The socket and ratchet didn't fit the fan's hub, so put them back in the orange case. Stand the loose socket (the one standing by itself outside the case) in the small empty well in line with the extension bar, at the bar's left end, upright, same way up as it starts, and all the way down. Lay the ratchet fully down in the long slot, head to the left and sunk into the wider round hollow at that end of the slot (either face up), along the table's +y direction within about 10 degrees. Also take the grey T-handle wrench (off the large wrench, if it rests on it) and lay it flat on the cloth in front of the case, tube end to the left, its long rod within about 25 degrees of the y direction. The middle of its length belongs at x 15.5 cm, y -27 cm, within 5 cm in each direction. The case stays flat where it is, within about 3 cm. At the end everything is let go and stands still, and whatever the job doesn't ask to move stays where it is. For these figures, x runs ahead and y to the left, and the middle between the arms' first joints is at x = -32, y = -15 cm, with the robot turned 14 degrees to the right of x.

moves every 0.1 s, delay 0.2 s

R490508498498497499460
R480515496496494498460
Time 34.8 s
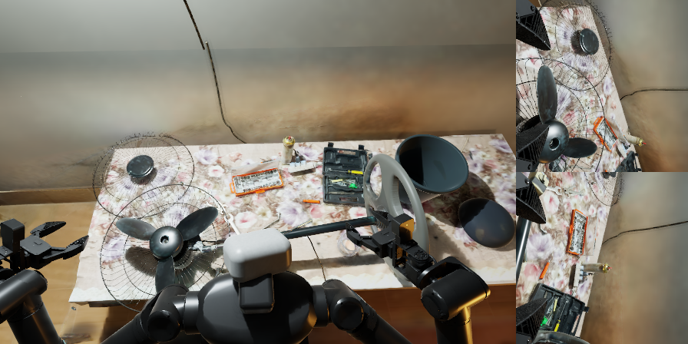C558 R580730355466551579591497541093e620736248 L360732343538558572589498455093e377741248

R472521494494491497460
R470523493493490497460e504485500
R470523493493490497474e503483499
R473525493493491496484
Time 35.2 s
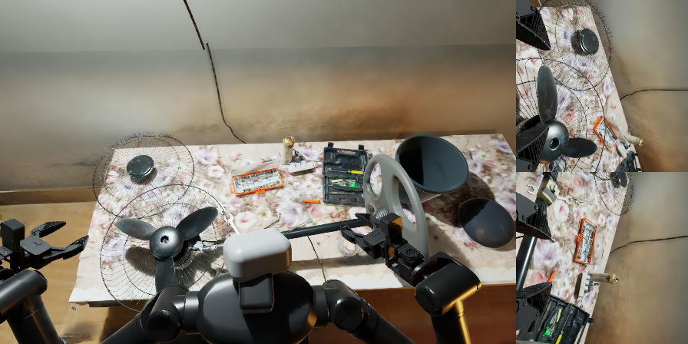C558 R572735354461556573587497549052e621734249 L360732343538558572589498455093e377741248

R472524492493491497494
R471525491493491497500
R481516494496494498500
R481516493495493498500
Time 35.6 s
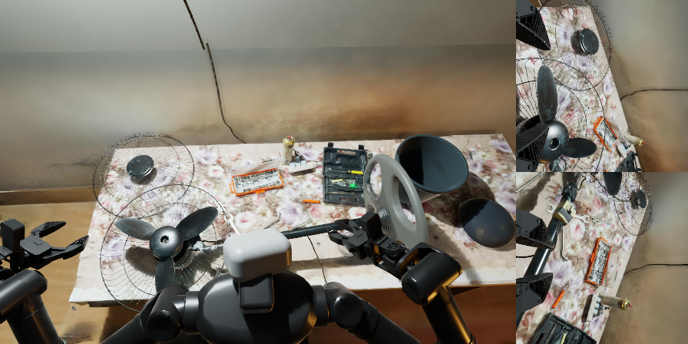C558 R561745351455564562580498560032e624728252 L360732343538558572589498455093e377741248

R475520492494491497500
R470525489493490497500
R481517491496493498500
R481517491496493498500
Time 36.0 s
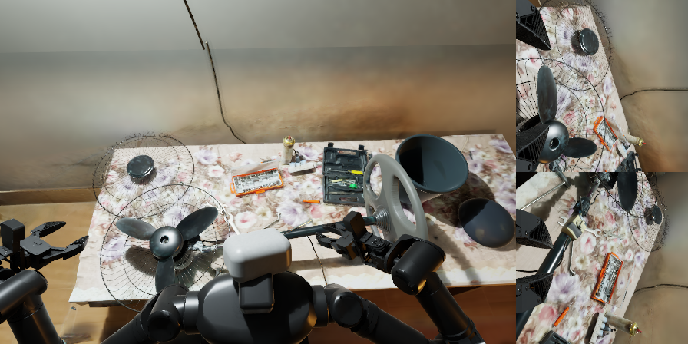C558 R552752349452570553573500568032e627724257 L360732343538558572589498455093e377741248

R477520491495492498500
R472525487493490497500
R481517490495493498500
R481517489495493499500
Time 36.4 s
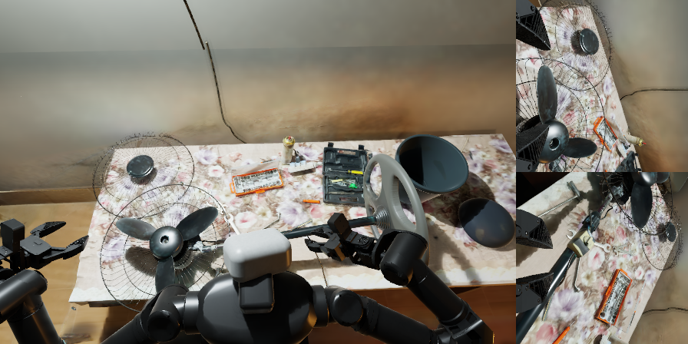C558 R543759346449574543566501575032e629720265 L360732343538558572589498455093e377741248

R477521489495492498500
R473526485494490497500
R482517489496493498500
R483517489497494498500
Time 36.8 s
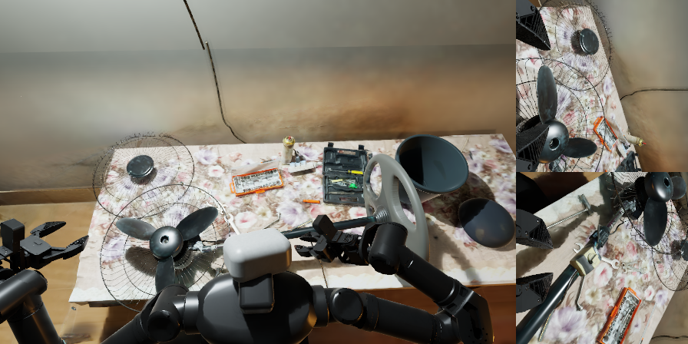C558 R535767342447578533558504582032e631716277 L360732343538558572589498455093e377741248

R478521489497493498500
R474526484495490498500
R483518489496493499500
R483518490497494499500
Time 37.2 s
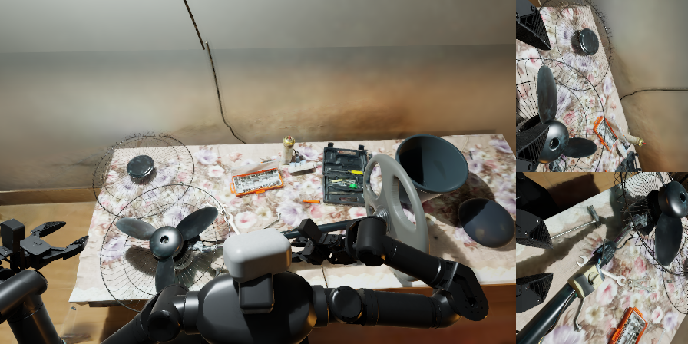C558 R526774338447581524549506587032e632715291 L360732343538558572589498455093e377741248

R479522491498494499500
R475527485497492499500
R485518489498494499500
R485518489499495499500
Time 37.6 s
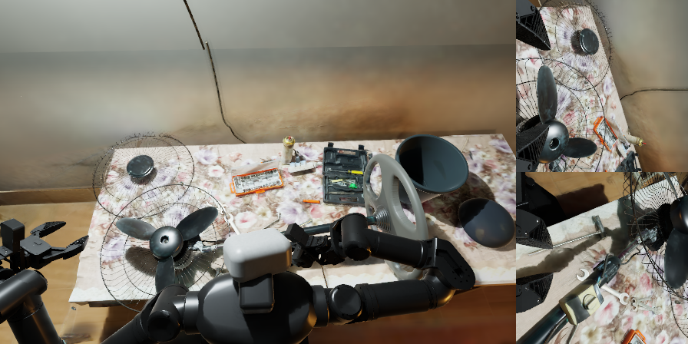C558 R518782335446583517541508591032e629716305 L360732343538558572589498455093e377741248

R480523491500494499500
R476528486499492500500
R485519491499495500500
R486519490499496500500
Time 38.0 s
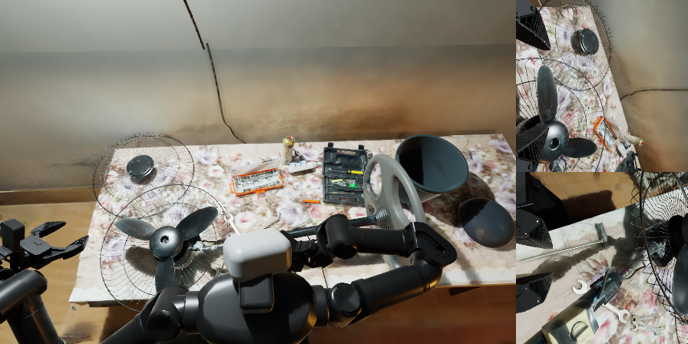C558 R511791332446583513533507594032e624720318 L360732343538558572589498455093e377741248

R480524493501495500500
R477529488500494501500
R486520491500496501500
R487521493500496500500
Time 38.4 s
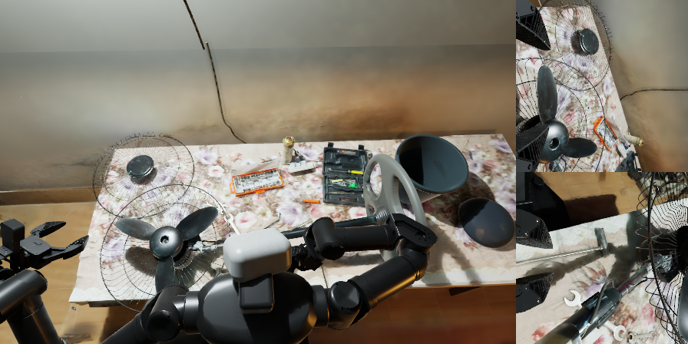C558 R503799329445583510526505596032e618727328 L360732343538558572589498455093e377741248

R480525497502495501500
R477530494501494501500
R486520493500496501500
R486520497500497501500
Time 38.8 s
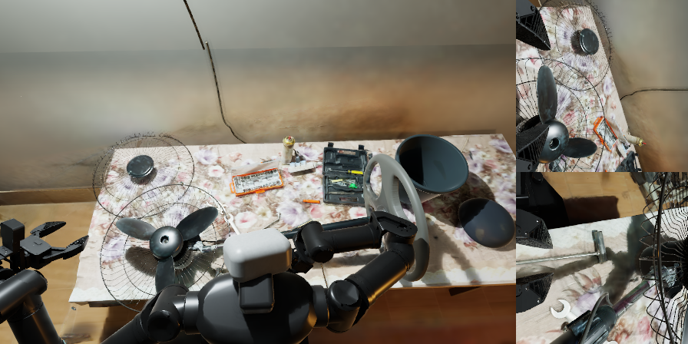C558 R496808328443582509520503598032e611735334 L360732343538558572589498455093e377741248

R481524502501496501500
R479528502501496501500
R485520501501497501500
R489517499
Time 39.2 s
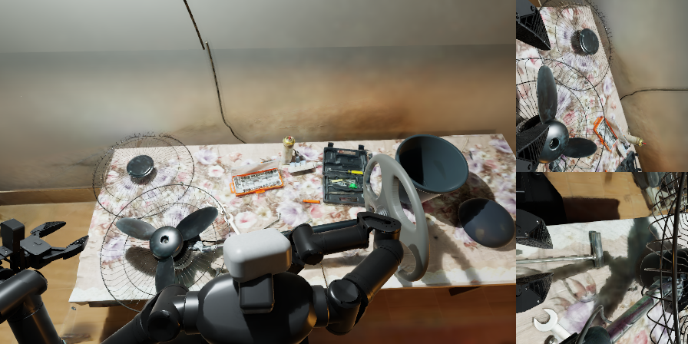C558 R489817329441580508514501599032e605741337 L360732343538558572589498455093e377741248

R488515501500498501500
R489514500
R492512500
R493510500
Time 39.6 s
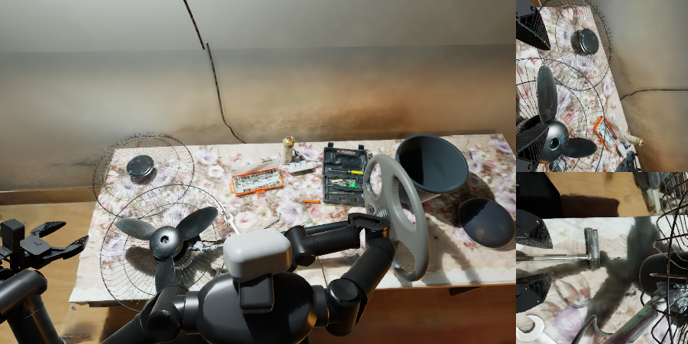C558 R483824330440580507511500599032e600746339 L360732343538558572589498455093e377741248

R494508500
R495507500500499500500
R496506500
R497505500
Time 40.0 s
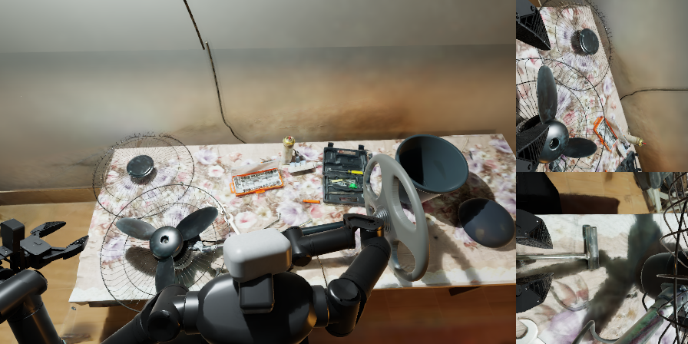C558 R481827330440580506511500599032e597749340 L360732343538558572589498455093e377741248

R496505499
R496505499
R497504499
R499502499
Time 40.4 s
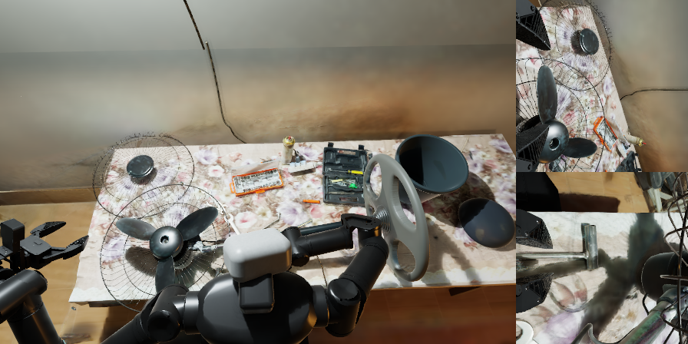C558 R479829331440580506510500599032e596750341 L360732343538558572589498455093e377741248

hold
hold
hold
R494506496500499500487
R489511494500499500487
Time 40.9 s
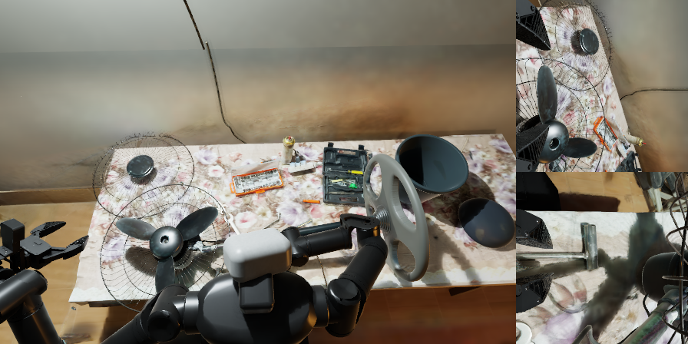C558 R479830331440580506510500599032e595751341 L360732343538558572589498455093e377741248

R489512494500500500490
R491511497
R493509499
R495507500
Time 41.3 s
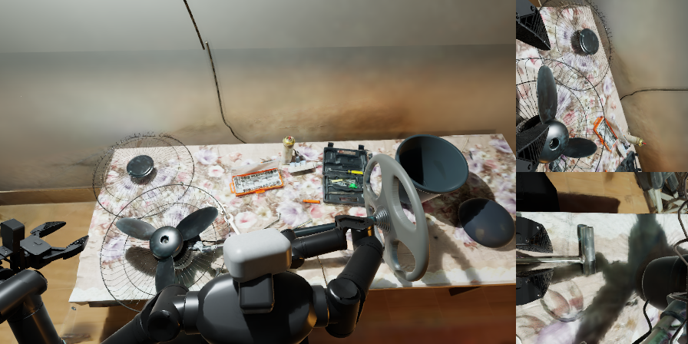C558 R475833329440579506509500600020e591753341 L360732343538558572589498455093e377741248

R496505500
R497505500
R498503500500500500481
R500501500500500500481
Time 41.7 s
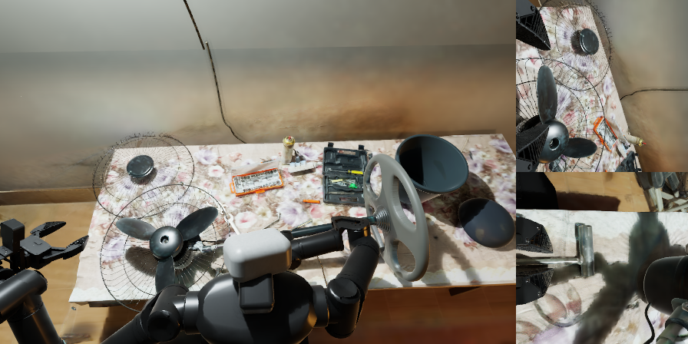C558 R473836329440579506510500600019e589755342 L360732343538558572589498455093e377741248

R500500499500500500488
R500500500500500500495
R500500500500500500495
R500500500500500500495
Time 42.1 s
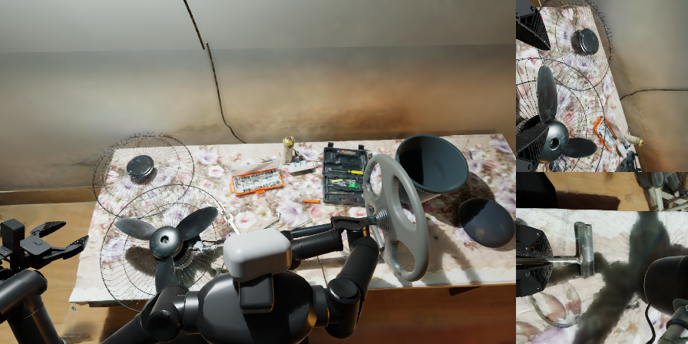C558 R473837329440579506510500600007e589755342 L360732343538558572589498455093e377741248

R502487498
R504474497500499500495
R510458496501497501495
R519451495501496501495
R526448494501495501495
R529447495502494501495
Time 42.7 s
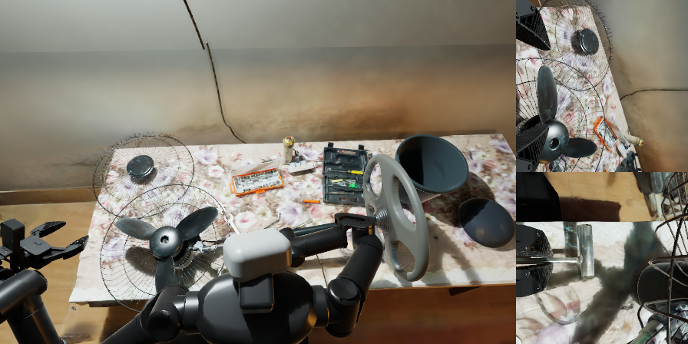C558 R477826326440580504507501600007e593750342 L360732343538558572589498455093e377741248

R529446501502493501495
R528446506502493501495
R523444516503494501495
R519443520503494500495
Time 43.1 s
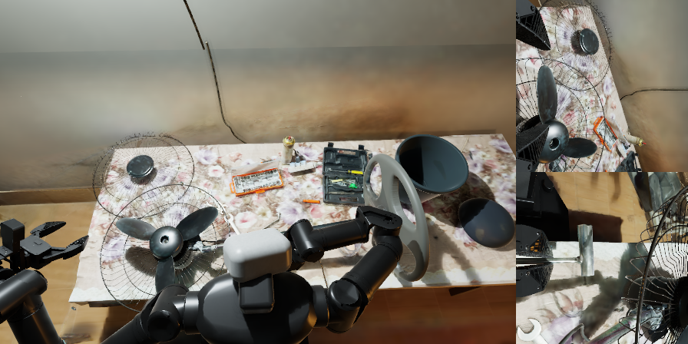C558 R490806323440580497497502600007e605735340 L360732343538558572589498455093e377741248

R511444531504494501495
R507446537505494501495
R503455549505496501495
R499462555504496501495
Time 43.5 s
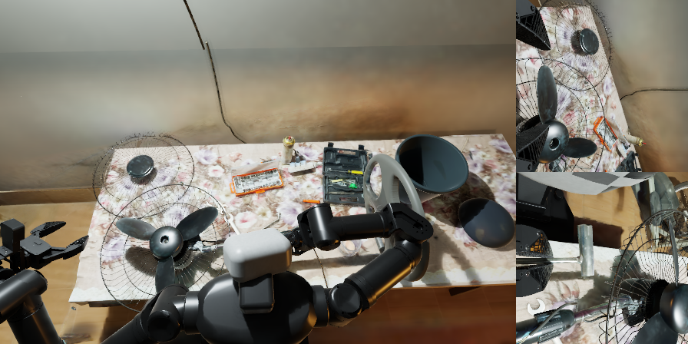C558 R497785329441580491487501599007e613719334 L360732343538558572589498455093e377741248

R498477550503497501495
R497489542502497501495
R497496537501497501495
R498498525
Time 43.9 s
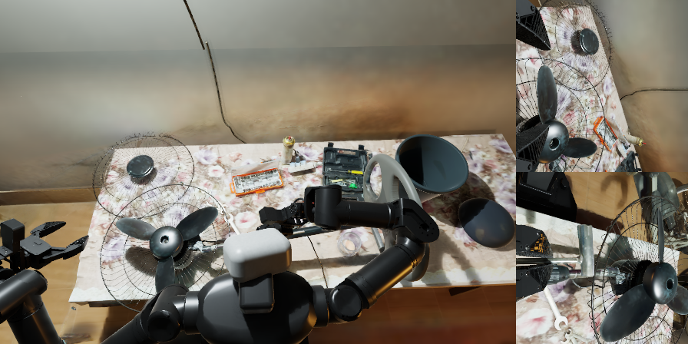C558 R497772349441580491480496598007e613713335 L360732343538558572589498455093e377741248

R498503525500498500495
R497507530500497500495
R498510536500498500495
R498508523
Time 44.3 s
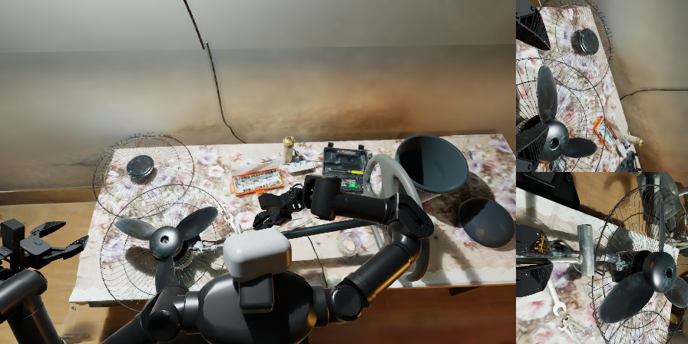C558 R497772361441580490476495597007e611714337 L360732343538558572589498455093e377741248

R498512523501498500495
R497516526501497501495
R498520531500498500495
R498514521
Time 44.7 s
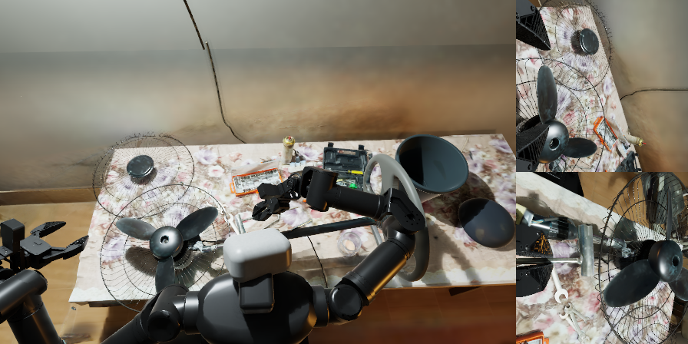C558 R496777372441580489473493596007e607716341 L360732343538558572589498455093e377741248

R497515520500498500495
R496519524501496501495
R497525528501497500495
R498518519
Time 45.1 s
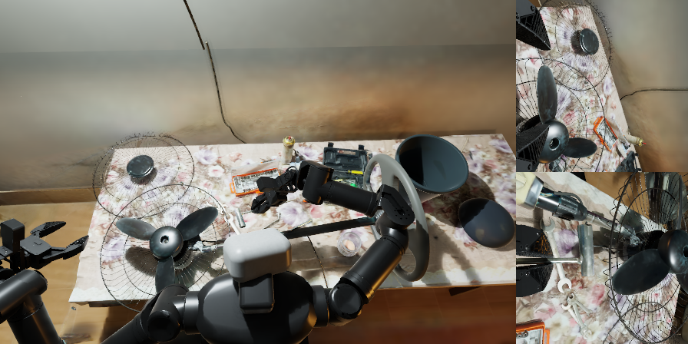C558 R494783382441580487469493595007e603720344 L360732343538558572589498455093e377741248

R497518518500499500495
R495521522501497501495
R496527526501497500495
R498519518
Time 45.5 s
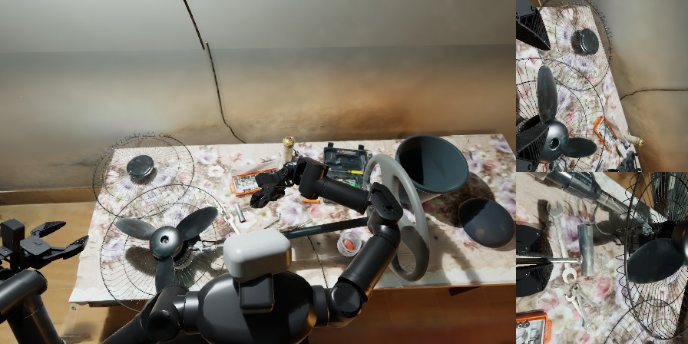C558 R493791391441580486466491594007e598724348 L360732343538558572589498455093e377741248

R497519518501499500495
R495522522501497501495
R496529524501497500495
R498521517
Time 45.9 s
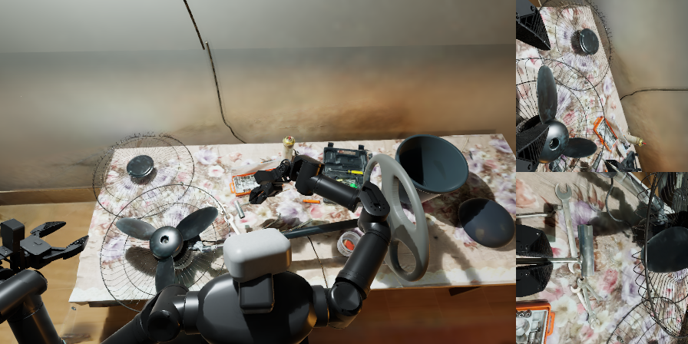C558 R492800399441580485462489592007e591728351 L360732343538558572589498455093e377741248

R496521515501499500495
R494525517502498500495
R495530517
R497522513500499500495
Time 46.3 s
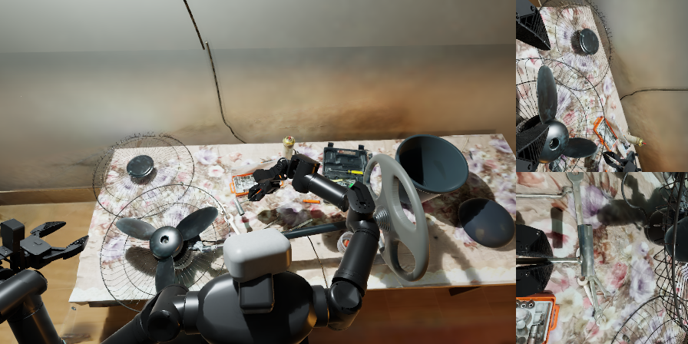C558 R490809407442580485459487590007e583734354 L360732343538558572589498455093e377741248

R496519507
R495519503
R494518500
R495514501
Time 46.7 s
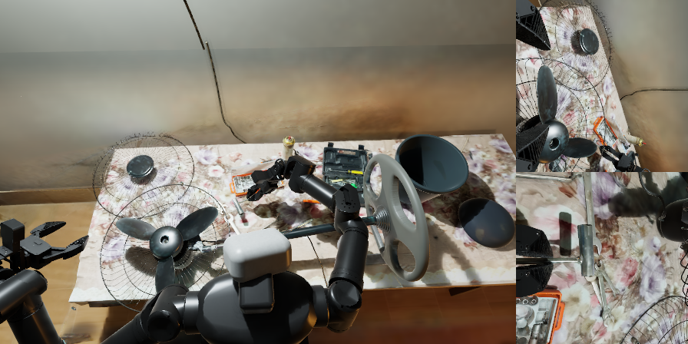C558 R489819411442580485458487590007e574739355 L360732343538558572589498455093e377741248

R496510502
R497508501
R497507501
R497505501501500500495
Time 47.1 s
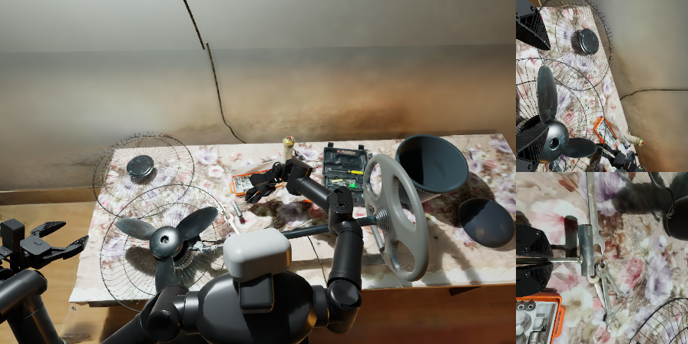C558 R487825411442580485458487590007e570742355 L360732343538558572589498455093e377741248

R497505501
R498504500
R497505500
R498503501
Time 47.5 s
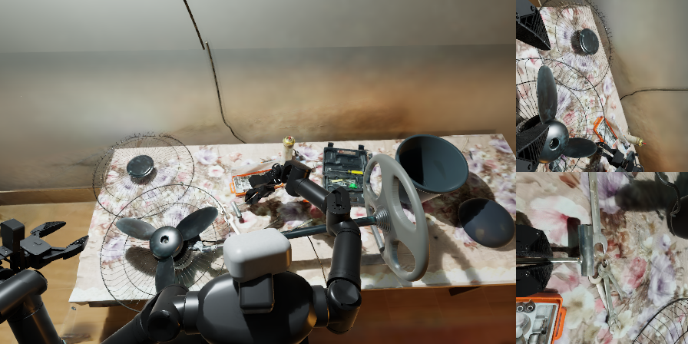C558 R486827411442580485458486590007e569743355 L360732343538558572589498455093e377741248

R498501501
hold
hold
hold
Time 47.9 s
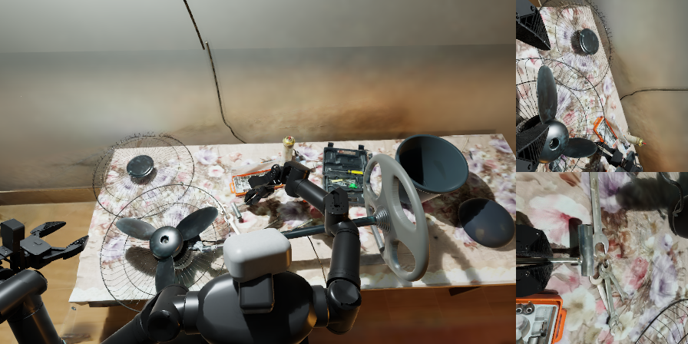C558 R486829411442580485458486590007e568744355 L360732343538558572589498455093e377741248

hold
R497500499500499501495
R496501498
R496503496
R495504496
R497508497
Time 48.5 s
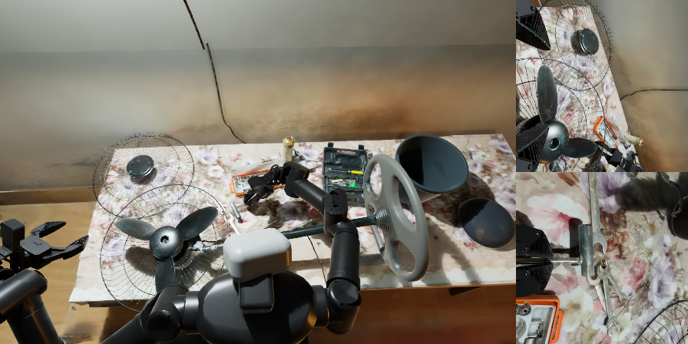C558 R485829411442580485457486589007e567745355 L360732343538558572589498455093e377741248

R499511498
R501509499
R501507500
R500506500
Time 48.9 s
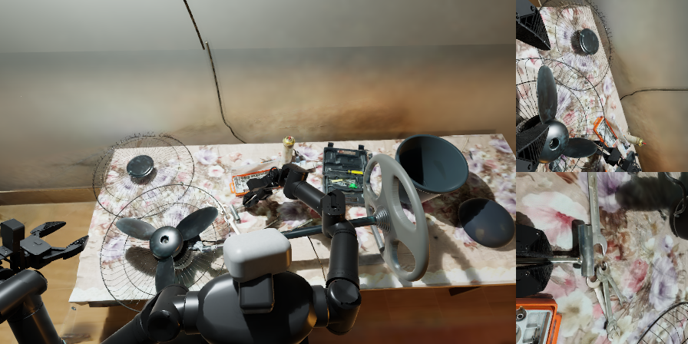C558 R484832410442580485457486589007e565746354 L360732343538558572589498455093e377741248

R500507499
R500507499
R500505500
R500505500
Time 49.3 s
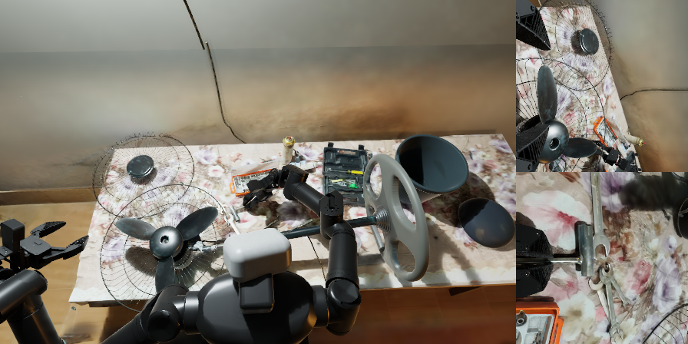C558 R484834410442580485457486589007e564748354 L360732343538558572589498455093e377741248

R501506500
R501505499
R502504499
R502503499
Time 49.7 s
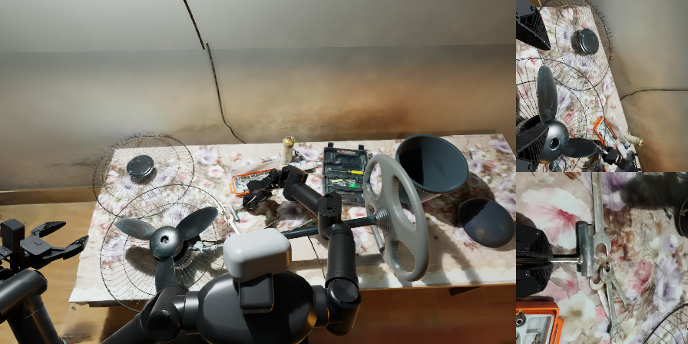C558 R484835410441580485457485589007e563748354 L360732343538558572589498455093e377741248

R502503499
R502503499
R502503499
R502503499
R501502499
hold
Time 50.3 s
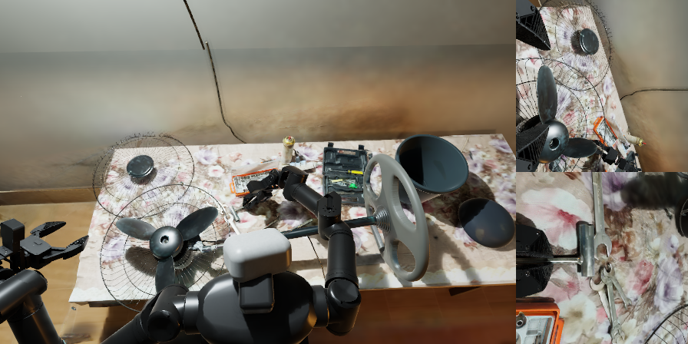C558 R484836410441580485457486589007e562749353 L360732343538558572589498455093e377741248

R501501499500499499514
R501501500500499499510
R500500500500500500508
R499498500
hold
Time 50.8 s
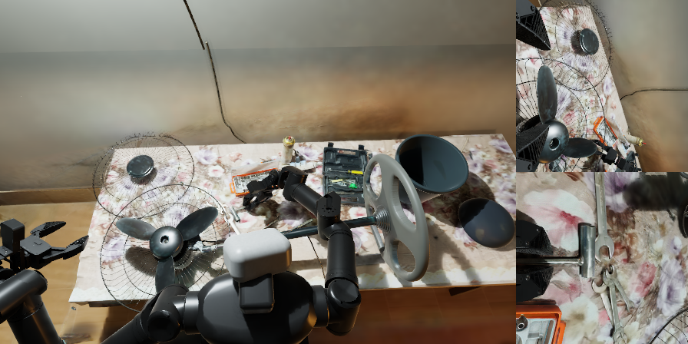C558 R484837409442580484457486589015e562749353 L360732343538558572589498455093e377741248

R499499501
R499499501
R502494501
R506489502
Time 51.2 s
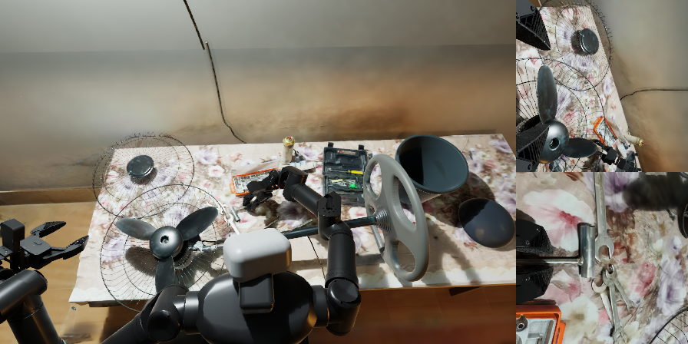C558 R484837409442580485457486589016e563748353 L360732343538558572589498455093e377741248

R514484501
R518481498500500499500
R526483495500499498512
R531487492500498498512
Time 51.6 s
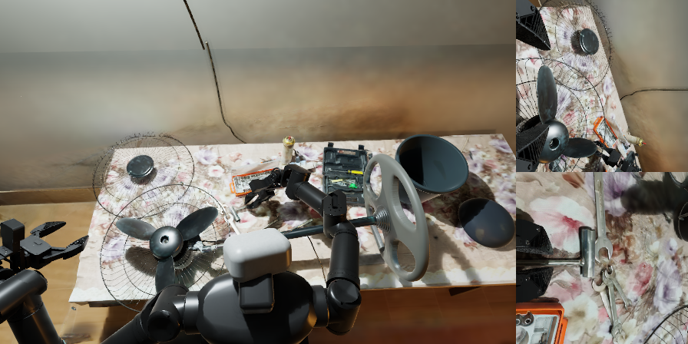C558 R488832409442580484457486589016e568746354 L360732343538558572589498455093e377741248

R531492492500499497509
R531494492
R532494491500499498500
R537496491500499497500
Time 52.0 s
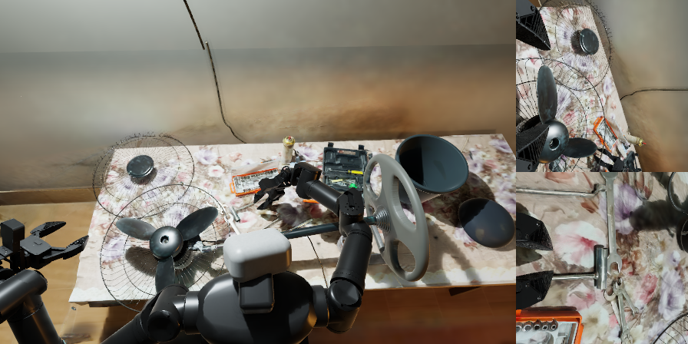C558 R499827407445582483455488589027e581741352 L360732343538558572589498455093e377741248

R535495490500499497500
R535494489500499497500
R535495490500499497500
R535495490501500497500
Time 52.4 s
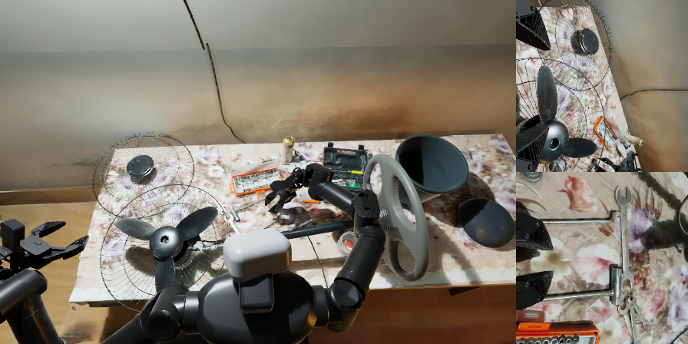C558 R513825403448584483454490588027e592737349 L360732343538558572589498455093e377741248

R535494489501500497500
R535494489500500497500
R534494489500500497500
R534495488501500497500
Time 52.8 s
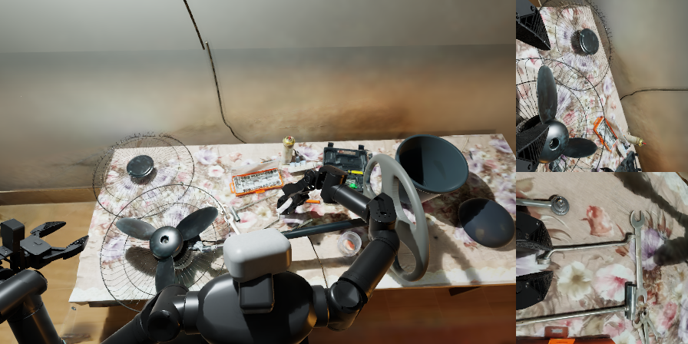C558 R527823398451586483453491588027e602733343 L360732343538558572589498455093e377741248

R531495489
R520497493500500498500
R517497494
R516497493501499499500
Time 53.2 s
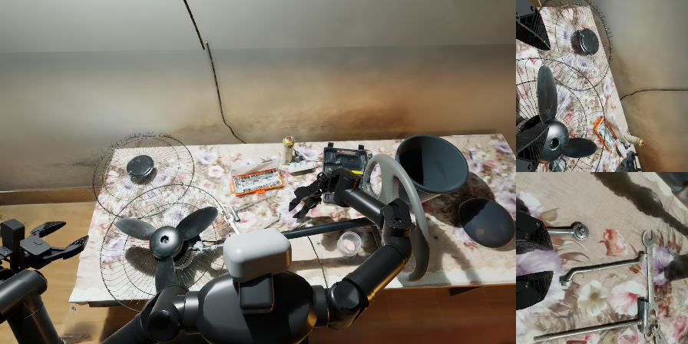C558 R540821394454587483453492588027e610730337 L360732343538558572589498455093e377741248

R518498494
R513498495500500499500
R510498496
R508499497501500499500
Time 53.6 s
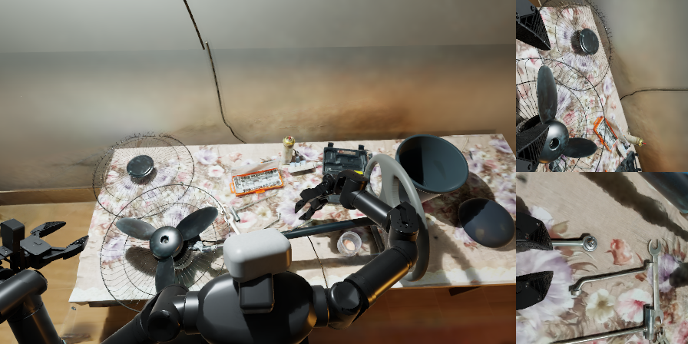C558 R546819392455588484453492588027e613729334 L360732343538558572589498455093e377741248

R507499497
R506499498
R506499498
R507500498500500499500
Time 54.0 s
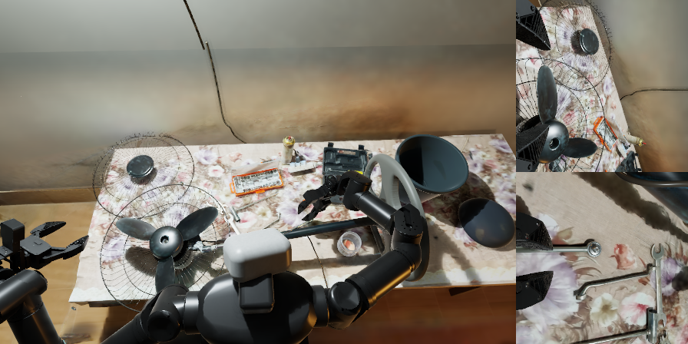C558 R549819390456588484453492588027e615728332 L360732343538558572589498455093e377741248

R507500498
R504500499
hold
hold
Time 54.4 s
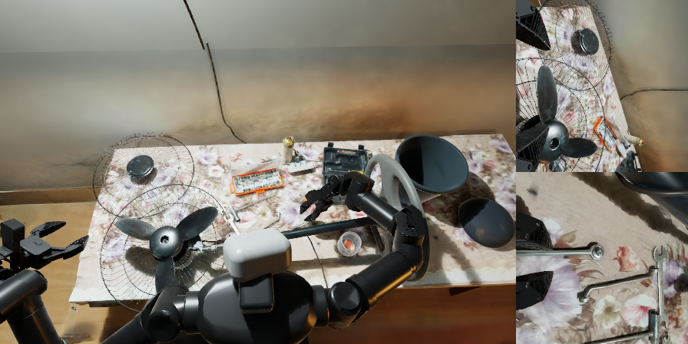C558 R551819390457589484453493588027e616727331 L360732343538558572589498455093e377741248

hold
L501503505499500500460
L502505510498500501460
L504506514497501501460
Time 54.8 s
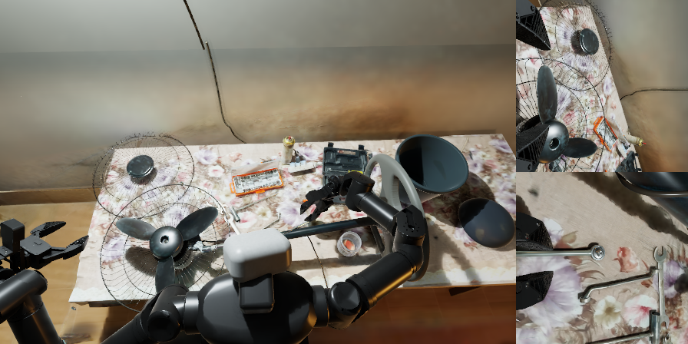C558 R551819390457589484453493588027e616727330 L360733343538558572589498455091e377740248

L505506514497501501460e496487501
L504504509498501501468e498488496
L501505507498500501478
L502506510498500501489
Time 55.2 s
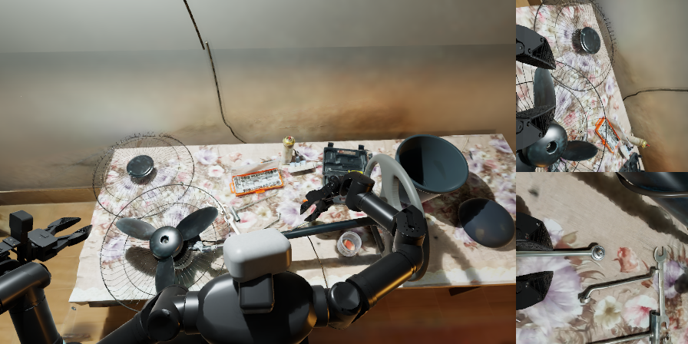C558 R551819390457589484453493588027e616727330 L361735348538560570589498454041e375738249

L504507513497500501500
L504507513497500501500
L505507513497501501500
L505506513497501501500
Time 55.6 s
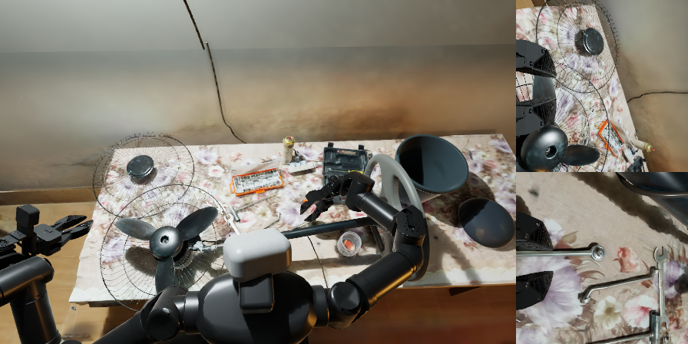C558 R551819390457589484453493588027e616727330 L362737352536563569589498455025e374736251

L504506514
L503504509498500500500
L503505508498500500500e497492504
L503505511498501501500
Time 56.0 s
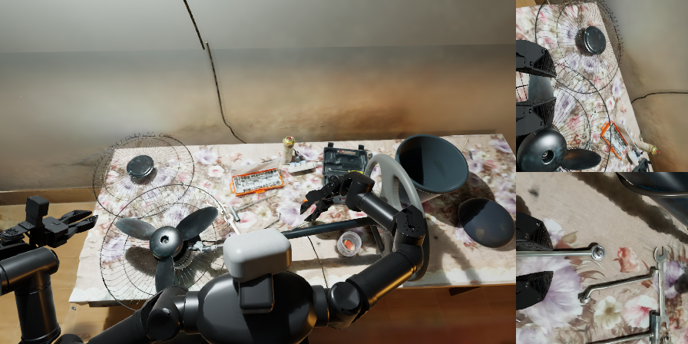C558 R551819390457589484453493588027e616727330 L363739357535566566589497455025e372734254

L503507512497501502500
L504507513497500502500
L504508512497500501500
L505507513497501501500
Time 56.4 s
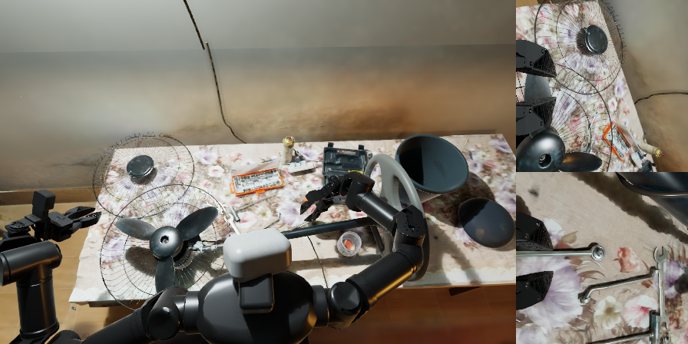C558 R551819390457589484453493588027e616727330 L364742361534569564589498455025e371731257

L504507513
L504506511498500500500
L503506511498500501500
L504506513497500501500
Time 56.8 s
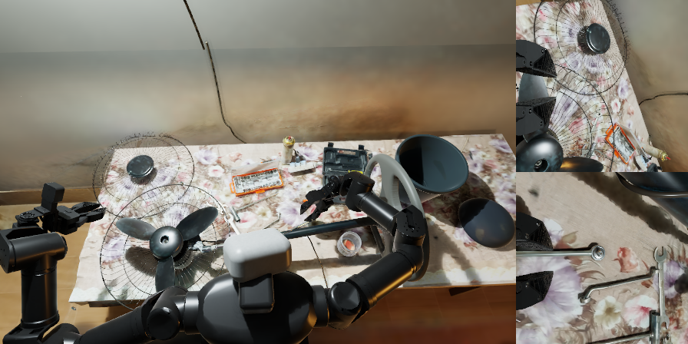C558 R551819390457589484453493588027e616727330 L366745366534571562589497454025e370729261

L505507513
L505507513498500501500
L504507512497500501500
L505507512497500501500
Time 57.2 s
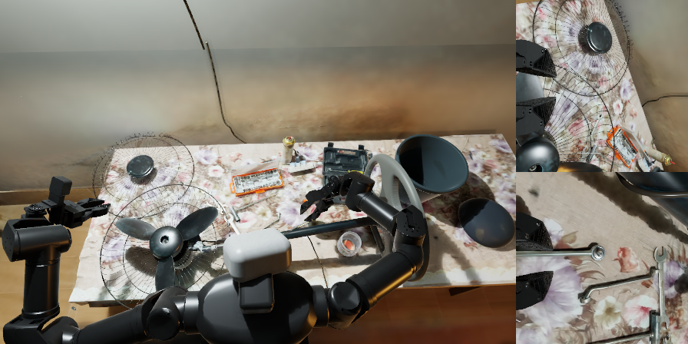C558 R551819390457589484453493588027e616727330 L367747371532574560589497455025e368727265

L504507513498500501500
L504506511498500501500
L504506511498500501500
L504506512498500501500
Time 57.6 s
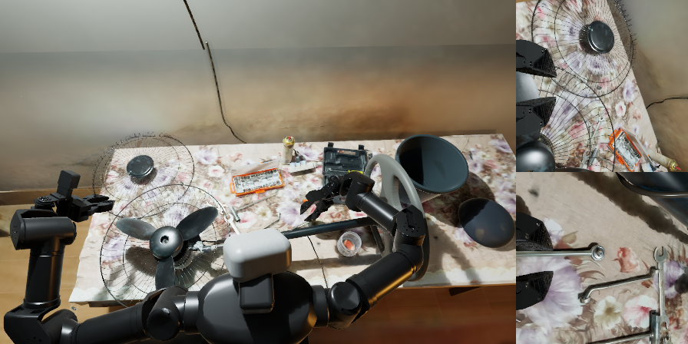C558 R551819390457589484453493588027e616727330 L369750376531576557589497455025e367725270

L504507512497500501500
L505507512
L505507512498500501500
L504507512498500502500
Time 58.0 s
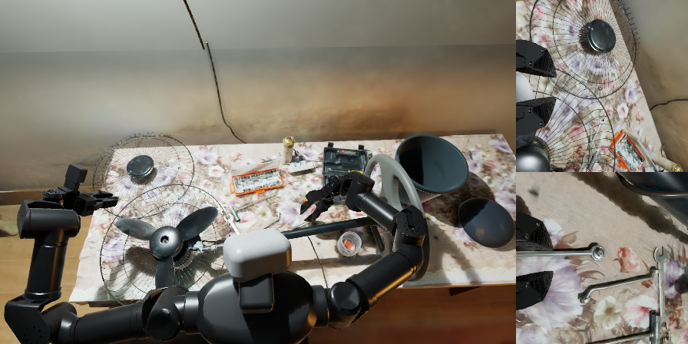C558 R551819390457589484453493588027e616727330 L370753381530578555589497455025e367722274

L504507513497500502500
L504506511
L504507510498500501500
L504508511
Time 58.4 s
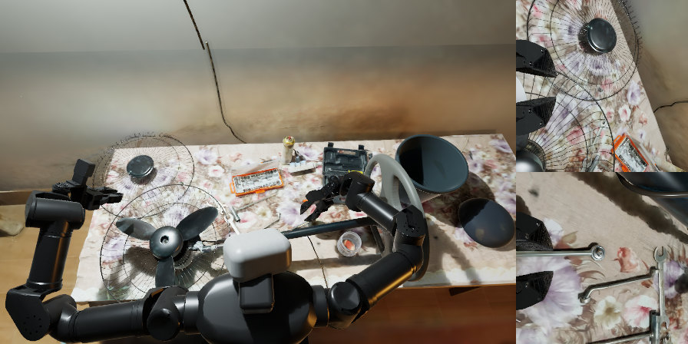C558 R551819390457589484453493588027e616727330 L372755386528580553590498456025e367719279

L505508512498500501500
L505509511497500501500
L505509511497500501500
L504509512497500501500
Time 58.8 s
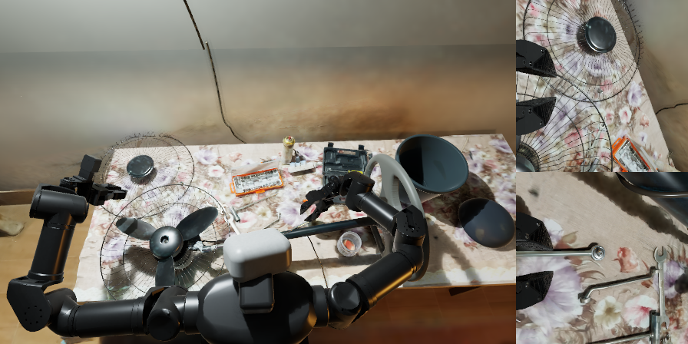C558 R551819390457589484453493588027e616727330 L374758390527582551590498456025e367717283

L504509512497500502500
L504508510
L505508510498500501500
L505509511
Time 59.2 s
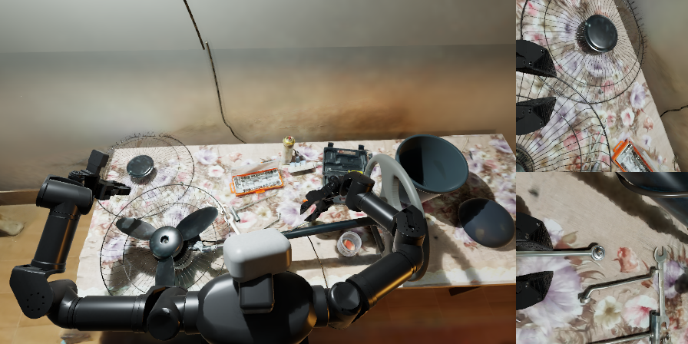C558 R551819390457589484453493588027e616727330 L376761395525584548590498456025e367713289

L506509512498499501500
L505509511497499502500
L505509511497500502500
L505509510
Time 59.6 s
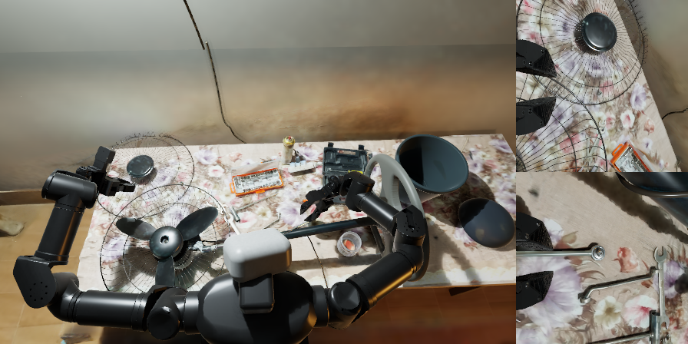C558 R551819390457589484453493588027e616727330 L378764399523585547590499457025e368711293

L505510511498499501500
L504508510
L505508510498500501500
L505509510498499501500
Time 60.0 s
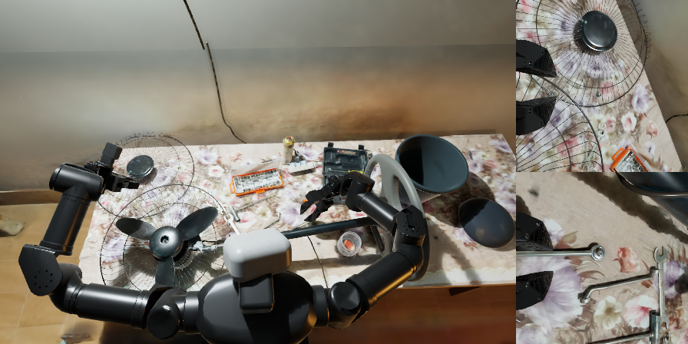C558 R551819390457589484453493588027e616727330 L380767404522587545591499458025e370709299

L506510511498499502500
L506509511
L507508511498500501500
L506508511
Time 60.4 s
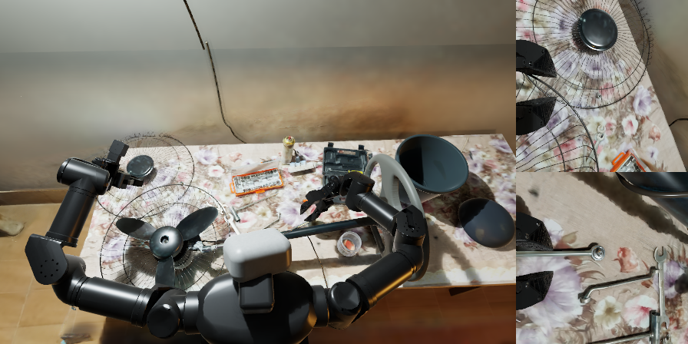C558 R551819390457589484453493588027e616727330 L381770408519588543591500459025e372708304

L506508512498500502500
L505508510
L506508509499499501500
L505509509499499501500
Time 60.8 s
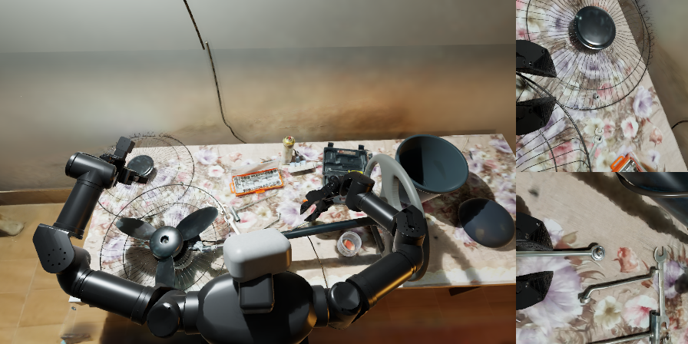C558 R551819390457589484453493588027e616727330 L384773412518590541591501459025e375707310

L507509511498499501500
L508509511
L507509511499499502500
L506509511498499502500
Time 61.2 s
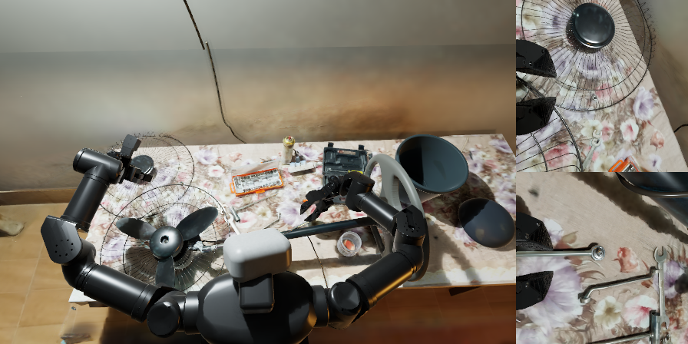C558 R551819390457589484453493588027e616727330 L386777416516591539592501460025e377706315

L508509511
L506508509499500501500
L506509508499499502500
L508509509
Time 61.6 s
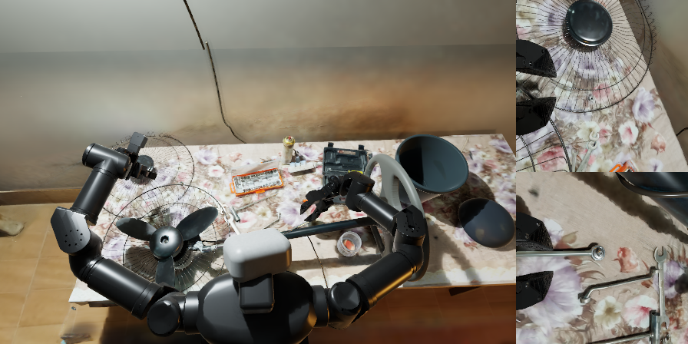C558 R551819390457589484453493588027e616727330 L388780420513592538592503461025e381707321

L509509509498499501500
L507509510
L508510510499499501500
L507510510499499502500
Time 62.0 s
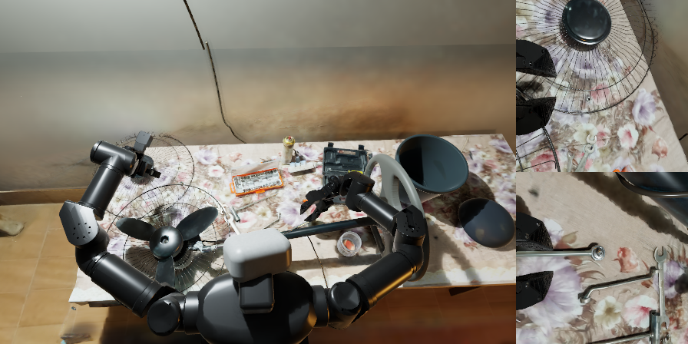C558 R551819390457589484453493588027e616727330 L391783424511592537593504463025e384707326

L508510510
L508508509499500501500
L506509507498499501500
L507510508499499502500
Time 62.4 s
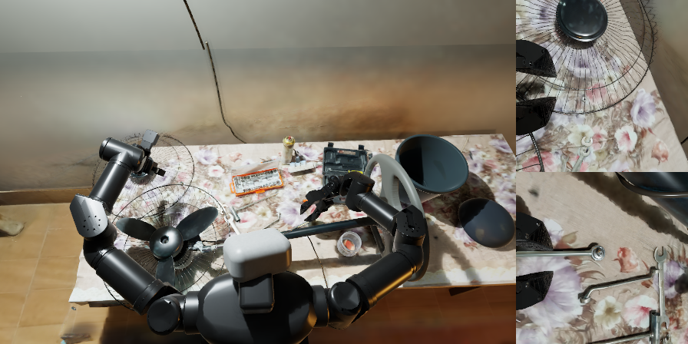C558 R551819390457589484453493588027e616727330 L394787428508593536593506463025e388708331

L508512507499499502500
L509512507499499501500
L509511508499499501500
L509511508499499501500
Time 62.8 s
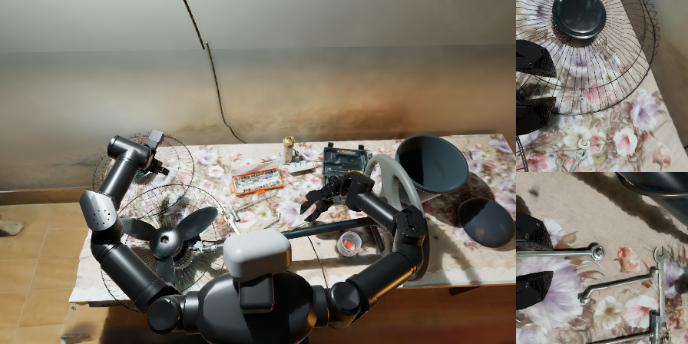C558 R551819390457589484453493588027e616727330 L396791430506594534593507465025e393710335

L509511509499499501500
L507509508499499501500
L507510506499499502500
L507511506
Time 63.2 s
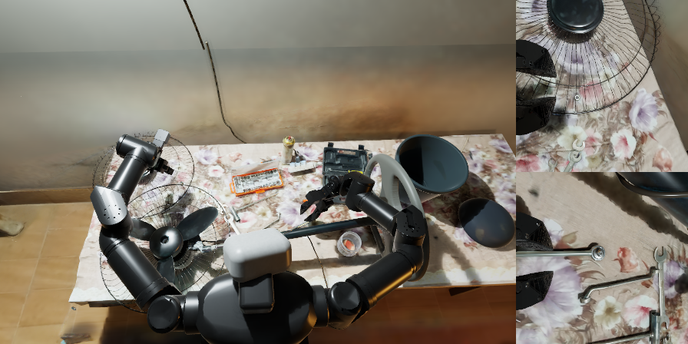C558 R551819390457589484453493588027e616727330 L399795434504594533594508466025e398712339

L509513506499499501500
L509512506
L509512506499499501500
L508512506499499502500
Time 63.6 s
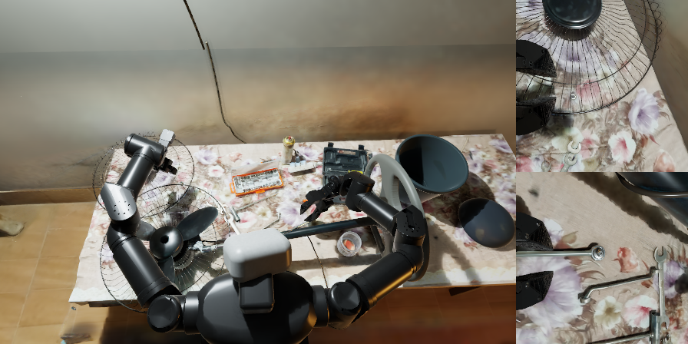C558 R551819390457589484453493588027e616727330 L402799436501595532594510467025e403714343

L508512506
L507511505499499501500
L504511504
L504511504
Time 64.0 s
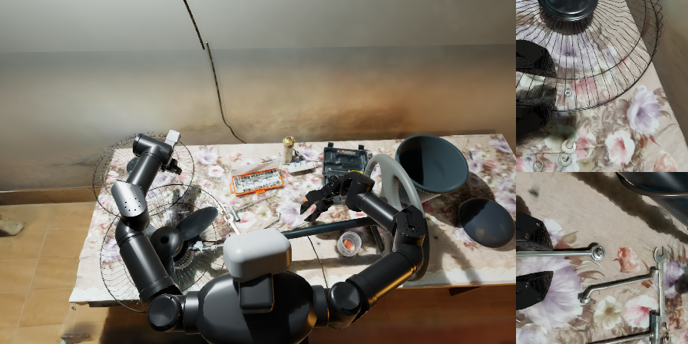C558 R551819390457589484453493588027e616727330 L405803438499595531594512469025e408716346

L501512502500500501500
L502510502
L502509502
L503508502500500501500
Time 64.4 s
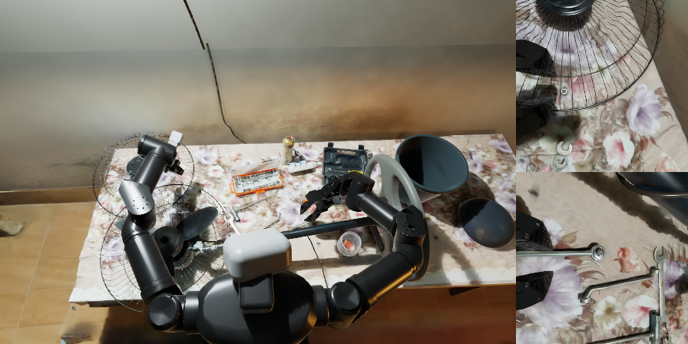C558 R551819390457589484453493588027e616727330 L406807440498595531594512469025e412719348

L501508501
L502507501
L502506502
L501505501
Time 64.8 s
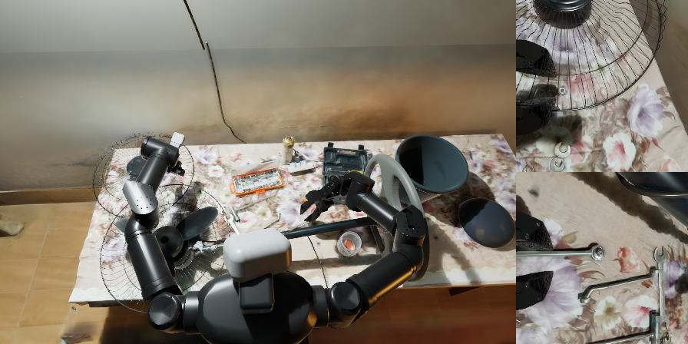C558 R551819390457589484453493588027e616727330 L407810441497595531594513469025e414721349

L501505501
L500505501e509502503
L501505501
L498502501499499502500
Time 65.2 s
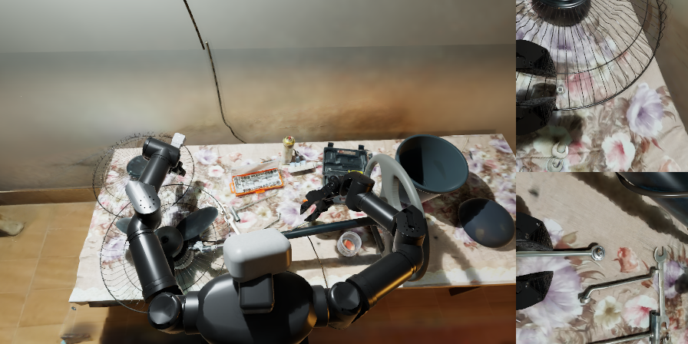C558 R551819390457589484453493588027e616727330 L407812441497595531594513469025e415722349

L500501502
L501503501
L500505500
L500505501
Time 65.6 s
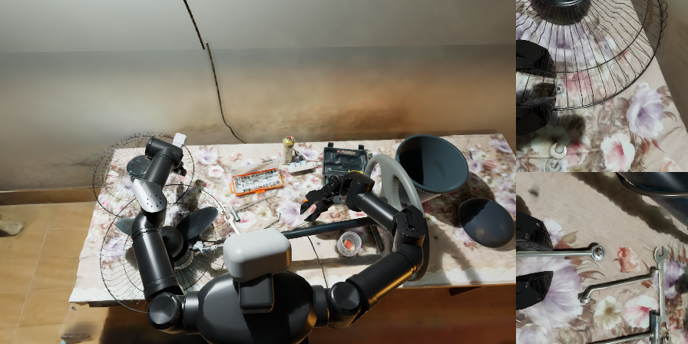C558 R551819390457589484453493588027e616727330 L407813442496595530594514470025e418722350

L501504501
L500504500
L501504500
L501504501
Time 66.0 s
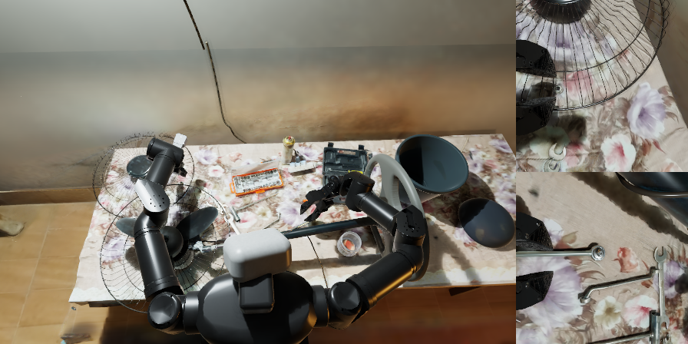C558 R551819390457589484453493588027e616727330 L408814442496595530594514470025e420723351

L501503501
L500502500
hold
hold
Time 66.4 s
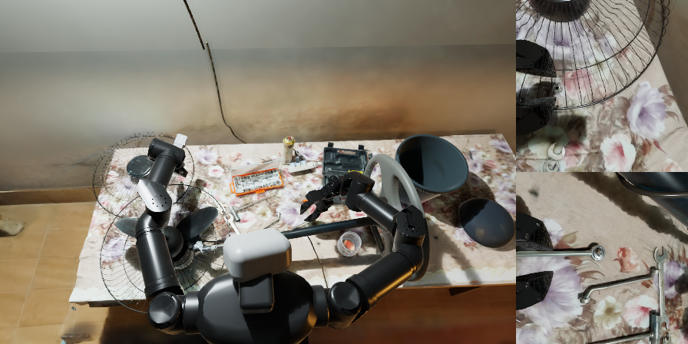C558 R551819390457589484453493588027e616727330 L408815442496595530594514470025e421724351

hold
L499502500500500500488
L498503500501500500488
L497503500501500500491
L498502500
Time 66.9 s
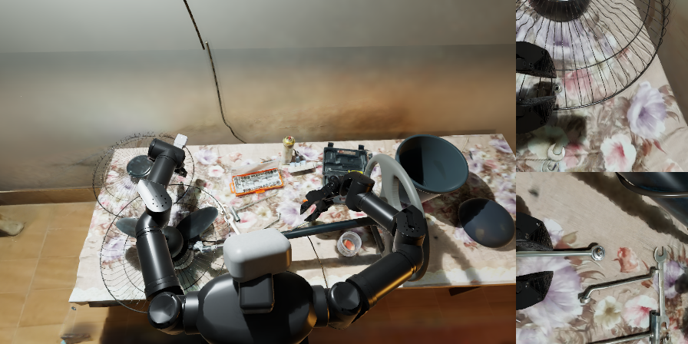C558 R551819390457589484453493588027e616727330 L408816442495595530594514470020e421724351

L499502500
L497502501
L497502501
L498502501501500501500
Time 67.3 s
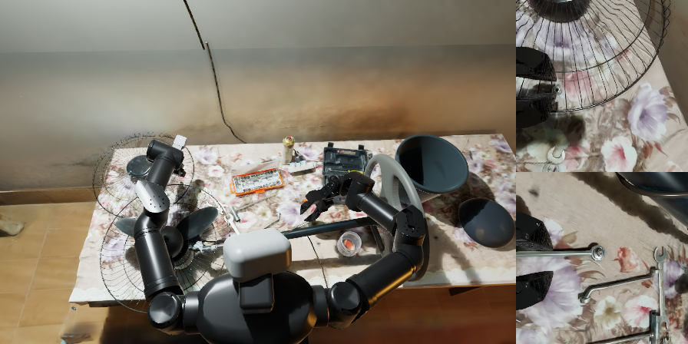C558 R551819390457589484453493588027e616727330 L407816442496595531594514470014e419725351

L499502500
L500503500
L498502501
L498502500
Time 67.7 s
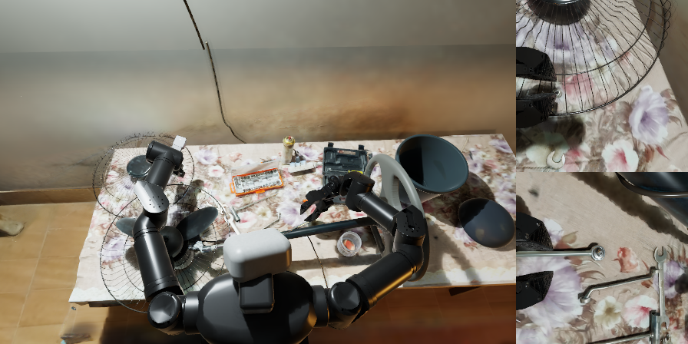C558 R551819390457589484453493588027e616727330 L406817442495595532594515470014e419725350

L498502500
L499502500
L497502500
L498502501501500500500
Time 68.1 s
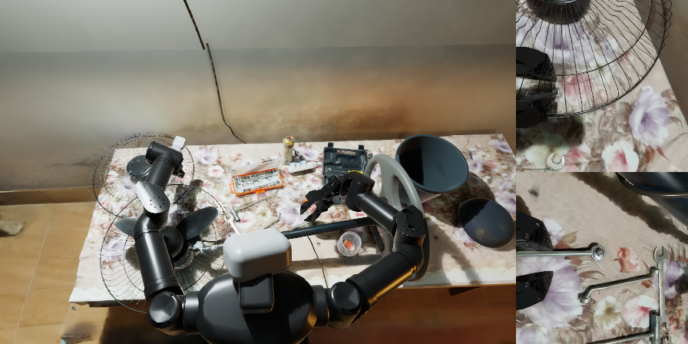C558 R551819390457589484453493588027e616727330 L405818443495595532594515470014e419726350

L498503501e495501498
L499503500
L498502501
L498502501501500500500
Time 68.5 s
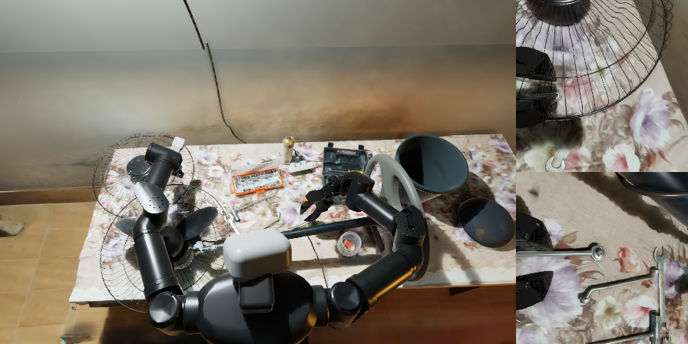C558 R551819390457589484453493588027e616727330 L404819443495594532594515470014e418726350

L498502501e494500498
L499503500
L498502501
hold
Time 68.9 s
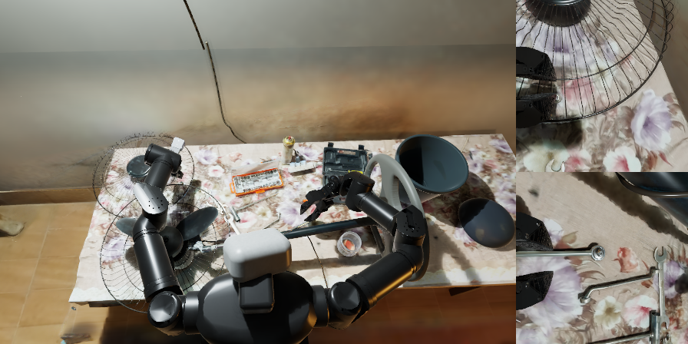C558 R551819390457589484453493588027e616727330 L403820443495594533594516470014e418727350

L500501500501501501500e495499498
L499502500e494500498
L498501500
L498501502
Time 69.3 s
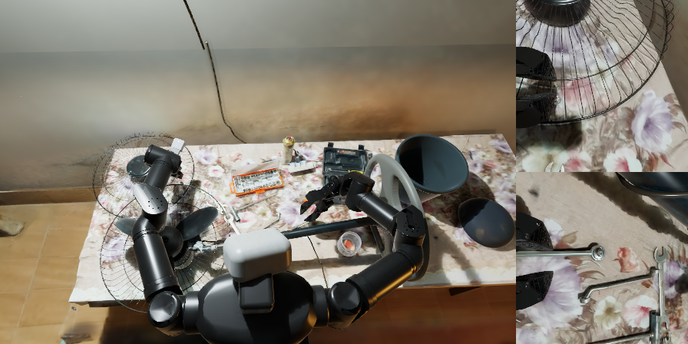C558 R551819390457589484453493588027e616727330 L403821443494594534594517470014e417727350

L498502501
L498502501
L498502501501500500500
L498502501e495501498
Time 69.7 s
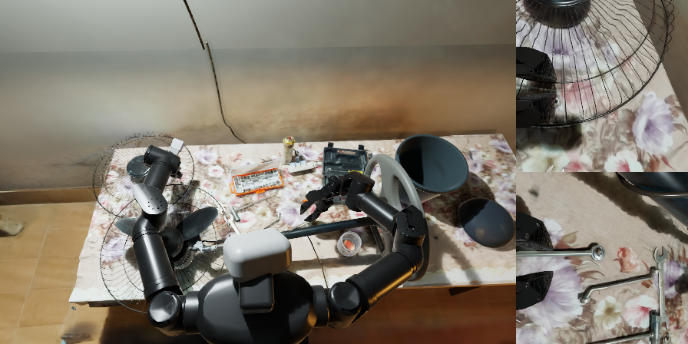C558 R551819390457589484453493588027e616727330 L402822443495594534594516470014e417728349

L499503500
L499502500
L499502501
L499502501
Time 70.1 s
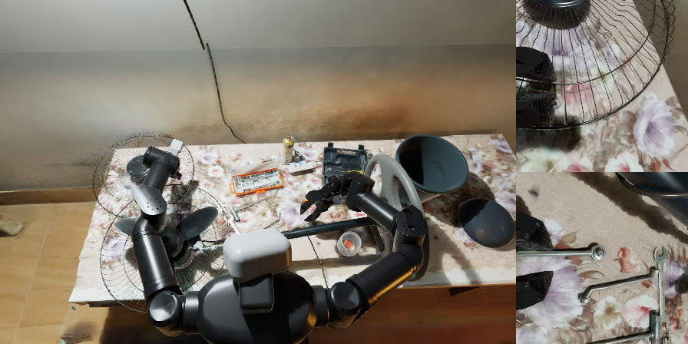C558 R551819390457589484453493588027e616727330 L401822443494594535594517470014e417729349

L499503501501500500500e497501499
L498503501e496500498
L498502499
L498502500
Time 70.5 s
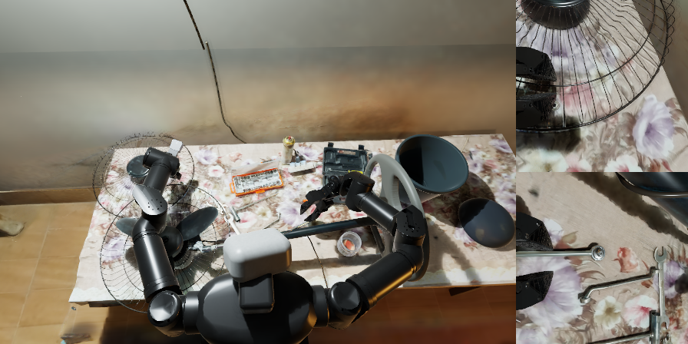C558 R551819390457589484453493588027e616727330 L400823444494593536594517470014e417729349

L499503501
L499503501
L500503501
L499503501
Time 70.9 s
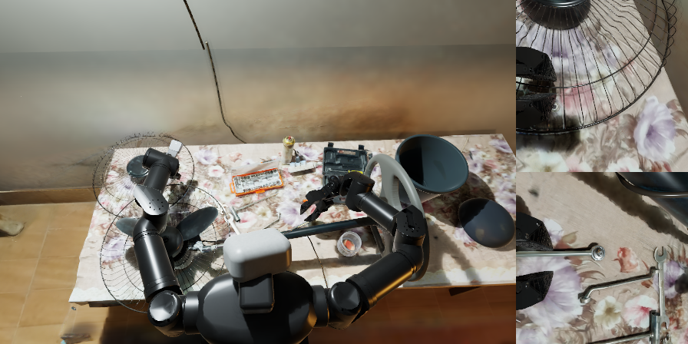C558 R551819390457589484453493588027e616727330 L399824444495593536594517470014e418730349

L499504500
L499504500
L499504499
L499504499e502503500
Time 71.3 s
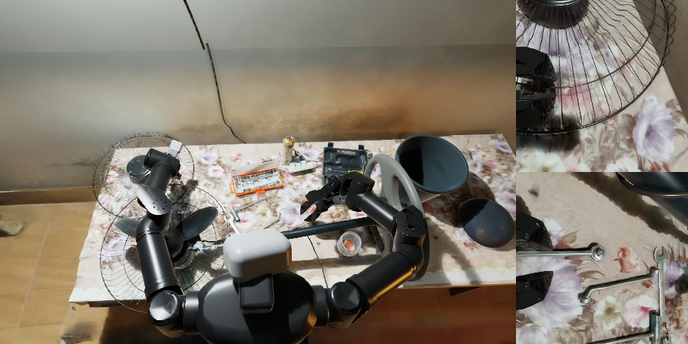C558 R551819390457589484453493588027e616727330 L400825445495593536594517470014e420731350

L499505500
L500500500
L500500500
hold
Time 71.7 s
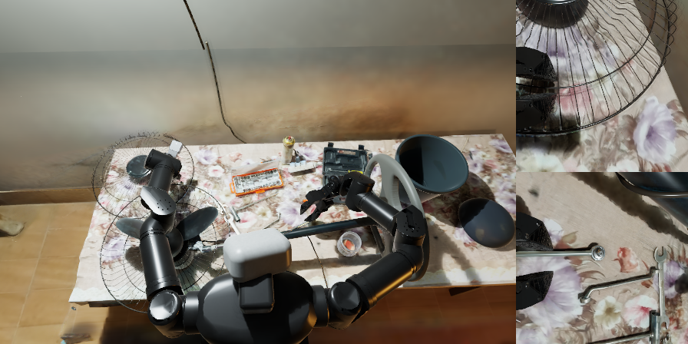C558 R551819390457589484453493588027e616727330 L399826445495593536594517470014e422733350

hold
hold
Le495499499
L501493498500497499500e485491497
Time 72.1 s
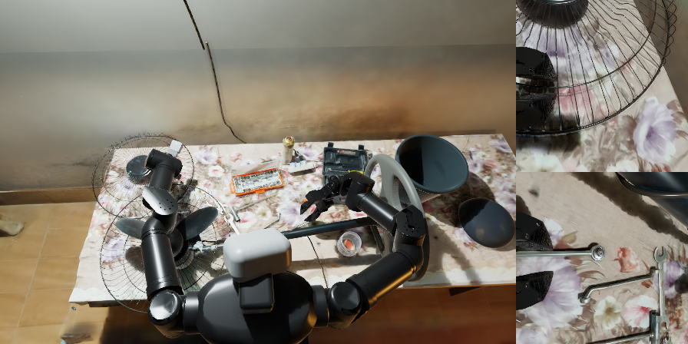C558 R551819390457589484453493588027e616727330 L399826445494593536594517470014e423733350

L505487497501494496500e477485496
L502487500502489497500
L498492501502486498500
L504497502502484496500
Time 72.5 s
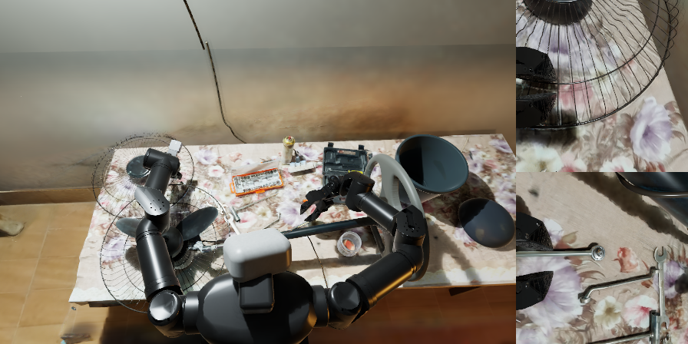C558 R551819390457589484453493588027e616727330 L400824444494593536596515477014e420731350

L504499501501482495500e529504507
L505499501501482495500e529503507
L503499501501482496500
L503500500501482496500
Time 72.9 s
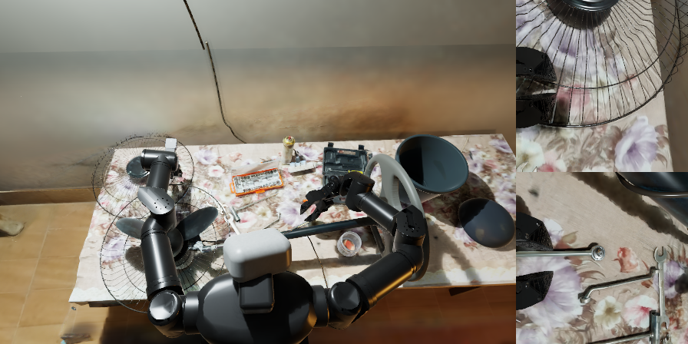C558 R551819390457589484453493588027e616727330 L401822444491593536600510500014e424731351

L504501500501482495500
L505501501501482494500
L503501501501482494500
L502501500501482495500
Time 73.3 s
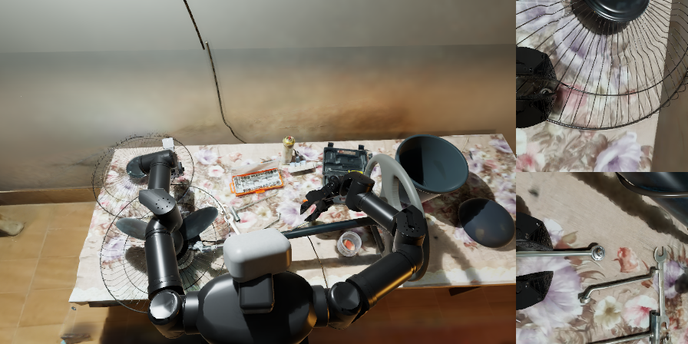C558 R551819390457589484453493588027e616727330 L403822445486592536596504527014e428731352

L504501500501482495500
L505501500501482495500e515498503
L506501500501482495500e517496503
L506502500502482494500
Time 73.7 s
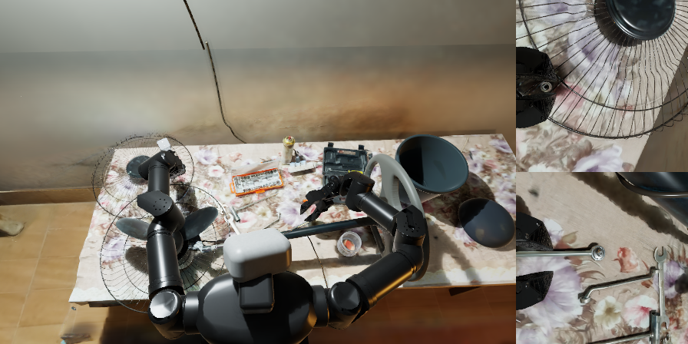C558 R551819390457589484453493588027e616727330 L403822445483593533586497551014e430731352

L507502499502482495500
L505501499501482496500
L506500500501482495500e510496501
L505501500501482495500
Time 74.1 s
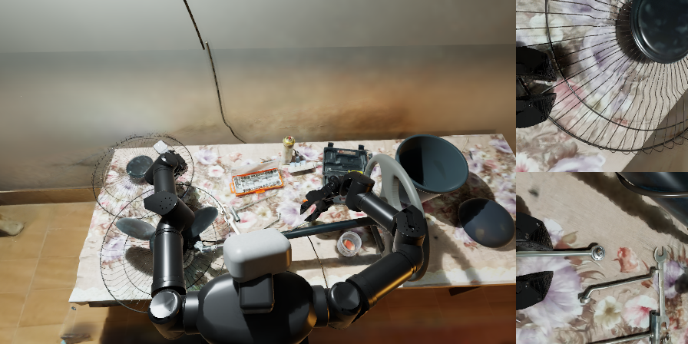C558 R551819390457589484453493588027e616727330 L405822445481593531569490572014e436730353

L506502499501482495500
L507503499501483495500
L506503498501484496500
L505502498501490497500
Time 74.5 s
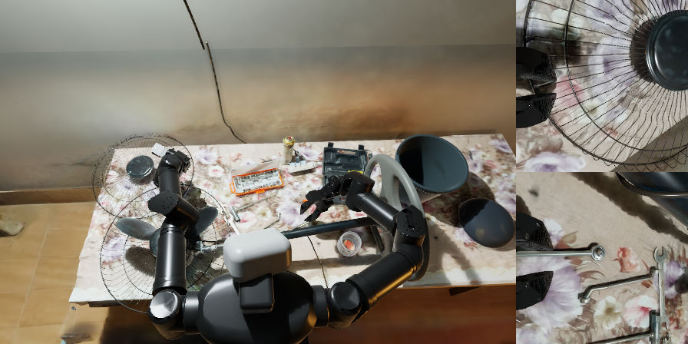C558 R551819390457589484453493588027e616727330 L406822445480594528547485587014e440729354

L504503498500496498500
L501502500500497499500
L501503500500496499500
L500505499500496499500
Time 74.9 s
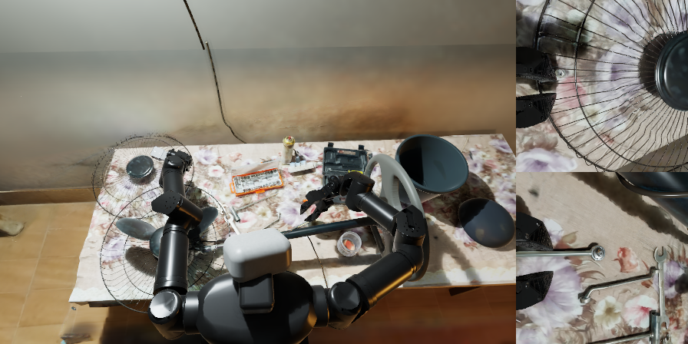C558 R551819390457589484453493588027e616727330 L408823445480594526535482592014e442728354

L500505499500496499500
L500505499500496499500
L500505499500497499500
L500505498500497499500
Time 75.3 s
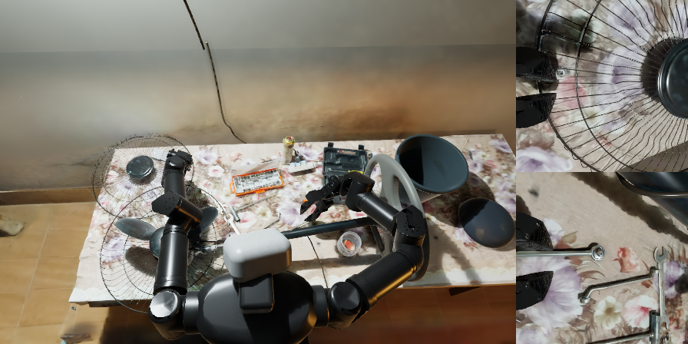C558 R551819390457589484453493588027e616727330 L408824445480595525529481594014e442729354

L500505498500496500500
L500504498
L502503499
hold
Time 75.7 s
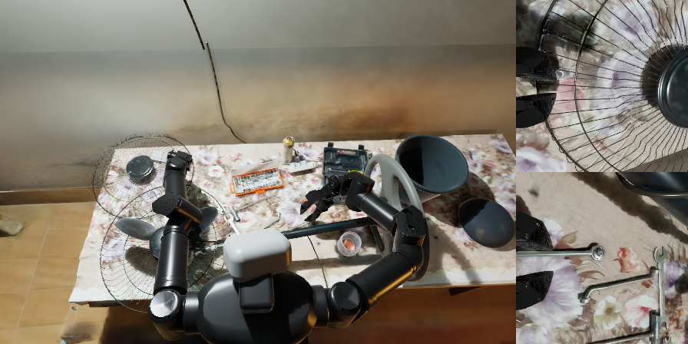C558 R551819390457589484453493588027e616727330 L407825445479595524523481595014e442730353

hold
hold
hold
hold
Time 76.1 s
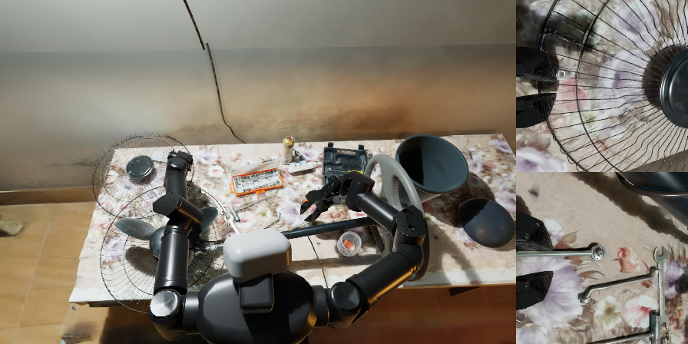C558 R551819390457589484453493588027e616727330 L408825445479595524523481595014e442731353

hold
hold
L500500499500500500494
L499500498500500500494
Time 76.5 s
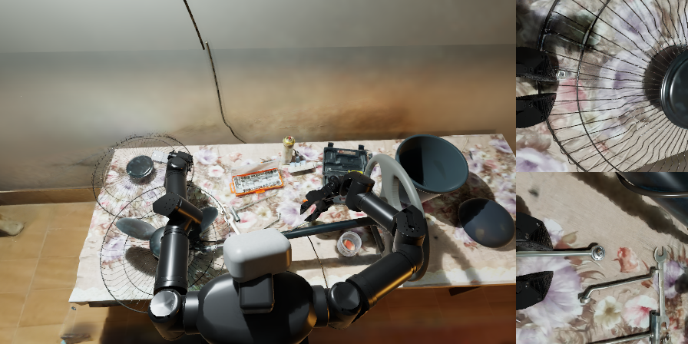C558 R551819390457589484453493588027e616727330 L408826444479595524524481595014e442731353

L500500497
L501499499
L501500500
L500501501
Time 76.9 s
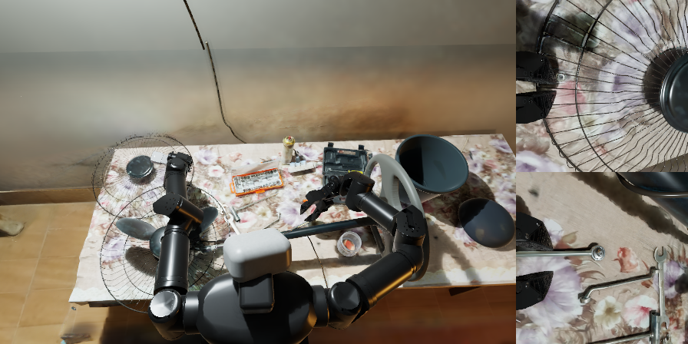C558 R551819390457589484453493588027e616727330 L408826443479595524523481595007e443730353

hold
L499502501
L499503501
L499503500
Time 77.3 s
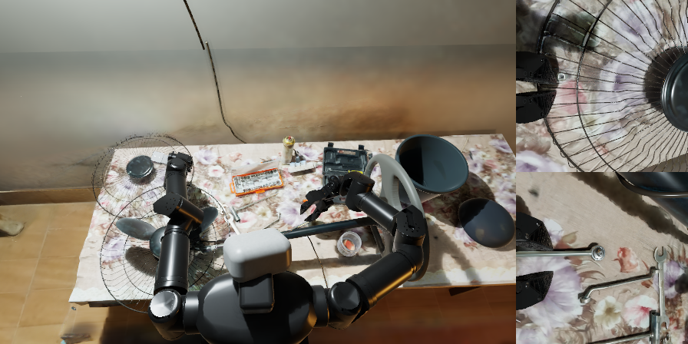C558 R551819390457589484453493588027e616727330 L408826444479595524524481595007e443730353

L499503500
L499503501
L500503501
L500503500
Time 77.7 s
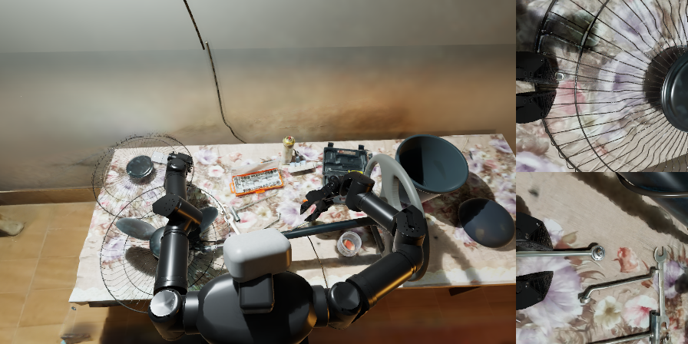C558 R551819390457589484453493588027e616727330 L407827444479595524524481595007e441732353

L500503500
L500503501
L500503501
L500503501
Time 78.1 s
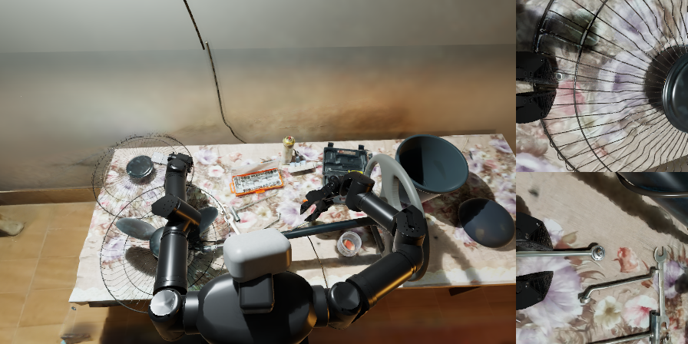C558 R551819390457589484453493588027e616727330 L407828444479595524524481595007e440733353

L499503500
hold
hold
hold
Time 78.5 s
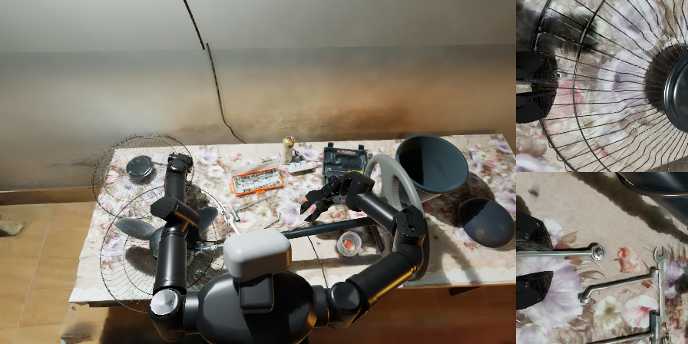C558 R551819390457589484453493588027e616727330 L407829445479595524524481595007e439735353

hold
L500500500500500499494
L500500501500500500494
hold
hold
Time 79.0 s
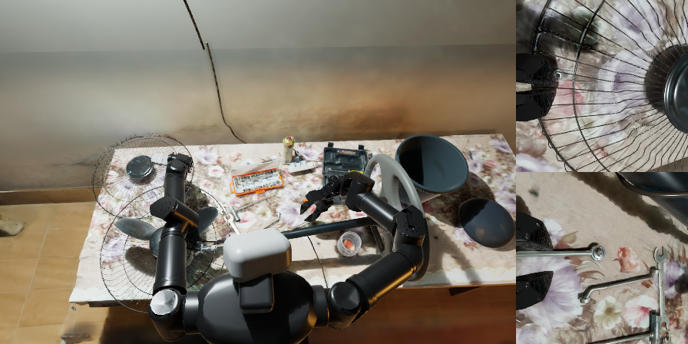C558 R551819390457589484453493588027e616727330 L407829445479595524523481595002e438735352

hold
hold
L500498500
L500497500
L501496501
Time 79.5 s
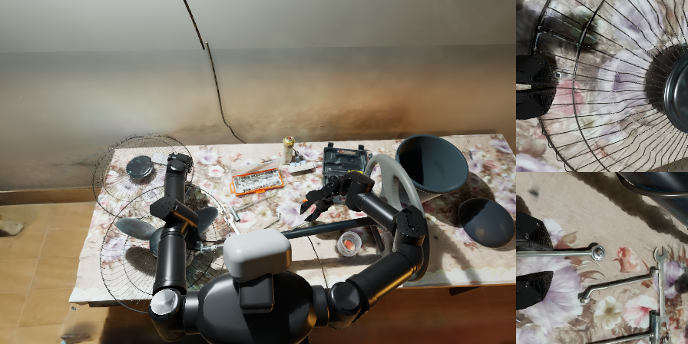C558 R551819390457589484453493588027e616727330 L407830445479595524523481595000e438735352

L501496501
L501496501
L500496501
L501497502
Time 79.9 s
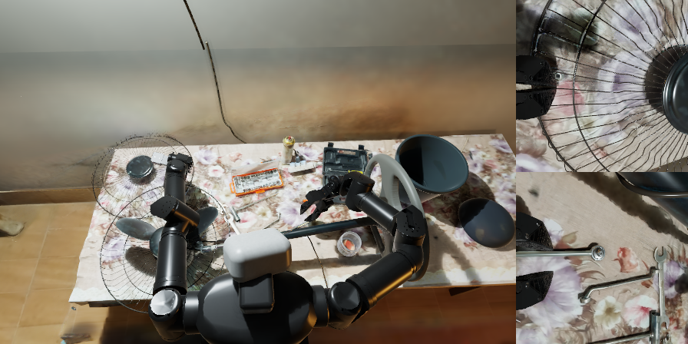C558 R551819390457589484453493588027e616727330 L407829444479595524523481595000e439734353

L501498501
L501498501
hold
L501498502
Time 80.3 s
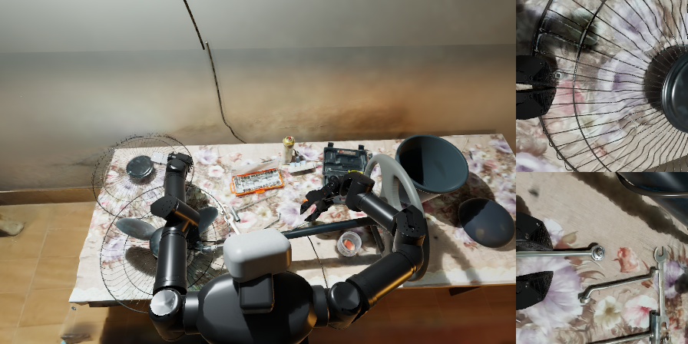C558 R551819390457589484453493588027e616727330 L407828444479595524523481595000e439734353

hold
hold
L498501499
L498501499
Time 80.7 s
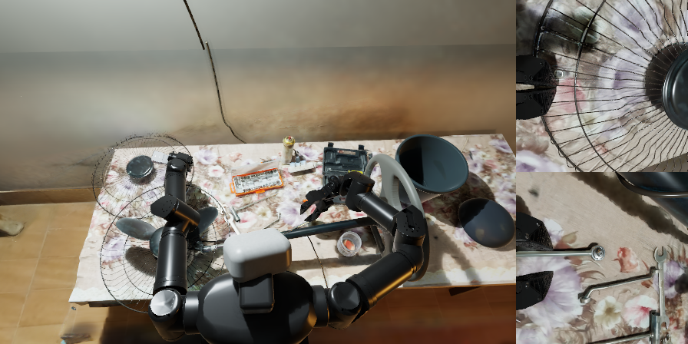C558 R551819390457589484453493588027e616727330 L408828445479595524524481595000e439733353

L498501499
hold
hold
hold
hold
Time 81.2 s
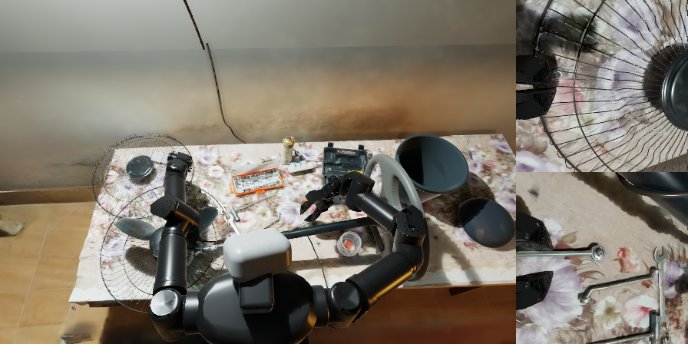C558 R551819390457589484453493588027e616727330 L407828445479595524524481595000e440733353

L501495498
L502490497
L505489502501500499530
L505494505501499499530
L503498504501498499525
L503499504501498498510
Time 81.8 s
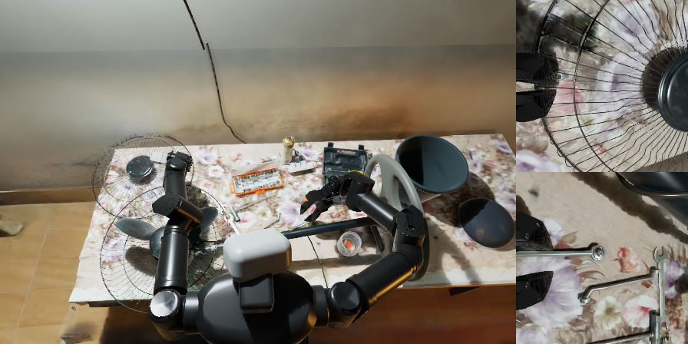C558 R551819390457589484453493588027e616727330 L407826444479595524523481595012e442730353

L503499503
L503500503501499499500
L503501504
L504502504501499498500
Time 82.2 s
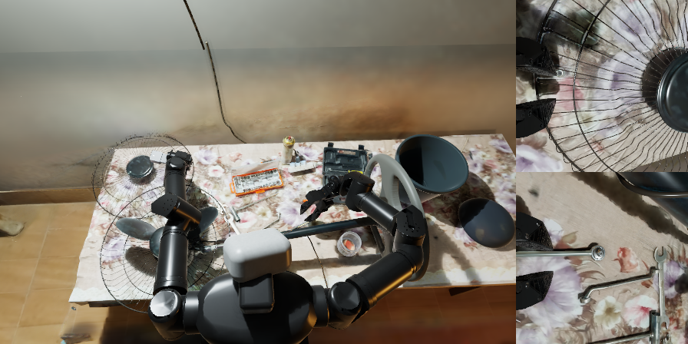C558 R551819390457589484453493588027e616727330 L407825445479595524520480596029e441731353

L504502504502499498500
L502501503501498499500
L503501501
L504500502
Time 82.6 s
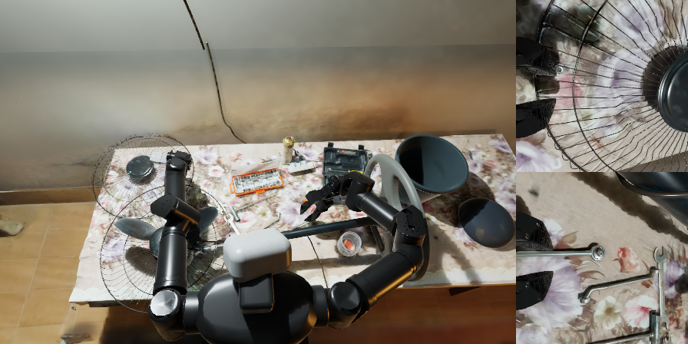C558 R551819390457589484453493588027e616727330 L407826446480595526518478596030e440732353

L503500501
L503500501
L503500501
L502500501
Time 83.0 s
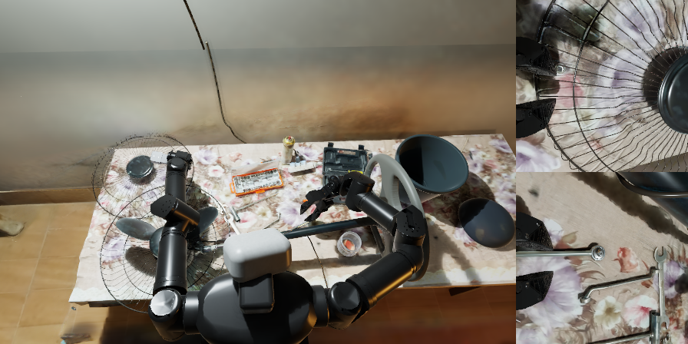C558 R551819390457589484453493588027e616727330 L407826447480595525517478596030e439733353

hold
hold
hold
hold
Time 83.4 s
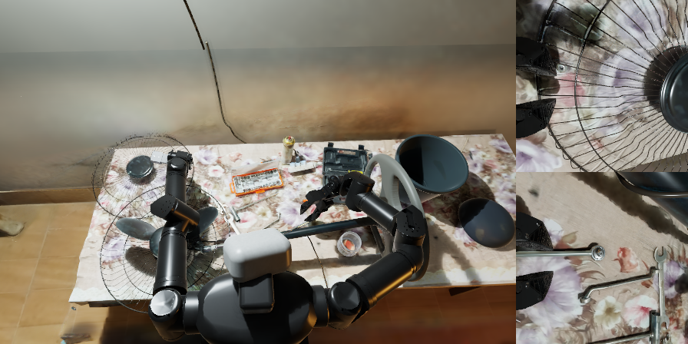C558 R551819390457589484453493588027e616727330 L408826447480595526517478596030e439733353

L500501500
L499502500
L499503501
L499503501
L500503501
L500503501
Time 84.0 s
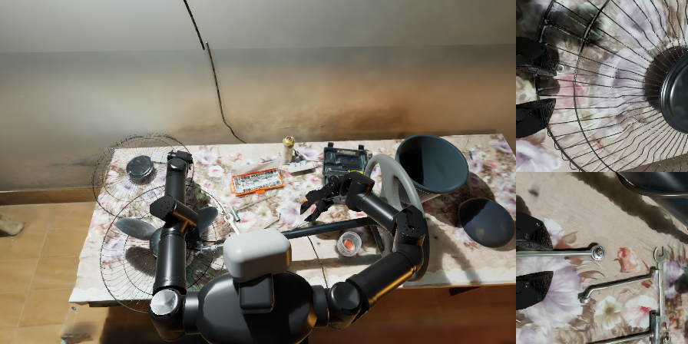C558 R551819390457589484453493588027e616727330 L408827447480595525517478596030e438735352

L500503501
L499503501
L499502501
L500503501e496504498
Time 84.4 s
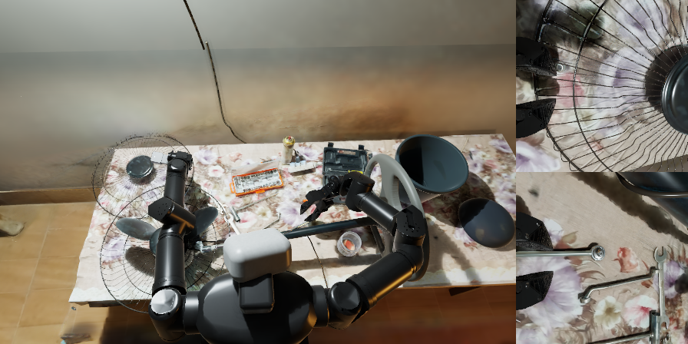C558 R551819390457589484453493588027e616727330 L408828447480595525517478596030e435737352

L500503501e495506498
L498504500e494506497
L497502500
L499503500
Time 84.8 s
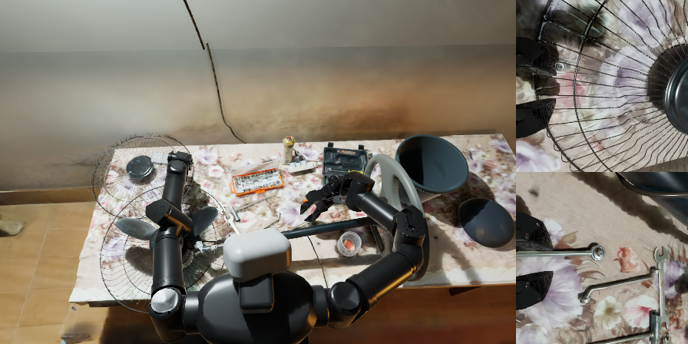C558 R551819390457589484453493588027e616727330 L408829448481595526517477596030e432740350

L499503501
L499503501
L499502501
L499501501
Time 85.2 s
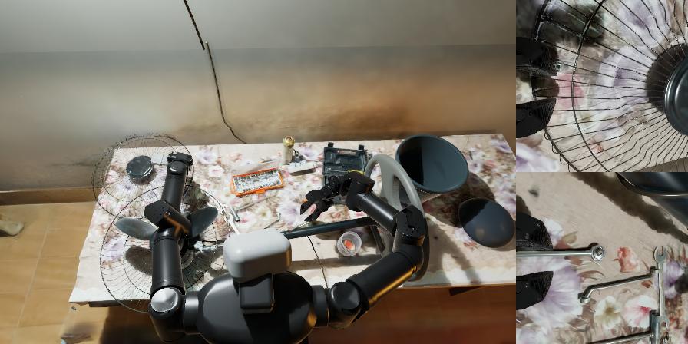C558 R551819390457589484453493588027e616727330 L407830448480594526517477596030e431742350

hold
L498501501
L498501501
L498501501
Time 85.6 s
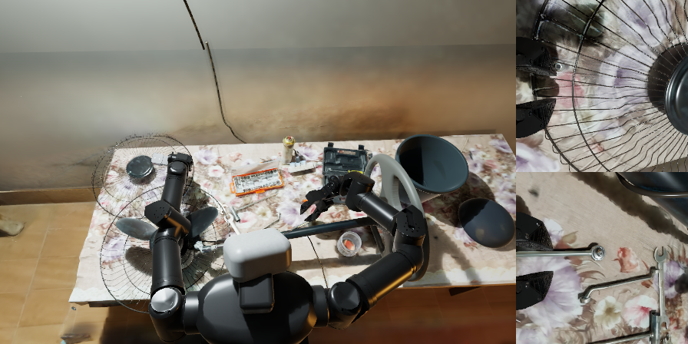C558 R551819390457589484453493588027e616727330 L408830448481594527517477596030e431742350

hold
hold
hold
hold
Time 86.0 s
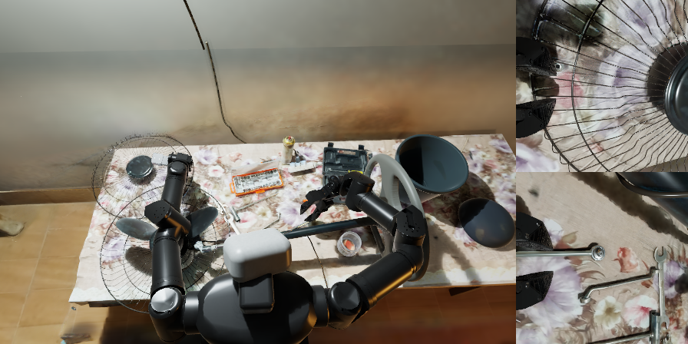C558 R551819390457589484453493588027e616727330 L407830448480594527517477596030e431742350

L500500500500500500470
L500500500500500500470
L501500500500500500479
hold
hold
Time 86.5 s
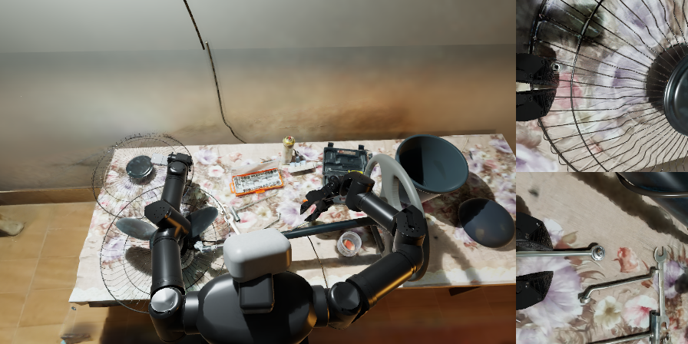C558 R551819390457589484453493588027e616727330 L407830448480594527517477596002e430742350

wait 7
L500499500
L500498500
L501496500
L501495500e476513490
L501495500e473515489
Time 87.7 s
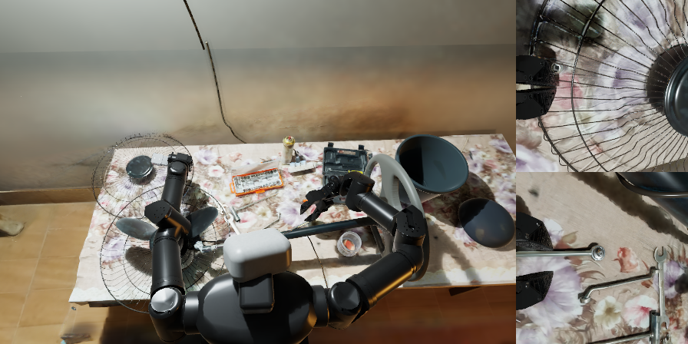C558 R551819390457589484453493588027e616727330 L407830447480594526517477596000e430742349

L498499498
hold
L500498500
L499497499
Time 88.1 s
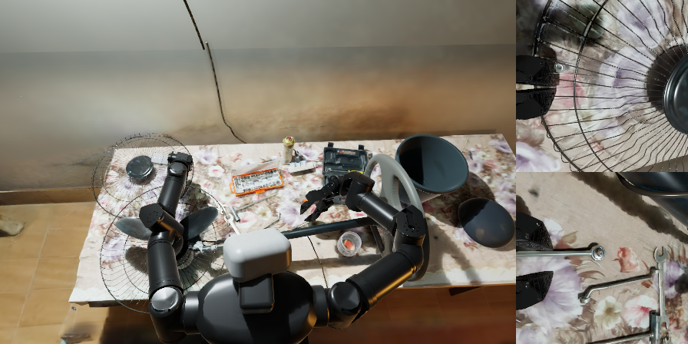C558 R551819390457589484453493588027e616727330 L408828447480594526517477596000e424745347

L499497499
L498497499
L499497499
L499497499
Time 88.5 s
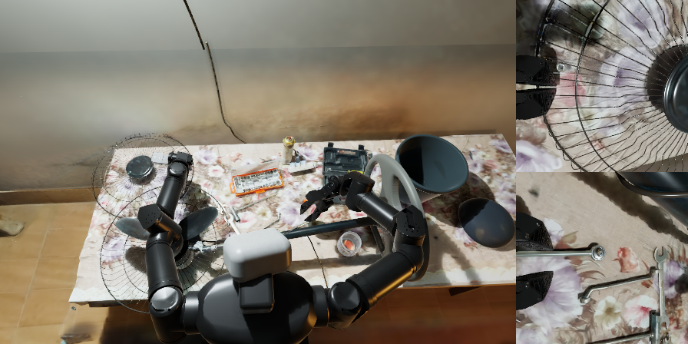C558 R551819390457589484453493588027e616727330 L408827447480594526517477596000e422746346

L499498499
L497499498500501500514
L497499498499501500512
L497499497499501500511
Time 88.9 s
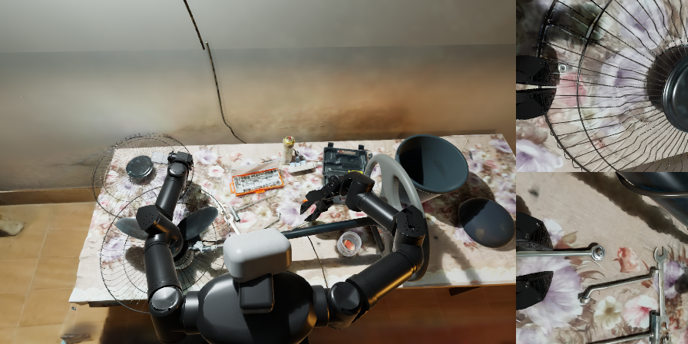C558 R551819390457589484453493588027e616727330 L409826447480594527518477596001e421746346

L498497498
L498498498500501500500
L498499497
L498500497499501501500
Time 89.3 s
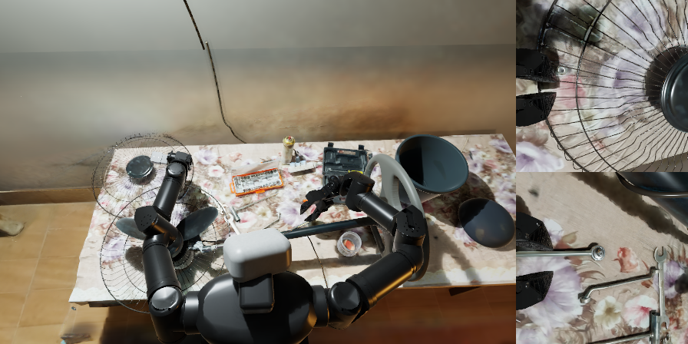C558 R551819390457589484453493588027e616727330 L408826446480595526519478596012e419747345

L498500497499502501500
L497500497
L496499497499502500500
L497500496
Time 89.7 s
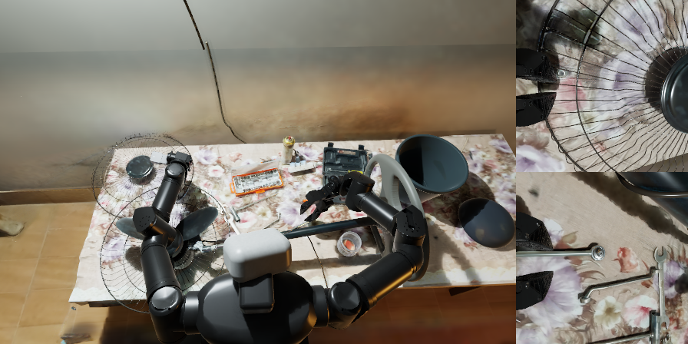C558 R551819390457589484453493588027e616727330 L408826445480595525521479596012e418747344

L496500497498501501500
L497500498e500497501
L498499499
L498498499500502500500
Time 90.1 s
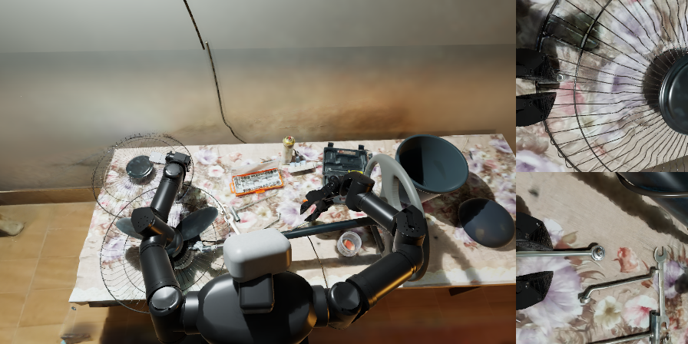C558 R551819390457589484453493588027e616727330 L407826443481595523522481596012e416747344

L497498498499502500500
L496499497
L497499497499501501500
L497499497499502501500
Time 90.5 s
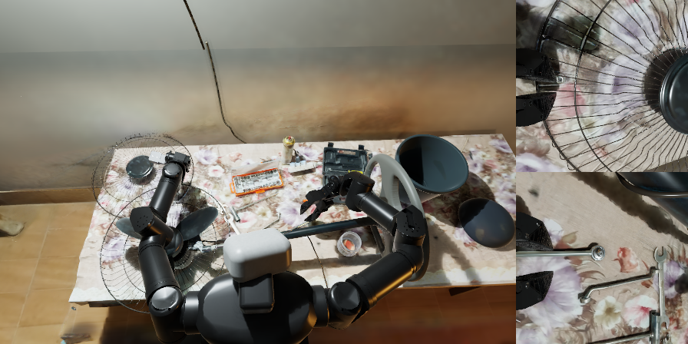C558 R551819390457589484453493588027e616727330 L407826443481596523524482595012e416746344

L498500497
L496500497499502500500
L497501497
L496500497499501501500
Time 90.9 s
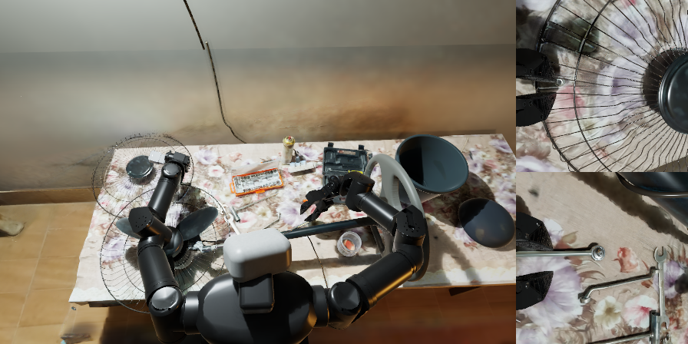C558 R551819390457589484453493588027e616727330 L406825442481596522527484595012e415746343

L497499497498502501500
L498500497
L497499498
L498500498500501500500
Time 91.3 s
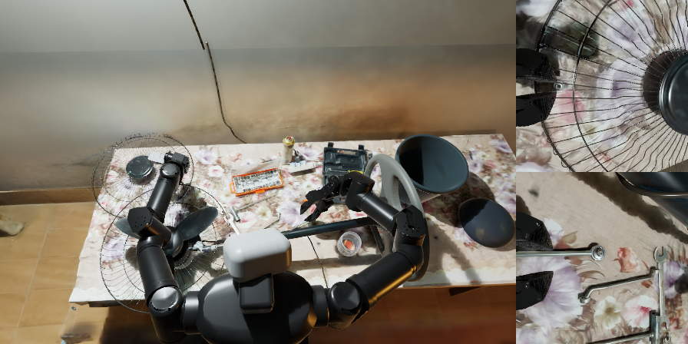C558 R551819390457589484453493588027e616727330 L405826440481596520529486595012e414746343

L496502497499501500500
L497502497498502500500
L497500499
L500500501
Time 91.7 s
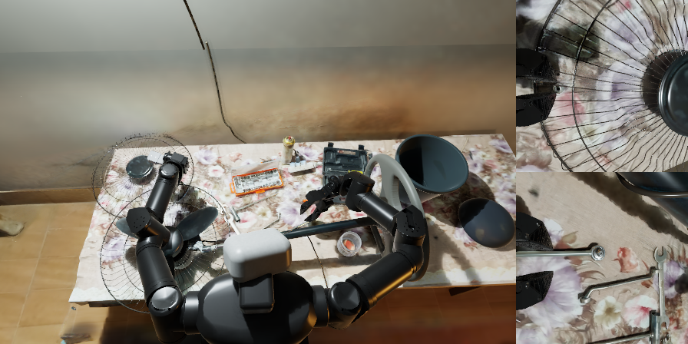C558 R551819390457589484453493588027e616727330 L405826439481596519530487594012e413746343

L500501501
L500503501
L499503501
hold
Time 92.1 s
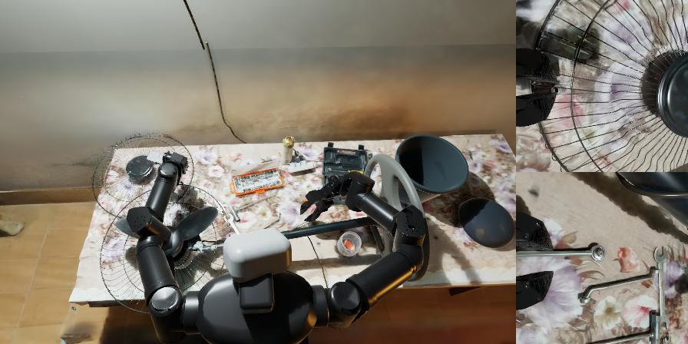C558 R551819390457589484453493588027e616727330 L404827439481596519531488594012e414746344

L499501501
L500502501
L500502501
L499502502
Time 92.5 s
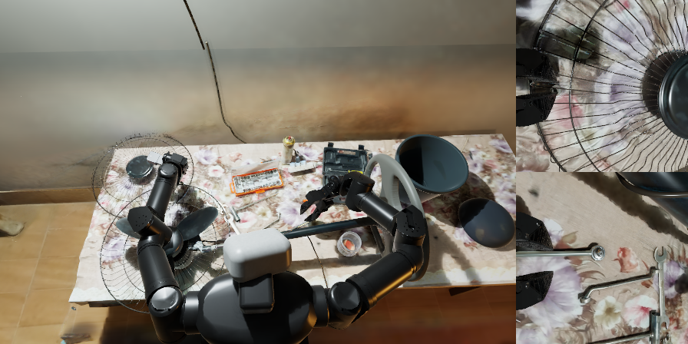C558 R551819390457589484453493588027e616727330 L404828439481596519531488594012e415745344

L499502502
L499501501
L499502501
L499502501
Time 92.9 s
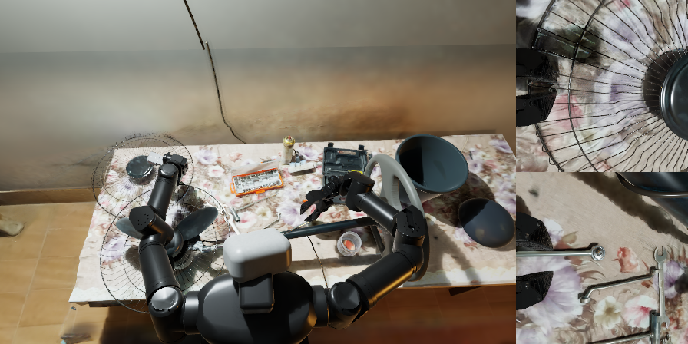C558 R551819390457589484453493588027e616727330 L404829439481596519531488594012e417745345

hold
L500499501
L500498501
L499498501
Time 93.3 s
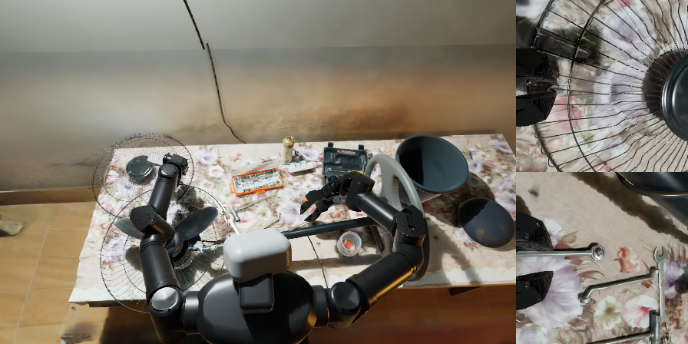C558 R551819390457589484453493588027e616727330 L404830439481596518531488594012e417745345

L499499501
hold
hold
hold
hold
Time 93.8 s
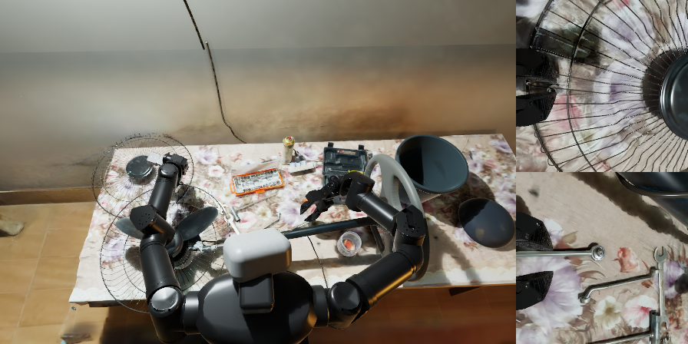C558 R551819390457589484453493588027e616727330 L403830440481596519531488594012e417745345

L500500500500500500488
L500500500500500500488
L500500500500500500493
hold
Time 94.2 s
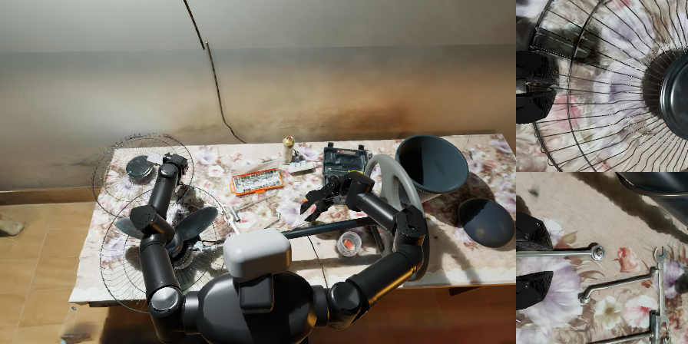C558 R551819390457589484453493588027e616727330 L403830440481596519531488594006e417745345

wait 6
R491502507
R482505514499499501500
R473506518498498502500
R471507520499499503500
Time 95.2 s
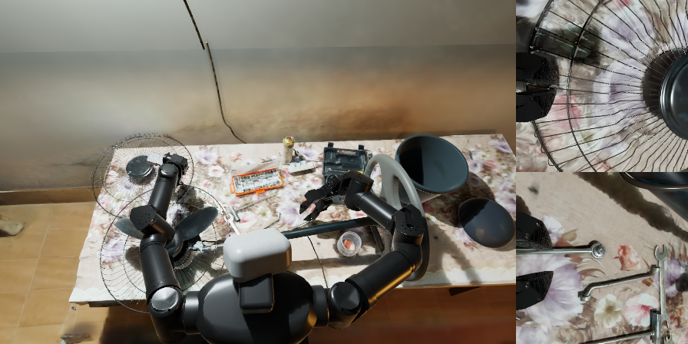C558 R549819392457589484453493588027e614728332 L403830440481596519531488594005e417745345

R473505518
R473505518500500503500
R470505519500500504500
R468505519500500505500
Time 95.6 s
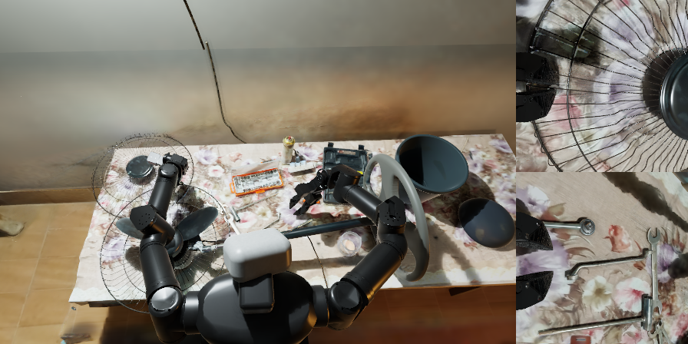C558 R539821399454587482451492587027e605732341 L403830440481596519531488594005e417745345

R467505518501500505500
R467504518501501505500
R467504517501501505500
R467504517502501505500
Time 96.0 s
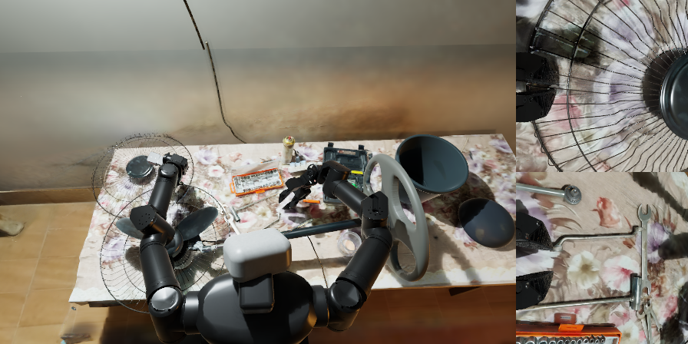C558 R526823407449584483452488587027e594736347 L403830440481596519531488594005e417745345

R466505515502501505500
R469505513501501505500
R480503509500501504500
R485506505
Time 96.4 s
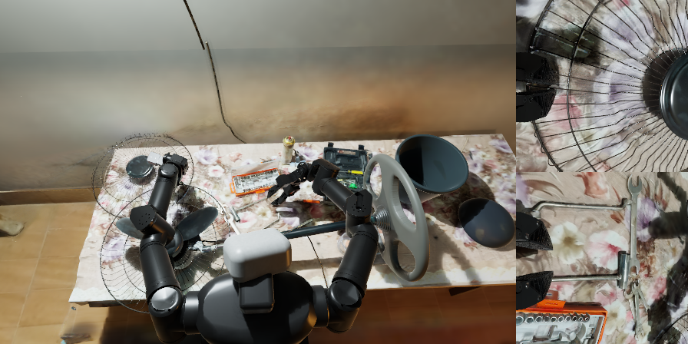C558 R513825413443581486454483587027e583741351 L403830440481596519531488594005e417745345

R485508504501501501500
R483508502
R488507501500500501500
R491506501
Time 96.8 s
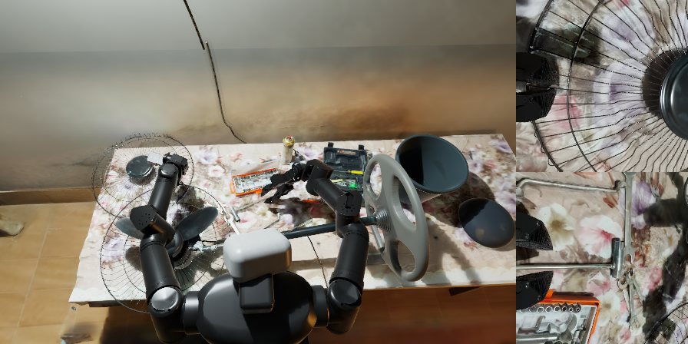C558 R506827416440579487455481587027e576744353 L403830440481596519531488594005e417745345

R492505501
R493503501500500501500
R493502500
R494503500
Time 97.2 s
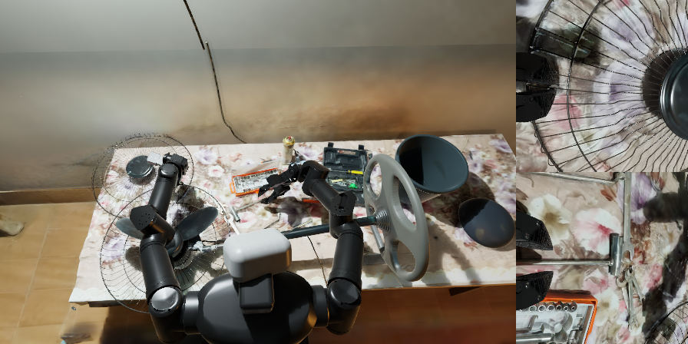C558 R503829416440579487456480587027e571746353 L403830440481596519531488594005e417745345

R493503501500500501500
R494503501
R497502500
hold
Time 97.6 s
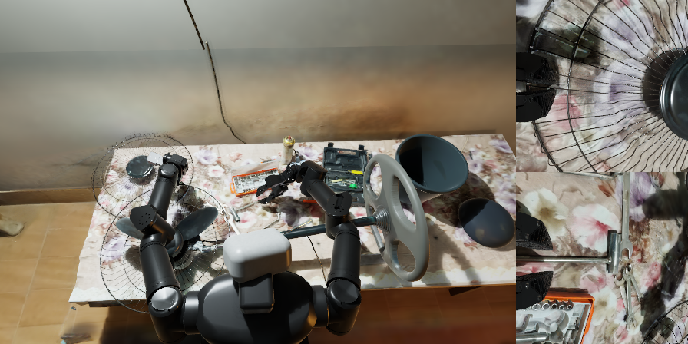C558 R501830417439578487456480587027e568747353 L403830440481596519531488594005e417745345

hold
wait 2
R491503496500502501491
R484507492501503501491
R486510490500501501492
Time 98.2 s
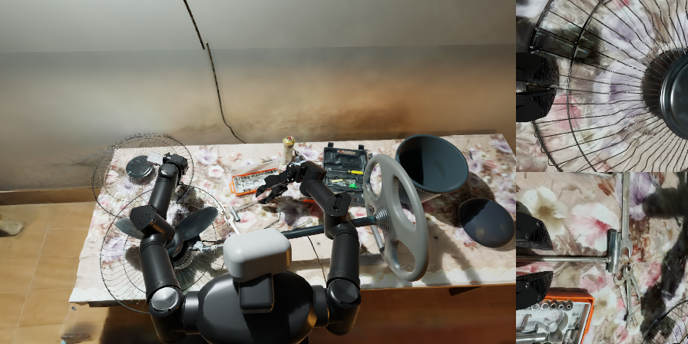C558 R499831417438578488457480588026e568747353 L403830440481596519531488594005e417745345

R491512493
R494511498
R494509498
R497507499
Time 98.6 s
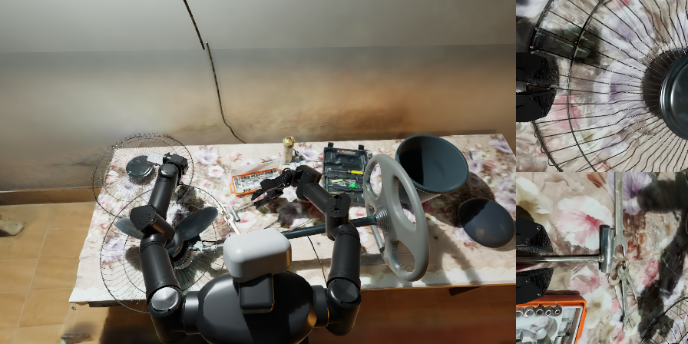C558 R494834414437577489459479589018e569749353 L403830440481596519531488594005e417745345

R498506499
R499504500500499499483
R500502500500499499483
R501502500501500499489
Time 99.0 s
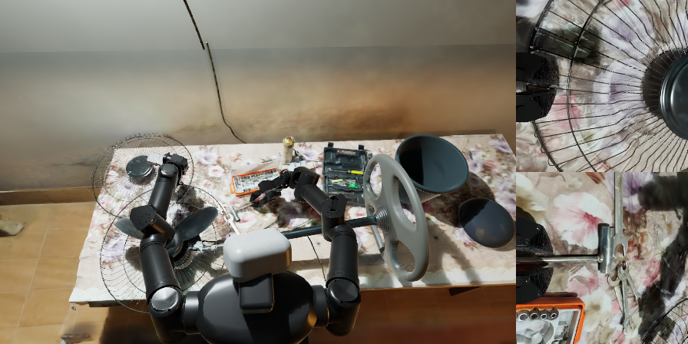C558 R493836414437577489459479589015e566750352 L403830440481596519531488594005e417745345

R501501500501500500495
R502501500500500499494
R502502500500500499494
R499494500
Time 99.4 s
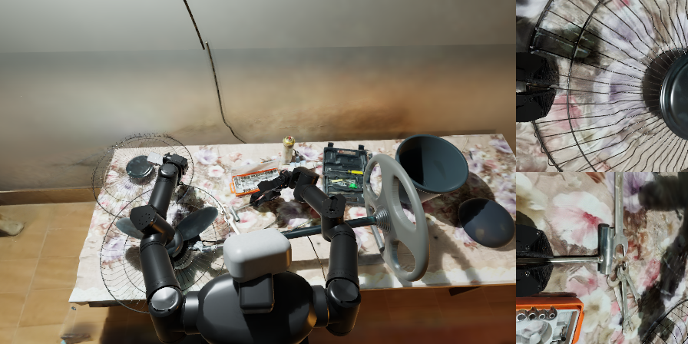C558 R492836414437577489458479588007e566750353 L403830440481596519531488594005e417745345

R497487500
R495477501
R492471502
R494479501
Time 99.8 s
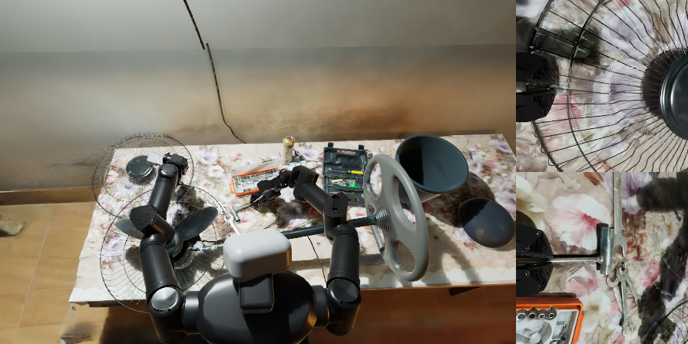C558 R492834414439578489458480589007e568748353 L403830440481596519531488594005e417745345

R496490501
R499498500
R499498501
R499498501
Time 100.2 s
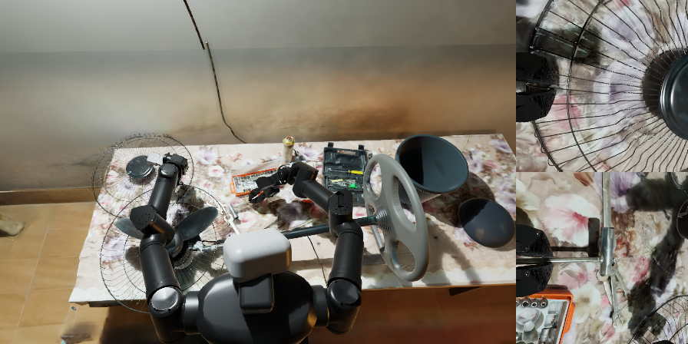C558 R491828414438578489458479588007e571744354 L403830440481596519531488594005e417745345

R499498501
R499498500
R499498500
hold
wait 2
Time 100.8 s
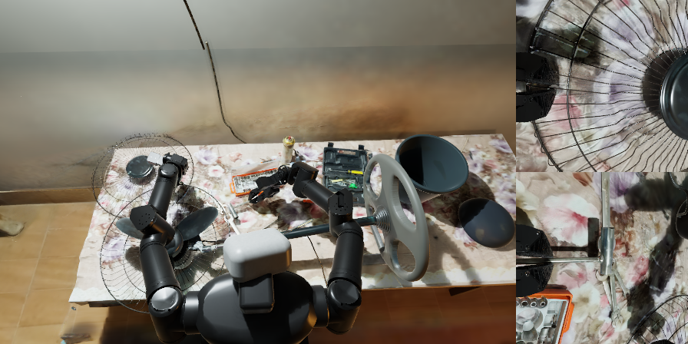C558 R491828414438578489458479588007e572744354 L403830440481596519531488594005e417745345

R491500501499504500494
R483500501499509500494
R470499498498512500494
R465499498498514499494
R460497497498515499494
R458496497498515500494
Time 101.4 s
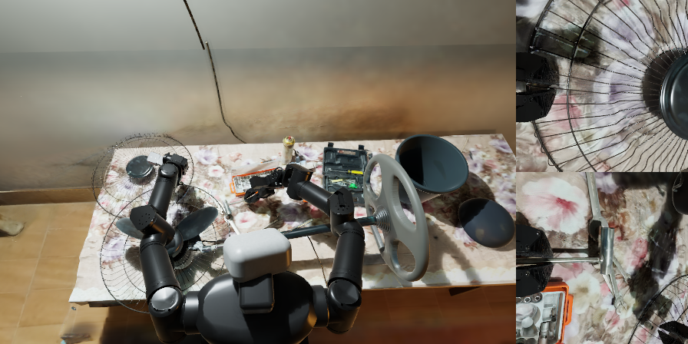C558 R484829416438578498473481594007e572743354 L403830440481596519531488594005e417745345

R471496497498509501494
R472498497498509500494
R470501501498515499494
R469498495498509501494
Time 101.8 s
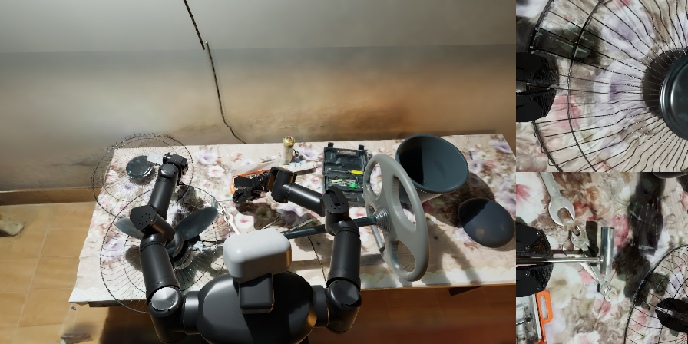C558 R471828416439579508492484598007e567743355 L403830440481596519531488594005e417745345

R474498495498507501494
R481501501499510499494
R479499498499507500494
R482502498499505500494
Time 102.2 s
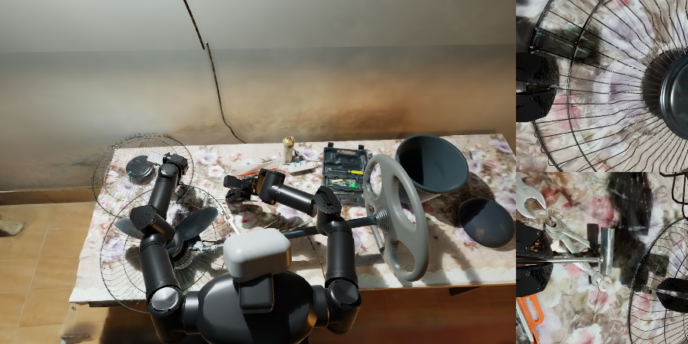C558 R461829416442580516508486599007e560744356 L403830440481596519531488594005e417745345

R489507501499504500494
R490508499499503500494
R493504499
R495504499
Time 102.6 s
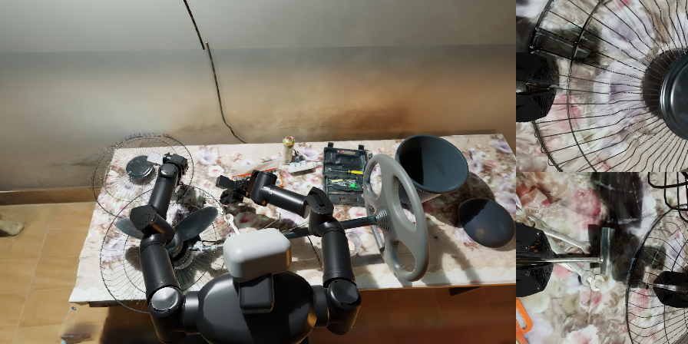C558 R455830416444580519516487598007e554745355 L403830440481596519531488594005e417745345

R496505500
R497507500
R497506499
R498506499
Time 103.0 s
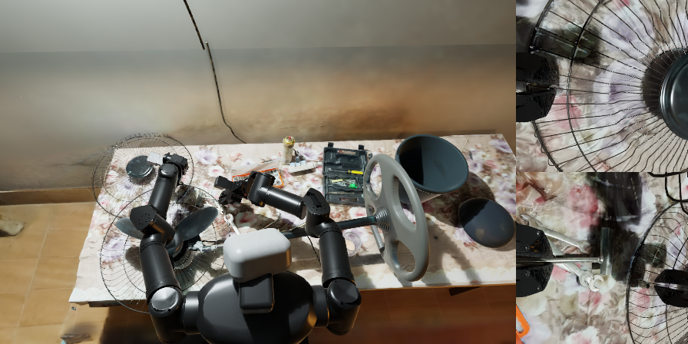C558 R454831417444580520517488598007e551746355 L403830440481596519531488594005e417745345

R498506499
R498506498
R498504498
R498502498
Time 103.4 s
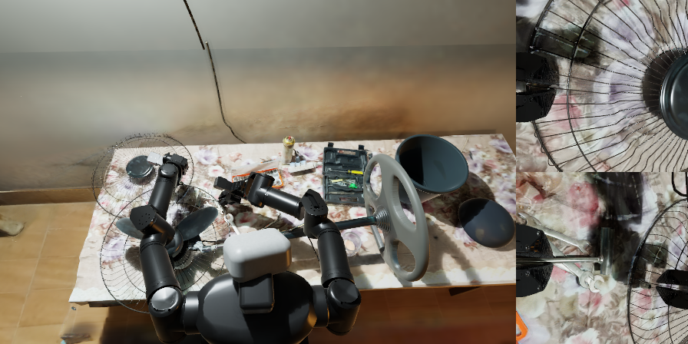C558 R453833417444580520517488598007e550747354 L403830440481596519531488594005e417745345

R499501499
hold
hold
hold
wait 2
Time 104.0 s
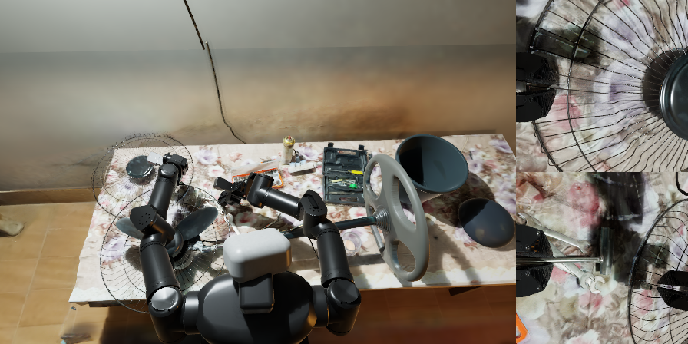C558 R453834417444580520517488598007e549747354 L403830440481596519531488594005e417745345

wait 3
R500501499
R500501500500500500514
R500501500500500500514
R500500500500500500512
R501501500500501500505
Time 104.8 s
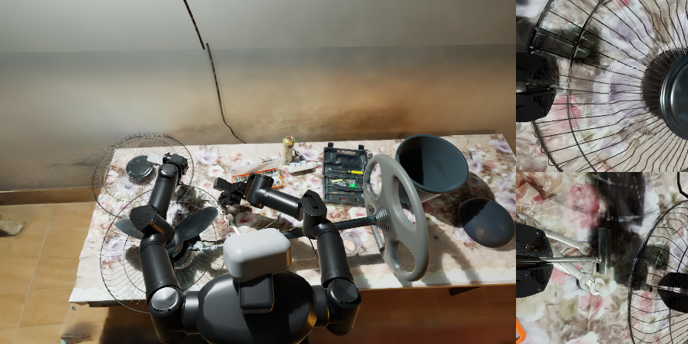C558 R453834416444580520517488598011e549747354 L403830440481596519531488594005e417745345

hold
hold
hold
hold
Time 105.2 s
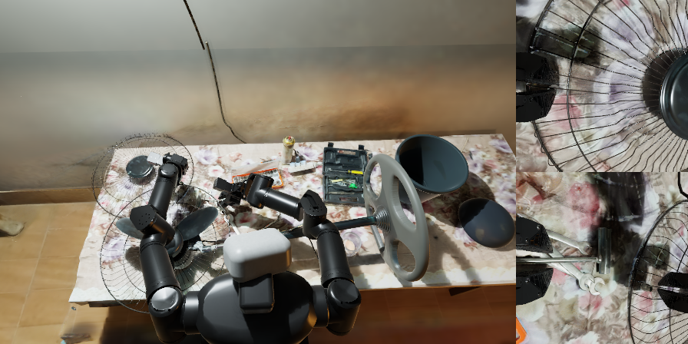C558 R453834416444580520517488598019e550747354 L403830440481596519531488594005e417745345

R506494499
R513489498
R524487498501499504500
R530489496502498507500
R538496495502499507500
R535498492502499508500
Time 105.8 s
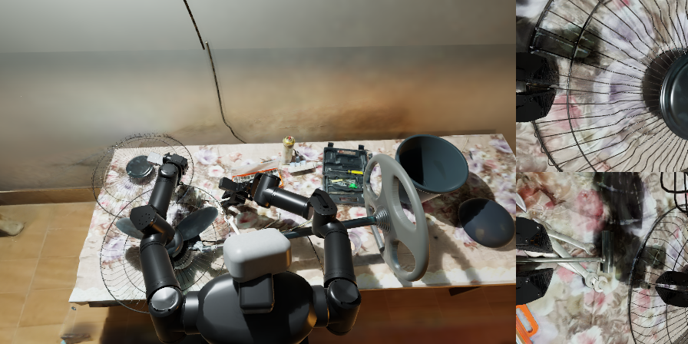C558 R459830415441578520517488598019e560747354 L403830440481596519531488594005e417745345

R525500494502499505500
R525502494501499505500
R523498493502498506500
R530503495501500505500
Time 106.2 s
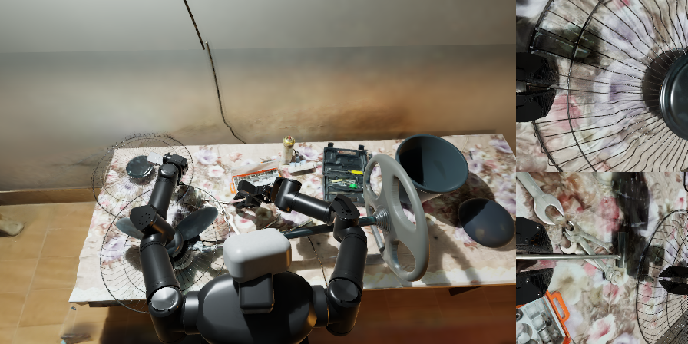C558 R472829413433571521517487598019e577748350 L403830440481596519531488594005e417745345

R515502495
R512503496
R510501496501499501500
R513503497
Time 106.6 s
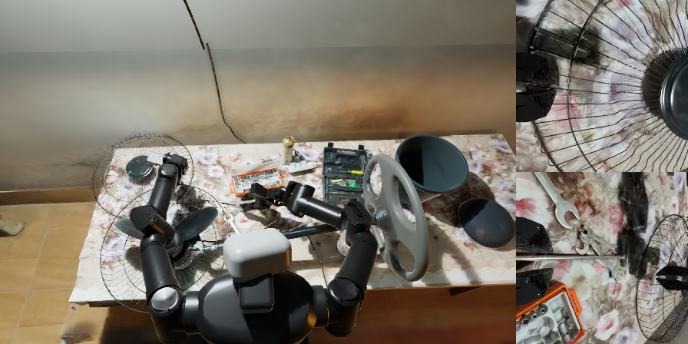C558 R480829412429566522517486598019e587749346 L403830440481596519531488594005e417745345

R511504496
R508502497500499501500
R507502497
R507504498
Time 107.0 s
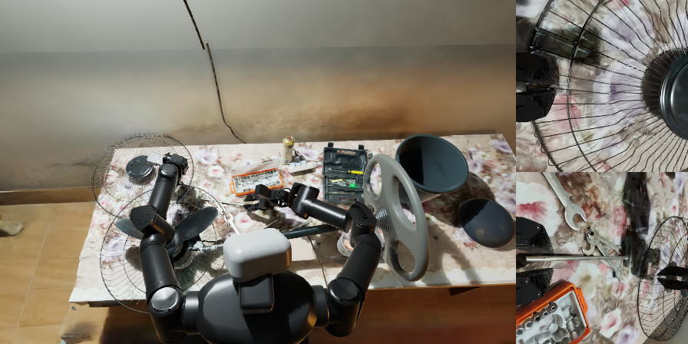C558 R484829411428565522517486598019e590749345 L403830440481596519531488594005e417745345

R506502498
R505501498
R505502498500500501500
R503502498
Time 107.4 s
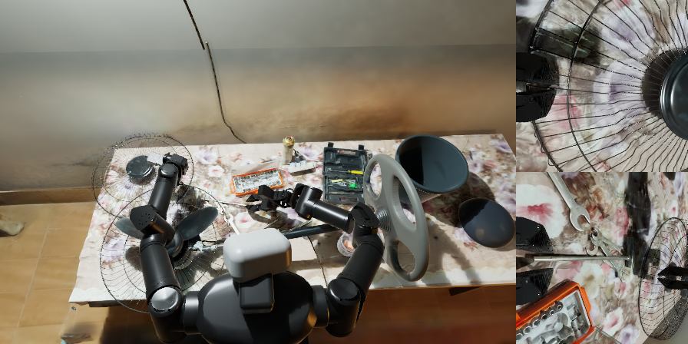C558 R487829411427565522517486598019e592749344 L403830440481596519531488594005e417745345

R502502498
hold
hold
hold
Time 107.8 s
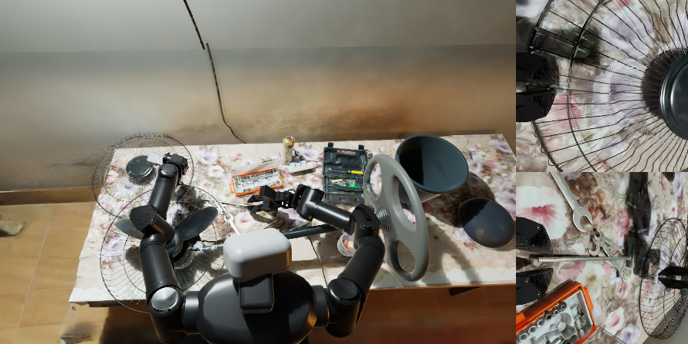C558 R488830410427564522517486598019e592750343 L403830440481596519531488594005e417745345

R496506501
R493511502
R492513500
R494512500
R496509501
R497507500
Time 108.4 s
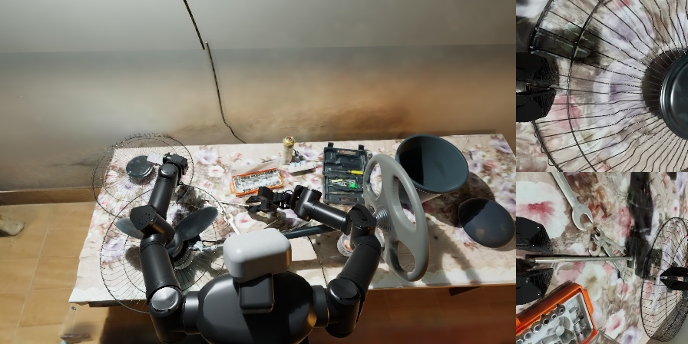C558 R486833411426564522517486598019e590751344 L403830440481596519531488594005e417745345

R497506500
R497505500
R498503500500500499481
R499502499500500499481
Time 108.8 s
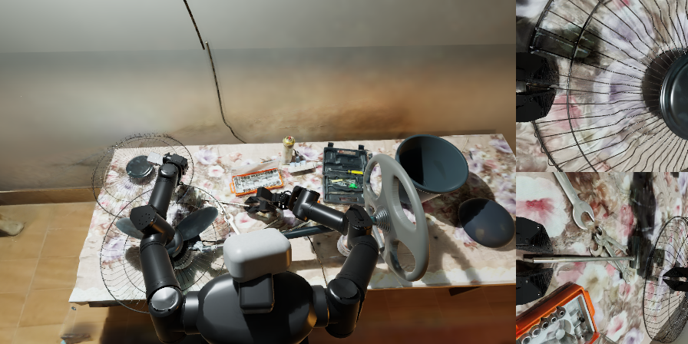C558 R484835411427564522517486598019e588753344 L403830440481596519531488594005e417745345

R499501499500500500487
R499500500501499500494
R499500500501499500494
R499500499500500500494
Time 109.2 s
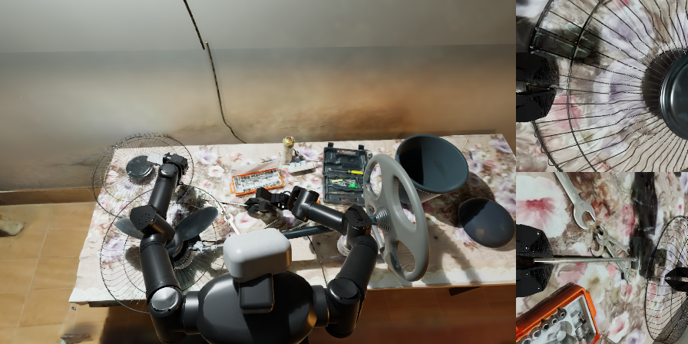C558 R484836411427565522517486598007e587753344 L403830440481596519531488594005e417745345

R499497499
R500494500
R500491502
R498489502
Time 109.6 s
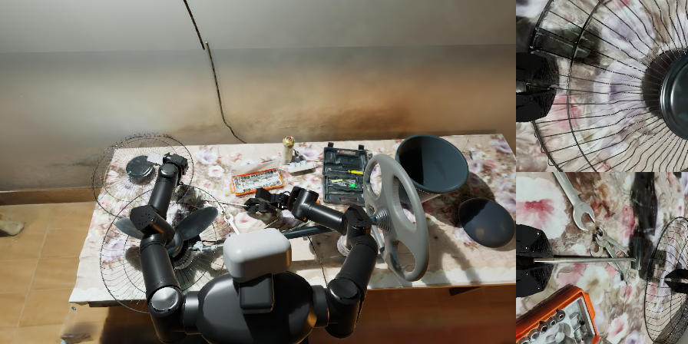C558 R484836411427565522517486598007e587753344 L403830440481596519531488594005e417745345

R497491502
R498494503
R500496503
R500496503
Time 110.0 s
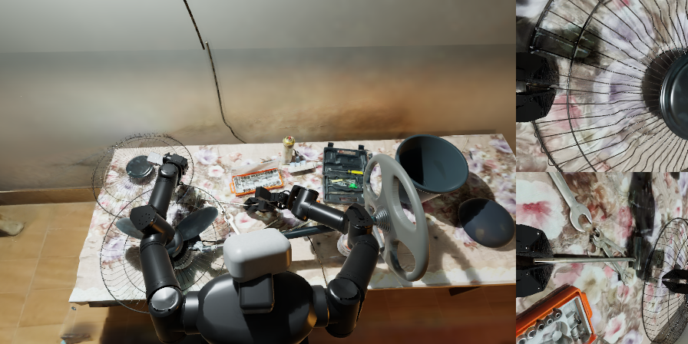C558 R484834411427565522516486598007e588752344 L403830440481596519531488594005e417745345

R500496503
R499496502
R499497501
R500499501
R500499501
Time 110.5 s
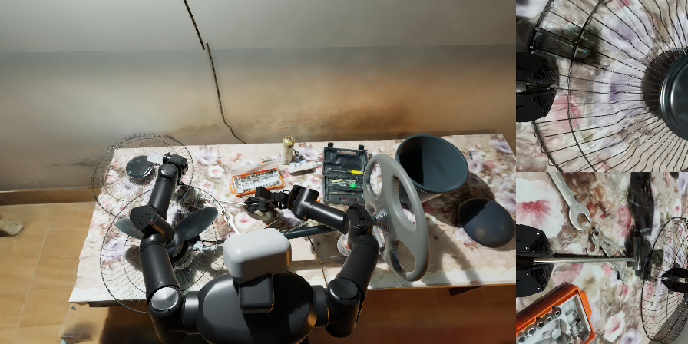C558 R484833411427565522517486598007e588751344 L403830440481596519531488594005e417745345

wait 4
L500499501
L500497501
L500496501
L500496501
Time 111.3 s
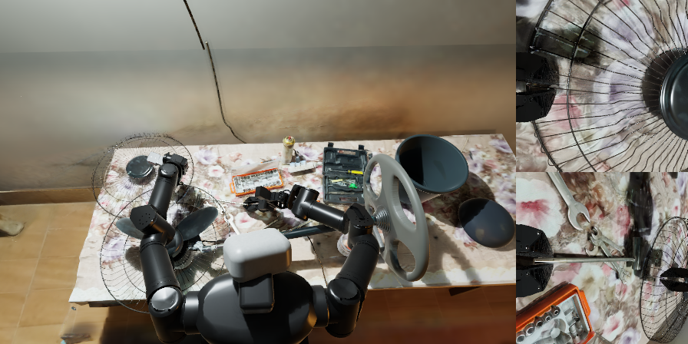C558 R484833411427565522517486598007e588751344 L403830440481596519531488594005e417745345

L499495502
L499495502
L499494502
L498494502500500499496
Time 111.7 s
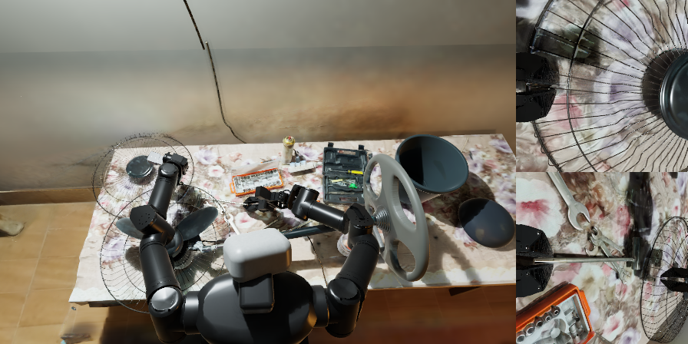C558 R484833411427565522517486598007e588751344 L404829440481596518531488594005e417745345

L499494502
L499494502
L500495502
L499495502
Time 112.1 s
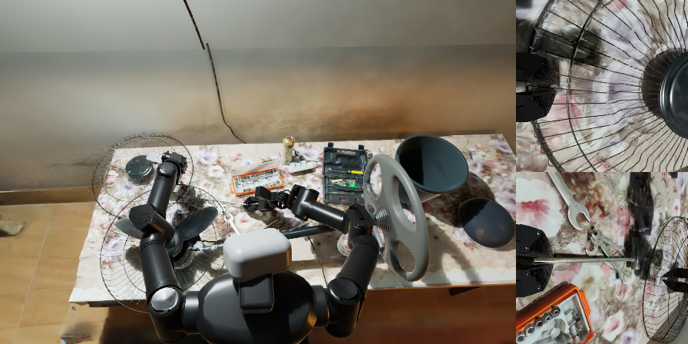C558 R484833411427565522517486598007e588751344 L403828440482597518531489594005e417744345

L499494502500500499496
L499493502e504493504
L499494503
L499495502e504494504
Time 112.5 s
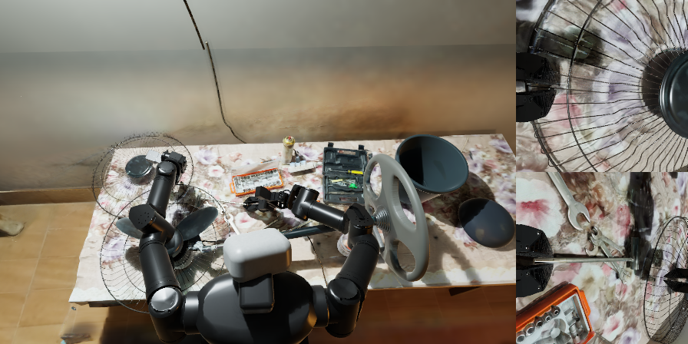C558 R484833411427565522517486598007e588751344 L403827440482597517531489594005e417743346

L499495502500500499496
L499494502e505494504
L499494502
L500495502
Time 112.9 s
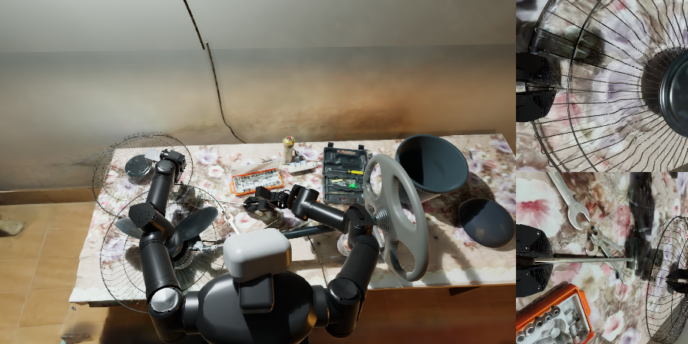C558 R484833411427565522517486598007e588751344 L403825440483597517531489594005e418742346

L500496501e505494504
L500495501499500499496e506493504
L500495502e509492506
L499494502
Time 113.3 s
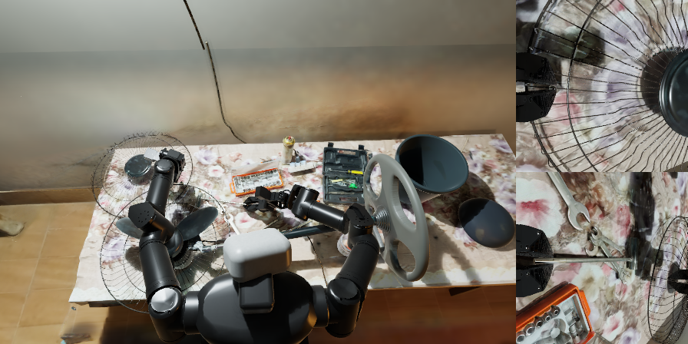C558 R484833411427565522517486598007e588751344 L403824440484597517531489595005e418741347

L499495502e501497501
L499496502
L499496501
L500497501
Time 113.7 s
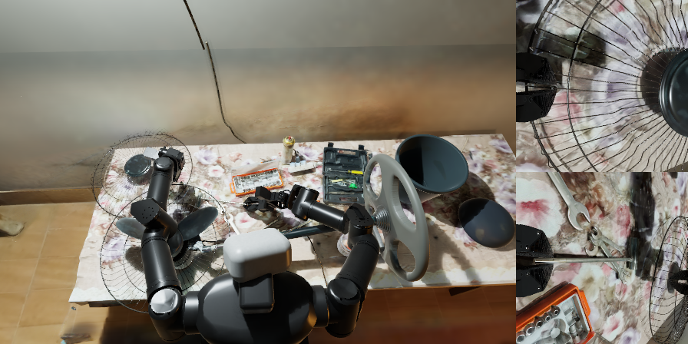C558 R484833411427565522517486598007e588751344 L402823440484597516530490595005e420739348

Le501499501
hold
hold
hold
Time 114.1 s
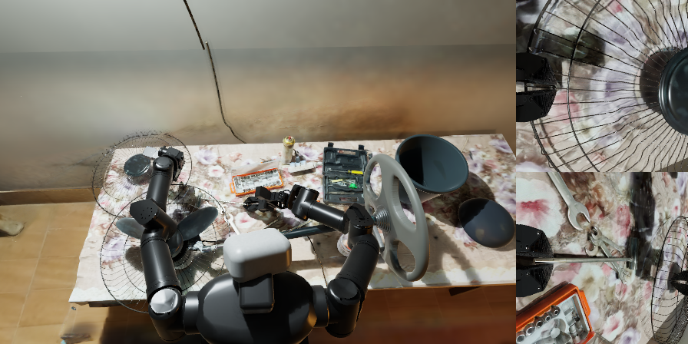C558 R484833411427565522517486598007e588751345 L402822441484597516531489595004e420739348

hold
R494499502
R488498504500501499494
R478496505500501498494
R473495506500501498494
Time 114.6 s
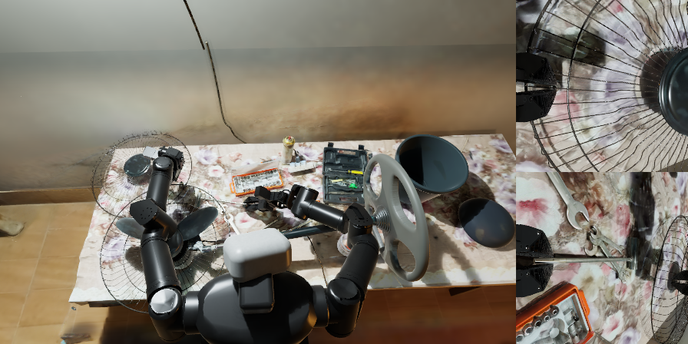C558 R482833412427565522517486597007e587751345 L402822441484597516530489595004e420739348

R469497506
R469498507500501500494
R469500507500502500494
R469500508
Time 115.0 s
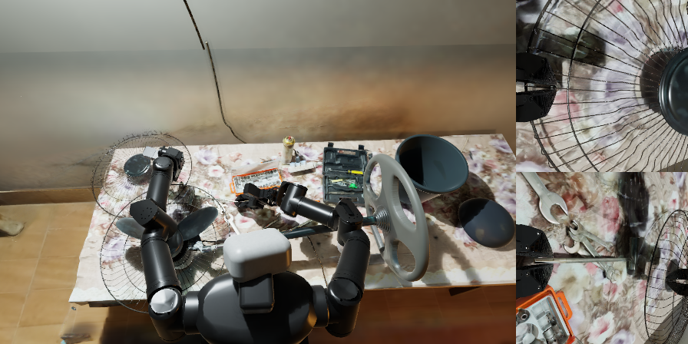C558 R472831414429566523518485597007e578752349 L402822441484597516530489595004e420739348

R470500506500502500494
R474500506
R483500504
R487500503
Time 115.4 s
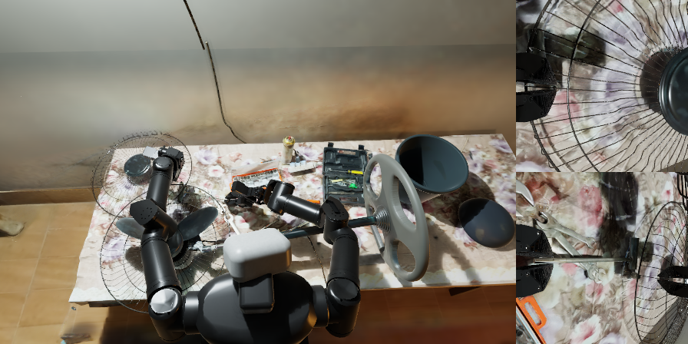C558 R460831417430566525521485597007e567753351 L402822441484597516530489595004e420739348

R487500503500501500494
R487500502
R490501502
R492501502
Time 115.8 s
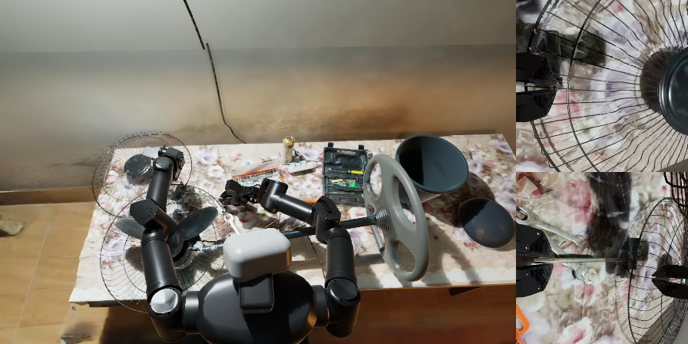C558 R454831418430566526522485596007e561753351 L402822441484597516530489595004e420739348

R492501501
R494501500500501500494
R494500501
R494501500
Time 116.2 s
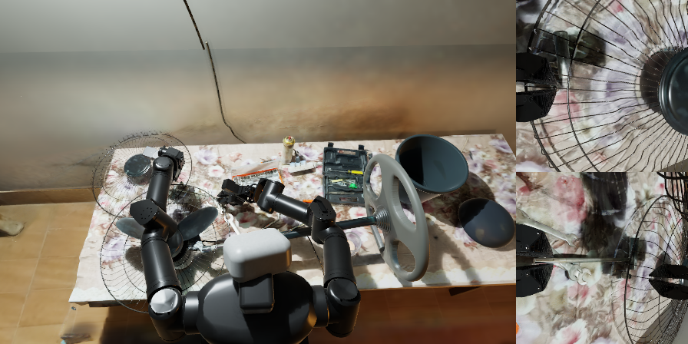C558 R451831419430566527523485596007e557753352 L402822441484597516530489595004e420739348

R493501499
R495501500
R497501499
hold
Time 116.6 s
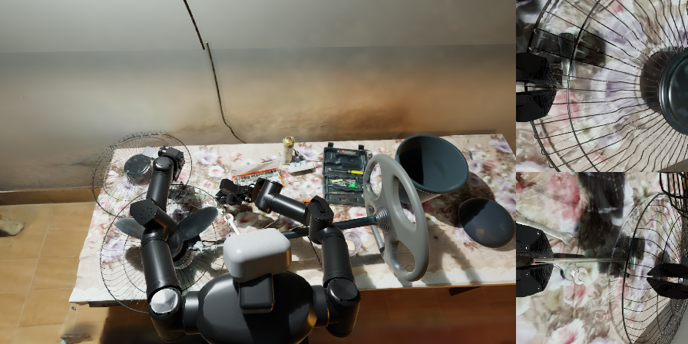C558 R449831420430566527524485596007e555753352 L402822441484597516530489595004e420739348

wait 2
R500501501
R501501503
R502501505
R503501507
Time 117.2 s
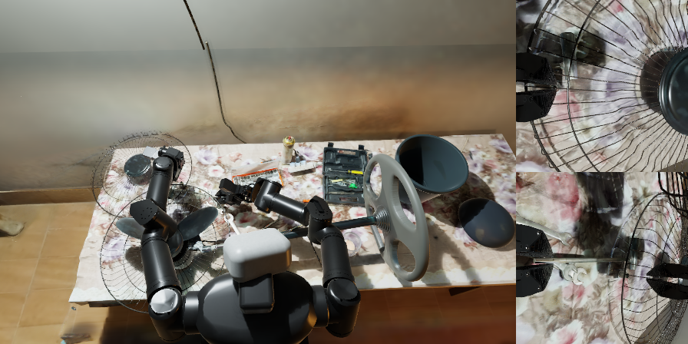C558 R449831420430566527524486596007e554753352 L402822441484597516530489595004e420739348

R504500509
R505500509500500499494
R506500508
R506500508
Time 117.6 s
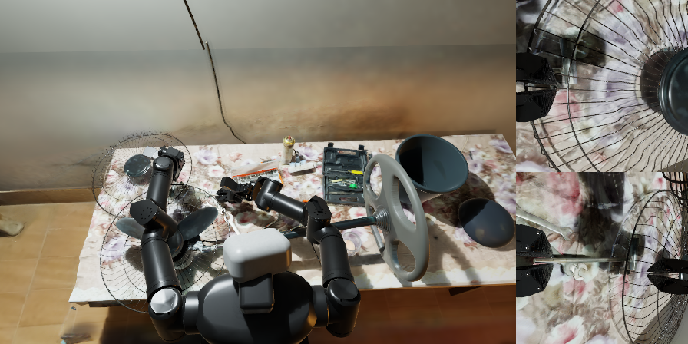C558 R450831422430566527523486596007e553753352 L402822441484597516530489595004e420739348

R508500506500500498494
R509499504
R509499502500499498494
R510499501
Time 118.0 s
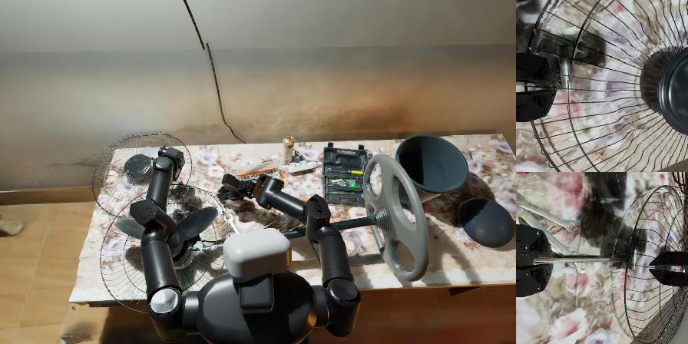C558 R452831425431567527523486596007e553752352 L402822441484597516530489595004e420739348

R510499501500498498494
R510499501
R510498502500499498494
R510498501
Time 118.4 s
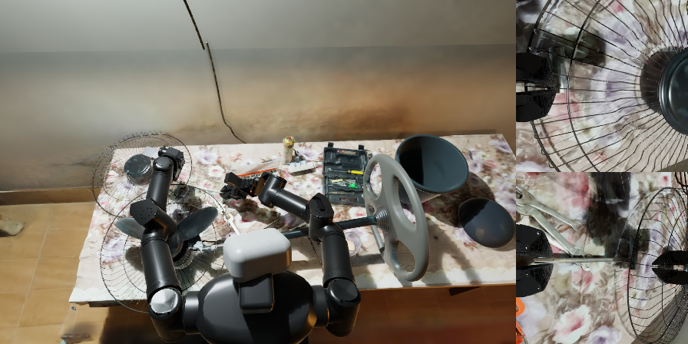C558 R455830425431568525521486597007e555751353 L402822441484597516530489595004e420739348

R509499501499499498494
R508499500
R507499501
R507500501500499499494
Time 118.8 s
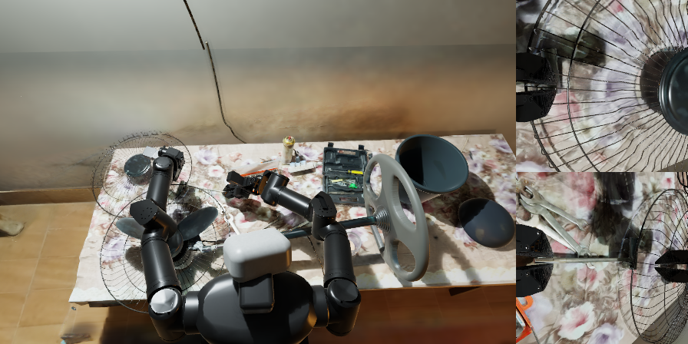C558 R458829426432570524520486597007e558749353 L402822441484597516530489595004e420739348

R506499501
R507499501500499498494
R505500501
R502501500
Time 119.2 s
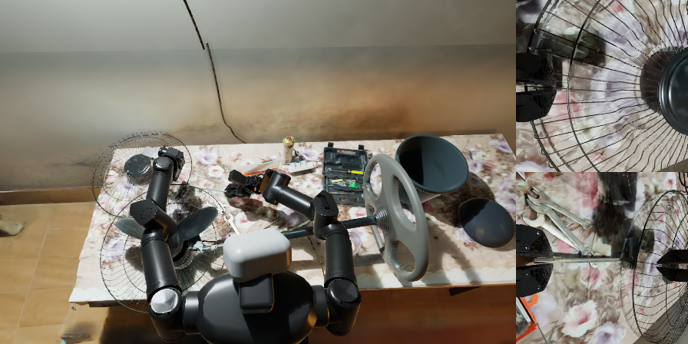C558 R460828426433571523519486597007e559748354 L402822441484597516530489595004e420739348

R501502500
R501502500
R502502499
R502502499
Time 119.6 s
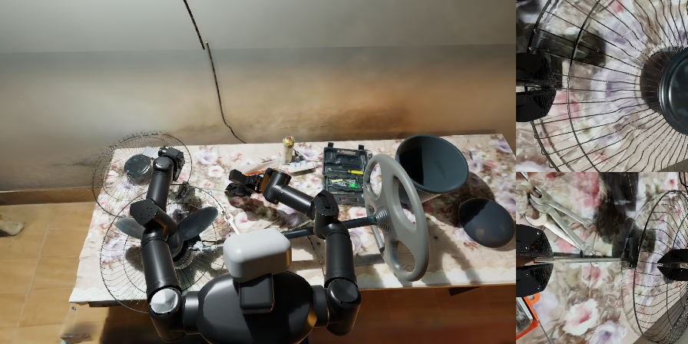C558 R461828426433571523518486597007e559748354 L402822441484597516530489595004e420739348

R501502500
R501501500
hold
R503500500
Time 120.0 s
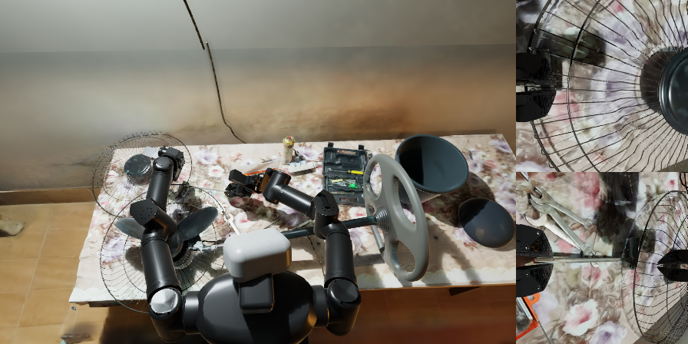C558 R461828426433571523518486597007e559748354 L402822441484597516530489595004e420739348

R505499500
R507498501500500499494
R508496501500499498494
R509495501
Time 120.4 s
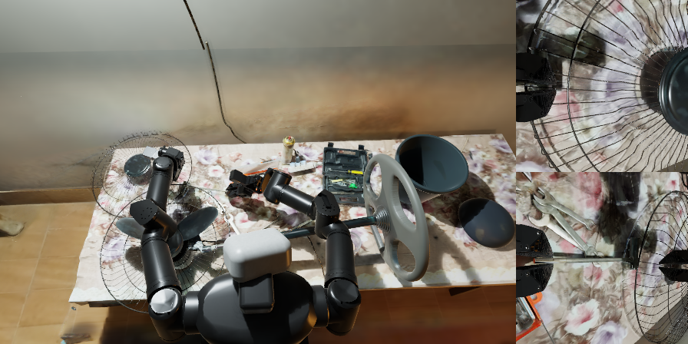C558 R462828426434572523518486597007e560747354 L402822441484597516530489595004e420739348

R509495502499499498494
R509495502
R508495502
R509496501500499499494
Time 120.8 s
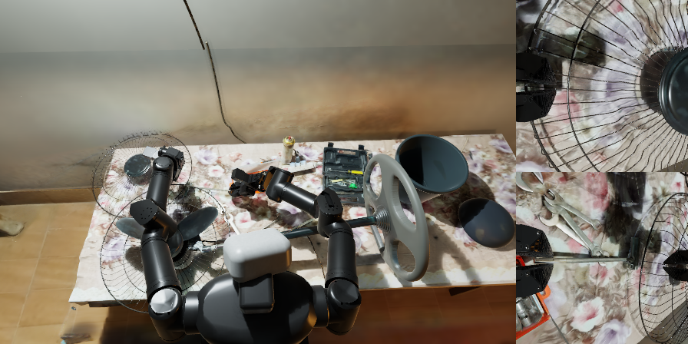C558 R466827426436574521516486598007e562745355 L402822441484597516530489595004e420739348

R508495501
R508496501
R509496502500499500494
R508495502500499499494
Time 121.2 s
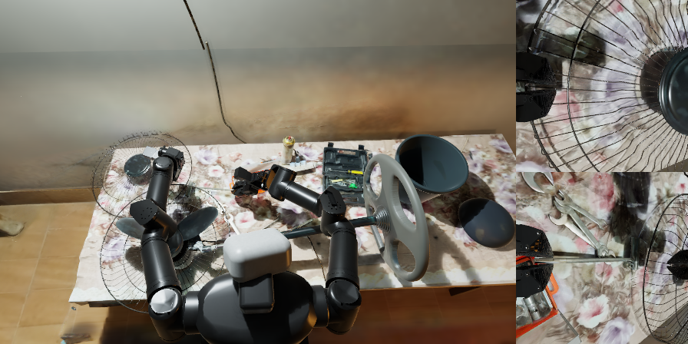C558 R470826427437575520515486598007e565744355 L402822441484597516530489595004e420739348

R508495502
R502496499
R496497496
R494498492
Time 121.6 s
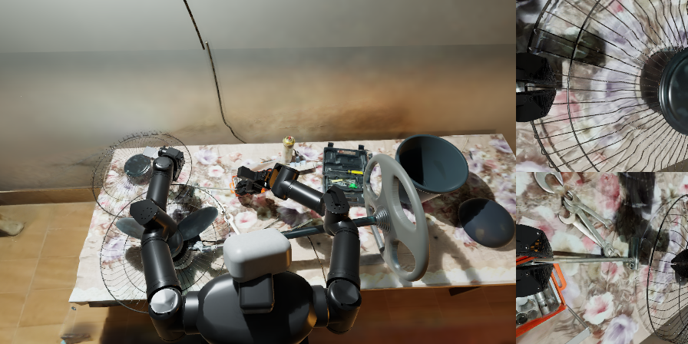C558 R474825427438576520514486598007e567743355 L402822441484597516530489595004e420739348

R495498490
R497498491
R497498494
R497499495
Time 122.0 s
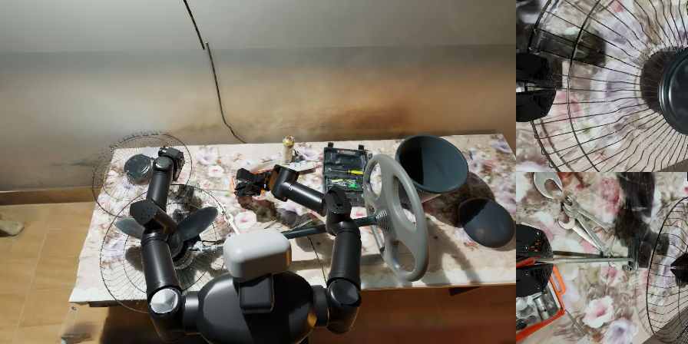C558 R473825424438576520514486598007e569743355 L402822441484597516530489595004e420739348

R497499494499499501494
R497499493
R497499493
R497499494
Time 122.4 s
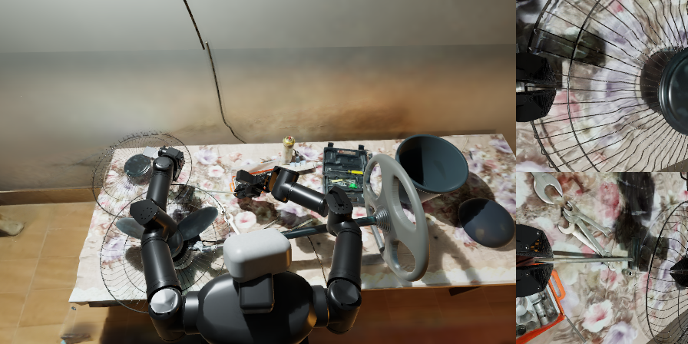C558 R472825422438576519513486598007e570743355 L402822441484597516530489595004e420739348

R498499496
R498498498
R499498499
R498499499
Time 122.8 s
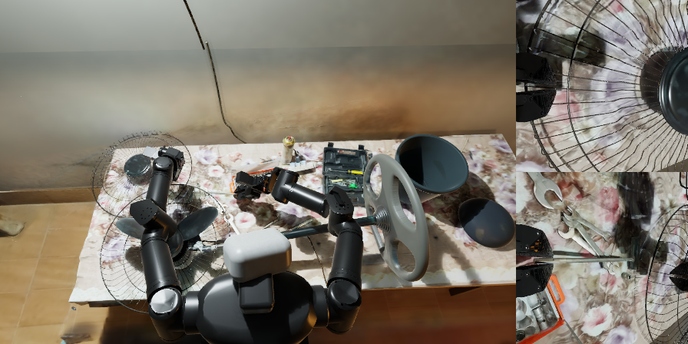C558 R472826421438576519513486598007e571743355 L402822441484597516530489595004e420739348

R498499499
R498499499
R499499500
R499499500
hold
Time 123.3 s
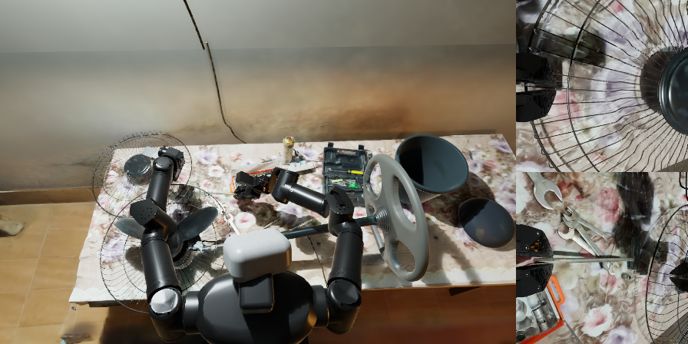C558 R472826421437576519513487598007e572743354 L402822441484597516530489595004e420739348

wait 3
R506491498501500502494
R513484495
R525484493501500503494
R530487490501500503494
R527494492500500502494
R526497492500498502494
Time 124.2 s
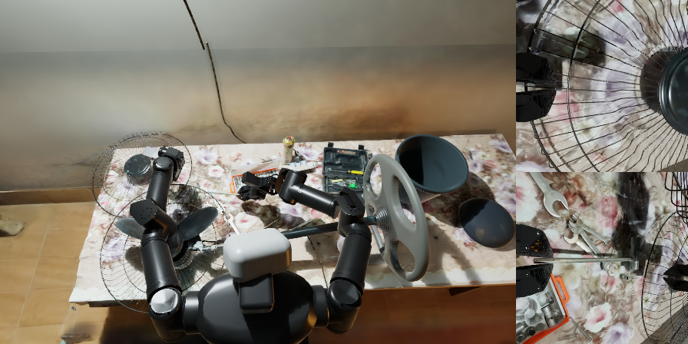C558 R479821418435573519513486598007e580741352 L402822441484597516530489595004e420739348

R530498491500496502494
R533502494
R533502497500496499494
R533501497500493500494
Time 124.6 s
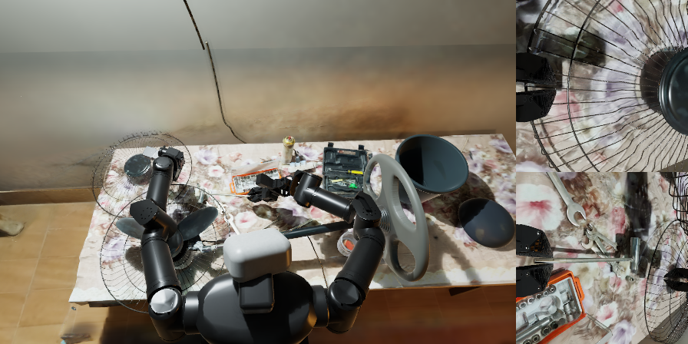C558 R490819415432571518511487598007e591740348 L402822441484597516530489595004e420739348

R534502503501496499494
R536502504501496499494
R535501501500494500494
R535502503500496499494
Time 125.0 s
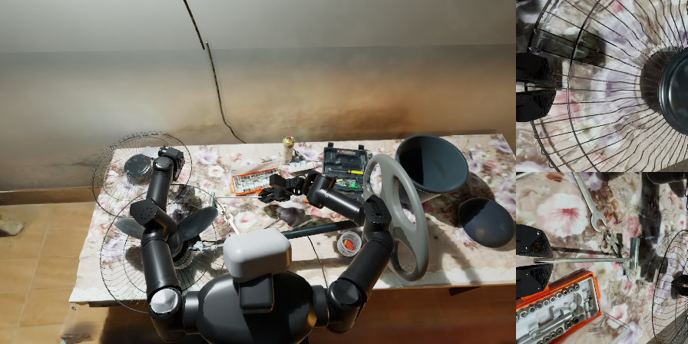C558 R502819414431571512503486599007e598739344 L402822441484597516530489595004e420739348

R535505504500496499494
R535506504500495499494
R535508506500497498494
R531514506500497499494
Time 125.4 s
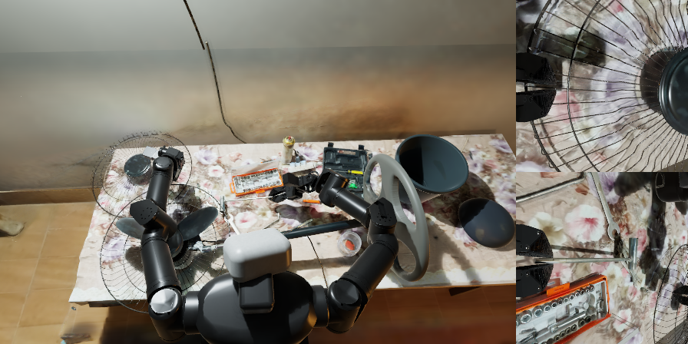C558 R515819414429571506495486599007e601738342 L402822441484597516530489595004e420739348

R526518506500497500494
R521518505
R511517503
R504516501
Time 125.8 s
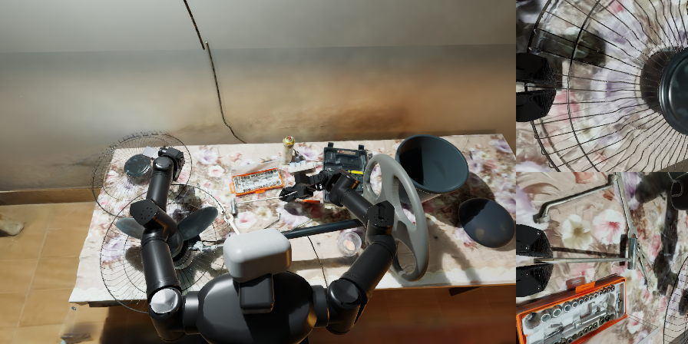C558 R527824416430571503490486599007e600741342 L402822441484597516530489595004e420739348

R503515500
R503514499
R503514499
R502513498
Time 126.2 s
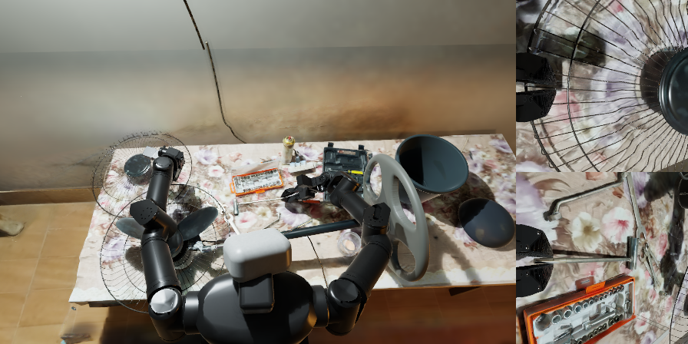C558 R529829417429570503490486598007e597744343 L402822441484597516530489595004e420739348

R502509498
R502509498
R502509498
R502511498
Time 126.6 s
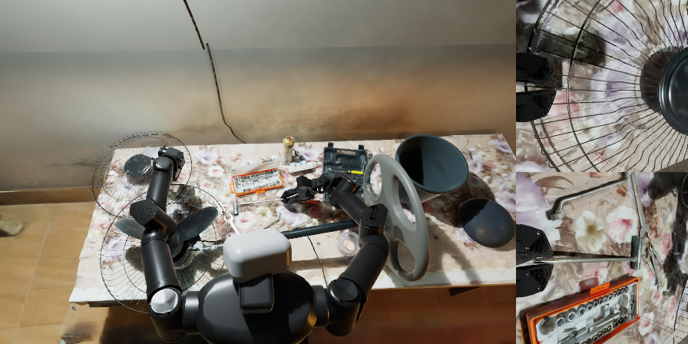C558 R529831417429570504491486599007e596746343 L402822441484597516530489595004e420739348

R502511498
R502509498
R502506497
R502505497
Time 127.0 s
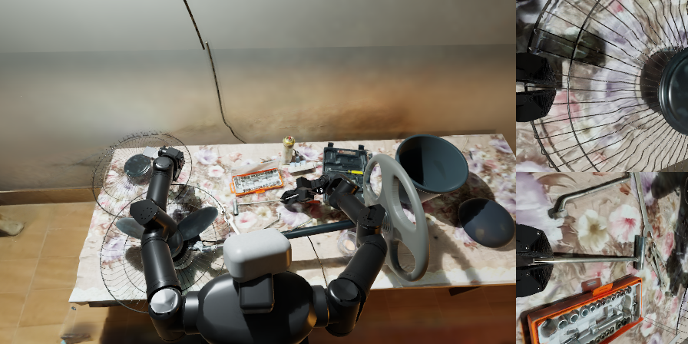C558 R529834418429570504491486599007e594748343 L402822441484597516530489595004e420739348

R502504498
R503504498
R502504498
R502504498
R502503499
R501502499
hold
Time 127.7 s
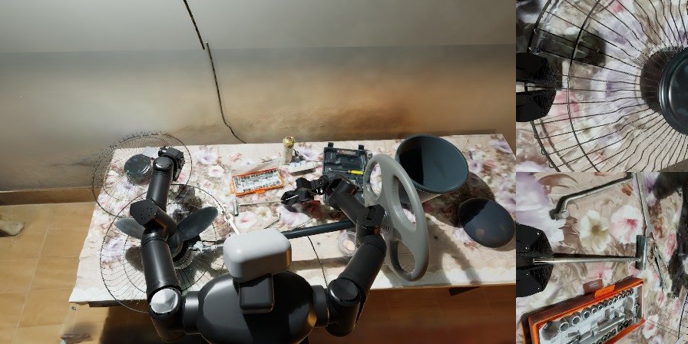C558 R529835417429571503491486599007e594748343 L402822441484597516530489595004e420739348

hold
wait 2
R500500500500499500518 L500502500
R500500500500499500518 L500503500
R495495500500500499516 L500503500
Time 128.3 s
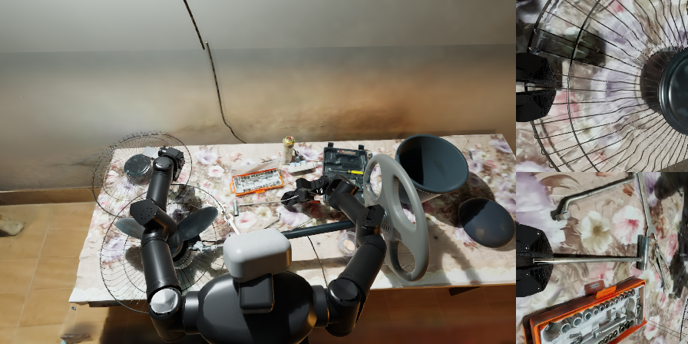C558 R529835417430571503490486599008e594748343 L402822441484597516531489595004e420739348

R490490500500500499507 L500503500e494505497
R488485500 L500503499e491506495
R489486501501500499500 L493502498500501504496e489508494
R493491501 L493500499e490508494
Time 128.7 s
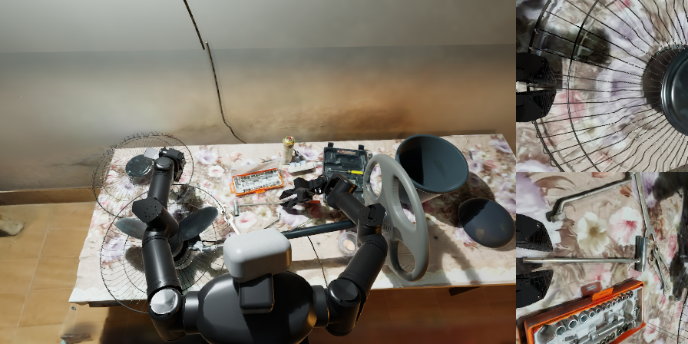C558 R527834416431572502490487599024e595746343 L405824441486598516530488595005e421739349

R490494500501500499500 L500502500
R489498500501501498500 L503502500
R485496499501500498500 L502503499
R485495499501500498500 L501503499
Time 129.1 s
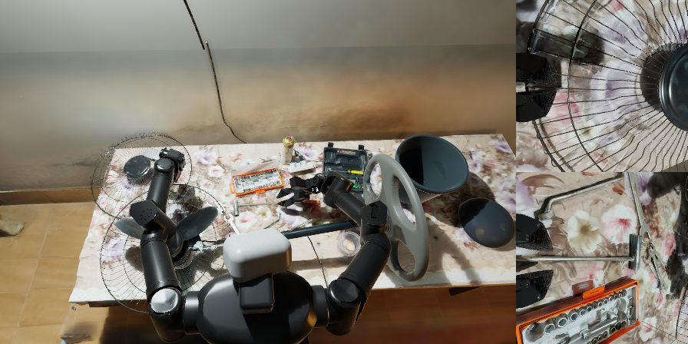C558 R524832416433574504491487599024e596744344 L402824440483597517531489594004e419740347

R484496499500500498500 L500503499
R483496499500500498500 L500503499e495504497
R483496499501500498500 L500504499500500501497e495505497
R487495499 L499502499e494505496
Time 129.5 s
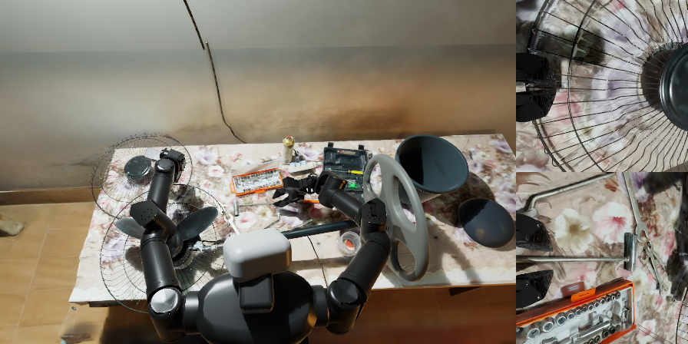C558 R518831415436576504491487599024e596742344 L403825440484597517531489594004e419741347

R487496499501500499500 Le494505496
R486498500500500498500 L499502500
R482497498500499498500 L499502500
R483496499501500498500 L499502499e494504497
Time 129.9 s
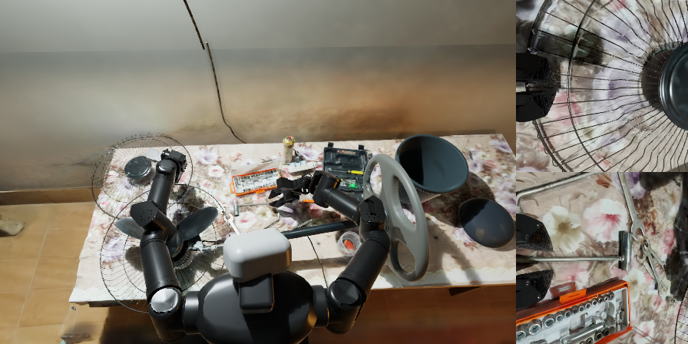C558 R513831415438578506492486599024e595740346 L403826440483597517532489594004e419741347

R483496499501501498500 Le492504496
R483496499500500498500 L499501500501499500497e492505496
R482496499500500498500 L499501500e493505496
R483496499500500498500 L499502499
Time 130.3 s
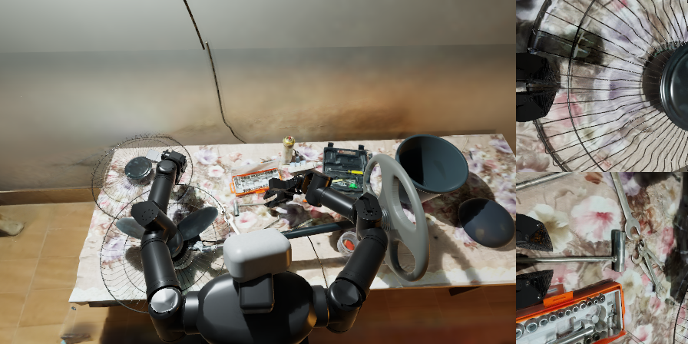C558 R508830414441581506492486599024e592739348 L403827440483597517531489594004e419742347

R483497498 L499502499
R485498500501500499500 L499502499
R487499500 L499502499
R487498499 L499503499
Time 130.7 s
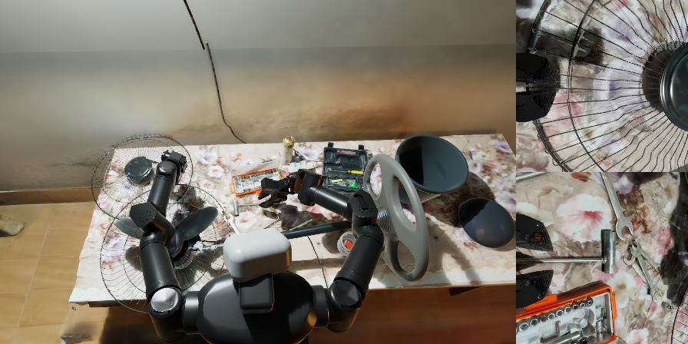C558 R502830413444582507492486599024e589739350 L403827440482597518531488594004e418743346

R489499499500500500500 L499503499500500501497
R490499500 L499502499
R490498500500500500500
R491498501 L499501499
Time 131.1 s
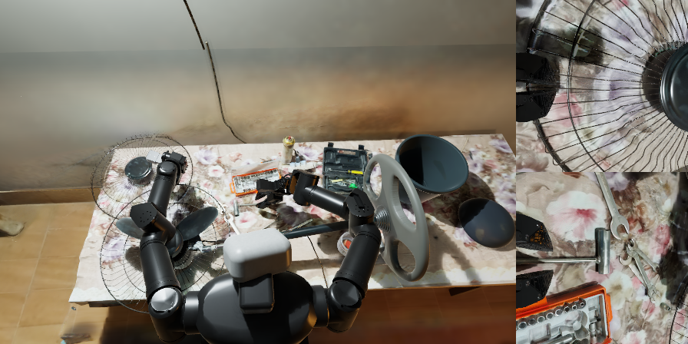C558 R498831413445583507492486599024e586739351 L404828440482597518531488594004e418743346

R492498501500501500500
R493498501
R493497501
R492497501500500500500
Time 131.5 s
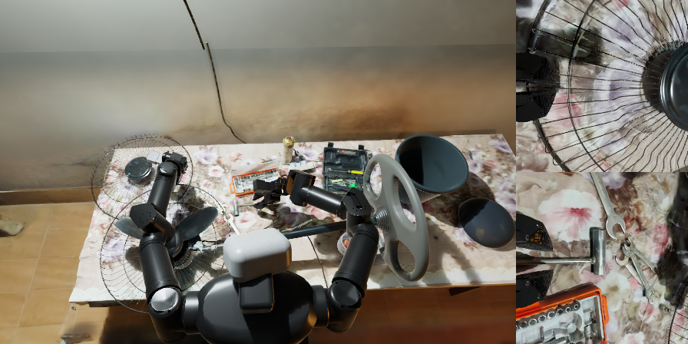C558 R495831413446584508492486599024e584739352 L404828440482597518531488594004e418743346

R493497501 L500501500
R494497502
R495497502
R494497501
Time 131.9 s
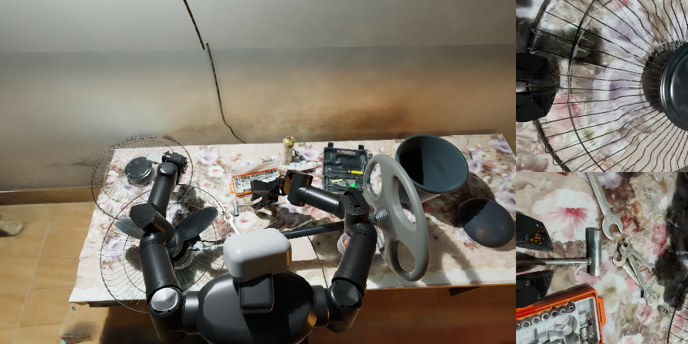C558 R493831412446584508492486599024e583739352 L403828440482597518531488594004e418743346

R495497501
R494497502500500500500 L501501500
R494497502
R494497501
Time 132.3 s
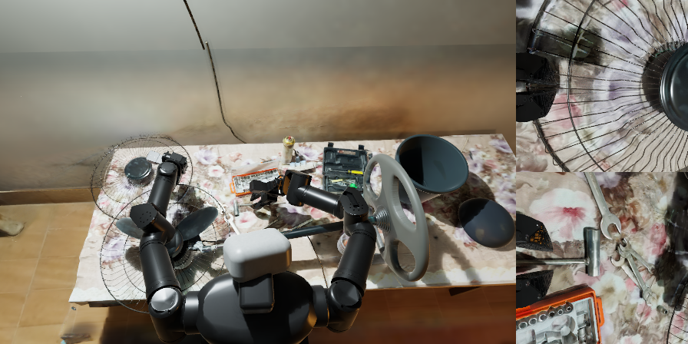C558 R492831412447584508492486599024e582739352 L403828440482597518531488594004e418743346

R497497502 L501502500
R498497502 L501503500
R498497502 L501503500
R498497502 L501503499501500500496e495502497
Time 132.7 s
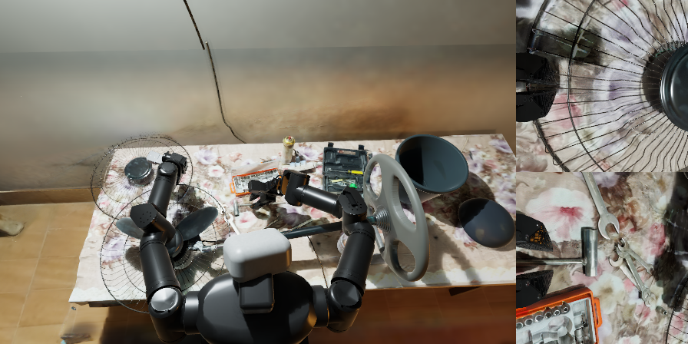C558 R491831412447585508492486599024e581739353 L403829440482597518531488594004e418744346

R498497502 L501502499e494503496
R498497501 L501502499
R499498500
R499499500
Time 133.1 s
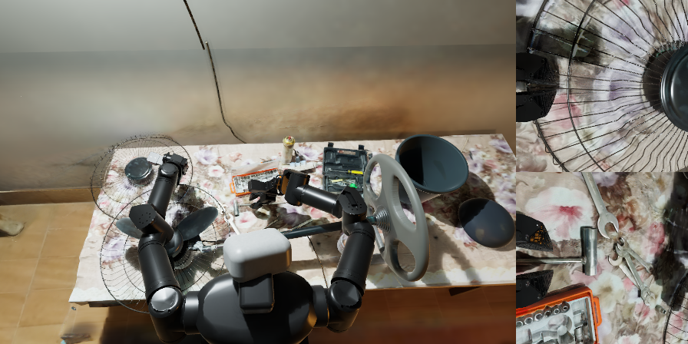C558 R491831412447584508492486599024e581739353 L403829440481596519531487594004e417744345

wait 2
L501501500
L502501502499501500496
L502500502
L501499503e508497504
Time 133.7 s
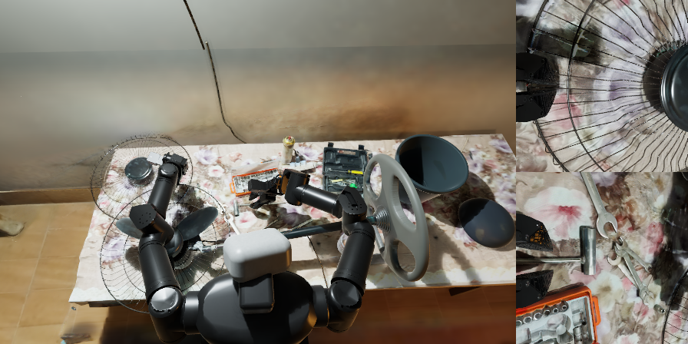C558 R491831412447584508492486599024e581739353 L403830440481596519531488594004e417744345

L501499504501501501497
L501499504e512495505
L501499504
L502500503500500499497e517492507
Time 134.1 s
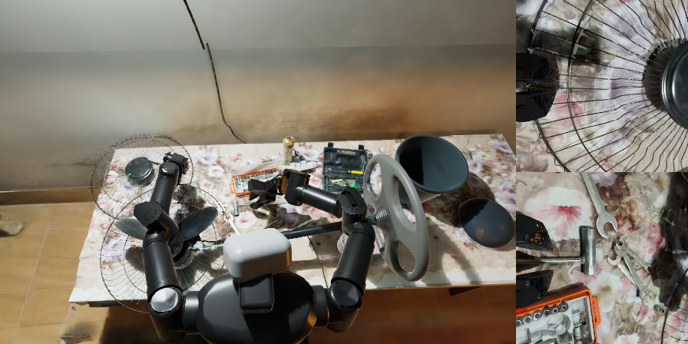C558 R491831412447584508492486599024e581739353 L404830441481596519532488594004e422742347

L502499504
L505500503500500497497
L503499502
L502499502
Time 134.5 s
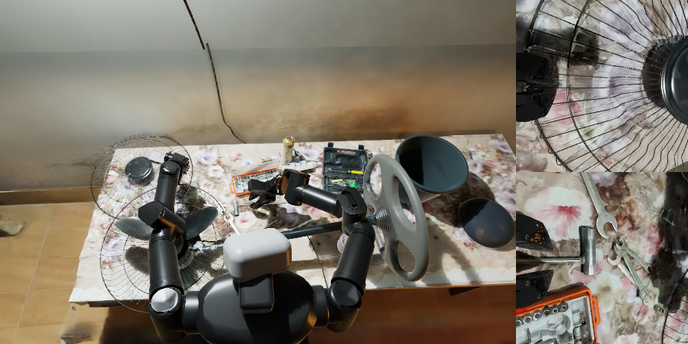C558 R491831412447584508492486599024e581739353 L404830442480596520533488593004e426741349

L501499502
L501499502
L501499502
L501499502
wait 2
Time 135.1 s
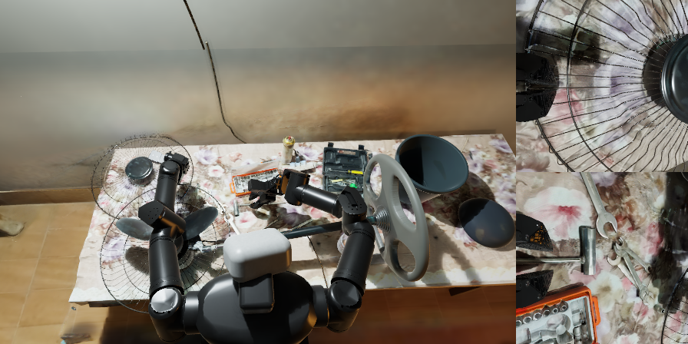C558 R491831412447584508492486599024e581739353 L404830442481596520534487593004e427741349

hold
R496506501500500500493 L500499500
R492511501500500500493
R492513500500500499494
R495512500
R497510500
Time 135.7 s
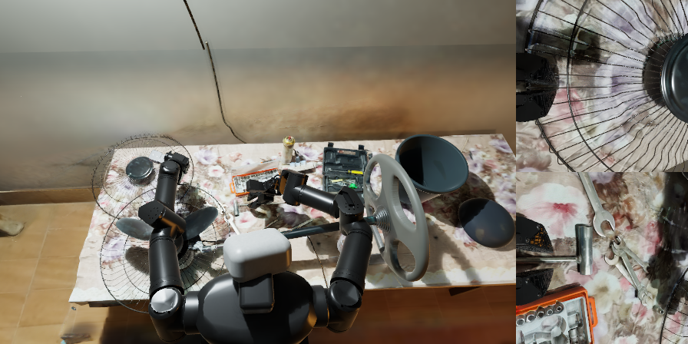C558 R488832413446584508492486599019e579740353 L405830442482596520534487593004e427740349

R499509500
R499508501
R500507500
R501506499500500500483
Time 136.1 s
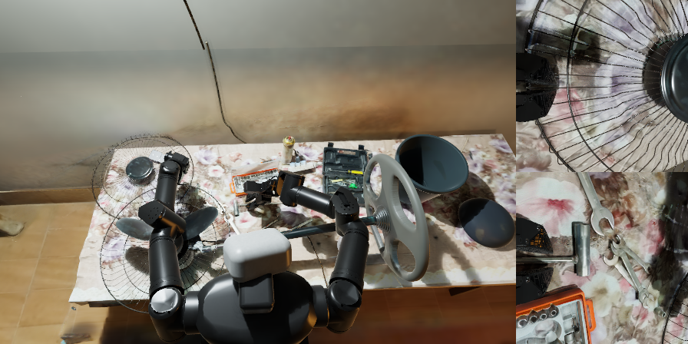C558 R486835413447584508492486599018e576742354 L405830442482596520534487593004e427740349

R502504500500500500483
R502503500500500499489
R502503500500500499495
R502503500500500499495
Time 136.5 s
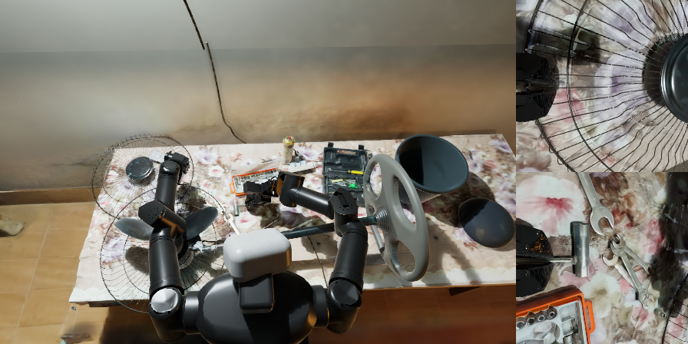C558 R486836413446584508492486599007e575742354 L405830442482596520534487593004e427740349

R503503500500500499495
R502497499500496499495
R502490498500492499495
R499490498500491500495
R496492500501492501495
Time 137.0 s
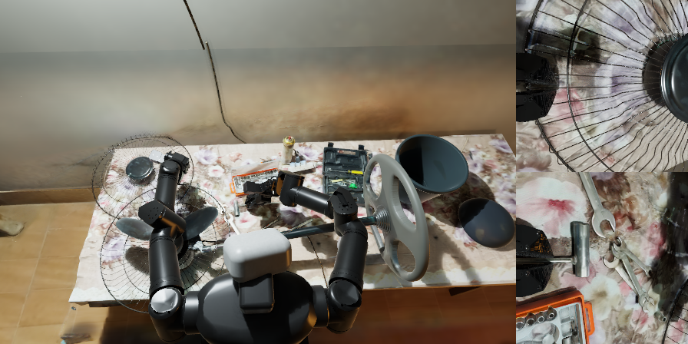C558 R486836412447585505488487598007e575742354 L405830442482596520534487593004e427740349

R497497499501492500495
R498498498500492500495
R497497499500493500495
R498498499501494500495
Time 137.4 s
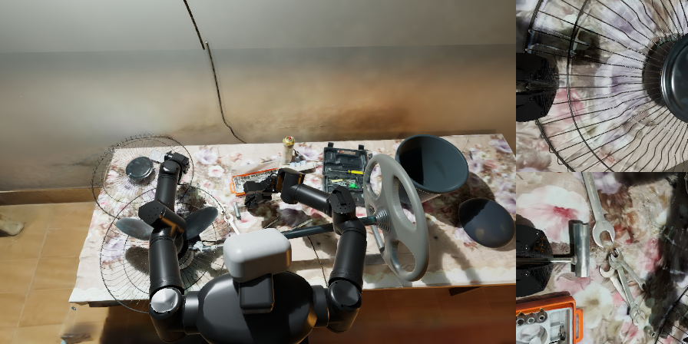C558 R486834411447585499476486596007e573741355 L405830442482596520534487593004e427740349

R497498499501494501495
R497498499500494501495
R497500499500495500495
R497501498500495500495
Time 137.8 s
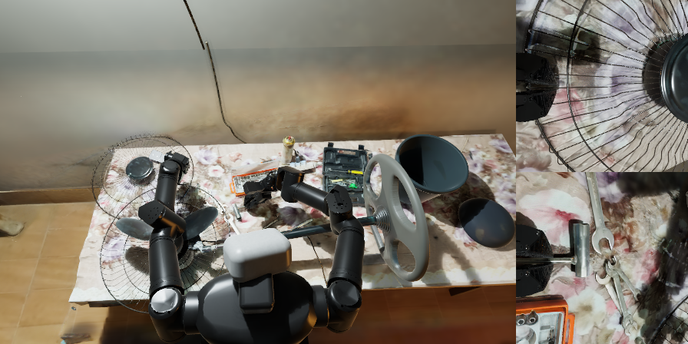C558 R485834410447584494467486593007e571741355 L405830442482596520534487593004e427740349

R497502498500496500495
R498504499500497500495
R497504498
R497504499500498501495
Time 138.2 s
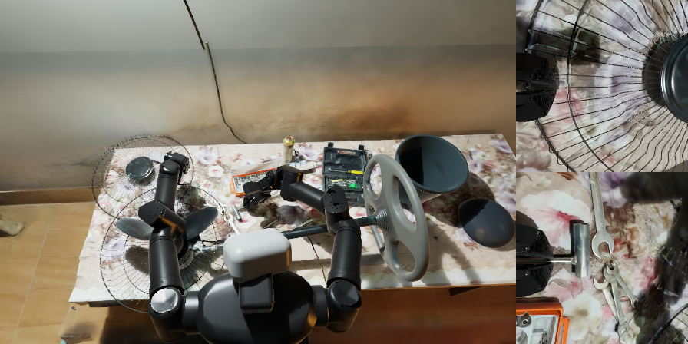C558 R484835409448585491461486591007e568742355 L405830442482596520534487593004e427740349

R497504499
R498503500
R499502499
R500502499
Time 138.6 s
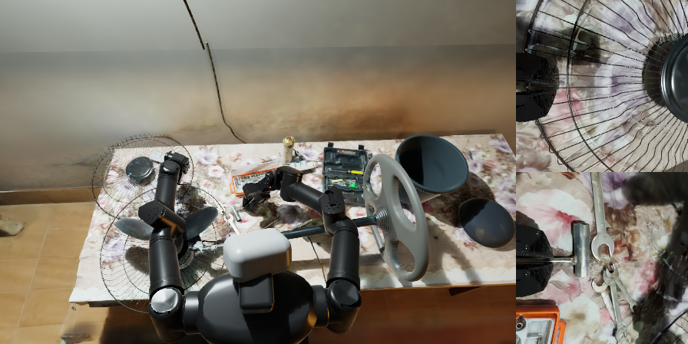C558 R484836409447584489459486590007e566743355 L405830442482596520534487593004e427740349

R500502499
R500502499
R500502499
R500502499
R500502498
R500502498
R499501497
R497501495
R497501495
R498501496
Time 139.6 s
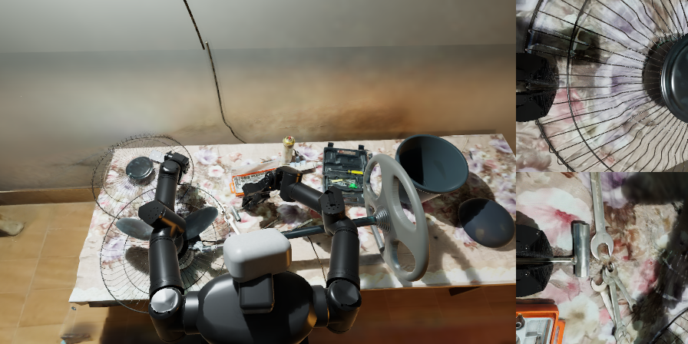C558 R483836409447584490459485590007e566743355 L405830442482596520534487593004e427740349

R500501498
hold
hold
hold
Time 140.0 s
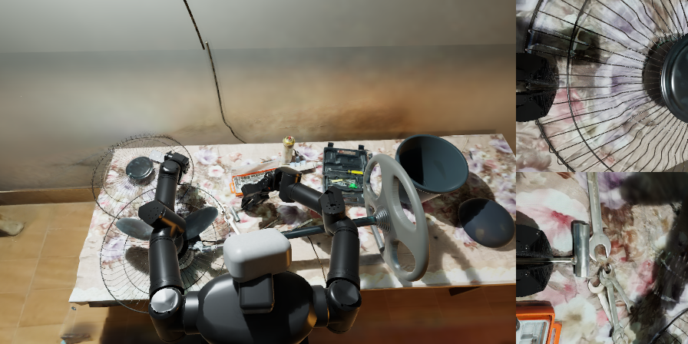C558 R482836408447584490459485590007e566743355 L405830442482596520534487593004e427740349

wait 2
R501501499500500499514
R501501500500500499512
R500501500500500500510
R499498502
R498498501
R498498501
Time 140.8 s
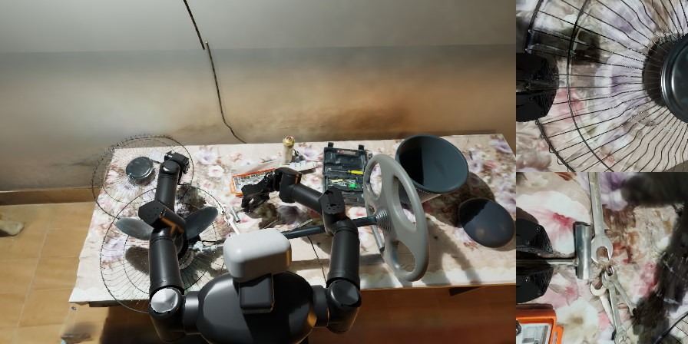C558 R483837407448585489459486590017e567743355 L405830442482596520534487593004e427740349

R499499501
R503492501
R506486502
R512481502
R516480499500499499500
R526485496500499499507
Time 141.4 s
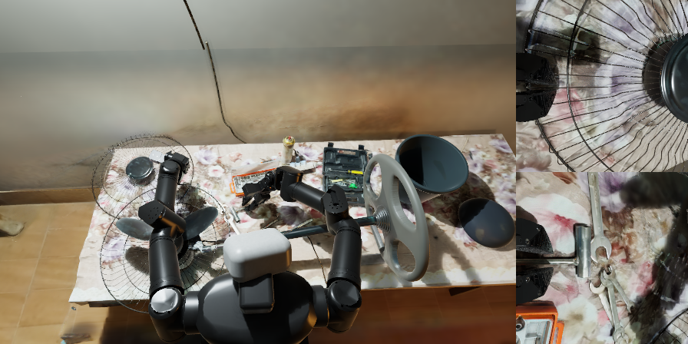C558 R484833408448585490459486590017e570741355 L405830442482596520534487593004e427740349

R533490494501499499507
R532496494501500498506
R530497494501499498500
R533497492501499498500
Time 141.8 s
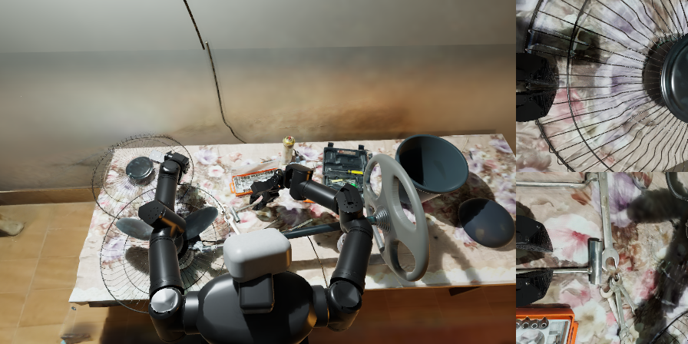C558 R495828406449585490458486590023e580736354 L405830442482596520534487593004e427740349

R537499493501499498500
R535499493501499498500
R536499491501499498500
R535499491501500498500
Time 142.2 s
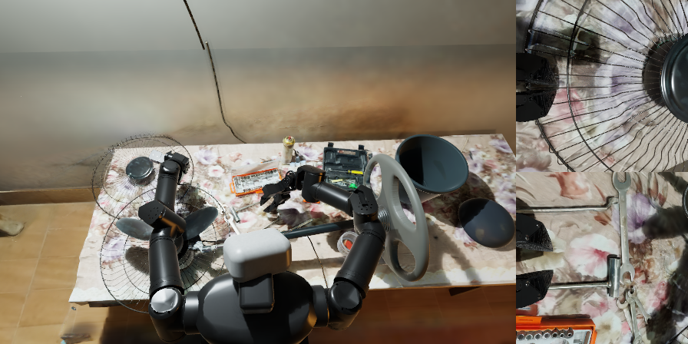C558 R508827404451587491456485589024e590733350 L405830442482596520534487593004e427740349

R535499491501500498500
R535499490502499498500
R535500491
R534501490501500498500
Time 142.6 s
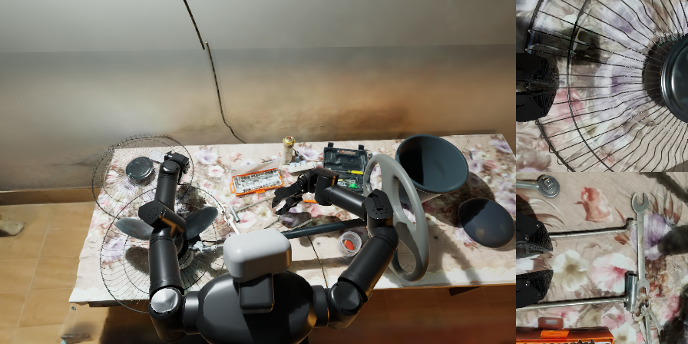C558 R521826400453588492455484588024e600730345 L405830442482596520534487593004e427740349

R534502488501500497500
R531501488
R520501492501500499500
R514503491
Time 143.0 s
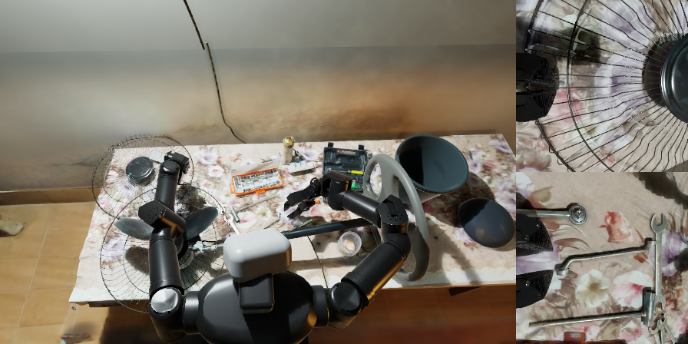C558 R535826397455589494455484588024e608728339 L405830442482596520534487593004e427740349

R511505487
R512505487
R509505488
R507504490
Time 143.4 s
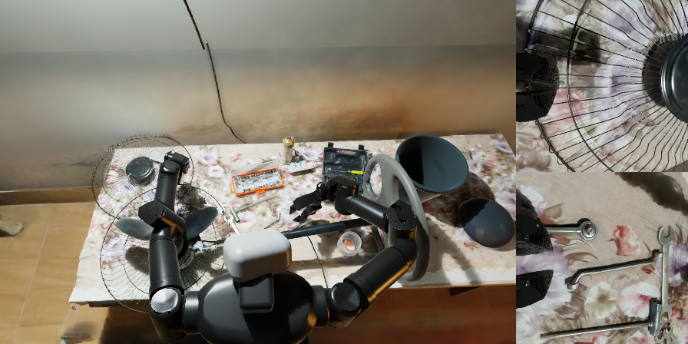C558 R541827393456590495455483588024e613727334 L405830442482596520534487593004e427740349

R506504492
R505503494500500499500
R505503494
R504503494
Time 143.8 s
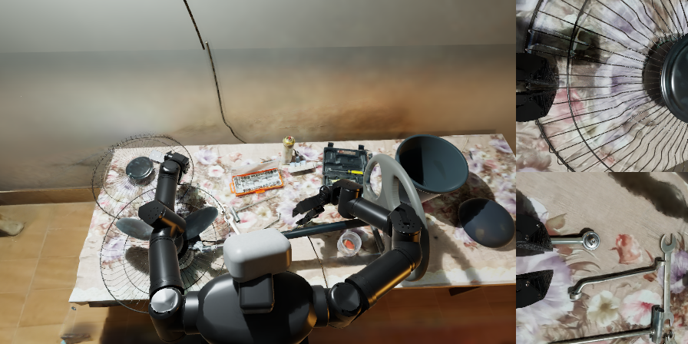C558 R543828390456590495455483587024e615727332 L405830442482596520534487593004e427740349

R505502495
R504502495
R503502497
R501501498
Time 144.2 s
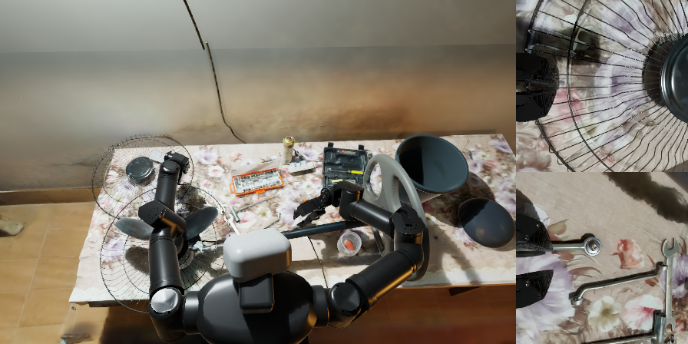C558 R545828388457590495455483588024e616727330 L405830442482596520534487593004e427740349

R501501498
R501501498
R501501499
hold
hold
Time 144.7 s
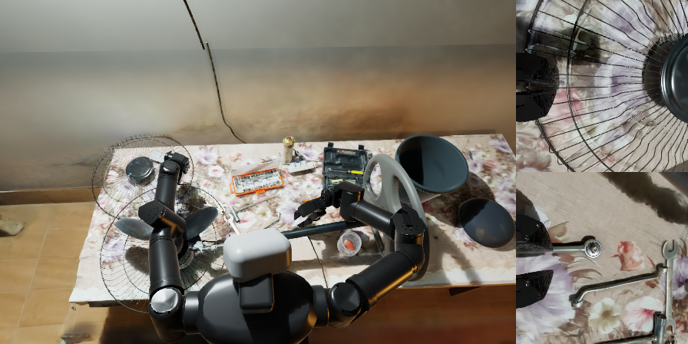C558 R545829387457590495455483587024e616727330 L405830442482596520534487593004e427740349

L500501501500500500514
L500501501500500500507
L500500501500500500505
hold
hold
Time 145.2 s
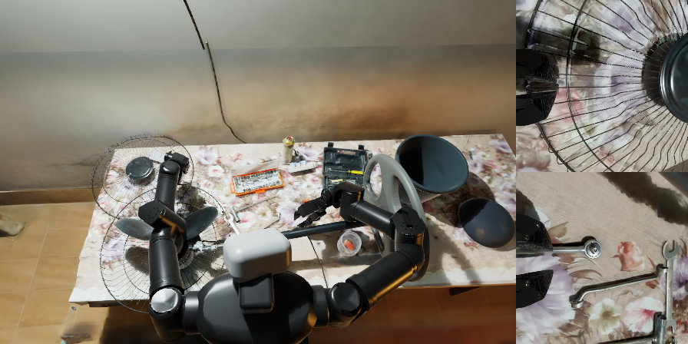C558 R545829387457590495455483587024e616727330 L405830442481596520534487593011e427740349

hold
L501496500
L502491500
L505486501
L507483501e466519484
L517481503501501504500e465525482
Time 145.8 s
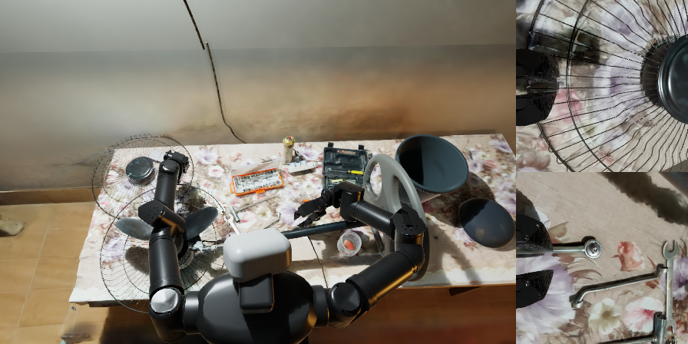C558 R545829387457590495455483587024e616727330 L404828442481596519534488593011e428738350

L540484499499501502500e462537479
L554493498498504502517e455559473
L550496498499504503517e450577470
L549499499500504503514e451591469
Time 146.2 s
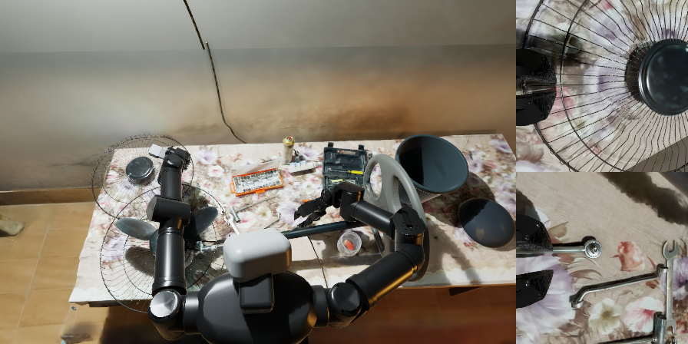C558 R545829387457590495455483587024e616727330 L403821443472594520534491593012e434726353

L545500500500503501506e452604468
L525500498499502504500e448613468
L516499499499502505500e445616468
L510499500501500505500e442615468
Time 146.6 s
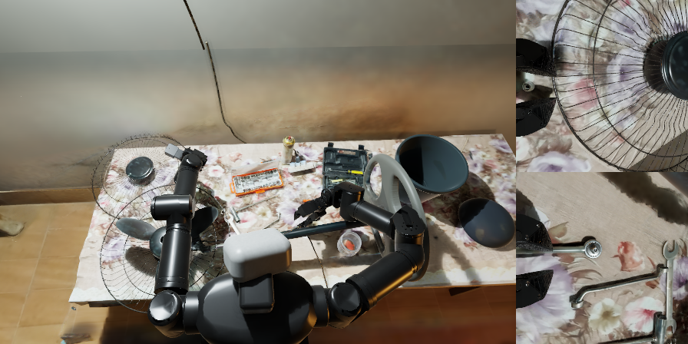C558 R545829387457590495455483587024e616727330 L416821442467592520538494592027e438718354

L511503499502499507500e444615468
L513506497502499508500e445615468
L516508496502499509500e447616468
L517510495502499510500e448617468
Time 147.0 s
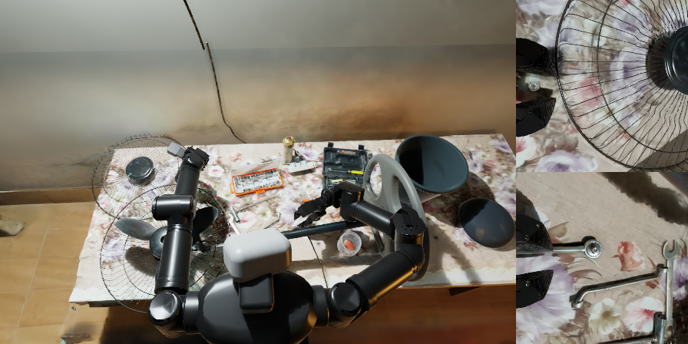C558 R545829387457590495455483587024e616727330 L418820442468593519540495591028e438719354

L518511494502499511500e449617468
L520513493502500512500e450618468
L521514492502500513500e451618468
L522516492503500513500e452618468
L524517491503500514500e453618468
L525518491503500514500e454618469
L526519490503500515500e455618469
L527520490503500515500e456618469
L528520490503500515500e456617469
L529521489503500516500e457617469
L530522489503500516500e458617470
L530523489503501517500e458617470
L531523488503501517500e459617470
L532524488503501517500e460616470
L533525487503501518500e461616471
L534526487503501518500e461616471
L535527487503501518500e462616471
L536527486503501519500e463615472
L536527486503501519500e463615472
L536527486503501519500e463615472
L536527486503501519500e463615472
L536527486503501519500e463615472
L536527486503501519500e463615472
L536527486503501519500e463615472
L536527486503501519500e463615472
L536527486503501519500e463615472
L536527486503501519500e463615472
L536527486503501519500e463615472
L536527486503501519500e463615472
L536527486503501519500e463615472
L536527486503501519500e463615472
L536527486503501519500e463615472
L536527486503501519500e463615472
L536527486503501519500e463615472
L536527486503501519500e463615472
L536527486503501519500e463615472
L536527486503501519500e463615472
L536527486503501519500e463615472
L536527486503501519500e463615472
L536527486503501519500e463615472
L536527486503501519500e463615472
L536527486503501519500e463615472
L536527486503501519500e463615472
L496499501500499501500e500502500
L487497504501497502500e499506500
L474493508503494504500e498512500
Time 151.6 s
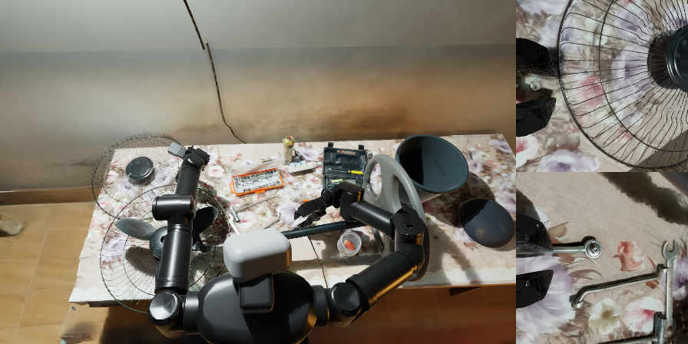C558 R545829387457590495455483587024e616727330 L419820442468593519541495591028e439720354

L462489510504492507500e497518499
L459486511504491508500e496524498
L464485511505492508500e495529496
L473485511505495509500e495530495
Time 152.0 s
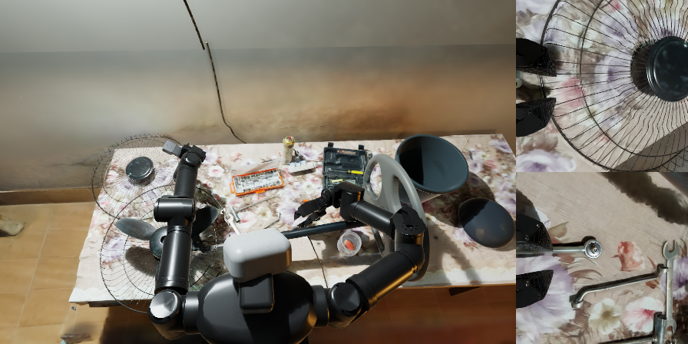C558 R545829387457590495455483587024e616727330 L410817445462590519533494594028e438725354

L489488508503498508500e495535493
L505495505502501506500e493541490
L516501500501504507500e489547486
L526505493499506506500e479560480
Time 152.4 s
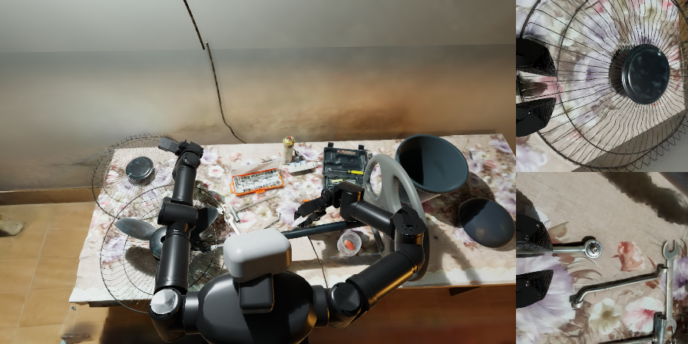C558 R545829387457590495455483587024e616727330 L404813449454586521527491596028e439733353

L532510487497508507500e464574474
L539517479496510506500e452580470
L545523473495512505500e445580468
L539524471497512504500e440577468
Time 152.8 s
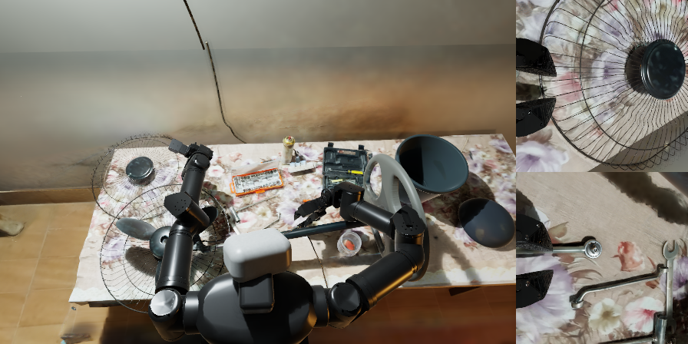C558 R545829387457590495455483587024e616727330 L415817447455587520530494595028e446737352

L528520473499508499500e451567469
L518506483503502495500e471548475
L498495494504497496500e483525485
L494501497501498497500
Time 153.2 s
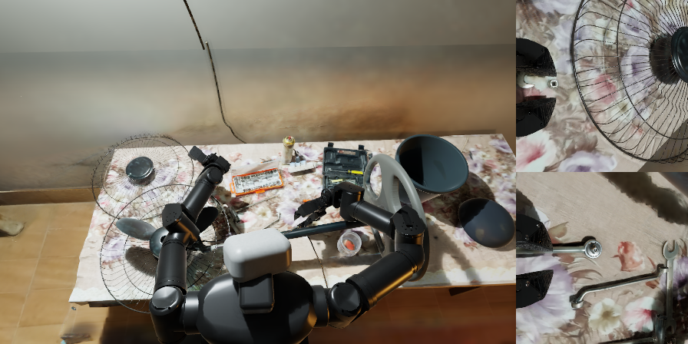C558 R545829387457590495455483587024e616727330 L429825440452585520544504590028e437751347

L498502499
L497501500
L497501500
L497501499
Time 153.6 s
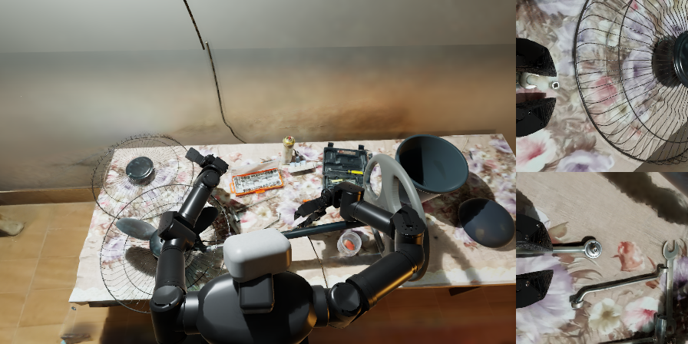C558 R545829387457590495455483587024e616727330 L428824439454586521542500591028e433756344

L498501499
L498501500
hold
hold
hold
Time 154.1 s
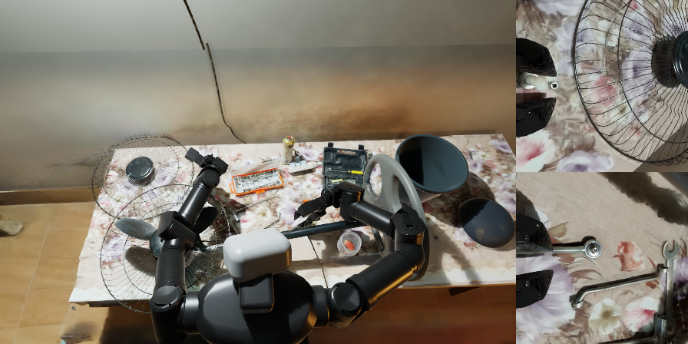C558 R545829387457590495455483587024e616727330 L428824439454586521542500591028e433756344

hold
Le491490504
Le484478509
L493495502501501504500e483470512
L491494502501500504500e487465513
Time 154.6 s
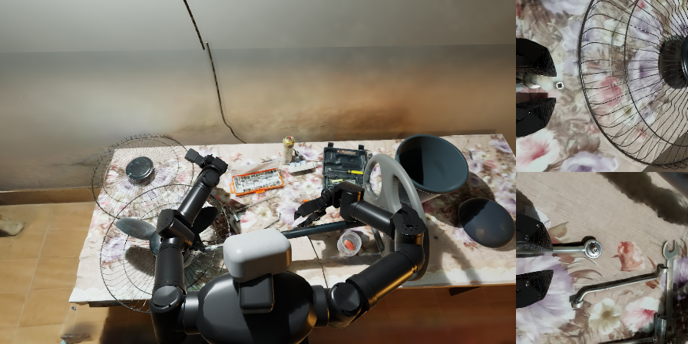C558 R545829387457590495455483587024e616727330 L430825438457588520541499591028e432754345

L489493503502499503500e491468511
L486493503502498504500
L481493503502497504500
L484494503502496501500
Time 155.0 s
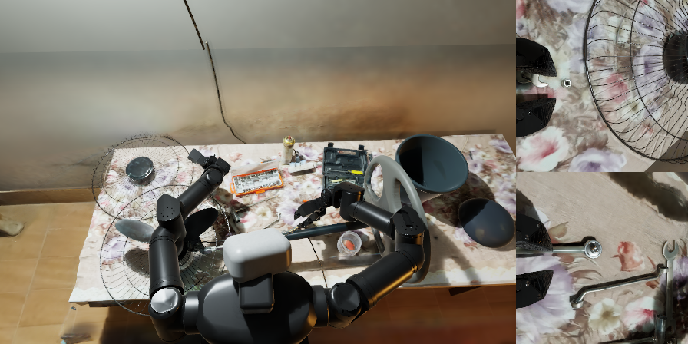C558 R545829387457590495455483587024e616727330 L432826438456588521544501590028e428745348

L487494503502496500500
L487494503502496500500
L487494503502496500500
L490495502
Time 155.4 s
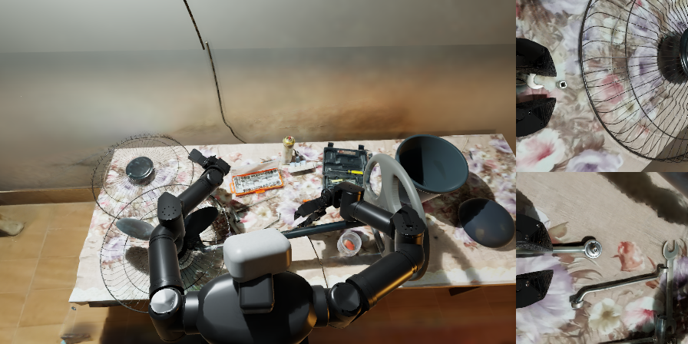C558 R545829387457590495455483587024e616727330 L431825438455587521544501590028e428744349

L494498501
L497499500
hold
hold
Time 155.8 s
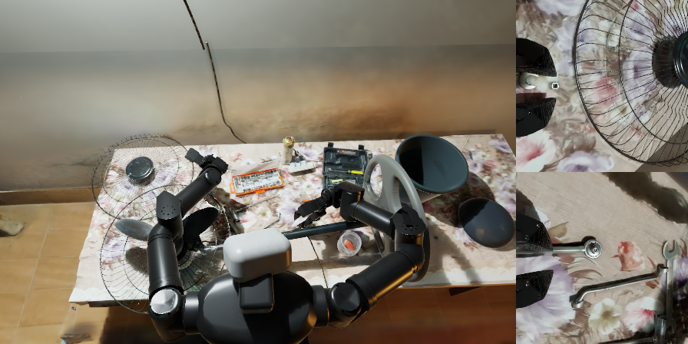C558 R545829387457590495455483587024e616727330 L428824439454586521542500591028e427743349

hold
hold
hold
hold
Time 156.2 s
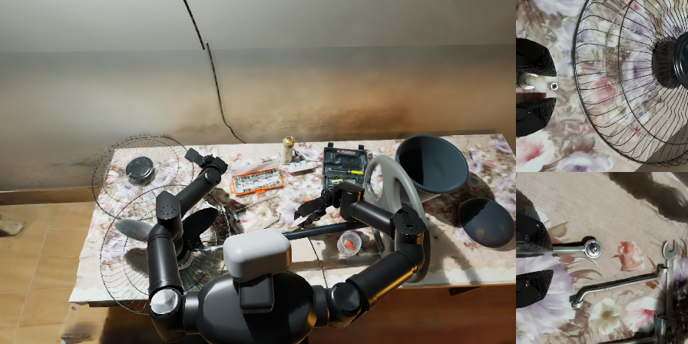C558 R545829387457590495455483587024e616727330 L428824439454586521542500591028e427743349

hold
hold
hold
hold
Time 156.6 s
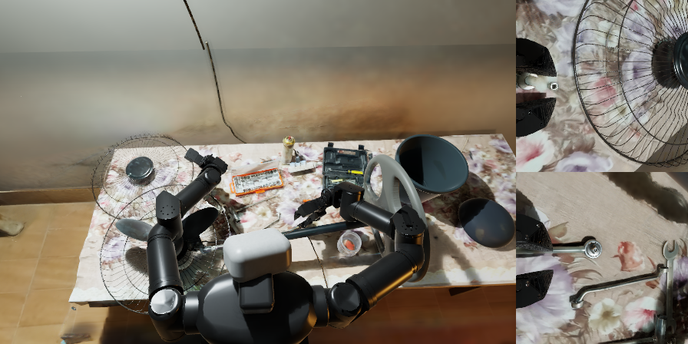C558 R545829387457590495455483587024e616727330 L428824439454586521542500591028e427743349

hold
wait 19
L500506500500500501494
L499512500500500501494
L500517499499501500495
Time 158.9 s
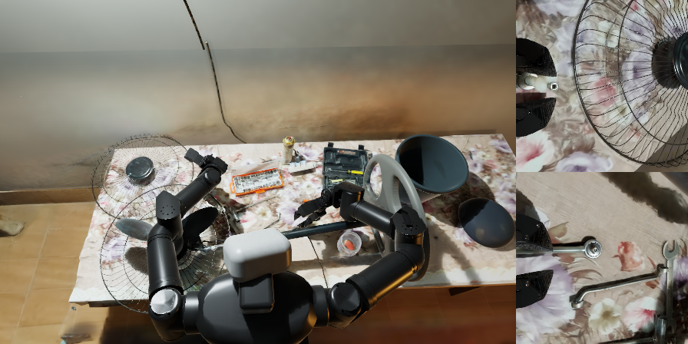C558 R545829387457590495455483587024e616727330 L427824439454586521541500591027e427743349

L500513498
L499513499
L498518498
L498517496
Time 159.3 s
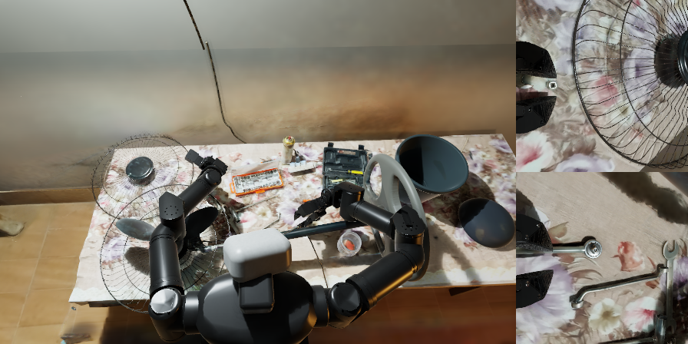C558 R545829387457590495455483587024e616727330 L427827440454586522542499591023e430744349

L499516493
L501517494
L500500500500500500500
L500500500
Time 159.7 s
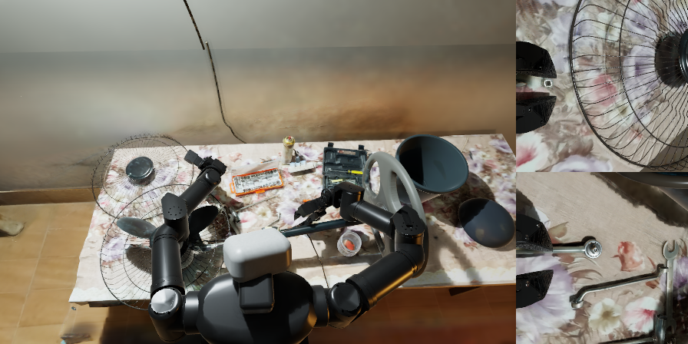C558 R545829387457590495455483587024e616727330 L426830441454586522541499591023e432745349

L502496501
L501497500
L501498500
hold
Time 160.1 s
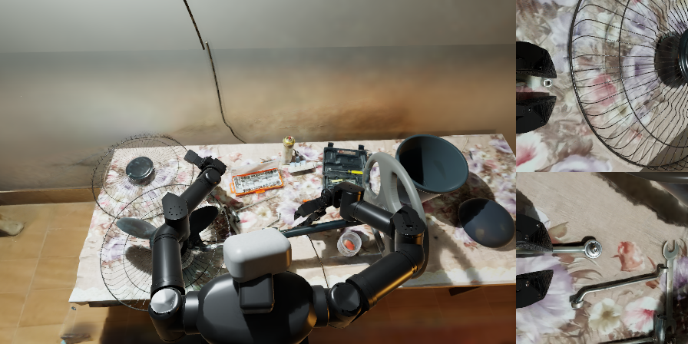C558 R545829387457590495455483587024e616727330 L426829441454586522541499591023e433745349

hold
hold
L501501500500502500500e498499500
L505500503498507500500e497494502
L508498504496513501500e497487504
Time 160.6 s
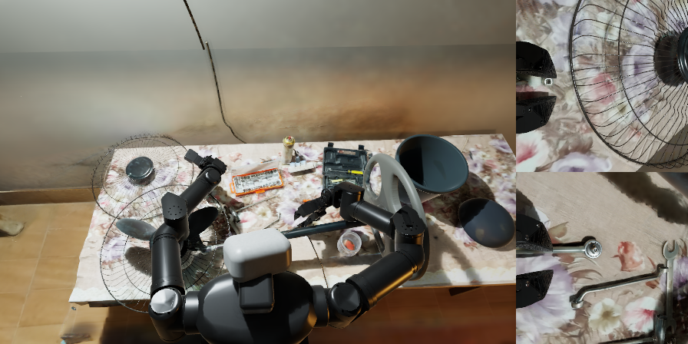C558 R545829387457590495455483587024e616727330 L426828441454586523542498591023e432744349

L506495505496516502500e496480506
L502495502495517502500e494476506
L494496497493515502500e494476505
L489496494493512502500e494478504
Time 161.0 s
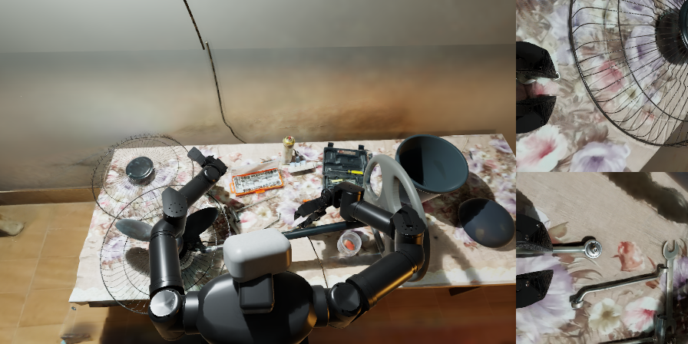C558 R545829387457590495455483587024e616727330 L430829442459588525557503582023e430739350

L487496494495509502500e495481503
L490497495496505501500e496487502
L494497498e499494501
L498498502
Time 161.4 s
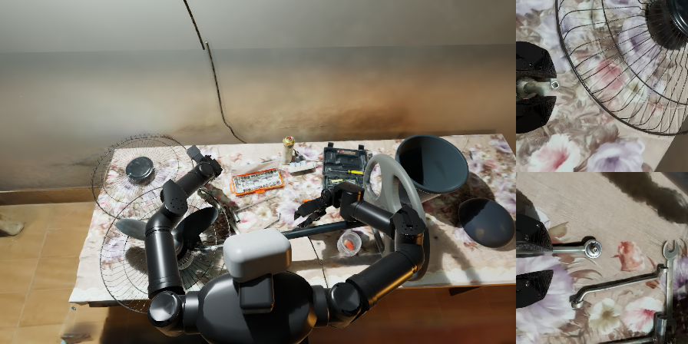C558 R545829387457590495455483587024e616727330 L427829439462590523569511572023e428731352

L502498502
L503499501
L503499501
L503499501
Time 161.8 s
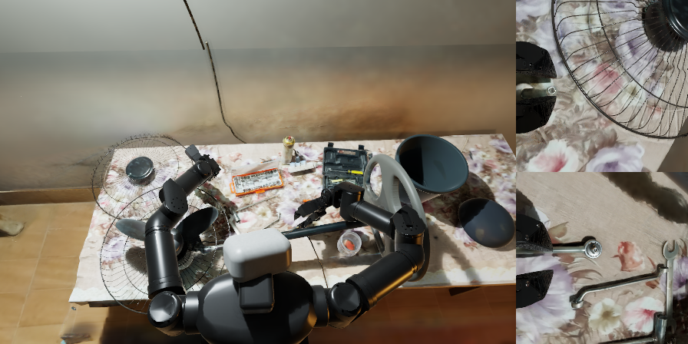C558 R545829387457590495455483587024e616727330 L426828439462590522569512571023e427730352

L502499501
hold
hold
hold
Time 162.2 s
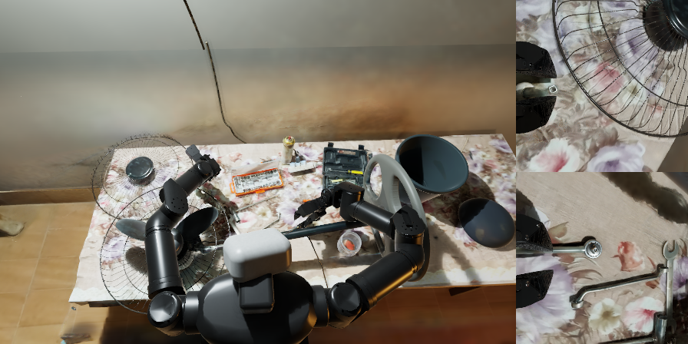C558 R545829387457590495455483587024e616727330 L426828439462590522570512571023e428730352

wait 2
L500501500
L500503500
L500504500
L500505499500501500500e495510497
L500505499e493512496
L502507497
L501506498
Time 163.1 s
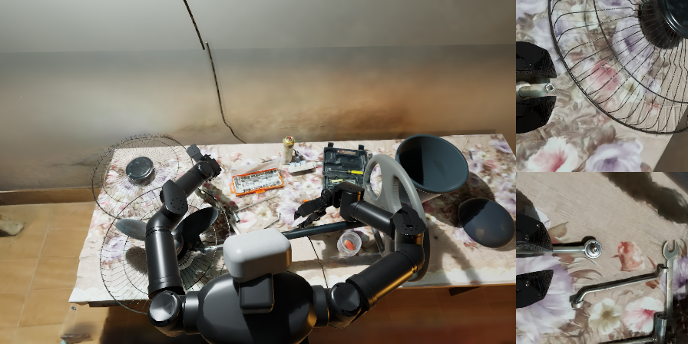C558 R545829387457590495455483587024e616727330 L426828440461589524571512570023e428732352

L498505499
L500505499
L501505499e499510497
L501505500e499511497
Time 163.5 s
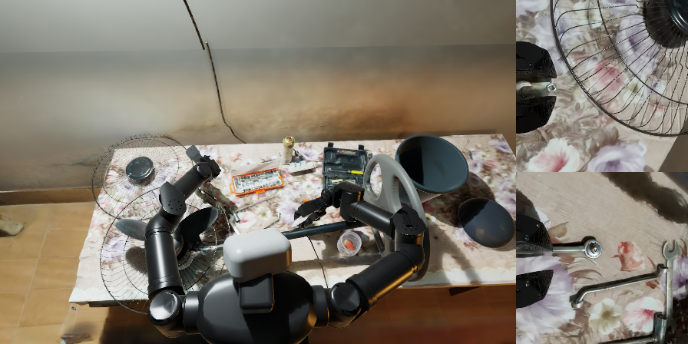C558 R545829387457590495455483587024e616727330 L426830439463590523570511570023e427734351

L501506498
L499505499
L499505499
L500505499
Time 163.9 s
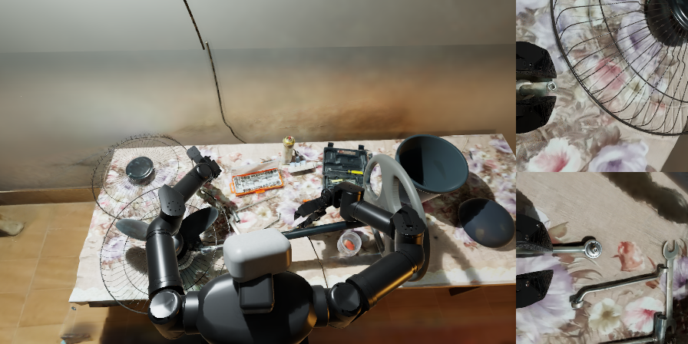C558 R545829387457590495455483587024e616727330 L427831440463590523570511570023e428737351

L500504499
L500505499
L500505499
L500505499
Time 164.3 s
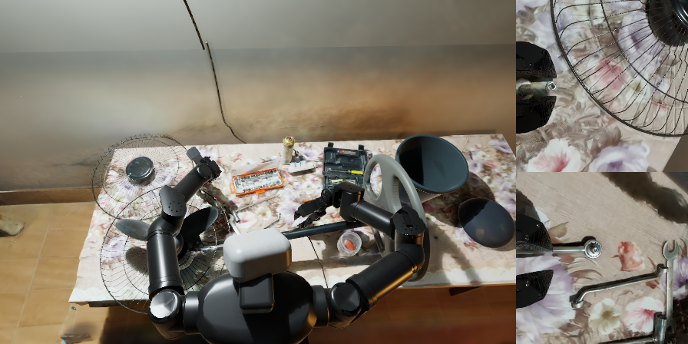C558 R545829387457590495455483587024e616727330 L427832440463590523570511570023e428738351

L500505499
L499504498
L499504498
L499504499
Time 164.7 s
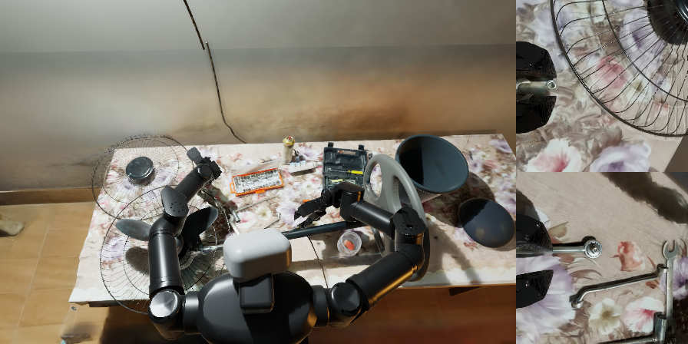C558 R545829387457590495455483587024e616727330 L427834440463590523570511570023e430739351

L498503499
L500502499
L500502499
L500502499
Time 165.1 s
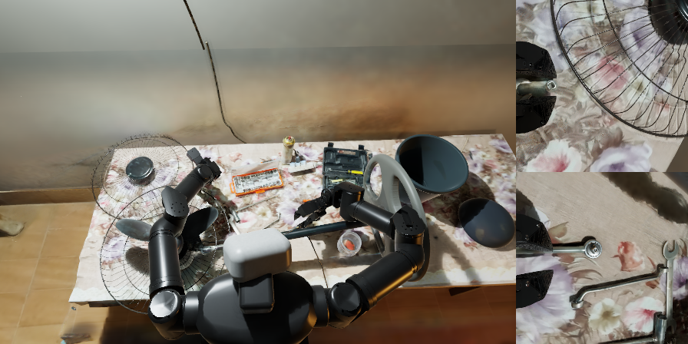C558 R545829387457590495455483587024e616727330 L427834440463590523570511570023e430739350

L499502498
hold
hold
hold
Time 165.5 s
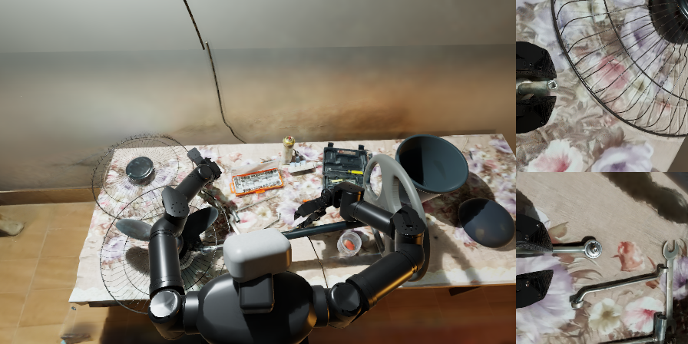C558 R545829387457590495455483587024e616727330 L427835439463590523571511570023e430739350

hold
hold
L499501499
L500501499501500500478
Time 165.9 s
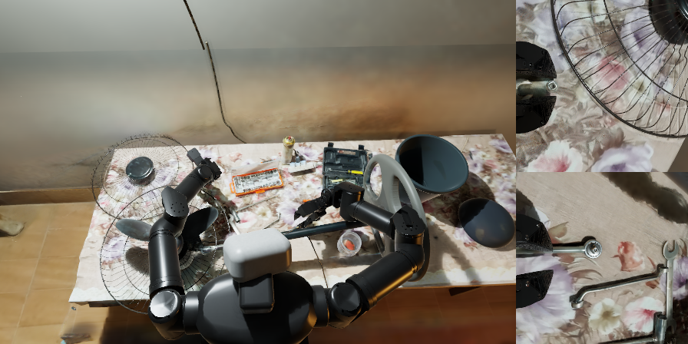C558 R545829387457590495455483587024e616727330 L427835439463590523570511570023e430739350

L500500499501500500478
L500500499500500500485
L500500500500500500486
L500500500500500500486
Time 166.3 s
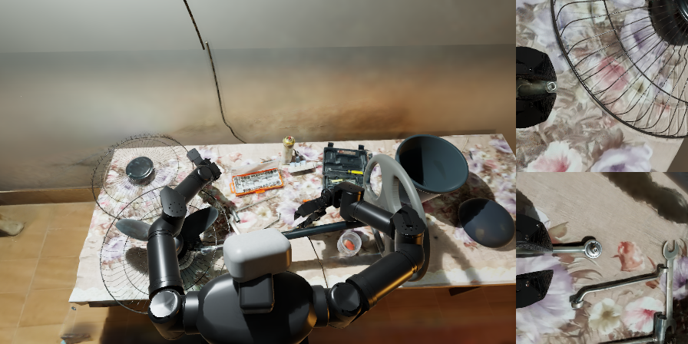C558 R545829387457590495455483587024e616727330 L426835439462590524570511570015e428739350

L502500500500500500486
L505490501
L508479503500501500490
L519468508501505500490
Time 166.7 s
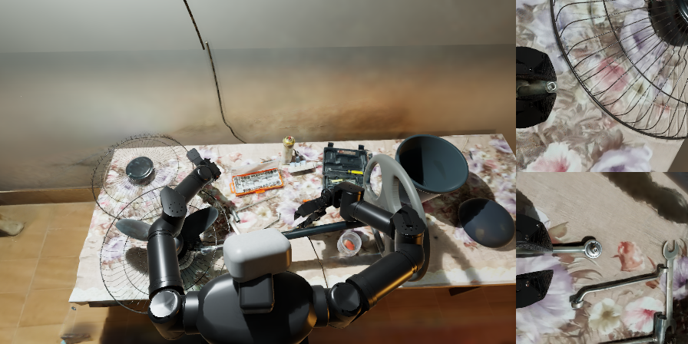C558 R545829387457590495455483587024e616727330 L426834439462590523570511570015e428738350

L529465510502507499490
L529476507501507499490
L518488503501505499490
L514494500500504500490
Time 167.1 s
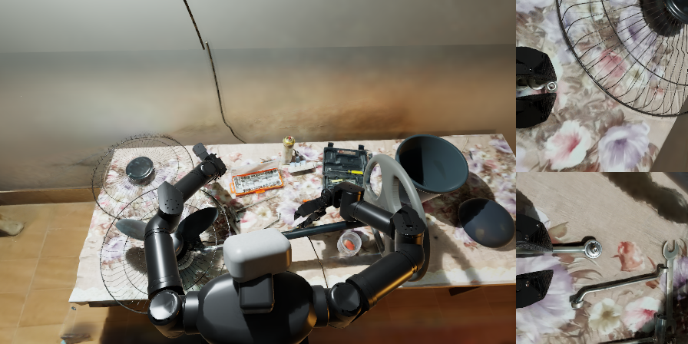C558 R545829387457590495455483587024e616727330 L435825440464590526575511565015e427733351

L514494500500504500490
L515493501501504500490
L516494500500504499490
L515494500500504499490
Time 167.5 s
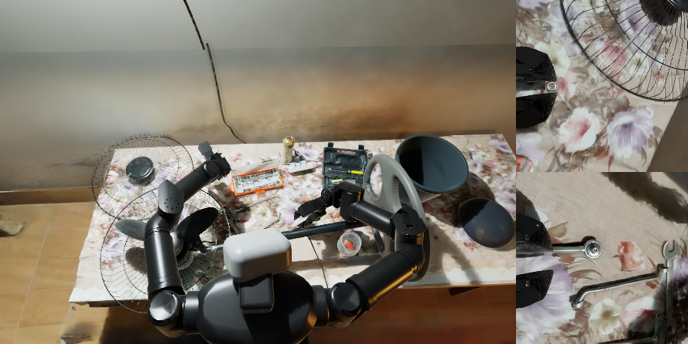C558 R545829387457590495455483587024e616727330 L441823440466590528579511561015e427731352

L511494501
L512496499501503500490
L513496499501504500490e497502499
L514496497500504499490
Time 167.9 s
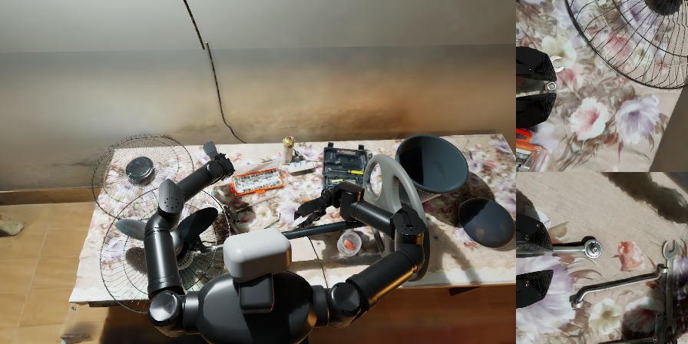C558 R545829387457590495455483587024e616727330 L446822439468590529581511557015e427731352

L514498496500503498490
L514498496500504499490
L514498497500504499490
L514497498500504499490
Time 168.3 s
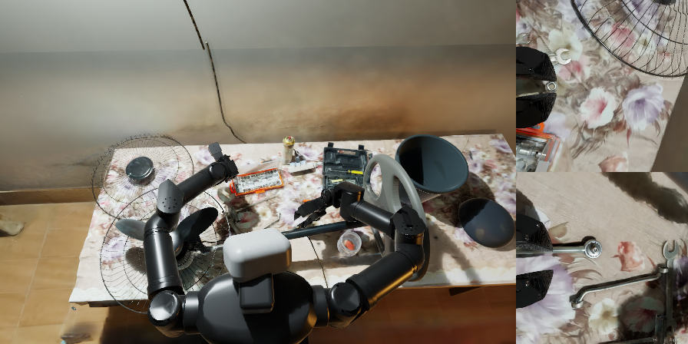C558 R545829387457590495455483587024e616727330 L452821438470590531585510552015e427731352

L511496499501503500490
L512496500501504500490
L514496500501504499490
L515496500501505499490
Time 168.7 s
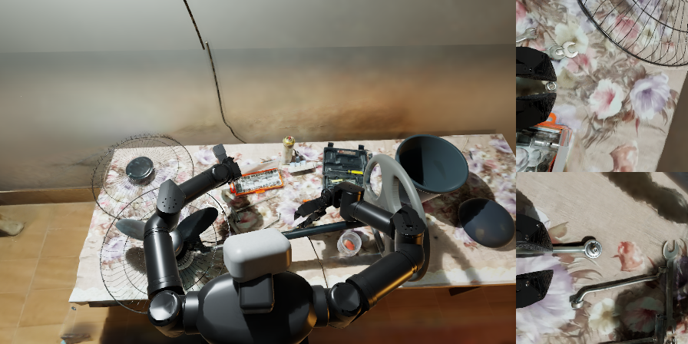C558 R545829387457590495455483587024e616727330 L457821436472591532587510548015e427731352

L516496500501505499490
L516496500501504499490
L516497500501504499490
L517497500501505499490
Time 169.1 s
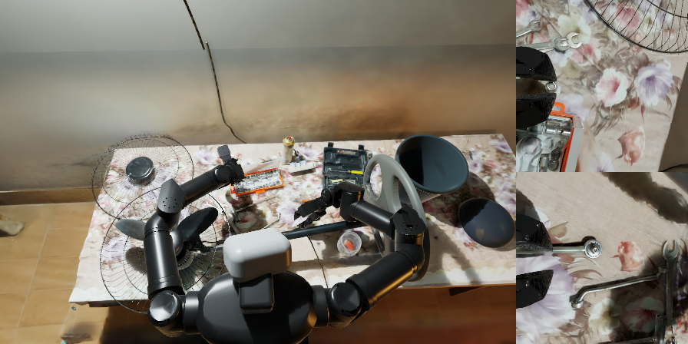C558 R545829387457590495455483587024e616727330 L462821435475591534590508543015e427730352

L513496500501504499490
L512496502502503499490
L513497505502504499490
L516498506502504499490
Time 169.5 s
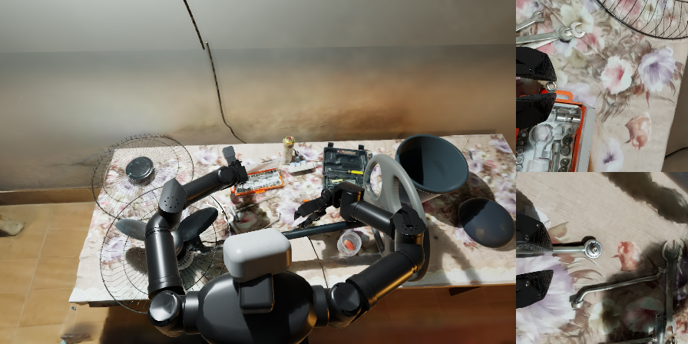C558 R545829387457590495455483587024e616727330 L467821434478591536592507538015e429730352

L515498506502504499490
L514499506502504499490
L513500505502504500490
L512500504502504500490e506506500
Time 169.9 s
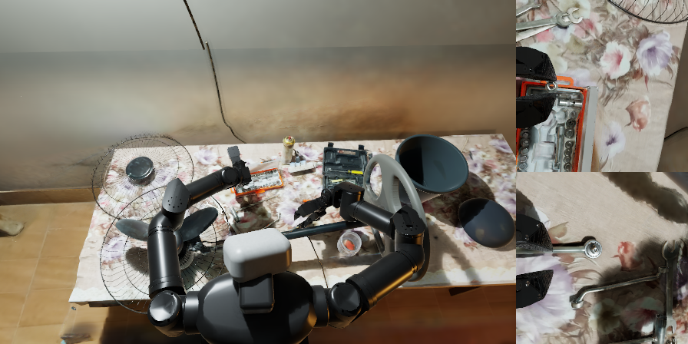C558 R545829387457590495455483587024e616727330 L474820436482590539594504533015e431730353

L507500502e502507499
L506501504501501499490
L506502507501502499490
L507503506
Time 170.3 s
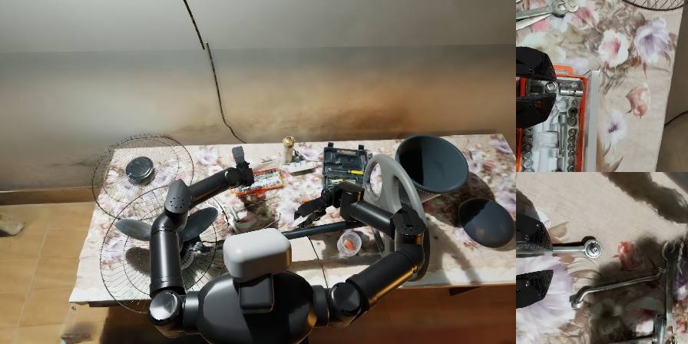C558 R545829387457590495455483587024e616727330 L478821437484589542596504528015e433732353

L505502506502502500490
L505502506
L504503505501501499490
L504502504501502499490
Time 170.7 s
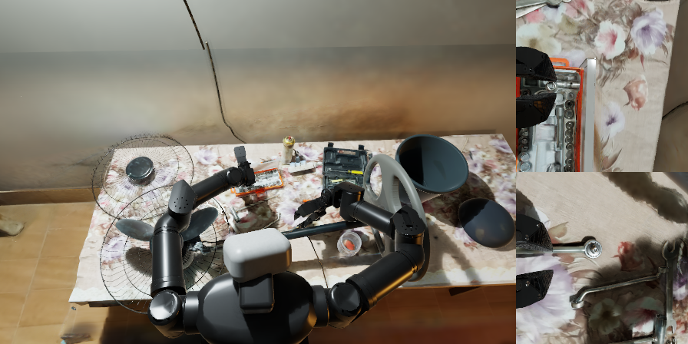C558 R545829387457590495455483587024e616727330 L480822439486589544597502526015e436733353

L501501503
L502502503
L502503504
L501503503501501500490e502507499
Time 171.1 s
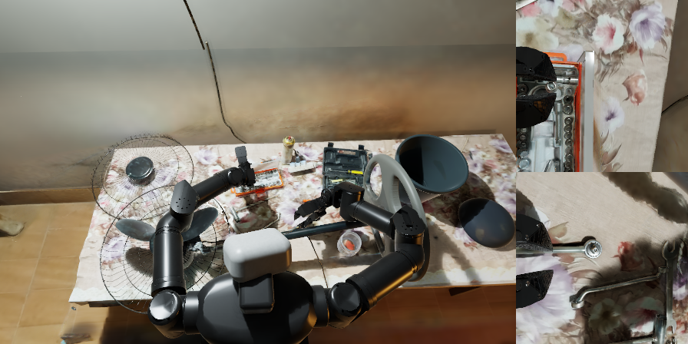C558 R545829387457590495455483587024e616727330 L482823441488589545597501524014e437733353

L500503503e500507498
L501503501
L501501503
L502501503
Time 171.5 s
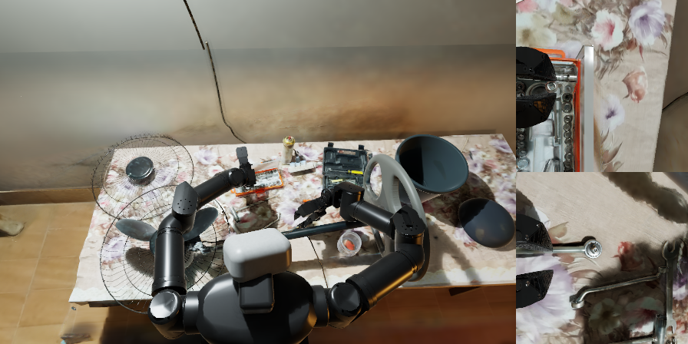C558 R545829387457590495455483587024e616727330 L482824441488588545597501523014e439735352

L502501503501501500490
L501501502
L500502502
L501502502
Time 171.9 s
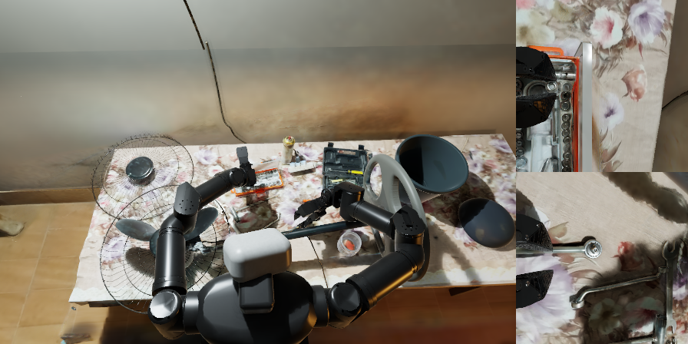C558 R545829387457590495455483587024e616727330 L483825442489588546597501522015e440736352

L500502502
L501502502501501500490
L500502502
L500502502
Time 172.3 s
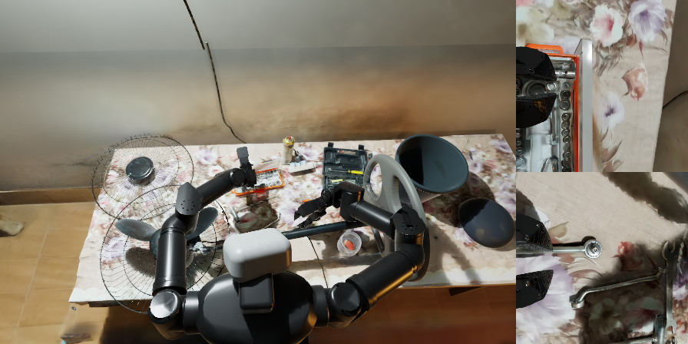C558 R545829387457590495455483587024e616727330 L484826443489588546598501522014e441736352

L499501502
Le499505499
Le499505499
hold
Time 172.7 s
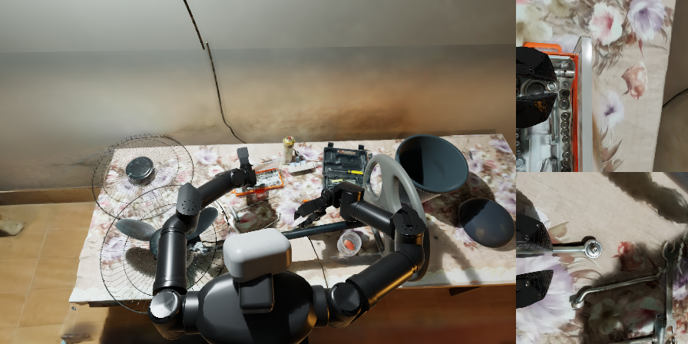C558 R545829387457590495455483587024e616727330 L484827443489588547598501521014e441737352

L498499502
L498498502
L499498501
hold
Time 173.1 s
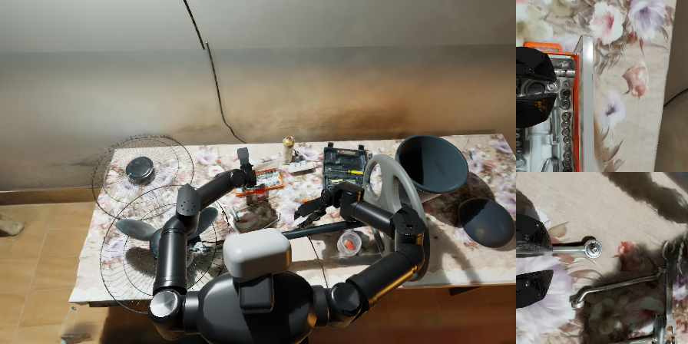C558 R545829387457590495455483587024e616727330 L484827443489588547598501521014e441738352

hold
hold
hold
hold
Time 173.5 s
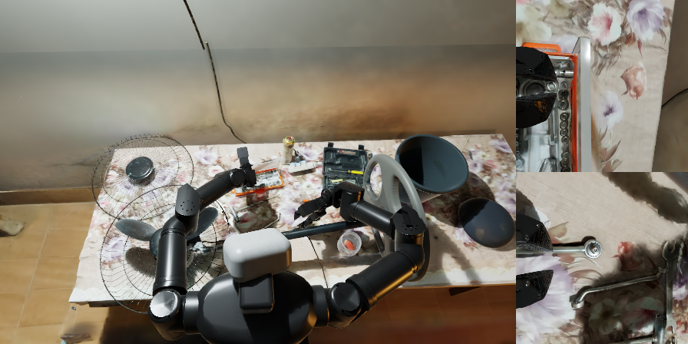C558 R545829387457590495455483587024e616727330 L484826443489588547598500521014e441738352

L501502500
L501503500
L502504500
L502503499
L502503499
L501504500
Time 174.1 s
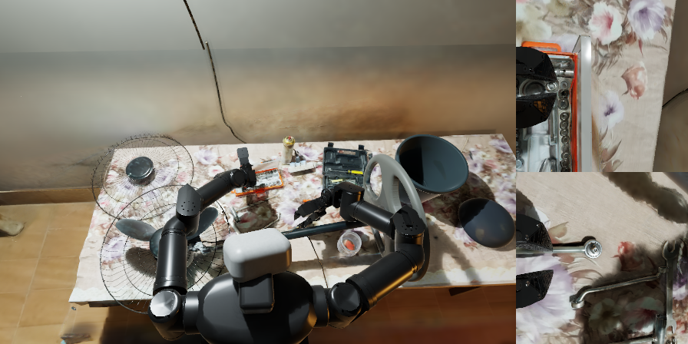C558 R545829387457590495455483587024e616727330 L484827443489588547598500522014e442738352

L501504500
L500504500
L501503500
L501503499
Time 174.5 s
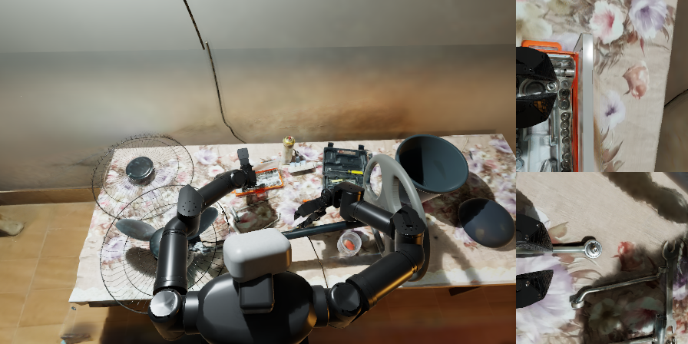C558 R545829387457590495455483587024e616727330 L484828443489588547598500521014e442739352

L501503499
L501504500
L501504500
L501503500
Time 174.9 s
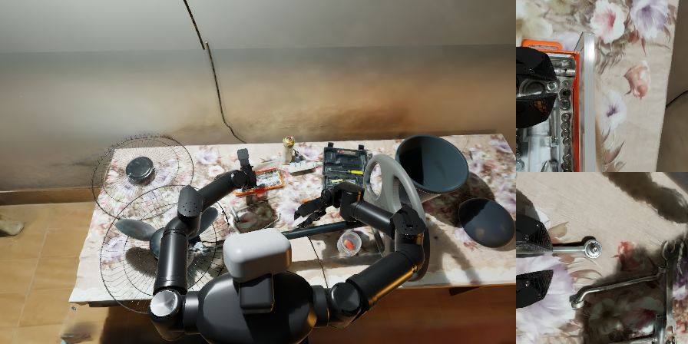C558 R545829387457590495455483587024e616727330 L484829443489588547598500521014e443739351

L501503500
L501503500
L500504499e500506498
L500504499e500507498
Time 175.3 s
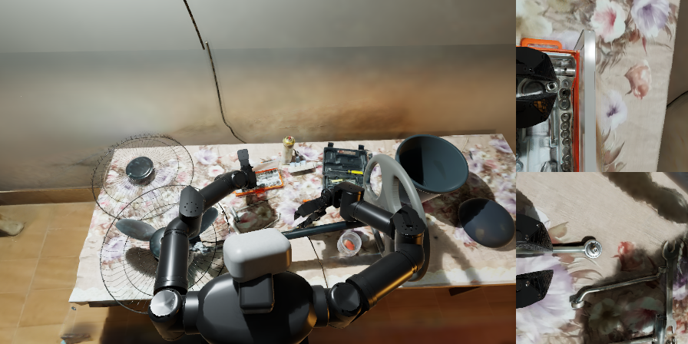C558 R545829387457590495455483587024e616727330 L484830443489588547598500522014e444740351

L502504499
L500503500
L501503500
L502504499
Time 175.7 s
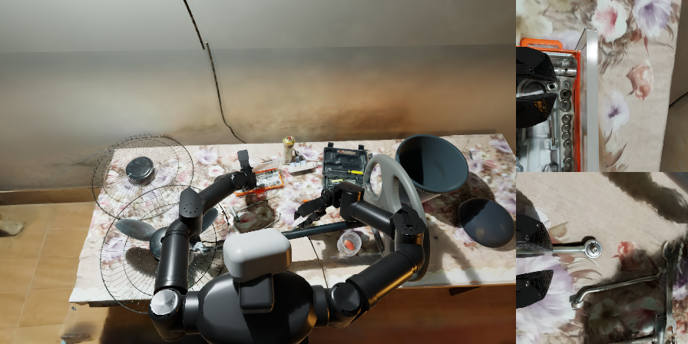C558 R545829387457590495455483587024e616727330 L484832443489588547598501521014e444742351

L501504499
L501503500
L500502501
L500503501
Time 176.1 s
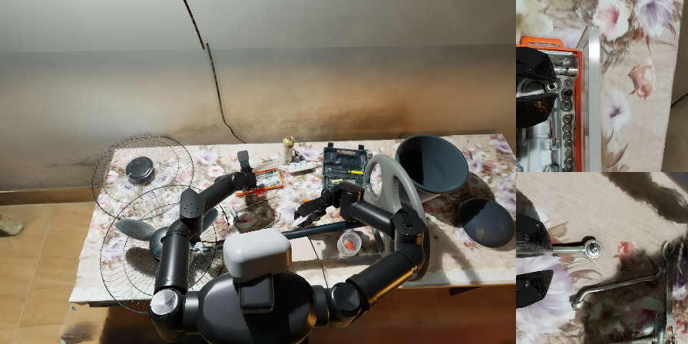C558 R545829387457590495455483587024e616727330 L484833443490588547598500521014e444742351

L500502500
L500500500
hold
hold
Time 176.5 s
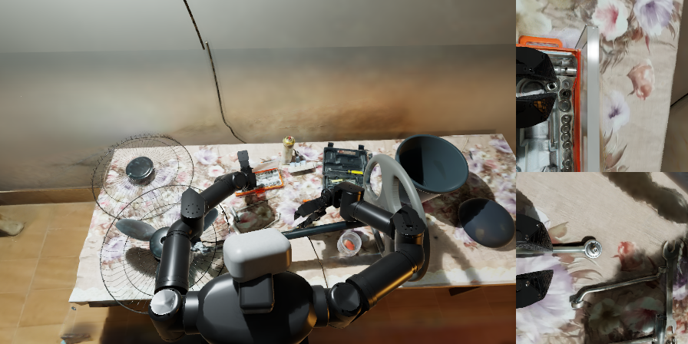C558 R545829387457590495455483587024e616727330 L484833444489588547598500522014e445742350

hold
L500500500500500500514
L500500500500500500505
hold
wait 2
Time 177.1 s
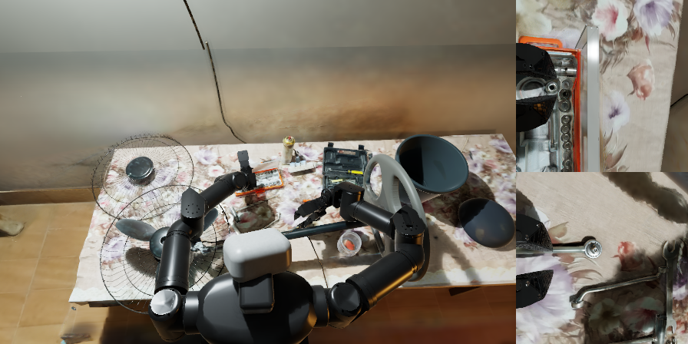C558 R545829387457590495455483587024e616727330 L484833444489588547598500521020e445742350

hold
L500498500
L500495500
L500489500
L500485502
L502477498
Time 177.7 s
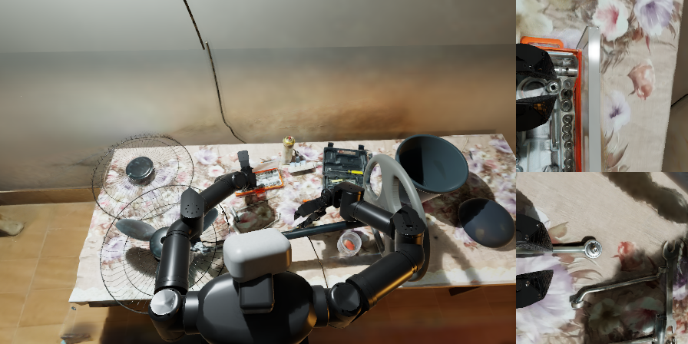C558 R545829387457590495455483587024e616727330 L484832443489588547598501521020e444742351

L502471493
L503473494
L503478496
L503484497
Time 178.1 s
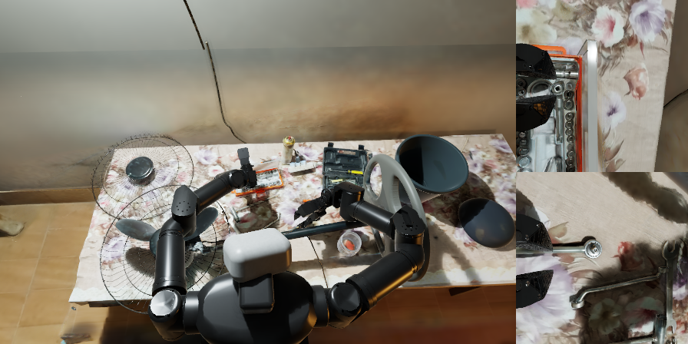C558 R545829387457590495455483587024e616727330 L484824441489588546598501521020e438739351

L502486498
L501491500
L500495502
L500498502
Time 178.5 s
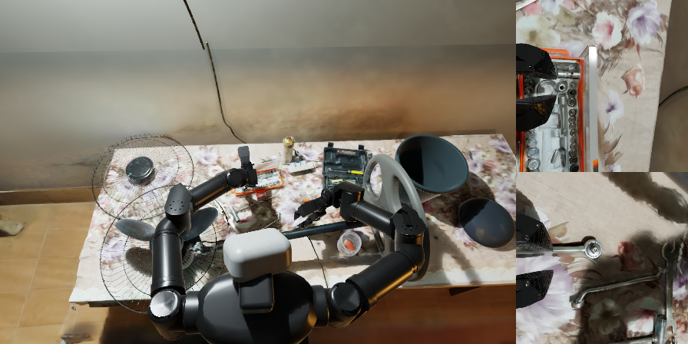C558 R545829387457590495455483587024e616727330 L485819439489588547598501521020e435737352

L500498501
L500498501
L500498501
hold
hold
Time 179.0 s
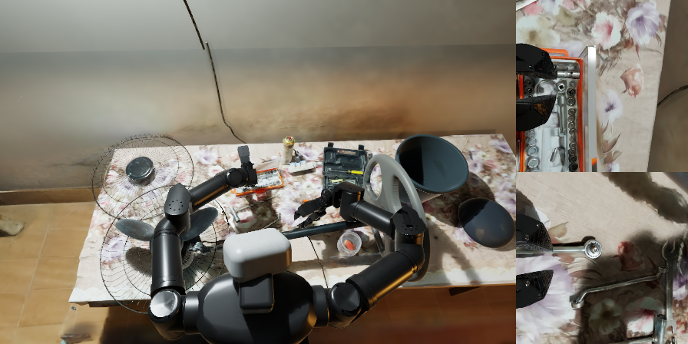C558 R545829387457590495455483587024e616727330 L485818439489588547598500521020e433736352

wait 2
L492491497500499500500
L484483494500497500500
L473473491500495499500
L467468488500495499500
L473476493500496499500
L484487497
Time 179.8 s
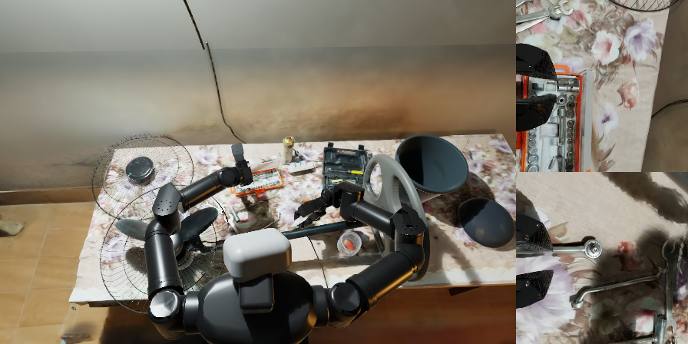C558 R545829387457590495455483587024e616727330 L477810436487588546596501526020e425734351

L489493497500499500500
L487493498500498500500
L488493498e490489498
L488493498500498500500e490488498
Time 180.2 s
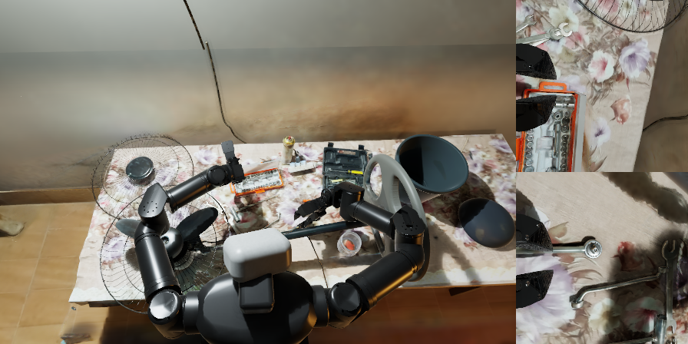C558 R545829387457590495455483587024e616727330 L469805435486588546595500530020e417732349

L485493498500498501500
L488495497
L488495498500498500500
L488495498
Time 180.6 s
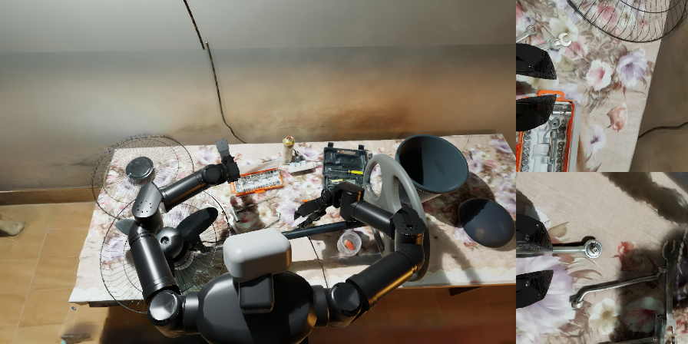C558 R545829387457590495455483587024e616727330 L464802434485588545595500533020e413729348

L487494499500498500500
L486494499500498500500e492489498
L487494498500498500500e492487498
L485495499500498501500
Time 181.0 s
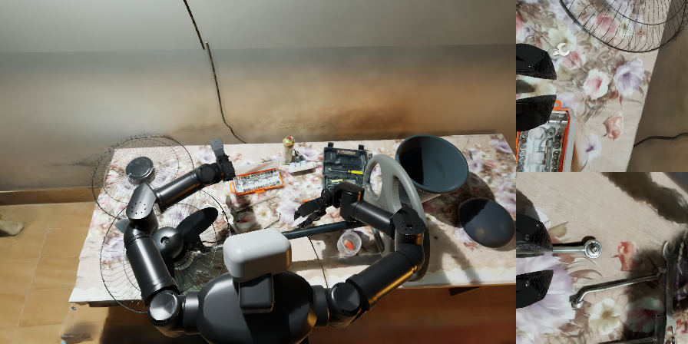C558 R545829387457590495455483587024e616727330 L459799434484588545594500535020e410727346

L486496498500498501500
L488496498
L488496498500498500500
L487495498
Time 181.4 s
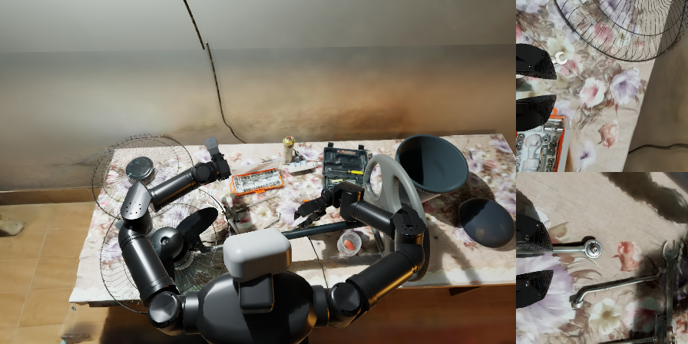C558 R545829387457590495455483587024e616727330 L454797433482588545592500538020e406724345

L486495499500498500500e493489497
L486494499500498500500e494488497
L485494499500498501500
L486495498499498500500
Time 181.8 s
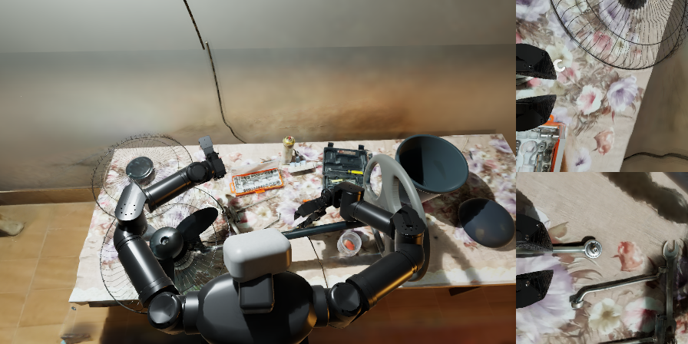C558 R545829387457590495455483587024e616727330 L449795433481588544591499541020e403722344

L487496498499498500500
L488496499
L489496499500498500500
L490496498
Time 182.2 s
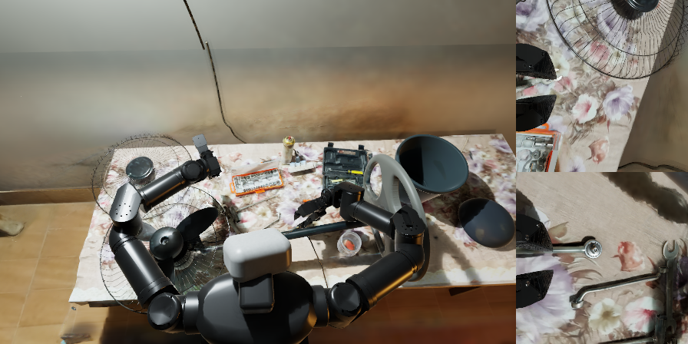C558 R545829387457590495455483587024e616727330 L443793433479588543590500543020e401719342

L491496499e496490497
L492496499500499500500e497489498
L491497499
L493499498
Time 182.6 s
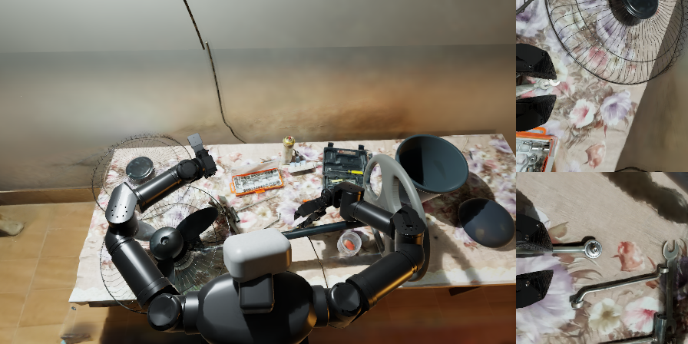C558 R545829387457590495455483587024e616727330 L439791432479588543589500545020e399718341

L494499498500499500500
L495499499
L495499499
L495499499499499500500
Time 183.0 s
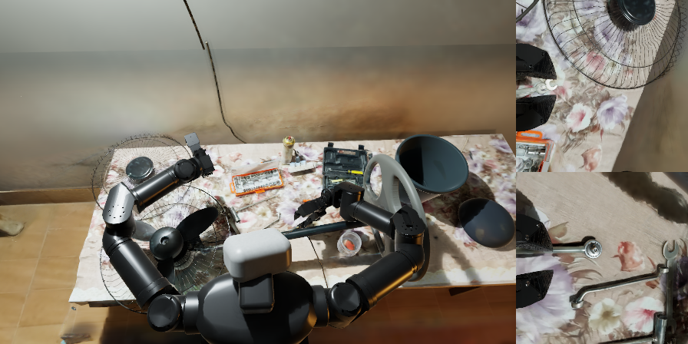C558 R545829387457590495455483587024e616727330 L436790432478588543589500546020e398716340

L496499499e500492500
L496499500e500491500
L496499500
L497500499
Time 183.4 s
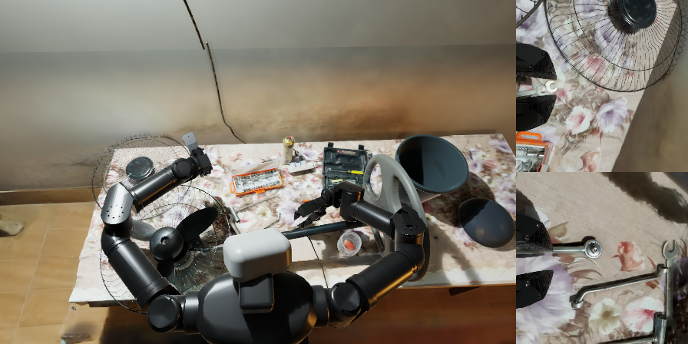C558 R545829387457590495455483587024e616727330 L435789432478588542588500547020e397715339

L497500499
L497500499500499500500
L497501499
L497501499
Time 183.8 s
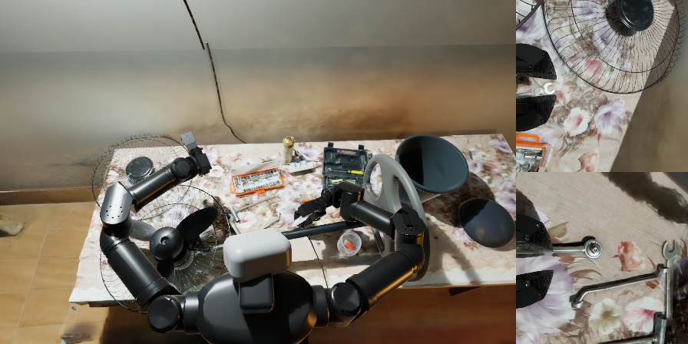C558 R545829387457590495455483587024e616727330 L433788432477588542588500548020e397713339

L497500499
L497500499e500493499
L497500499e500492500
L496499499
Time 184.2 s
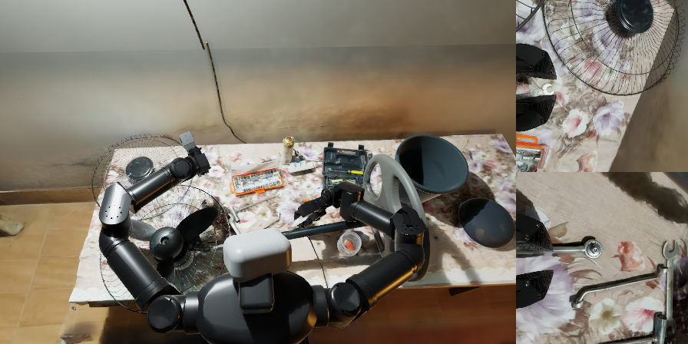C558 R545829387457590495455483587024e616727330 L432788432477588542587499548020e396713338

hold
hold
L500502499
L500502499
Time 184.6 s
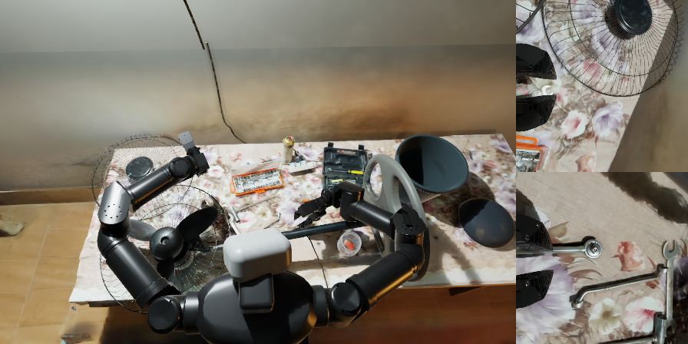C558 R545829387457590495455483587024e616727330 L431787432477588542587500549020e396711338

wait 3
R500502498
R500504497501500499500
R500506495
R500506494500499498500
R501506495
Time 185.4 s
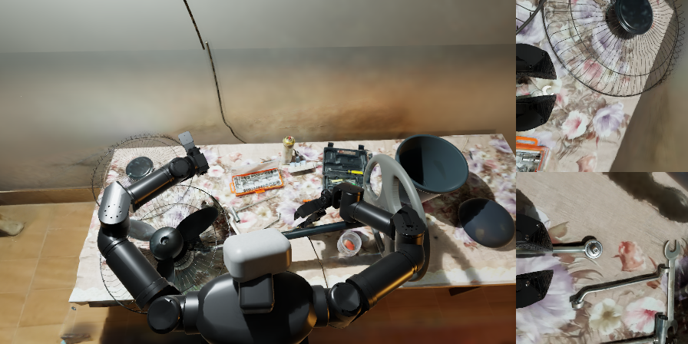C558 R545829387457590496455483587024e616727330 L431788432477588542588500548020e396711338

R499505495
R499506496501499499500
R499506496
R499505495
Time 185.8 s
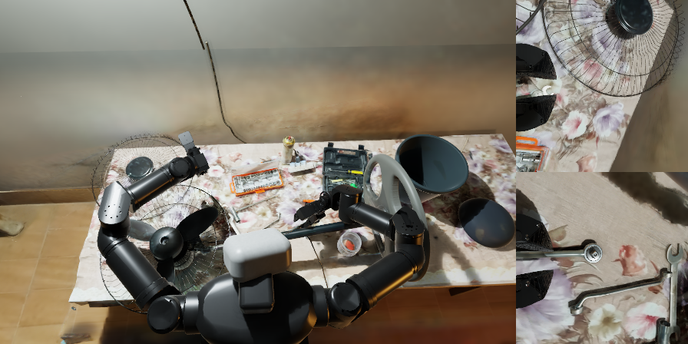C558 R545831386459591496454483587024e617727330 L431788432477588542588500548020e396711338

R499506496
R499506496500499499500
R499506496
R498506497
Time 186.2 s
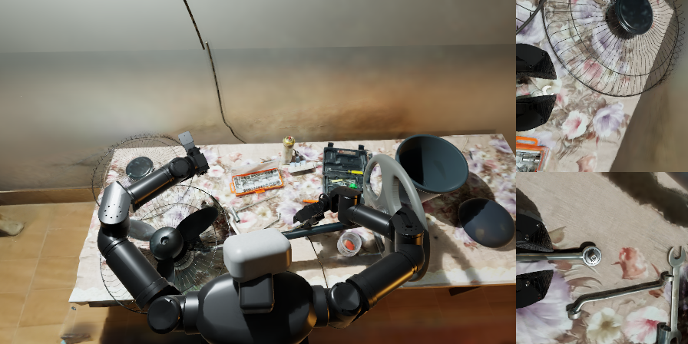C558 R545833385460591496453483587024e616728329 L431788432477588542588500548020e396711338

R498507497
R498507497
R499506498
R499506498
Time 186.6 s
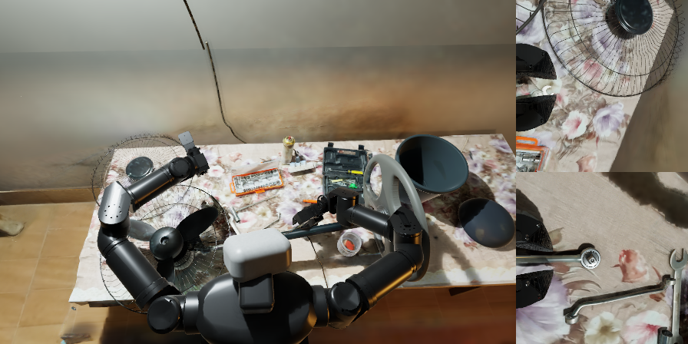C558 R544835384460592496452483586024e616728330 L431788432477588542588500548020e396711338

R499506499
R499505498
R500503499
R500503499
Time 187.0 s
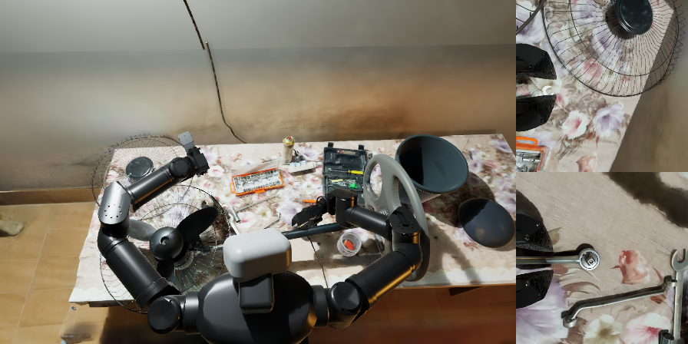C558 R543837383460592496452483586024e615729331 L431788432477588542588500548020e396711338

R499502499
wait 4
R500501499
R500501499500500499476
R500501499500500499476
R500500499500500500484
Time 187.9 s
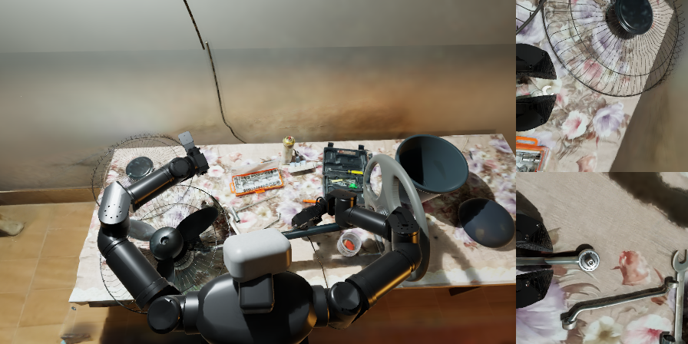C558 R543838383460592496452483586021e615729331 L431788432477588542588500548020e396711338

R500500500500500500491
R500500500500500500491
R500500500500500500491
R499490506
R497480511
R487470524500501500491
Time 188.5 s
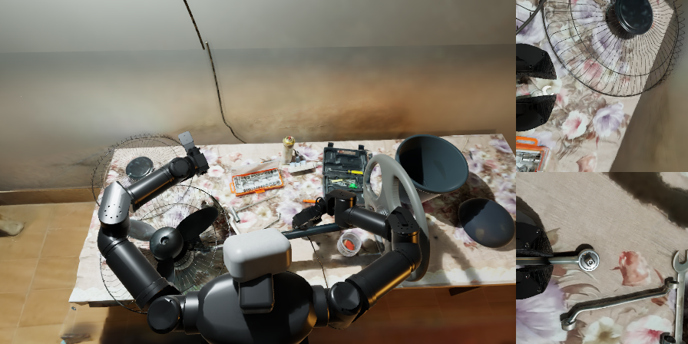C558 R543837383461592496452484586011e615729331 L431788432477588542588500548020e396711338

R479466532500501499491
R474472534
R474481532501502499491
R476487529
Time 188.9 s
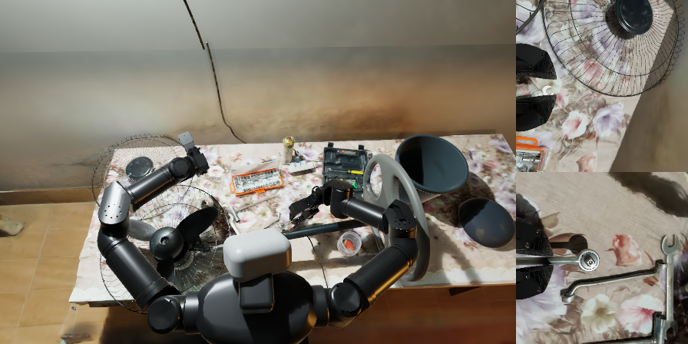C558 R538828391462592494452486587011e611727336 L431788432477588542588500548020e396711338

R475488530501502500491
R476490532502504499491
R476491531502504499491
R474491530502503500491
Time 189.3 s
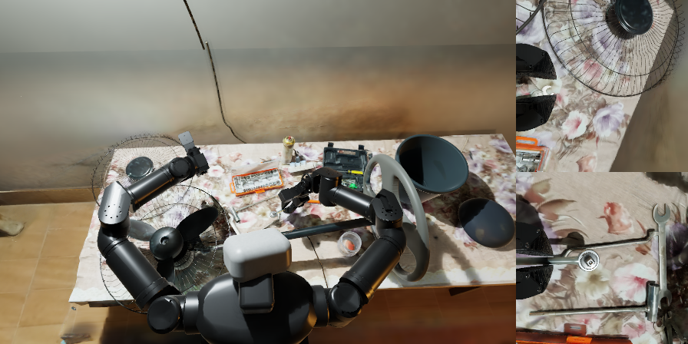C558 R529824402464593496455486588011e602726344 L431788432477588542588500548020e396711338

R476492532502504500491
R476494530502504499491
R477495530502505499491
R475495530502505500491
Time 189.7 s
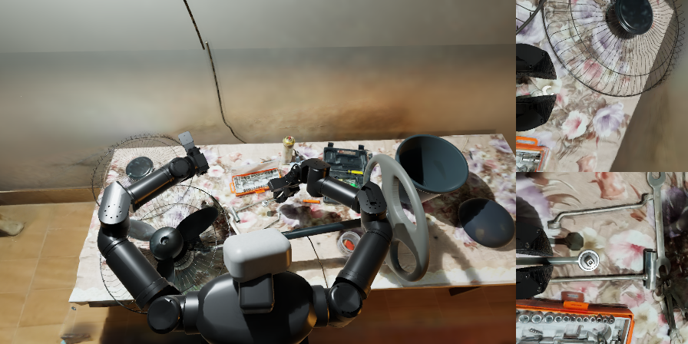C558 R520822414466594500459485590011e591727351 L431788432477588542588500548020e396711338

R476495530502505500491
R476496529503505499491
R476497529503505499491
R477498526503505499491
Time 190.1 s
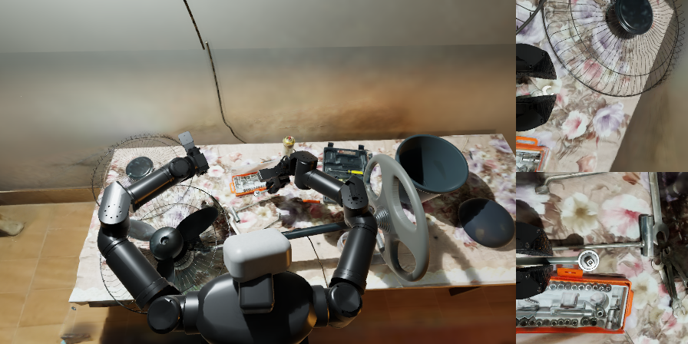C558 R511821426467594505465483592011e579728356 L431788432477588542588500548020e396711338

R486498516502503500491
R489501512501503500491
R490504514502503500491
R487504512502502500491
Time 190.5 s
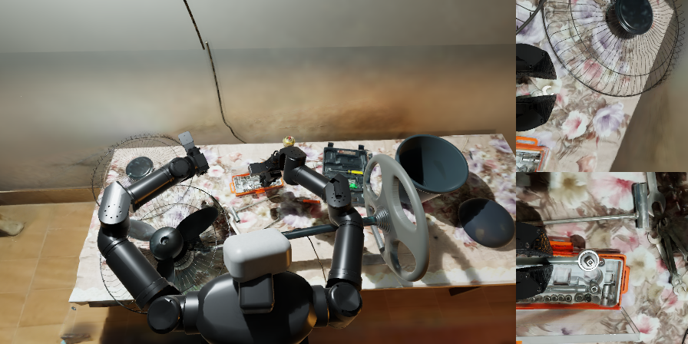C558 R504821434470595510470480593011e567730359 L431788432477588542588500548020e396711338

R491503509
R494503507501502500491
R495505505
R496505504
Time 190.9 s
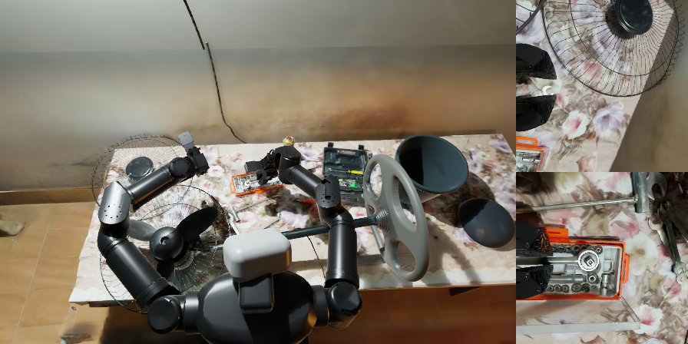C558 R501823438471595513472479594011e560732359 L431788432477588542588500548020e396711338

R496504503
R498501502
R497501502
R497503503501501500491
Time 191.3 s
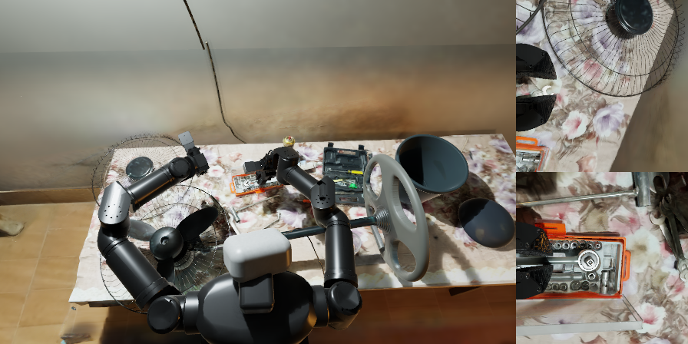C558 R500825439471595513473478594011e556734359 L431788432477588542588500548020e396711338

R497504502
R497502501
R499500501
hold
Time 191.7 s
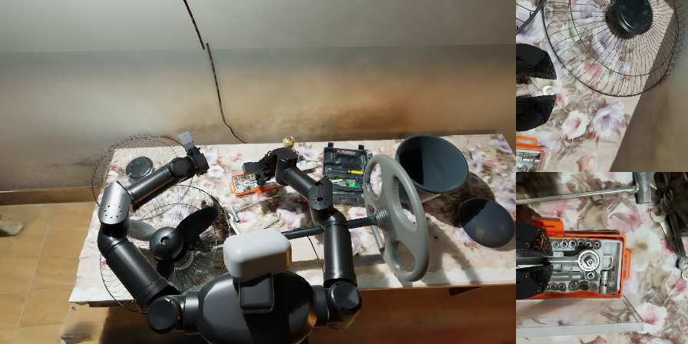C558 R499827440471595514473478594011e555735358 L431788432477588542588500548020e396711338

hold
R499499502
R499499502
hold
hold
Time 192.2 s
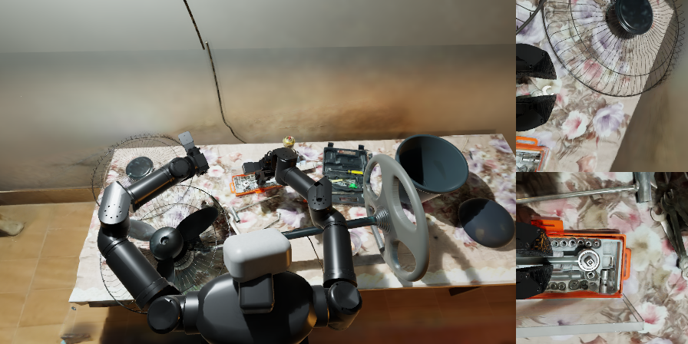C558 R499827440471595514474478594011e554735358 L431788432477588542588500548020e396711338

hold
R499501500
R499504501500501501491
R500506501
R500506500
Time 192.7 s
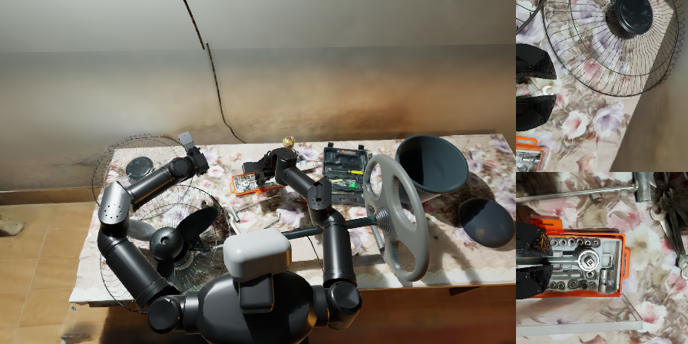C558 R499827440471595514474478594011e553736358 L431788432477588542588500548019e396711338

R499504500
R499504500
R500505501
R501505501
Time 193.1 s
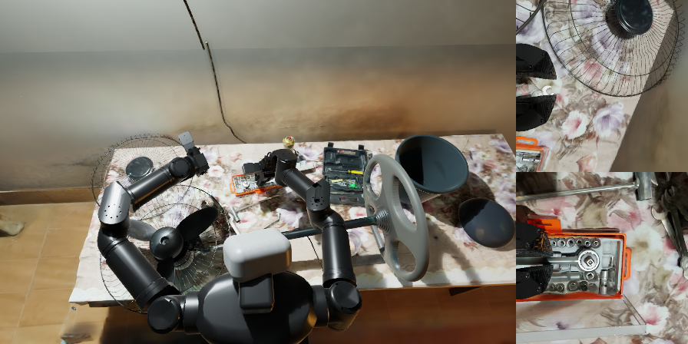C558 R499829440470594515474478594011e552737358 L431788432477588542588500548019e396711338

R501505500
R501505500
R500505500
R501505501e492507497
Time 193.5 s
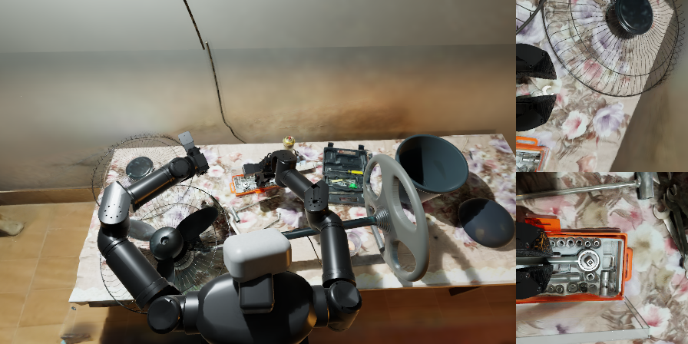C558 R499831440470594514475478594011e551738357 L431788432477588542588500548019e396711338

R501506501
R500505500
R499504499
R499503500
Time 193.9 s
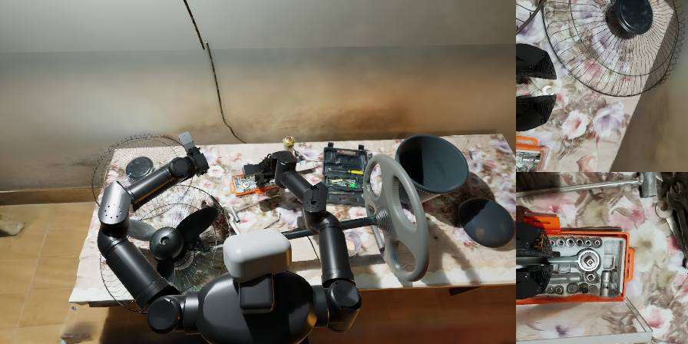C558 R499832441470594515475477594011e549740357 L431788432477588542588500548019e396711338

R499502500e489504497
Re492503498
Re494502498
Re494502498
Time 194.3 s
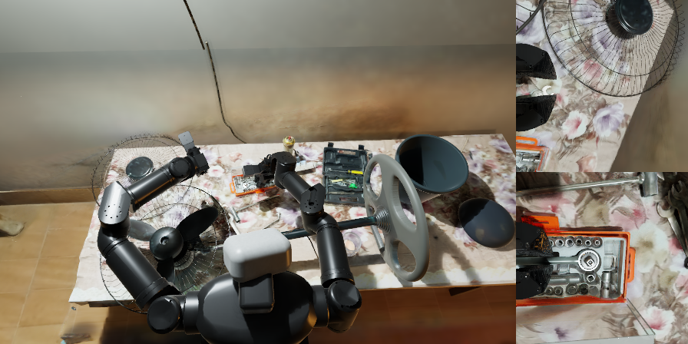C558 R499833441471594515475477594011e547741356 L431788432477588542588500548019e396711338

Re494502498
R499501500499500500514e494502499
R499501500500500500508e494501499
R500501500500500500506e501500500
R505502499
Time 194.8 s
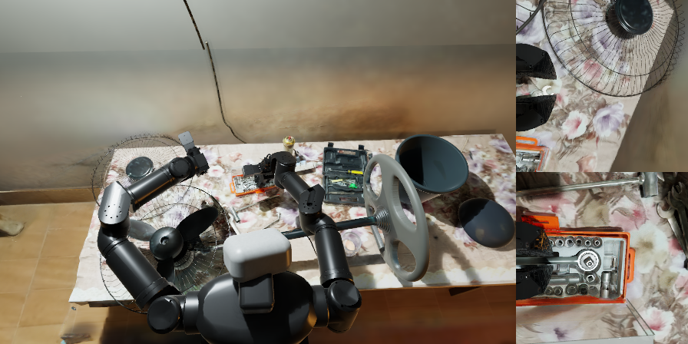C558 R498833441470594515475477594014e546741356 L431788432477588542588500548019e396711338

R502502499
R500502498
R500499498
R500497498
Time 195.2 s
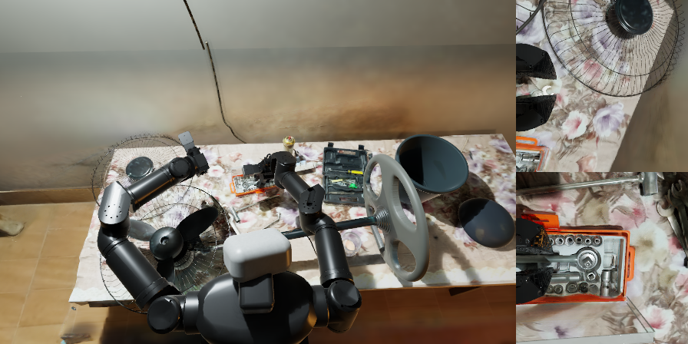C558 R498833441471594515474477594017e546741356 L431788432477588542588500548019e396711338

R502491498
R503485498
R504476500
R502469500
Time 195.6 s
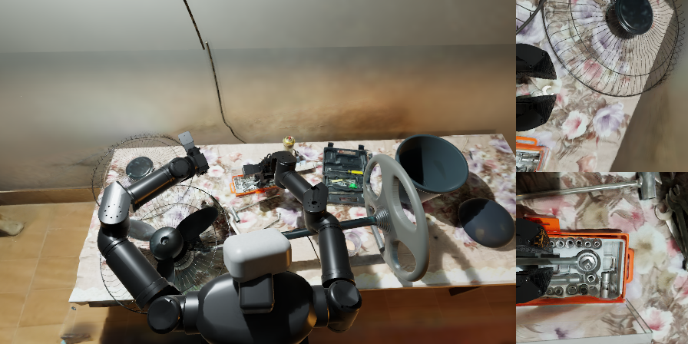C558 R499831440471595514474478594017e551739357 L431788432477588542588500548019e396711338

R502472501
R501477501
R501483501
R500486502
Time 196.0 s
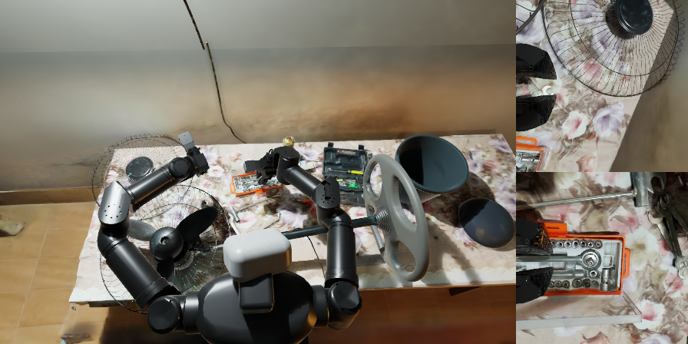C558 R501822439471595514474478594017e559734359 L431788432477588542588500548019e396711338

R499491502
R499495502
R500497502
R500498502
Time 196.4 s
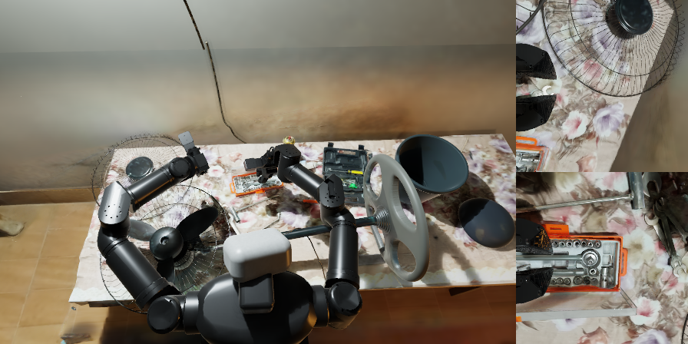C558 R501818439471595514474478594017e562731359 L431788432477588542588500548019e396711338

R500498502
R499498502
R499498501
hold
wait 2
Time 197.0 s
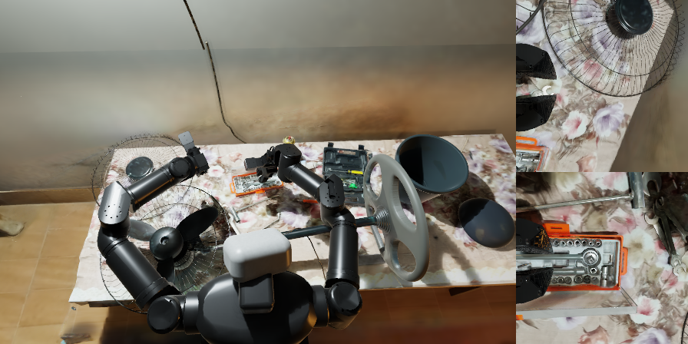C558 R501818439471595514474478594017e562731359 L431788432477588542588500548019e396711338

hold
R494505498500500500483
R487509496500500500483
R480516492500500500489
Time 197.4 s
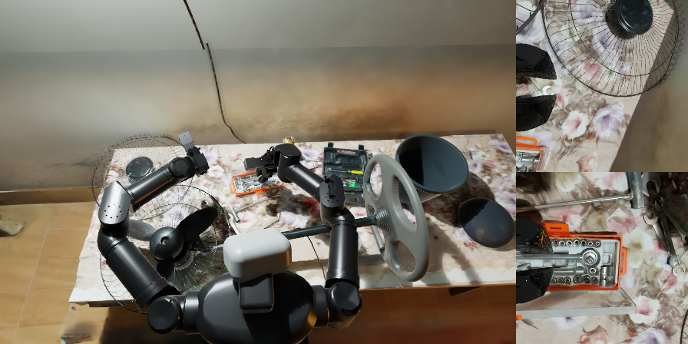C558 R501818439471595514474478594015e561731359 L431788432477588542588500548019e396711338

R480517492
R484514493
R489513495
R492512497
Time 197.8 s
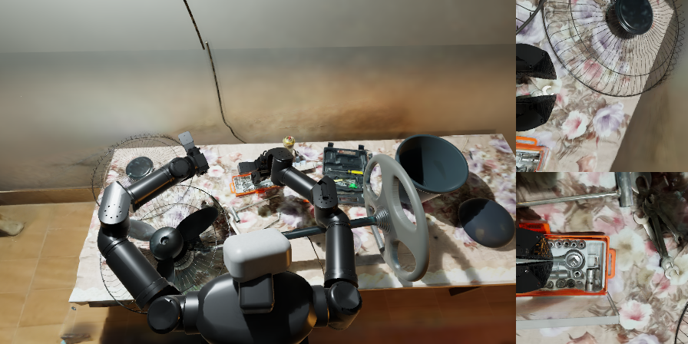C558 R493823437470594514474478594000e557734359 L431788432477588542588500548019e396711338

R493512497
R494510497
R495508497
R497507498
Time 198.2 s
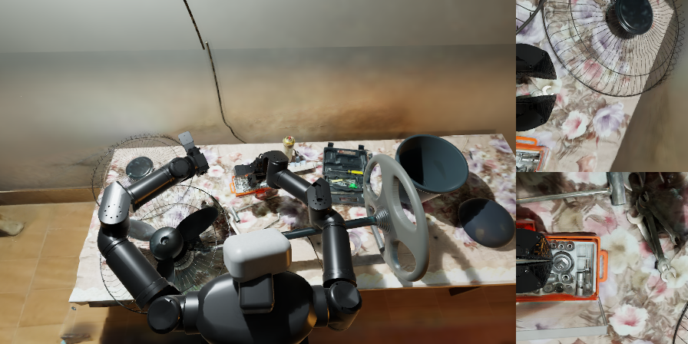C558 R489826436470594514474478594000e553736358 L431788432477588542588500548019e396711338

R498507499
R498507498
R497507498
R497506498
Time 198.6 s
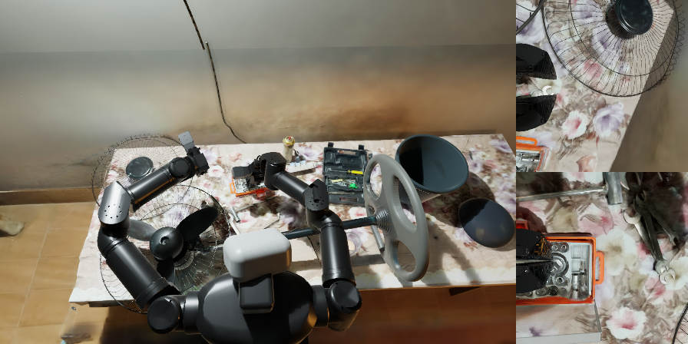C558 R487828435470594514474478594000e551737357 L431788432477588542588500548019e396711338

R499504499
R501503500
R502502500
R501502499
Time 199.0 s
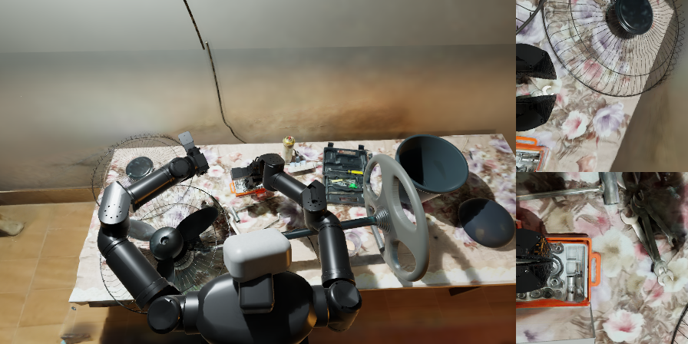C558 R486830435470594514474478594000e549738357 L431788432477588542588500548019e396711338

R501502499
R502502500
R502502500
hold
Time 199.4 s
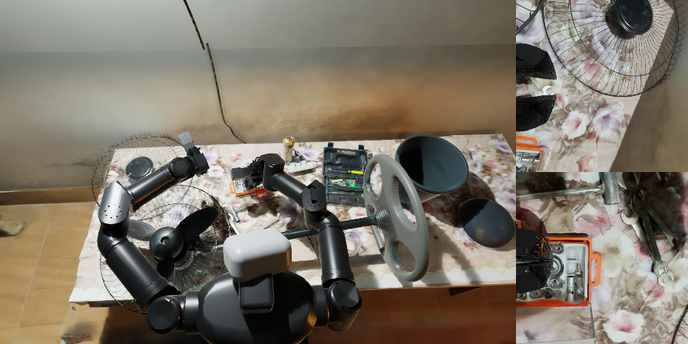C558 R486830435470594514474478594000e549738357 L431788432477588542588500548019e396711338

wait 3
R500501500
R500502499
R500503499
R499503499
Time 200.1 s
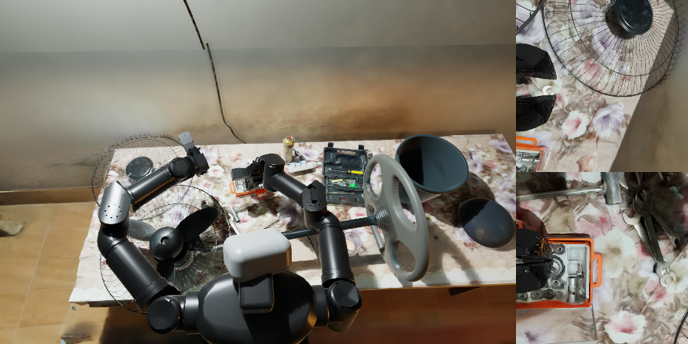C558 R487830435471595514474478594000e549738357 L431788432477588542588500548019e396711338

R500503500
R499503500
R499503500
R499502500
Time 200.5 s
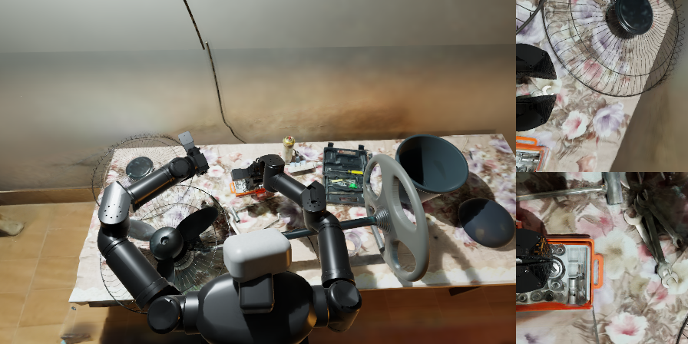C558 R487832435471595514474478594000e549739357 L431788432477588542588500548019e396711338

R499503499
R500500500
hold
hold
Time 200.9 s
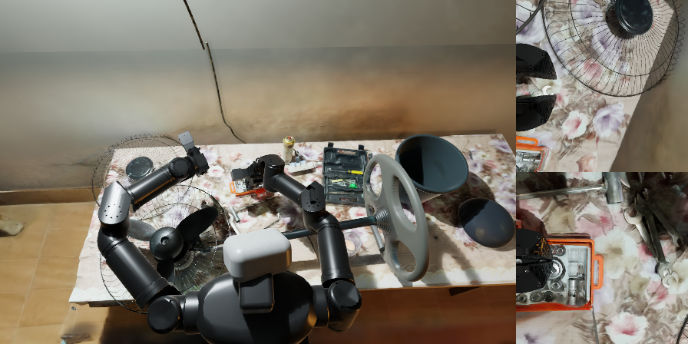C558 R487832435471594515474478594000e549739357 L431788432477588542588500548019e396711338

hold
R503492501
R506484502
R514475507
R520473508
R529472512500501501517
R532473513500500501517
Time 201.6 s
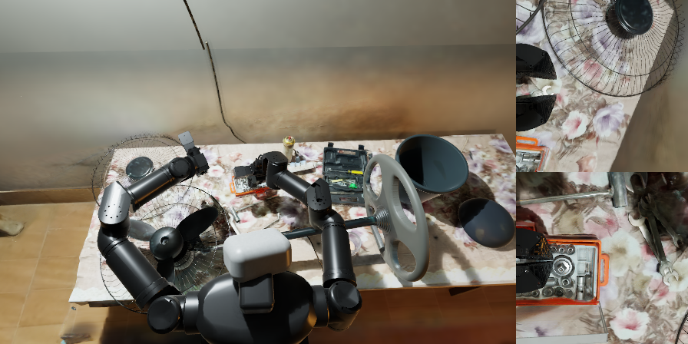C558 R491826436471595514474478594000e554736358 L431788432477588542588500548019e396711338

R519482509500500501515
R505492503500500501506
R496498499
R497498499
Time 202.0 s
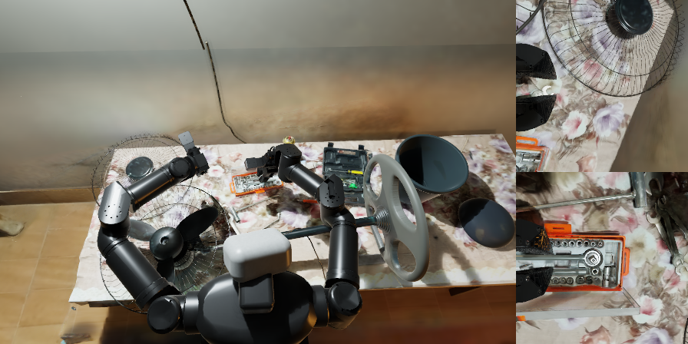C558 R502818440471595514474478594016e562731359 L431788432477588542588500548019e396711338

R498498500
R498498499
hold
hold
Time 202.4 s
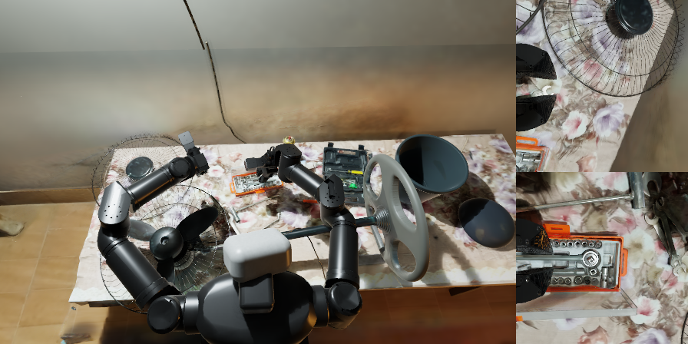C558 R501818439470595514474478594017e562731359 L431788432477588542588500548019e396711338

hold
hold
hold
hold
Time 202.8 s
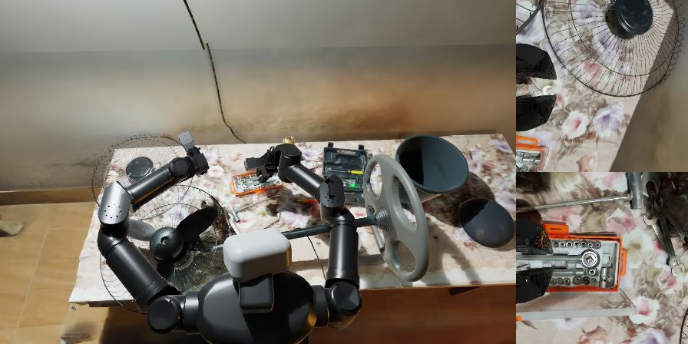C558 R501818439470594514474478594017e562731359 L431788432477588542588500548019e396711338

hold
hold
hold
hold
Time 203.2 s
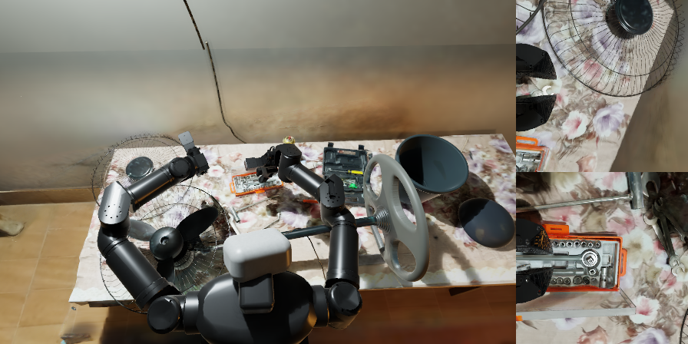C558 R501818439470594514474478594017e562731359 L431788432477588542588500548019e396711338

hold
hold
hold
hold
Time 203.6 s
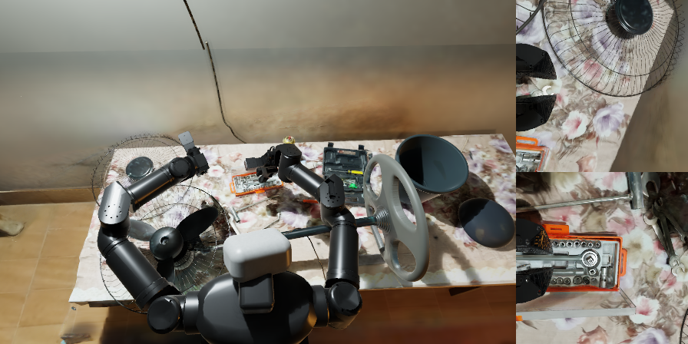C558 R501818439470594514474478594017e562731359 L431788432477588542588500548019e396711338

done
